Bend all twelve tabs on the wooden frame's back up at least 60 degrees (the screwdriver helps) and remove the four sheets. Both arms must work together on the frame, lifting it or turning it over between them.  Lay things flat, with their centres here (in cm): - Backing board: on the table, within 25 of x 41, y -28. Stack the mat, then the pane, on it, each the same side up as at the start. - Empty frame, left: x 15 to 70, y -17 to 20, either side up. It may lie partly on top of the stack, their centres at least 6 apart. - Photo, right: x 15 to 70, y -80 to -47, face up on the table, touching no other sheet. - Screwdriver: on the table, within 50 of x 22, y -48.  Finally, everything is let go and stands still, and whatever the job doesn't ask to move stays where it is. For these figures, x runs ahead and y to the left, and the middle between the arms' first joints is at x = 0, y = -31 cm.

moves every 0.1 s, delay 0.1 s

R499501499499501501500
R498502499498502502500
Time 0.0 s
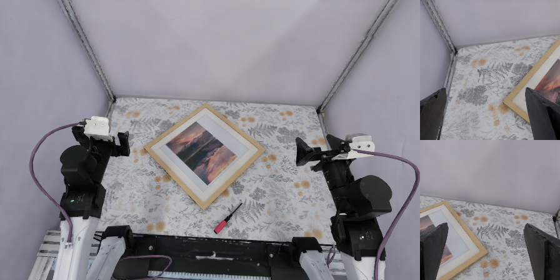C558 R577623335485488598599496515084 L429641349500504600598518499084

R497505497496504504500
R495507496494507506500
R496510494492510509500
R498510493490514511500
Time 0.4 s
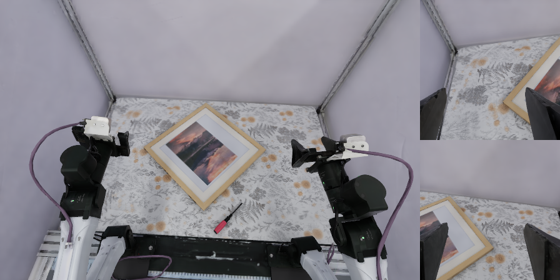C558 R573625334484492598599499516084 L429641349500504600598518499084

R502510493489518513500
R505508493489520513500
R507508493489520514495
R508509492488519514495
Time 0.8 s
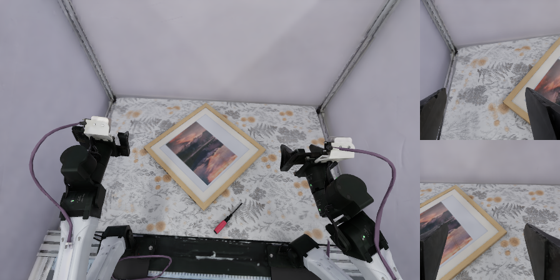C558 R568631332491503600599509509083 L429641349500504600598518499084

R506511491486512515494
R501513489485505517500
R497517488483499518500
R491520486482494519500
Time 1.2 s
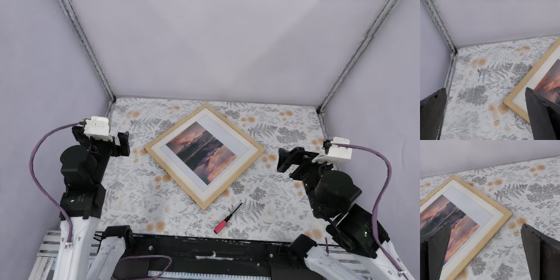C558 R567635330498516599597522498077 L429641349500504600598518499084

R484521486481489518500
R479522485480486518500
R476522485480483516494
R474521484479482516494
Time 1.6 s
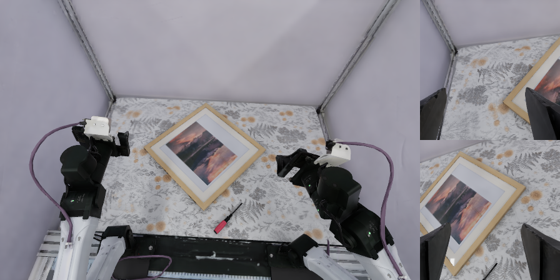C558 R566643328490532594593537498077 L429641349500504600598518499084

R472520483480481515494
R470519481480480515500
R469521480478484514500
R469523480476490512500
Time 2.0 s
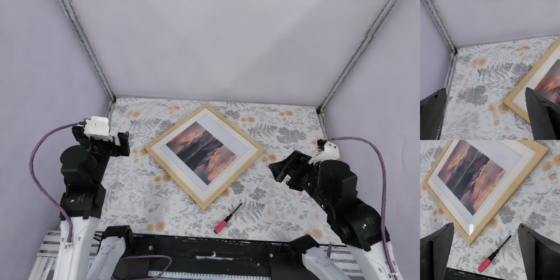C558 R560651325473548583588548501070 L429641349500504600598518499084

R469528479474494511495
R471530480474498510495
R474531480474502508494
R476535480473504505500
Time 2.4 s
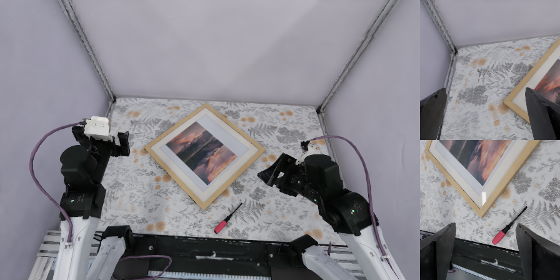C558 R552660320463563568583556494066 L429641349500504600598518499084

R475540480472505503495
R477542481472507501500
R485530486480507501500
R486528486481508499500
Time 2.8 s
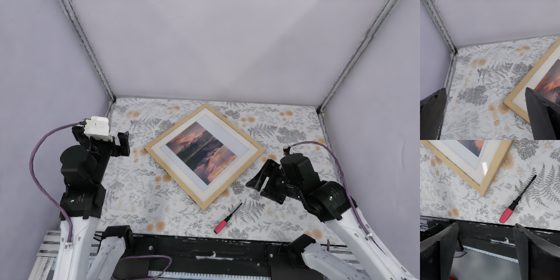C558 R543672315462578549581554477061 L429641349500504600598518499084

R485530486482508497500
R487525487485507497500
R487531487483508495495
R488533487483510493495
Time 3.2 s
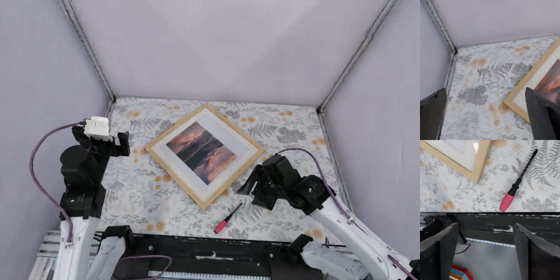C558 R538681312465587535581547465060 L429641349500504600598518499084

R489528488486509494500
R488532487485509492500
R487534488486510490500
R488531489488509491500
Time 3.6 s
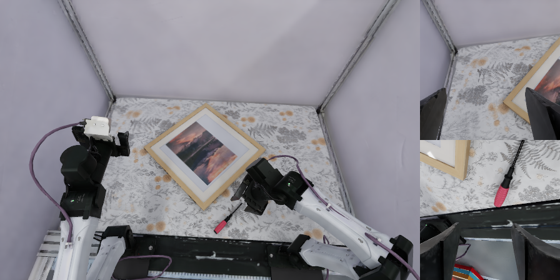C558 R533690308472593522581535453056 L429641349500504600598518499084

R486534488488510489494
R486532489490511489494
R486530491491511490495
R487527493493510490500
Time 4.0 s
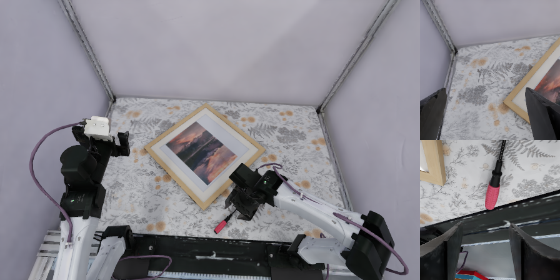C558 R528701303484598509581518444051 L429641349500504600598518499084

R488520496495510492500
R489516497497508493500
R489511498498507494500
R490506500499506495500
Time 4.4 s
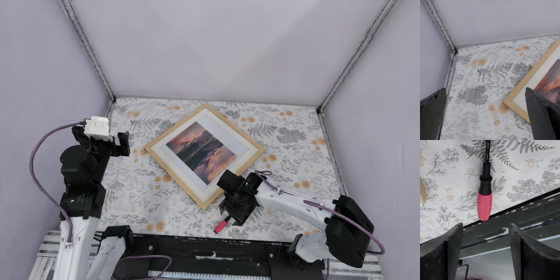C558 R525710300494600501578505437050 L429641349500504600598518499084

R491503501500505496500
R492503501500504497500
R493503501500504497500
R494503500500503496500
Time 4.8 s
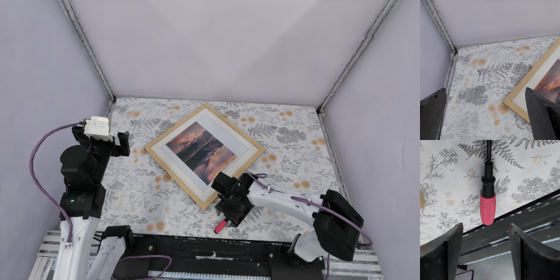C558 R523713300497600499575502434050 L429641349500504600598518499084

R493502500500503496500
R495500501501502497500
R497498501
R499496502
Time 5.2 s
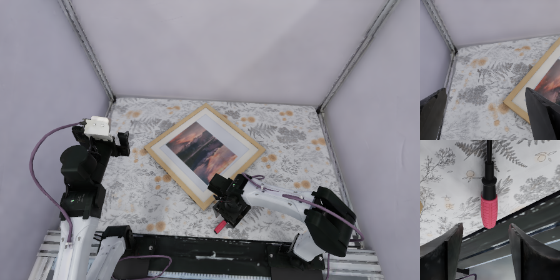C558 R521715299500600497574499433050 L429641349500504600598518499084

R499496502
R499496502
R499496502
R500496502
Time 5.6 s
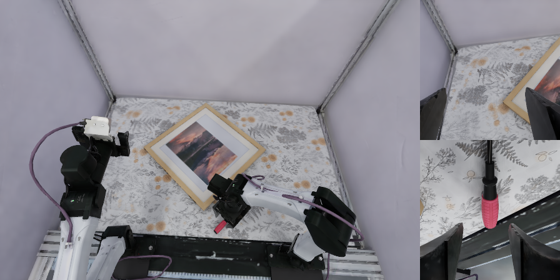C558 R521715299499600498574499432050 L429641349500504600598518499084

R502498501
R504500499
R504501498
R503500498
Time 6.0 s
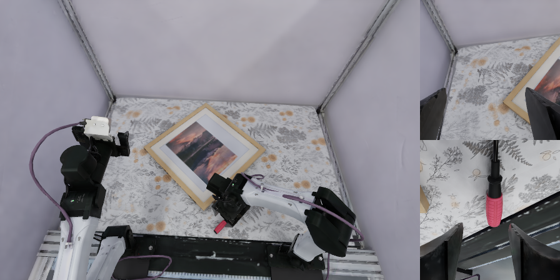C558 R521714300500600500573500432050 L429641349500504600598518499084

hold
hold
hold
hold
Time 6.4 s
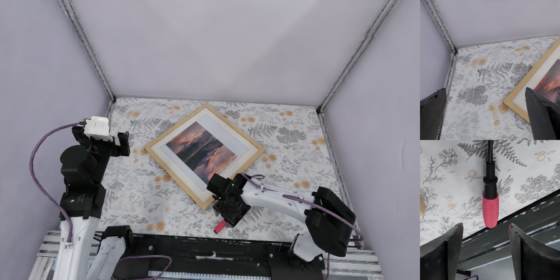C558 R521714300501600499573498432050 L429641349500504600598518499084

R498503499
R498506497
R498514493
R498521490
R499525492500501501494
R501526495500501501494
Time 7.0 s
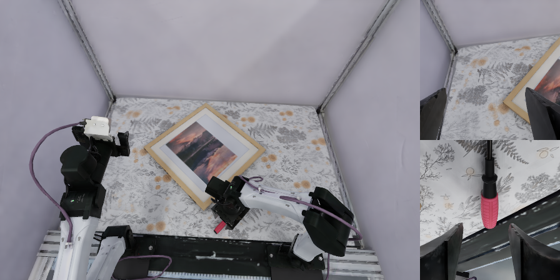C558 R521717298502600499574498433049 L429641349500504600598518499084

R499523500500501501493
R498521501
R499517501
R501515500
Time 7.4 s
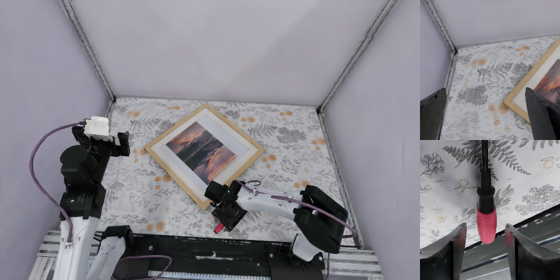C558 R520722297502600498574497433042 L429641349500504600598518499084

R502514499
R502515499
R503514499
R502514499
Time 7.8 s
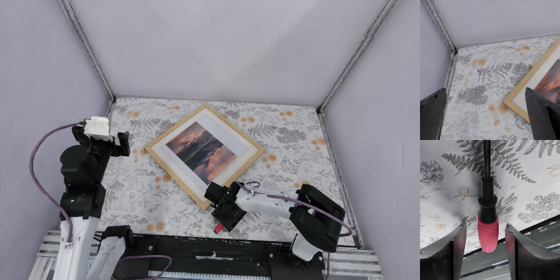C558 R520725297502600499574498433042 L429641349500504600598518499084

R502513499
R503511499
R504509498
R505509498500501500460
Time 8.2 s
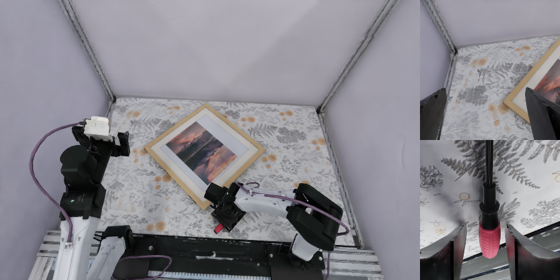C558 R520726297501600499574498433042 L429641349500504600598518499084

R505509497499501500460
R506509497499500499471
R506509497499500499480
R507509497499500499480
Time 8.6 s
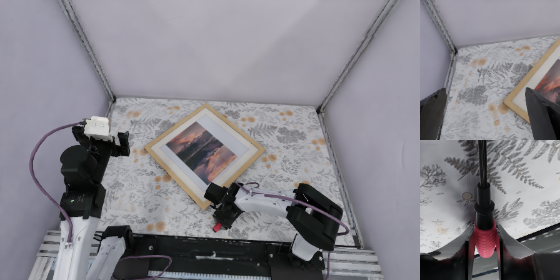C558 R519726298500600499574499432021 L429641349500504600598518499084

R507509497499500499480
R507509496
R508509496
R508509496
R508509496
R508509496
R508509496
R508509496
R508509496
R508506496 L504502500499501500500
R508503496 L508505499497503499500
R510495497 L520511498493506498500
R510487498 L530517498489510496500
R521481500499503499490 L540521497486513495493
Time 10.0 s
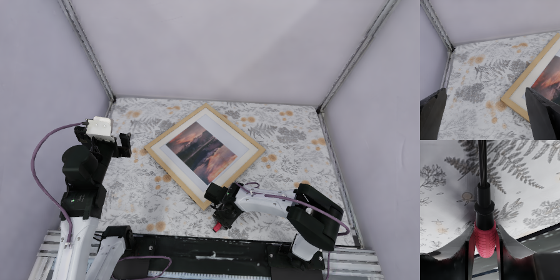C558 R519726297500600499574499432021 L432643349504508600598518495084

R530476503499506500490 L540521496485512495493
R531476504500507500490 L534516495487510496494
R539481504499508499490 L532515495488509496495
R544486503498508498490 L530515495488508497500
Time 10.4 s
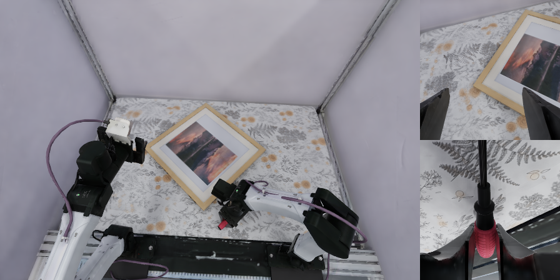C558 R525720299499600500570501428021 L444651348519523596597513478076

R551489503498509498490 L533515495488509497500
R553488504498509499490 L536516496487509498500
R551487503499508500490 L536517496487509499500
R549488502498507499490 L536516496488508499500
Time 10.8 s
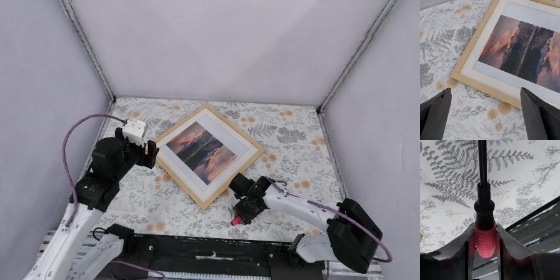C558 R538716302500600500560501420021 L455658346530536588593508465073

R547491499498506499490 L536517496488508500492
R545494497497505499490 L536518496488507501492
R544496495497504499490 L536517496488507501494
R540497493497503499490 L536516497489507502495
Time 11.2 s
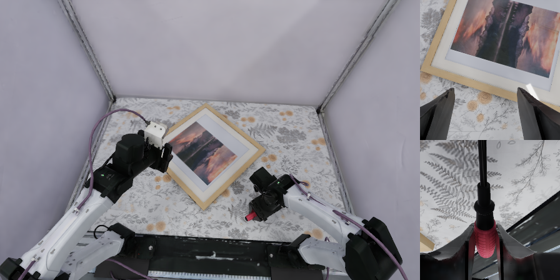C558 R552713304500600501550501413021 L467668345538550578589504454066

R536499492497502500490 L535517497490506502500
R534500490497501500490 L536518498490506503500
R533501490497501500490 L537520497490505503500
R532501490497501501490 L537519498491505503500
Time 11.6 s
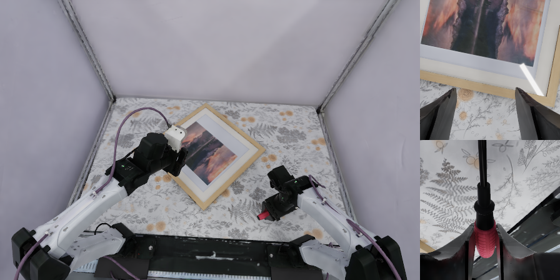C558 R563712305501600501543501410021 L479676344542562566584502446061

R530501490498501501490 L537519498491504503500
R530501490498501501490 L536519499492504504493
R529501490498501501490 L537519500492503504493
R529501491498501502490 L537520500493503505495
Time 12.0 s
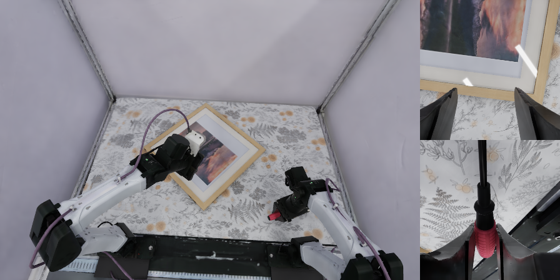C558 R573712304501600501536500407021 L490686342541572556580501439057

R528502491498501502490 L536521499493502506500
R527502491498500502490 L536522499493502506500
R526502491499500502490 L535522499493502506500
R527503491499500502490 L535523498494501507493
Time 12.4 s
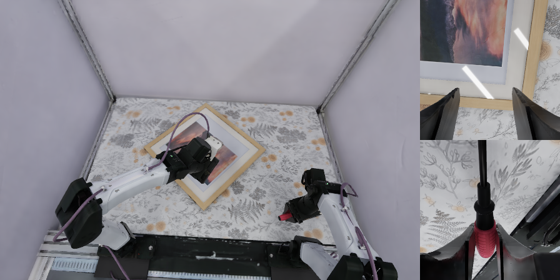C558 R583712303501600500528499404021 L502695341538580547576501435055

R527504491499501502490 L534524498494501507493
R527505491499500502490 L534525497494501508494
R529507491500500502490 L533525497494501508500
R532509492501501502490 L532526497494500509500
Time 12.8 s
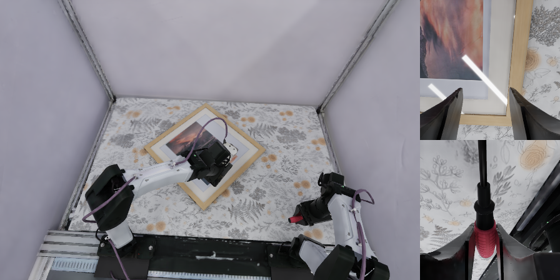C558 R593712301501600498521497402021 L513705340533586539574503432048

R531509494502501501490 L529523496495500508500
R534510494503501501490 L523518496496500507500
R538511494503502501490 L516513496497499506500
R533509496504501500490 L509506498498499505500
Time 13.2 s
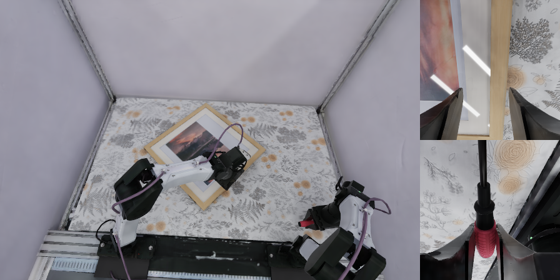C558 R603715297498600496513496401021 L523714339527590534572505430048

R536509498504501499490 L504501499499498503500
R540508500505501497490 L500498499
R534505502505501497490 L499496498
R532507504506501496490 L499496499
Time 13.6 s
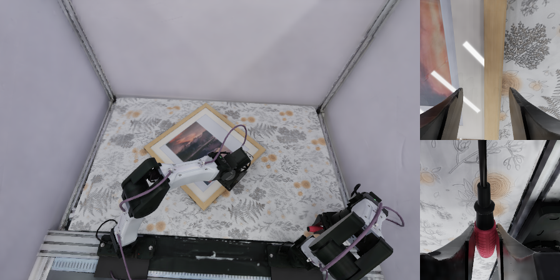C558 R611718293495600495506495400021 L524715339525591533572505431048

R529509505506499496490 L500496499
R523513506505499496490 L500496499
R518516506505499497490 L500498499
R513512508505498496490
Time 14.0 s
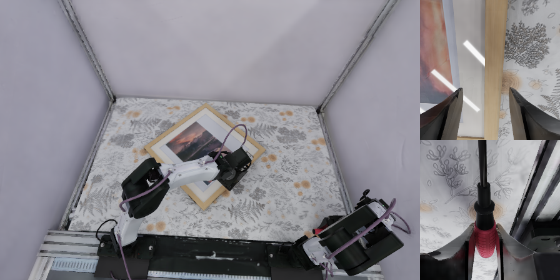C558 R617722292495600495503496400021 L524715339524591533573506432048

R510511506505498496490
R504508504504498498525
R502506502503498499525
R501503502503498499524
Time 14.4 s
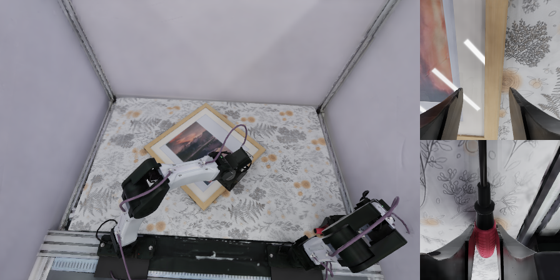C558 R620725293498600497504497400032 L524715339523591533573506432048

R501503502503498499500
R500503501
R500502501
hold
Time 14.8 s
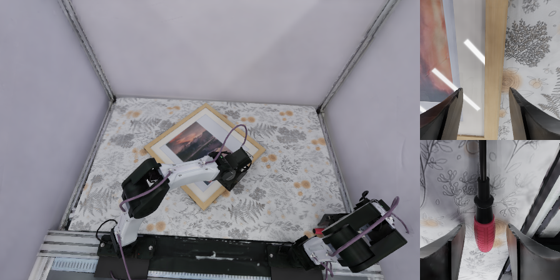C558 R619725293498600497505497400045 L524715339523591533573506432048

R501494502
R501487502
R500477506501494500500
R501470510501490500500
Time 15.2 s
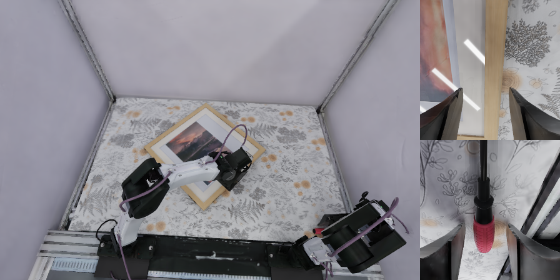C558 R620725293499600498506499400045 L524715339523591533573506432048

R501467512501487500500
R499473510500488501500
R494479508499489502500
R492482507499490502500
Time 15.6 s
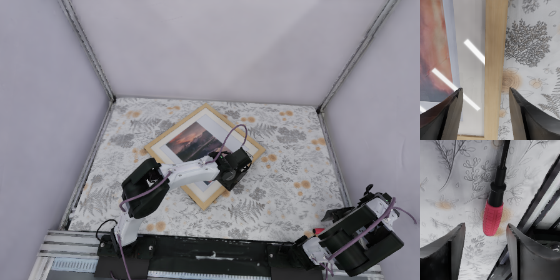C558 R621718296501600500516500401045 L524715339523591533573506432048

R492484508500491502500
R494484508500492501500
R495485508500493500500
R496485509501493500500
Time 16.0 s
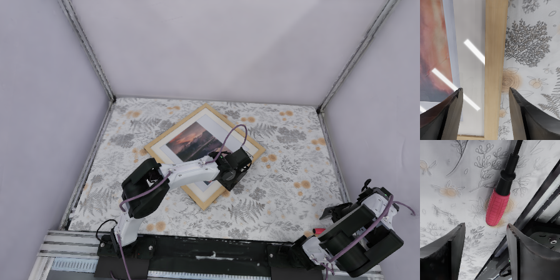C558 R619715298499600498525499403045 L524715339523591533573506432048

R496485509501493500500
R497486508501494500500
R498487506501496500500
R499489505
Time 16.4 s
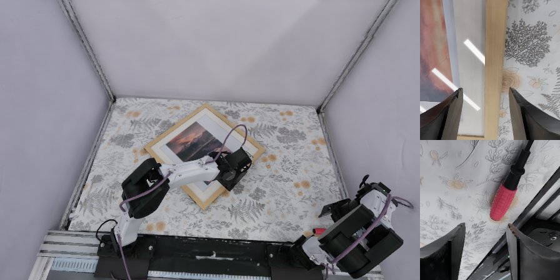C558 R618714299499600498531499405045 L524715339523591533573506432048

R499491504
R500491504
R500491504
R500491504
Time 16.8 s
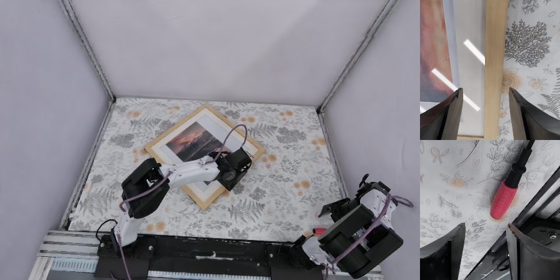C558 R618713299498600498531499405045 L524715339523591533573506432048

R500492504
R500495502
hold
hold
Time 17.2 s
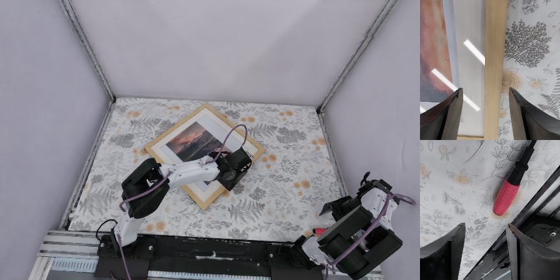C558 R618711301499600499532500405045 L524715339523591533573506432048

hold
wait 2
R499500502501498499500 L501502499502501502500
R498500503502497499500 L501504498503501504500
R495498507504492499500 L502508497507501507500
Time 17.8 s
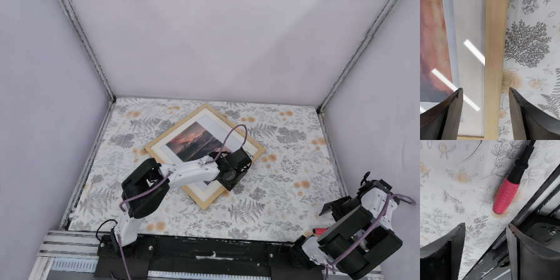C558 R617711300499600499533500405045 L524715339523591534573507432048

R492497510507489500500 L502512495509501510500
R488496514509484500500 L500513496509501511500
R486495516511481500500 L498512498508500510500
R485496517512479500500 L496508503506499507500
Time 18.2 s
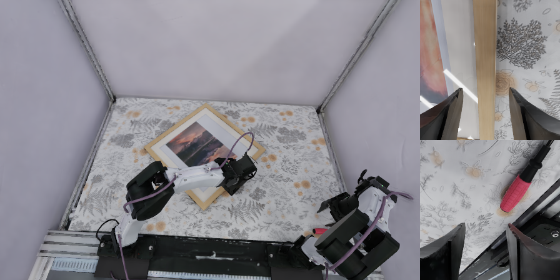C558 R615709303499600505542505409045 L526717336519590539570516430048

R484496517513479501500 L495506505504498504500
R483497517512478501500 L496509504503498503500
R483498517513478501500 L496513503502499502500
R483499517513478500500 L496518502501499503500
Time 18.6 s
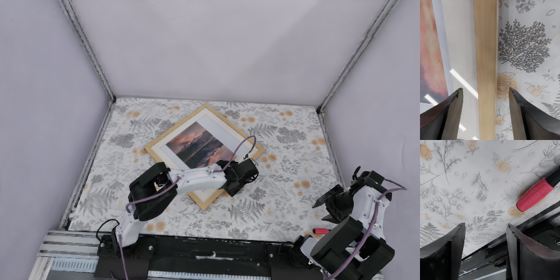C558 R611706308497599516559514421045 L526718337516589542570520431048

R485500516512480500500 L494520501501499503500
R488502513510484500500 L492520499500499504500
R490504511508486500505 L490519499500499504500
R491505509507488500505 L490518498500499504500
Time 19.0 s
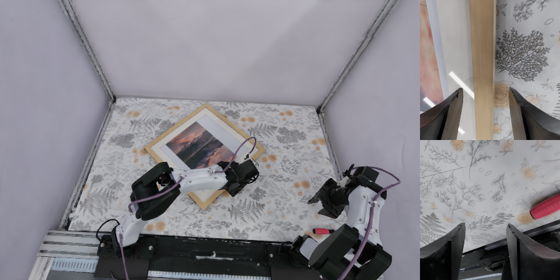C558 R607704313494597525573521435046 L527720338518589543570519431048

R491504509507489500500 L489518498500499504500
R491504509508489500500 L489518498500499505500
R494504507506492501500 L489517498500499505500
R494505507506492501500 L489515498500499505500
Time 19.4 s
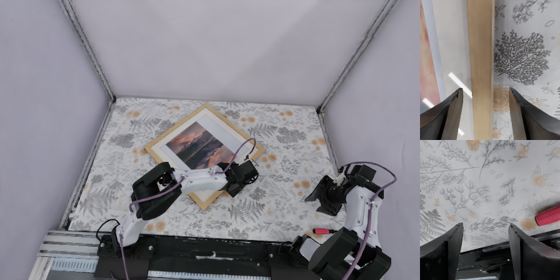C558 R605703315492595529579524443050 L528722338518589543570519431048

R494505507505492501500 L489513497500499505500
R495505506505494500500 L488512497500499505460
R496505505504495500500 L488512497499499505460
R498506504503497500500 L489511497499499504464
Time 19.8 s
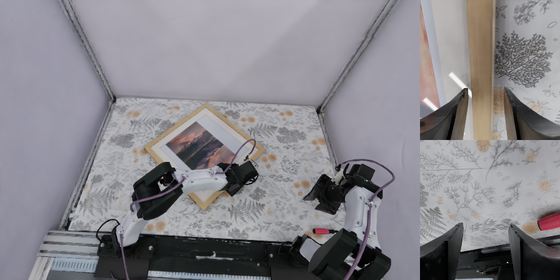C558 R604703316490594532582526448050 L527723338517588544570521432030

R498506503 L493511494497500503477
R498507503 L493511494497500503477
R498507502 L492511494497500503477
R499506502 L493511494497500503490
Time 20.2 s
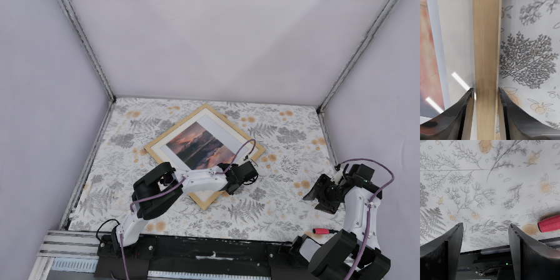C558 R603703316490594533582526450050 L527723339516588545570522432024

R500503502 L493511494497500503490
R501501502 L493511494497500503490
L493511494497500503490
L493511494497500503490
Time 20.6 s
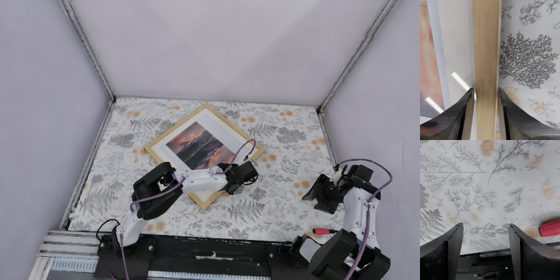C558 R603704317489593534583527451050 L527723339516588545570522432024

L493511494497500503490
L493511494497500503490
L493511494497500503490
R498500500500499500500 L493509494497500503490
R497499501501497500500 L493507494497500502490
R493497506504492500500 L493501493496500502490
R489495510508488500500 L492496492496500501490
R485493515511482499500 L486489489494502500490
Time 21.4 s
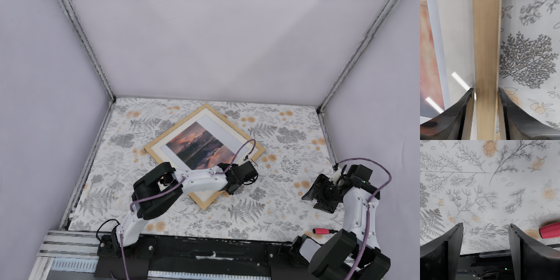C558 R602704317488593535585528455050 L527723339516588545570522432024

R483491518514479498500 L480483487493504498490
R482489520516477498500 L471477484491507497490
R482488521517477498500 L466470483491509495490
R482488521518477498500 L466464486491509493490
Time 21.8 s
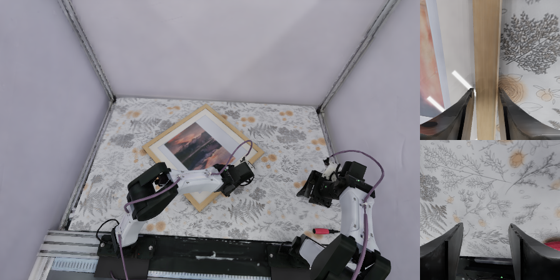C558 R598702322482589542592531475050 L522722336517590541568520429024

R482488522519477498500 L469459488492510491490
R481488522519476498505 L472457490493510490490
R481488523520476498505 L471459490493511491490
R481487523520476497505 L470462491493511491490
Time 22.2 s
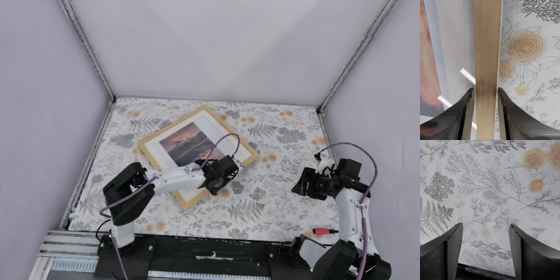C558 R592700327473582550595531500052 L511716333523592532563511423024

R481488523521477497500 L469463492493511492490
R481487523521477497500 L468464493493511492490
R481487523522477497500 L468465493493511492490
R481486523522477498500 L467466493493512492490
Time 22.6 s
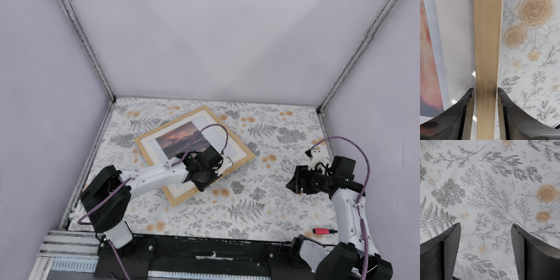C558 R587698332463574556593527526055 L501709332530593523557502418024

R480487523523477498500 L467467493493512492490
R480487524523477498500 L466467493493512492490
R479488523523477498500 L466468493493512492490
R479488524523478497500 L467467494492512492490
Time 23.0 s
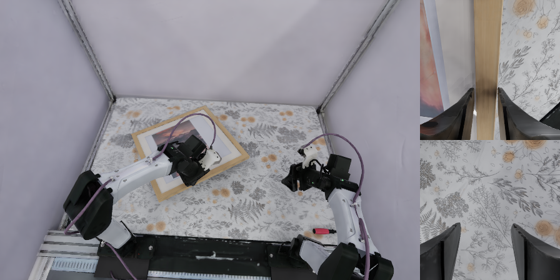C558 R582696338453565560586517549055 L490703333535593515550495414023

R479489523524478497500 L468466494492512492490
R479489523524478498505 L470464495492511491490
R480489523524479498505 L471462495492511491490
R480489523525479498505 L476464494493510491490
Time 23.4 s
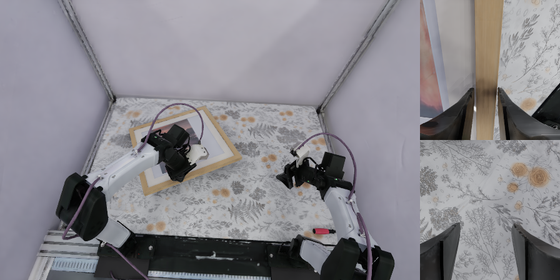C558 R577695343443555561574504567058 L479698335538592505543487411023

R479489523526479498500 L481465495493509491490
R479489523526479498500 L490471495494507492490
R479489523526479498500 L496475496495506493490
R479489522527480498500 L502480495496504493490
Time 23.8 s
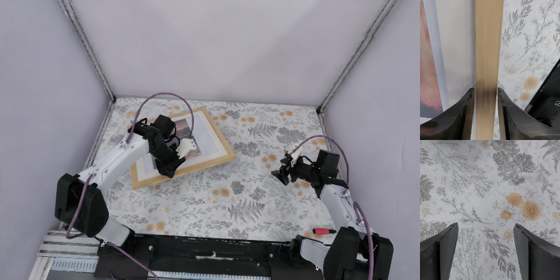C558 R572695349433545559561488579061 L471692335540591497537481409023

R479489521527480498500 L505483494497504493490
R479489520527480498500 L506484494498503493490
R479488521528480499500 L507485494499503493490
R479489521528480499500 L507485495499503493490
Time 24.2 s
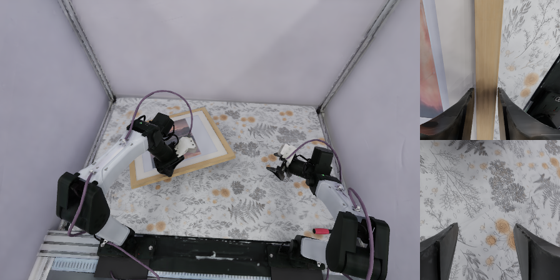C558 R567695354424535554546469584061 L471691336540591496537480409023

R479489521529481499500 L507485494499503493490
R479489520529481499505 L507485495499502493490
R480488520529481499505 L508488495499502493490
R480487521530481500505 L508491497500502494490
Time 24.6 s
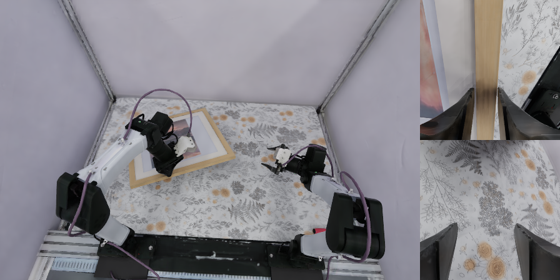C558 R562696360416526547531451581064 L470689335541591494536478409023

R480486522530482500500 L507494498500501495490
R480483525532482500500 L507495498500501496490
R480482525532482500500 L505496499500500497490
R481482524532483501500 L503497499
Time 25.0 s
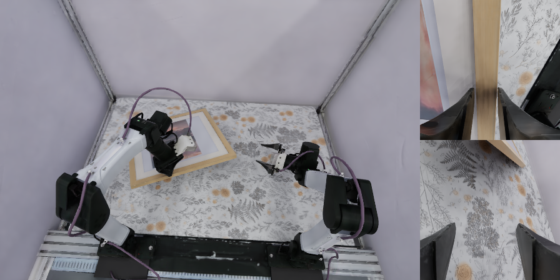C558 R557698365409517538518434573067 L471688335544589493534476409023

R483484521529484501500 L501498500
R486486516524487501500 L501498500
R488486514521489501500
R489486512518490501500
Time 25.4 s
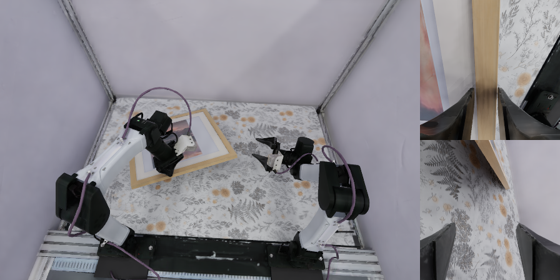C558 R553698370405510529509419558067 L472688335545589493534475409023

R490489511516491501500
R490491510514492501500
R492492508511493501500
R492493508510494501500
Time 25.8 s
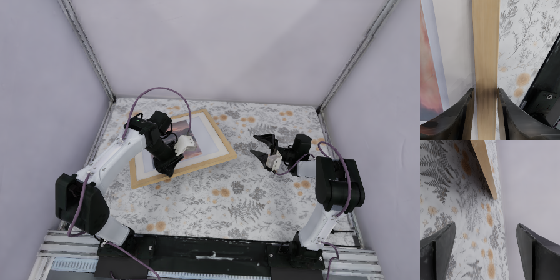C558 R551697373403506523505412547067 L472688334546589493534475409023

R493493509510494501500
R494494508508495501500
R495494506505496501500
R497494504503497500500
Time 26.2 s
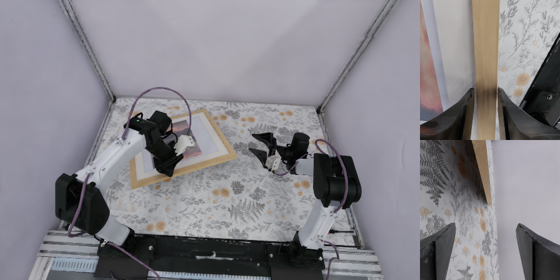C558 R550697374402504519504409540067 L472688334546589493534475409023

R497493504502498500500
R497494504
R497495503
R498496502
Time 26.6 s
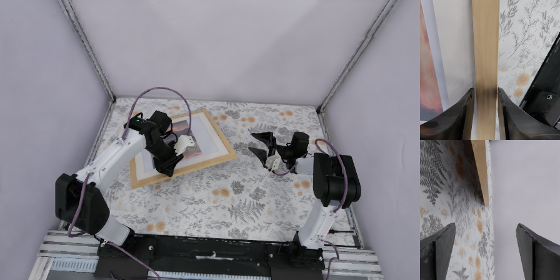C558 R549696375402504518503407538067 L472687334546589493534475409023

R499497501
hold
hold
hold
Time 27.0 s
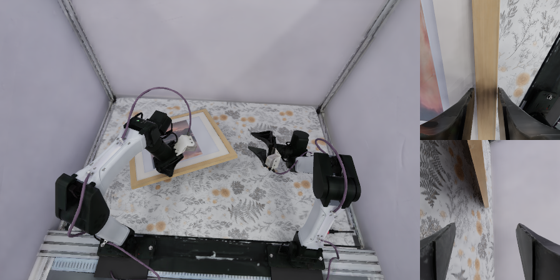C558 R549695375402504517503408539067 L472687334546589493534475409023

hold
R500498501
R495498499501499500500
R491498498501498500500
R480499494502494500500
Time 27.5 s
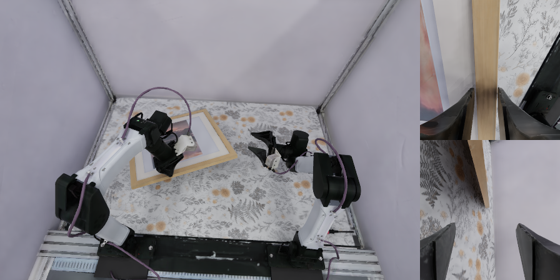C558 R548695375401504516503408539067 L472687334546589493534475409023

R472498491502491500500
R466499488502489501500
R465501485501489501500
R467504482500489501500
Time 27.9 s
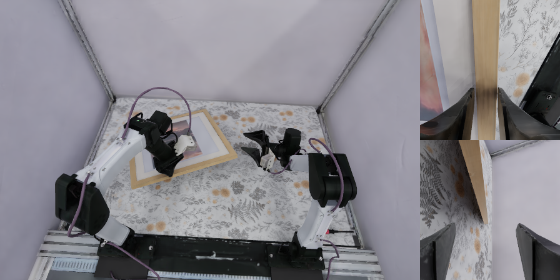C558 R539694373400504507499407537067 L472687334546589493534475409023

R470506483499489501500
R472506485499490501495
R476506487499492500495
R481507489499494500495
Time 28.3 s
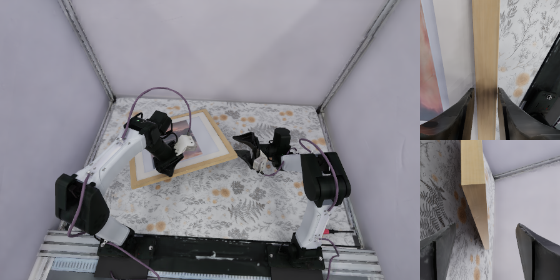C558 R529693368400502495496406535064 L472687334546589493534475409023

R485507491499495500487
R488507493499496500488
R489507495499496500491
R490507495499497500500
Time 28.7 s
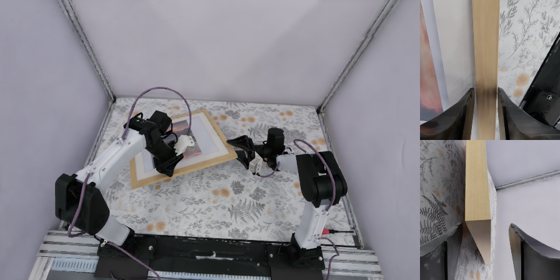C558 R524693365401502490494406534050 L472687334546589493534475409023

R491507496498497499500
R494508496
R494507497498498499495
R494508496498498499495
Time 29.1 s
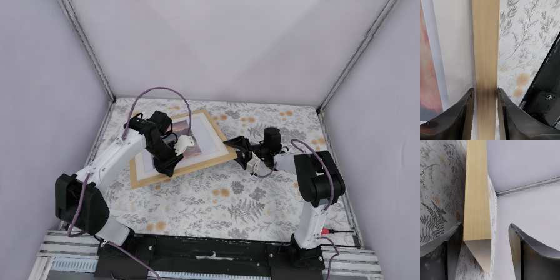C558 R521693364401502486493406534050 L472687334546589493534475409023

R494507496
R496507497498499500460
R498507498498500500460
R500507500498500500467
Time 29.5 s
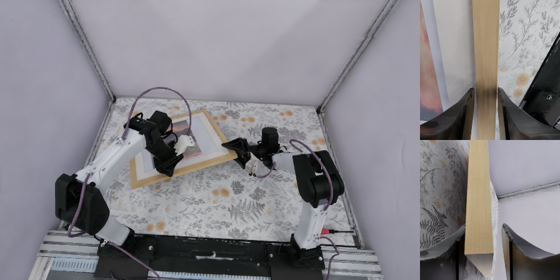C558 R519693363401503485492406534025 L472687334546589493534475409023

R500507499499500500486
R501506499499501500486
R501506499499501500486
R501506499
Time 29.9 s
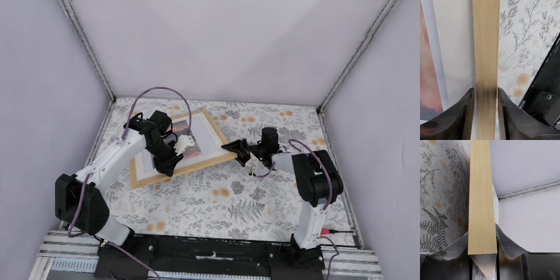C558 R519693363401502484493406534015 L472687334546589493534475409023

R501506499
R501505499
R501505499
R501505499
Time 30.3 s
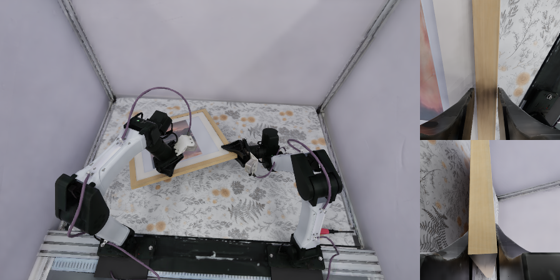C558 R519694363401502484493406534015 L472687334545589493534476409023

R501504500
R501504500
R501504500
R502504499 L501500500
R504504498 L502500500500501499490
R508504496498502499490 L505500500500503499490
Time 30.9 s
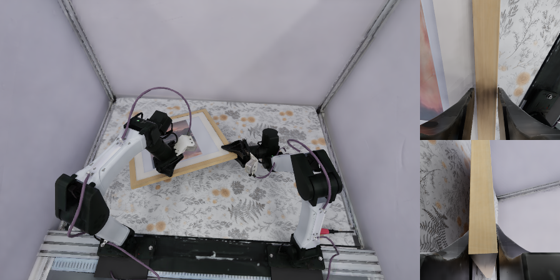C558 R519694363401502484493406534015 L472687334545589493534476409023

R511503493498503499490 L508501500500504499490
R516502490498504499490 L513500500500505499490
R521500489498505499490 L517500502501507499490
R525499489497507499490 L519500504501507499490
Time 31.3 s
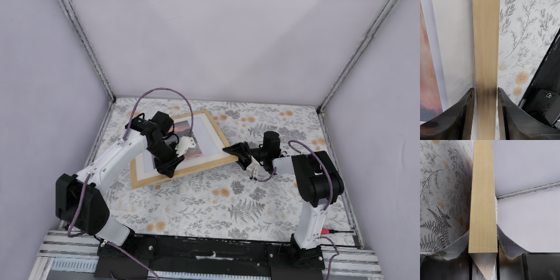C558 R521695360401502486494405532015 L473687333544589491532475408023

R527498490497507499490 L520500506501508499490
R527498490497508499490 L521499508501508498490
R527497491497508499490 L520499509502508498490
R527497491497508499490 L520500510502509498490
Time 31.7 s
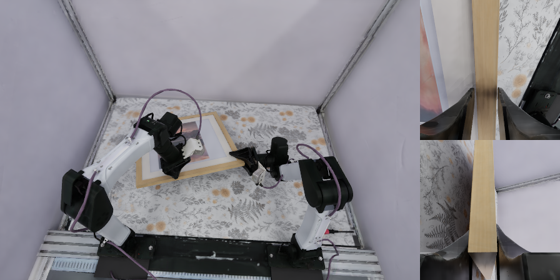C558 R528695356400502492495405532015 L478688332544589487525474407023

R527497491497508500490 L521500511502509499490
R527497491497509500490 L521500512502510499490
R527497491497509500490 L521500512502510499490
R526497490496509500490 L521500513503510499490
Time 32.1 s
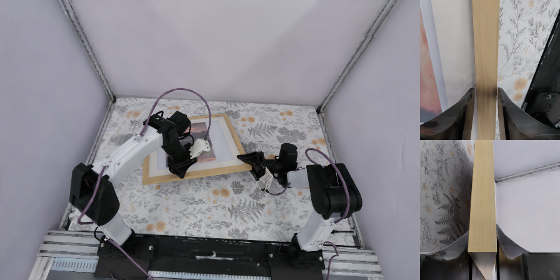C558 R535695352400502500498405532015 L484688333543589483518473405023

R525496492497509500490 L521500513503510498490
R519496495497507500490 L516500512503508498490
R517497496497506500490 L515501513503507498490
R515496497497506500490 L514501512503507498490
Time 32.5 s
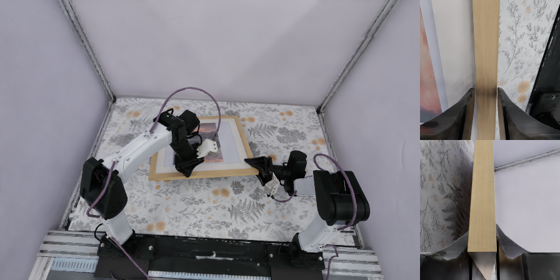C558 R542695349400502508500405533015 L489687334541589480510473404023

R515496496497506500490 L515501512503507498490
R513497497497505500490 L512501511503506498490
R511497498497504500490 L511501511503505499490
R511497499497504500490 L511501511503505499490
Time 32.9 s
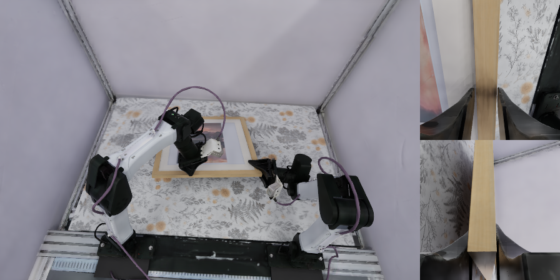C558 R545695348401502512502406533015 L492687335541589478506473404023

R512497498497505500490 L512501511502506499490
R510497498498504500490 L510502511502505499490
R509497499498504500490 L509502510502504499490
R507497499497503501490 L508502509502504499490
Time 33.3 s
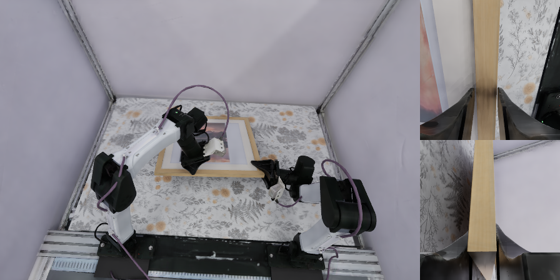C558 R548695347401503515503406533015 L494687336540589477503473404023

R506497499497502501490 L507502508502503499490
R505497500497502501490 L505502508502503499490
R503497501497501500490 L504503508503502499490
R503498501 L504503508502502499490
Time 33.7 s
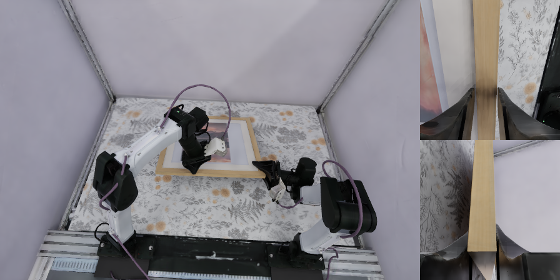C558 R549695346401502517503406533015 L495687337540589476501473404023

R503498502 L504503507502502499490
R503497502 L504503507502501499490
R502496502 L504502506
R501496502 L503501505
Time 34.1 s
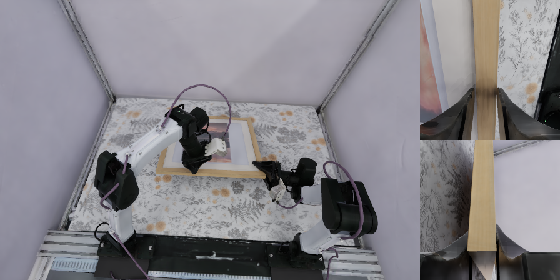C558 R549695346402503518503406533015 L495687337539589476500473404023

R501496502 L503502505
R500497502 L502502505
R500498501 L502502504
L502501504
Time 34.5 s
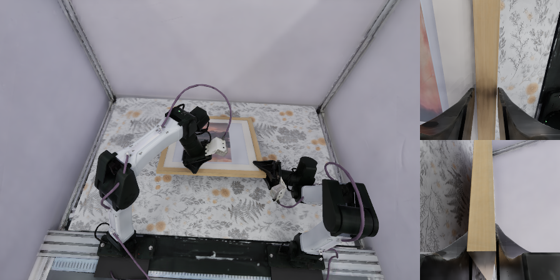C558 R550694347402503518503406534015 L495687337540589476500474404023

L502501503
L501501503
L501501503
L501501503
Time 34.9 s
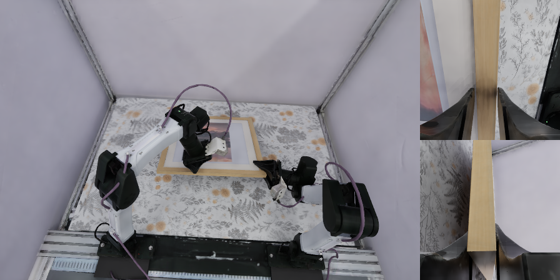C558 R550694347402503518503406534015 L495687338540589476500474403023

L501501502
L501501502
L501501502
L501501502
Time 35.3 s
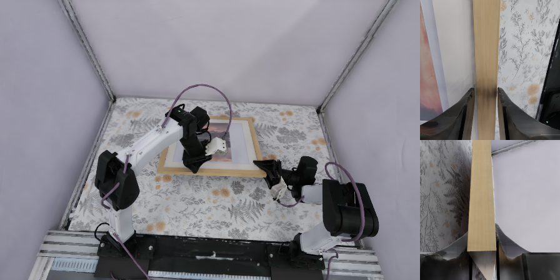C558 R550694347402503518504406535015 L495687338540589476500474403023

L501501502
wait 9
L501501501501500499514
hold
hold
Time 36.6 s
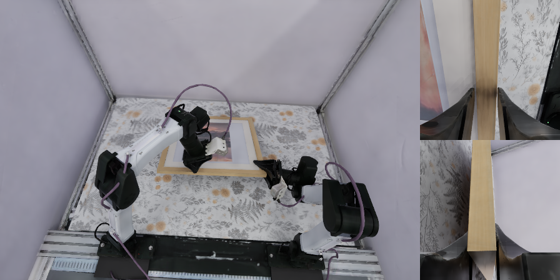C558 R550694347402503518504406535015 L496687339541589478499476403029

L497501494498500501492
L496501493497500502490
L496501494497500502491
L496501495
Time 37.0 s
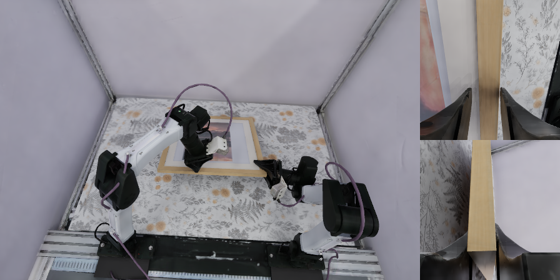C558 R550694348402503519504406535015 L497687339542588478499477403028

L496501495
L496501496
L494499497498499501515
L493496497499499500515
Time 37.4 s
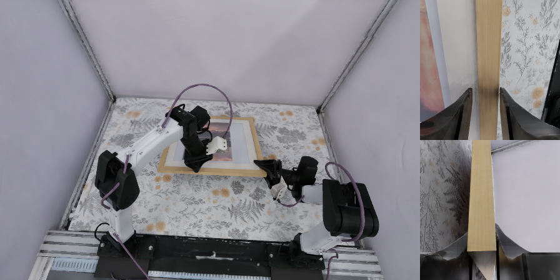C558 R550694348402503519504406535015 L497687339542588478499477403029

L488489498500498497512
L481482494498496495500
L473478497500494490500
L466474500503492487500
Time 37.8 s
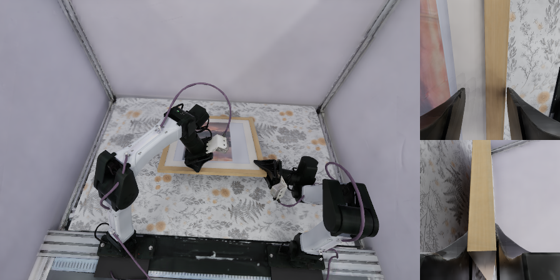C558 R550694348402503519504406535015 L497686342547587483498481402043

L460477497503492485500
L460484489502493483500
L462491488503494483500
L463495489504494482500
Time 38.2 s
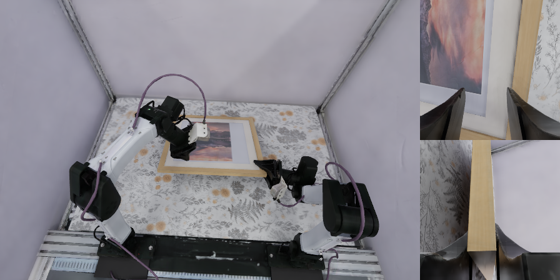C558 R550694347402503519504406535015 L486680351561579502507497400043

L466495492506495482500
L469495493508496482500
L470497494510497483500
L472499493511498484500
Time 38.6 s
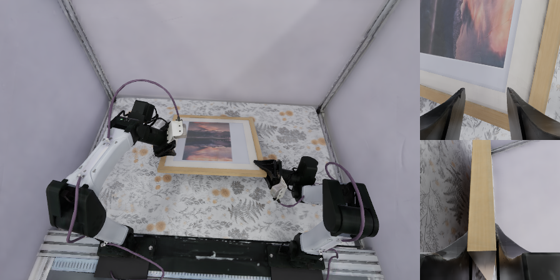C558 R550694347402503519504406535015 L473678356571567520516512402043

L473501494512499485500
L474503495513499486500
L475505497515500487500
L475506497516500488500
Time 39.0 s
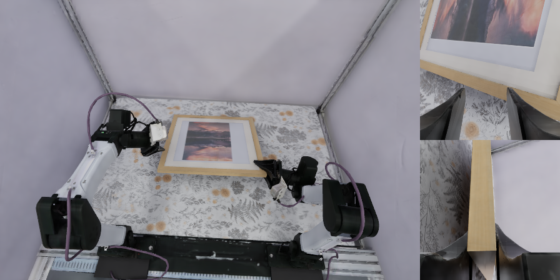C558 R550694347402503519504406535015 L461678360576553538524531408043

L476506499517501489500
L476507500518502490500
L483512501518506492505
L490517501518508493505
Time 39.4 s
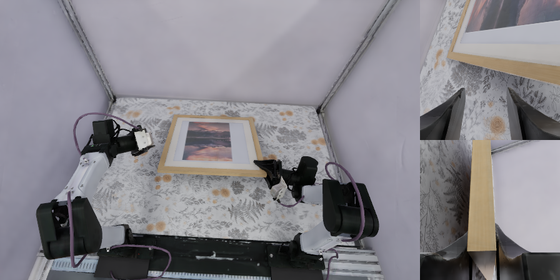C558 R550694347402503519504406535015 L450680365576538552530551419043

L500525502517512495509
L505533502516514495506
L507536503516514496509
L507535503517514497505
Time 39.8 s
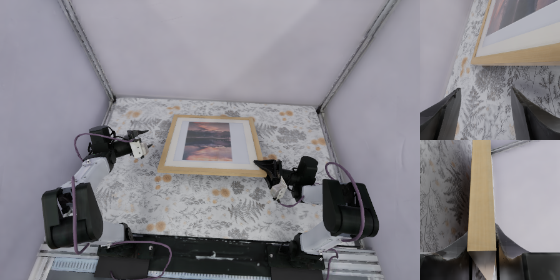C558 R550694347402503519504406535015 L446686370580524554524570433053

L506533503517514498509
L505529503517514498506
L505523499511511498500
L505521496508510497506
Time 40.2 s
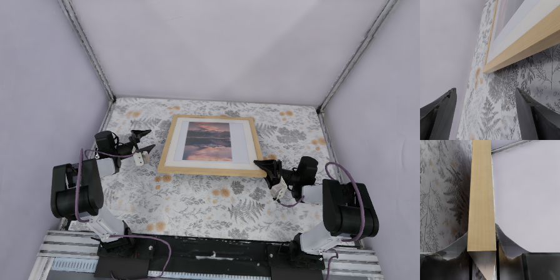C558 R550694347402503519504406535015 L446694376585514550516584449062

L506519493505510497505
L505522493502509496500
L504524493498508496500
L503520494496507496500
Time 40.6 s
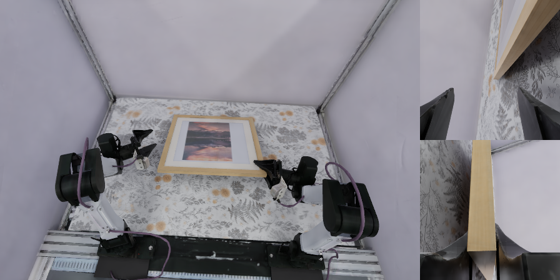C558 R550694347402503519504406535015 L447698377589509546510592463067

L503517495496506496500
L502517496495506495500
L502521495494506495500
L502521495492505495500
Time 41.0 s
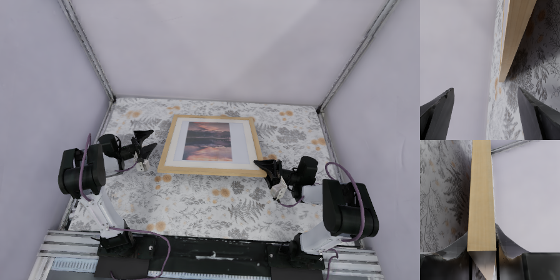C558 R550694347402503519504406535015 L447700379590507543507595471067

L502516494491504495500
L502513493489503494500
L502514492487503494500
L502515492486503493500
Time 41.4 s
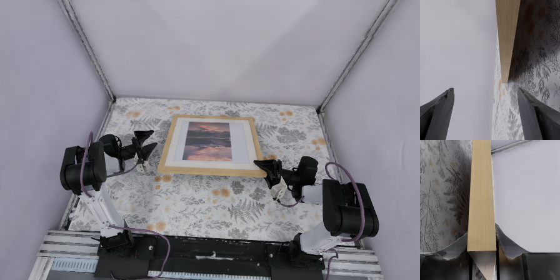C558 R550694347402503519504406535015 L447700379591505541505597476067

L502517491484502493500
L502517491484502493500
L502516492485501494500
L502514494486501495500
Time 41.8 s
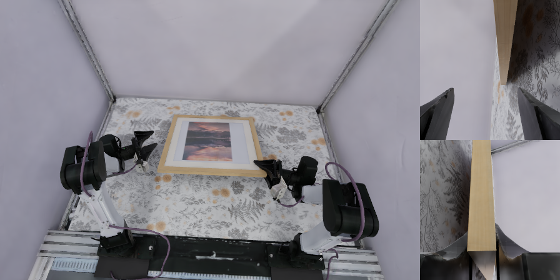C558 R550694347402503519504406535015 L447701379592505540506596474067

L502512495488500496500
L501509496491500497500
L501505498495500498500
L501503499497500499500
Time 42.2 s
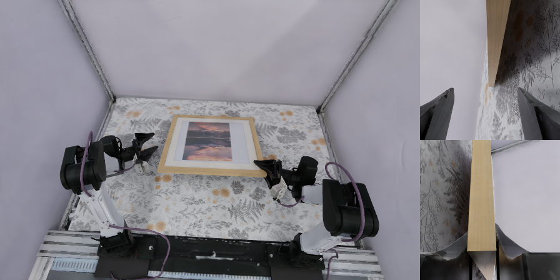C558 R550694347402503519504406535015 L447704377592505539509593465067

hold
L503501499
L505500500501502500500
L513500499501504500500
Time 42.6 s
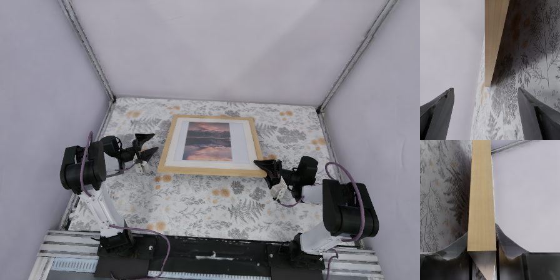C558 R550694347402503519504406535015 L447704377592506539510592463067

L520499498502507500500
L528498498502510499500
L536497497503512499500
L537498497503513499493
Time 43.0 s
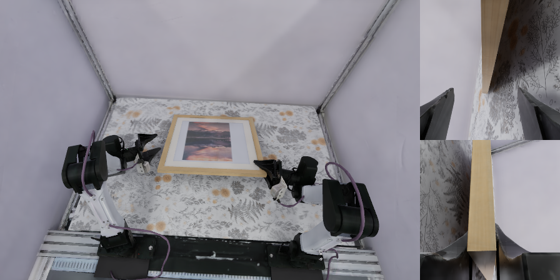C558 R550694347402503519504406535015 L452705377594505534509592461067

L534497497504511500493
L526495499505509500494
L521494500505507500488
L519495500504506500489
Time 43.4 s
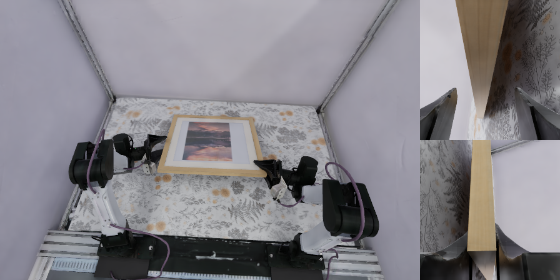C558 R550694347402503519504406535015 L461705375597504524506592460059

L518496500504506500492
L517495500504505501500
L515495500504505501500
L511496500504504501500
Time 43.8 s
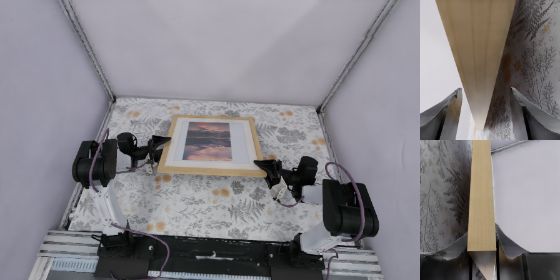C558 R550694347402503519504406535015 L465705375598504520505592460050

L512496499504504501500
L512495499504504500500
L512494499504504500500
L512494499504503500460
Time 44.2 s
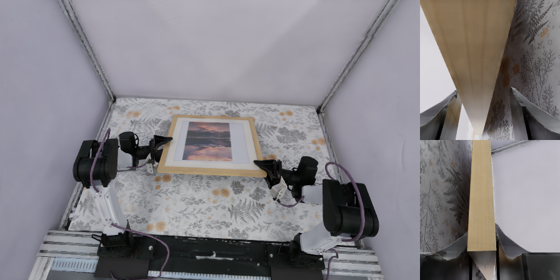C558 R550694347402503519504406535015 L466706375598504518504592460050

L511495499504503500460
L511496499503503500462
L511500497500502500485
L511500497499502500486
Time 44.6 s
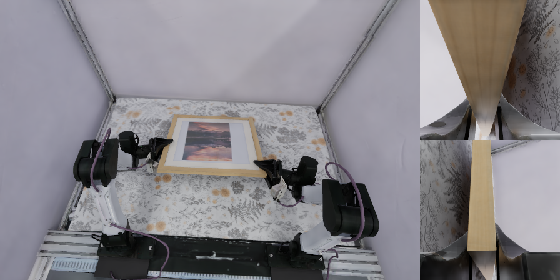C558 R550694347402503519504406535015 L466704376598503518503593464016

L510500497499502500486
L510500496
L510501496
L510501496
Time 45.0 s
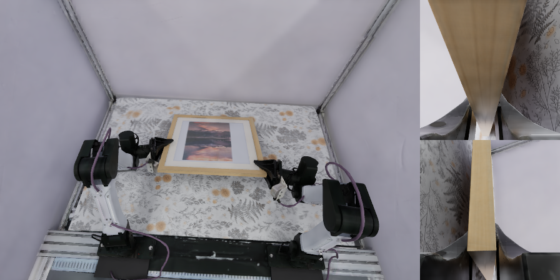C558 R550694347402503519504406535015 L466704376598503518504593464015

L510501496
L510500496
L509501496
L509501496
L509501496
R499494502499500501490 L509497496498502500490
R498490504497499501490 L509493496496502500490
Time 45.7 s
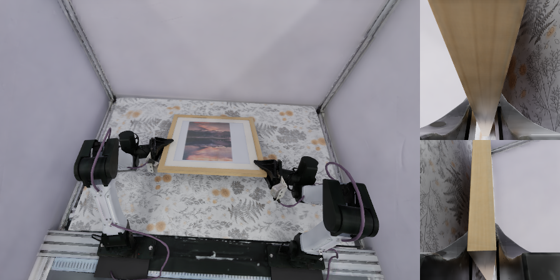C558 R550694347402503519504406535015 L466704376598503518504593464015

R498475504493499501490 L510483496492502499490
R498462505488500502490 L510472495488502498490
R498443507482500502490 L510459494482502497490
R498433507478500503490 L510451493478502496490
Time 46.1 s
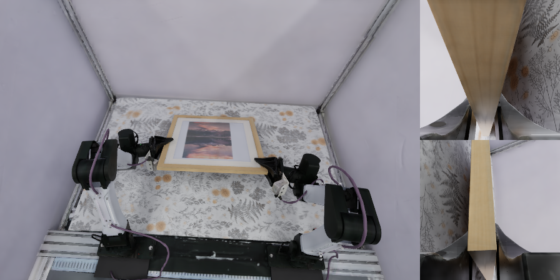C558 R550688348402503519505409540015 L466701376598503518504591459016

R498429509475500503490 L510446494475502496490
R498429509474500503490 L510444493474502496490
R498431509474500503490 L510444492474502495490
R499432508474500503490 L510445490475503495490
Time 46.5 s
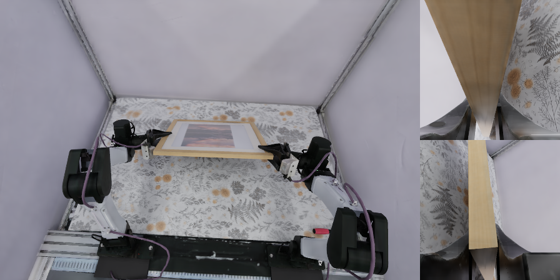C558 R550669352402503518509421561015 L466688376598504519508578438016

R499436507475500503490 L510448489475503495490
R499439506475500503490 L511448488476504494490
R499445507475500504490 L510451486476503494490
R500450509475500504490 L509452485477503494490
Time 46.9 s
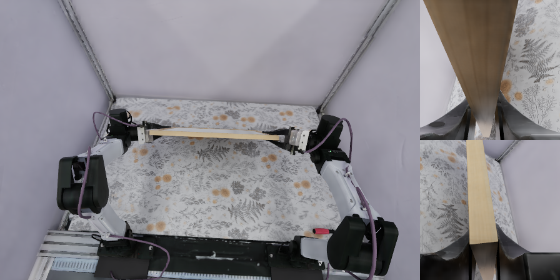C558 R550651355402504518512440579016 L467677375598505518512558419017

R500456510475501504490 L509454485476503494490
R500458511475501504490 L509455485476503494490
R500462511476501504490 L508458483477503494490
R500465512476501503490 L508460482478502494490
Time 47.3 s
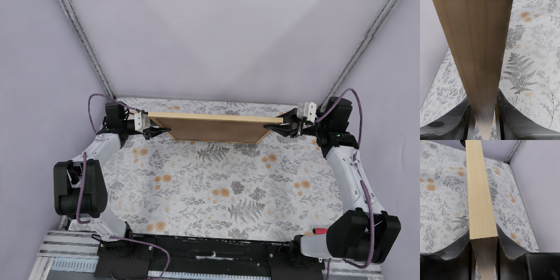C558 R551639359402503518516464592016 L467669374598505518515534407017

R499470512476501503490 L508462481478502494490
R499474512477500503490 L507464482478502494490
R499481512477501503490 L506467483479502494490
R498484512478501503490 L506469483480502494490
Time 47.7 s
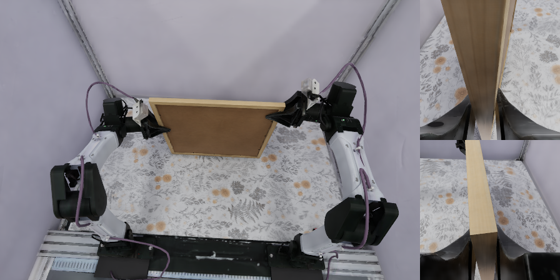C558 R551633364402503518517491598016 L468666371598505518518506402018

R498487512480501503490 L505470484482502494490
R497489512480501503490 L505471484482501494490
R497494512481501503490 L504475484482501494490
R496497513481500503490 L503478484483501494490
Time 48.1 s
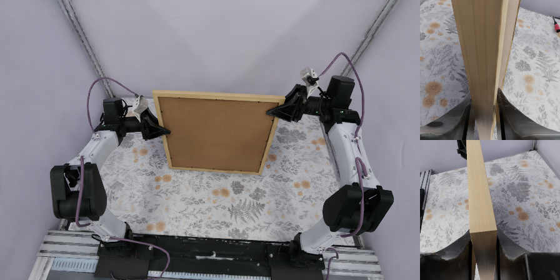C558 R552633369402503518518519596016 L468665368598505518518479404018

R494503513482500503490 L503485484483501494490
R493507514482500503490 L502489485483500494490
R493513513482500503490 L502493486483500494490
R493519514482500503490 L501496487483500495490
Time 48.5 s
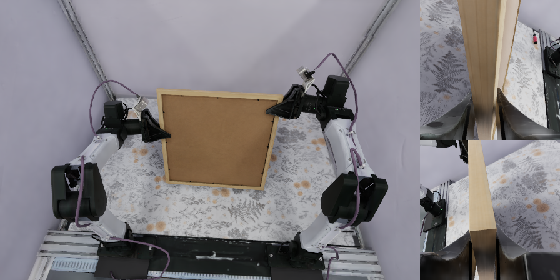C558 R553638373402503518517544588016 L469668365598504518518455413018

R494529515481501503490 L500501489483500495490
R494536516481501503490 L499506491482499495490
R494526511488501502490 L500503494489500496490
R493526511489501501490 L500508496490500496490
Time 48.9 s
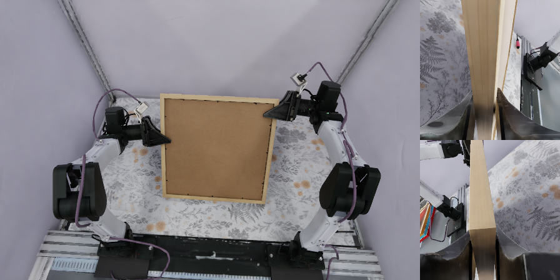C558 R553648376401502516514565575015 L469672361598504518516435426018

R493525511491502501490 L500511499491500496490
R493521510493502501490 L500510499493500497490
R493530510490502501490 L500516498490500497490
R493532512489502501490 L499517498489500497490
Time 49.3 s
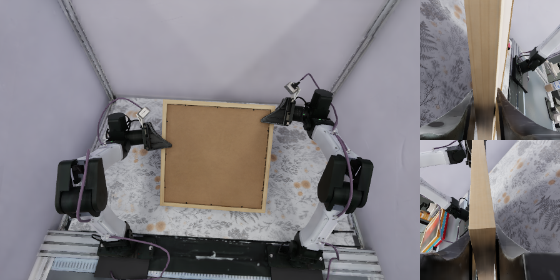C558 R553658378401501516511577563015 L469679360598503519514423438017

R493529511491502501490 L499516498491500497490
R492533510491502501490 L499521498491500497490
R492535510491502500490 L499524498491500497490
R492537510491502500490 L499525499491500497490
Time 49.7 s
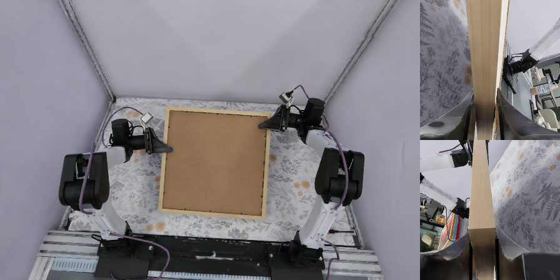C558 R554671379401501515508586550015 L469687359598503519512414450017

R492528509494502500490 L498518499494500497490
R492529508494503500490 L498519499494500497490
R492531508493503500490 L498521499494500497490
R492531509493503500490 L498522500494500497490
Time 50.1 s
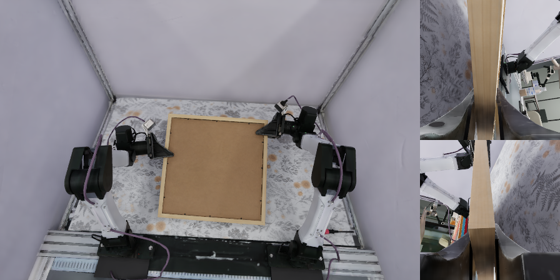C558 R554683380401501515507592539015 L469695358598503519510408462016

R492532509493502500490 L498523500494499498490
R492527508495502500490 L498519500495499498490
R492520508497502499490 L498515500497499499490
R492512507498503499490 L498511501499499499490
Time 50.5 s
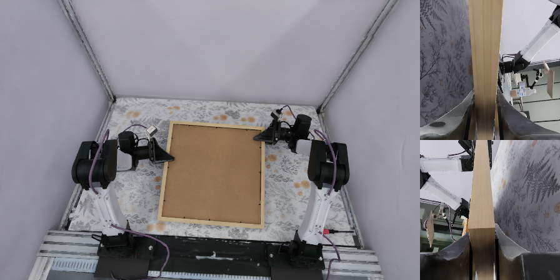C558 R554695381401500515505596529015 L469704358598502518508404472016

R492509507499503499490 L498509501500499500490
R492507507500502499490 L498507501500499500490
R492507507500502499490 L498507501
R492506507500502499490 L499506501500499500490
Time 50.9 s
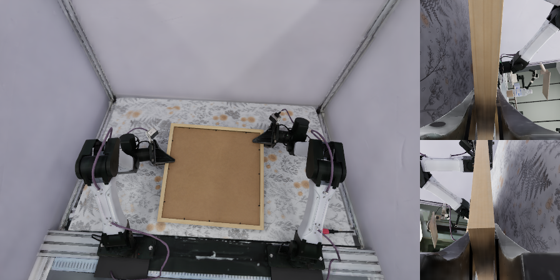C558 R554700381401500515504597525015 L469707358598502518507403476016

R493504507500502499490 L499506501
R492501508501503499490 L498503502
R492500508501502499490 L499503502502499500490
R492501508501502499490 L499504502501499500490
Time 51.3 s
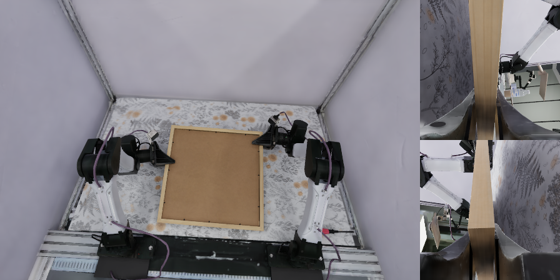C558 R554703381401500515504598522015 L469709358598502518506402479016

R493499507501503498490 L499503502
R493497507502502498490 L499501502
R493494508503502498490 L499499502503499501490
R493493508504502498490 L499498502503499501490
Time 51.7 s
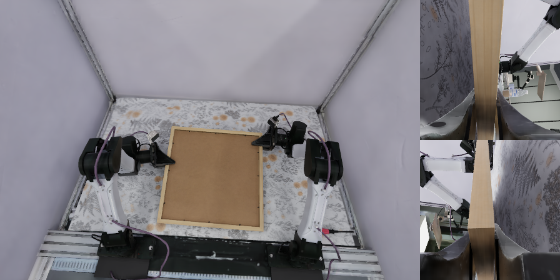C558 R554705381401500515503598520015 L469711357598502518505402481015

R493492508504502498490 L499497502504499501490
R493491508505502498490 L499497502504499501490
R493491508505502498490 L499497503504499501490
R493491509505502498490 L499497503504499501490
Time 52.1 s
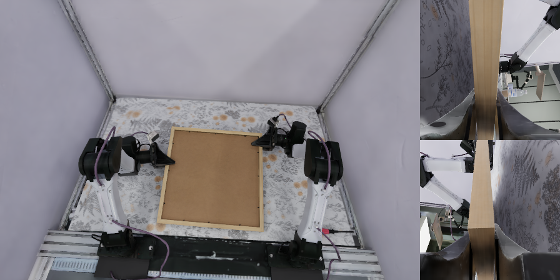C558 R554706381401501515504598519015 L469711357598502518505402482015

R493491508505502498490 L499497503504499501490
R493496510503506496514 L499500504503495502514
R493501512502510494511 L499503505501491504510
R492511515499513488518 L500510507499488509517
R493518521502517482507 L501516510498486514506
R496523527504519475513 L500517513499487519513
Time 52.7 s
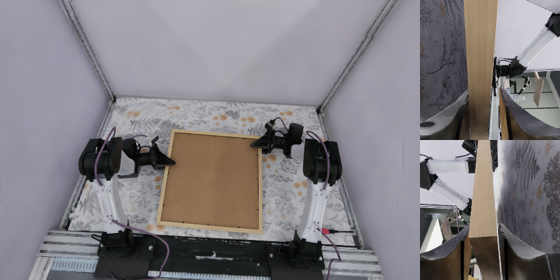C558 R551708379401502515503600508030 L469714357597506523508401489029

R499524531507520470508 L500515513500488523508
R501520533511518467510 L499512510502490524510
R504515533514516465500 L497509510504492525500
R507509532516514466505 L495503510505494523505
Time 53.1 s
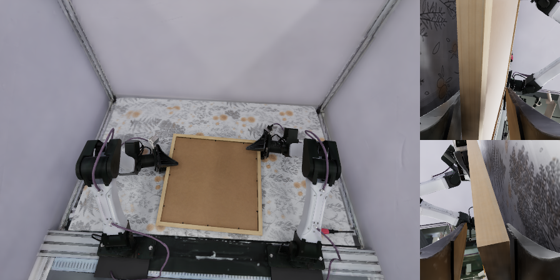C558 R549717379404518522518598495043 L470720358591525532527404498042

R510504532517513466500 L493499510506494522500
R515502532516511467500 L488499510505495521500
R519502532515509468500 L483500510505496521500
R523502532514508468500 L479501511504497522500
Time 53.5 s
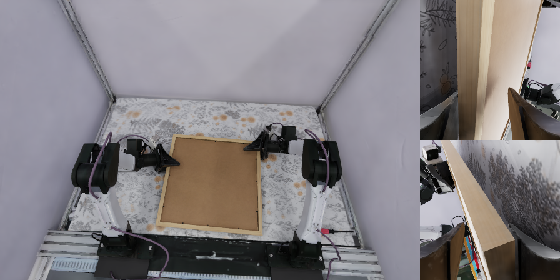C558 R548720380410535525534594492047 L470720358585540534543410501046

R527503531514508467500 L475501511504497522500
R532503531515508465500 L472502511504496523500
R536504531515508464500 L470502509504496523500
R539504531516507464500 L469502508504498523500
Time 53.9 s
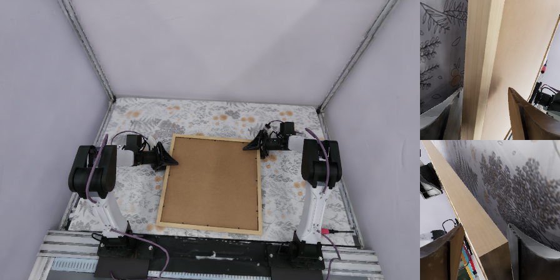C558 R549720380415547523546588489047 L467721359578553534555417504046

R541504530516506464500 L467502507505499523500
R545504529517505464500 L465502507505499522500
R548503529517505464500 L462502506506499522500
R549500529517504463500 L461499506506499522500
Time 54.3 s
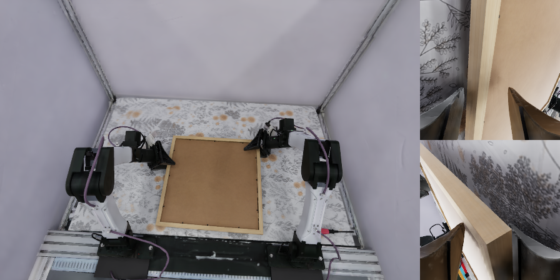C558 R551721380421558522557582489046 L463721359569564534566425504046

R551497529517504463500 L461496506506500523500
R548489526517503461500 L467489506506500523500
R544482523517503460500 L473482505506501524500
R538478515511499461500 L481479503502503522500
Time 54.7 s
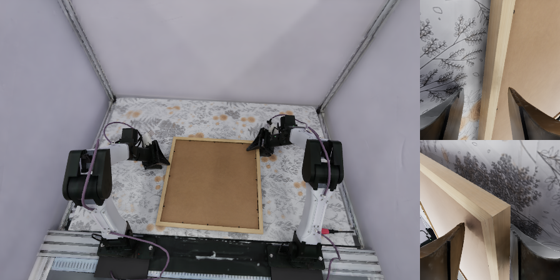C558 R555721380432570522569571490046 L456721359559574534577436505046

R532474508506495464500 L486478501499505520500
R523475499500491468500 L493484497494508518500
R518480488496488470500 L495491490489509516500
R519490476491487471500 L496496485486510515500
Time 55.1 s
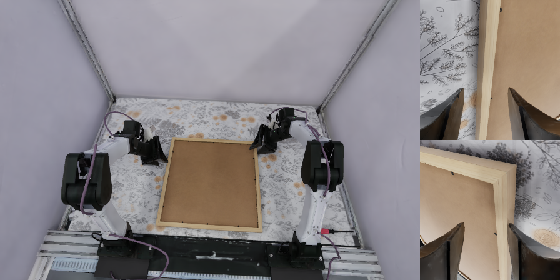C558 R557715379445582516582557491047 L455715360549582529585448503046

R523500470489486470500 L497501482484510515500
R528507465492489470494 L497504479483510514500
R531512462497492470494 L497503477483510514500
R533512472502493473500 L494501483488508511500
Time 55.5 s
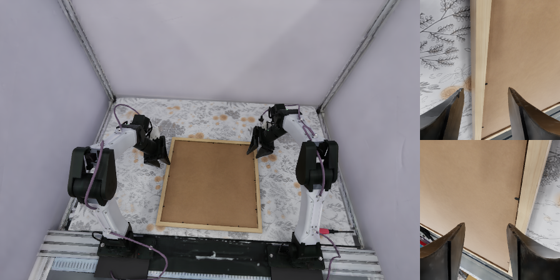C558 R553712369452588498588547491044 L458714356542590512590457503046

R533505473508494474500 L493501482491507512495
R532497481514495475500 L493501479494506512495
R531497483515495476500 L493500480496505512500
R529498485516496476500 L494500476498504513500
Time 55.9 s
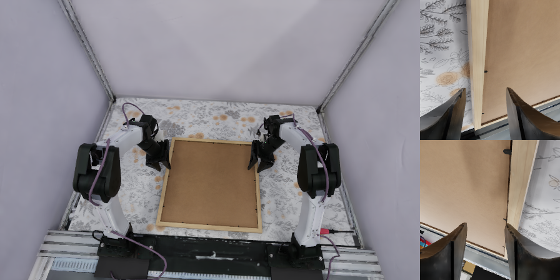C558 R554715352461591487592538490041 L459715350535594500594465502042

R528502486516496476500 L493500470499502514500
R529505488515496477500 L492499470501501513500
R529504486515496477500 L493497469503501513500
R528503486516496477500 L493497471504500514500
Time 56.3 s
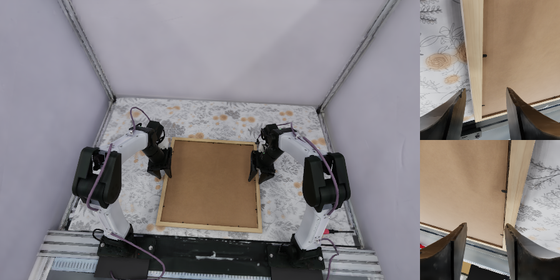C558 R553714340469594486595530492041 L461716341527596495596473501042

R529504489516497477500 L493499474504500513500
R528503487516497477495 L494500474504500514494
R527503491516497478495 L493500476504499514494
R528505490515497478500 L492501476504499513500
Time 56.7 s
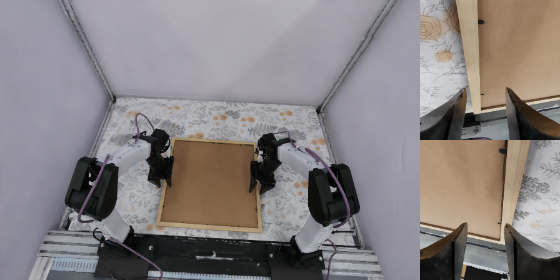C558 R553715328477596486597523493039 L462716331517598495599483499038

R527503501515497480500 L491499485504499510500
R527504507516497481500 L490499489504499509500
R526504510516497482500 L491500491504499509500
R526504508515497482500 L492501489503500509500
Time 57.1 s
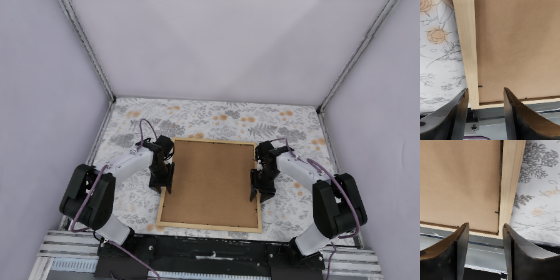C558 R553715320482597486598517494037 L462716325511599496599489500036

R525503509515496483500 L492500490503501508500
R525502513515496483500 L491499493504500507500
R526503514515496484500 L490499493503500507500
R525503514515496484500 L490499493503500507500
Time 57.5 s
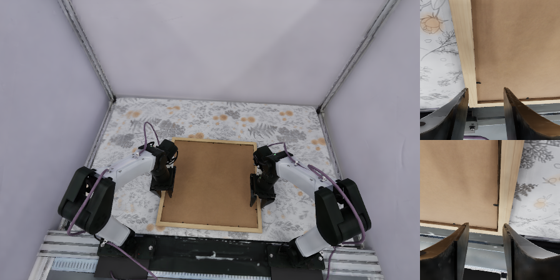C558 R553715315485598486599514494037 L463716322507600496600493500036

R526503514515496484500 L490499493503501506500
R525502514515496484500 L489500493503501507500
R525502517515496485500 L489499494502501506500
R525502520515496485500 L489499498503501505500
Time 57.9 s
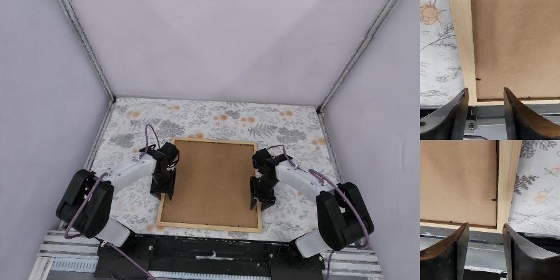C558 R553716312487598486599512494037 L464716320505600497600495500036

R525502522515496486500 L489499499502501505500
R524503523515496486500 L489499500502501505500
R524503523515495486500 L489499500502501504500
R524502523515495486500 L489499500502501504500
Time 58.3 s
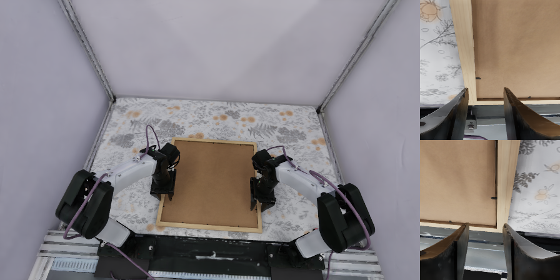C558 R554716312488598487599511493037 L463716319504600497600496501036

R523502522514496486500 L490499500502501504500
R522502519512496487500 L492499500502501503500
R520503515509497488500 L495499500
R518503512507498489500 L497500500
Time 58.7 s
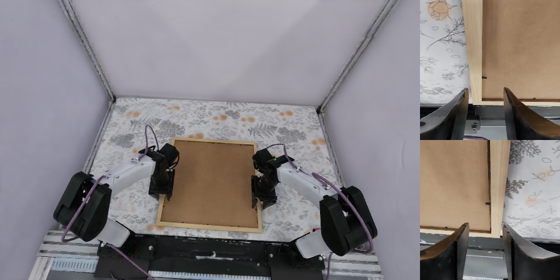C558 R556715314492599493600508496037 L461716319501600499600499500036

R515503509505499491500
R513502506503500492500
R510501504502501494500
R507501502501501496500
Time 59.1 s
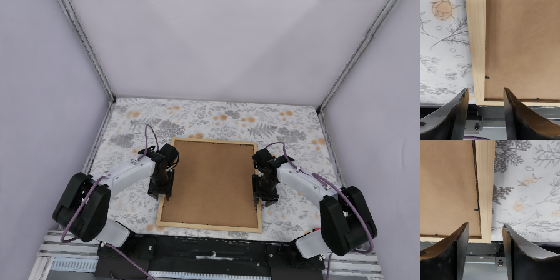C558 R558716316498600497600502499037 L461716319500600500600500499036

R503501501
hold
hold
hold
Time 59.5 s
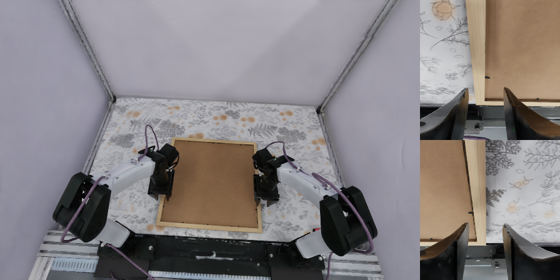C558 R560716317501600499600499499037 L461716319500600500600500499036

hold
R497504497 L499504497500501499500
R494508495 L498509495
R493513493499502500500 L497513494
R493515493 L498512497501502499500
R493515494 L500510501503502498500
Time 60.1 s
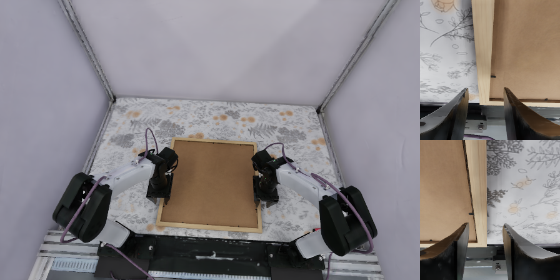C558 R559718316501600498600499499037 L459719315498600496600502498036

R494513496 L501509504503501498500
R494511497 L501508504503501498500
R495511498 L501508505503500498500
R496511498 L501509505503500499500
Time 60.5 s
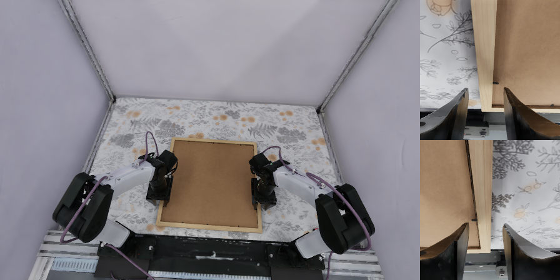C558 R558721315501600498600499498037 L458721315498600497600501496036

R498511498 L502509506
R498509498 L502506506
R498506498 L502504506
R498504498 L502504504
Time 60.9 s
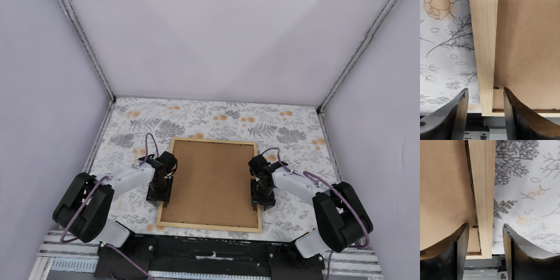C558 R558723315501600498600499497037 L458723315499600498600501496036

R498503498 L501504503
R499503497 L501504503
R499503497 L501503502
R499503497 L501502501
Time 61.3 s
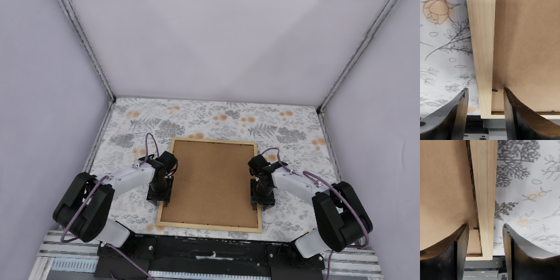C558 R558723315501600499600499497037 L459723315499600499600501496036

R499502498
hold
hold
R500502499500501501471 L500502502500500500471
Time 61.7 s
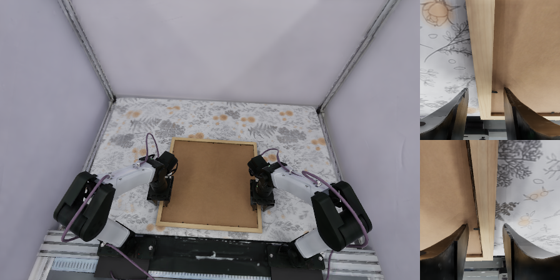C558 R557724314501600498600499497037 L459724316499600499600501496036

R500502499500501501471 L500503503500500500471
R501502499500500508479 L499502502500500492480
R502501499500500516487 L498501502500500485486
R502500498500500522486 L498500502500500479486
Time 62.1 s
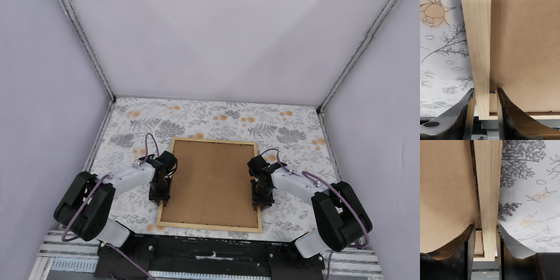C558 R557724314498600499600502497022 L459724316504600498600496497022

R502500498499499525486 L498500502501501477486
R502499499500498524490 L497500502502502477490
R502500499500497524490 L497500502503503477490
R502500498501497520490 L497500502504504481490
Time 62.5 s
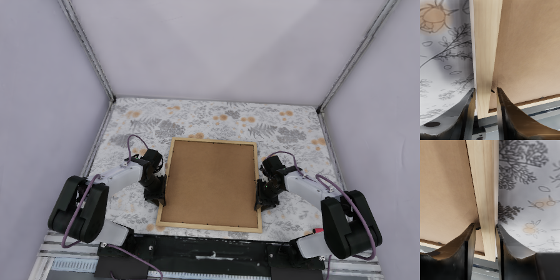C558 R557723314474597499596526494021 L459723316528596495596472502021

R502500498501496516490 L498501502504505485488
R500500498502496510490 L499501502504505491492
R501500499502496505491 L499501502504505495492
R500500498502496503491 L499501502504505498492
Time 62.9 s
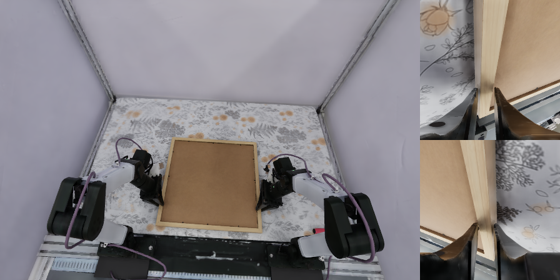C558 R558723314461592500592539492017 L458723316541591496591459503016

R500500498501496502492 L499501502504505499490
R500499498501496499519 L499500502504505503519
R500497499501496496519 L499498502504505506519
R500492499501496489516 L499493502503504513517
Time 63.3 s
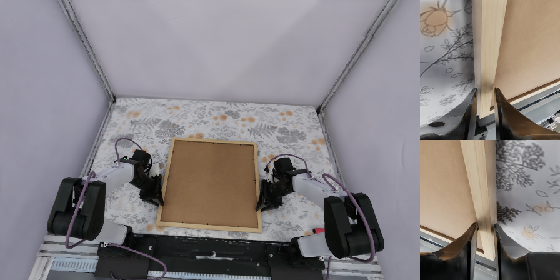C558 R558723314461592500592539493025 L458723316541591496591459501024

R499485501501497484500 L501486501502502518500
R499484512502499484500 L502484512502500517500
R501484524503501487500 L501483523503497514500
R503487536502502488500 L499486536502495512500
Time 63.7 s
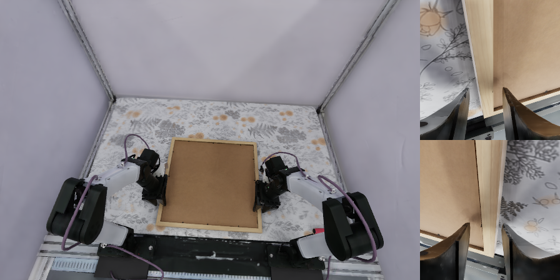C558 R557722314473596498596527498035 L459722317528596497596471493034

R503491542501502488500 L500491540499496513500
R502491536501501490500 L501493533498496511500
R502490538501500490500 L502492535499497511500
R502489535501500490500 L501490532499497511500
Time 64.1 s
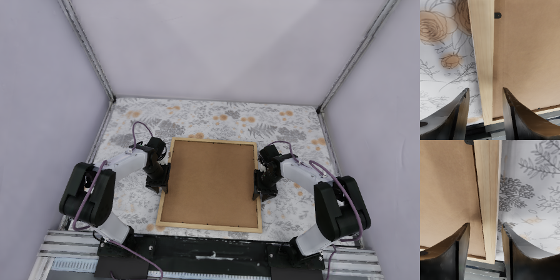C558 R557722325483598499598517496035 L459721329518598499598482495034

R501489534501500491500 L501490531499497510500
R501490531501500491500 L502491528500498509500
R503490524500499492500 L501491521499498509500
R502490522500499493500 L501491517499498508500
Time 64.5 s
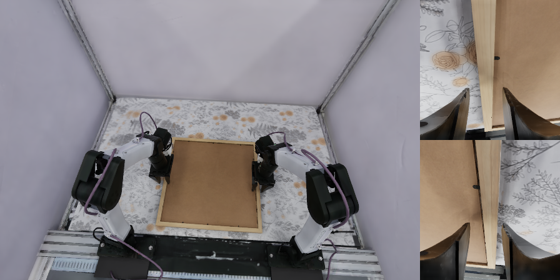C558 R557721335491600498599509496035 L459721339510599500599490495034

R502491519501499494500 L502491516499498507500
R502490515501499495500 L502491512499498506500
R502490514501499496500 L502491509499498505500
R501490513501500496500 L503491508499498504500
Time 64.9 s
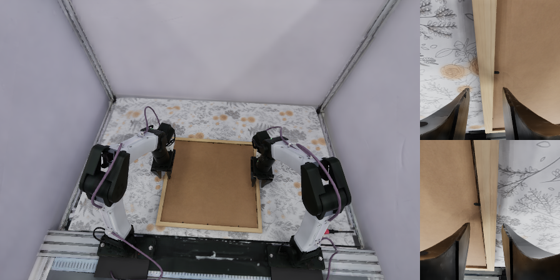C558 R558721339496600498600504496035 L459721345506600500600494495034

R501490513501500497500 L503491508499498504500
R501490513501500497500 L503492509499498504500
R500490513501499497500 L504492508500498504500
R501490510 L504492505500498503500
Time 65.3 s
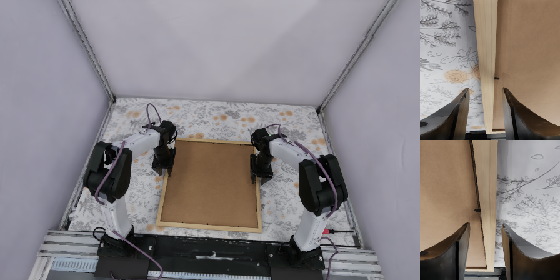C558 R558721342498600498600502496035 L459720347503600499600497495034

R501491507 L504492502500498503500
R501491505 L503491501500498502500
R500491505 L503492501500497502500
R500491505 L504492501
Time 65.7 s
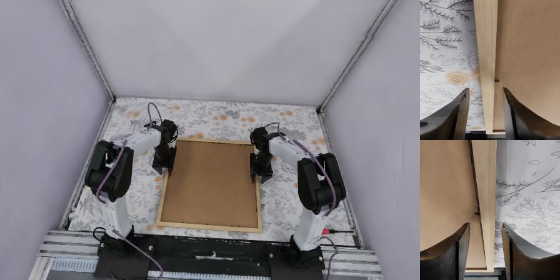C558 R558721343499600498600500496035 L459720348502600499600498495034

R500491505 L504492501
R500492505 L504493501
R500495502 L502496499
R501497500 L500498498
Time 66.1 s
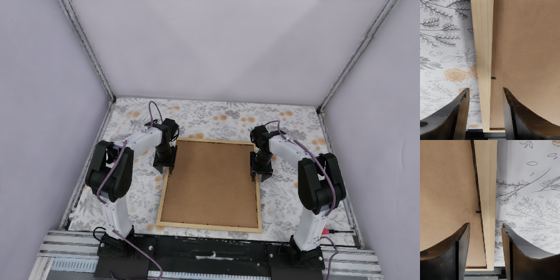C558 R558719344500600499600500496035 L460719349501600500600499497034

hold
hold
hold
hold
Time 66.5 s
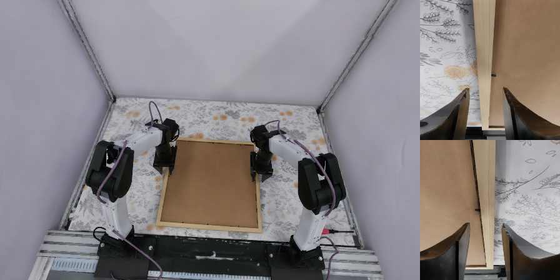C558 R558719344501600498600499496035 L460719348500600499600500498034

hold
R499503502 L500504501
R498507502 L501508501
R498510503 L501511501500501499500
R498513503 L501514501
R498516502 L500516499
R499516501 L500515498
R499517499 L500515497
R500517498 L500516496
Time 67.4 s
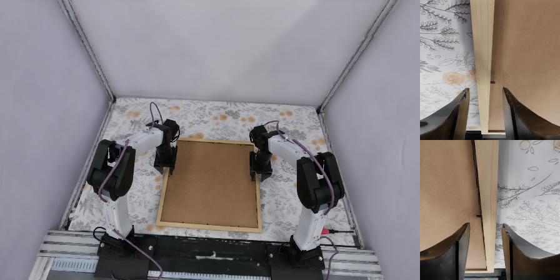C558 R558721345500600499600500496035 L460721349500600499600500498034

R501517497 L500516496
R501515496 L499514495
R501513496 L500510496
R501511496 L499508496
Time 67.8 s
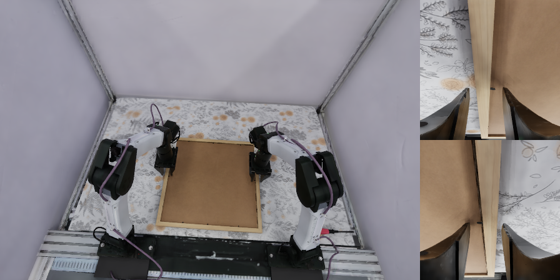C558 R558722345500600499600500496035 L460723349500600499600500498034

R501510496 L499508496
R501510495 L499508495
R501509495 L499507496
R501506497 L499505497
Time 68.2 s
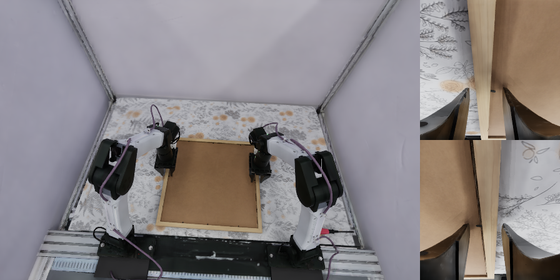C558 R558724345500600499600500496035 L460724349500600499600500498034

R500504498 L500504498
R500504498 L499504498
R500504498499500500473 L499503498500501500473
R500503498499500500473 L499503497499501500473
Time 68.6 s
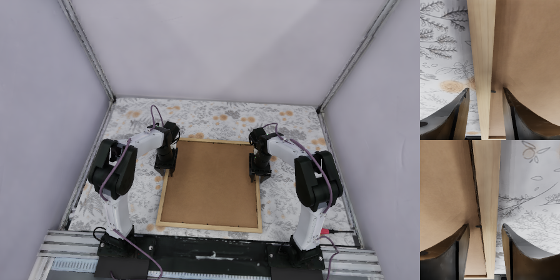C558 R558724345500600498600500496031 L461724348501600499600499498030

R502502497499500507480 L498502497499501493481
R501501497499501516486 L498501497499500485486
R501501497499501522486 L498501497499501479486
R500501497499500527486 L499500496499501475486
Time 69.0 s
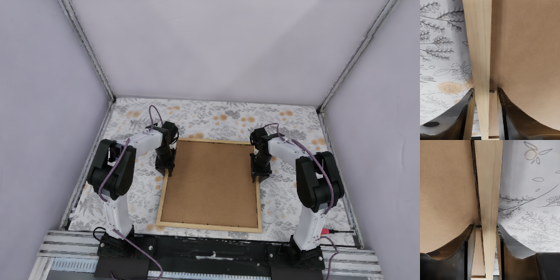C558 R558724345495600500600505497022 L461724348507600499600493497022

R500500497498500527490 L498500496499501474490
R501500497498499527490 L498500496499502474490
R501500497499499523490 L498500496499502478490
R501500497499500518490 L499501496499502483490
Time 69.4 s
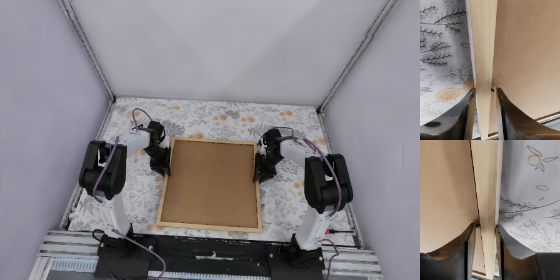C558 R558723345470595500595530497021 L460723348532595498595468499019

R500500497499500511490 L500502496499502490490
R499501497499500506489 L500502496499503494492
R500501498500500503492 L500502496499502496492
R500501498500500502492 L500501496499502497492
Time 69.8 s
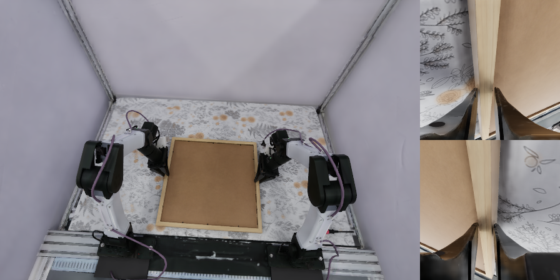C558 R559723345460592500592540496017 L460723348539592498592461499016

R499499497500500499519 L500500496499502500519
R499498497500500496519 L500498496499502503519
R499492498500500490516 L501493496499502510516
R498485501500500484500 L501487499500501516500
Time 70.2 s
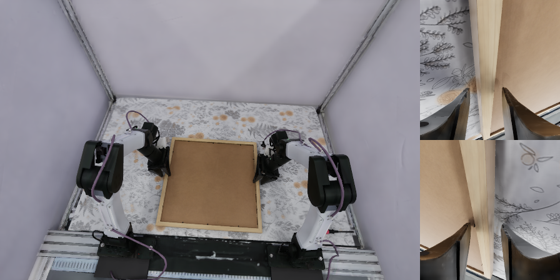C558 R559724344463593499593537497034 L459724348538592498592462498033

R498483508500501485500 L502485507500500516500
R499482517501502489500 L501483516501499513500
R502486528501504490500 L498484530502497511500
R503491532499504490500 L497489535501497511500
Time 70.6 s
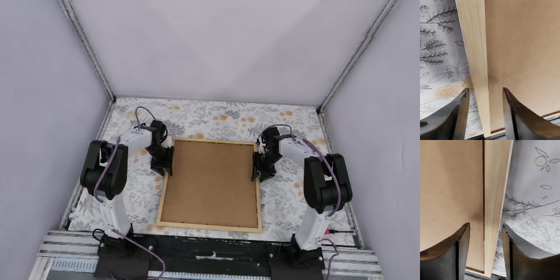C558 R558722346475597500597525501034 L461722350526597497596474494034

R502493536498504489500 L498493537499497512500
R501492536499503489500 L500492536499498512500
R501490534499503489500 L501490535499498512500
R501489529499502490500 L500489530499498511500
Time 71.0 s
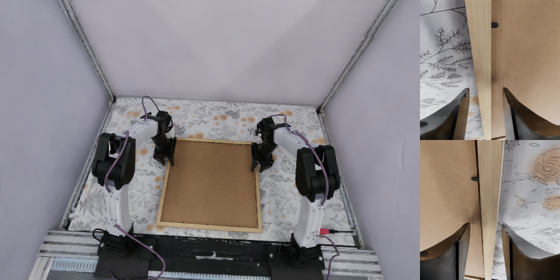C558 R558722358485599500599515499034 L461722362516599499599484494034

R502490521498503492500 L498489522499497509500
R503491516498503493500 L498490516498497508500
R503491512497503494500 L498490513498498507500
R502490512498502495500 L500489513499498506500
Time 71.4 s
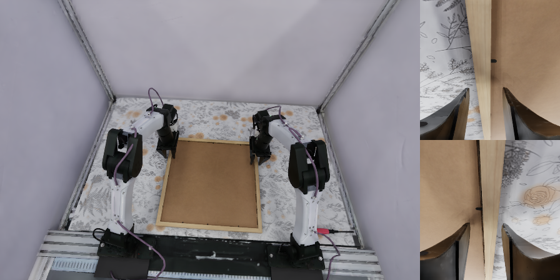C558 R558722366493600500600507499034 L461722370509600499599491495034

R501490511498502496500 L501490511500498506500
R500491508499502496500 L500490508499498505500
R500491506499502497500 L500490507500498504500
R500491506499502497500 L500490508500498504500
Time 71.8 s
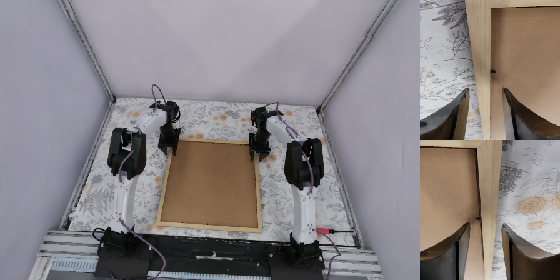C558 R559722370497600499600503499034 L461722374505600499600495495034

R500491507499502497500 L500490507500498504500
R500491508500503497500 L501490508500498504500
R500491505500503498500 L501491506500499503500
R500491501 L501491502
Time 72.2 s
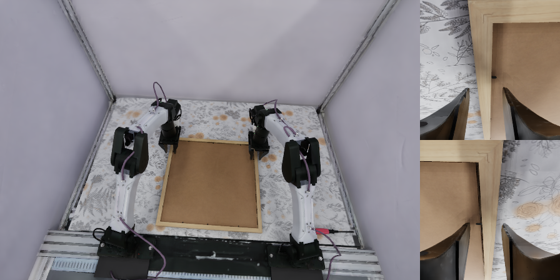C558 R559722373499600499600501499034 L461721376502600499600498495034

R500491501 L501491500
R500491501 L501490501
R500491501 L501490502
R499491502 L502490502
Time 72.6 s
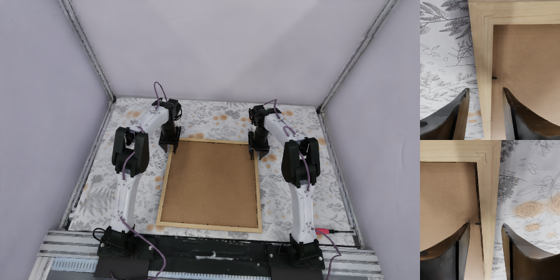C558 R559722372500600498600500498034 L461721376501600498600499495034

R499492502 L502492502
R500494501 L501495500
R500497499 L500497499
hold
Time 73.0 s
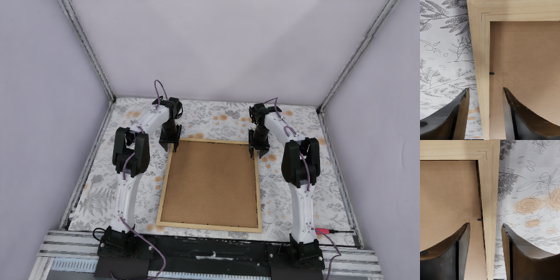C558 R559720373500600499600500497034 L462720377500600498600500496034

hold
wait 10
R500502499 L500502504
R500504497 L500505507
R500507495 L500509508
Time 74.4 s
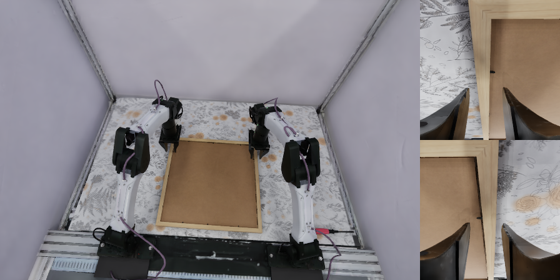C558 R559720372500600498600500496034 L462719377500600499600500496034

R500509494 L499513507
R499507496 L499518503
R498502500 L498517501
R497501501503499501500 L499516500
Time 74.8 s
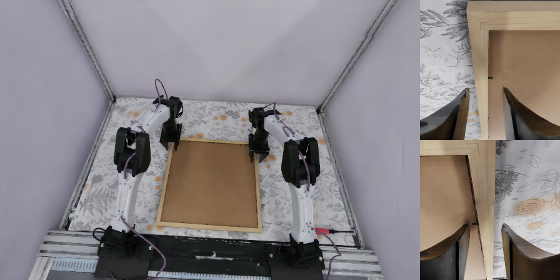C558 R559724370501600495600499496034 L462720378500600499600500496034

R498504502 L499514501
R498505501 L499515501
R498505502 L499514499
R498505502 L499514498
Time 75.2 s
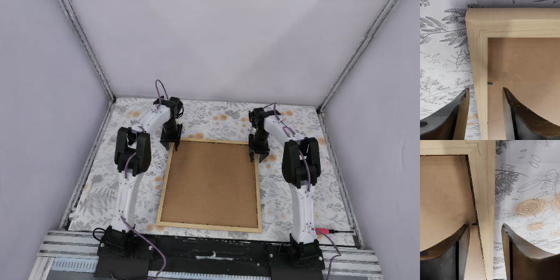C558 R559724370501600496600499496034 L462721379500600500600500496034

R498505502 L499513496
R498505502 L498513496
R497505502 L498513496
R498505502 L498513495497501500500
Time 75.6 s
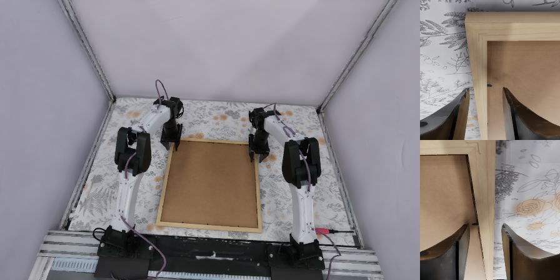C558 R559724370501600496600499496034 L462722380501600501600499496034

R498505502 L498512495497501500500
R498505502 L498509495
R498504502 L499504497
R498505502 L499504498
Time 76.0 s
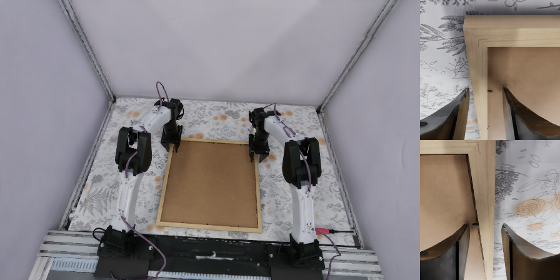C558 R559724370501600497600499496034 L462724379500600499600500496034

R498504503501500500473 L499503497499500500473
R498503504501500500473 L499503496499500500473
R500502504501500508481 L498502496498500493481
R500501503500500516487 L500501496498500484486
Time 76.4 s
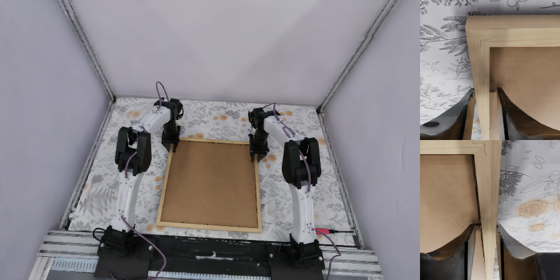C558 R559724370500600497600500497022 L462724379500600499600500495022

R500501503500500523486 L500501496498500478486
R499501503500500527486 L500500496498500474486
R500501503500500529490 L499500497498501473490
R500501503500500529490 L499500497498501474490
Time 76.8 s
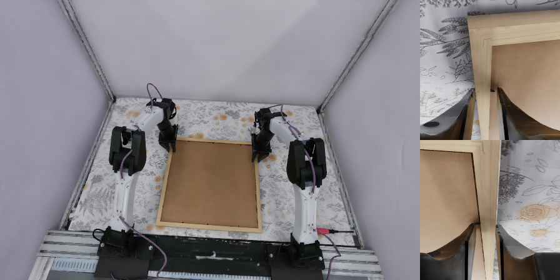C558 R559724370485599498599515497019 L462724379519598499598481497022

R498500503501500525492 L500500497498502478490
R498500503501500522491 L500501496499502483488
R498500503501500515491 L502501496499502490491
R498500503501500511490 L501502496499502494492
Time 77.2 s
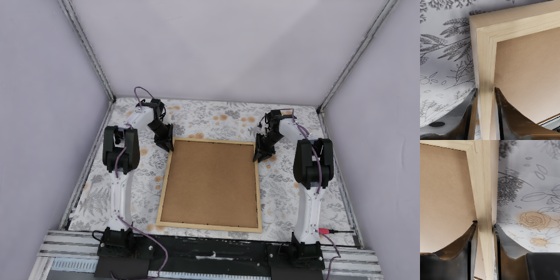C558 R559724370466594498594534496017 L461723379538592498592462498016

R498500503501500507490 L501501496499502496492
R498500503500500506490 L501501496499501497490
R498498503500500503518 L501500496499501500519
R498496503500500500518 L501498496499501503519
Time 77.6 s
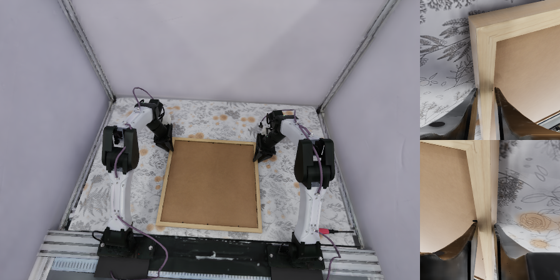C558 R559724370463593498593537496017 L461723379540592498592460497017

R497491503500500493516 L502493496499501511517
R497486501500500486500 L502484501501501517500
R499485501500500484500 L502481506503500518500
R499487498498501485500 L502481511504499516500
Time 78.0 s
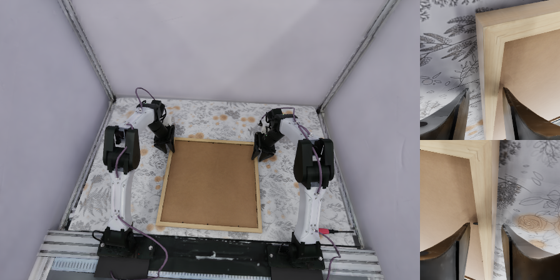C558 R559723372468595501595532498034 L460725378532595496595468496034

R502489495497502484500 L499482519507497515500
R505489495497503483500 L496483523508495515500
R506491495497503485500 L497486521507496513500
R504492494496502486500 L500486518507496512500
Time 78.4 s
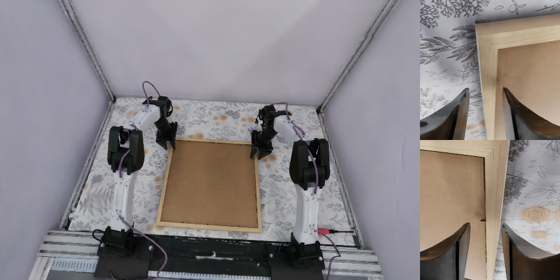C558 R558720373481598502598519499034 L460722382518598502598482494034

R504494494496502487500 L501486515506497510500
R505494495496502488500 L501486514506497509500
R505496494496502489500 L502485515506497508500
R505498493496502490500 L502486514506497507500
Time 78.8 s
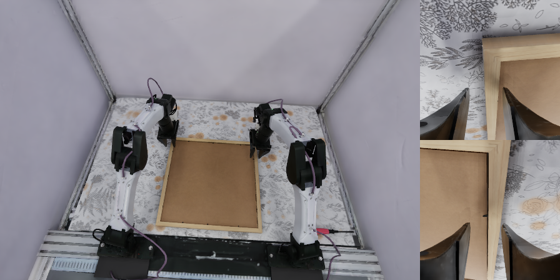C558 R558719373490599502599510499034 L459722386509599506599491494034

R504498493496502491500 L502486513506497506500
R504497494496502491500 L503485513506497506500
R503497495496502492500 L503485511505497504500
R503497496496502494500 L504485510505497503500
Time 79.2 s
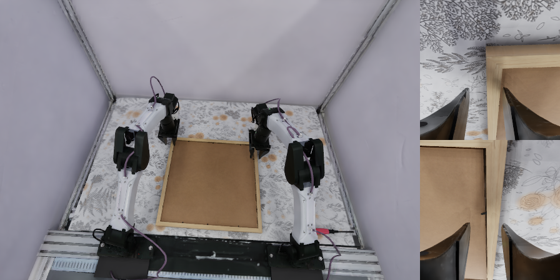C558 R558718372495600502600505499034 L459722388503600509600497495034

R504498495496502495500 L504486506504498502500
R504498495496502496500 L504486505503498501500
R504498495497502496500 L505486505503498500500
R503499495497501497500 L505486505503498500500
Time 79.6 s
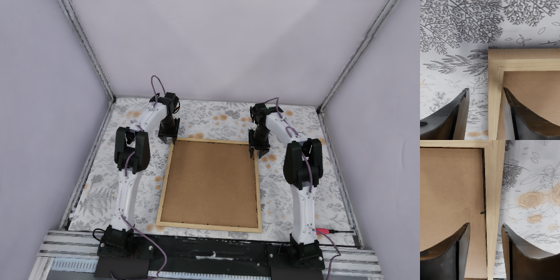C558 R558718372498600500600502498034 L459722389501600510600499496034

R502499496498501498500 L505488505503498500500
R501499497 L504491503
L502494501
L500496501
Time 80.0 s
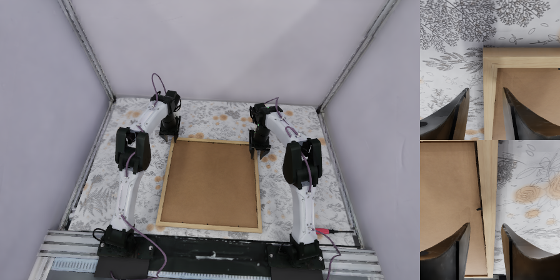C558 R559718371500600498600500497034 L460719390501599512600500497034

L499498501
L499498501
L499498501
L499498501
L499498501
L499498501
L499498501
L499498501
L499498501
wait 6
R499504500
R499509501
R499512502
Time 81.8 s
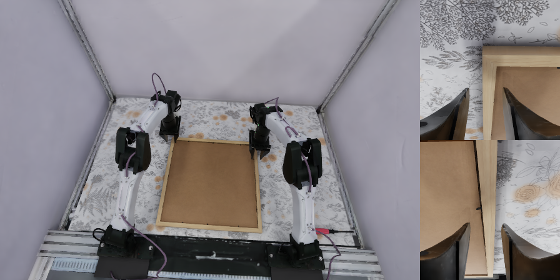C558 R559718371500600498600500497034 L460719390501599511600500497034

R500515501
R500517500
R500518500
R500518499
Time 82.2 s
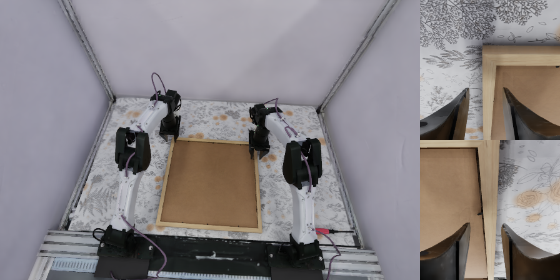C558 R559719372500600499600500497034 L460718390501599512600500497034

R500519499
R501517498
R501515499
R501512499
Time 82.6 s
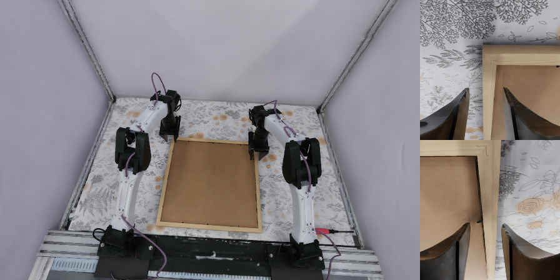C558 R558722372500600499600500496034 L460719390501599512600500497034

R501510498
R501510498
R501510497
R501509497
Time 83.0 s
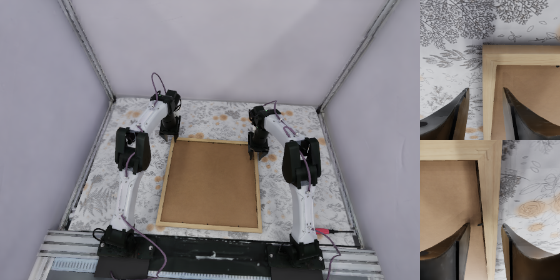C558 R558723372500600499600500496034 L460719390501599512600500497034

R501506498
R500503499
R501503499499500500473
R500503499499499500473
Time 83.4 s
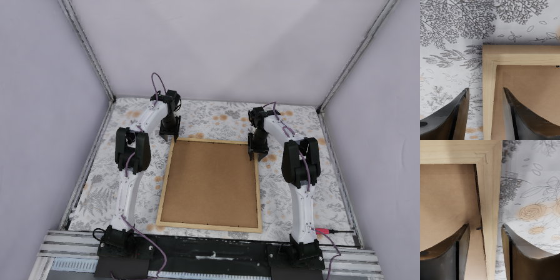C558 R558724372500600498600500496031 L460719390501599512600500497034

R502502499499499507481
R500501499499500516487
R501501498499500522487
R499501498499499527487
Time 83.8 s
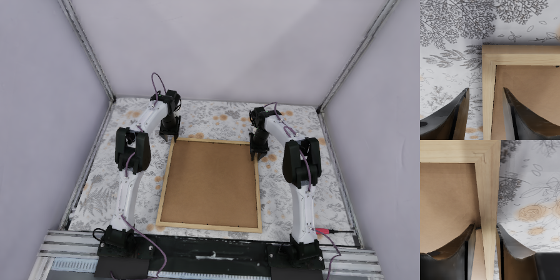C558 R559724372495600499600505497021 L460719390501599512600500497034

R499501498499499527490
R499501498499499527488
R497501498500499523492
R498501498500499519492
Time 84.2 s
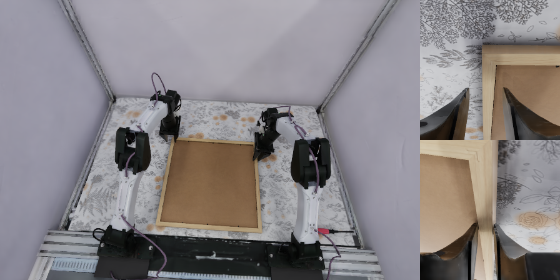C558 R559723371472596499596528496017 L460719390501599512600500497034

R498501498500499513491
R498501498500499508490
R498501498500499505490
R498501498500499504490
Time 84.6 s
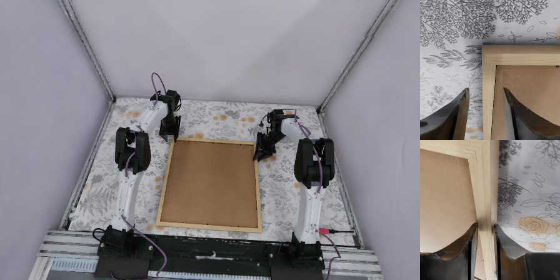C558 R560723371462592499592538496017 L460719390501599512600500497034

R498499498500499501519
R498497498500499498519
R497492498500499491517
R499486500500500484500
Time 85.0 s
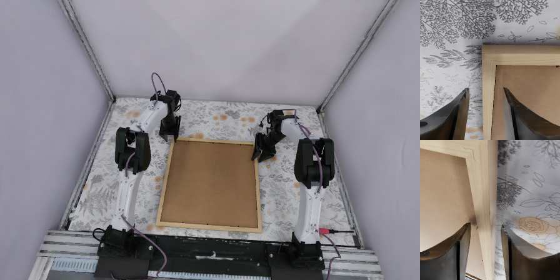C558 R560724371463593499593537496034 L460719390501599512600500497034

R498484502501500484500
R498483504501501485500
R502487503500502485500
R505489502500503483500
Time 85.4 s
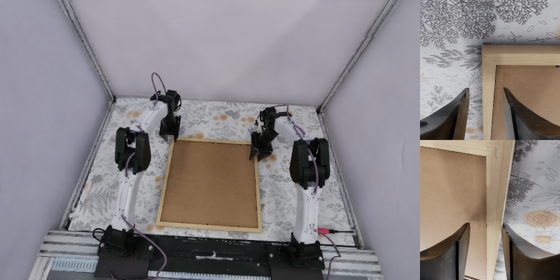C558 R558722371475597499597525499035 L460719390501599512600500497034

R504489502500502481500
R502489500500502481500
R502489500500502484500
R505489500500502487500
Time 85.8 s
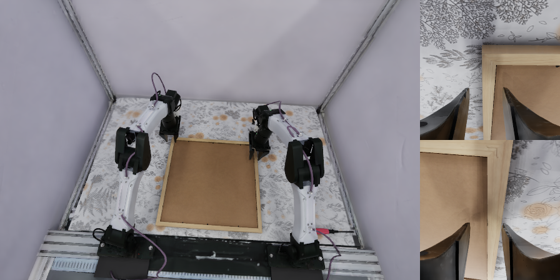C558 R557721372490600498600510499035 L460719390501599512600500497034

R507490500500503491500
R507490502501502494500
R505491502501502496500
R503491502
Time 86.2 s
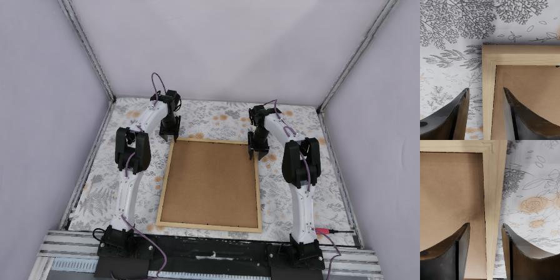C558 R558721371498600497600502498035 L460719390501599512600500497034

R501491502
R501492502
R500494501
R500496500
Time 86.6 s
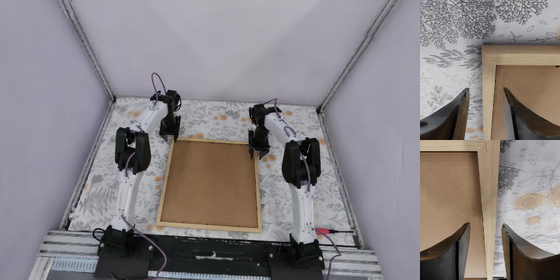C558 R559720372500600498600500497035 L460719390501599512600500497034

R499497500
R499498501
R499498502
hold
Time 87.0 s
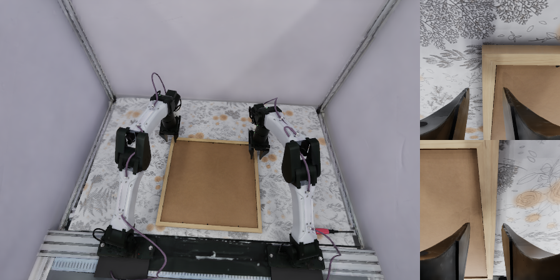C558 R559719372501600498600499497035 L460719390501599512600500497034

R500498500
R500497499
R500497498
R500495497
R501495497
R500495497
R501495497
R500496497
R500495497
R500496497
R500496497
R501496497
R500496498
R500497500
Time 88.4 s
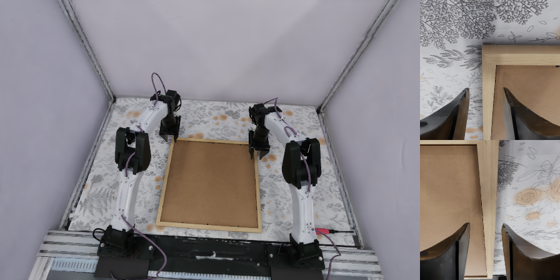C558 R559718371501600498600499497035 L460719390501599512600500497034

hold
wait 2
R500500497
R501499494501500500500
R502496487502500500500
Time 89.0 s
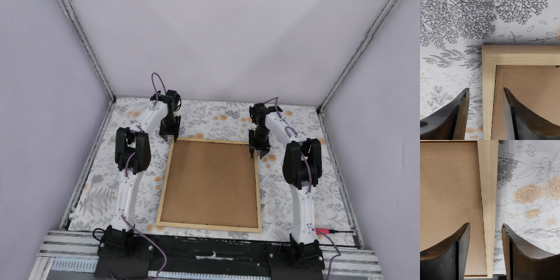C558 R559718370501600498600499497035 L460719390501599512600500497034

R502492483505501501500 L500501500
R501487480509501501500
R500486477511501501500
R499490473511501501500
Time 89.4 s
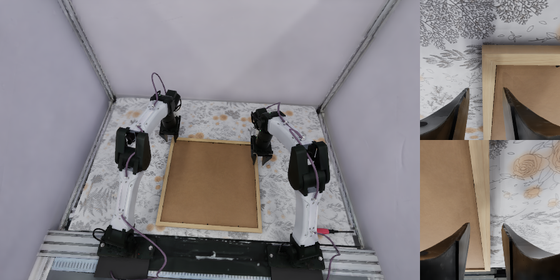C558 R560715361501600498600499497035 L460719390501599512600500497034

R498494471509501501500 L500502500
R498500479507501501500
R498503478506501500500
R498505475505501500500
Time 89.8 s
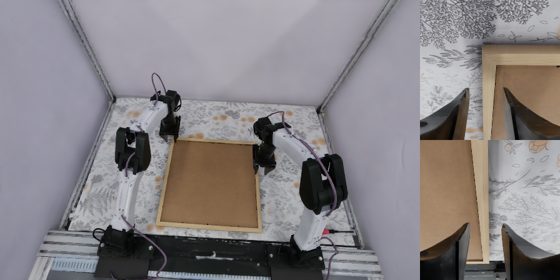C558 R560712348501600503600499497035 L460719389501599511600500497034

R498506470504501500500
R497503467504501500500
R497503469504502501500
R498504468503502500500
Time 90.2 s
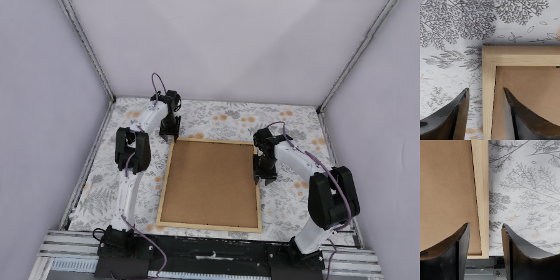C558 R559712336501600504600499498035 L460719390501599512600500497034

R498505466503502500500 L500501500
R498506465502502500500
R498506466
R498509466502502500500 L500501500
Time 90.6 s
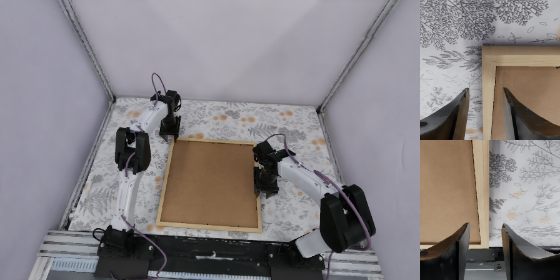C558 R559712322501600505600499498035 L460719390501599512600500497034

R498512465502502500500 L499502500
R498513468
R498514472502503499500
R497515478502503499500
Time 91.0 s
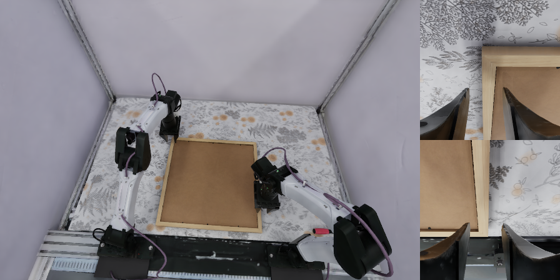C558 R558714309500600505600500499035 L460719390501599512600500497034

R498514484501503499500
R498512490501503499500
R498510495502503500500
R498511498502503500500 L500503500
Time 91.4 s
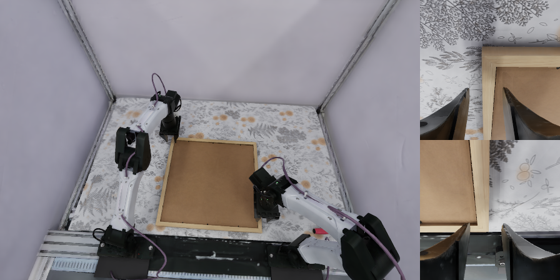C558 R558717302501600505600499498035 L460719390501599512600500497034

R498512501 L500506500
R498513505 L500509500
R498515506 L500511500
R499516505 L500511500
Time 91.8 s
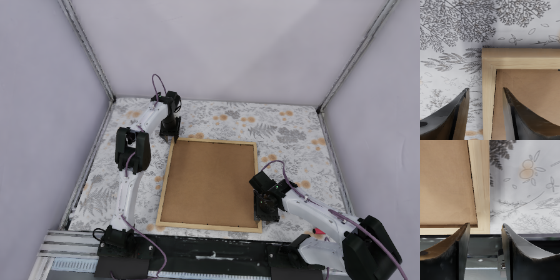C558 R558719301500600506600500496035 L460720389501599512600500497034

R499515505 L500509501
R499514505 L500509502
R499514505 L501509502
R499515504 L501510501
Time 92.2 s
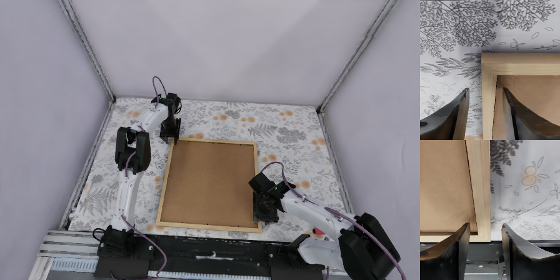C558 R558722301500600507600501496035 L460723389501599512600500497034

R500512504500500498466 L500509500500500500466
R499509505500500498466 L500507501500500500466
R499507505500500498477 L499506500500500501477
R501507504500500498485 L498506500500500502485
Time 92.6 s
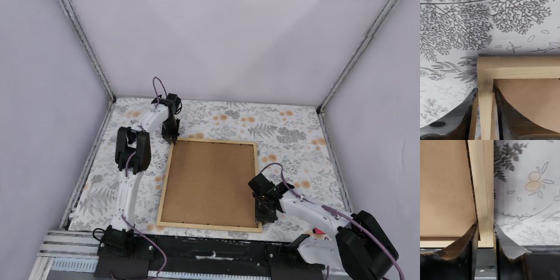C558 R557723301499600507600501496016 L461723390502599512600498497016

R501507504500500497485 L497506500500500502485
R501507504500500497485 L497506500500500502485
R501507504 L497506500
R501507504 L497506500
R501507504 L497506500
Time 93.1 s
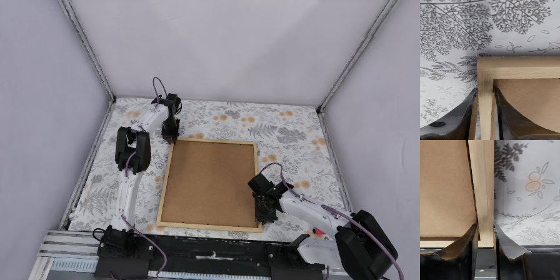C558 R557723301499600507600501496016 L461723390502599512600498497016

R501507504 L497506500
R501507504 L497506500
R501507504 L496506500
R501507504 L496506500
R501507504 L497506500
R501500504 L497500500
R501494504 L497493500
R501489504 L497488500
R500484505 L497484500
R502482507501499498490 L495481498500499501490
R504482510501497499490 L493479497500498501490
R509484517502494499490 L487480490500494501490
R513485524502489500490 L483479484501490502490
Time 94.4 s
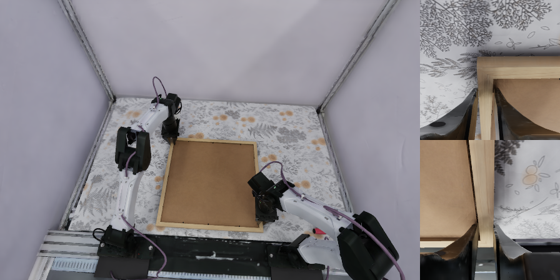C558 R558721301501600505600500497016 L461723389502599511600498498016

R517487534502484500490 L475479473501484502490
R518488542502480501490 L469476466501481502490
R512491537502483501490 L472477474502484502490
R512493540503483501490 L475477473502483502490
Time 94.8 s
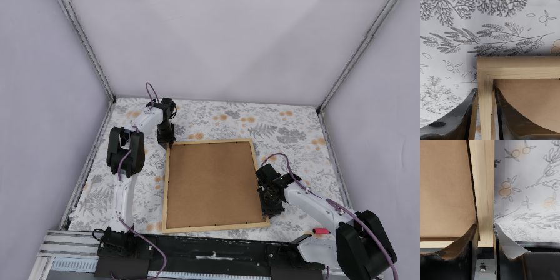C558 R564718307500600504599499511016 L456723380501600508599498511016

R513495543503482501490 L477479471503483502490
R513495544503482501490 L479482469502482502490
R511496548503480501490 L479481465502480502490
R510496551504479501490 L481481465502480502490
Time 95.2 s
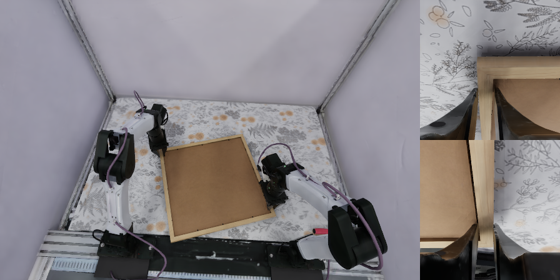C558 R568718316499600503596500527016 L450722371499600507596499527016

R509496548504480501490 L484484466502481501490
R507496551504479501490 L487484463502480501490
R506496553504479501490 L490485461502480501490
R505496550504480501490 L492487464502481500490
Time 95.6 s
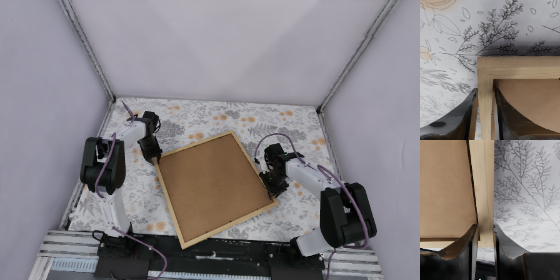C558 R571718327498600503590501544016 L445721359496600507590500544016

R502496551503480502490 L495487462501480500490
R501496551503479502490 L498488460501479500490
R501496549503481501490 L500490462500481499490
R497496549502480501490 L502490459500480499490
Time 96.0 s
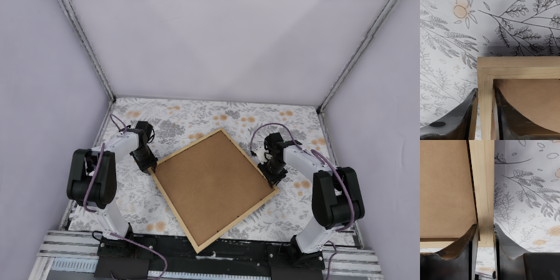C558 R573719340496600503579501561016 L442720347494600506579501561016

R495496548502480501490 L504491458500479499490
R495495546502481502490 L506493460500481498490
R493496545502480502490 L509493459500480498490
R491496545502480502490 L512493459499480498490
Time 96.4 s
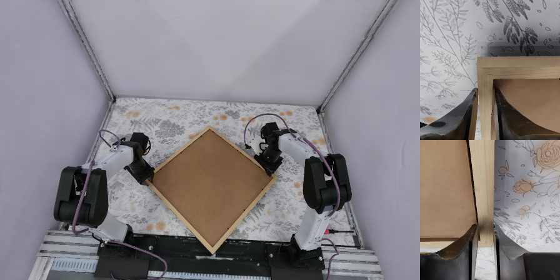C558 R571719353495600503566501575016 L442719335493600506566500575016

R491495541501481501490 L513494461498481498490
R487497541501480501490 L515495458498480498490
R485499540500480501490 L518497456497479498490
R486499537500481501490 L519498458497480498490
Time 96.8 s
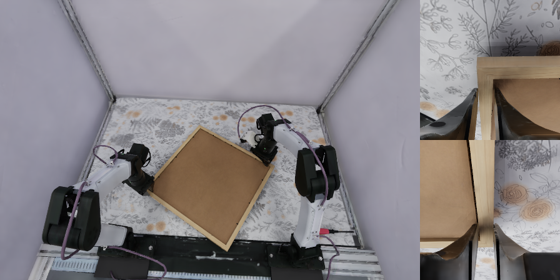C558 R569719365494600503551500586016 L445719324492600506552499586016

R484501537500481501490 L521499458497479497490
R481502536500481501490 L523501458497479497490
R484502528500484501490 L520500466497482497490
R485502524500486501490 L519500470497484497490
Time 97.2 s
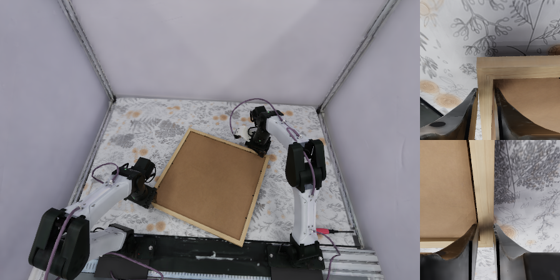C558 R564720376493600502534500594016 L450720312492600505535498594016

R486502520499487501490 L518500473496485497490
R488501520500489501490 L517500477497486497490
R489501515500491501490 L514499481497488497490
R495504508500494501490 L509502487497492497490
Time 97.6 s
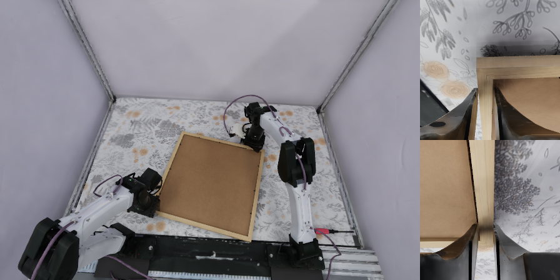C558 R560721382493600501523501597016 L454721305492600505524498597016

R498507506500497501490 L507505493497494497490
R499508505 L505506496497495497490
R499509506 L505506496497496498490
R499507505500499501522 L504504497497497498521
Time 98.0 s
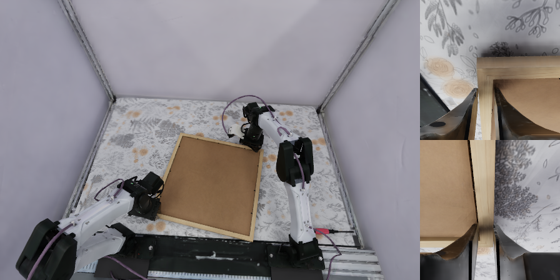C558 R559722383493600501520501598016 L455723303493600504521498598016

R499506504500499501522 L504501496497497498521
R500502503500499501520 L503498496497497498520
R500500503 L501496495497497499500
R500494504 L500490495497498500500
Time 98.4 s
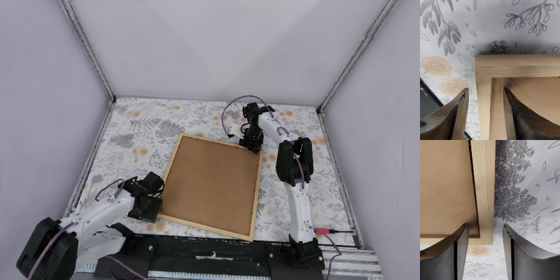C558 R559723383493600501520501598037 L456723304494600504520497598036

R500488504 L500484495497498500500
R500481503 L500478495497498501500
R500478502 L501473497497498500500
R501485500 L500479496497498501500
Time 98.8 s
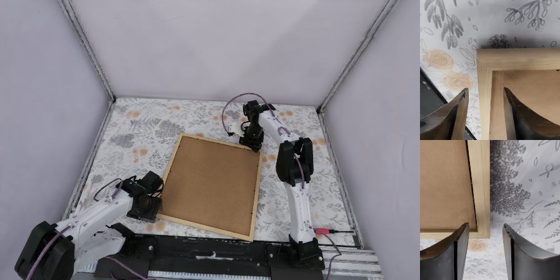C558 R559719384493600502520500598037 L456720304495600504520497598036

R501490499 L499487494496498501500
R501496499 L498493492496498501500
R501498500 L499495494496498501500
R500498501 L500495496497498501500
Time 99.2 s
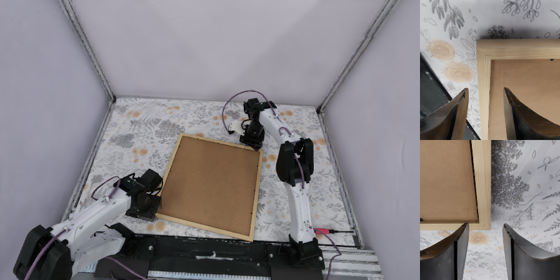C558 R559717383493600501520500598037 L456717303495600504519497598036

R500498502 L500495496497498501500
R500499502 L500495497
L501497498
R499502500
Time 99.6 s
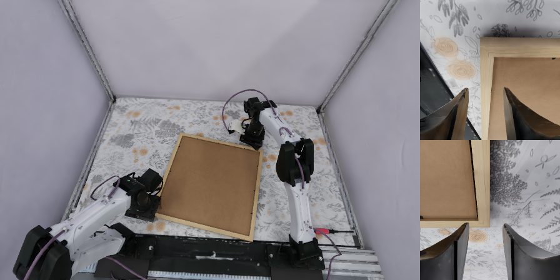C558 R559716384493600502519500598037 L456716303494600502518499598036

R499503499
R498503499
R499504499
R499503499
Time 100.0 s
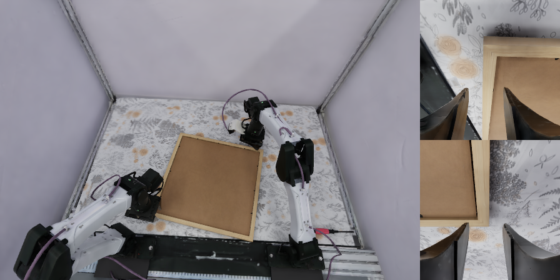C558 R559715384493600501519500598037 L456716302493600501517500598036

R499501496499502501500 L500499502501502499500
R498499493499504501500 L500498503500504499500
R498497484499510500500 L499496506500508499500
R498495476498516500500 L499494508500512499500
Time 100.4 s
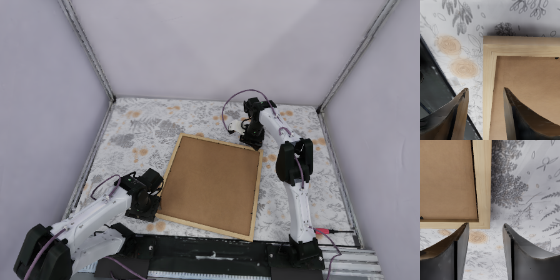C558 R559717383493600500519501598037 L457716302494600501519500598036

R498489467499523500500 L498493511499516499500
R495478467503527500500 L498493512499519499500
R492472466505529500500 L497493512499522499500
R491473467506531500500 L497493512499524499500
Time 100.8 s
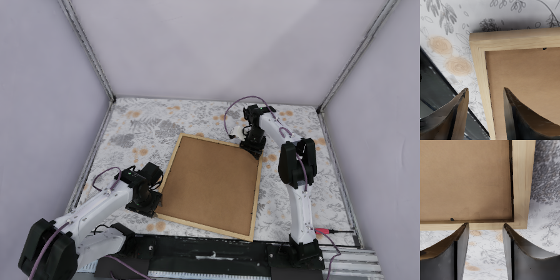C558 R560718372495600493537508593037 L457713306495600500531501595036

R493479466505532500500 L497493512499525499500
R495485464504533499500 L497494513499526499500
R496488464503533499500 L497495513499527499500
R495488464504532499500 L497497513500528499500
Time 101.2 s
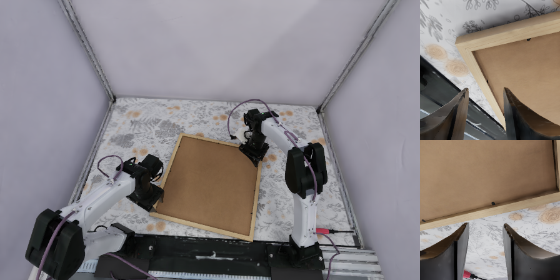C558 R558714360495600494560508580037 L457711310496600500550503586036

R495489464504532498500 L497498513500529499500
R496491463505533498500 L497499514500529498500
R496493464505533498500 L498500516501530498500
R497495463505533498500 L498501517502530498500
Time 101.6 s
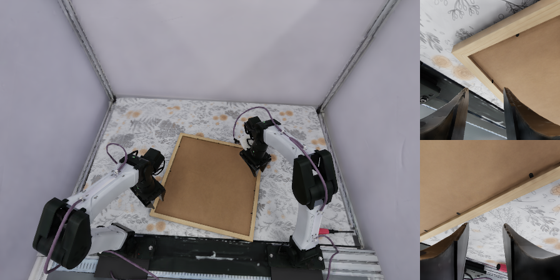C558 R556712347496600493580507560037 L456710312496600498571505571036

R497497464505532497500 L499503518502531497500
R497499464505532497500 L499504518502531497500
R497502464505531497500 L499506519502531497500
R499504465505531497500 L499506519502531497500
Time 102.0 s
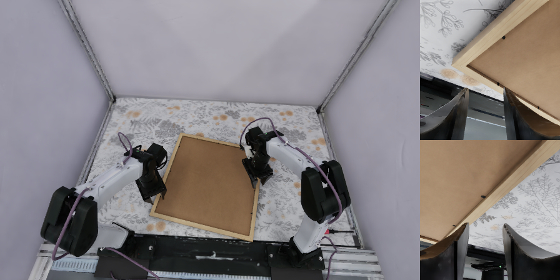C558 R555712334497600493593506536037 L456711316496600497587505549036

R499505466505530497500 L499507519503531497500
R499506466505529497500 L499508519503531497500
R499507467505527497500 L499509518503531497500
R499508471505524497500 L500509517503528497500
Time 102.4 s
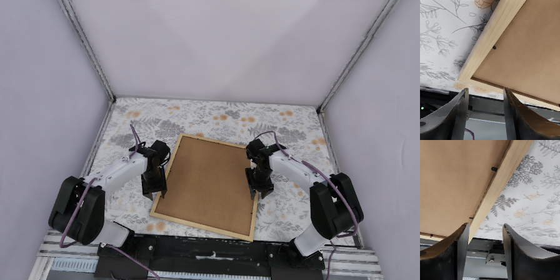C558 R554713321497600493599504513037 L456713319497600496597504523036

R500507479506520497500 L500507516503524497500
R500507484506517497500 L501506515504520497500
R501506487506515497500 L501505514504517497500
R502506489505513497500 L501505512503515498500
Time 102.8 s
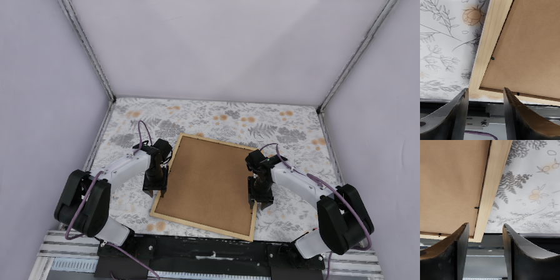C558 R553715313498600494600502496037 L455715322498600497600502502036

R502505491505511498500 L502505511503513498500
R503505492505509498500 L502504511503511498500
R503505494505507498500 L502503510503509498500
R503504494505507497500 L503503509503509498500
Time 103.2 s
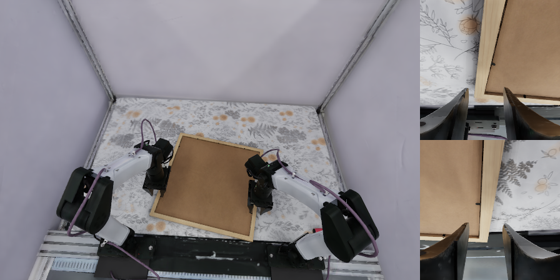C558 R552716309498600494599501488037 L455716323498600497600502492036

R503505495505507497500 L503503509503509498500
R504505494504507497500 L503504509503509498500
R505505496504505498500 L503503509503507498500
R505504499504504498500 L503502508503505498500
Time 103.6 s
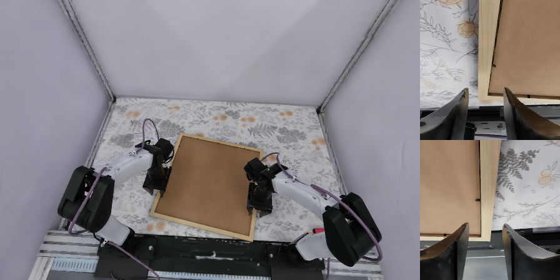C558 R552716307499600495599501484037 L455716323498600496599502486036

R505503501505503498500 L503502507503503498500
R504503502505503498500 L503501507503503498500
R504503501504502498500 L503501507502502498500
R505503501504502498500 L503501506502502498500
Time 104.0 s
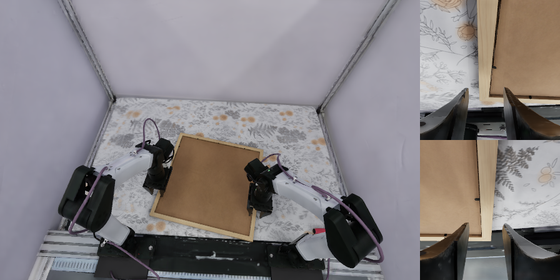C558 R552716306498600495598501482037 L455717324498600497599501484036

R504503501504501498500 L502501504
R503501502503501498500 L501501502
R501501502
hold
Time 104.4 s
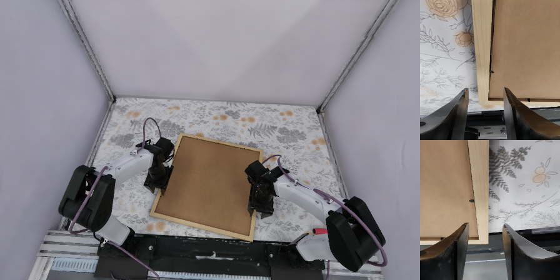C558 R553717306501600498598499481037 L456717326500600499598500482036

hold
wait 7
R498504503 L499505499
R497508506 L499509500500501500500
R496511507500501500500 L499513499
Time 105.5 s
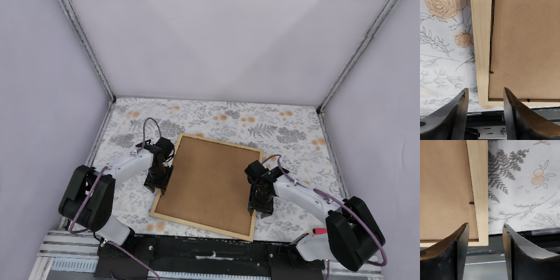C558 R553717306501600498598498481037 L456717326500600499598500482036

R496512508 L499515499
R496510508 L499515499
R497510507 L499513500499502500500
R498508505 L500510500
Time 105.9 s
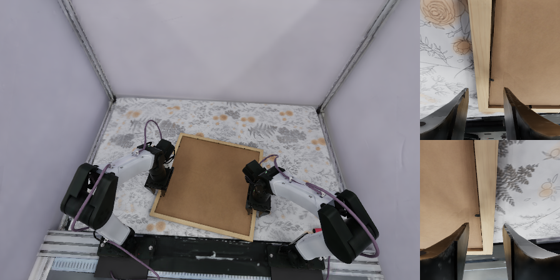C558 R552721309501600498598499481037 L456720326500600499598500481036

R500509504 L500510499
R501509502 L499511499
R501509501 L499511498
R501507501 L499509498
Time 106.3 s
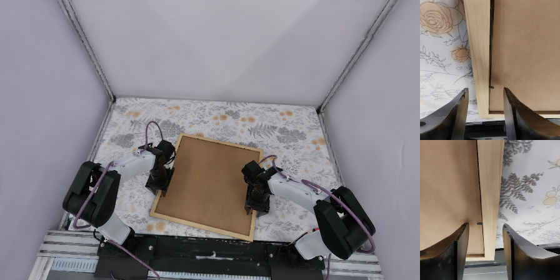C558 R552723309501600498598499481037 L456722326500600499598500480036

R501504502 L499506498
R501503501 L499504498
R501503501 L499504497
R501502501 L499503497
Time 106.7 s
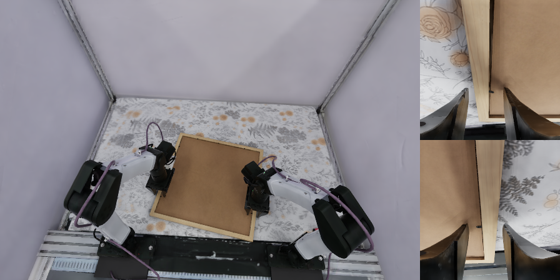C558 R552724309501600498598498481037 L456724326500600499598500480036

R501503501 L499503498
R501502501 L499503498
R501502501 L499503498
R501502501500501500471 L499503498500500501471
R501503502500501500471 L499503497500500501471
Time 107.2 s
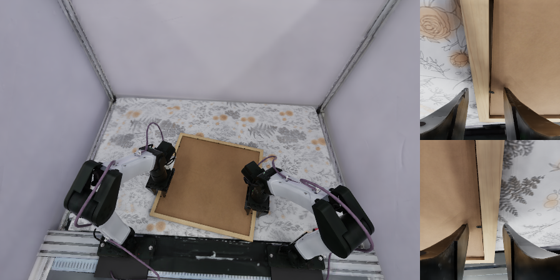C558 R551724309501600498598499481033 L456724326501600499598499479032

R502502501501500508479 L498502497498500494479
R500501501502500516486 L498501497496499486486
R501501501503500522486 L499501497495500479486
R501500501504499524486 L499500497495501476486
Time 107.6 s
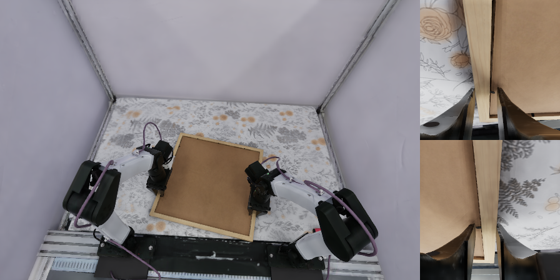C558 R552724309493600499598507480022 L456724326507600497598492480022

R501500501505499524490 L499500497496502476490
R502500500505498523490 L499500497496502476490
R502500500505498519490 L499500497497503480490
R501500501504497515490 L499501497497503485490
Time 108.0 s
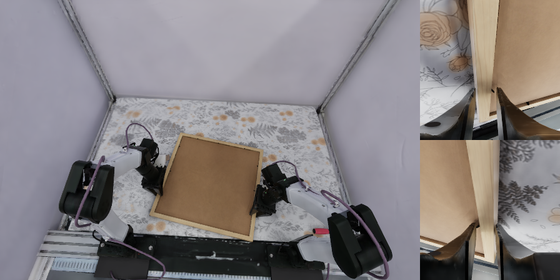C558 R552723309469595504592532478020 L455723326532595493593467484020

R500501501503497509490 L500501497498504491490
R499501501502497505492 L500501497499504495492
R499500501502497503492 L501501497499504497492
R500500501503498502492 L501501497499503498492
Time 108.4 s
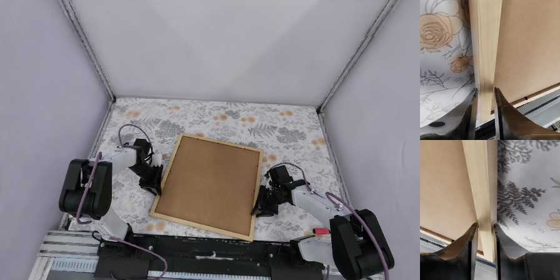C558 R553723309461592505589540479017 L455723326540591492590459484016

R500499501502498499519 L501500498500503502519
R500497501501498496519 L501498498500503505519
R499492501500498489516 L501493498501503511516
R497486502498498483500 L501487499503502518500
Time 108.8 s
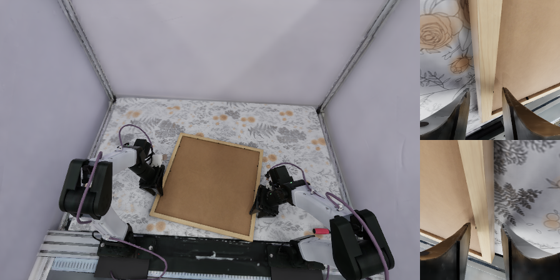C558 R553724309463593506590537479034 L455724326539592491590460483033

R498484510498499484500 L502485509503500518500
R501486519498501487500 L501484520504498515500
R508491526497503488500 L501485538505496514500
R510492532497502488500 L503488547505496514500
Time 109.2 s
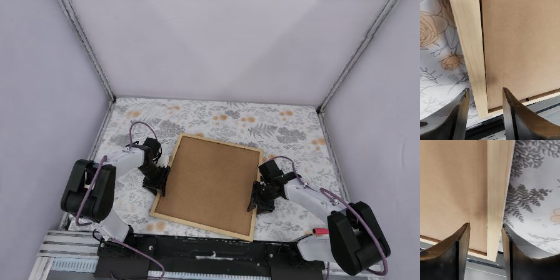C558 R551721312475597504595525482035 L456722327526596492594472478034

R508492529498501490500 L504492537502497512500
R507491531499500490500 L505491536502497513500
R507491529499499490500 L503490534502497513500
R508491527498498491500 L503489533502497512500
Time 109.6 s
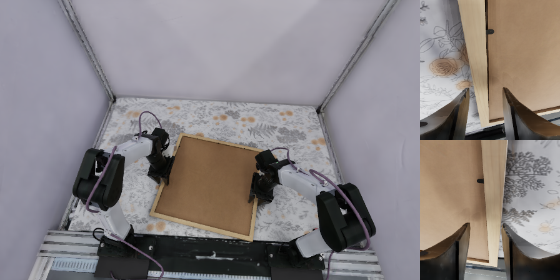C558 R553721321485599502597515479035 L459722339517598495596482478034

R508491525499498492500 L503490531503498511500
R508491520499498493500 L501490524502498510500
R507490517499498494500 L501490521501498509500
R506491515499498494500 L502490520502498508500
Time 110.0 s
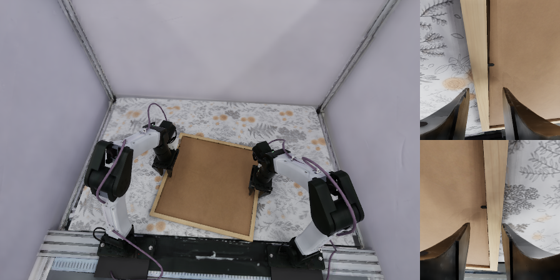C558 R554721329493600501597507479035 L460721348509600497597490478034

R506491512498499495500 L501490517502498507500
R506491510498499496500 L501490513502498506500
R505491509499499496500 L501489512501498506500
R505491509499498497500 L501490513502498505500
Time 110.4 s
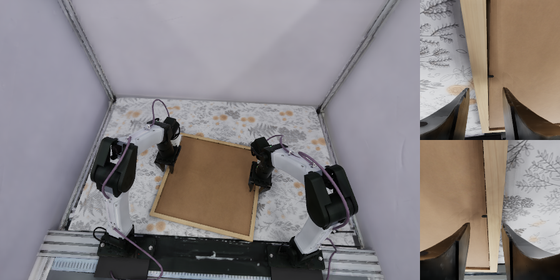C558 R555721333497600500598503479035 L461721352506600497597494479034

R504491509499498497500 L502490513502498505500
R504491509499498497500 L502490512502499505500
R504492506 L501490509502499505500
R503492504 L501490507502499504500
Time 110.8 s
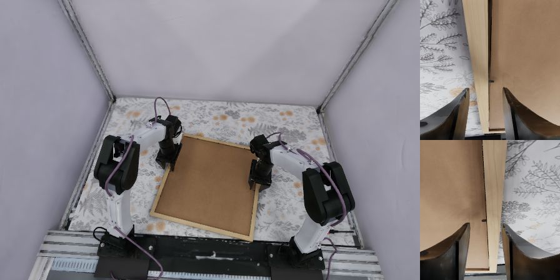C558 R556721335499600499598501479035 L462721355504600497598496479034

R503492502 L500491504501498503500
R502492502 L500491504501498503500
R502492503 L500491505502498503500
R502492503 L500490505502499503500
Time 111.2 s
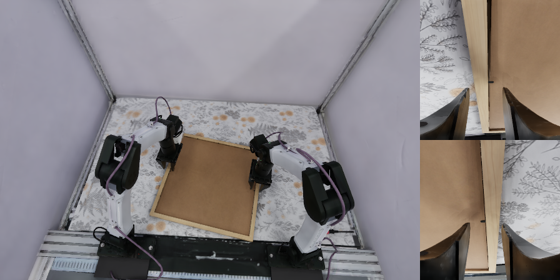C558 R556721335500600499598500479035 L462721355502600497598497479034

R502493503 L501491505502499502500
R502496500 L501494503
R502498499 L500497501
hold
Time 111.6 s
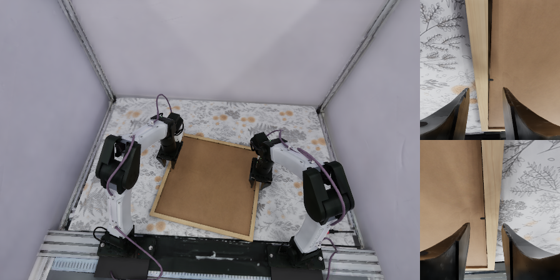C558 R557719336500600499598499480035 L462719356501600499598499480034

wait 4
R499503499 L500503500
R500506496 L499507499
R500509495 L498510498
R500512493 L498512497
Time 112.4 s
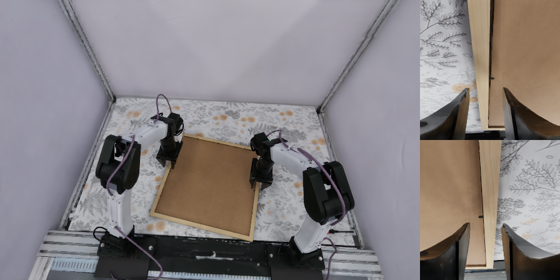C558 R557719335501600498598499481035 L462719356500600498598500480034

R500514492 L497514496
R500512493 L497513496
R499512496 L498514497
R499513497 L498515497
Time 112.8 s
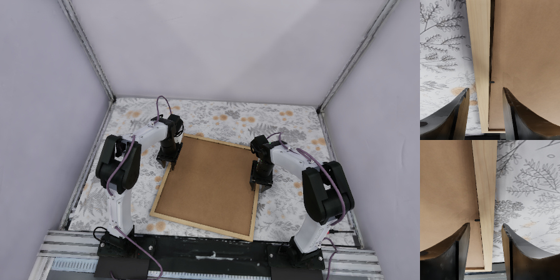C558 R557721334501600497598499481035 L462721355500600498598500480034

R499512497 L498514497
R499511496 L498513497
R500510495 L497511497
R500509495 L497511496
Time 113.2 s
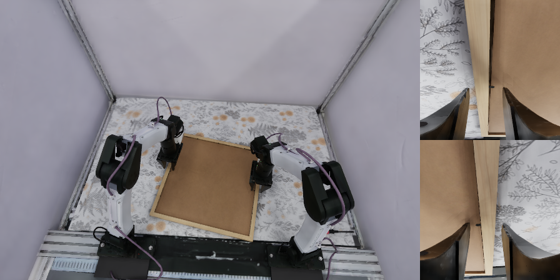C558 R557722334500600499598499480035 L462722356500600499598499480034

R500509494 L497510495
R500508494 L497510495
R500507495 L497508496
R500504497 L498505498
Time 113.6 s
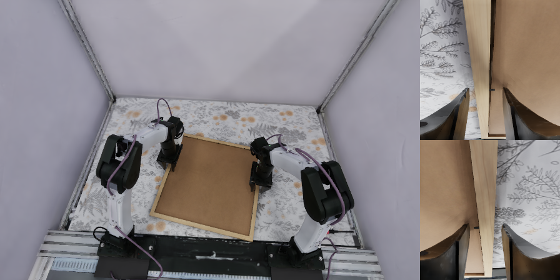C558 R558724333501600498598499480035 L462723355500600498598500480034

R499503499 L500503500
R499502499 L500503500
R499502498500501500473 L500503500500501500473
R499502498500501500473 L500503501500501500473
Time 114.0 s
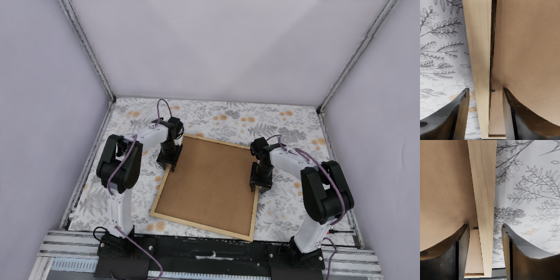C558 R557724333500600498598499480031 L462724355501600498598499480030

R501502497501500507481 L499502501499501493481
R503501497502500515486 L499501501497500485486
R502501496503500521486 L499500501496501478486
R502500496503499524486 L499500501495501474486
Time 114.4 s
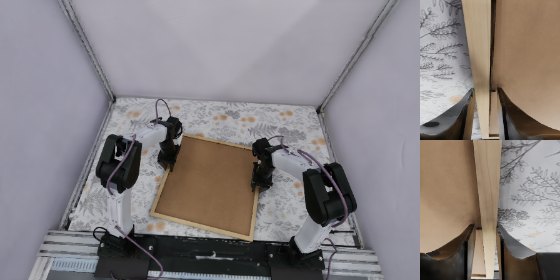C558 R557724334493600501598507480022 L462724355506600497598494480022

R501500497503498524490 L499500501496501474490
R502500497503498524490 L499500501496501475490
R502500497503498520490 L499501501497501479490
R502500496502497516490 L500501501498501483490
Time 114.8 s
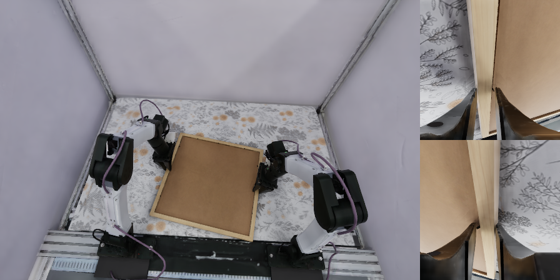C558 R557723333469595506592531479020 L461723355530595491593469482017

R501501496501497509489 L500502501499502489492
R500501496501497505491 L500502501499502492492
R501501496501497503491 L501501501500502495492
R501501496500497502492 L501501501500501497490
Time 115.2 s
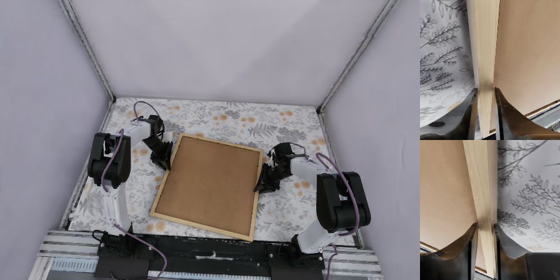C558 R558723333461592507589540479017 L461723355539592490590460483016

R501499496500497499519 L500500501500501500519
R501497496499497495519 L500498501501501503519
R500492496498497489516 L501493500502501510517
R499485498497498483500 L502485500504501516500
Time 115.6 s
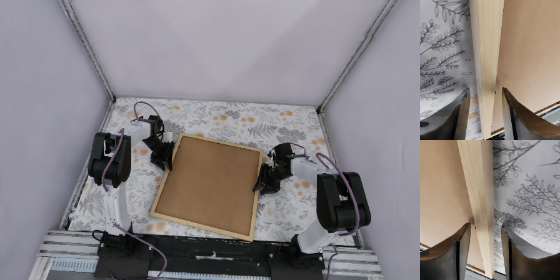C558 R559724333463593507590538479034 L460724355538592490590461482033

R498483508498499485500 L504482506504500516500
R501484517499500488500 L505481513504500513500
R506489528498502490500 L505479526505498510500
R508493533497502490500 L505481537506497510500
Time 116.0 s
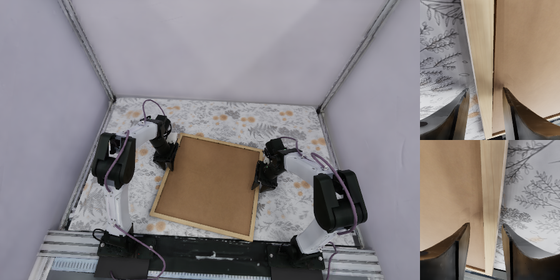C558 R557721335476597505595525482035 L461724357525597492594474478034

R508492538497501490500 L507486539505497511500
R508490540498501489500 L509489535503498511500
R509488539497501489500 L509488532502498511500
R510489534497500490500 L507485529502497510500
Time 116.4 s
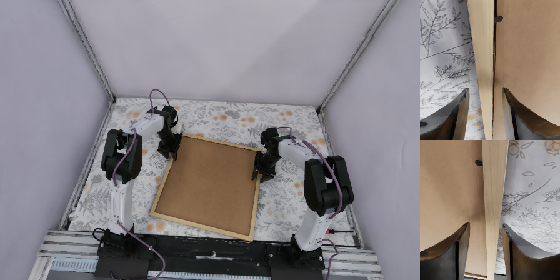C558 R559722347485599503597515481035 L464723369516599499596484477034

R509490525497500492500 L504485523502497509500
R510490517497500493500 L503485516501497508500
R509490514497500494500 L503486512500498506500
R507489515498500495500 L503486511500498505500
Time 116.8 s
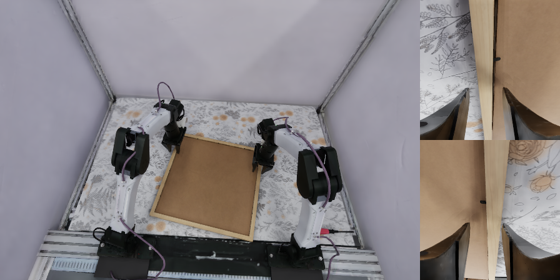C558 R560721356493600501598507480035 L466722378508600503597492478034

R506490514498500496500 L504486509501498505500
R506490511498500496500 L503486507501498504500
R506490508498500497500 L504486505501499503500
R506490508 L504486506501499503500
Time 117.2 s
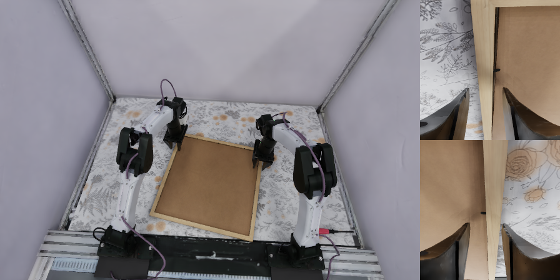C558 R561721360497600499598503480035 L466722381505600503598496478034

R505490508499500498500 L504487507501499503500
R505491510499500497500 L504487507501499503500
R504491507 L504487504
R504491504 L503487501
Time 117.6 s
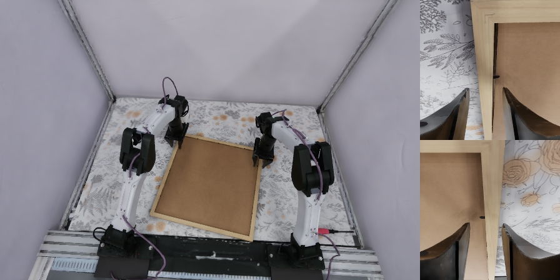C558 R562721363499600499598501480035 L467722384503600504598498478034

R503491501 L503487499
R502491501 L503487499
R502491502 L503487500
R502491503 L503487500
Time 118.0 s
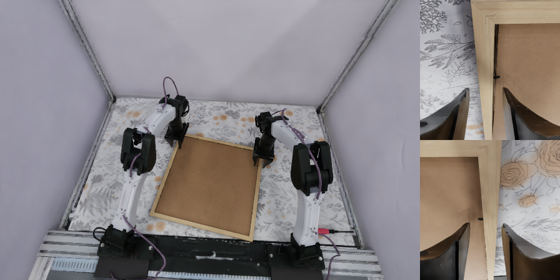C558 R563721363500600498598499480035 L467722384502600504598499478034

R501492503 L503488500
R502495501 L502491500
R502498499 L501495499
R502499498 L500496500
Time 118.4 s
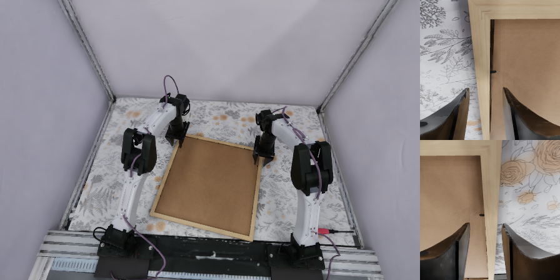C558 R563719364500600498598499480035 L468720384502600504598499479034

R501500499 L500496502
R500500500 L500497502
L500497502
L500498501
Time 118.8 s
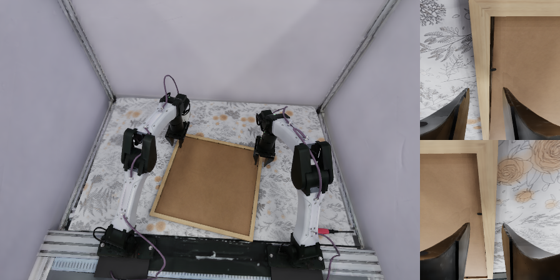C558 R563719363501600497598499480035 L468719384501600504598499479034

L500498501
L500498501
L500498501
L500498501
hold
L500498500
L500498500
hold
L499498500
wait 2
R499504499 L500501503502500500500
R499507498 L501503507504500499500
R499510497 L501506508505500499500
R499510498 L501509509505500499500
R499510500 L501510510505500499500
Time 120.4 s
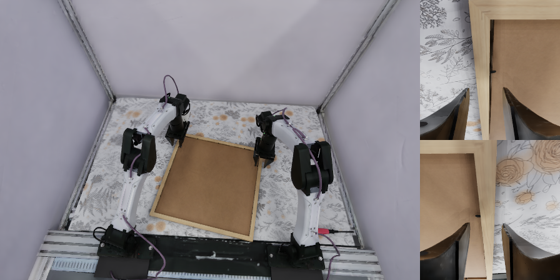C558 R563721362501600497598499480035 L468720384502600506598499479034

R498509500 L501510510505500499500
R499510499 L501511508504500500500
R499511498 L500512506
R499511498 L500510505
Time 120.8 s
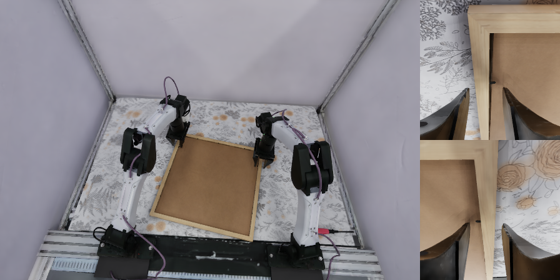C558 R563722363500600498598499480035 L468722386503600509598499479034

R499510499 L500508504
R499508499 L500507502
R499507498 L500506501
R499507497 L499506501
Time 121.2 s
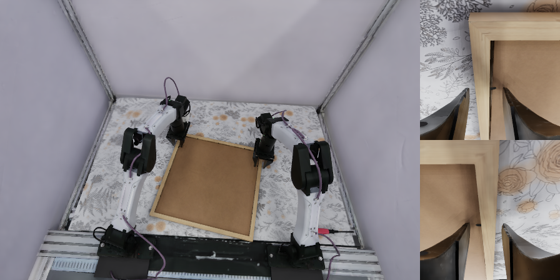C558 R563723363500600499598500480035 L468723387503599510598499479034

R499507497 L500505501
R500507497 L500504501
R500505498 L500504501
R500503498 L500504500
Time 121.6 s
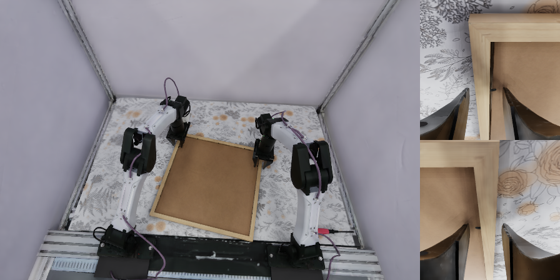C558 R563724363500600498598499480035 L468723387503599510598500479034

R500503498 L500504500
R500503498 L500504500
R501503498 L499504500
R500503498 L499504500
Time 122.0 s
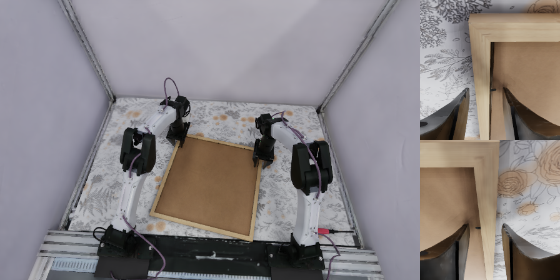C558 R563724363500600498598499480035 L468723387503599511598500479034

R500502498500500500473 L500503501499500500473
R500503497500500500473 L500503502499500500473
R502502497501500507480 L499502502498500492481
R502501497502500515487 L499501501496500484486
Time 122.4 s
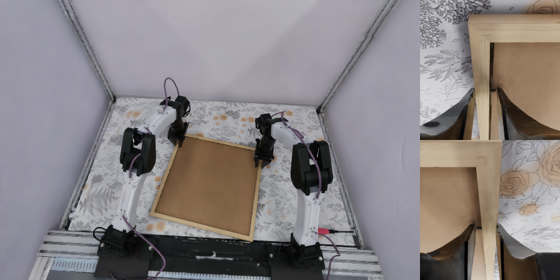C558 R563724363500600499598500480022 L468723387503599511598499479022

R501501496503500522486 L499501501495500478486
R501500497503499525486 L500501501494501473486
R501500498503499526490 L499501501494501471490
R502500498503498525490 L499501501495501472490
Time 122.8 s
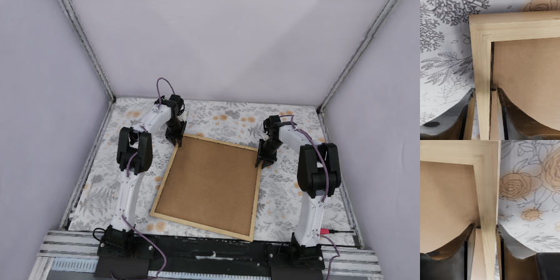C558 R563724363481598504596519480022 L468723387518598507597483480021

R502500498503498521490 L499502501496501476490
R501500497502498516490 L500503501496501481490
R501500497502498509488 L502503501497501486492
R500500497501498504491 L502502501497501488492
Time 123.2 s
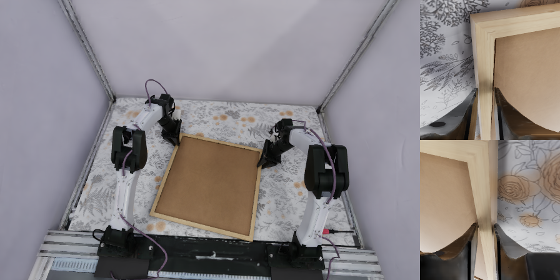C558 R564723363461592506590539479017 L467723387535594504592466481016

R500501497501498502491 L502502501498500491492
R500500497500498501492 L502502501498500492490
R500499497500498498519 L502501501498500496519
R500497497499498495519 L502499501499500499519
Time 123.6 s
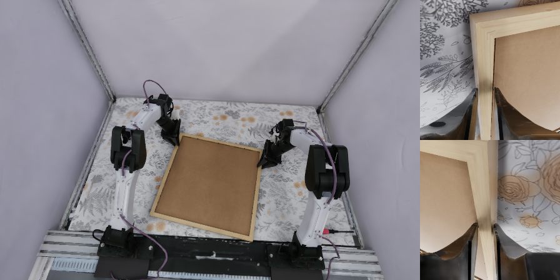C558 R564723363460591507589541479017 L467723387538593503591463481016

R500492497498498488516 L503494501500500506517
R498483500498498483500 L503489501502500512500
R497481502498498483500 L502487501502500514500
R497481504499500486500 L504487498501500513500
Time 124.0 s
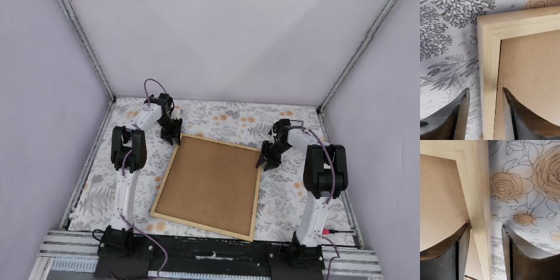C558 R564724361470595504593530481035 L466723388532595505593470480033

R501482504499501486500 L503486497501499513500
R501483503498502484500 L500485498502498515500
R500482505498502483500 L499484498502498516500
R497481505498501482500 L500481499503498517500
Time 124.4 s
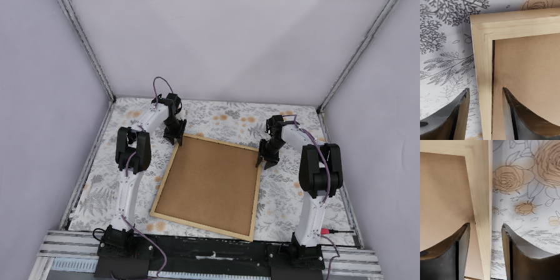C558 R564722362484599501597516481035 L468722387518598507596484478033

R499482502498501485500 L500482499503498514500
R502483501499502488500 L499485498501498511500
R503485500500502493500 L497489497500498507500
R502485502501502496500 L496489498500498504500
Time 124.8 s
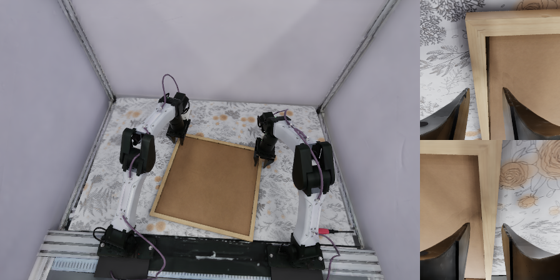C558 R563721362497600497598502481035 L469719388506599511597497477033

R499486504 L498492498
R498486505 L499493497
R497486505 L500493496
R497488505 L501493497
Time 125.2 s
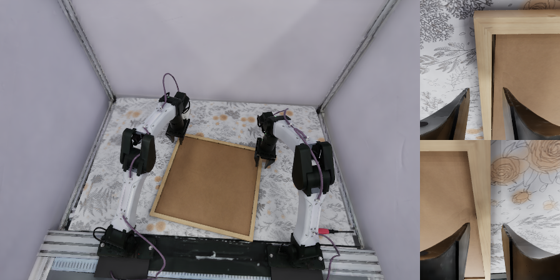C558 R564720362500600497598499480035 L468719388503599511598500478033

R498492502 L502494499
R499494500 L502495500
R500496500 L502497500
R500496501
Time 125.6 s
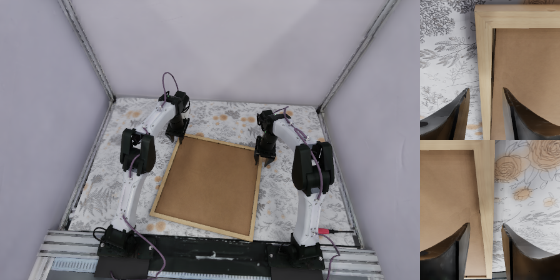C558 R564718363500600497598499480035 L468717387502599511598500479033

R499496502
R499497502
R499497502
R500497501
R501496501502499501500 L501499498
R501495501502498502500 L501498495500502499500
R505492501504496505500 L503495486501505499500
R508492500505494508500 L505493478502508499500
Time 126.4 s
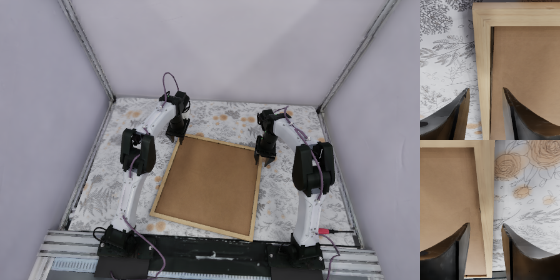C558 R564717363500600498598500480035 L468717386502600510598500479033

R511491499507490512500 L508489470503512498500
R513492498508488514500 L511485469505516497500
R513493500509487515505 L513486467506519496500
R510494501510486515505 L513488464506520495500
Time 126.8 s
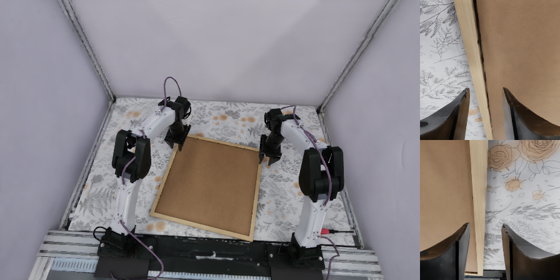C558 R567713362493600504599507486035 L469713375503600509595500470033

R505497502509488513500 L511494473505517495500
R503498501509487512500 L512496472505518495500
R503498501510487512500 L513498471505519495500
R503499501509488511500 L511501469503519496500
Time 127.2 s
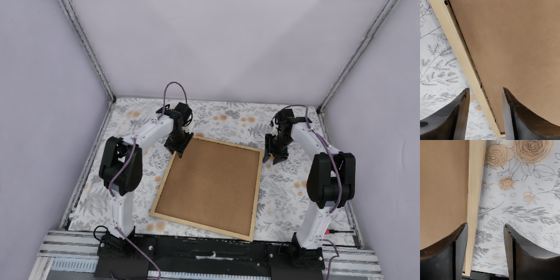C558 R570710361483598511598517496039 L471709364507599513589499455033

R505497502510488511500 L513499465503521496500
R505496503511488511500 L514498466504522495500
R504498502510489510500 L512501467503520495500
R505498501511488510505 L512502464503522495500
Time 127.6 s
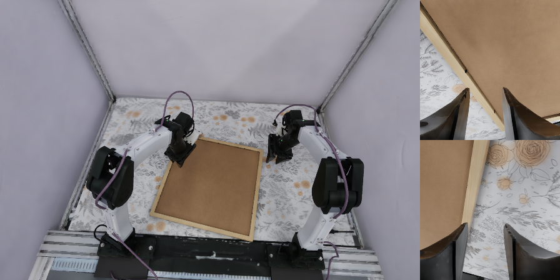C558 R573707361476595518597524506039 L474707352511598514580499440033

R505497502513487511505 L513503464504523495500
R504498502512488510500 L511506468503520496500
R505497502513488510500 L512507465502522496500
R504496503514487510500 L513508465503523495500
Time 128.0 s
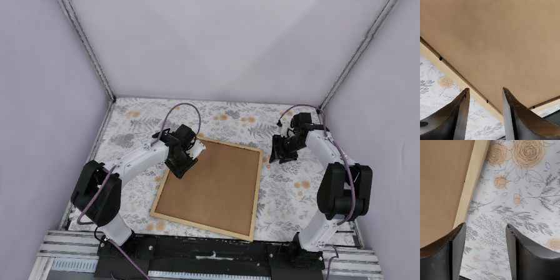C558 R576705360469592524595528516044 L476706341517598514567499425033

R502498502512488509500 L511510471502519496500
R503497503514488509500 L511511467502522496500
R503496503516487509500 L513511467502523495500
R502499502513488508500 L510512472501519496500
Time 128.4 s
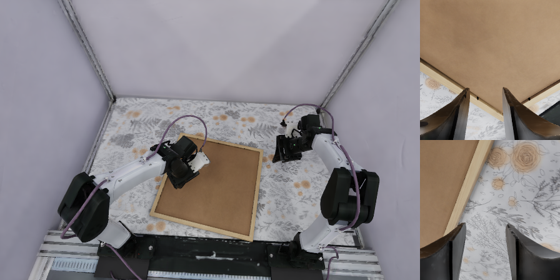C558 R578703360462588530592530526044 L478706331522597514551501414033

R503497503515488508500 L511513468501521496500
R504496504517487508500 L512513468502523496500
R505497502519485508506 L512517460502527496500
R507495502520485508506 L512517456501529496500
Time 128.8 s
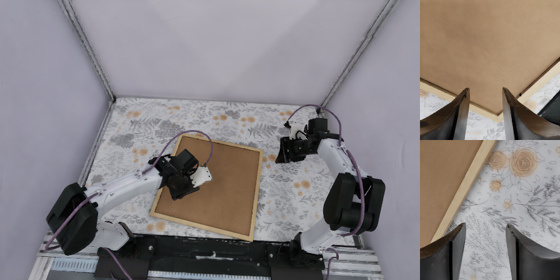C558 R581701359457582536588530537044 L480708320526596511533502406033

R505494504521484507506 L512516461502528495500
R503495504520485506500 L511516466501526495500
R501497503518487506500 L510515473501522496500
R500497503516488505500 L509514478500519497500
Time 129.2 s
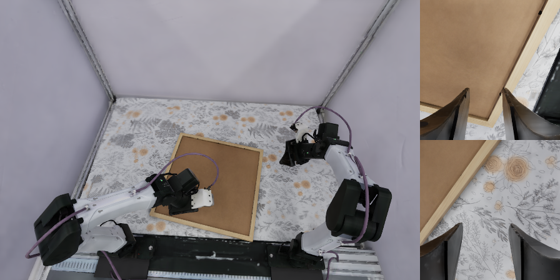C558 R584699359451575544583526549050 L482711308531595506507504400033

R499498503514489505500 L508513481500516497500
R499499503513490505500 L507513483499514497500
R498500503511492505500 L505512484499512497500
R498501502510493505500 L505511486499511498500
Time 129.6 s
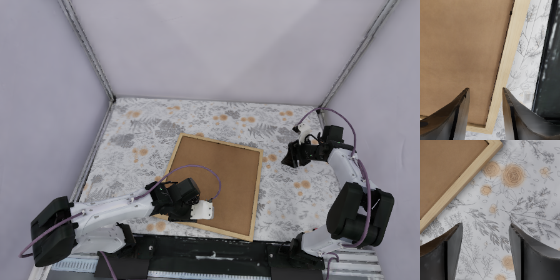C558 R586698359447570548579521557051 L484713303534594503493506400033

R498500502509494505500 L504510488498509498500
R498500502509494505500 L504511489498509499500
R498500501508494505500 L503511489498508499500
R498500501508494505500 L503511487498509499500
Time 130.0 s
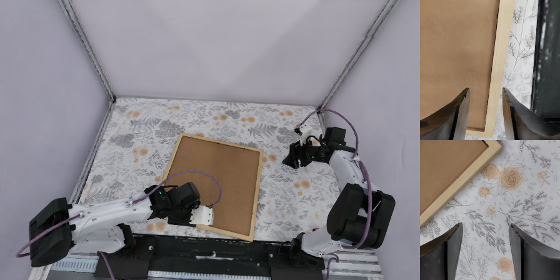C558 R586698359446568550578518560051 L484713300535594502487507401033

R497501501507494505500 L503510490498507499500
R497502501506495505500 L503509493498505499500
R496502501505496505500 L502509495498504499500
R496503501504496505500 L502509495497503499500
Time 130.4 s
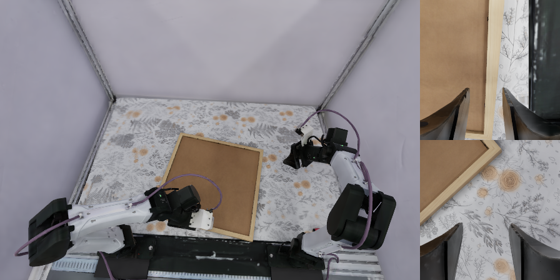C558 R587697359445566550577517562051 L485714299536593501483508402033

R496503500504496504500 L501509495497503499500
R496503500504497504500 L501509495497503499500
R496503500503497504500 L501508496498503500500
R497501501502498503500 L501506498
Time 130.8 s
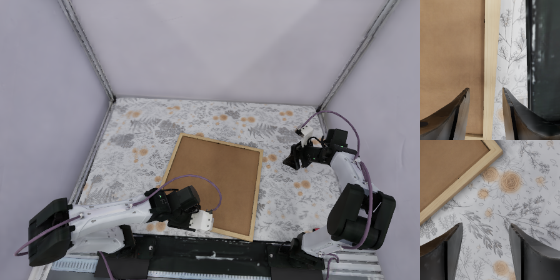C558 R586698359443564551575517564051 L485715298536593499481507402033

R498499502502498502500 L501503499
L500502499
hold
R500502500
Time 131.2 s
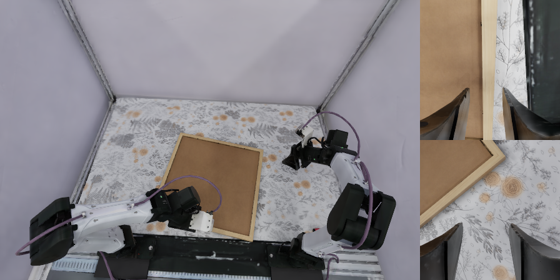C558 R586697359440561551574516566051 L485716297537593498480506402033

R500503500
R501503500
R501503500
R500502500
R500502500
R501501500
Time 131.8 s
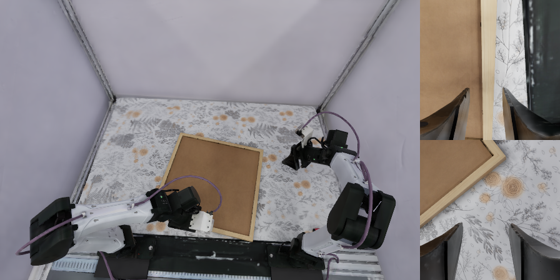C558 R586698359440561551573517566051 L485716297537593498480506402033

R501500500
R500500500
L499502500502499500500
L499503500505499500500
L499504501509499499500
L501503505514498497500
L503499508515497495500
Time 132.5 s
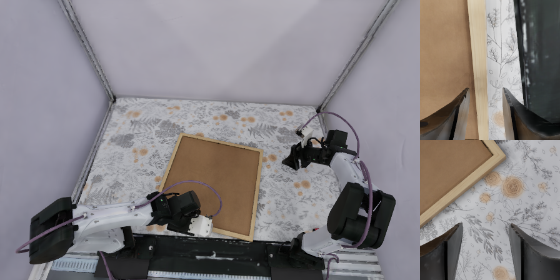C558 R586698359440562551573517566051 L484718295534594499477507403033

L505497511514496494500
L506497512510496495500
L506498511507496496500
L505502510505496497500
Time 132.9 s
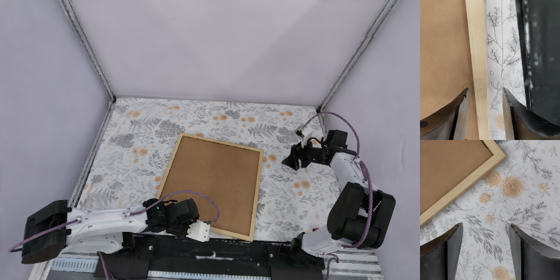C558 R586698359440562551573517566051 L484719295537593507476517404033

L505506508504496497500
L504505507504497498500
L504506507503497498500
L505504507503497497500
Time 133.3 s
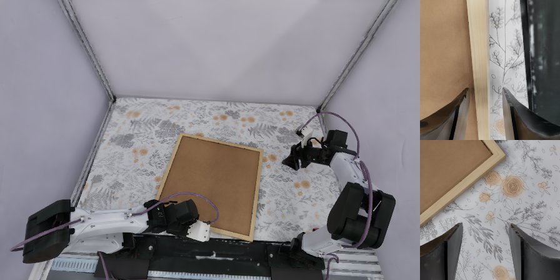C558 R586698359440562551574517566051 L484721296537593508477518404033

L505506507503497497500
L504504506503497498500
L505504507503497498500
L505504507503497497500
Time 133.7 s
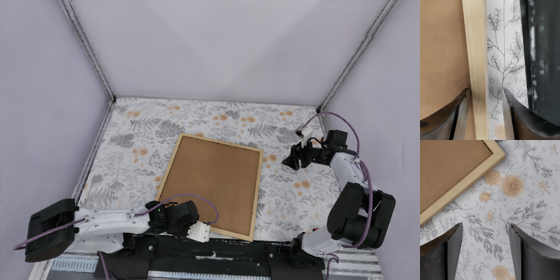C558 R586698359440562551574517565051 L484723296537592509477518404033

L505504507503498497500
L503504506503498498500
L503504505502498498500
L503504505502498498466
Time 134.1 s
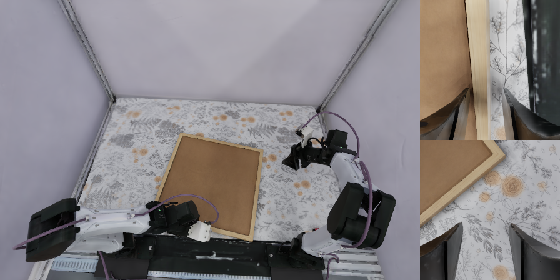C558 R586698359440562551574517565051 L484724296538592509478519404033

L503504505502498498466
L501505504501498499478
L500505501500498500484
L500505502500498500484
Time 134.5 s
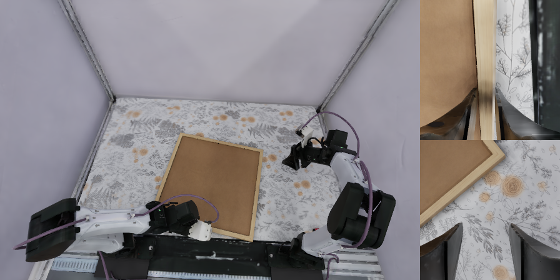C558 R586698359440562551574517565051 L485723297539591511479521405017

L500505502500498500484
L500505502
L500505501
L500505502
L500505502
L500505502
L500505501
L500505501
L500505502
R500499499502500500500 L500503501
R500498499504499500500 L500501501
R499495498509497500500 L500496501499498500490
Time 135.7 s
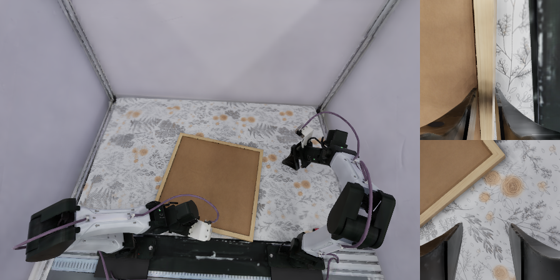C558 R586698359440562551574517565051 L485723297539591511479521405017

R498494498514494499500 L500491502498498500490
R497494496520492499505 L502484507495497501490
R496493496524489499505 L504477512493497501490
R494492497527488498506 L507471519491496501490
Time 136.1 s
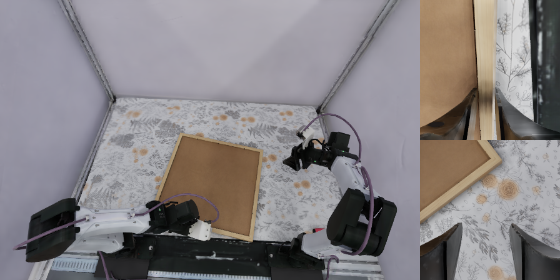C558 R586696358441558556572508568053 L485723297538592510479518404017

R494489499529487498500 L511468525492496500490
R493490500530486497500 L515465532493495498490
R494490500530486496500 L517463535494495497490
R494492500530486495500 L517463537495495496490
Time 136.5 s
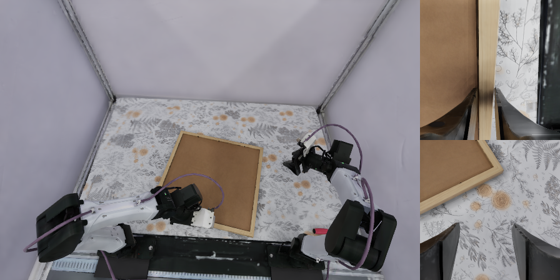C558 R586694357437547562566489574057 L485717302533594499482506402017

R494493499530486495500 L516464537495495496490
R494494498530486495505 L516464537496495496490
R494495498531486494505 L516464538496495496490
R493496498531487493505 L515464538496495496490
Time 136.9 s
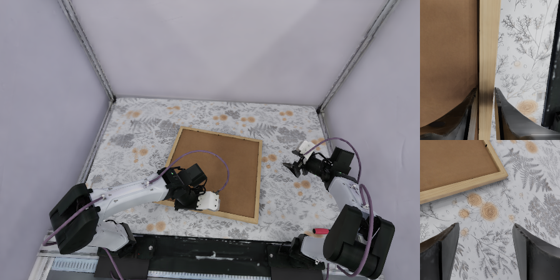C558 R585693357433535566558468575060 L489710310532595492487496401017

R493496497531487493500 L514464539496495496490
R494497497531487492500 L513465539495495496490
R495496497531487491500 L512465539495495496490
R495500497531487491500 L511465538495495496490
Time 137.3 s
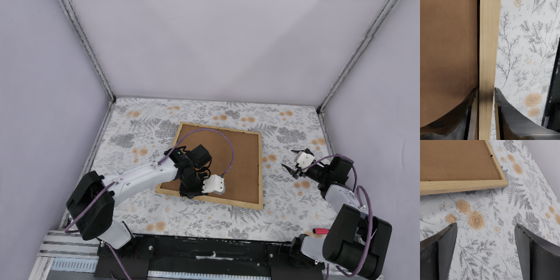C558 R584692357429523567547446569063 L492703319531594486491488401016

R494504496529487492500 L509466536496495496490
R494505495522490494500 L506472527497496496490
R495503495520491494505 L505474523498496496490
R495501495519492494505 L503476521498496497490
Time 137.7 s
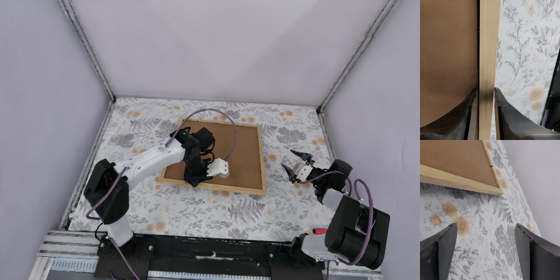C558 R584693357425514565537428559064 L495697328532593481495482402016

R495505494517492494500 L504476521498496497490
R495508492513493496500 L504479521499496497490
R495507492513493496500 L502481519500496496490
R496508492512494496500 L501481516500497496490
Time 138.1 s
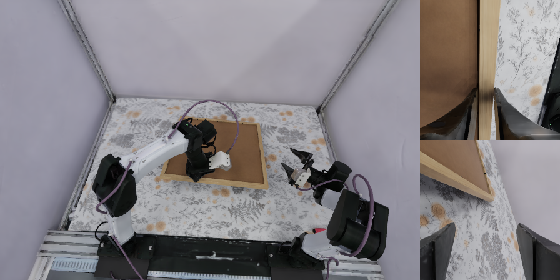C558 R583693357422509562529418549068 L497694332532592478496478403016

R496510492512494496500 L501480516500497496490
R496510491512494496500 L502480516499496496490
R496508491509495497500 L502483515500496496490
R496507491508495497500 L501484513500496496490
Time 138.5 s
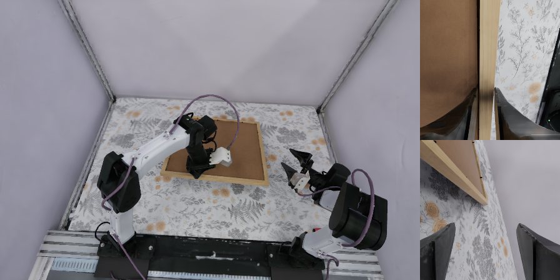C558 R583694357420506560524412541068 L497692334532592476497476403016

R496507491508495497500 L500484512500497496490
R496508492506496499500 L500484511501497496490
R496509492503497500500 L500485510501497496490
R496508492 L500487509502497496490
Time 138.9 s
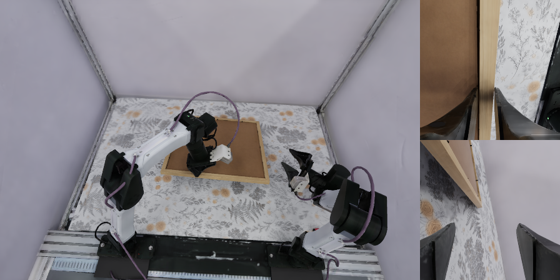C558 R583694357419504558519408534068 L497691335532591475497474403016

R496506492 L501487509502497496490
R496507492 L501487509502497496490
R496507491498498502500 L501487509502497496490
R497507492497499502500 L500489508502497497490
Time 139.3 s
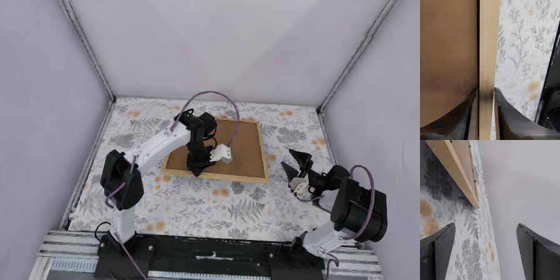C558 R583694357418504557518407532068 L497691335532591474497474404016

R498506495497499502500 L500491507502497497490
R500504498 L501494505502498499490
R500503500 L501496503
R500502500 L502497501
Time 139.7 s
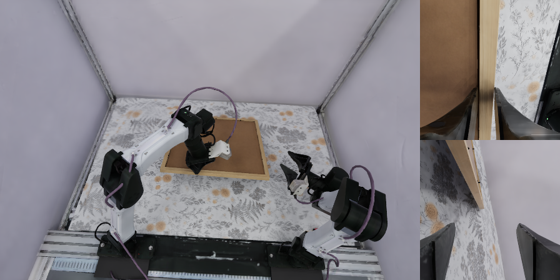C558 R582696355418503556519408533068 L497689337535590475498474403016

L501498501
hold
hold
R496501498500499500500
R491500496500498499500
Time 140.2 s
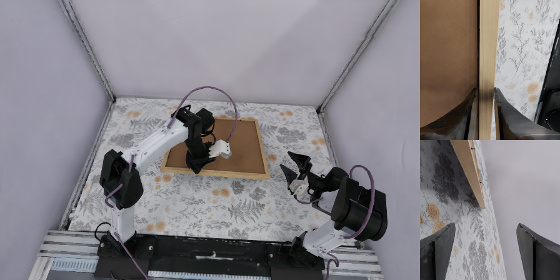C558 R582696355417503556520408534068 L497688337535590475499474403016

R480500492501494499500
R470499489502490498500
R461497488504487498500
R458496488505485498500
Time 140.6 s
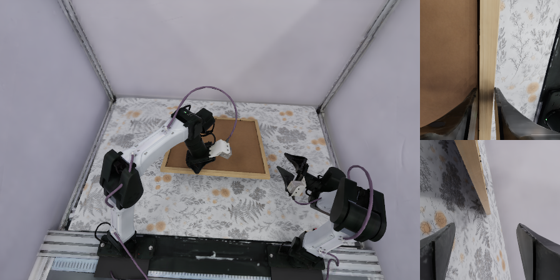C558 R577697353415504552518409537068 L497688337535590476499474403016

R460496489505484499500
R462495492506484499500
R465495494506485499494
R468495497505486500494
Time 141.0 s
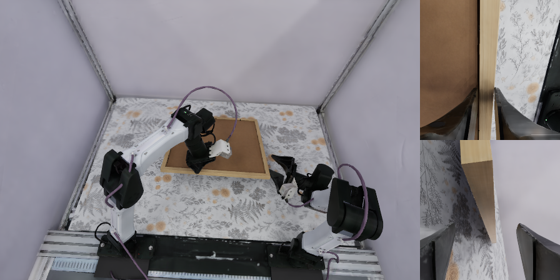C558 R565697350408504538512408538067 L497688337535590476499474403016

R475494500505489500495
R480493502505491500487
R483492502506493499488
R484491503506493499491
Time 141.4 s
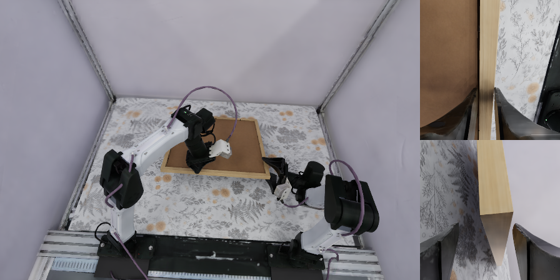C558 R557698349404503528509409540055 L497688337535590476499474403016

R486491503506494499500
R487493503505495499500
R490494502505496500500
R490494502505496500495
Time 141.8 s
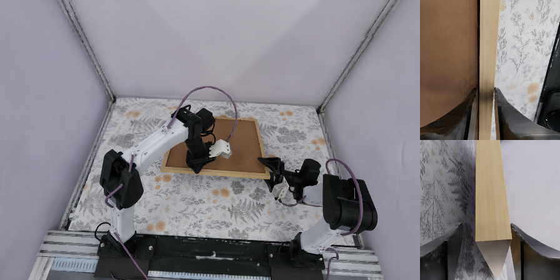C558 R554697349403503523506408539050 L497688337535590476499474403016

R490494503505495500495
R490493503505496500500
R492491503505496500460
R495492503504497499460
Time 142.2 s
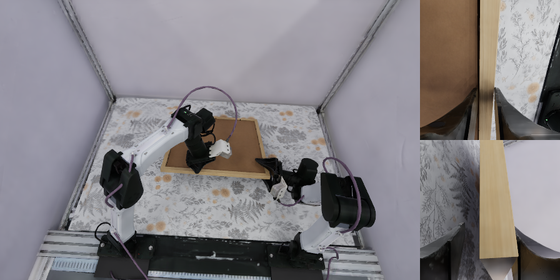C558 R551698348402503520506408539040 L497688337535590476500475403016

R496493504504498499466
R497499501499499500487 L501500498
R497499501499499500487 L501500498
R497499501499499500487 L501500498
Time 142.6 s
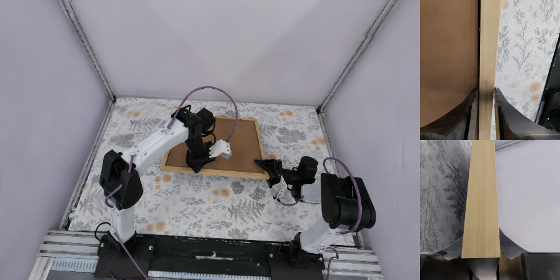C558 R551696349402502519504406534014 L497688337534591478500476403016

R497500501 L501500498
R498499501 L501500498
R498499500 L502500498
L502501497
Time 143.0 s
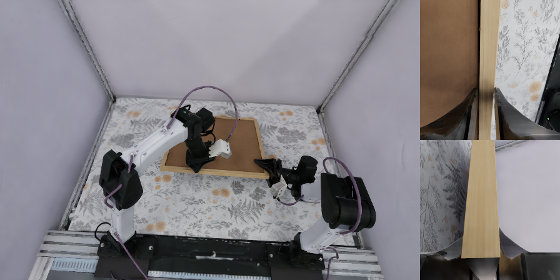C558 R551696350402502519504406534014 L497688338534591478500477403016

L502501497
L502501498
L502501498
L502501498
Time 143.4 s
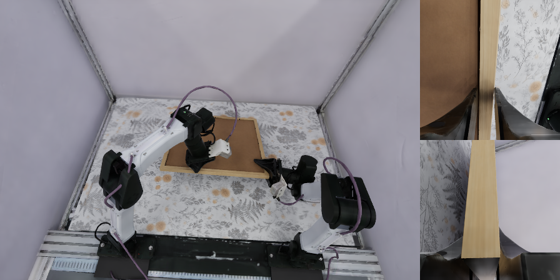C558 R551696350402502519504406534014 L497688338534591478500477403016

L502501498
L501501498
L501501499
L501501499
L501501498
L502501498
L502501498
L501501499
L501501499
L501501499
L501501499
L501501499
L501501499
L501501499
L501501499
L501501499
L501501499
L501501499
L501501499
L501501499
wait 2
L501501499499500499514
L501501499499500499511
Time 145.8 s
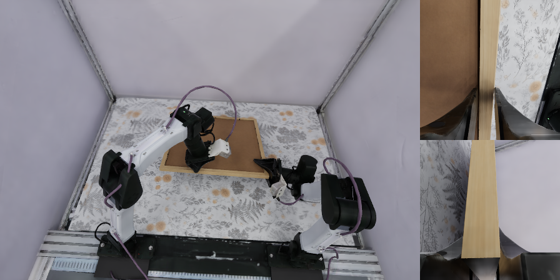C558 R551695350402503519504406534014 L496688338535591478500476403017

L501501499499500499510
L494503500501500504500
L489504500501500507500
L488504500501500508500
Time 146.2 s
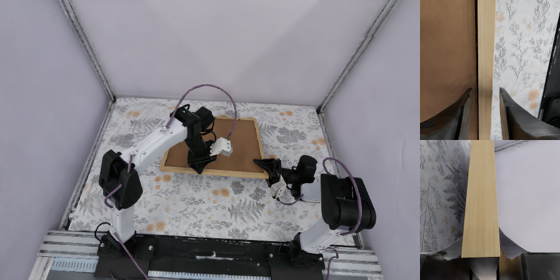C558 R550695349402503519504406534015 L500687337541588476498474403027

L487502501502500506515
L487499503502500505515
L485491505503500500512
L482482507504500495500
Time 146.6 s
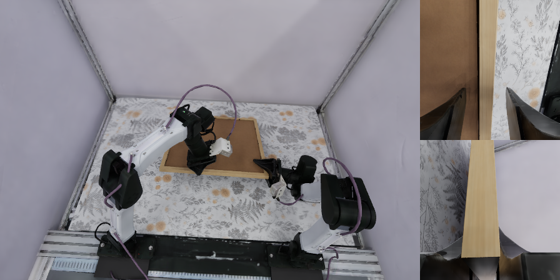C558 R550695349402503519504406534015 L499687338540589476498475403041

L477478511507499490500
L473476513508497486500
L470483514510495483500
L471488518512494480500
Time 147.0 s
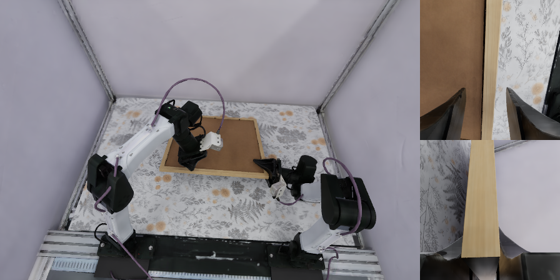C558 R550695349402503519504406534015 L491681340547586482500480402042

L471493522515494479500
L473493527518494478500
L474493529521495479500
L475492530523495479500
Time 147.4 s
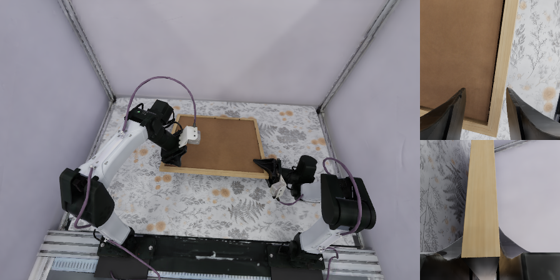C558 R550695349402503519504406534015 L479680344563578497509489401042

L475493530525495481500
L474493531527496482500
L473494532529497484500
L472494533530498485500
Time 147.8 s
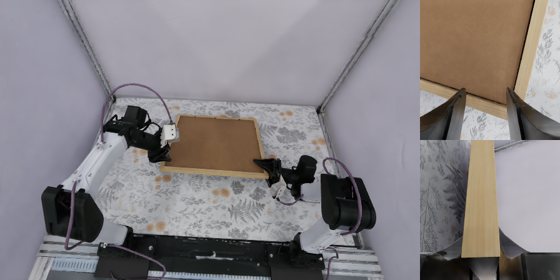C558 R550695349402503519504406534015 L469680350574565517518505402042

L471495533532498487500
L471495532533499489500
L470495532534500491500
L469494532535501493500
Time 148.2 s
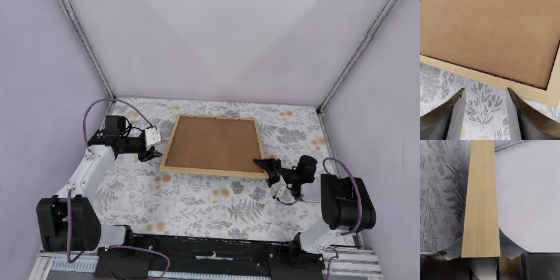C558 R550695349402503519504406534015 L459682357579550536527525407042

L475498531535504496505
L481503529535506497505
L491511528534510499509
L497518527533512500506
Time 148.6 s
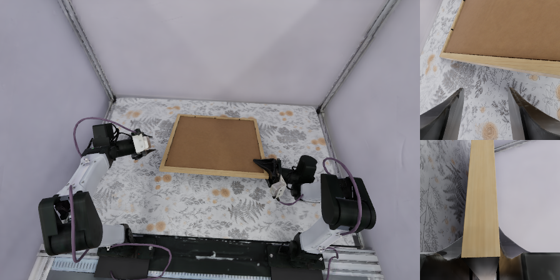C558 R550695349402503519504406534015 L451684364581533548529548417047

L499521527533513502510
L500520526534513503506
L499519525535513503509
L499517522533512503506
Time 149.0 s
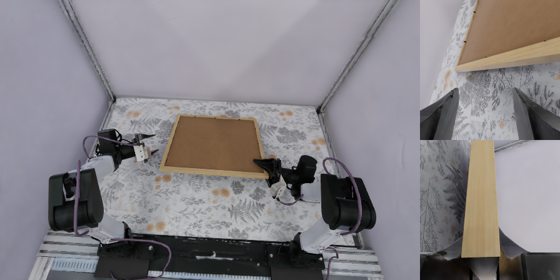C558 R550695349402503519504406534015 L451694370587521545521567428057

L498510517527509503500
L498507513524508503506
L498505511522507503505
L498509510518507502500
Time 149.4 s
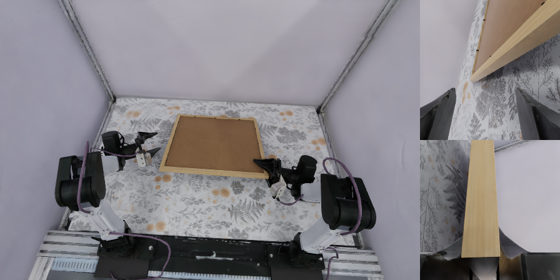C558 R550695349402503519504406534015 L452698375590513541514581444065

L497511510515505502500
L497507509513504502500
L496503511513504502500
L496503511512504501500
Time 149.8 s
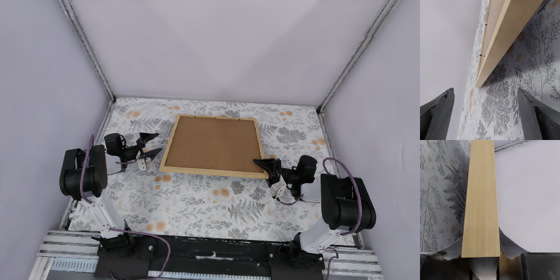C558 R550695349402503519504406534015 L452702376592509537511587452067

L496506511511504501500
L496508509509503501500
L496506507507502501500
L495502506506501501500
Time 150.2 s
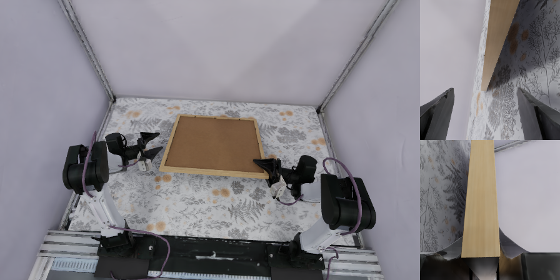C558 R550695349402503519504406534015 L453704378594507534509591459067

L495501505504500501500
L495502505
L495503505
L495503505
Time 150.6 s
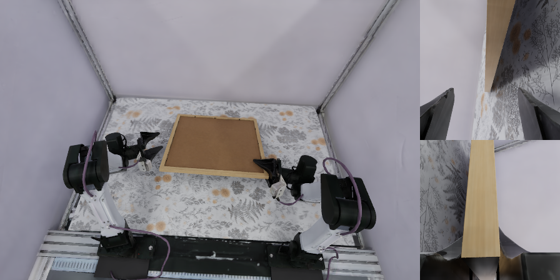C558 R550695349402503519504406534015 L453703378594506534508592462067

L496504504
L498504502
L499503500
hold
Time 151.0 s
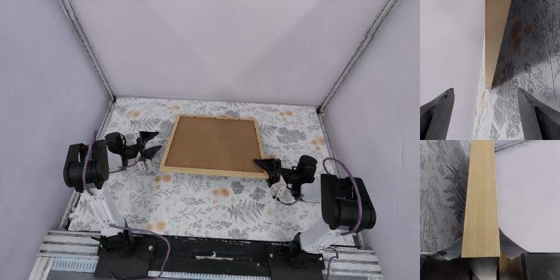C558 R550695349402503519504406534015 L451704379594506534508593463067

hold
hold
L503500500500501499500
L506500499
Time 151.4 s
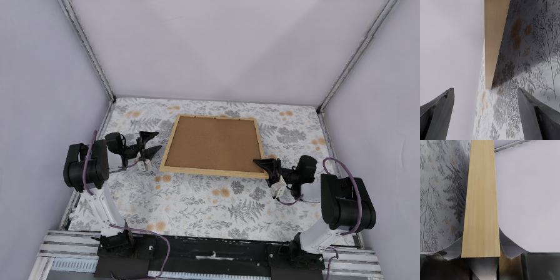C558 R550695349402503519504406534015 L451704379594506534508593463067

L513500498500504499500
L521500496499507499500
L529500494499509499500
L536500493499512498500
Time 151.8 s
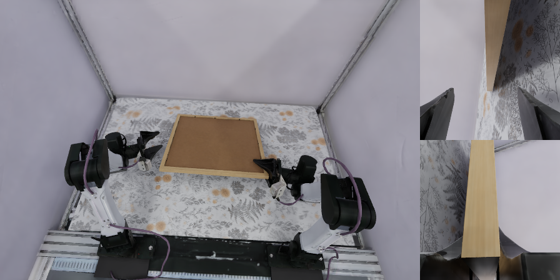C558 R550695349402503519504406534015 L453704379595505532507593464067

L537501493499512499493
L534501494499511499493
L527500496499508499494
L523501495499507499488
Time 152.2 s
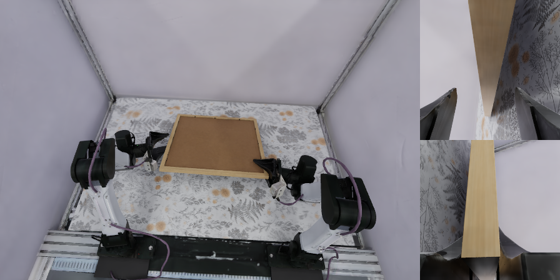C558 R550695349402503519504406534015 L463703378598504521504593465061

L519503495498505499489
L518502496498505500492
L516500497499504500500
L516499497499504500500
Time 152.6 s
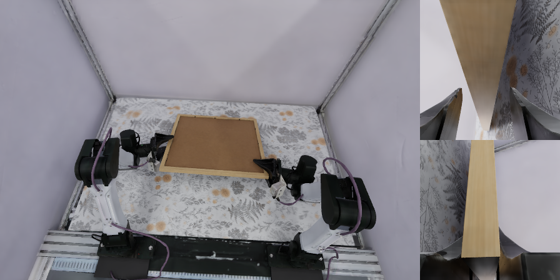C558 R550695349402503519504406534015 L468704377599503517503593464049

L512500497499503500500
L512500497499503500500
L514500497499504500500
L515501497499504500500
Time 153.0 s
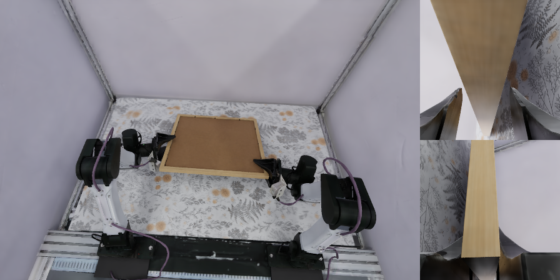C558 R550695349402503519504406534015 L469704377599503515502593465049

L514501498498503500460
L512503498497502501460
L511503498497501501462
L510501499499501501485
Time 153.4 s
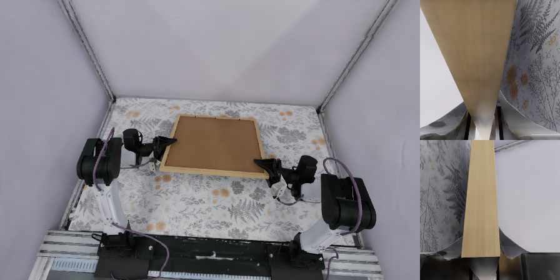C558 R551695349402502518504406535015 L470704376599503512502593464016

L510500499499501501485
L510500499499501501485
L510500499
L510500499
L509500499
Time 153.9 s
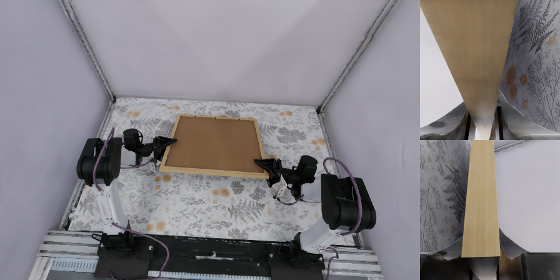C558 R551695349402502518504406535015 L470704376599503512502593464016

L509500499
L509500499
L509500499
L509500499
L509500499
R500496501499501500490 L509497499497501501490
R499491502497501500490 L509493500496500500490
R500477505493501501490 L509482500491500500490
R499464507489501501490 L508472500487500499490
R499447511483500502490 L508459500481500499490
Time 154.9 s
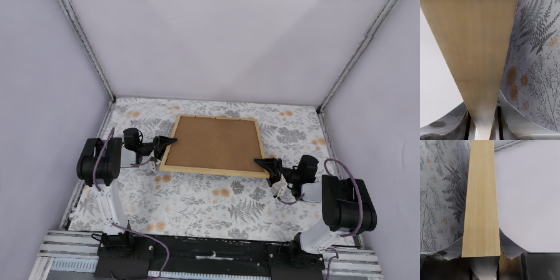C558 R551693350402502519505407537015 L470702377599503512502592462016

R499437514479500503490 L508451501477500498490
R499433516475500503490 L507446500475500498490
R499433515474500503490 L507444499474500497490
R499433515474500503490 L506445497474500497490
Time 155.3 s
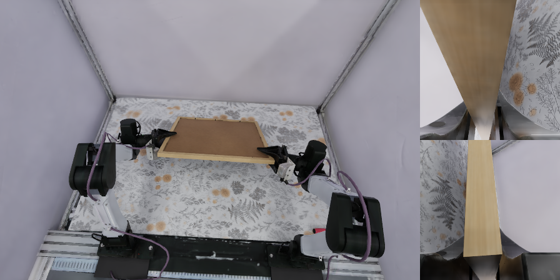C558 R551676354402502519509418556015 L471691378599504513504582443016

R498435514475500503490 L506445496475501496490
R498439514475500503490 L506447495475501496490
R498443514476500503490 L505449494475502495490
R498448515476500503490 L504451493475501495490
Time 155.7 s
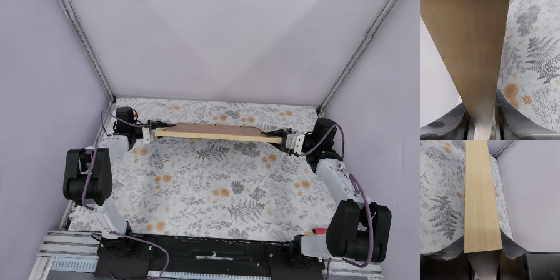C558 R551658360402503518512436576016 L471679379599505514508564423017

R497454517476500503490 L503453492476501495490
R497459517476500503490 L502455491476501495490
R497461517475500503490 L502456491476501495490
R497466516475500503490 L502459491476501495490
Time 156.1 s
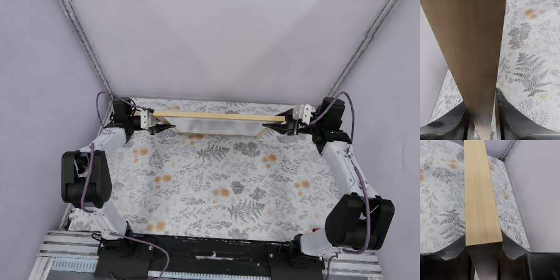C558 R552646366402503518515457589016 L471671380599505514511541410017

R497469515476500503490 L502461491476501494490
R496474515476500503490 L502465491477501494490
R496477515477500503490 L501466492478501494490
R496482515477500503490 L501469493478501494490
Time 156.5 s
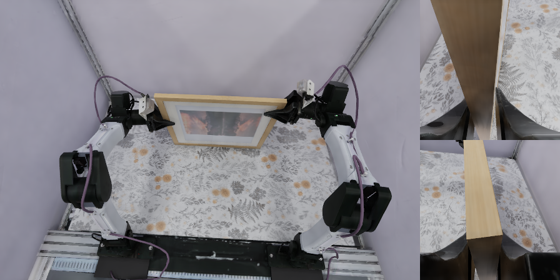C558 R552639372402503517516484597016 L471666379599505514513514402018

R496485515478500503490 L501472494479501494490
R495490516479500503490 L501476495480501494490
R495492516479500503490 L501480496480501494490
R495497517480501503490 L501485498480501495490
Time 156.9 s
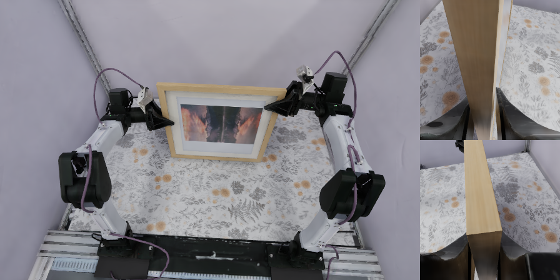C558 R553638378401503517517512598017 L471664378599505515515487402019

R495499517481501503490 L501489499481501495490
R494504518481501503490 L501493500481501495490
R494507519481501502490 L501497500480501495490
R494511520481501502490 L500501500480501495490
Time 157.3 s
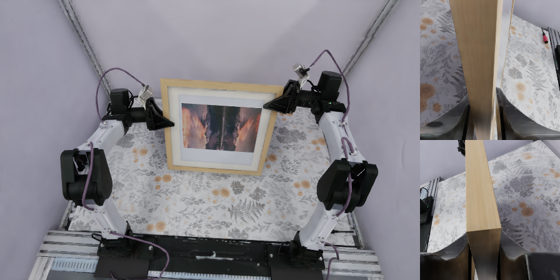C558 R553643383401502516516538591016 L471666377599505515515462409019

R494514520481501502490 L500506501481501495490
R494519519481502502490 L500511501481501495490
R493522519481502502490 L500516502481500495490
R493526518482502502490 L499521501481500495490
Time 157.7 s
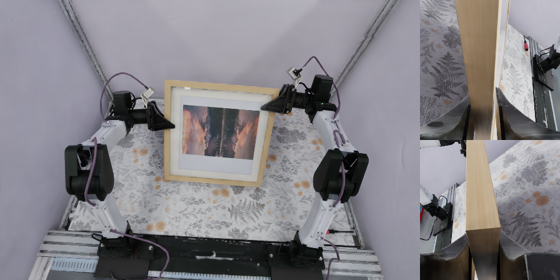C558 R553652388401501515513560579016 L471670377599504514513440421018

R493532518481503502490 L499526501480500495490
R494525515486503501490 L499518501486499496490
R493526516487504500490 L497518502487499497490
R491526516488503500490 L495518503488498497490
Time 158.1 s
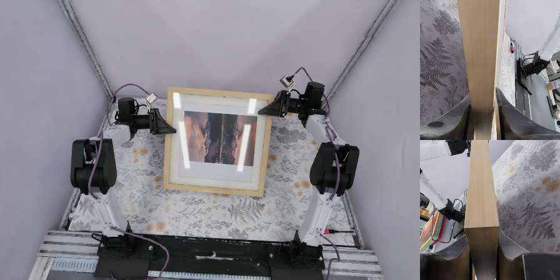C558 R553663392401500513509577564015 L472679377599503513511423437017

R491523515490504499490 L495515504490498497490
R487530515488503500490 L491522504488497497490
R484533515487502500490 L487525504487495497490
R483530514488502500490 L486522505488495498490
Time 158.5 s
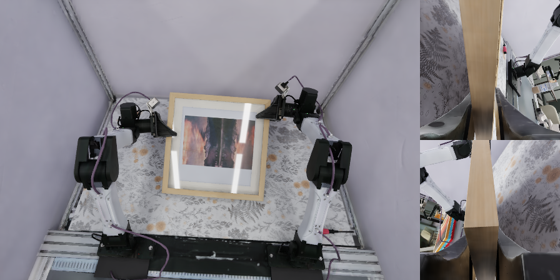C558 R553673394401500512506585552015 L471686377599502513509415448017

R478532513487501499490 L481524506487493498490
R475531512487500499490 L477524508488492498490
R475524510490500499490 L477519508491492498490
R469523509491498499490 L472519509491490498490
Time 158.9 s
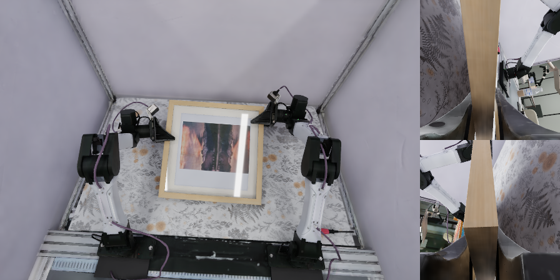C558 R549686397401501511504593537015 L468695377599501515507407463016

R465521507492496499490 L468518510492488499490
R470511507496496500490 L473511511496489500490
R470509504497495500490 L471510513497488501490
R471507501497495500490 L472508513497488501490
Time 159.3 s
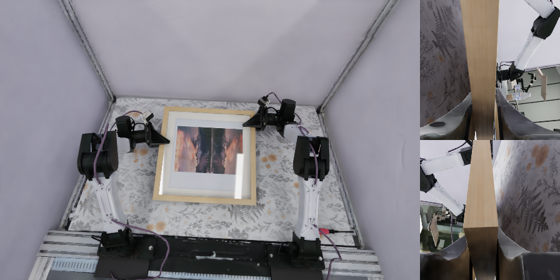C558 R542695399400502508504597525015 L462701377598500519505403474016

R476503501500495500490 L476505513499489502490
R475504499500495500490 L475507513500488502490
R477505497500495500490 L476507513500488502490
R480503497501495501490 L479506512500489503490
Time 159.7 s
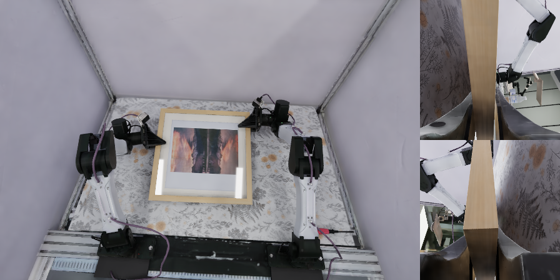C558 R538698400400502506503598522014 L457704378598499522504403478016

R482505496501495501490 L481507513501489503490
R484504496502495501490 L483507513502489503490
R486501496503496501490 L484506513503490504490
R487501496504496501490 L486507512503490504490
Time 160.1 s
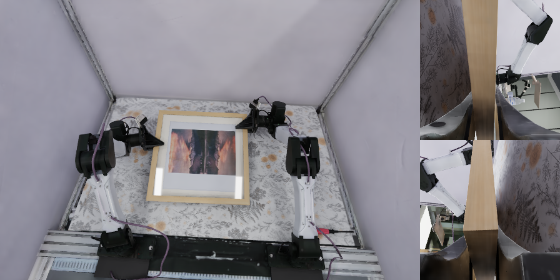C558 R535702400400502505503598519014 L455707378597499524504402481016

R488501496504496501490 L487506512504491504490
R489501496505496501490 L488507512504491504490
R489502496504496501490 L488508512504491504490
R490501496505496501490 L489508512504491504490
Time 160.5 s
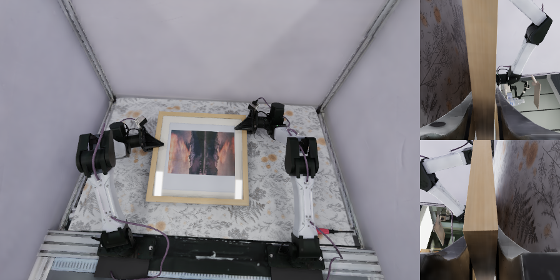C558 R535704400400502504503598518014 L454709378597499524504402482016

R490498496506496501490 L489504513505491504490
R490494496506496501490 L489502513505491505490
R490493496506496501490 L489500513505491505490
R490492496506496501490 L489499512505491505490
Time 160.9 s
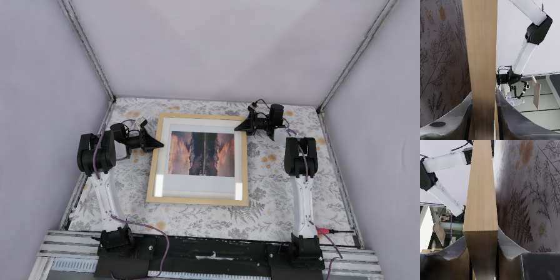C558 R535706400400502504503598517014 L454710378597499524504402482016

R490492496506496501490 L489499513505491504490
R490491497506496501490 L489498513505491504490
R491491497506496501490 L490498513505491504490
R492493496505497501490 L491499512504492504490
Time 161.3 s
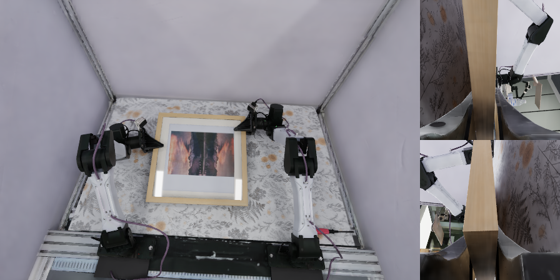C558 R534705401400502504503598519014 L454710378597499525504402481016

R496496495503497501490 L494500511502493504490
R499497495502498501490 L497501510501494503490
R500498496502498501490 L499501510501494503490
R501497496 L500499510502495503490
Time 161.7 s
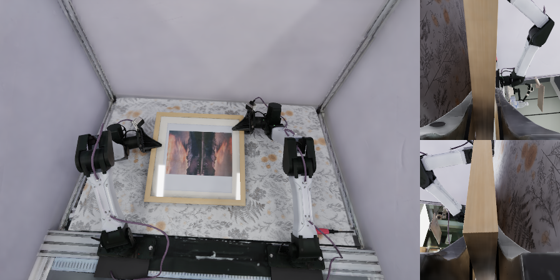C558 R532705400400502503503598521014 L452710378596499527505402480016

R501498496 L500499509502495503490
R501498496 L500498508502496502490
R501498496 L500498506502497502490
R501497496502498501490 L501497504502498502490
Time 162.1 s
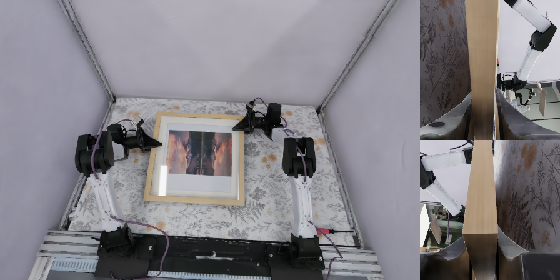C558 R532705400400502503503598520014 L451711380595501531507402480016

R501497496502498501490 L501498502
R501496497502498501490 L501497500
R501496497502498501490 L501498499
R501496497502497501490 L501498499
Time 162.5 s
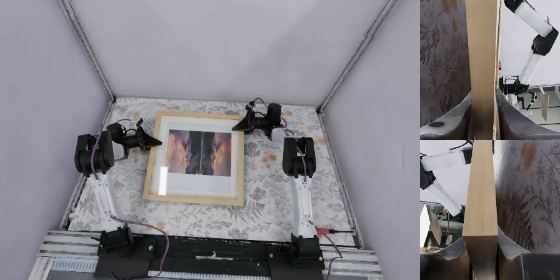C558 R532705400400502503503598520014 L451711381594502533509402480017

R501496497502498501490 L501498498
R501496497502497501490 L501499498
R501496497502498501490 L501499498
R502496497502498501490 L500499498
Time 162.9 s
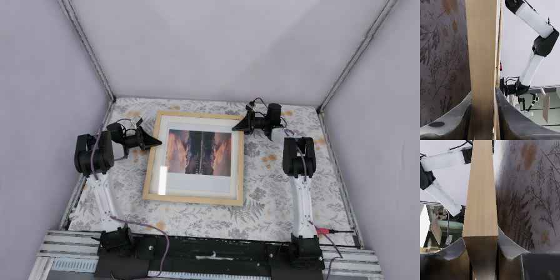C558 R532705400400502503503598520014 L451711381594502534510402480017

R501496497502498501490 L500499498
R502501498500502498514 L502502499500498500514
R502506500498506496511 L504505500498494501508
R501515503495509490518 L504511502496491506515
R502521514494515484507 L506514493490494506506
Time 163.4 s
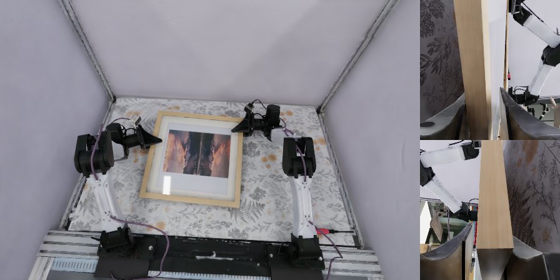C558 R531707397400502500502598518026 L450712385590506543517404478027

R504526524495519477513 L509516489487498508513
R507530532496522471508 L511518486485499509508
R510531535498524466510 L513519482486501509510
R513533533499523464505 L514519481487502509505
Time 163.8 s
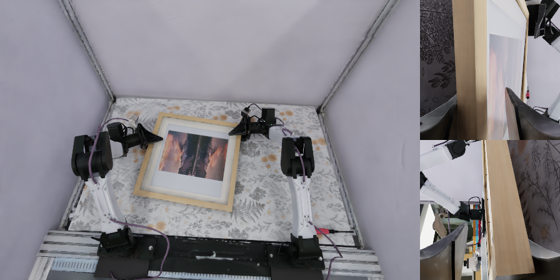C558 R528710395400510500510599511041 L449716389581523555536408485040

R517532530501524464505 L513514480488502508505
R520526529503525465500 L511510480489502506500
R524520529504524466500 L507506480489503504500
R529517530505523466500 L503505480488504503500
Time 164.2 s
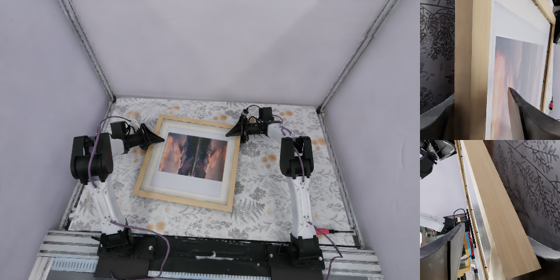C558 R527716396405529508529596505046 L448719389571540558554417491045

R533516532506522467500 L501506480487504502500
R537517531506522467500 L500506482487504502500
R541516530507523466500 L499505482487503501500
R544513531508522466500 L499505482487503501500
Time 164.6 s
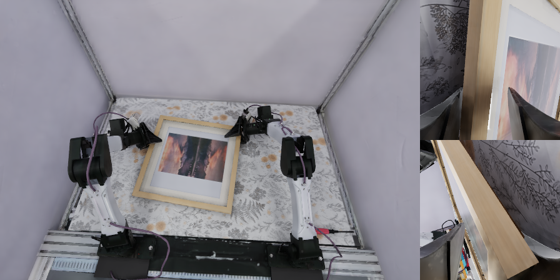C558 R527718396411544513545590501047 L444720389562552558567426495045

R547509532511521467500 L498505482488503501500
R549508532513520468500 L497505482489504501500
R552508531514519468500 L496505482490504501500
R553507531514519468500 L494505482491504500500
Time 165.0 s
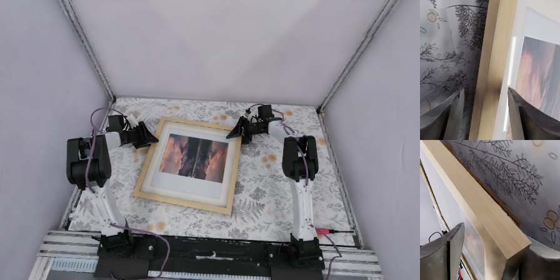C558 R530720395420557519558582499047 L439721389553563557577436498045

R554503532514518468500 L493502483492503500500
R554500530514518468500 L493499484492503500500
R552495528512517468500 L500491484492503502500
R549490525510516467500 L507485486493503503500
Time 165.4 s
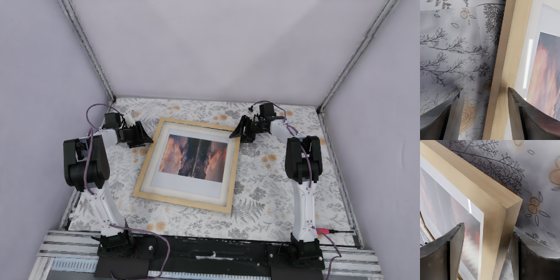C558 R535718397430566527569573502047 L432720388544570556585448500045

R547491517506513466495 L514485484487506502500
R546493511502511464495 L517489483481508500500
R546494503499508464491 L523499481475510497500
R548496496496507463494 L526512474469511496500
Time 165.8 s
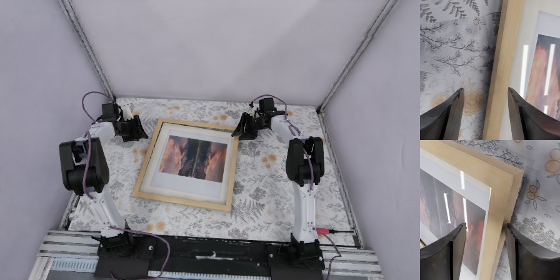C558 R536713396439574528578562504042 L428710390532577555593462499045

R551503488494506462489 L527529465463510494500
R554508483493505461492 L528537460459509494500
R553511478493503461487 L529534459459509494500
R552510476494501461492 L528527461460508494500
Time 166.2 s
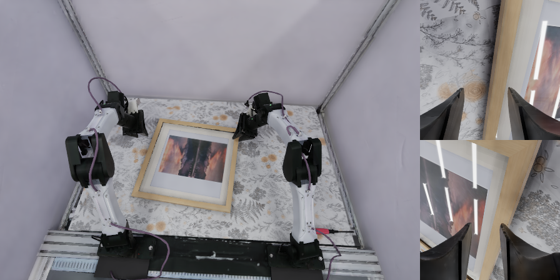C558 R536710389450584519586551505029 L428709390527589537596473497045

R551507476496499461487 L529523460463506496500
R550504476497498461492 L530522456464504498500
R550503488500500465494 L528523456469502495500
R551504490500501466493 L529522457475499498500
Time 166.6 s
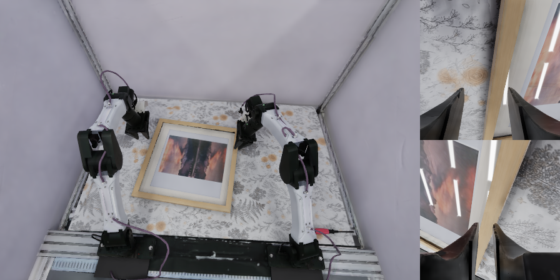C558 R536711378462592506592537509016 L430710386518597516598482494045

R552505492501501467494 L528522459480496500500
R551505493501501467500 L528522461483495502500
R549504498503501470500 L528517467486494498500
R548504499503501471500 L526509476491493498500
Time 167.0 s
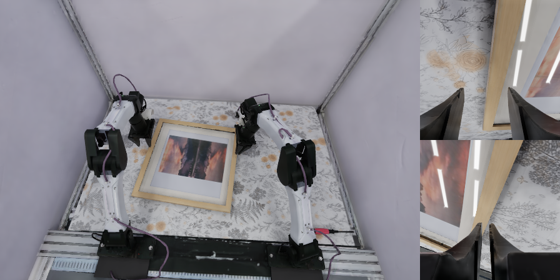C558 R536711372471596500595529512008 L433714379507600504599493493045

R550504500503502472500 L523507479493492497500
R550505501503502472500 L522509477492492497500
R550505500503502472500 L525512476491493496500
R549505500503501472500 L525513476491493495500
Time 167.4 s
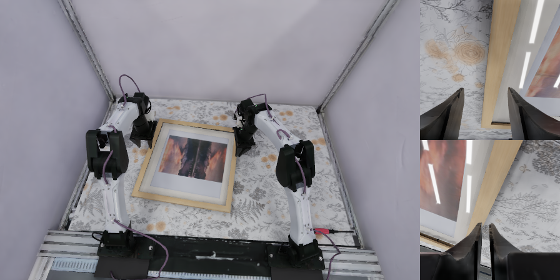C558 R536710369475597498596525515008 L434713377499600506600501493045

R549506500503501472492 L525514475491493495500
R549505501503501472492 L524513475491493495500
R549505504504502474500 L523512478491493494500
R549504507505502475500 L522512480491493492500
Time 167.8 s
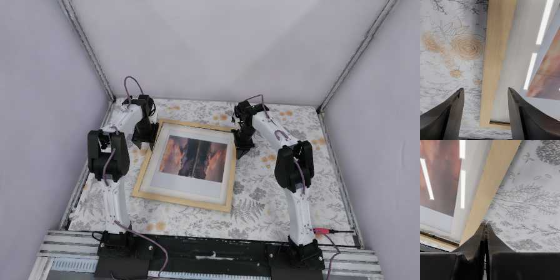C558 R536710366480598495596521517000 L435713375494600506600507494045

R549504510505503476500 L521513481491493491500
R548504511506503476500 L520513481491493490500
R548504512506503477500 L521514480491494489500
R547504512506503477500 L521513480490494489500
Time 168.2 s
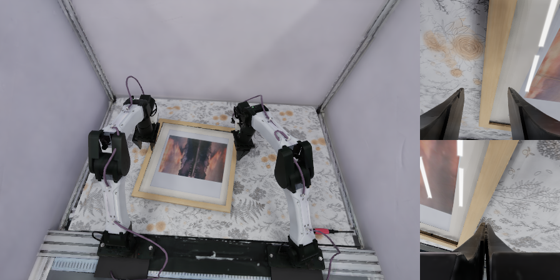C558 R537710365481598494597520517000 L435713375491599506599509495045

R545504512506503478500 L521512482491495489500
R540504511506502479500 L519508487493496490500
R536504512506502481500 L516507490494498491500
R529503511506501484500 L513507492495499493500
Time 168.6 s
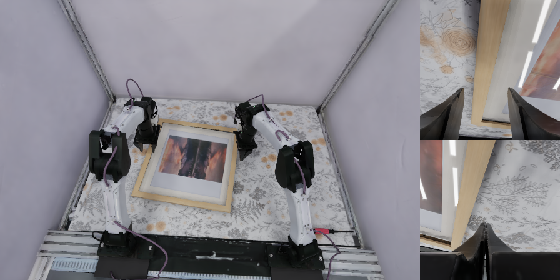C558 R541711365487599494598514516000 L437715372494600503600506499045

R523503509505500486500 L509506494496500494500
R517502508505500488500 L505506497497500496500
R514502507504500490500 L502506498
R511501506504500492500 L500506499
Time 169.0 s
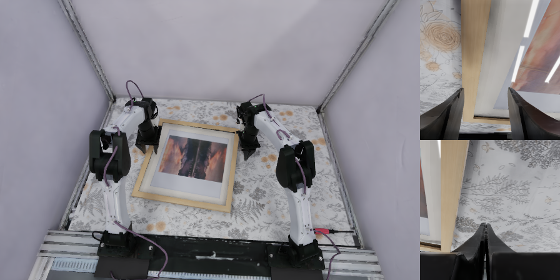C558 R545711366494600495599506516000 L440715370500600500600500500045

R508501505503500494500 L498503500
R504501504502500496500 L497501501
R501500503 L497499502
R500500502 L497499502
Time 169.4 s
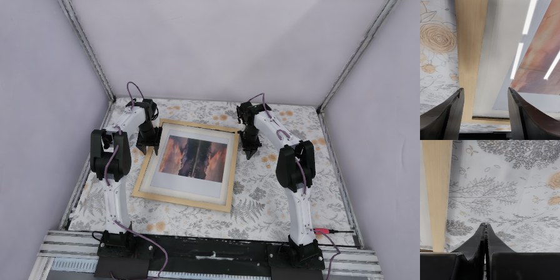C558 R548711366501600498599500516000 L440716370501600498600499500045

L498499502
R498500501 L498499501
R498500501 L498499501
R498500501 L498499502
L499499501
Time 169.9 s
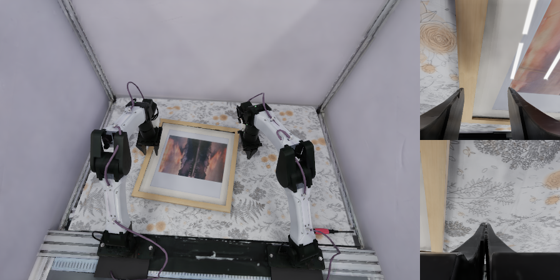C558 R548711367501600498599499516000 L440716370501600498600499500045

hold
R499502499
R499502499 L499499501
R499502499 L499499501
R498502498 L498500503501502501500
R497502497 L496501505501503501500
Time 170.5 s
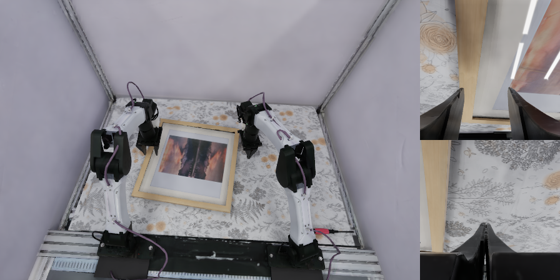C558 R548711367501600499599499516000 L440716370501600498600499499045

R494502493 L493504511501506500500
R492502490 L489506517501509500500
R488502486 L488507519501510500500
R485502482 L487505516501509500500
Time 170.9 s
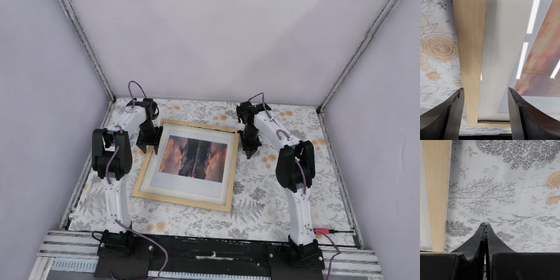C558 R548711366502600498599499516000 L440718373501600498600499493045

R483499482 L490503508500506500500
R483495484503501502500 L494502505500503500500
R486494489504501502500 L497506503500502500495
R489495493504502502500 L498509502500500500495
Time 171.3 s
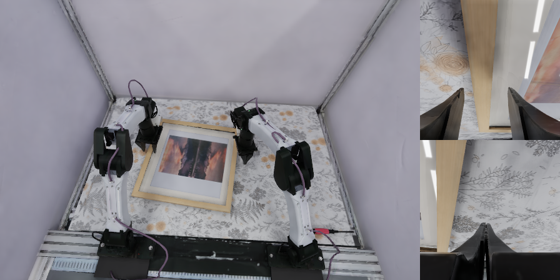C558 R543713361503600495598498517000 L437720375501600498599499487045

R492496497503502502500 L498509502
R495498498 L498510502
R496498499 L498512501
R497498499 L498514500
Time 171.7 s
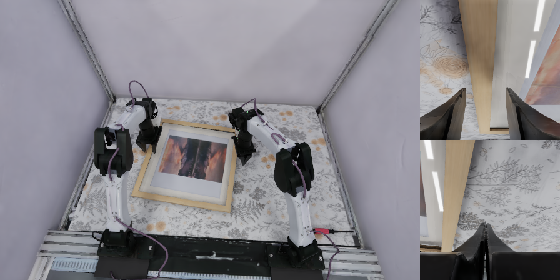C558 R542712359503600496599498516000 L437721376501600498599499487041

R497498498 L498515500
R497498498 L498514500
R497498498 L498514500
R497497500 L498511500
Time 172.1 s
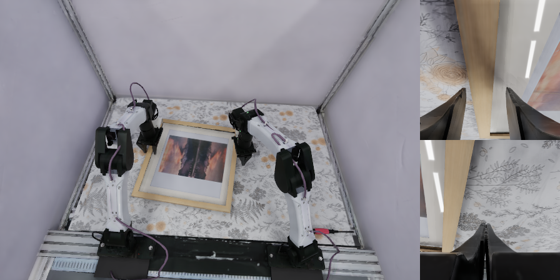C558 R542712359502600497599498516000 L437723375501600498599499487041

R498498500 L498509500
L498507500500500500460
L498507500500500500460
L498507500500500500472
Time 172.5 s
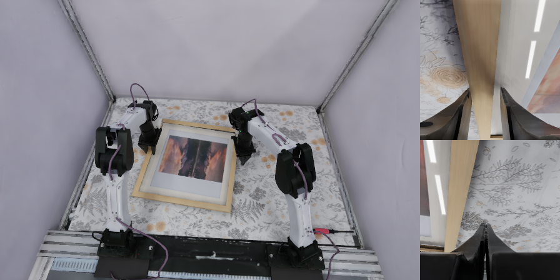C558 R541711359501600498599499515000 L437724375501600498599499487026

L498507500500500500479
L498507500500500500478
L498507500500500500478
L498507500
L498507500
L498506500
L498506500
L498507500
L498506500
L498506500
L498506500
L498504500
L498502500
L498496500
L498490500500500499490
L498482500500500498490
L497474501500500497490
L489471503501499497490
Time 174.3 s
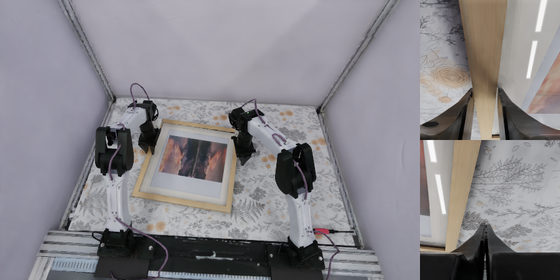C558 R541711359501600498599499515000 L437724375500600498599500486023

L482469503501499496490
L472476503500499496490
L464481501499500496490
L470485501499501496490
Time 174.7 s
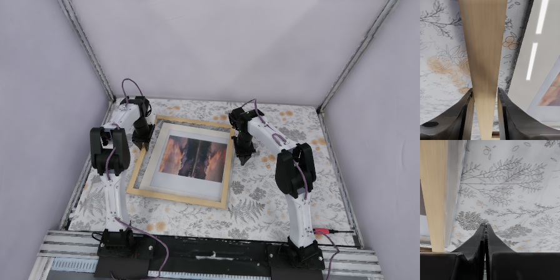C558 R541711359501600498599499515000 L429719378500600500599500488023

L470490500499502496490
L470491500499502496490
L473490501499502496490
L469490502499502497490
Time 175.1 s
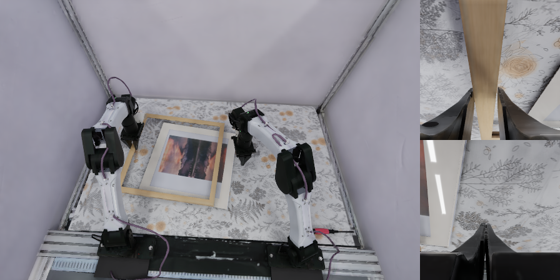C558 R541711359501600498599499515000 L417720379500600499599500488023

L465490502499501497490
L470490500499502497490
L469491499499502497490
L471491498499502497490
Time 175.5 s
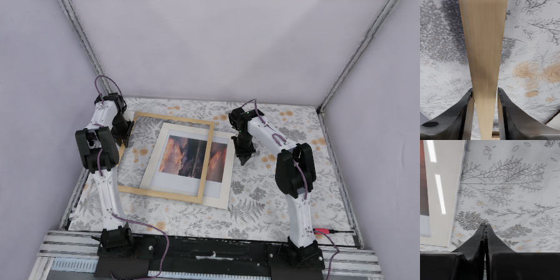C558 R541711359501600498599499515000 L405720381499600499599501489023

L474491500499502497490
L479494500499502497490
L485497500500502497490
L490498500500502497490
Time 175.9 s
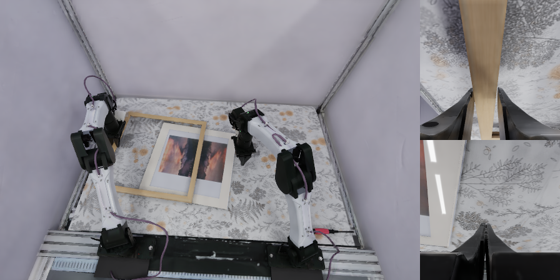C558 R541711359501600498599499515000 L395721382499600498599500489023

L496496501501502497490
L499497502501502498490
L501498502
L502499503
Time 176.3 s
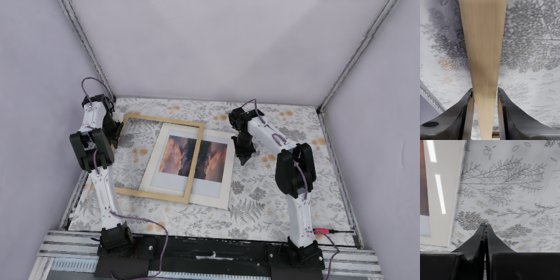C558 R541711359501600498599499515000 L393723381500600497599499488023

L502502503
L502503502
L502505501
L502506501
L501504502
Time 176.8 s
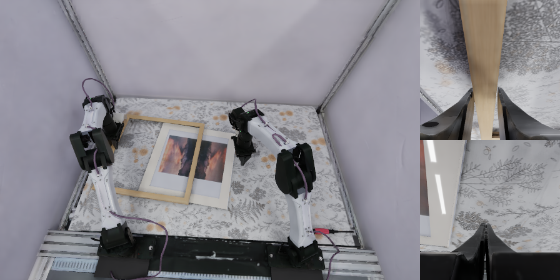C558 R541711359501600498599499515000 L393724381501600497599498488023

L501503501
L501502501
L500503502
L501502502
L501503501
L500502501
L500503501
L501502502501501500522
L501502502501501500522
L500502501501501500521
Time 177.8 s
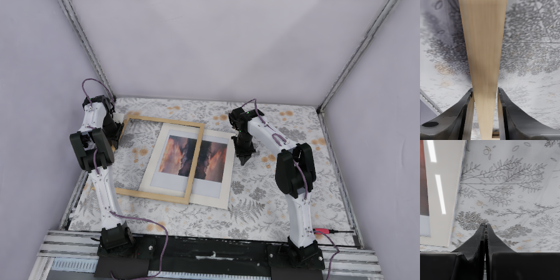C558 R541711359501600498599499515000 L393725381501600497599498487032

L501499502
L501497501
L501497500
L501497500
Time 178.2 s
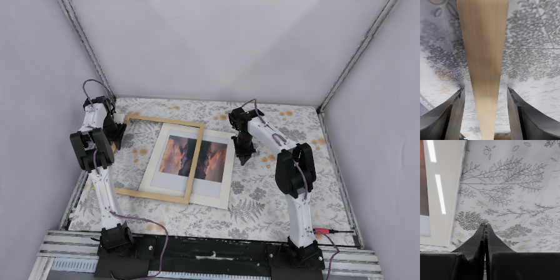C558 R541711359501600498599499515000 L393726382501600498599498486044

L501490500
L501484500
L501474501
L501465502
L507466501
L514472498
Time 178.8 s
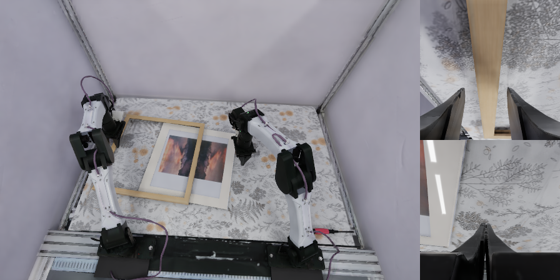C558 R541711359501600498599499515000 L392721383501600500599499486044

L529483492497499498495
L542484491498499496495
L546484492499499496500
L549482495502498495493
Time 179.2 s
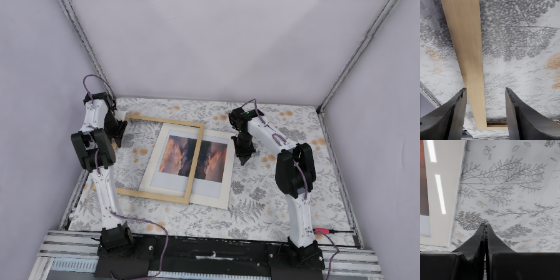C558 R541711359501600498599499515000 L398720380502600494599497486040

L547483500505497493493
L547488498505496492495
L550492497505496491493
L552494497505497490493
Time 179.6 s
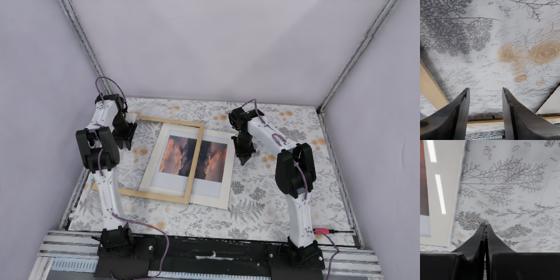C558 R541711359501600498599499515000 L412719376508599492599491485032

L551493499505497490495
L539490504506497492500
L533489505506496493495
L528490503505496494495
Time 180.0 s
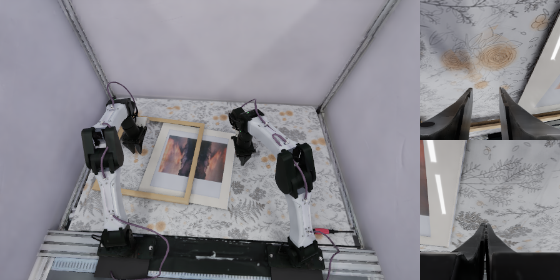C558 R541711359501600498599499515000 L424721374515599491598484485026

L527490501504497494500
L526489501504498494500
L524488502504498494500
L521487502504498495500
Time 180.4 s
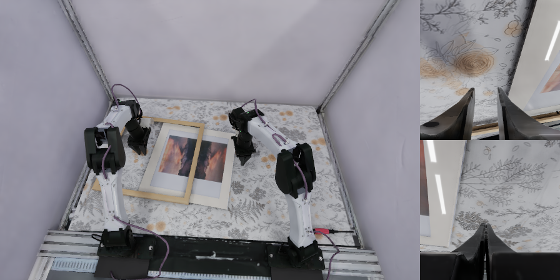C558 R541711359501600498599499515000 L430722373518598492597481487022

L516487503504498496500
L515487503504498496500
L515487502504498496500
L517487501503498496500
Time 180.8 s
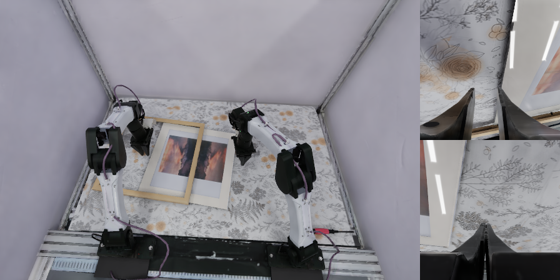C558 R541711359501600498599499515000 L433723372520598492597479487022

L517487501503498496500
L515486502504498497500
L512486502504498497500
L509486503504498497500
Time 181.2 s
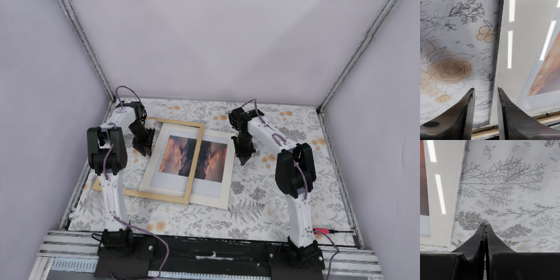C558 R541711359501600498599499515000 L435723372522597492597477487022

L508486504504499497500
L507486504503499497500
L507486503503499498500
L506487503503499498500
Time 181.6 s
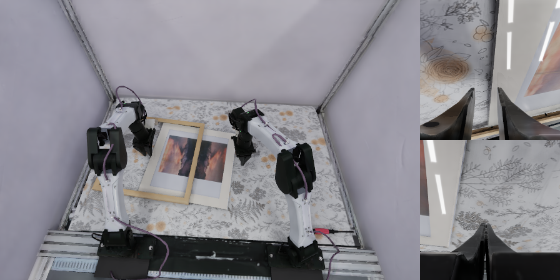C558 R541711359501600498599499515000 L436723372523597493596477488022

L505489502
L504494501
hold
L500503498
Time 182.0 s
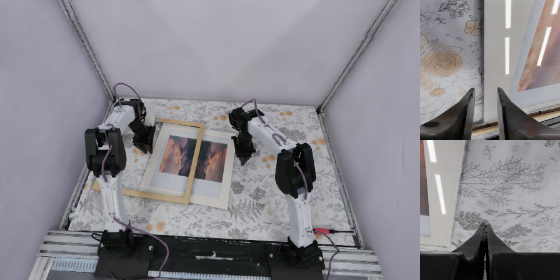C558 R541711359501600498599499515000 L437719373524597497596476487022

L499503498
L499503498
L499503498
L499503498
L499503499
L499503499
L499503499
L499503499
L499503500
L499503500
L499503500
L499503500
L499503500
L499502500
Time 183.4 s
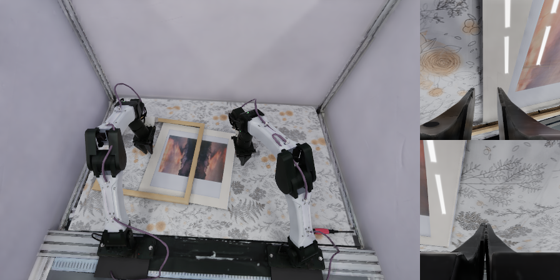C558 R541711359501600498599499515000 L438719373524597496596475488022

hold
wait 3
L500501502
L501502504500501501500
L504505508500503501500
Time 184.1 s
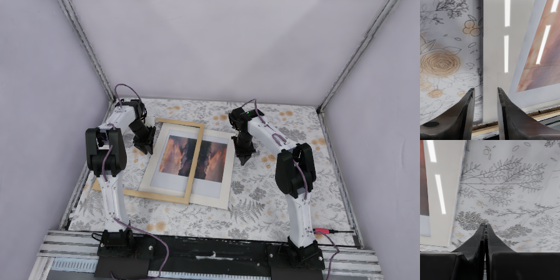C558 R541711359501600498599499515000 L438720372524597495596475488022

L506507510501505501500
L507507509501506502500
L506508505500505502500
L503507505501504502500
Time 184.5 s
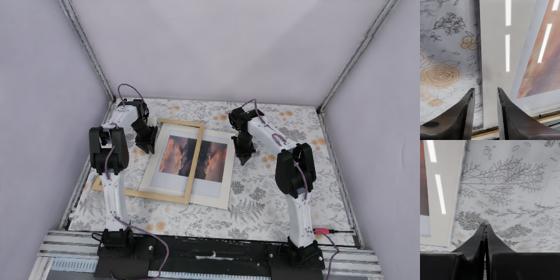C558 R541711359501600498599499515000 L439722375524597494596475486022

L501508504501503502500
L499506504501502502500
L499507504502502502500
L500509504502502502500
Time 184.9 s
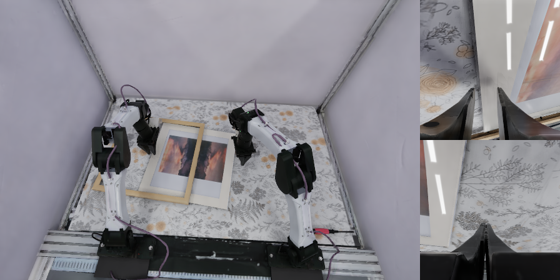C558 R541711359501600498599499515000 L440724375524597493596475485022

L500508505503502501500
L500507504502502501500
L500506502
L500506500
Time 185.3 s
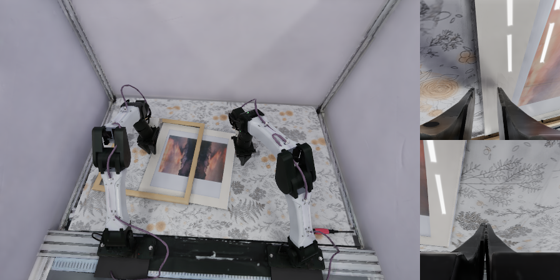C558 R541711359501600498599499515000 L440725376524597494596475485022

L500505500
L500504501
L500504500
L500504499
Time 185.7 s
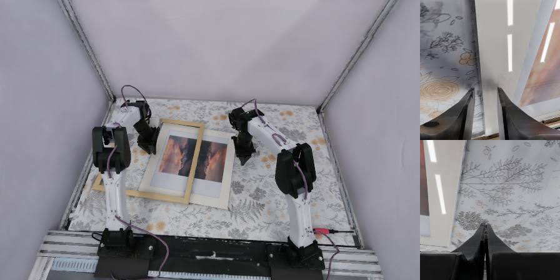C558 R541711359501600498599499515000 L440725376524597494596475484022

L500504498
L501504498
L502503498
L505501498
L508500497
L512499496
L517498496
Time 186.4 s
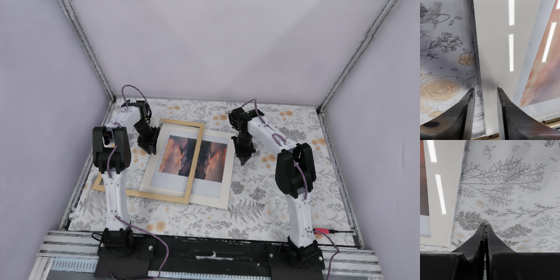C558 R541711359501600498599499515000 L440725376523597494596476483022

L520498495
L522498495
L522497495
L525496495
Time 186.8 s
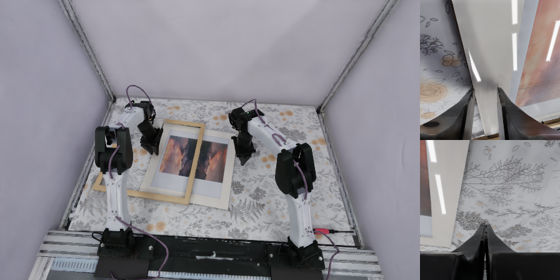C558 R541711359501600498599499515000 L443725375521598494596478481022

L527495495
L528496495499498498500
L529495495500497497500
L529495495500497497500
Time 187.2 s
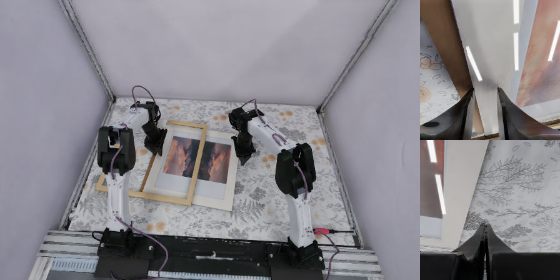C558 R541711359501600498599499515000 L448725374520598493596479480022

L529494495500497497500
L529494496500497497500
L528495496500497496500
L526493496500497496500
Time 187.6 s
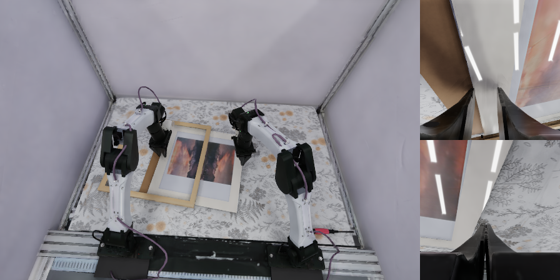C558 R541711359501600498599499515000 L453725373519598493596480480022

L522491497500497496500
L522491497500497496500
L521490498500497496500
L521490498500497496500
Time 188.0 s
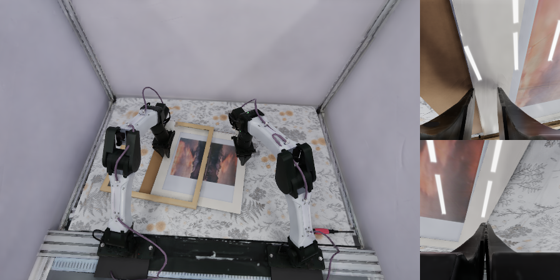C558 R541711359501600498599499515000 L456725372519598493596480480022

L518491498500497496500
L517491498500497496500
L515492499500496496500
L513492499500496496500
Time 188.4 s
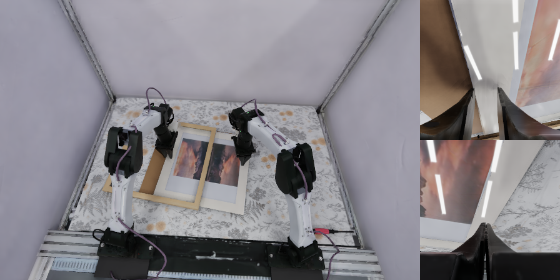C558 R541711359501600498599499515000 L459725371518598493596480480022

L513492499500496496500
L512491499500497496500
L511491500501497496500
L500500500500500500500
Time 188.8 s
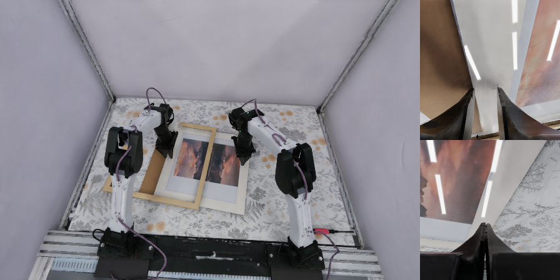C558 R541711359501600498599499515000 L459725371518598493596481481022

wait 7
R500502500 L500499500500498499500
R501503499 L499499500500496499500
R504507498 L498498500501491497500
R506511496 L497497501501485495500
R508513495 L496496501501479492500
R508512496 L496495502501474490500
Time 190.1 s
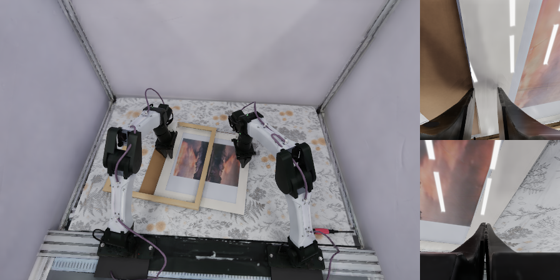C558 R542715357502600495599498515000 L459725371520598495597480485022

R508510498503499502500 L496493502501472488500
R509508501504499502500 L496492503502471488500
R508507503505499502500 L495490505502470489500
R507508503505499502500 L495489506502470489500
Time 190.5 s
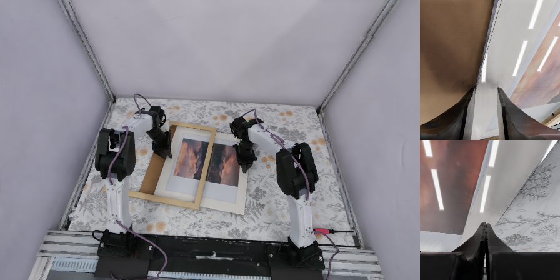C558 R545721354503600494599498516000 L458725371529596502595471508022

R504507504504499502500 L495488507503471488505
R502506506504499502500 L494486507504473487505
R500505507504500502500 L495482507506480483512
R500506506503500502500 L494479509509487479508
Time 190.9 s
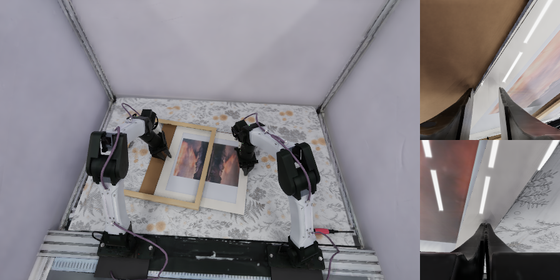C558 R546724353502600495599498516000 L457724369536593510587463531027

R501508505503500501500 L495476512513492475513
R501512505 L495473512515496473508
R501515505 L496473512517498473511
R501518505 L497473512518499473506
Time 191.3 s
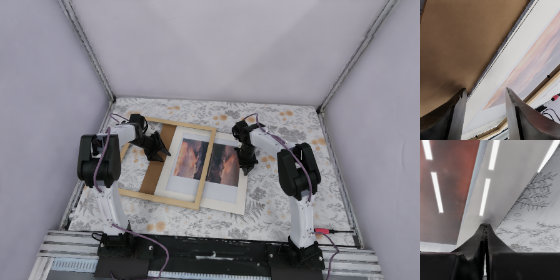C558 R546724353502600496599499516000 L456723369553583518574444538041

R501521505 L498474512520500472508
R500523505 L498476511521500473505
R500525505 L497478511522501473507
R500527504 L497480510522501473505
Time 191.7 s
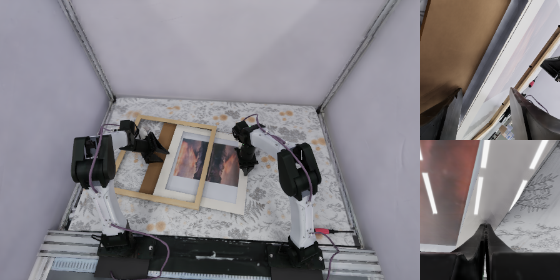C558 R546725353502600497599499516000 L455721369571565527556424534050

R500527504 L497481511518501479500
R500530505 L497487509516501479500
R500532504 L497491508515501479500
R500533504 L496493506512501481500
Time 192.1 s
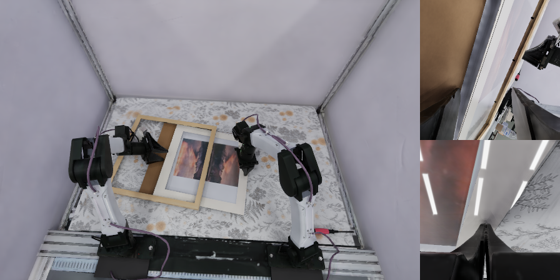C558 R546725353501600498599499516000 L456719370581546535541412523054

R500534504 L495493505511500484500
R500534505 L494494505510500488500
R500534504 L495494505508500491500
R500534504 L494495505506500494500
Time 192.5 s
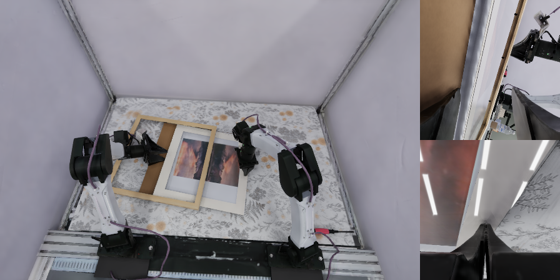C558 R546725353501600498599499516000 L456719370587532537527405517054

R500534504 L493495505504499496500
R500534505 L493495504503499497500
R500534505 L493495502503499497500
R500534504 L494496502502500497500
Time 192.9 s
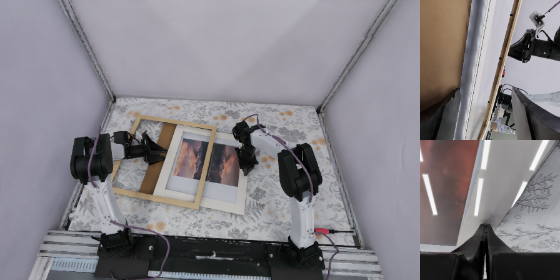C558 R546725353501600498599499516000 L456719371588529538525404515054

R500534504 L494496502502500498500
R500534504 L497497501
R500534505 L499497501
R500534504 L500497502
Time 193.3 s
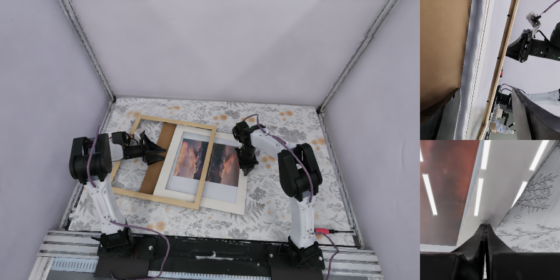C558 R546725353501600498599499516000 L455718371588527539523404514054

R500534505 L500498502
R501535504 L499498502
R500534505 L499499502
R500534504 L499499502
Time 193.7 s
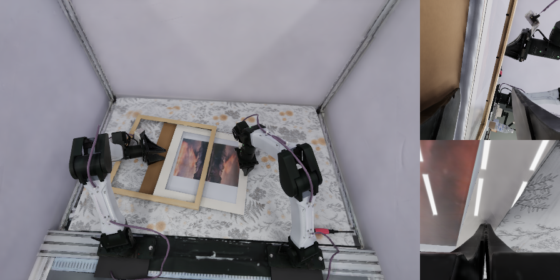C558 R546725353501600498599499516000 L455718371588526539523404514054

R500534505
R500534504
R500534504
R500534505
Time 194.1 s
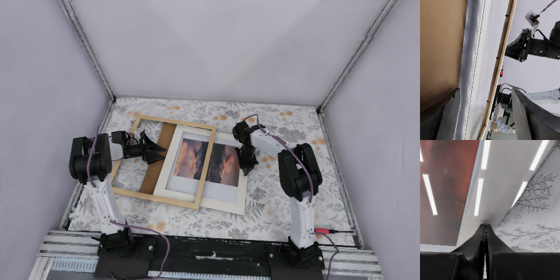C558 R546725353501600498599499516000 L455718372588526539523404513054

R500534504
R500534505
R500534504 L501500500
R500534505 L502500500
R500534505 L505499500
R500534504 L508499501
R500534504 L512499500
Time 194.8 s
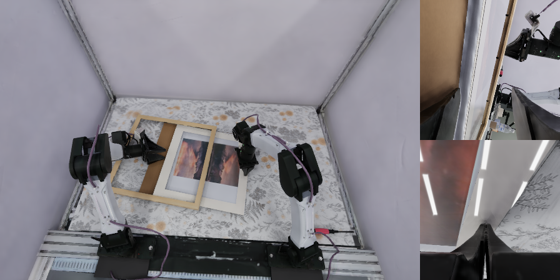C558 R546725353501600498599499516000 L455718372588526539523404513054

R500534504 L514500500
R500534505 L518501498
R500534505 L519501498
R500534505 L516501500
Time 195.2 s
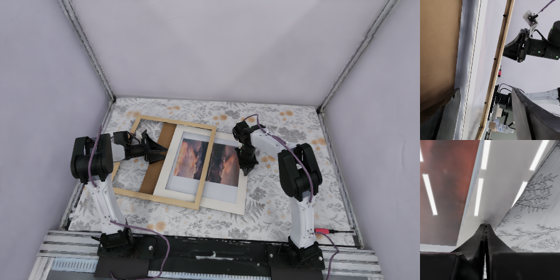C558 R546725353501600498599499516000 L457717372589525538522403513054

R500534505 L513501501
R500534504 L509501502500497502500
R500534504 L507501501500497502500
R500534504 L506500501
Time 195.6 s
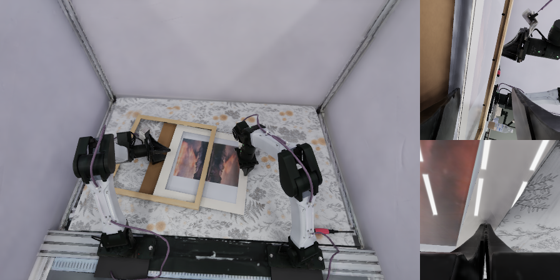C558 R546725353501600498599499516000 L460717372589524538521403513054

R500534505 L505499501500498501500
R500534505 L505496500501498499492
R500534505 L504494499503499497492
R500534505 L504492499504499495480
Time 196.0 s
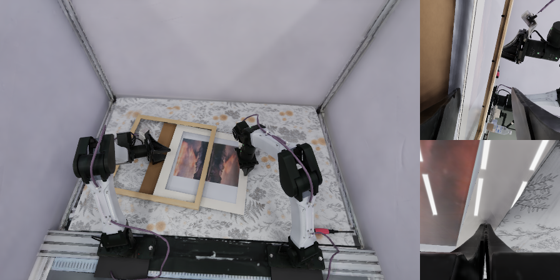C558 R546725353501600498599499516000 L460718372589524540520403513051

R500534504 L504488499504500493485
R500534505 L504487498504501492482
R500535504 L504486497505502492492
R500534504 L504486497505503493468
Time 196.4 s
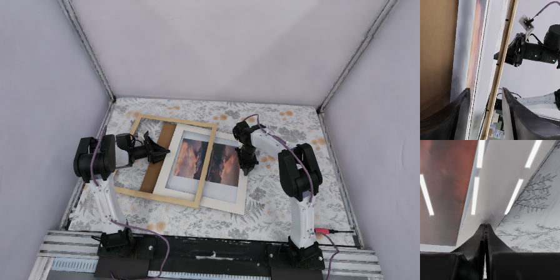C558 R546725353501600498599499516000 L460718372588521543517402513030

R500535504 L505486496504503494472
R499535504 L505487496503503496482
R499535504 L505490496501502496495
R499535504 L504492496499502497500
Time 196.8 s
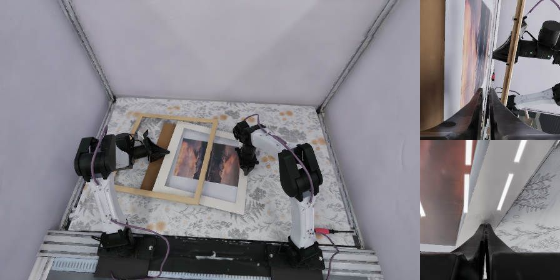C558 R546725353501600498599499515000 L460716373589516543514401508005

R499535504 L504494496499501497500
R499535504 L504496496497501498496
R499535504 L504496496497501498496
R499535504 L503498496496501498496
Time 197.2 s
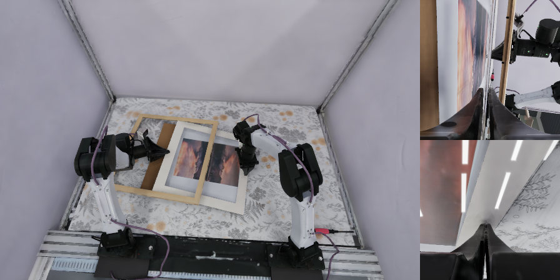C558 R546725353501600498599499516000 L460715373589514543513401506005

R499535504 L503498496496501498496
R499535504 L503498497497501498496
R499535504 L503498497497501499496
R499535504 L503499497497501499496
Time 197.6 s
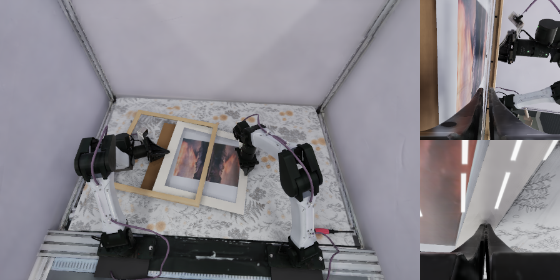C558 R546725353501600498599499516000 L460715372589514543513401506005

R499535504 L503499497497501499496
R499527503 L503499497497501499496
R500518502 L503499497497501499496
R501508501 L502499498
R503498500 L502500498
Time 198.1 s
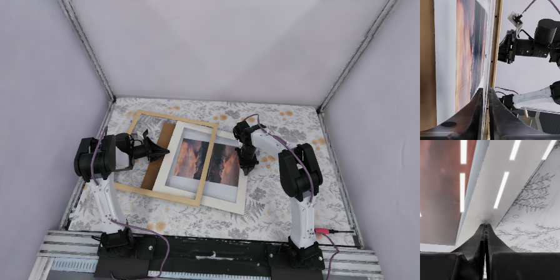C558 R546725353501600498599499516000 L460714372589514543513401506005

R510495500 L502501498
R517491501
R518491502 L498500500501500499496
R517491502 L496499501
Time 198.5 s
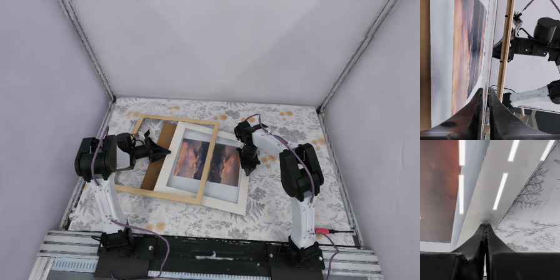C558 R549724353501600497599499515000 L462714371590515541512401510005

R512494501 L492496502505499498496
R507497500 L489493503508499496496
R504498499 L482492505509499497496
R504498499 L477494507508500498496
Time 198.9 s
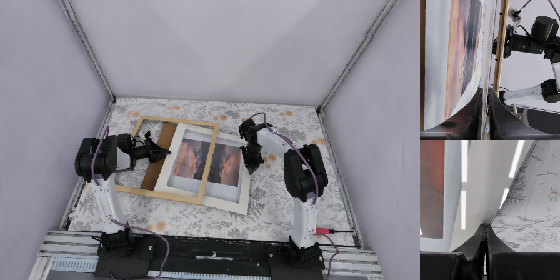C558 R551722354501600498599500515000 L462713370591512540508401513005

R504498500 L469497508508499500496
R504498500 L464498511508499500496
R499498501 L462499513509499501496
R494498501 L463500515511498503497
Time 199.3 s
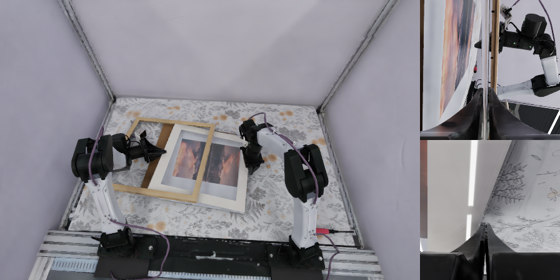C558 R552722353501600498599500516000 L456711370592509539503401516004

R482497502501500501500 L464503514512498504497
R472497503 L465505512512499505497
R473497503 L473506509511499505497
R470499503 L479507507511500505497
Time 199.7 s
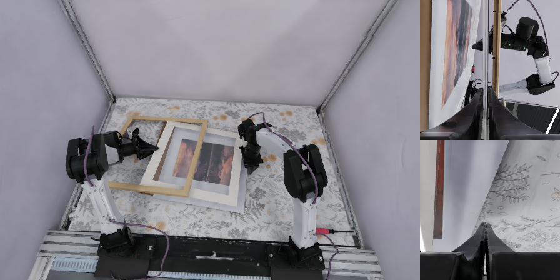C558 R549721354500600499599500517000 L448709374591508540502401515004

R474504500498502501500 L485508502510500504497
R476507500497502500500 L487508502510500503497
R481506499497502500500 L486506505511500503497
R485509498497502500500 L486504507512500503497
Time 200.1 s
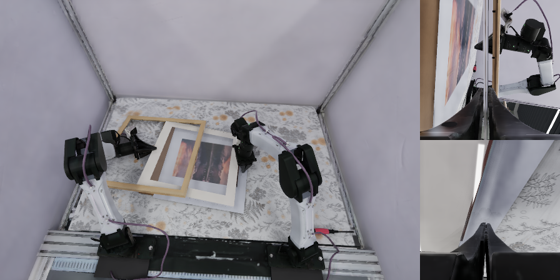C558 R542721355499600501598501517000 L446710373591510540503401516004

R490511498497502500500 L487503508513500503497
R491513499497502500500 L488502507513500503497
R491513499 L488503506513500503497
R491513500 L488503506513500503497
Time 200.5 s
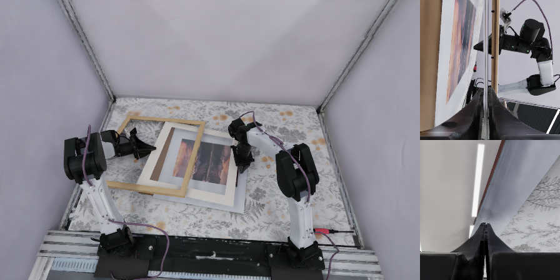C558 R541723355500600500599500517000 L446710373591510540504401516004

R491514500 L489502505512500502497
R491515500 L493499503509500501497
R491516499 L498497501507501500497
R492514498 L501496499505502500497
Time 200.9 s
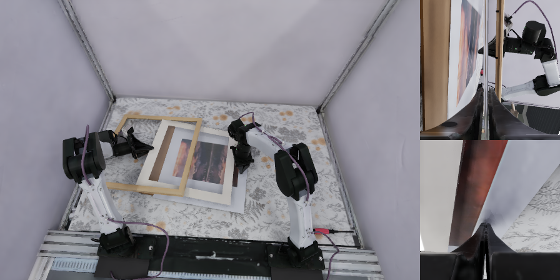C558 R541724355500600499599500517000 L442712375590510542506401509004

R493513497 L503496498503502498497
R494511496 L503496496501502498497
R494511496 L503496497500502497497
R494511495 L503496495498502497497
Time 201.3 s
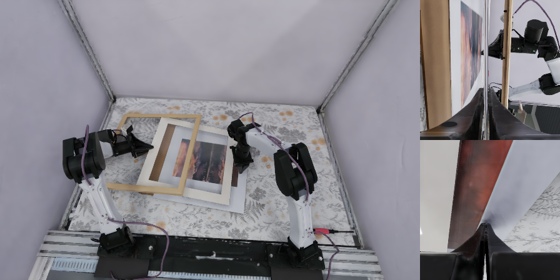C558 R541725356499600500599501517000 L442712376590509543508400504004

R494511495 L503496495498502497497
R495510496 L502496495498502497497
R496506497 L502496496500502497497
R496506497 L501495498501502498497
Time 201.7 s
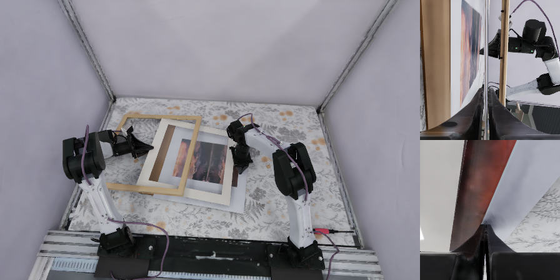C558 R540726355500600499599500516000 L442712375590510542507401507004

R496506497 L501495499502502498497
R496506497 L500495499502501498497
R496506497 L500494500502501498497
R496506497 L500495500502501498497
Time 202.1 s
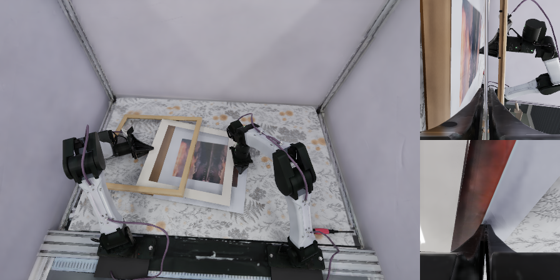C558 R540726355500600499599500516000 L442712375590510542507401507004

R496506497 L501495498501502498497
R496506497 L501496497
R496506497 L501496497
R496506498 L501496498
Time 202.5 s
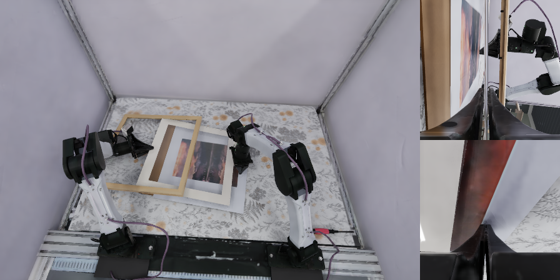C558 R540726355500600499599500516000 L442712375590510542507401507004

R496506497 L500495499502501498497
R496506497 L500495499502501498497
R496506497 L500495499502501498497
R496506497 L501496497501502498497
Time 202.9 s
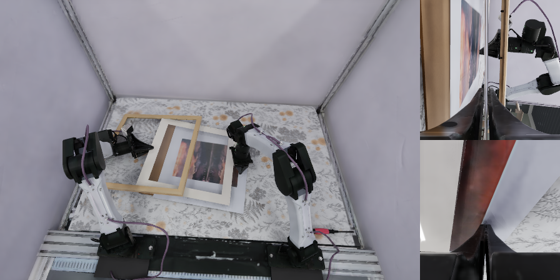C558 R540726355500600499599500516000 L442712376590510542508401507004

R496506497 L502497496500502497497
R496506497 L502497496500502497497
R496506498 L501496498501501497497
R496506497 L501496498
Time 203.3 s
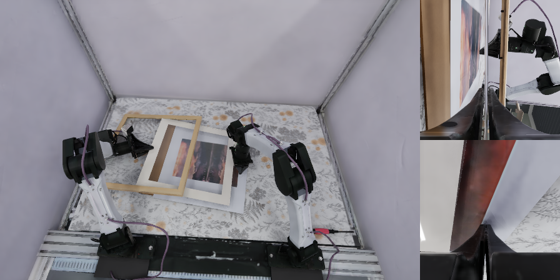C558 R540726355500600499599500516000 L442712376590510542508401507004

R496506497 L501496497
R496506497 L502497496500502498497
R496506497 L502497495500502498497
R496506497 L502497496500502498497
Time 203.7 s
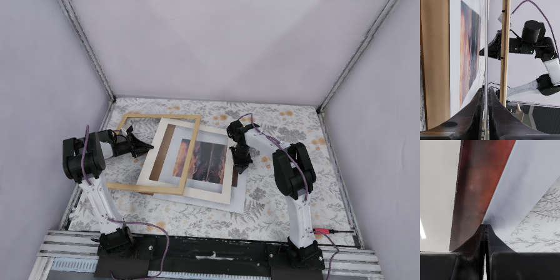C558 R540726355500600499599500516000 L442712376590509543507400507004

R496506497 L501496498
R496506497 L500495499502502498497
R496506497 L500495499502502498497
R496506498 L500495499502502498497
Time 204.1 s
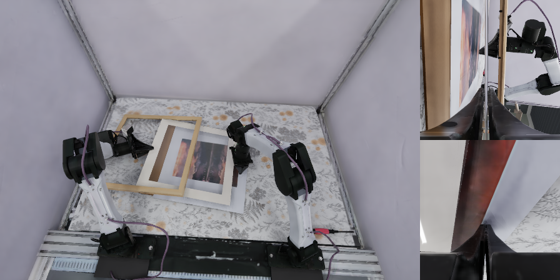C558 R540726355500600499599500516000 L442712375590510542507401508004

R496506497 L500495499502502498497
R496506498 L500495499502501498497
R496506497 L500495499501501498497
R496506497 L501496498501501498497
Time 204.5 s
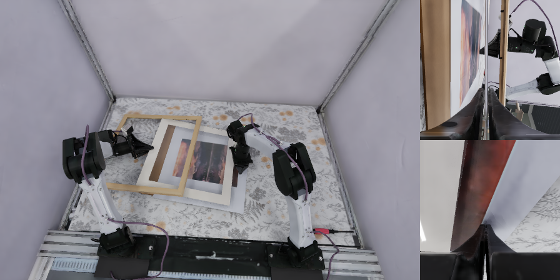C558 R540726355500600499599500516000 L442712375590510542508401507004

R496506497 L502496497501502497497
R496506497 L502496497500502497497
R496506497 L501496497500502497497
R496506497 L501497496500501497497
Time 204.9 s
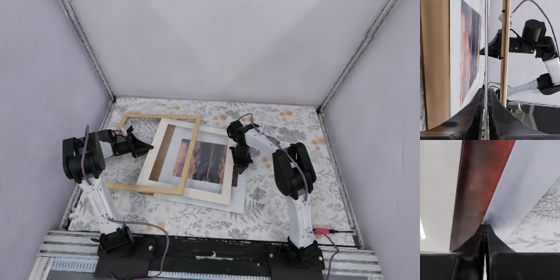C558 R540726355500600499599500516000 L442712376590510543508400506004

R496506498 L501497497
R496506497 L502497497501502497497
R496506497 L502497496501502498497
R496506498 L502497496
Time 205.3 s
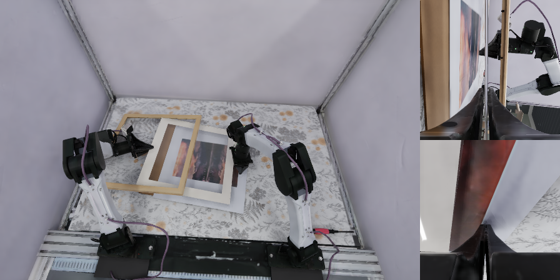C558 R540726355500600499599500515000 L442712376590509543507400506004

R496506498 L501497496
R496506497 L501497496
R496506497 L501496497
R496506497 L501496497
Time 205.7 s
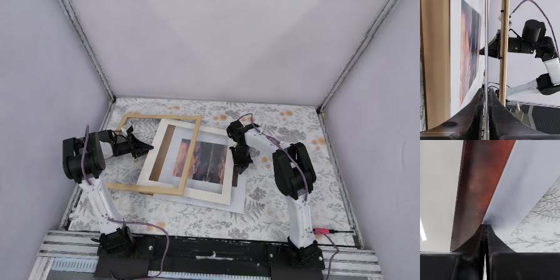C558 R540726355500600499599500515000 L442712375590510543507401507004

R496506497 L501495498
R496506497 L501495498
R496506498 L501495499
R496506497 L500495499
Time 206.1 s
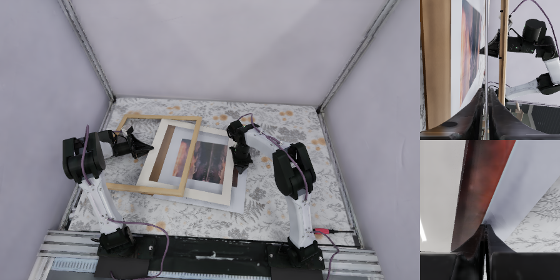C558 R540726355500600499599500515000 L442712375590510542507401507004

R496506498 L500495499
R498506498 L500495499
R500506498 L501495499
R506505498 L501495499501501498497
R511505498 L500495499
R518505498 L500495499
R524504497 L501496498
R530503497 L501496497
R536503498499499497500 L501496497
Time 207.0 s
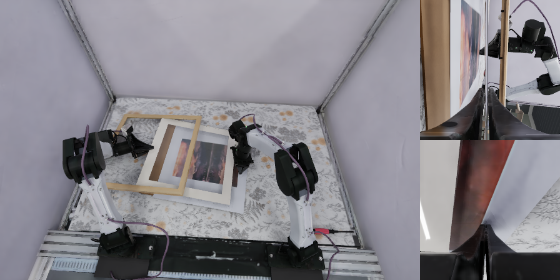C558 R541726355496600499599504515000 L442712376590509543507400506004

R541502499499498496500 L501497497
R542501500500498495500 L502497496500502498497
R542501501500497495500 L502497496
R542501501501497494500 L502497496
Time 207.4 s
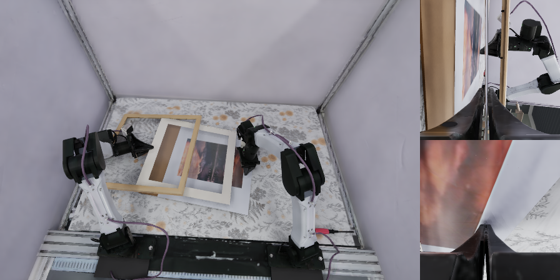C558 R547726354494600497599507513000 L442712376590509543507400507004

R542500502501497494500 L501496497
R542499502502497494500 L500496498502501498497
R542499503502497494500 L500495499502501498497
R540500503502497494500 L500495499502501498497
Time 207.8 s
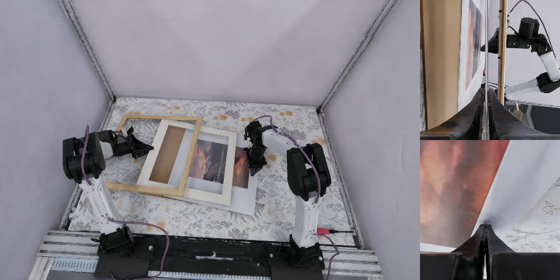C558 R555726354493600496599507513000 L442712375590510542507401508004

R535498503502497494500 L501495499501502498497
R531498503502497494500 L501496498
R528497503502497494500 L501496498
R528497503502497494500 L500495499
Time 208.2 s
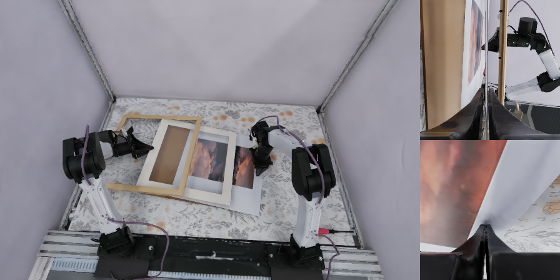C558 R560726354494600496599507514000 L442712375590510542507401508004

R528497502503498495500 L500495500502501498497
R525497502502498495500 L500495500503501498497
R524497502503498495500 L500495500503501498497
R522497503502498495500 L501496499502502498497
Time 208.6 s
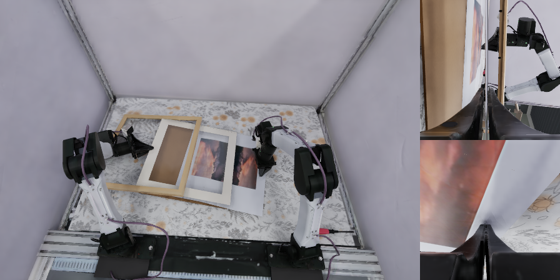C558 R564726353494600496599506514000 L442712375590510543507401507004

R520496503502498495500 L502497496500502498497
R519496503502498496500 L502497496500502497497
R517496502502498496500 L501497496500502497497
R516496502502498496500 L501496497
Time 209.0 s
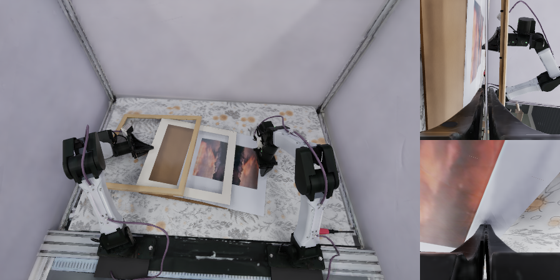C558 R565726354495600496599506514000 L442712376590509543507400507004

R500500500500500500500 L501496497
L501496497
L501496497
L501496498
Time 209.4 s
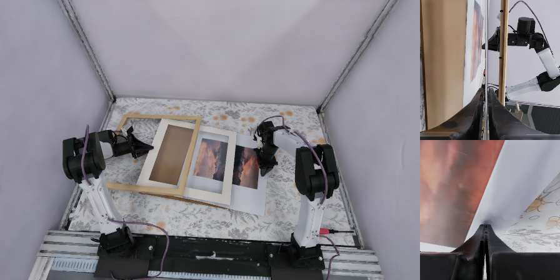C558 R565726354495600496599506515000 L442712375590510543507401507004

L501496498
L501496498
L500496498
L500496498
L501496498
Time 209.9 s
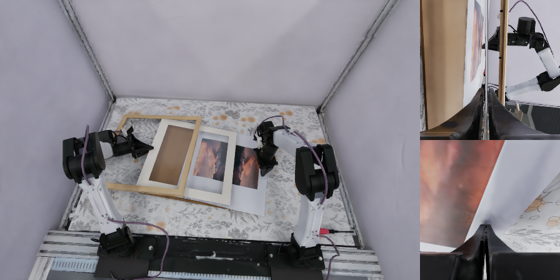C558 R565726354495600496599506515000 L442712375590510542507401507004

L501496498501502498497
L501496497
L501496497
L501497497
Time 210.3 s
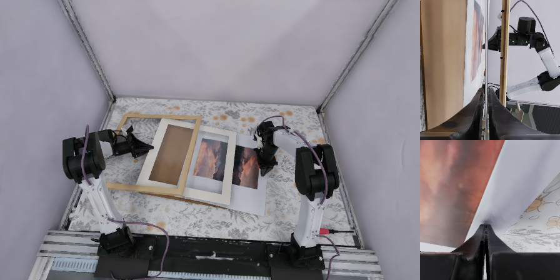C558 R565726354495600496599506515000 L442712376590510542508401506004

L502497497500501497497
L501497497501501497497
L501497497501501497497
L502498496500501497497
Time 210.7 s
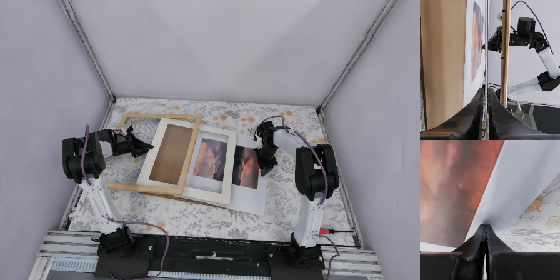C558 R565726354495600496599506515000 L442711376590510543508400506004

L503498495499502497497
L502497495499502497497
L501497496
L501497497
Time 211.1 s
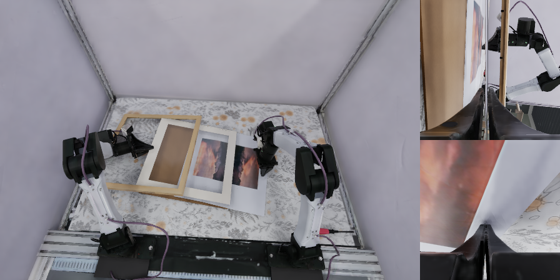C558 R565726354495600496599506515000 L442712376590509543507400507004

L501496498502502498497
L501496498502502498497
L500496498502502498497
L501496498
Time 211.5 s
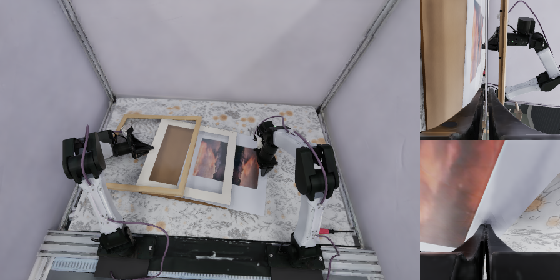C558 R565726354495600496599506515000 L442712375590510542507401507004

L501495499
L500495500502501498497
L500494500
L500495500
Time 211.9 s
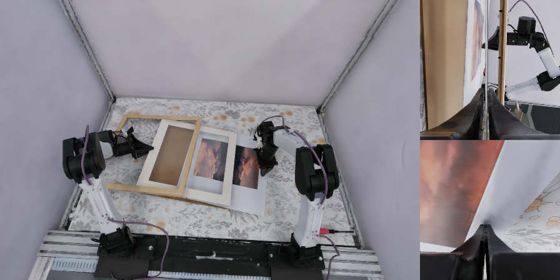C558 R565726354495600496599506515000 L442712375590510542507401507004

L501495498
L501496497
L502497496500502497497
L502497495500502497497
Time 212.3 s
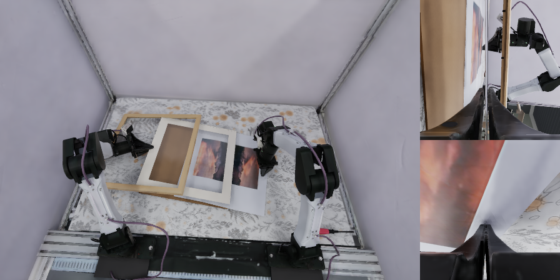C558 R565726354495600496599506515000 L442712376590509543508400506004

L502498495500502497497
L502498495500502497497
L502497495500502498497
L502497496500502498497
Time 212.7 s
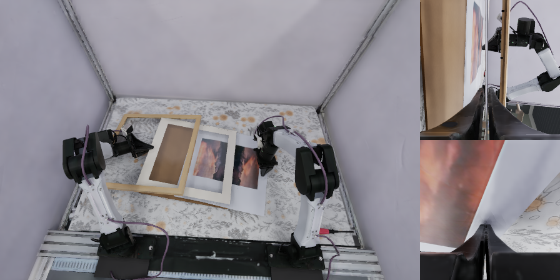C558 R565726354495600496599506515000 L442712376590509543507400506004

L501496497
L501496498
L500495499
L500495500502502498497
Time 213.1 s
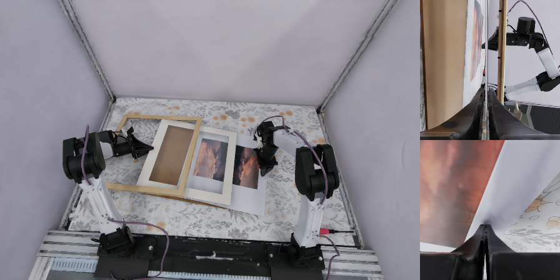C558 R565726354495600496599506515000 L443712375590510542507401508004

L500494500502501498497
L500494501502501498497
L499494500502501498497
L500495499
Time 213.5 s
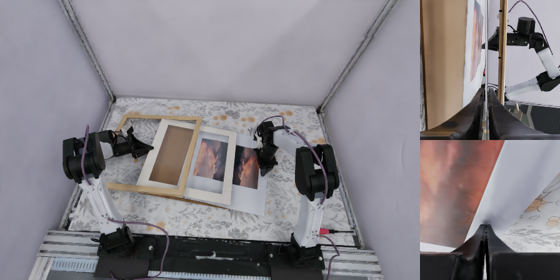C558 R565726354495600496599506515000 L442712375590509543507401507004

L501496498
L501496498
L501496497
L501497497
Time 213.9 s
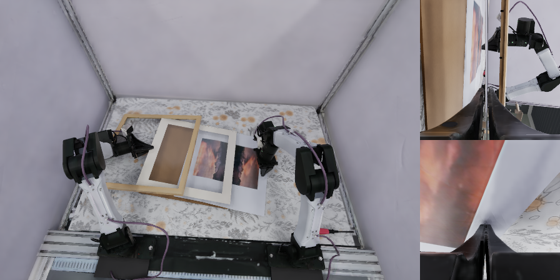C558 R565726354495600496599506515000 L442712376590509543507400507004

L501497496
L502497496
L501497496
L502497496
R500498500 L501497496
R500496500 L502497496
R498490500 L502497496
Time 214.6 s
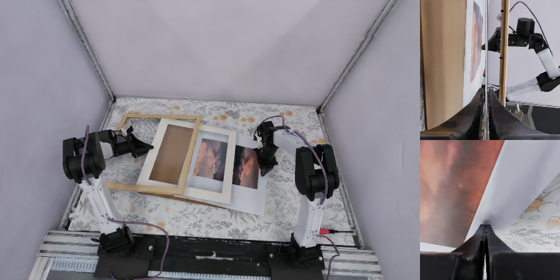C558 R565726354495600496599506515000 L442712376590509543507400507004

R495484501 L502497496
R484481500501499499500 L501496497
R475479498502499498500 L501496498502502498497
R475481500503500499500 L501496498502502498497
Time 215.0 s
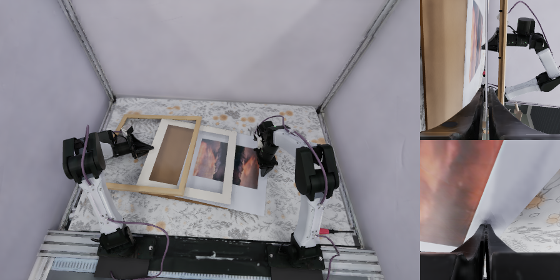C558 R565725353496600495599505515000 L442712375590509543507401507004

R473486499503500499500 L501495498502502498497
R478490500503501499500 L500496498
R480492501504501498500 L500496498
R485492503504501499500 L500496498
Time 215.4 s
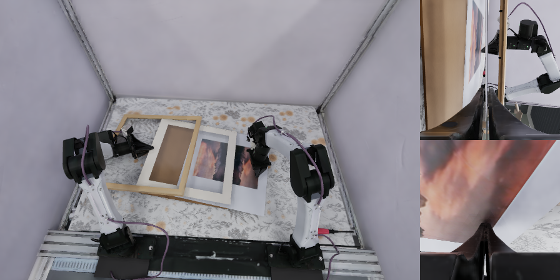C558 R558725352498600495599503516000 L442712375590509543507400507004

R488495504504501500500 L501495498
R493499506503501501500 L501495498
R495501507503501501500 L501495499
R496502505 L501495499
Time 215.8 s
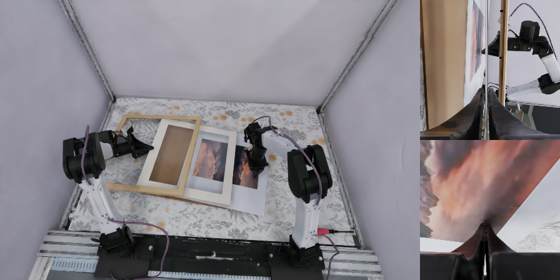C558 R556725351499600496599501517000 L442712375590509543507400507004

R496505504 L500495499
R497508502 L500495499
R497509501 L500495499
R497508500 L501495499
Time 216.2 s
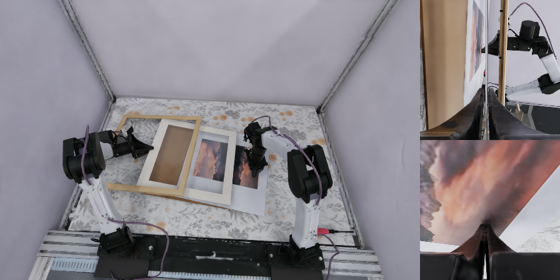C558 R555726352499600498599502517000 L442712375590509543507400507004

R497506501 L501495499
R498505501 L501495498
R498505501 L500496498
R497505501 L500496498
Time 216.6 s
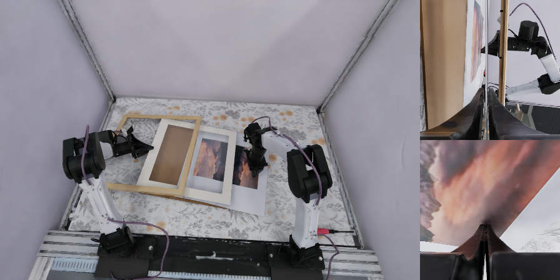C558 R555726352499600498599502517000 L442712375590509543507400507004

R497505501 L501496498
R498505501 L501496497
R498505500 L501496497
R498505501 L501496497
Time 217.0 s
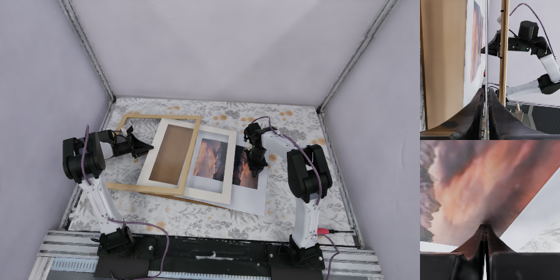C558 R555726352499600498599502516000 L442712376590509543507400506004

R498505501 L502496497
R498505500 L501496497
R498505501 L501496497
R498505501 L501496497
R498505501 L501496497
R498505500 L501496497
R498505501 L501496497
R498505500 L501496497
R498505500 L502496497
R498505501 L501496497
R498505501 L501496497
R498505501 L501496497
R498505501 L501497497
R498505501 L501497497
R498505500 L501496497
R498505500 L502496497
R500505501 L502496497
R503505501 L501496497
R511504501 L501496497
R519504501 L501496497
R527504500 L501496497
R537503500 L501496497
R544505500 L501496497
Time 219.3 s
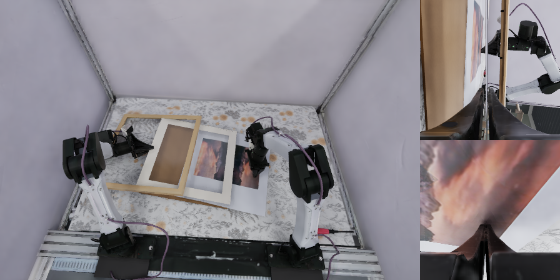C558 R558726352497600498599504515000 L442712376590509543507400506004

R545504499500498497500 L501496497
R544501499500497497500 L501496497
R544500499500496496500 L501496497
R545500499500496496500 L501496497
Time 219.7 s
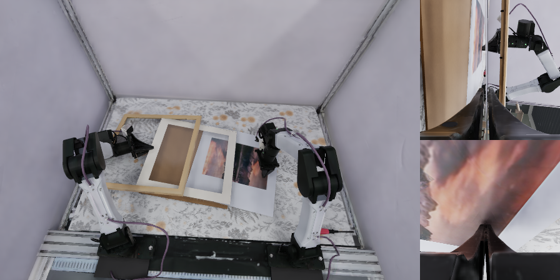C558 R568726352495600497599505513000 L442712376590509543507400506004

R546498498501496496500 L502496497
R545498498501496497500 L501496497
R545496498501496497500 L501496497
R543497499501496497500 L501496497
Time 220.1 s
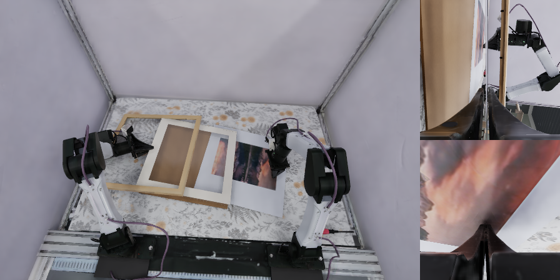C558 R579726352496600497599504512000 L442712376590509543507400506004

R542496499501496497500 L501496497
R541496498500495498500 L502496497
R541496498500495498500 L501496497
R541496499500496498500 L501496497
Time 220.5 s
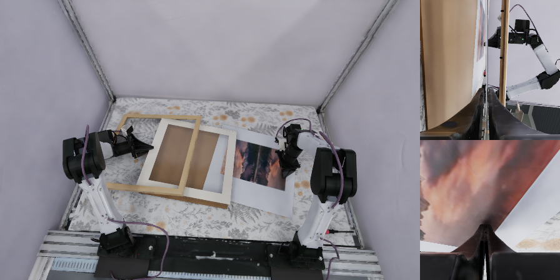C558 R590726352497600497599504512000 L442712376590509543507400506004

R539498499500496499500 L501496497
R537499500500496500500 L501496497
R536501501501495500500 L502496497
R537503502501495500500 L501496497
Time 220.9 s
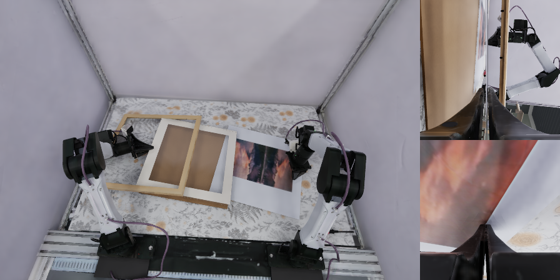C558 R601726351498600497599503512000 L442712376590509543507400506004

R538502503501495500500 L501496497
R539502504500496499500 L501496497
R540501504500496499500 L501496497
R539501503500496499500 L501496497
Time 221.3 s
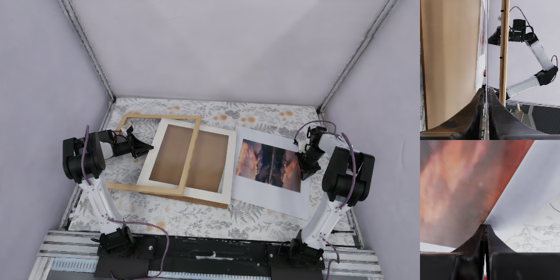C558 R611726351497600498599503513000 L442712376590509543507400506004

R536501502500496499500 L501496497
R530500501500496500500 L501496497
R525499501500496500500 L501496497
R521501501500496500500 L501496497
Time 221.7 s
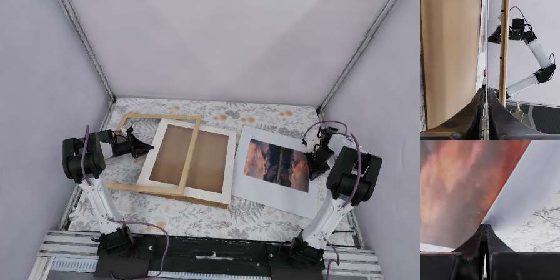C558 R621726351497600498599503513000 L442712376590509543507400506004

R519502501500497500500 L502496497
R517501501500497500500 L501496497
R517501501 L501496497
R514502501 L501496497
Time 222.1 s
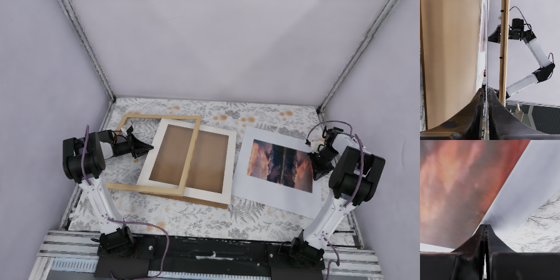C558 R625726351497600499599503514000 L442712376590509543507400506004

R514501501 L501496497
R514500501 L501496497
R513500501 L501496497
R511500501 L501496497
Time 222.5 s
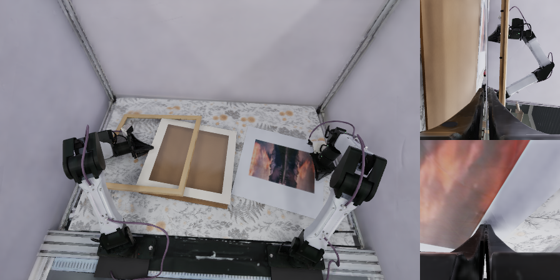C558 R627726351497600498599503514000 L442712376590509543507400506004

R508500500 L501496498
R507500501 L501496498
R506500501 L501496498
R500500500500500500500 L501496498
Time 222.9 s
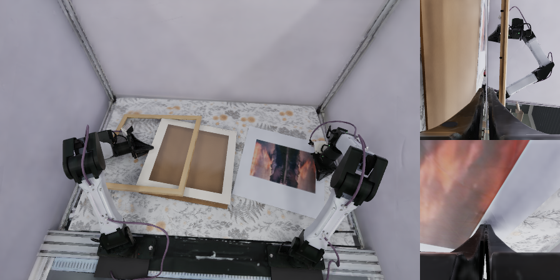C558 R628726351497600498599503514000 L442712375590509543507400506004

L501496498
L501496498
L501496498
L501496498
L501496498
L501496498
L501496498
L501496497
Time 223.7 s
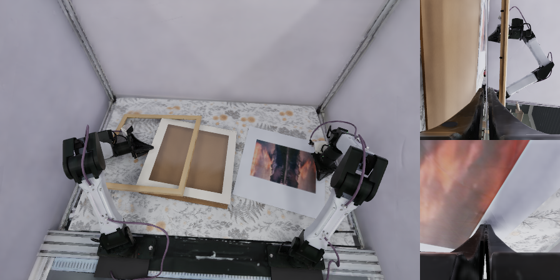C558 R628726351497600498599503515000 L442712376590509543507400506004

L501496497
L501496497
L501497496
L501497496
L501497496
L502497496
L502497496
L502496496
L501496497
L501497497
L501497496
L501496497
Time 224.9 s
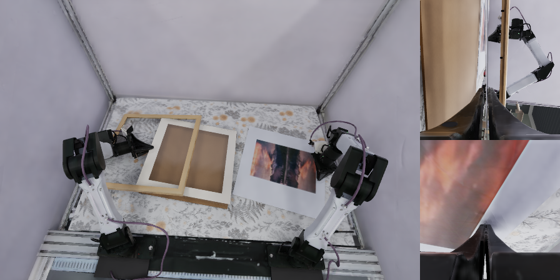C558 R628726351497600498599503514000 L442712376590509543507400506004

L502496497
L502496497
L501496497
L501496497
L501496497
L501496497
L501496498
L501495498
L501495498
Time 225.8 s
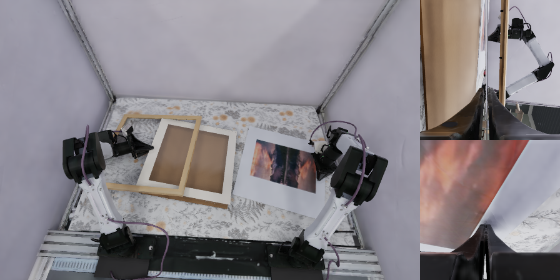C558 R628726351497600498599503514000 L442712375590509543507400506004

L501496498
L501496497
L501496497
L501496497
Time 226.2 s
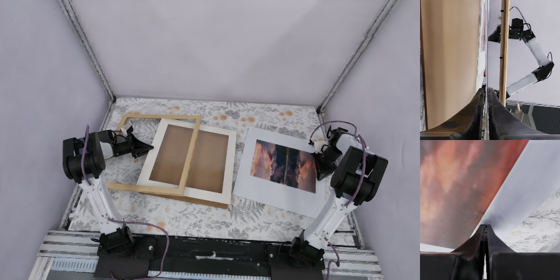C558 R628726351497600498599503514000 L442712376590509543507400506004

L501496497
L501496498
R500498500 L501498497500502499497
R500496500 L501500497
R498490500 L501505498499502502497
R496483499 L499510501499501505497
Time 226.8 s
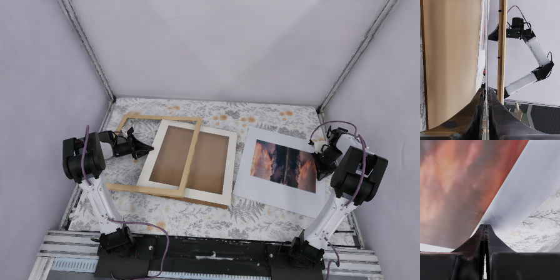C558 R628726351497600498599503514000 L443713374590510542507401508004

R494472497501500500514 L498516503496501511509
R493461496503500500509 L498525502493500516500
R493449492506500500529 L500525502490499520519
R494440489509501500519 L501526502487499524519
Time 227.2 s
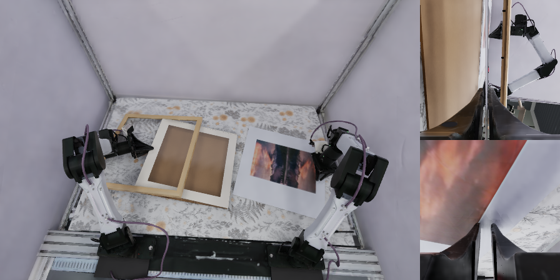C558 R628724350498600499599503514013 L442712375591511540509401506006

R495439485510501501535 L502528503485498531525
R494443482510501502521 L501527506485499536512
R494456483507500503522 L497526507486499541513
R493467485505500504508 L493523508487499543506
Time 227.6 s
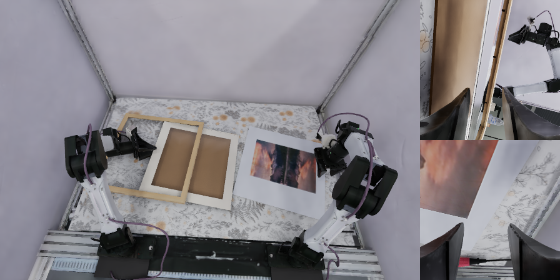C558 R628709348502600509599497512050 L446716374590526536520404518034

R493478490503499504505 L484521507489499540505
R492485493502498504500 L476521506491498536500
R493487494501498504500 L468520504493498531500
R493487495502498504500 L464519502494498528500
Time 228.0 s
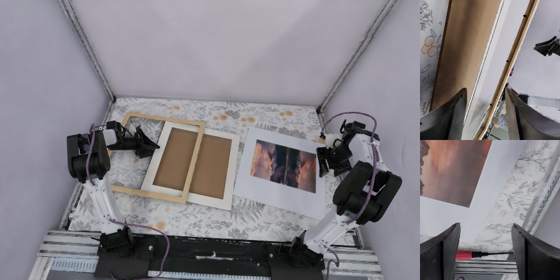C558 R628706346501599510599498511056 L446717375583546532539411525040

R494486496502498503500 L464509502494499529500
R494486497502498503500 L463500502492499531500
R495487497502498502500 L467487497491500533509
R497490499 L472476492490500533509
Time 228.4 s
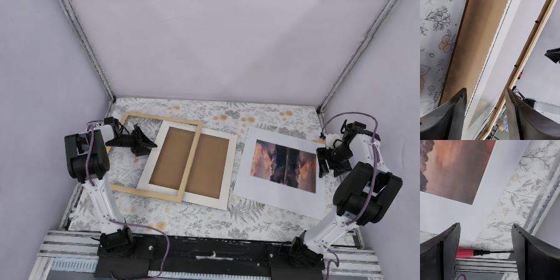C558 R627704345499599511599500512056 L442716377578555530548417528041

R499494501 L476475488491501532506
R501497502 L478474486492500530505
R501499503 L481479486492501528505
R502499503 L482488485491501528500
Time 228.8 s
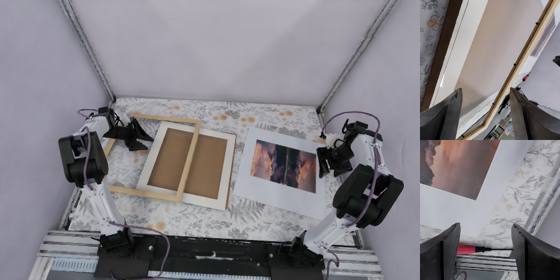C558 R626702344497599511599501513056 L440705376571565529557424531051

R502499504 L480497486490500527500
R502500503 L478503486491500527500
R502500502 L477504488492500526500
R501501501 L477504490493500526500
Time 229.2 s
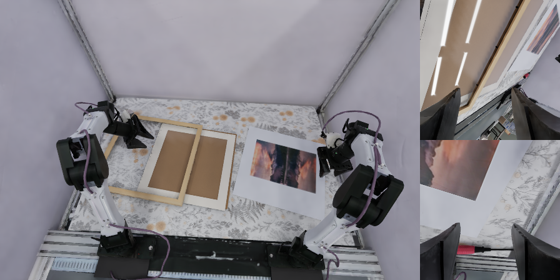C558 R626702345498599512599501513056 L441699374567569525561428533053

L477502492495500525500
L477502492495500525500
L477502491496501525500
L476504493496501525500
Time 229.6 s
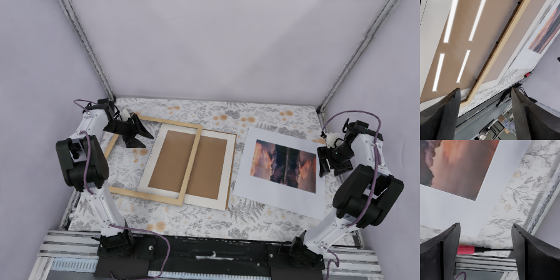C558 R626702345498599512599501513056 L441696373565572523563431536053

L476507494497501524500
L476509494497501523500
L476511494497501522500
L476511495497501522500
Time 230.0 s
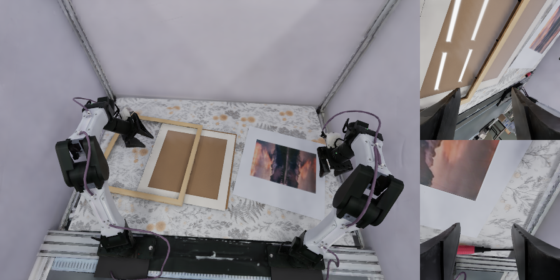C558 R626702345498599512599501513056 L441695372564574522565433536053

L476511496498501522500
L476511496498500522500
L477512496498500520500
L479514496497500518500
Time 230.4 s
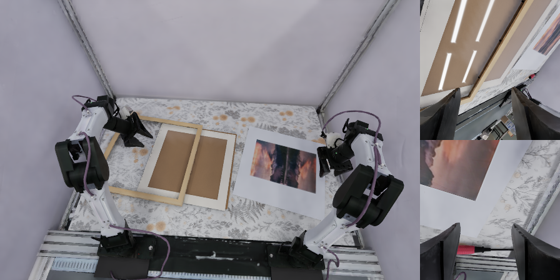C558 R626702345498599512599501513056 L440694372560577522568436536053

L481515497497500515500
L483516497497499513500
L486514497497499511500
L488512498497499509500
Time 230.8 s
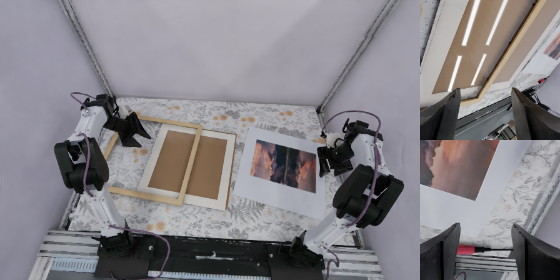C558 R626702345498599512599501513056 L438695372554581522573441535053

L491510497497499506500
L495508497497499504500
L497506498
L499504498
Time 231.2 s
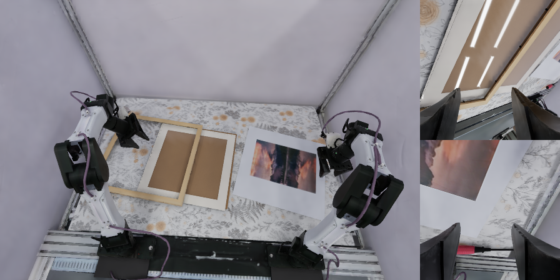C558 R626702345498599512599501513056 L435696371549585521577447536053

L501503499
L502502499
L502502499
L502502499
L501502500
L501502500
L501502500
L501502500
L501502500
L501502500
L501502500
hold
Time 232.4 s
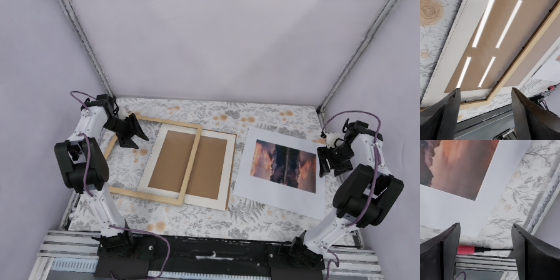C558 R626702345498599512599501513056 L435697371548585521577448537053

hold
hold
hold
hold
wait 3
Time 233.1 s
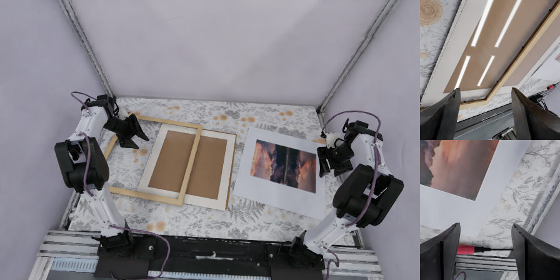C558 R626702345498599512599501513056 L435697371548585520577448537053

done
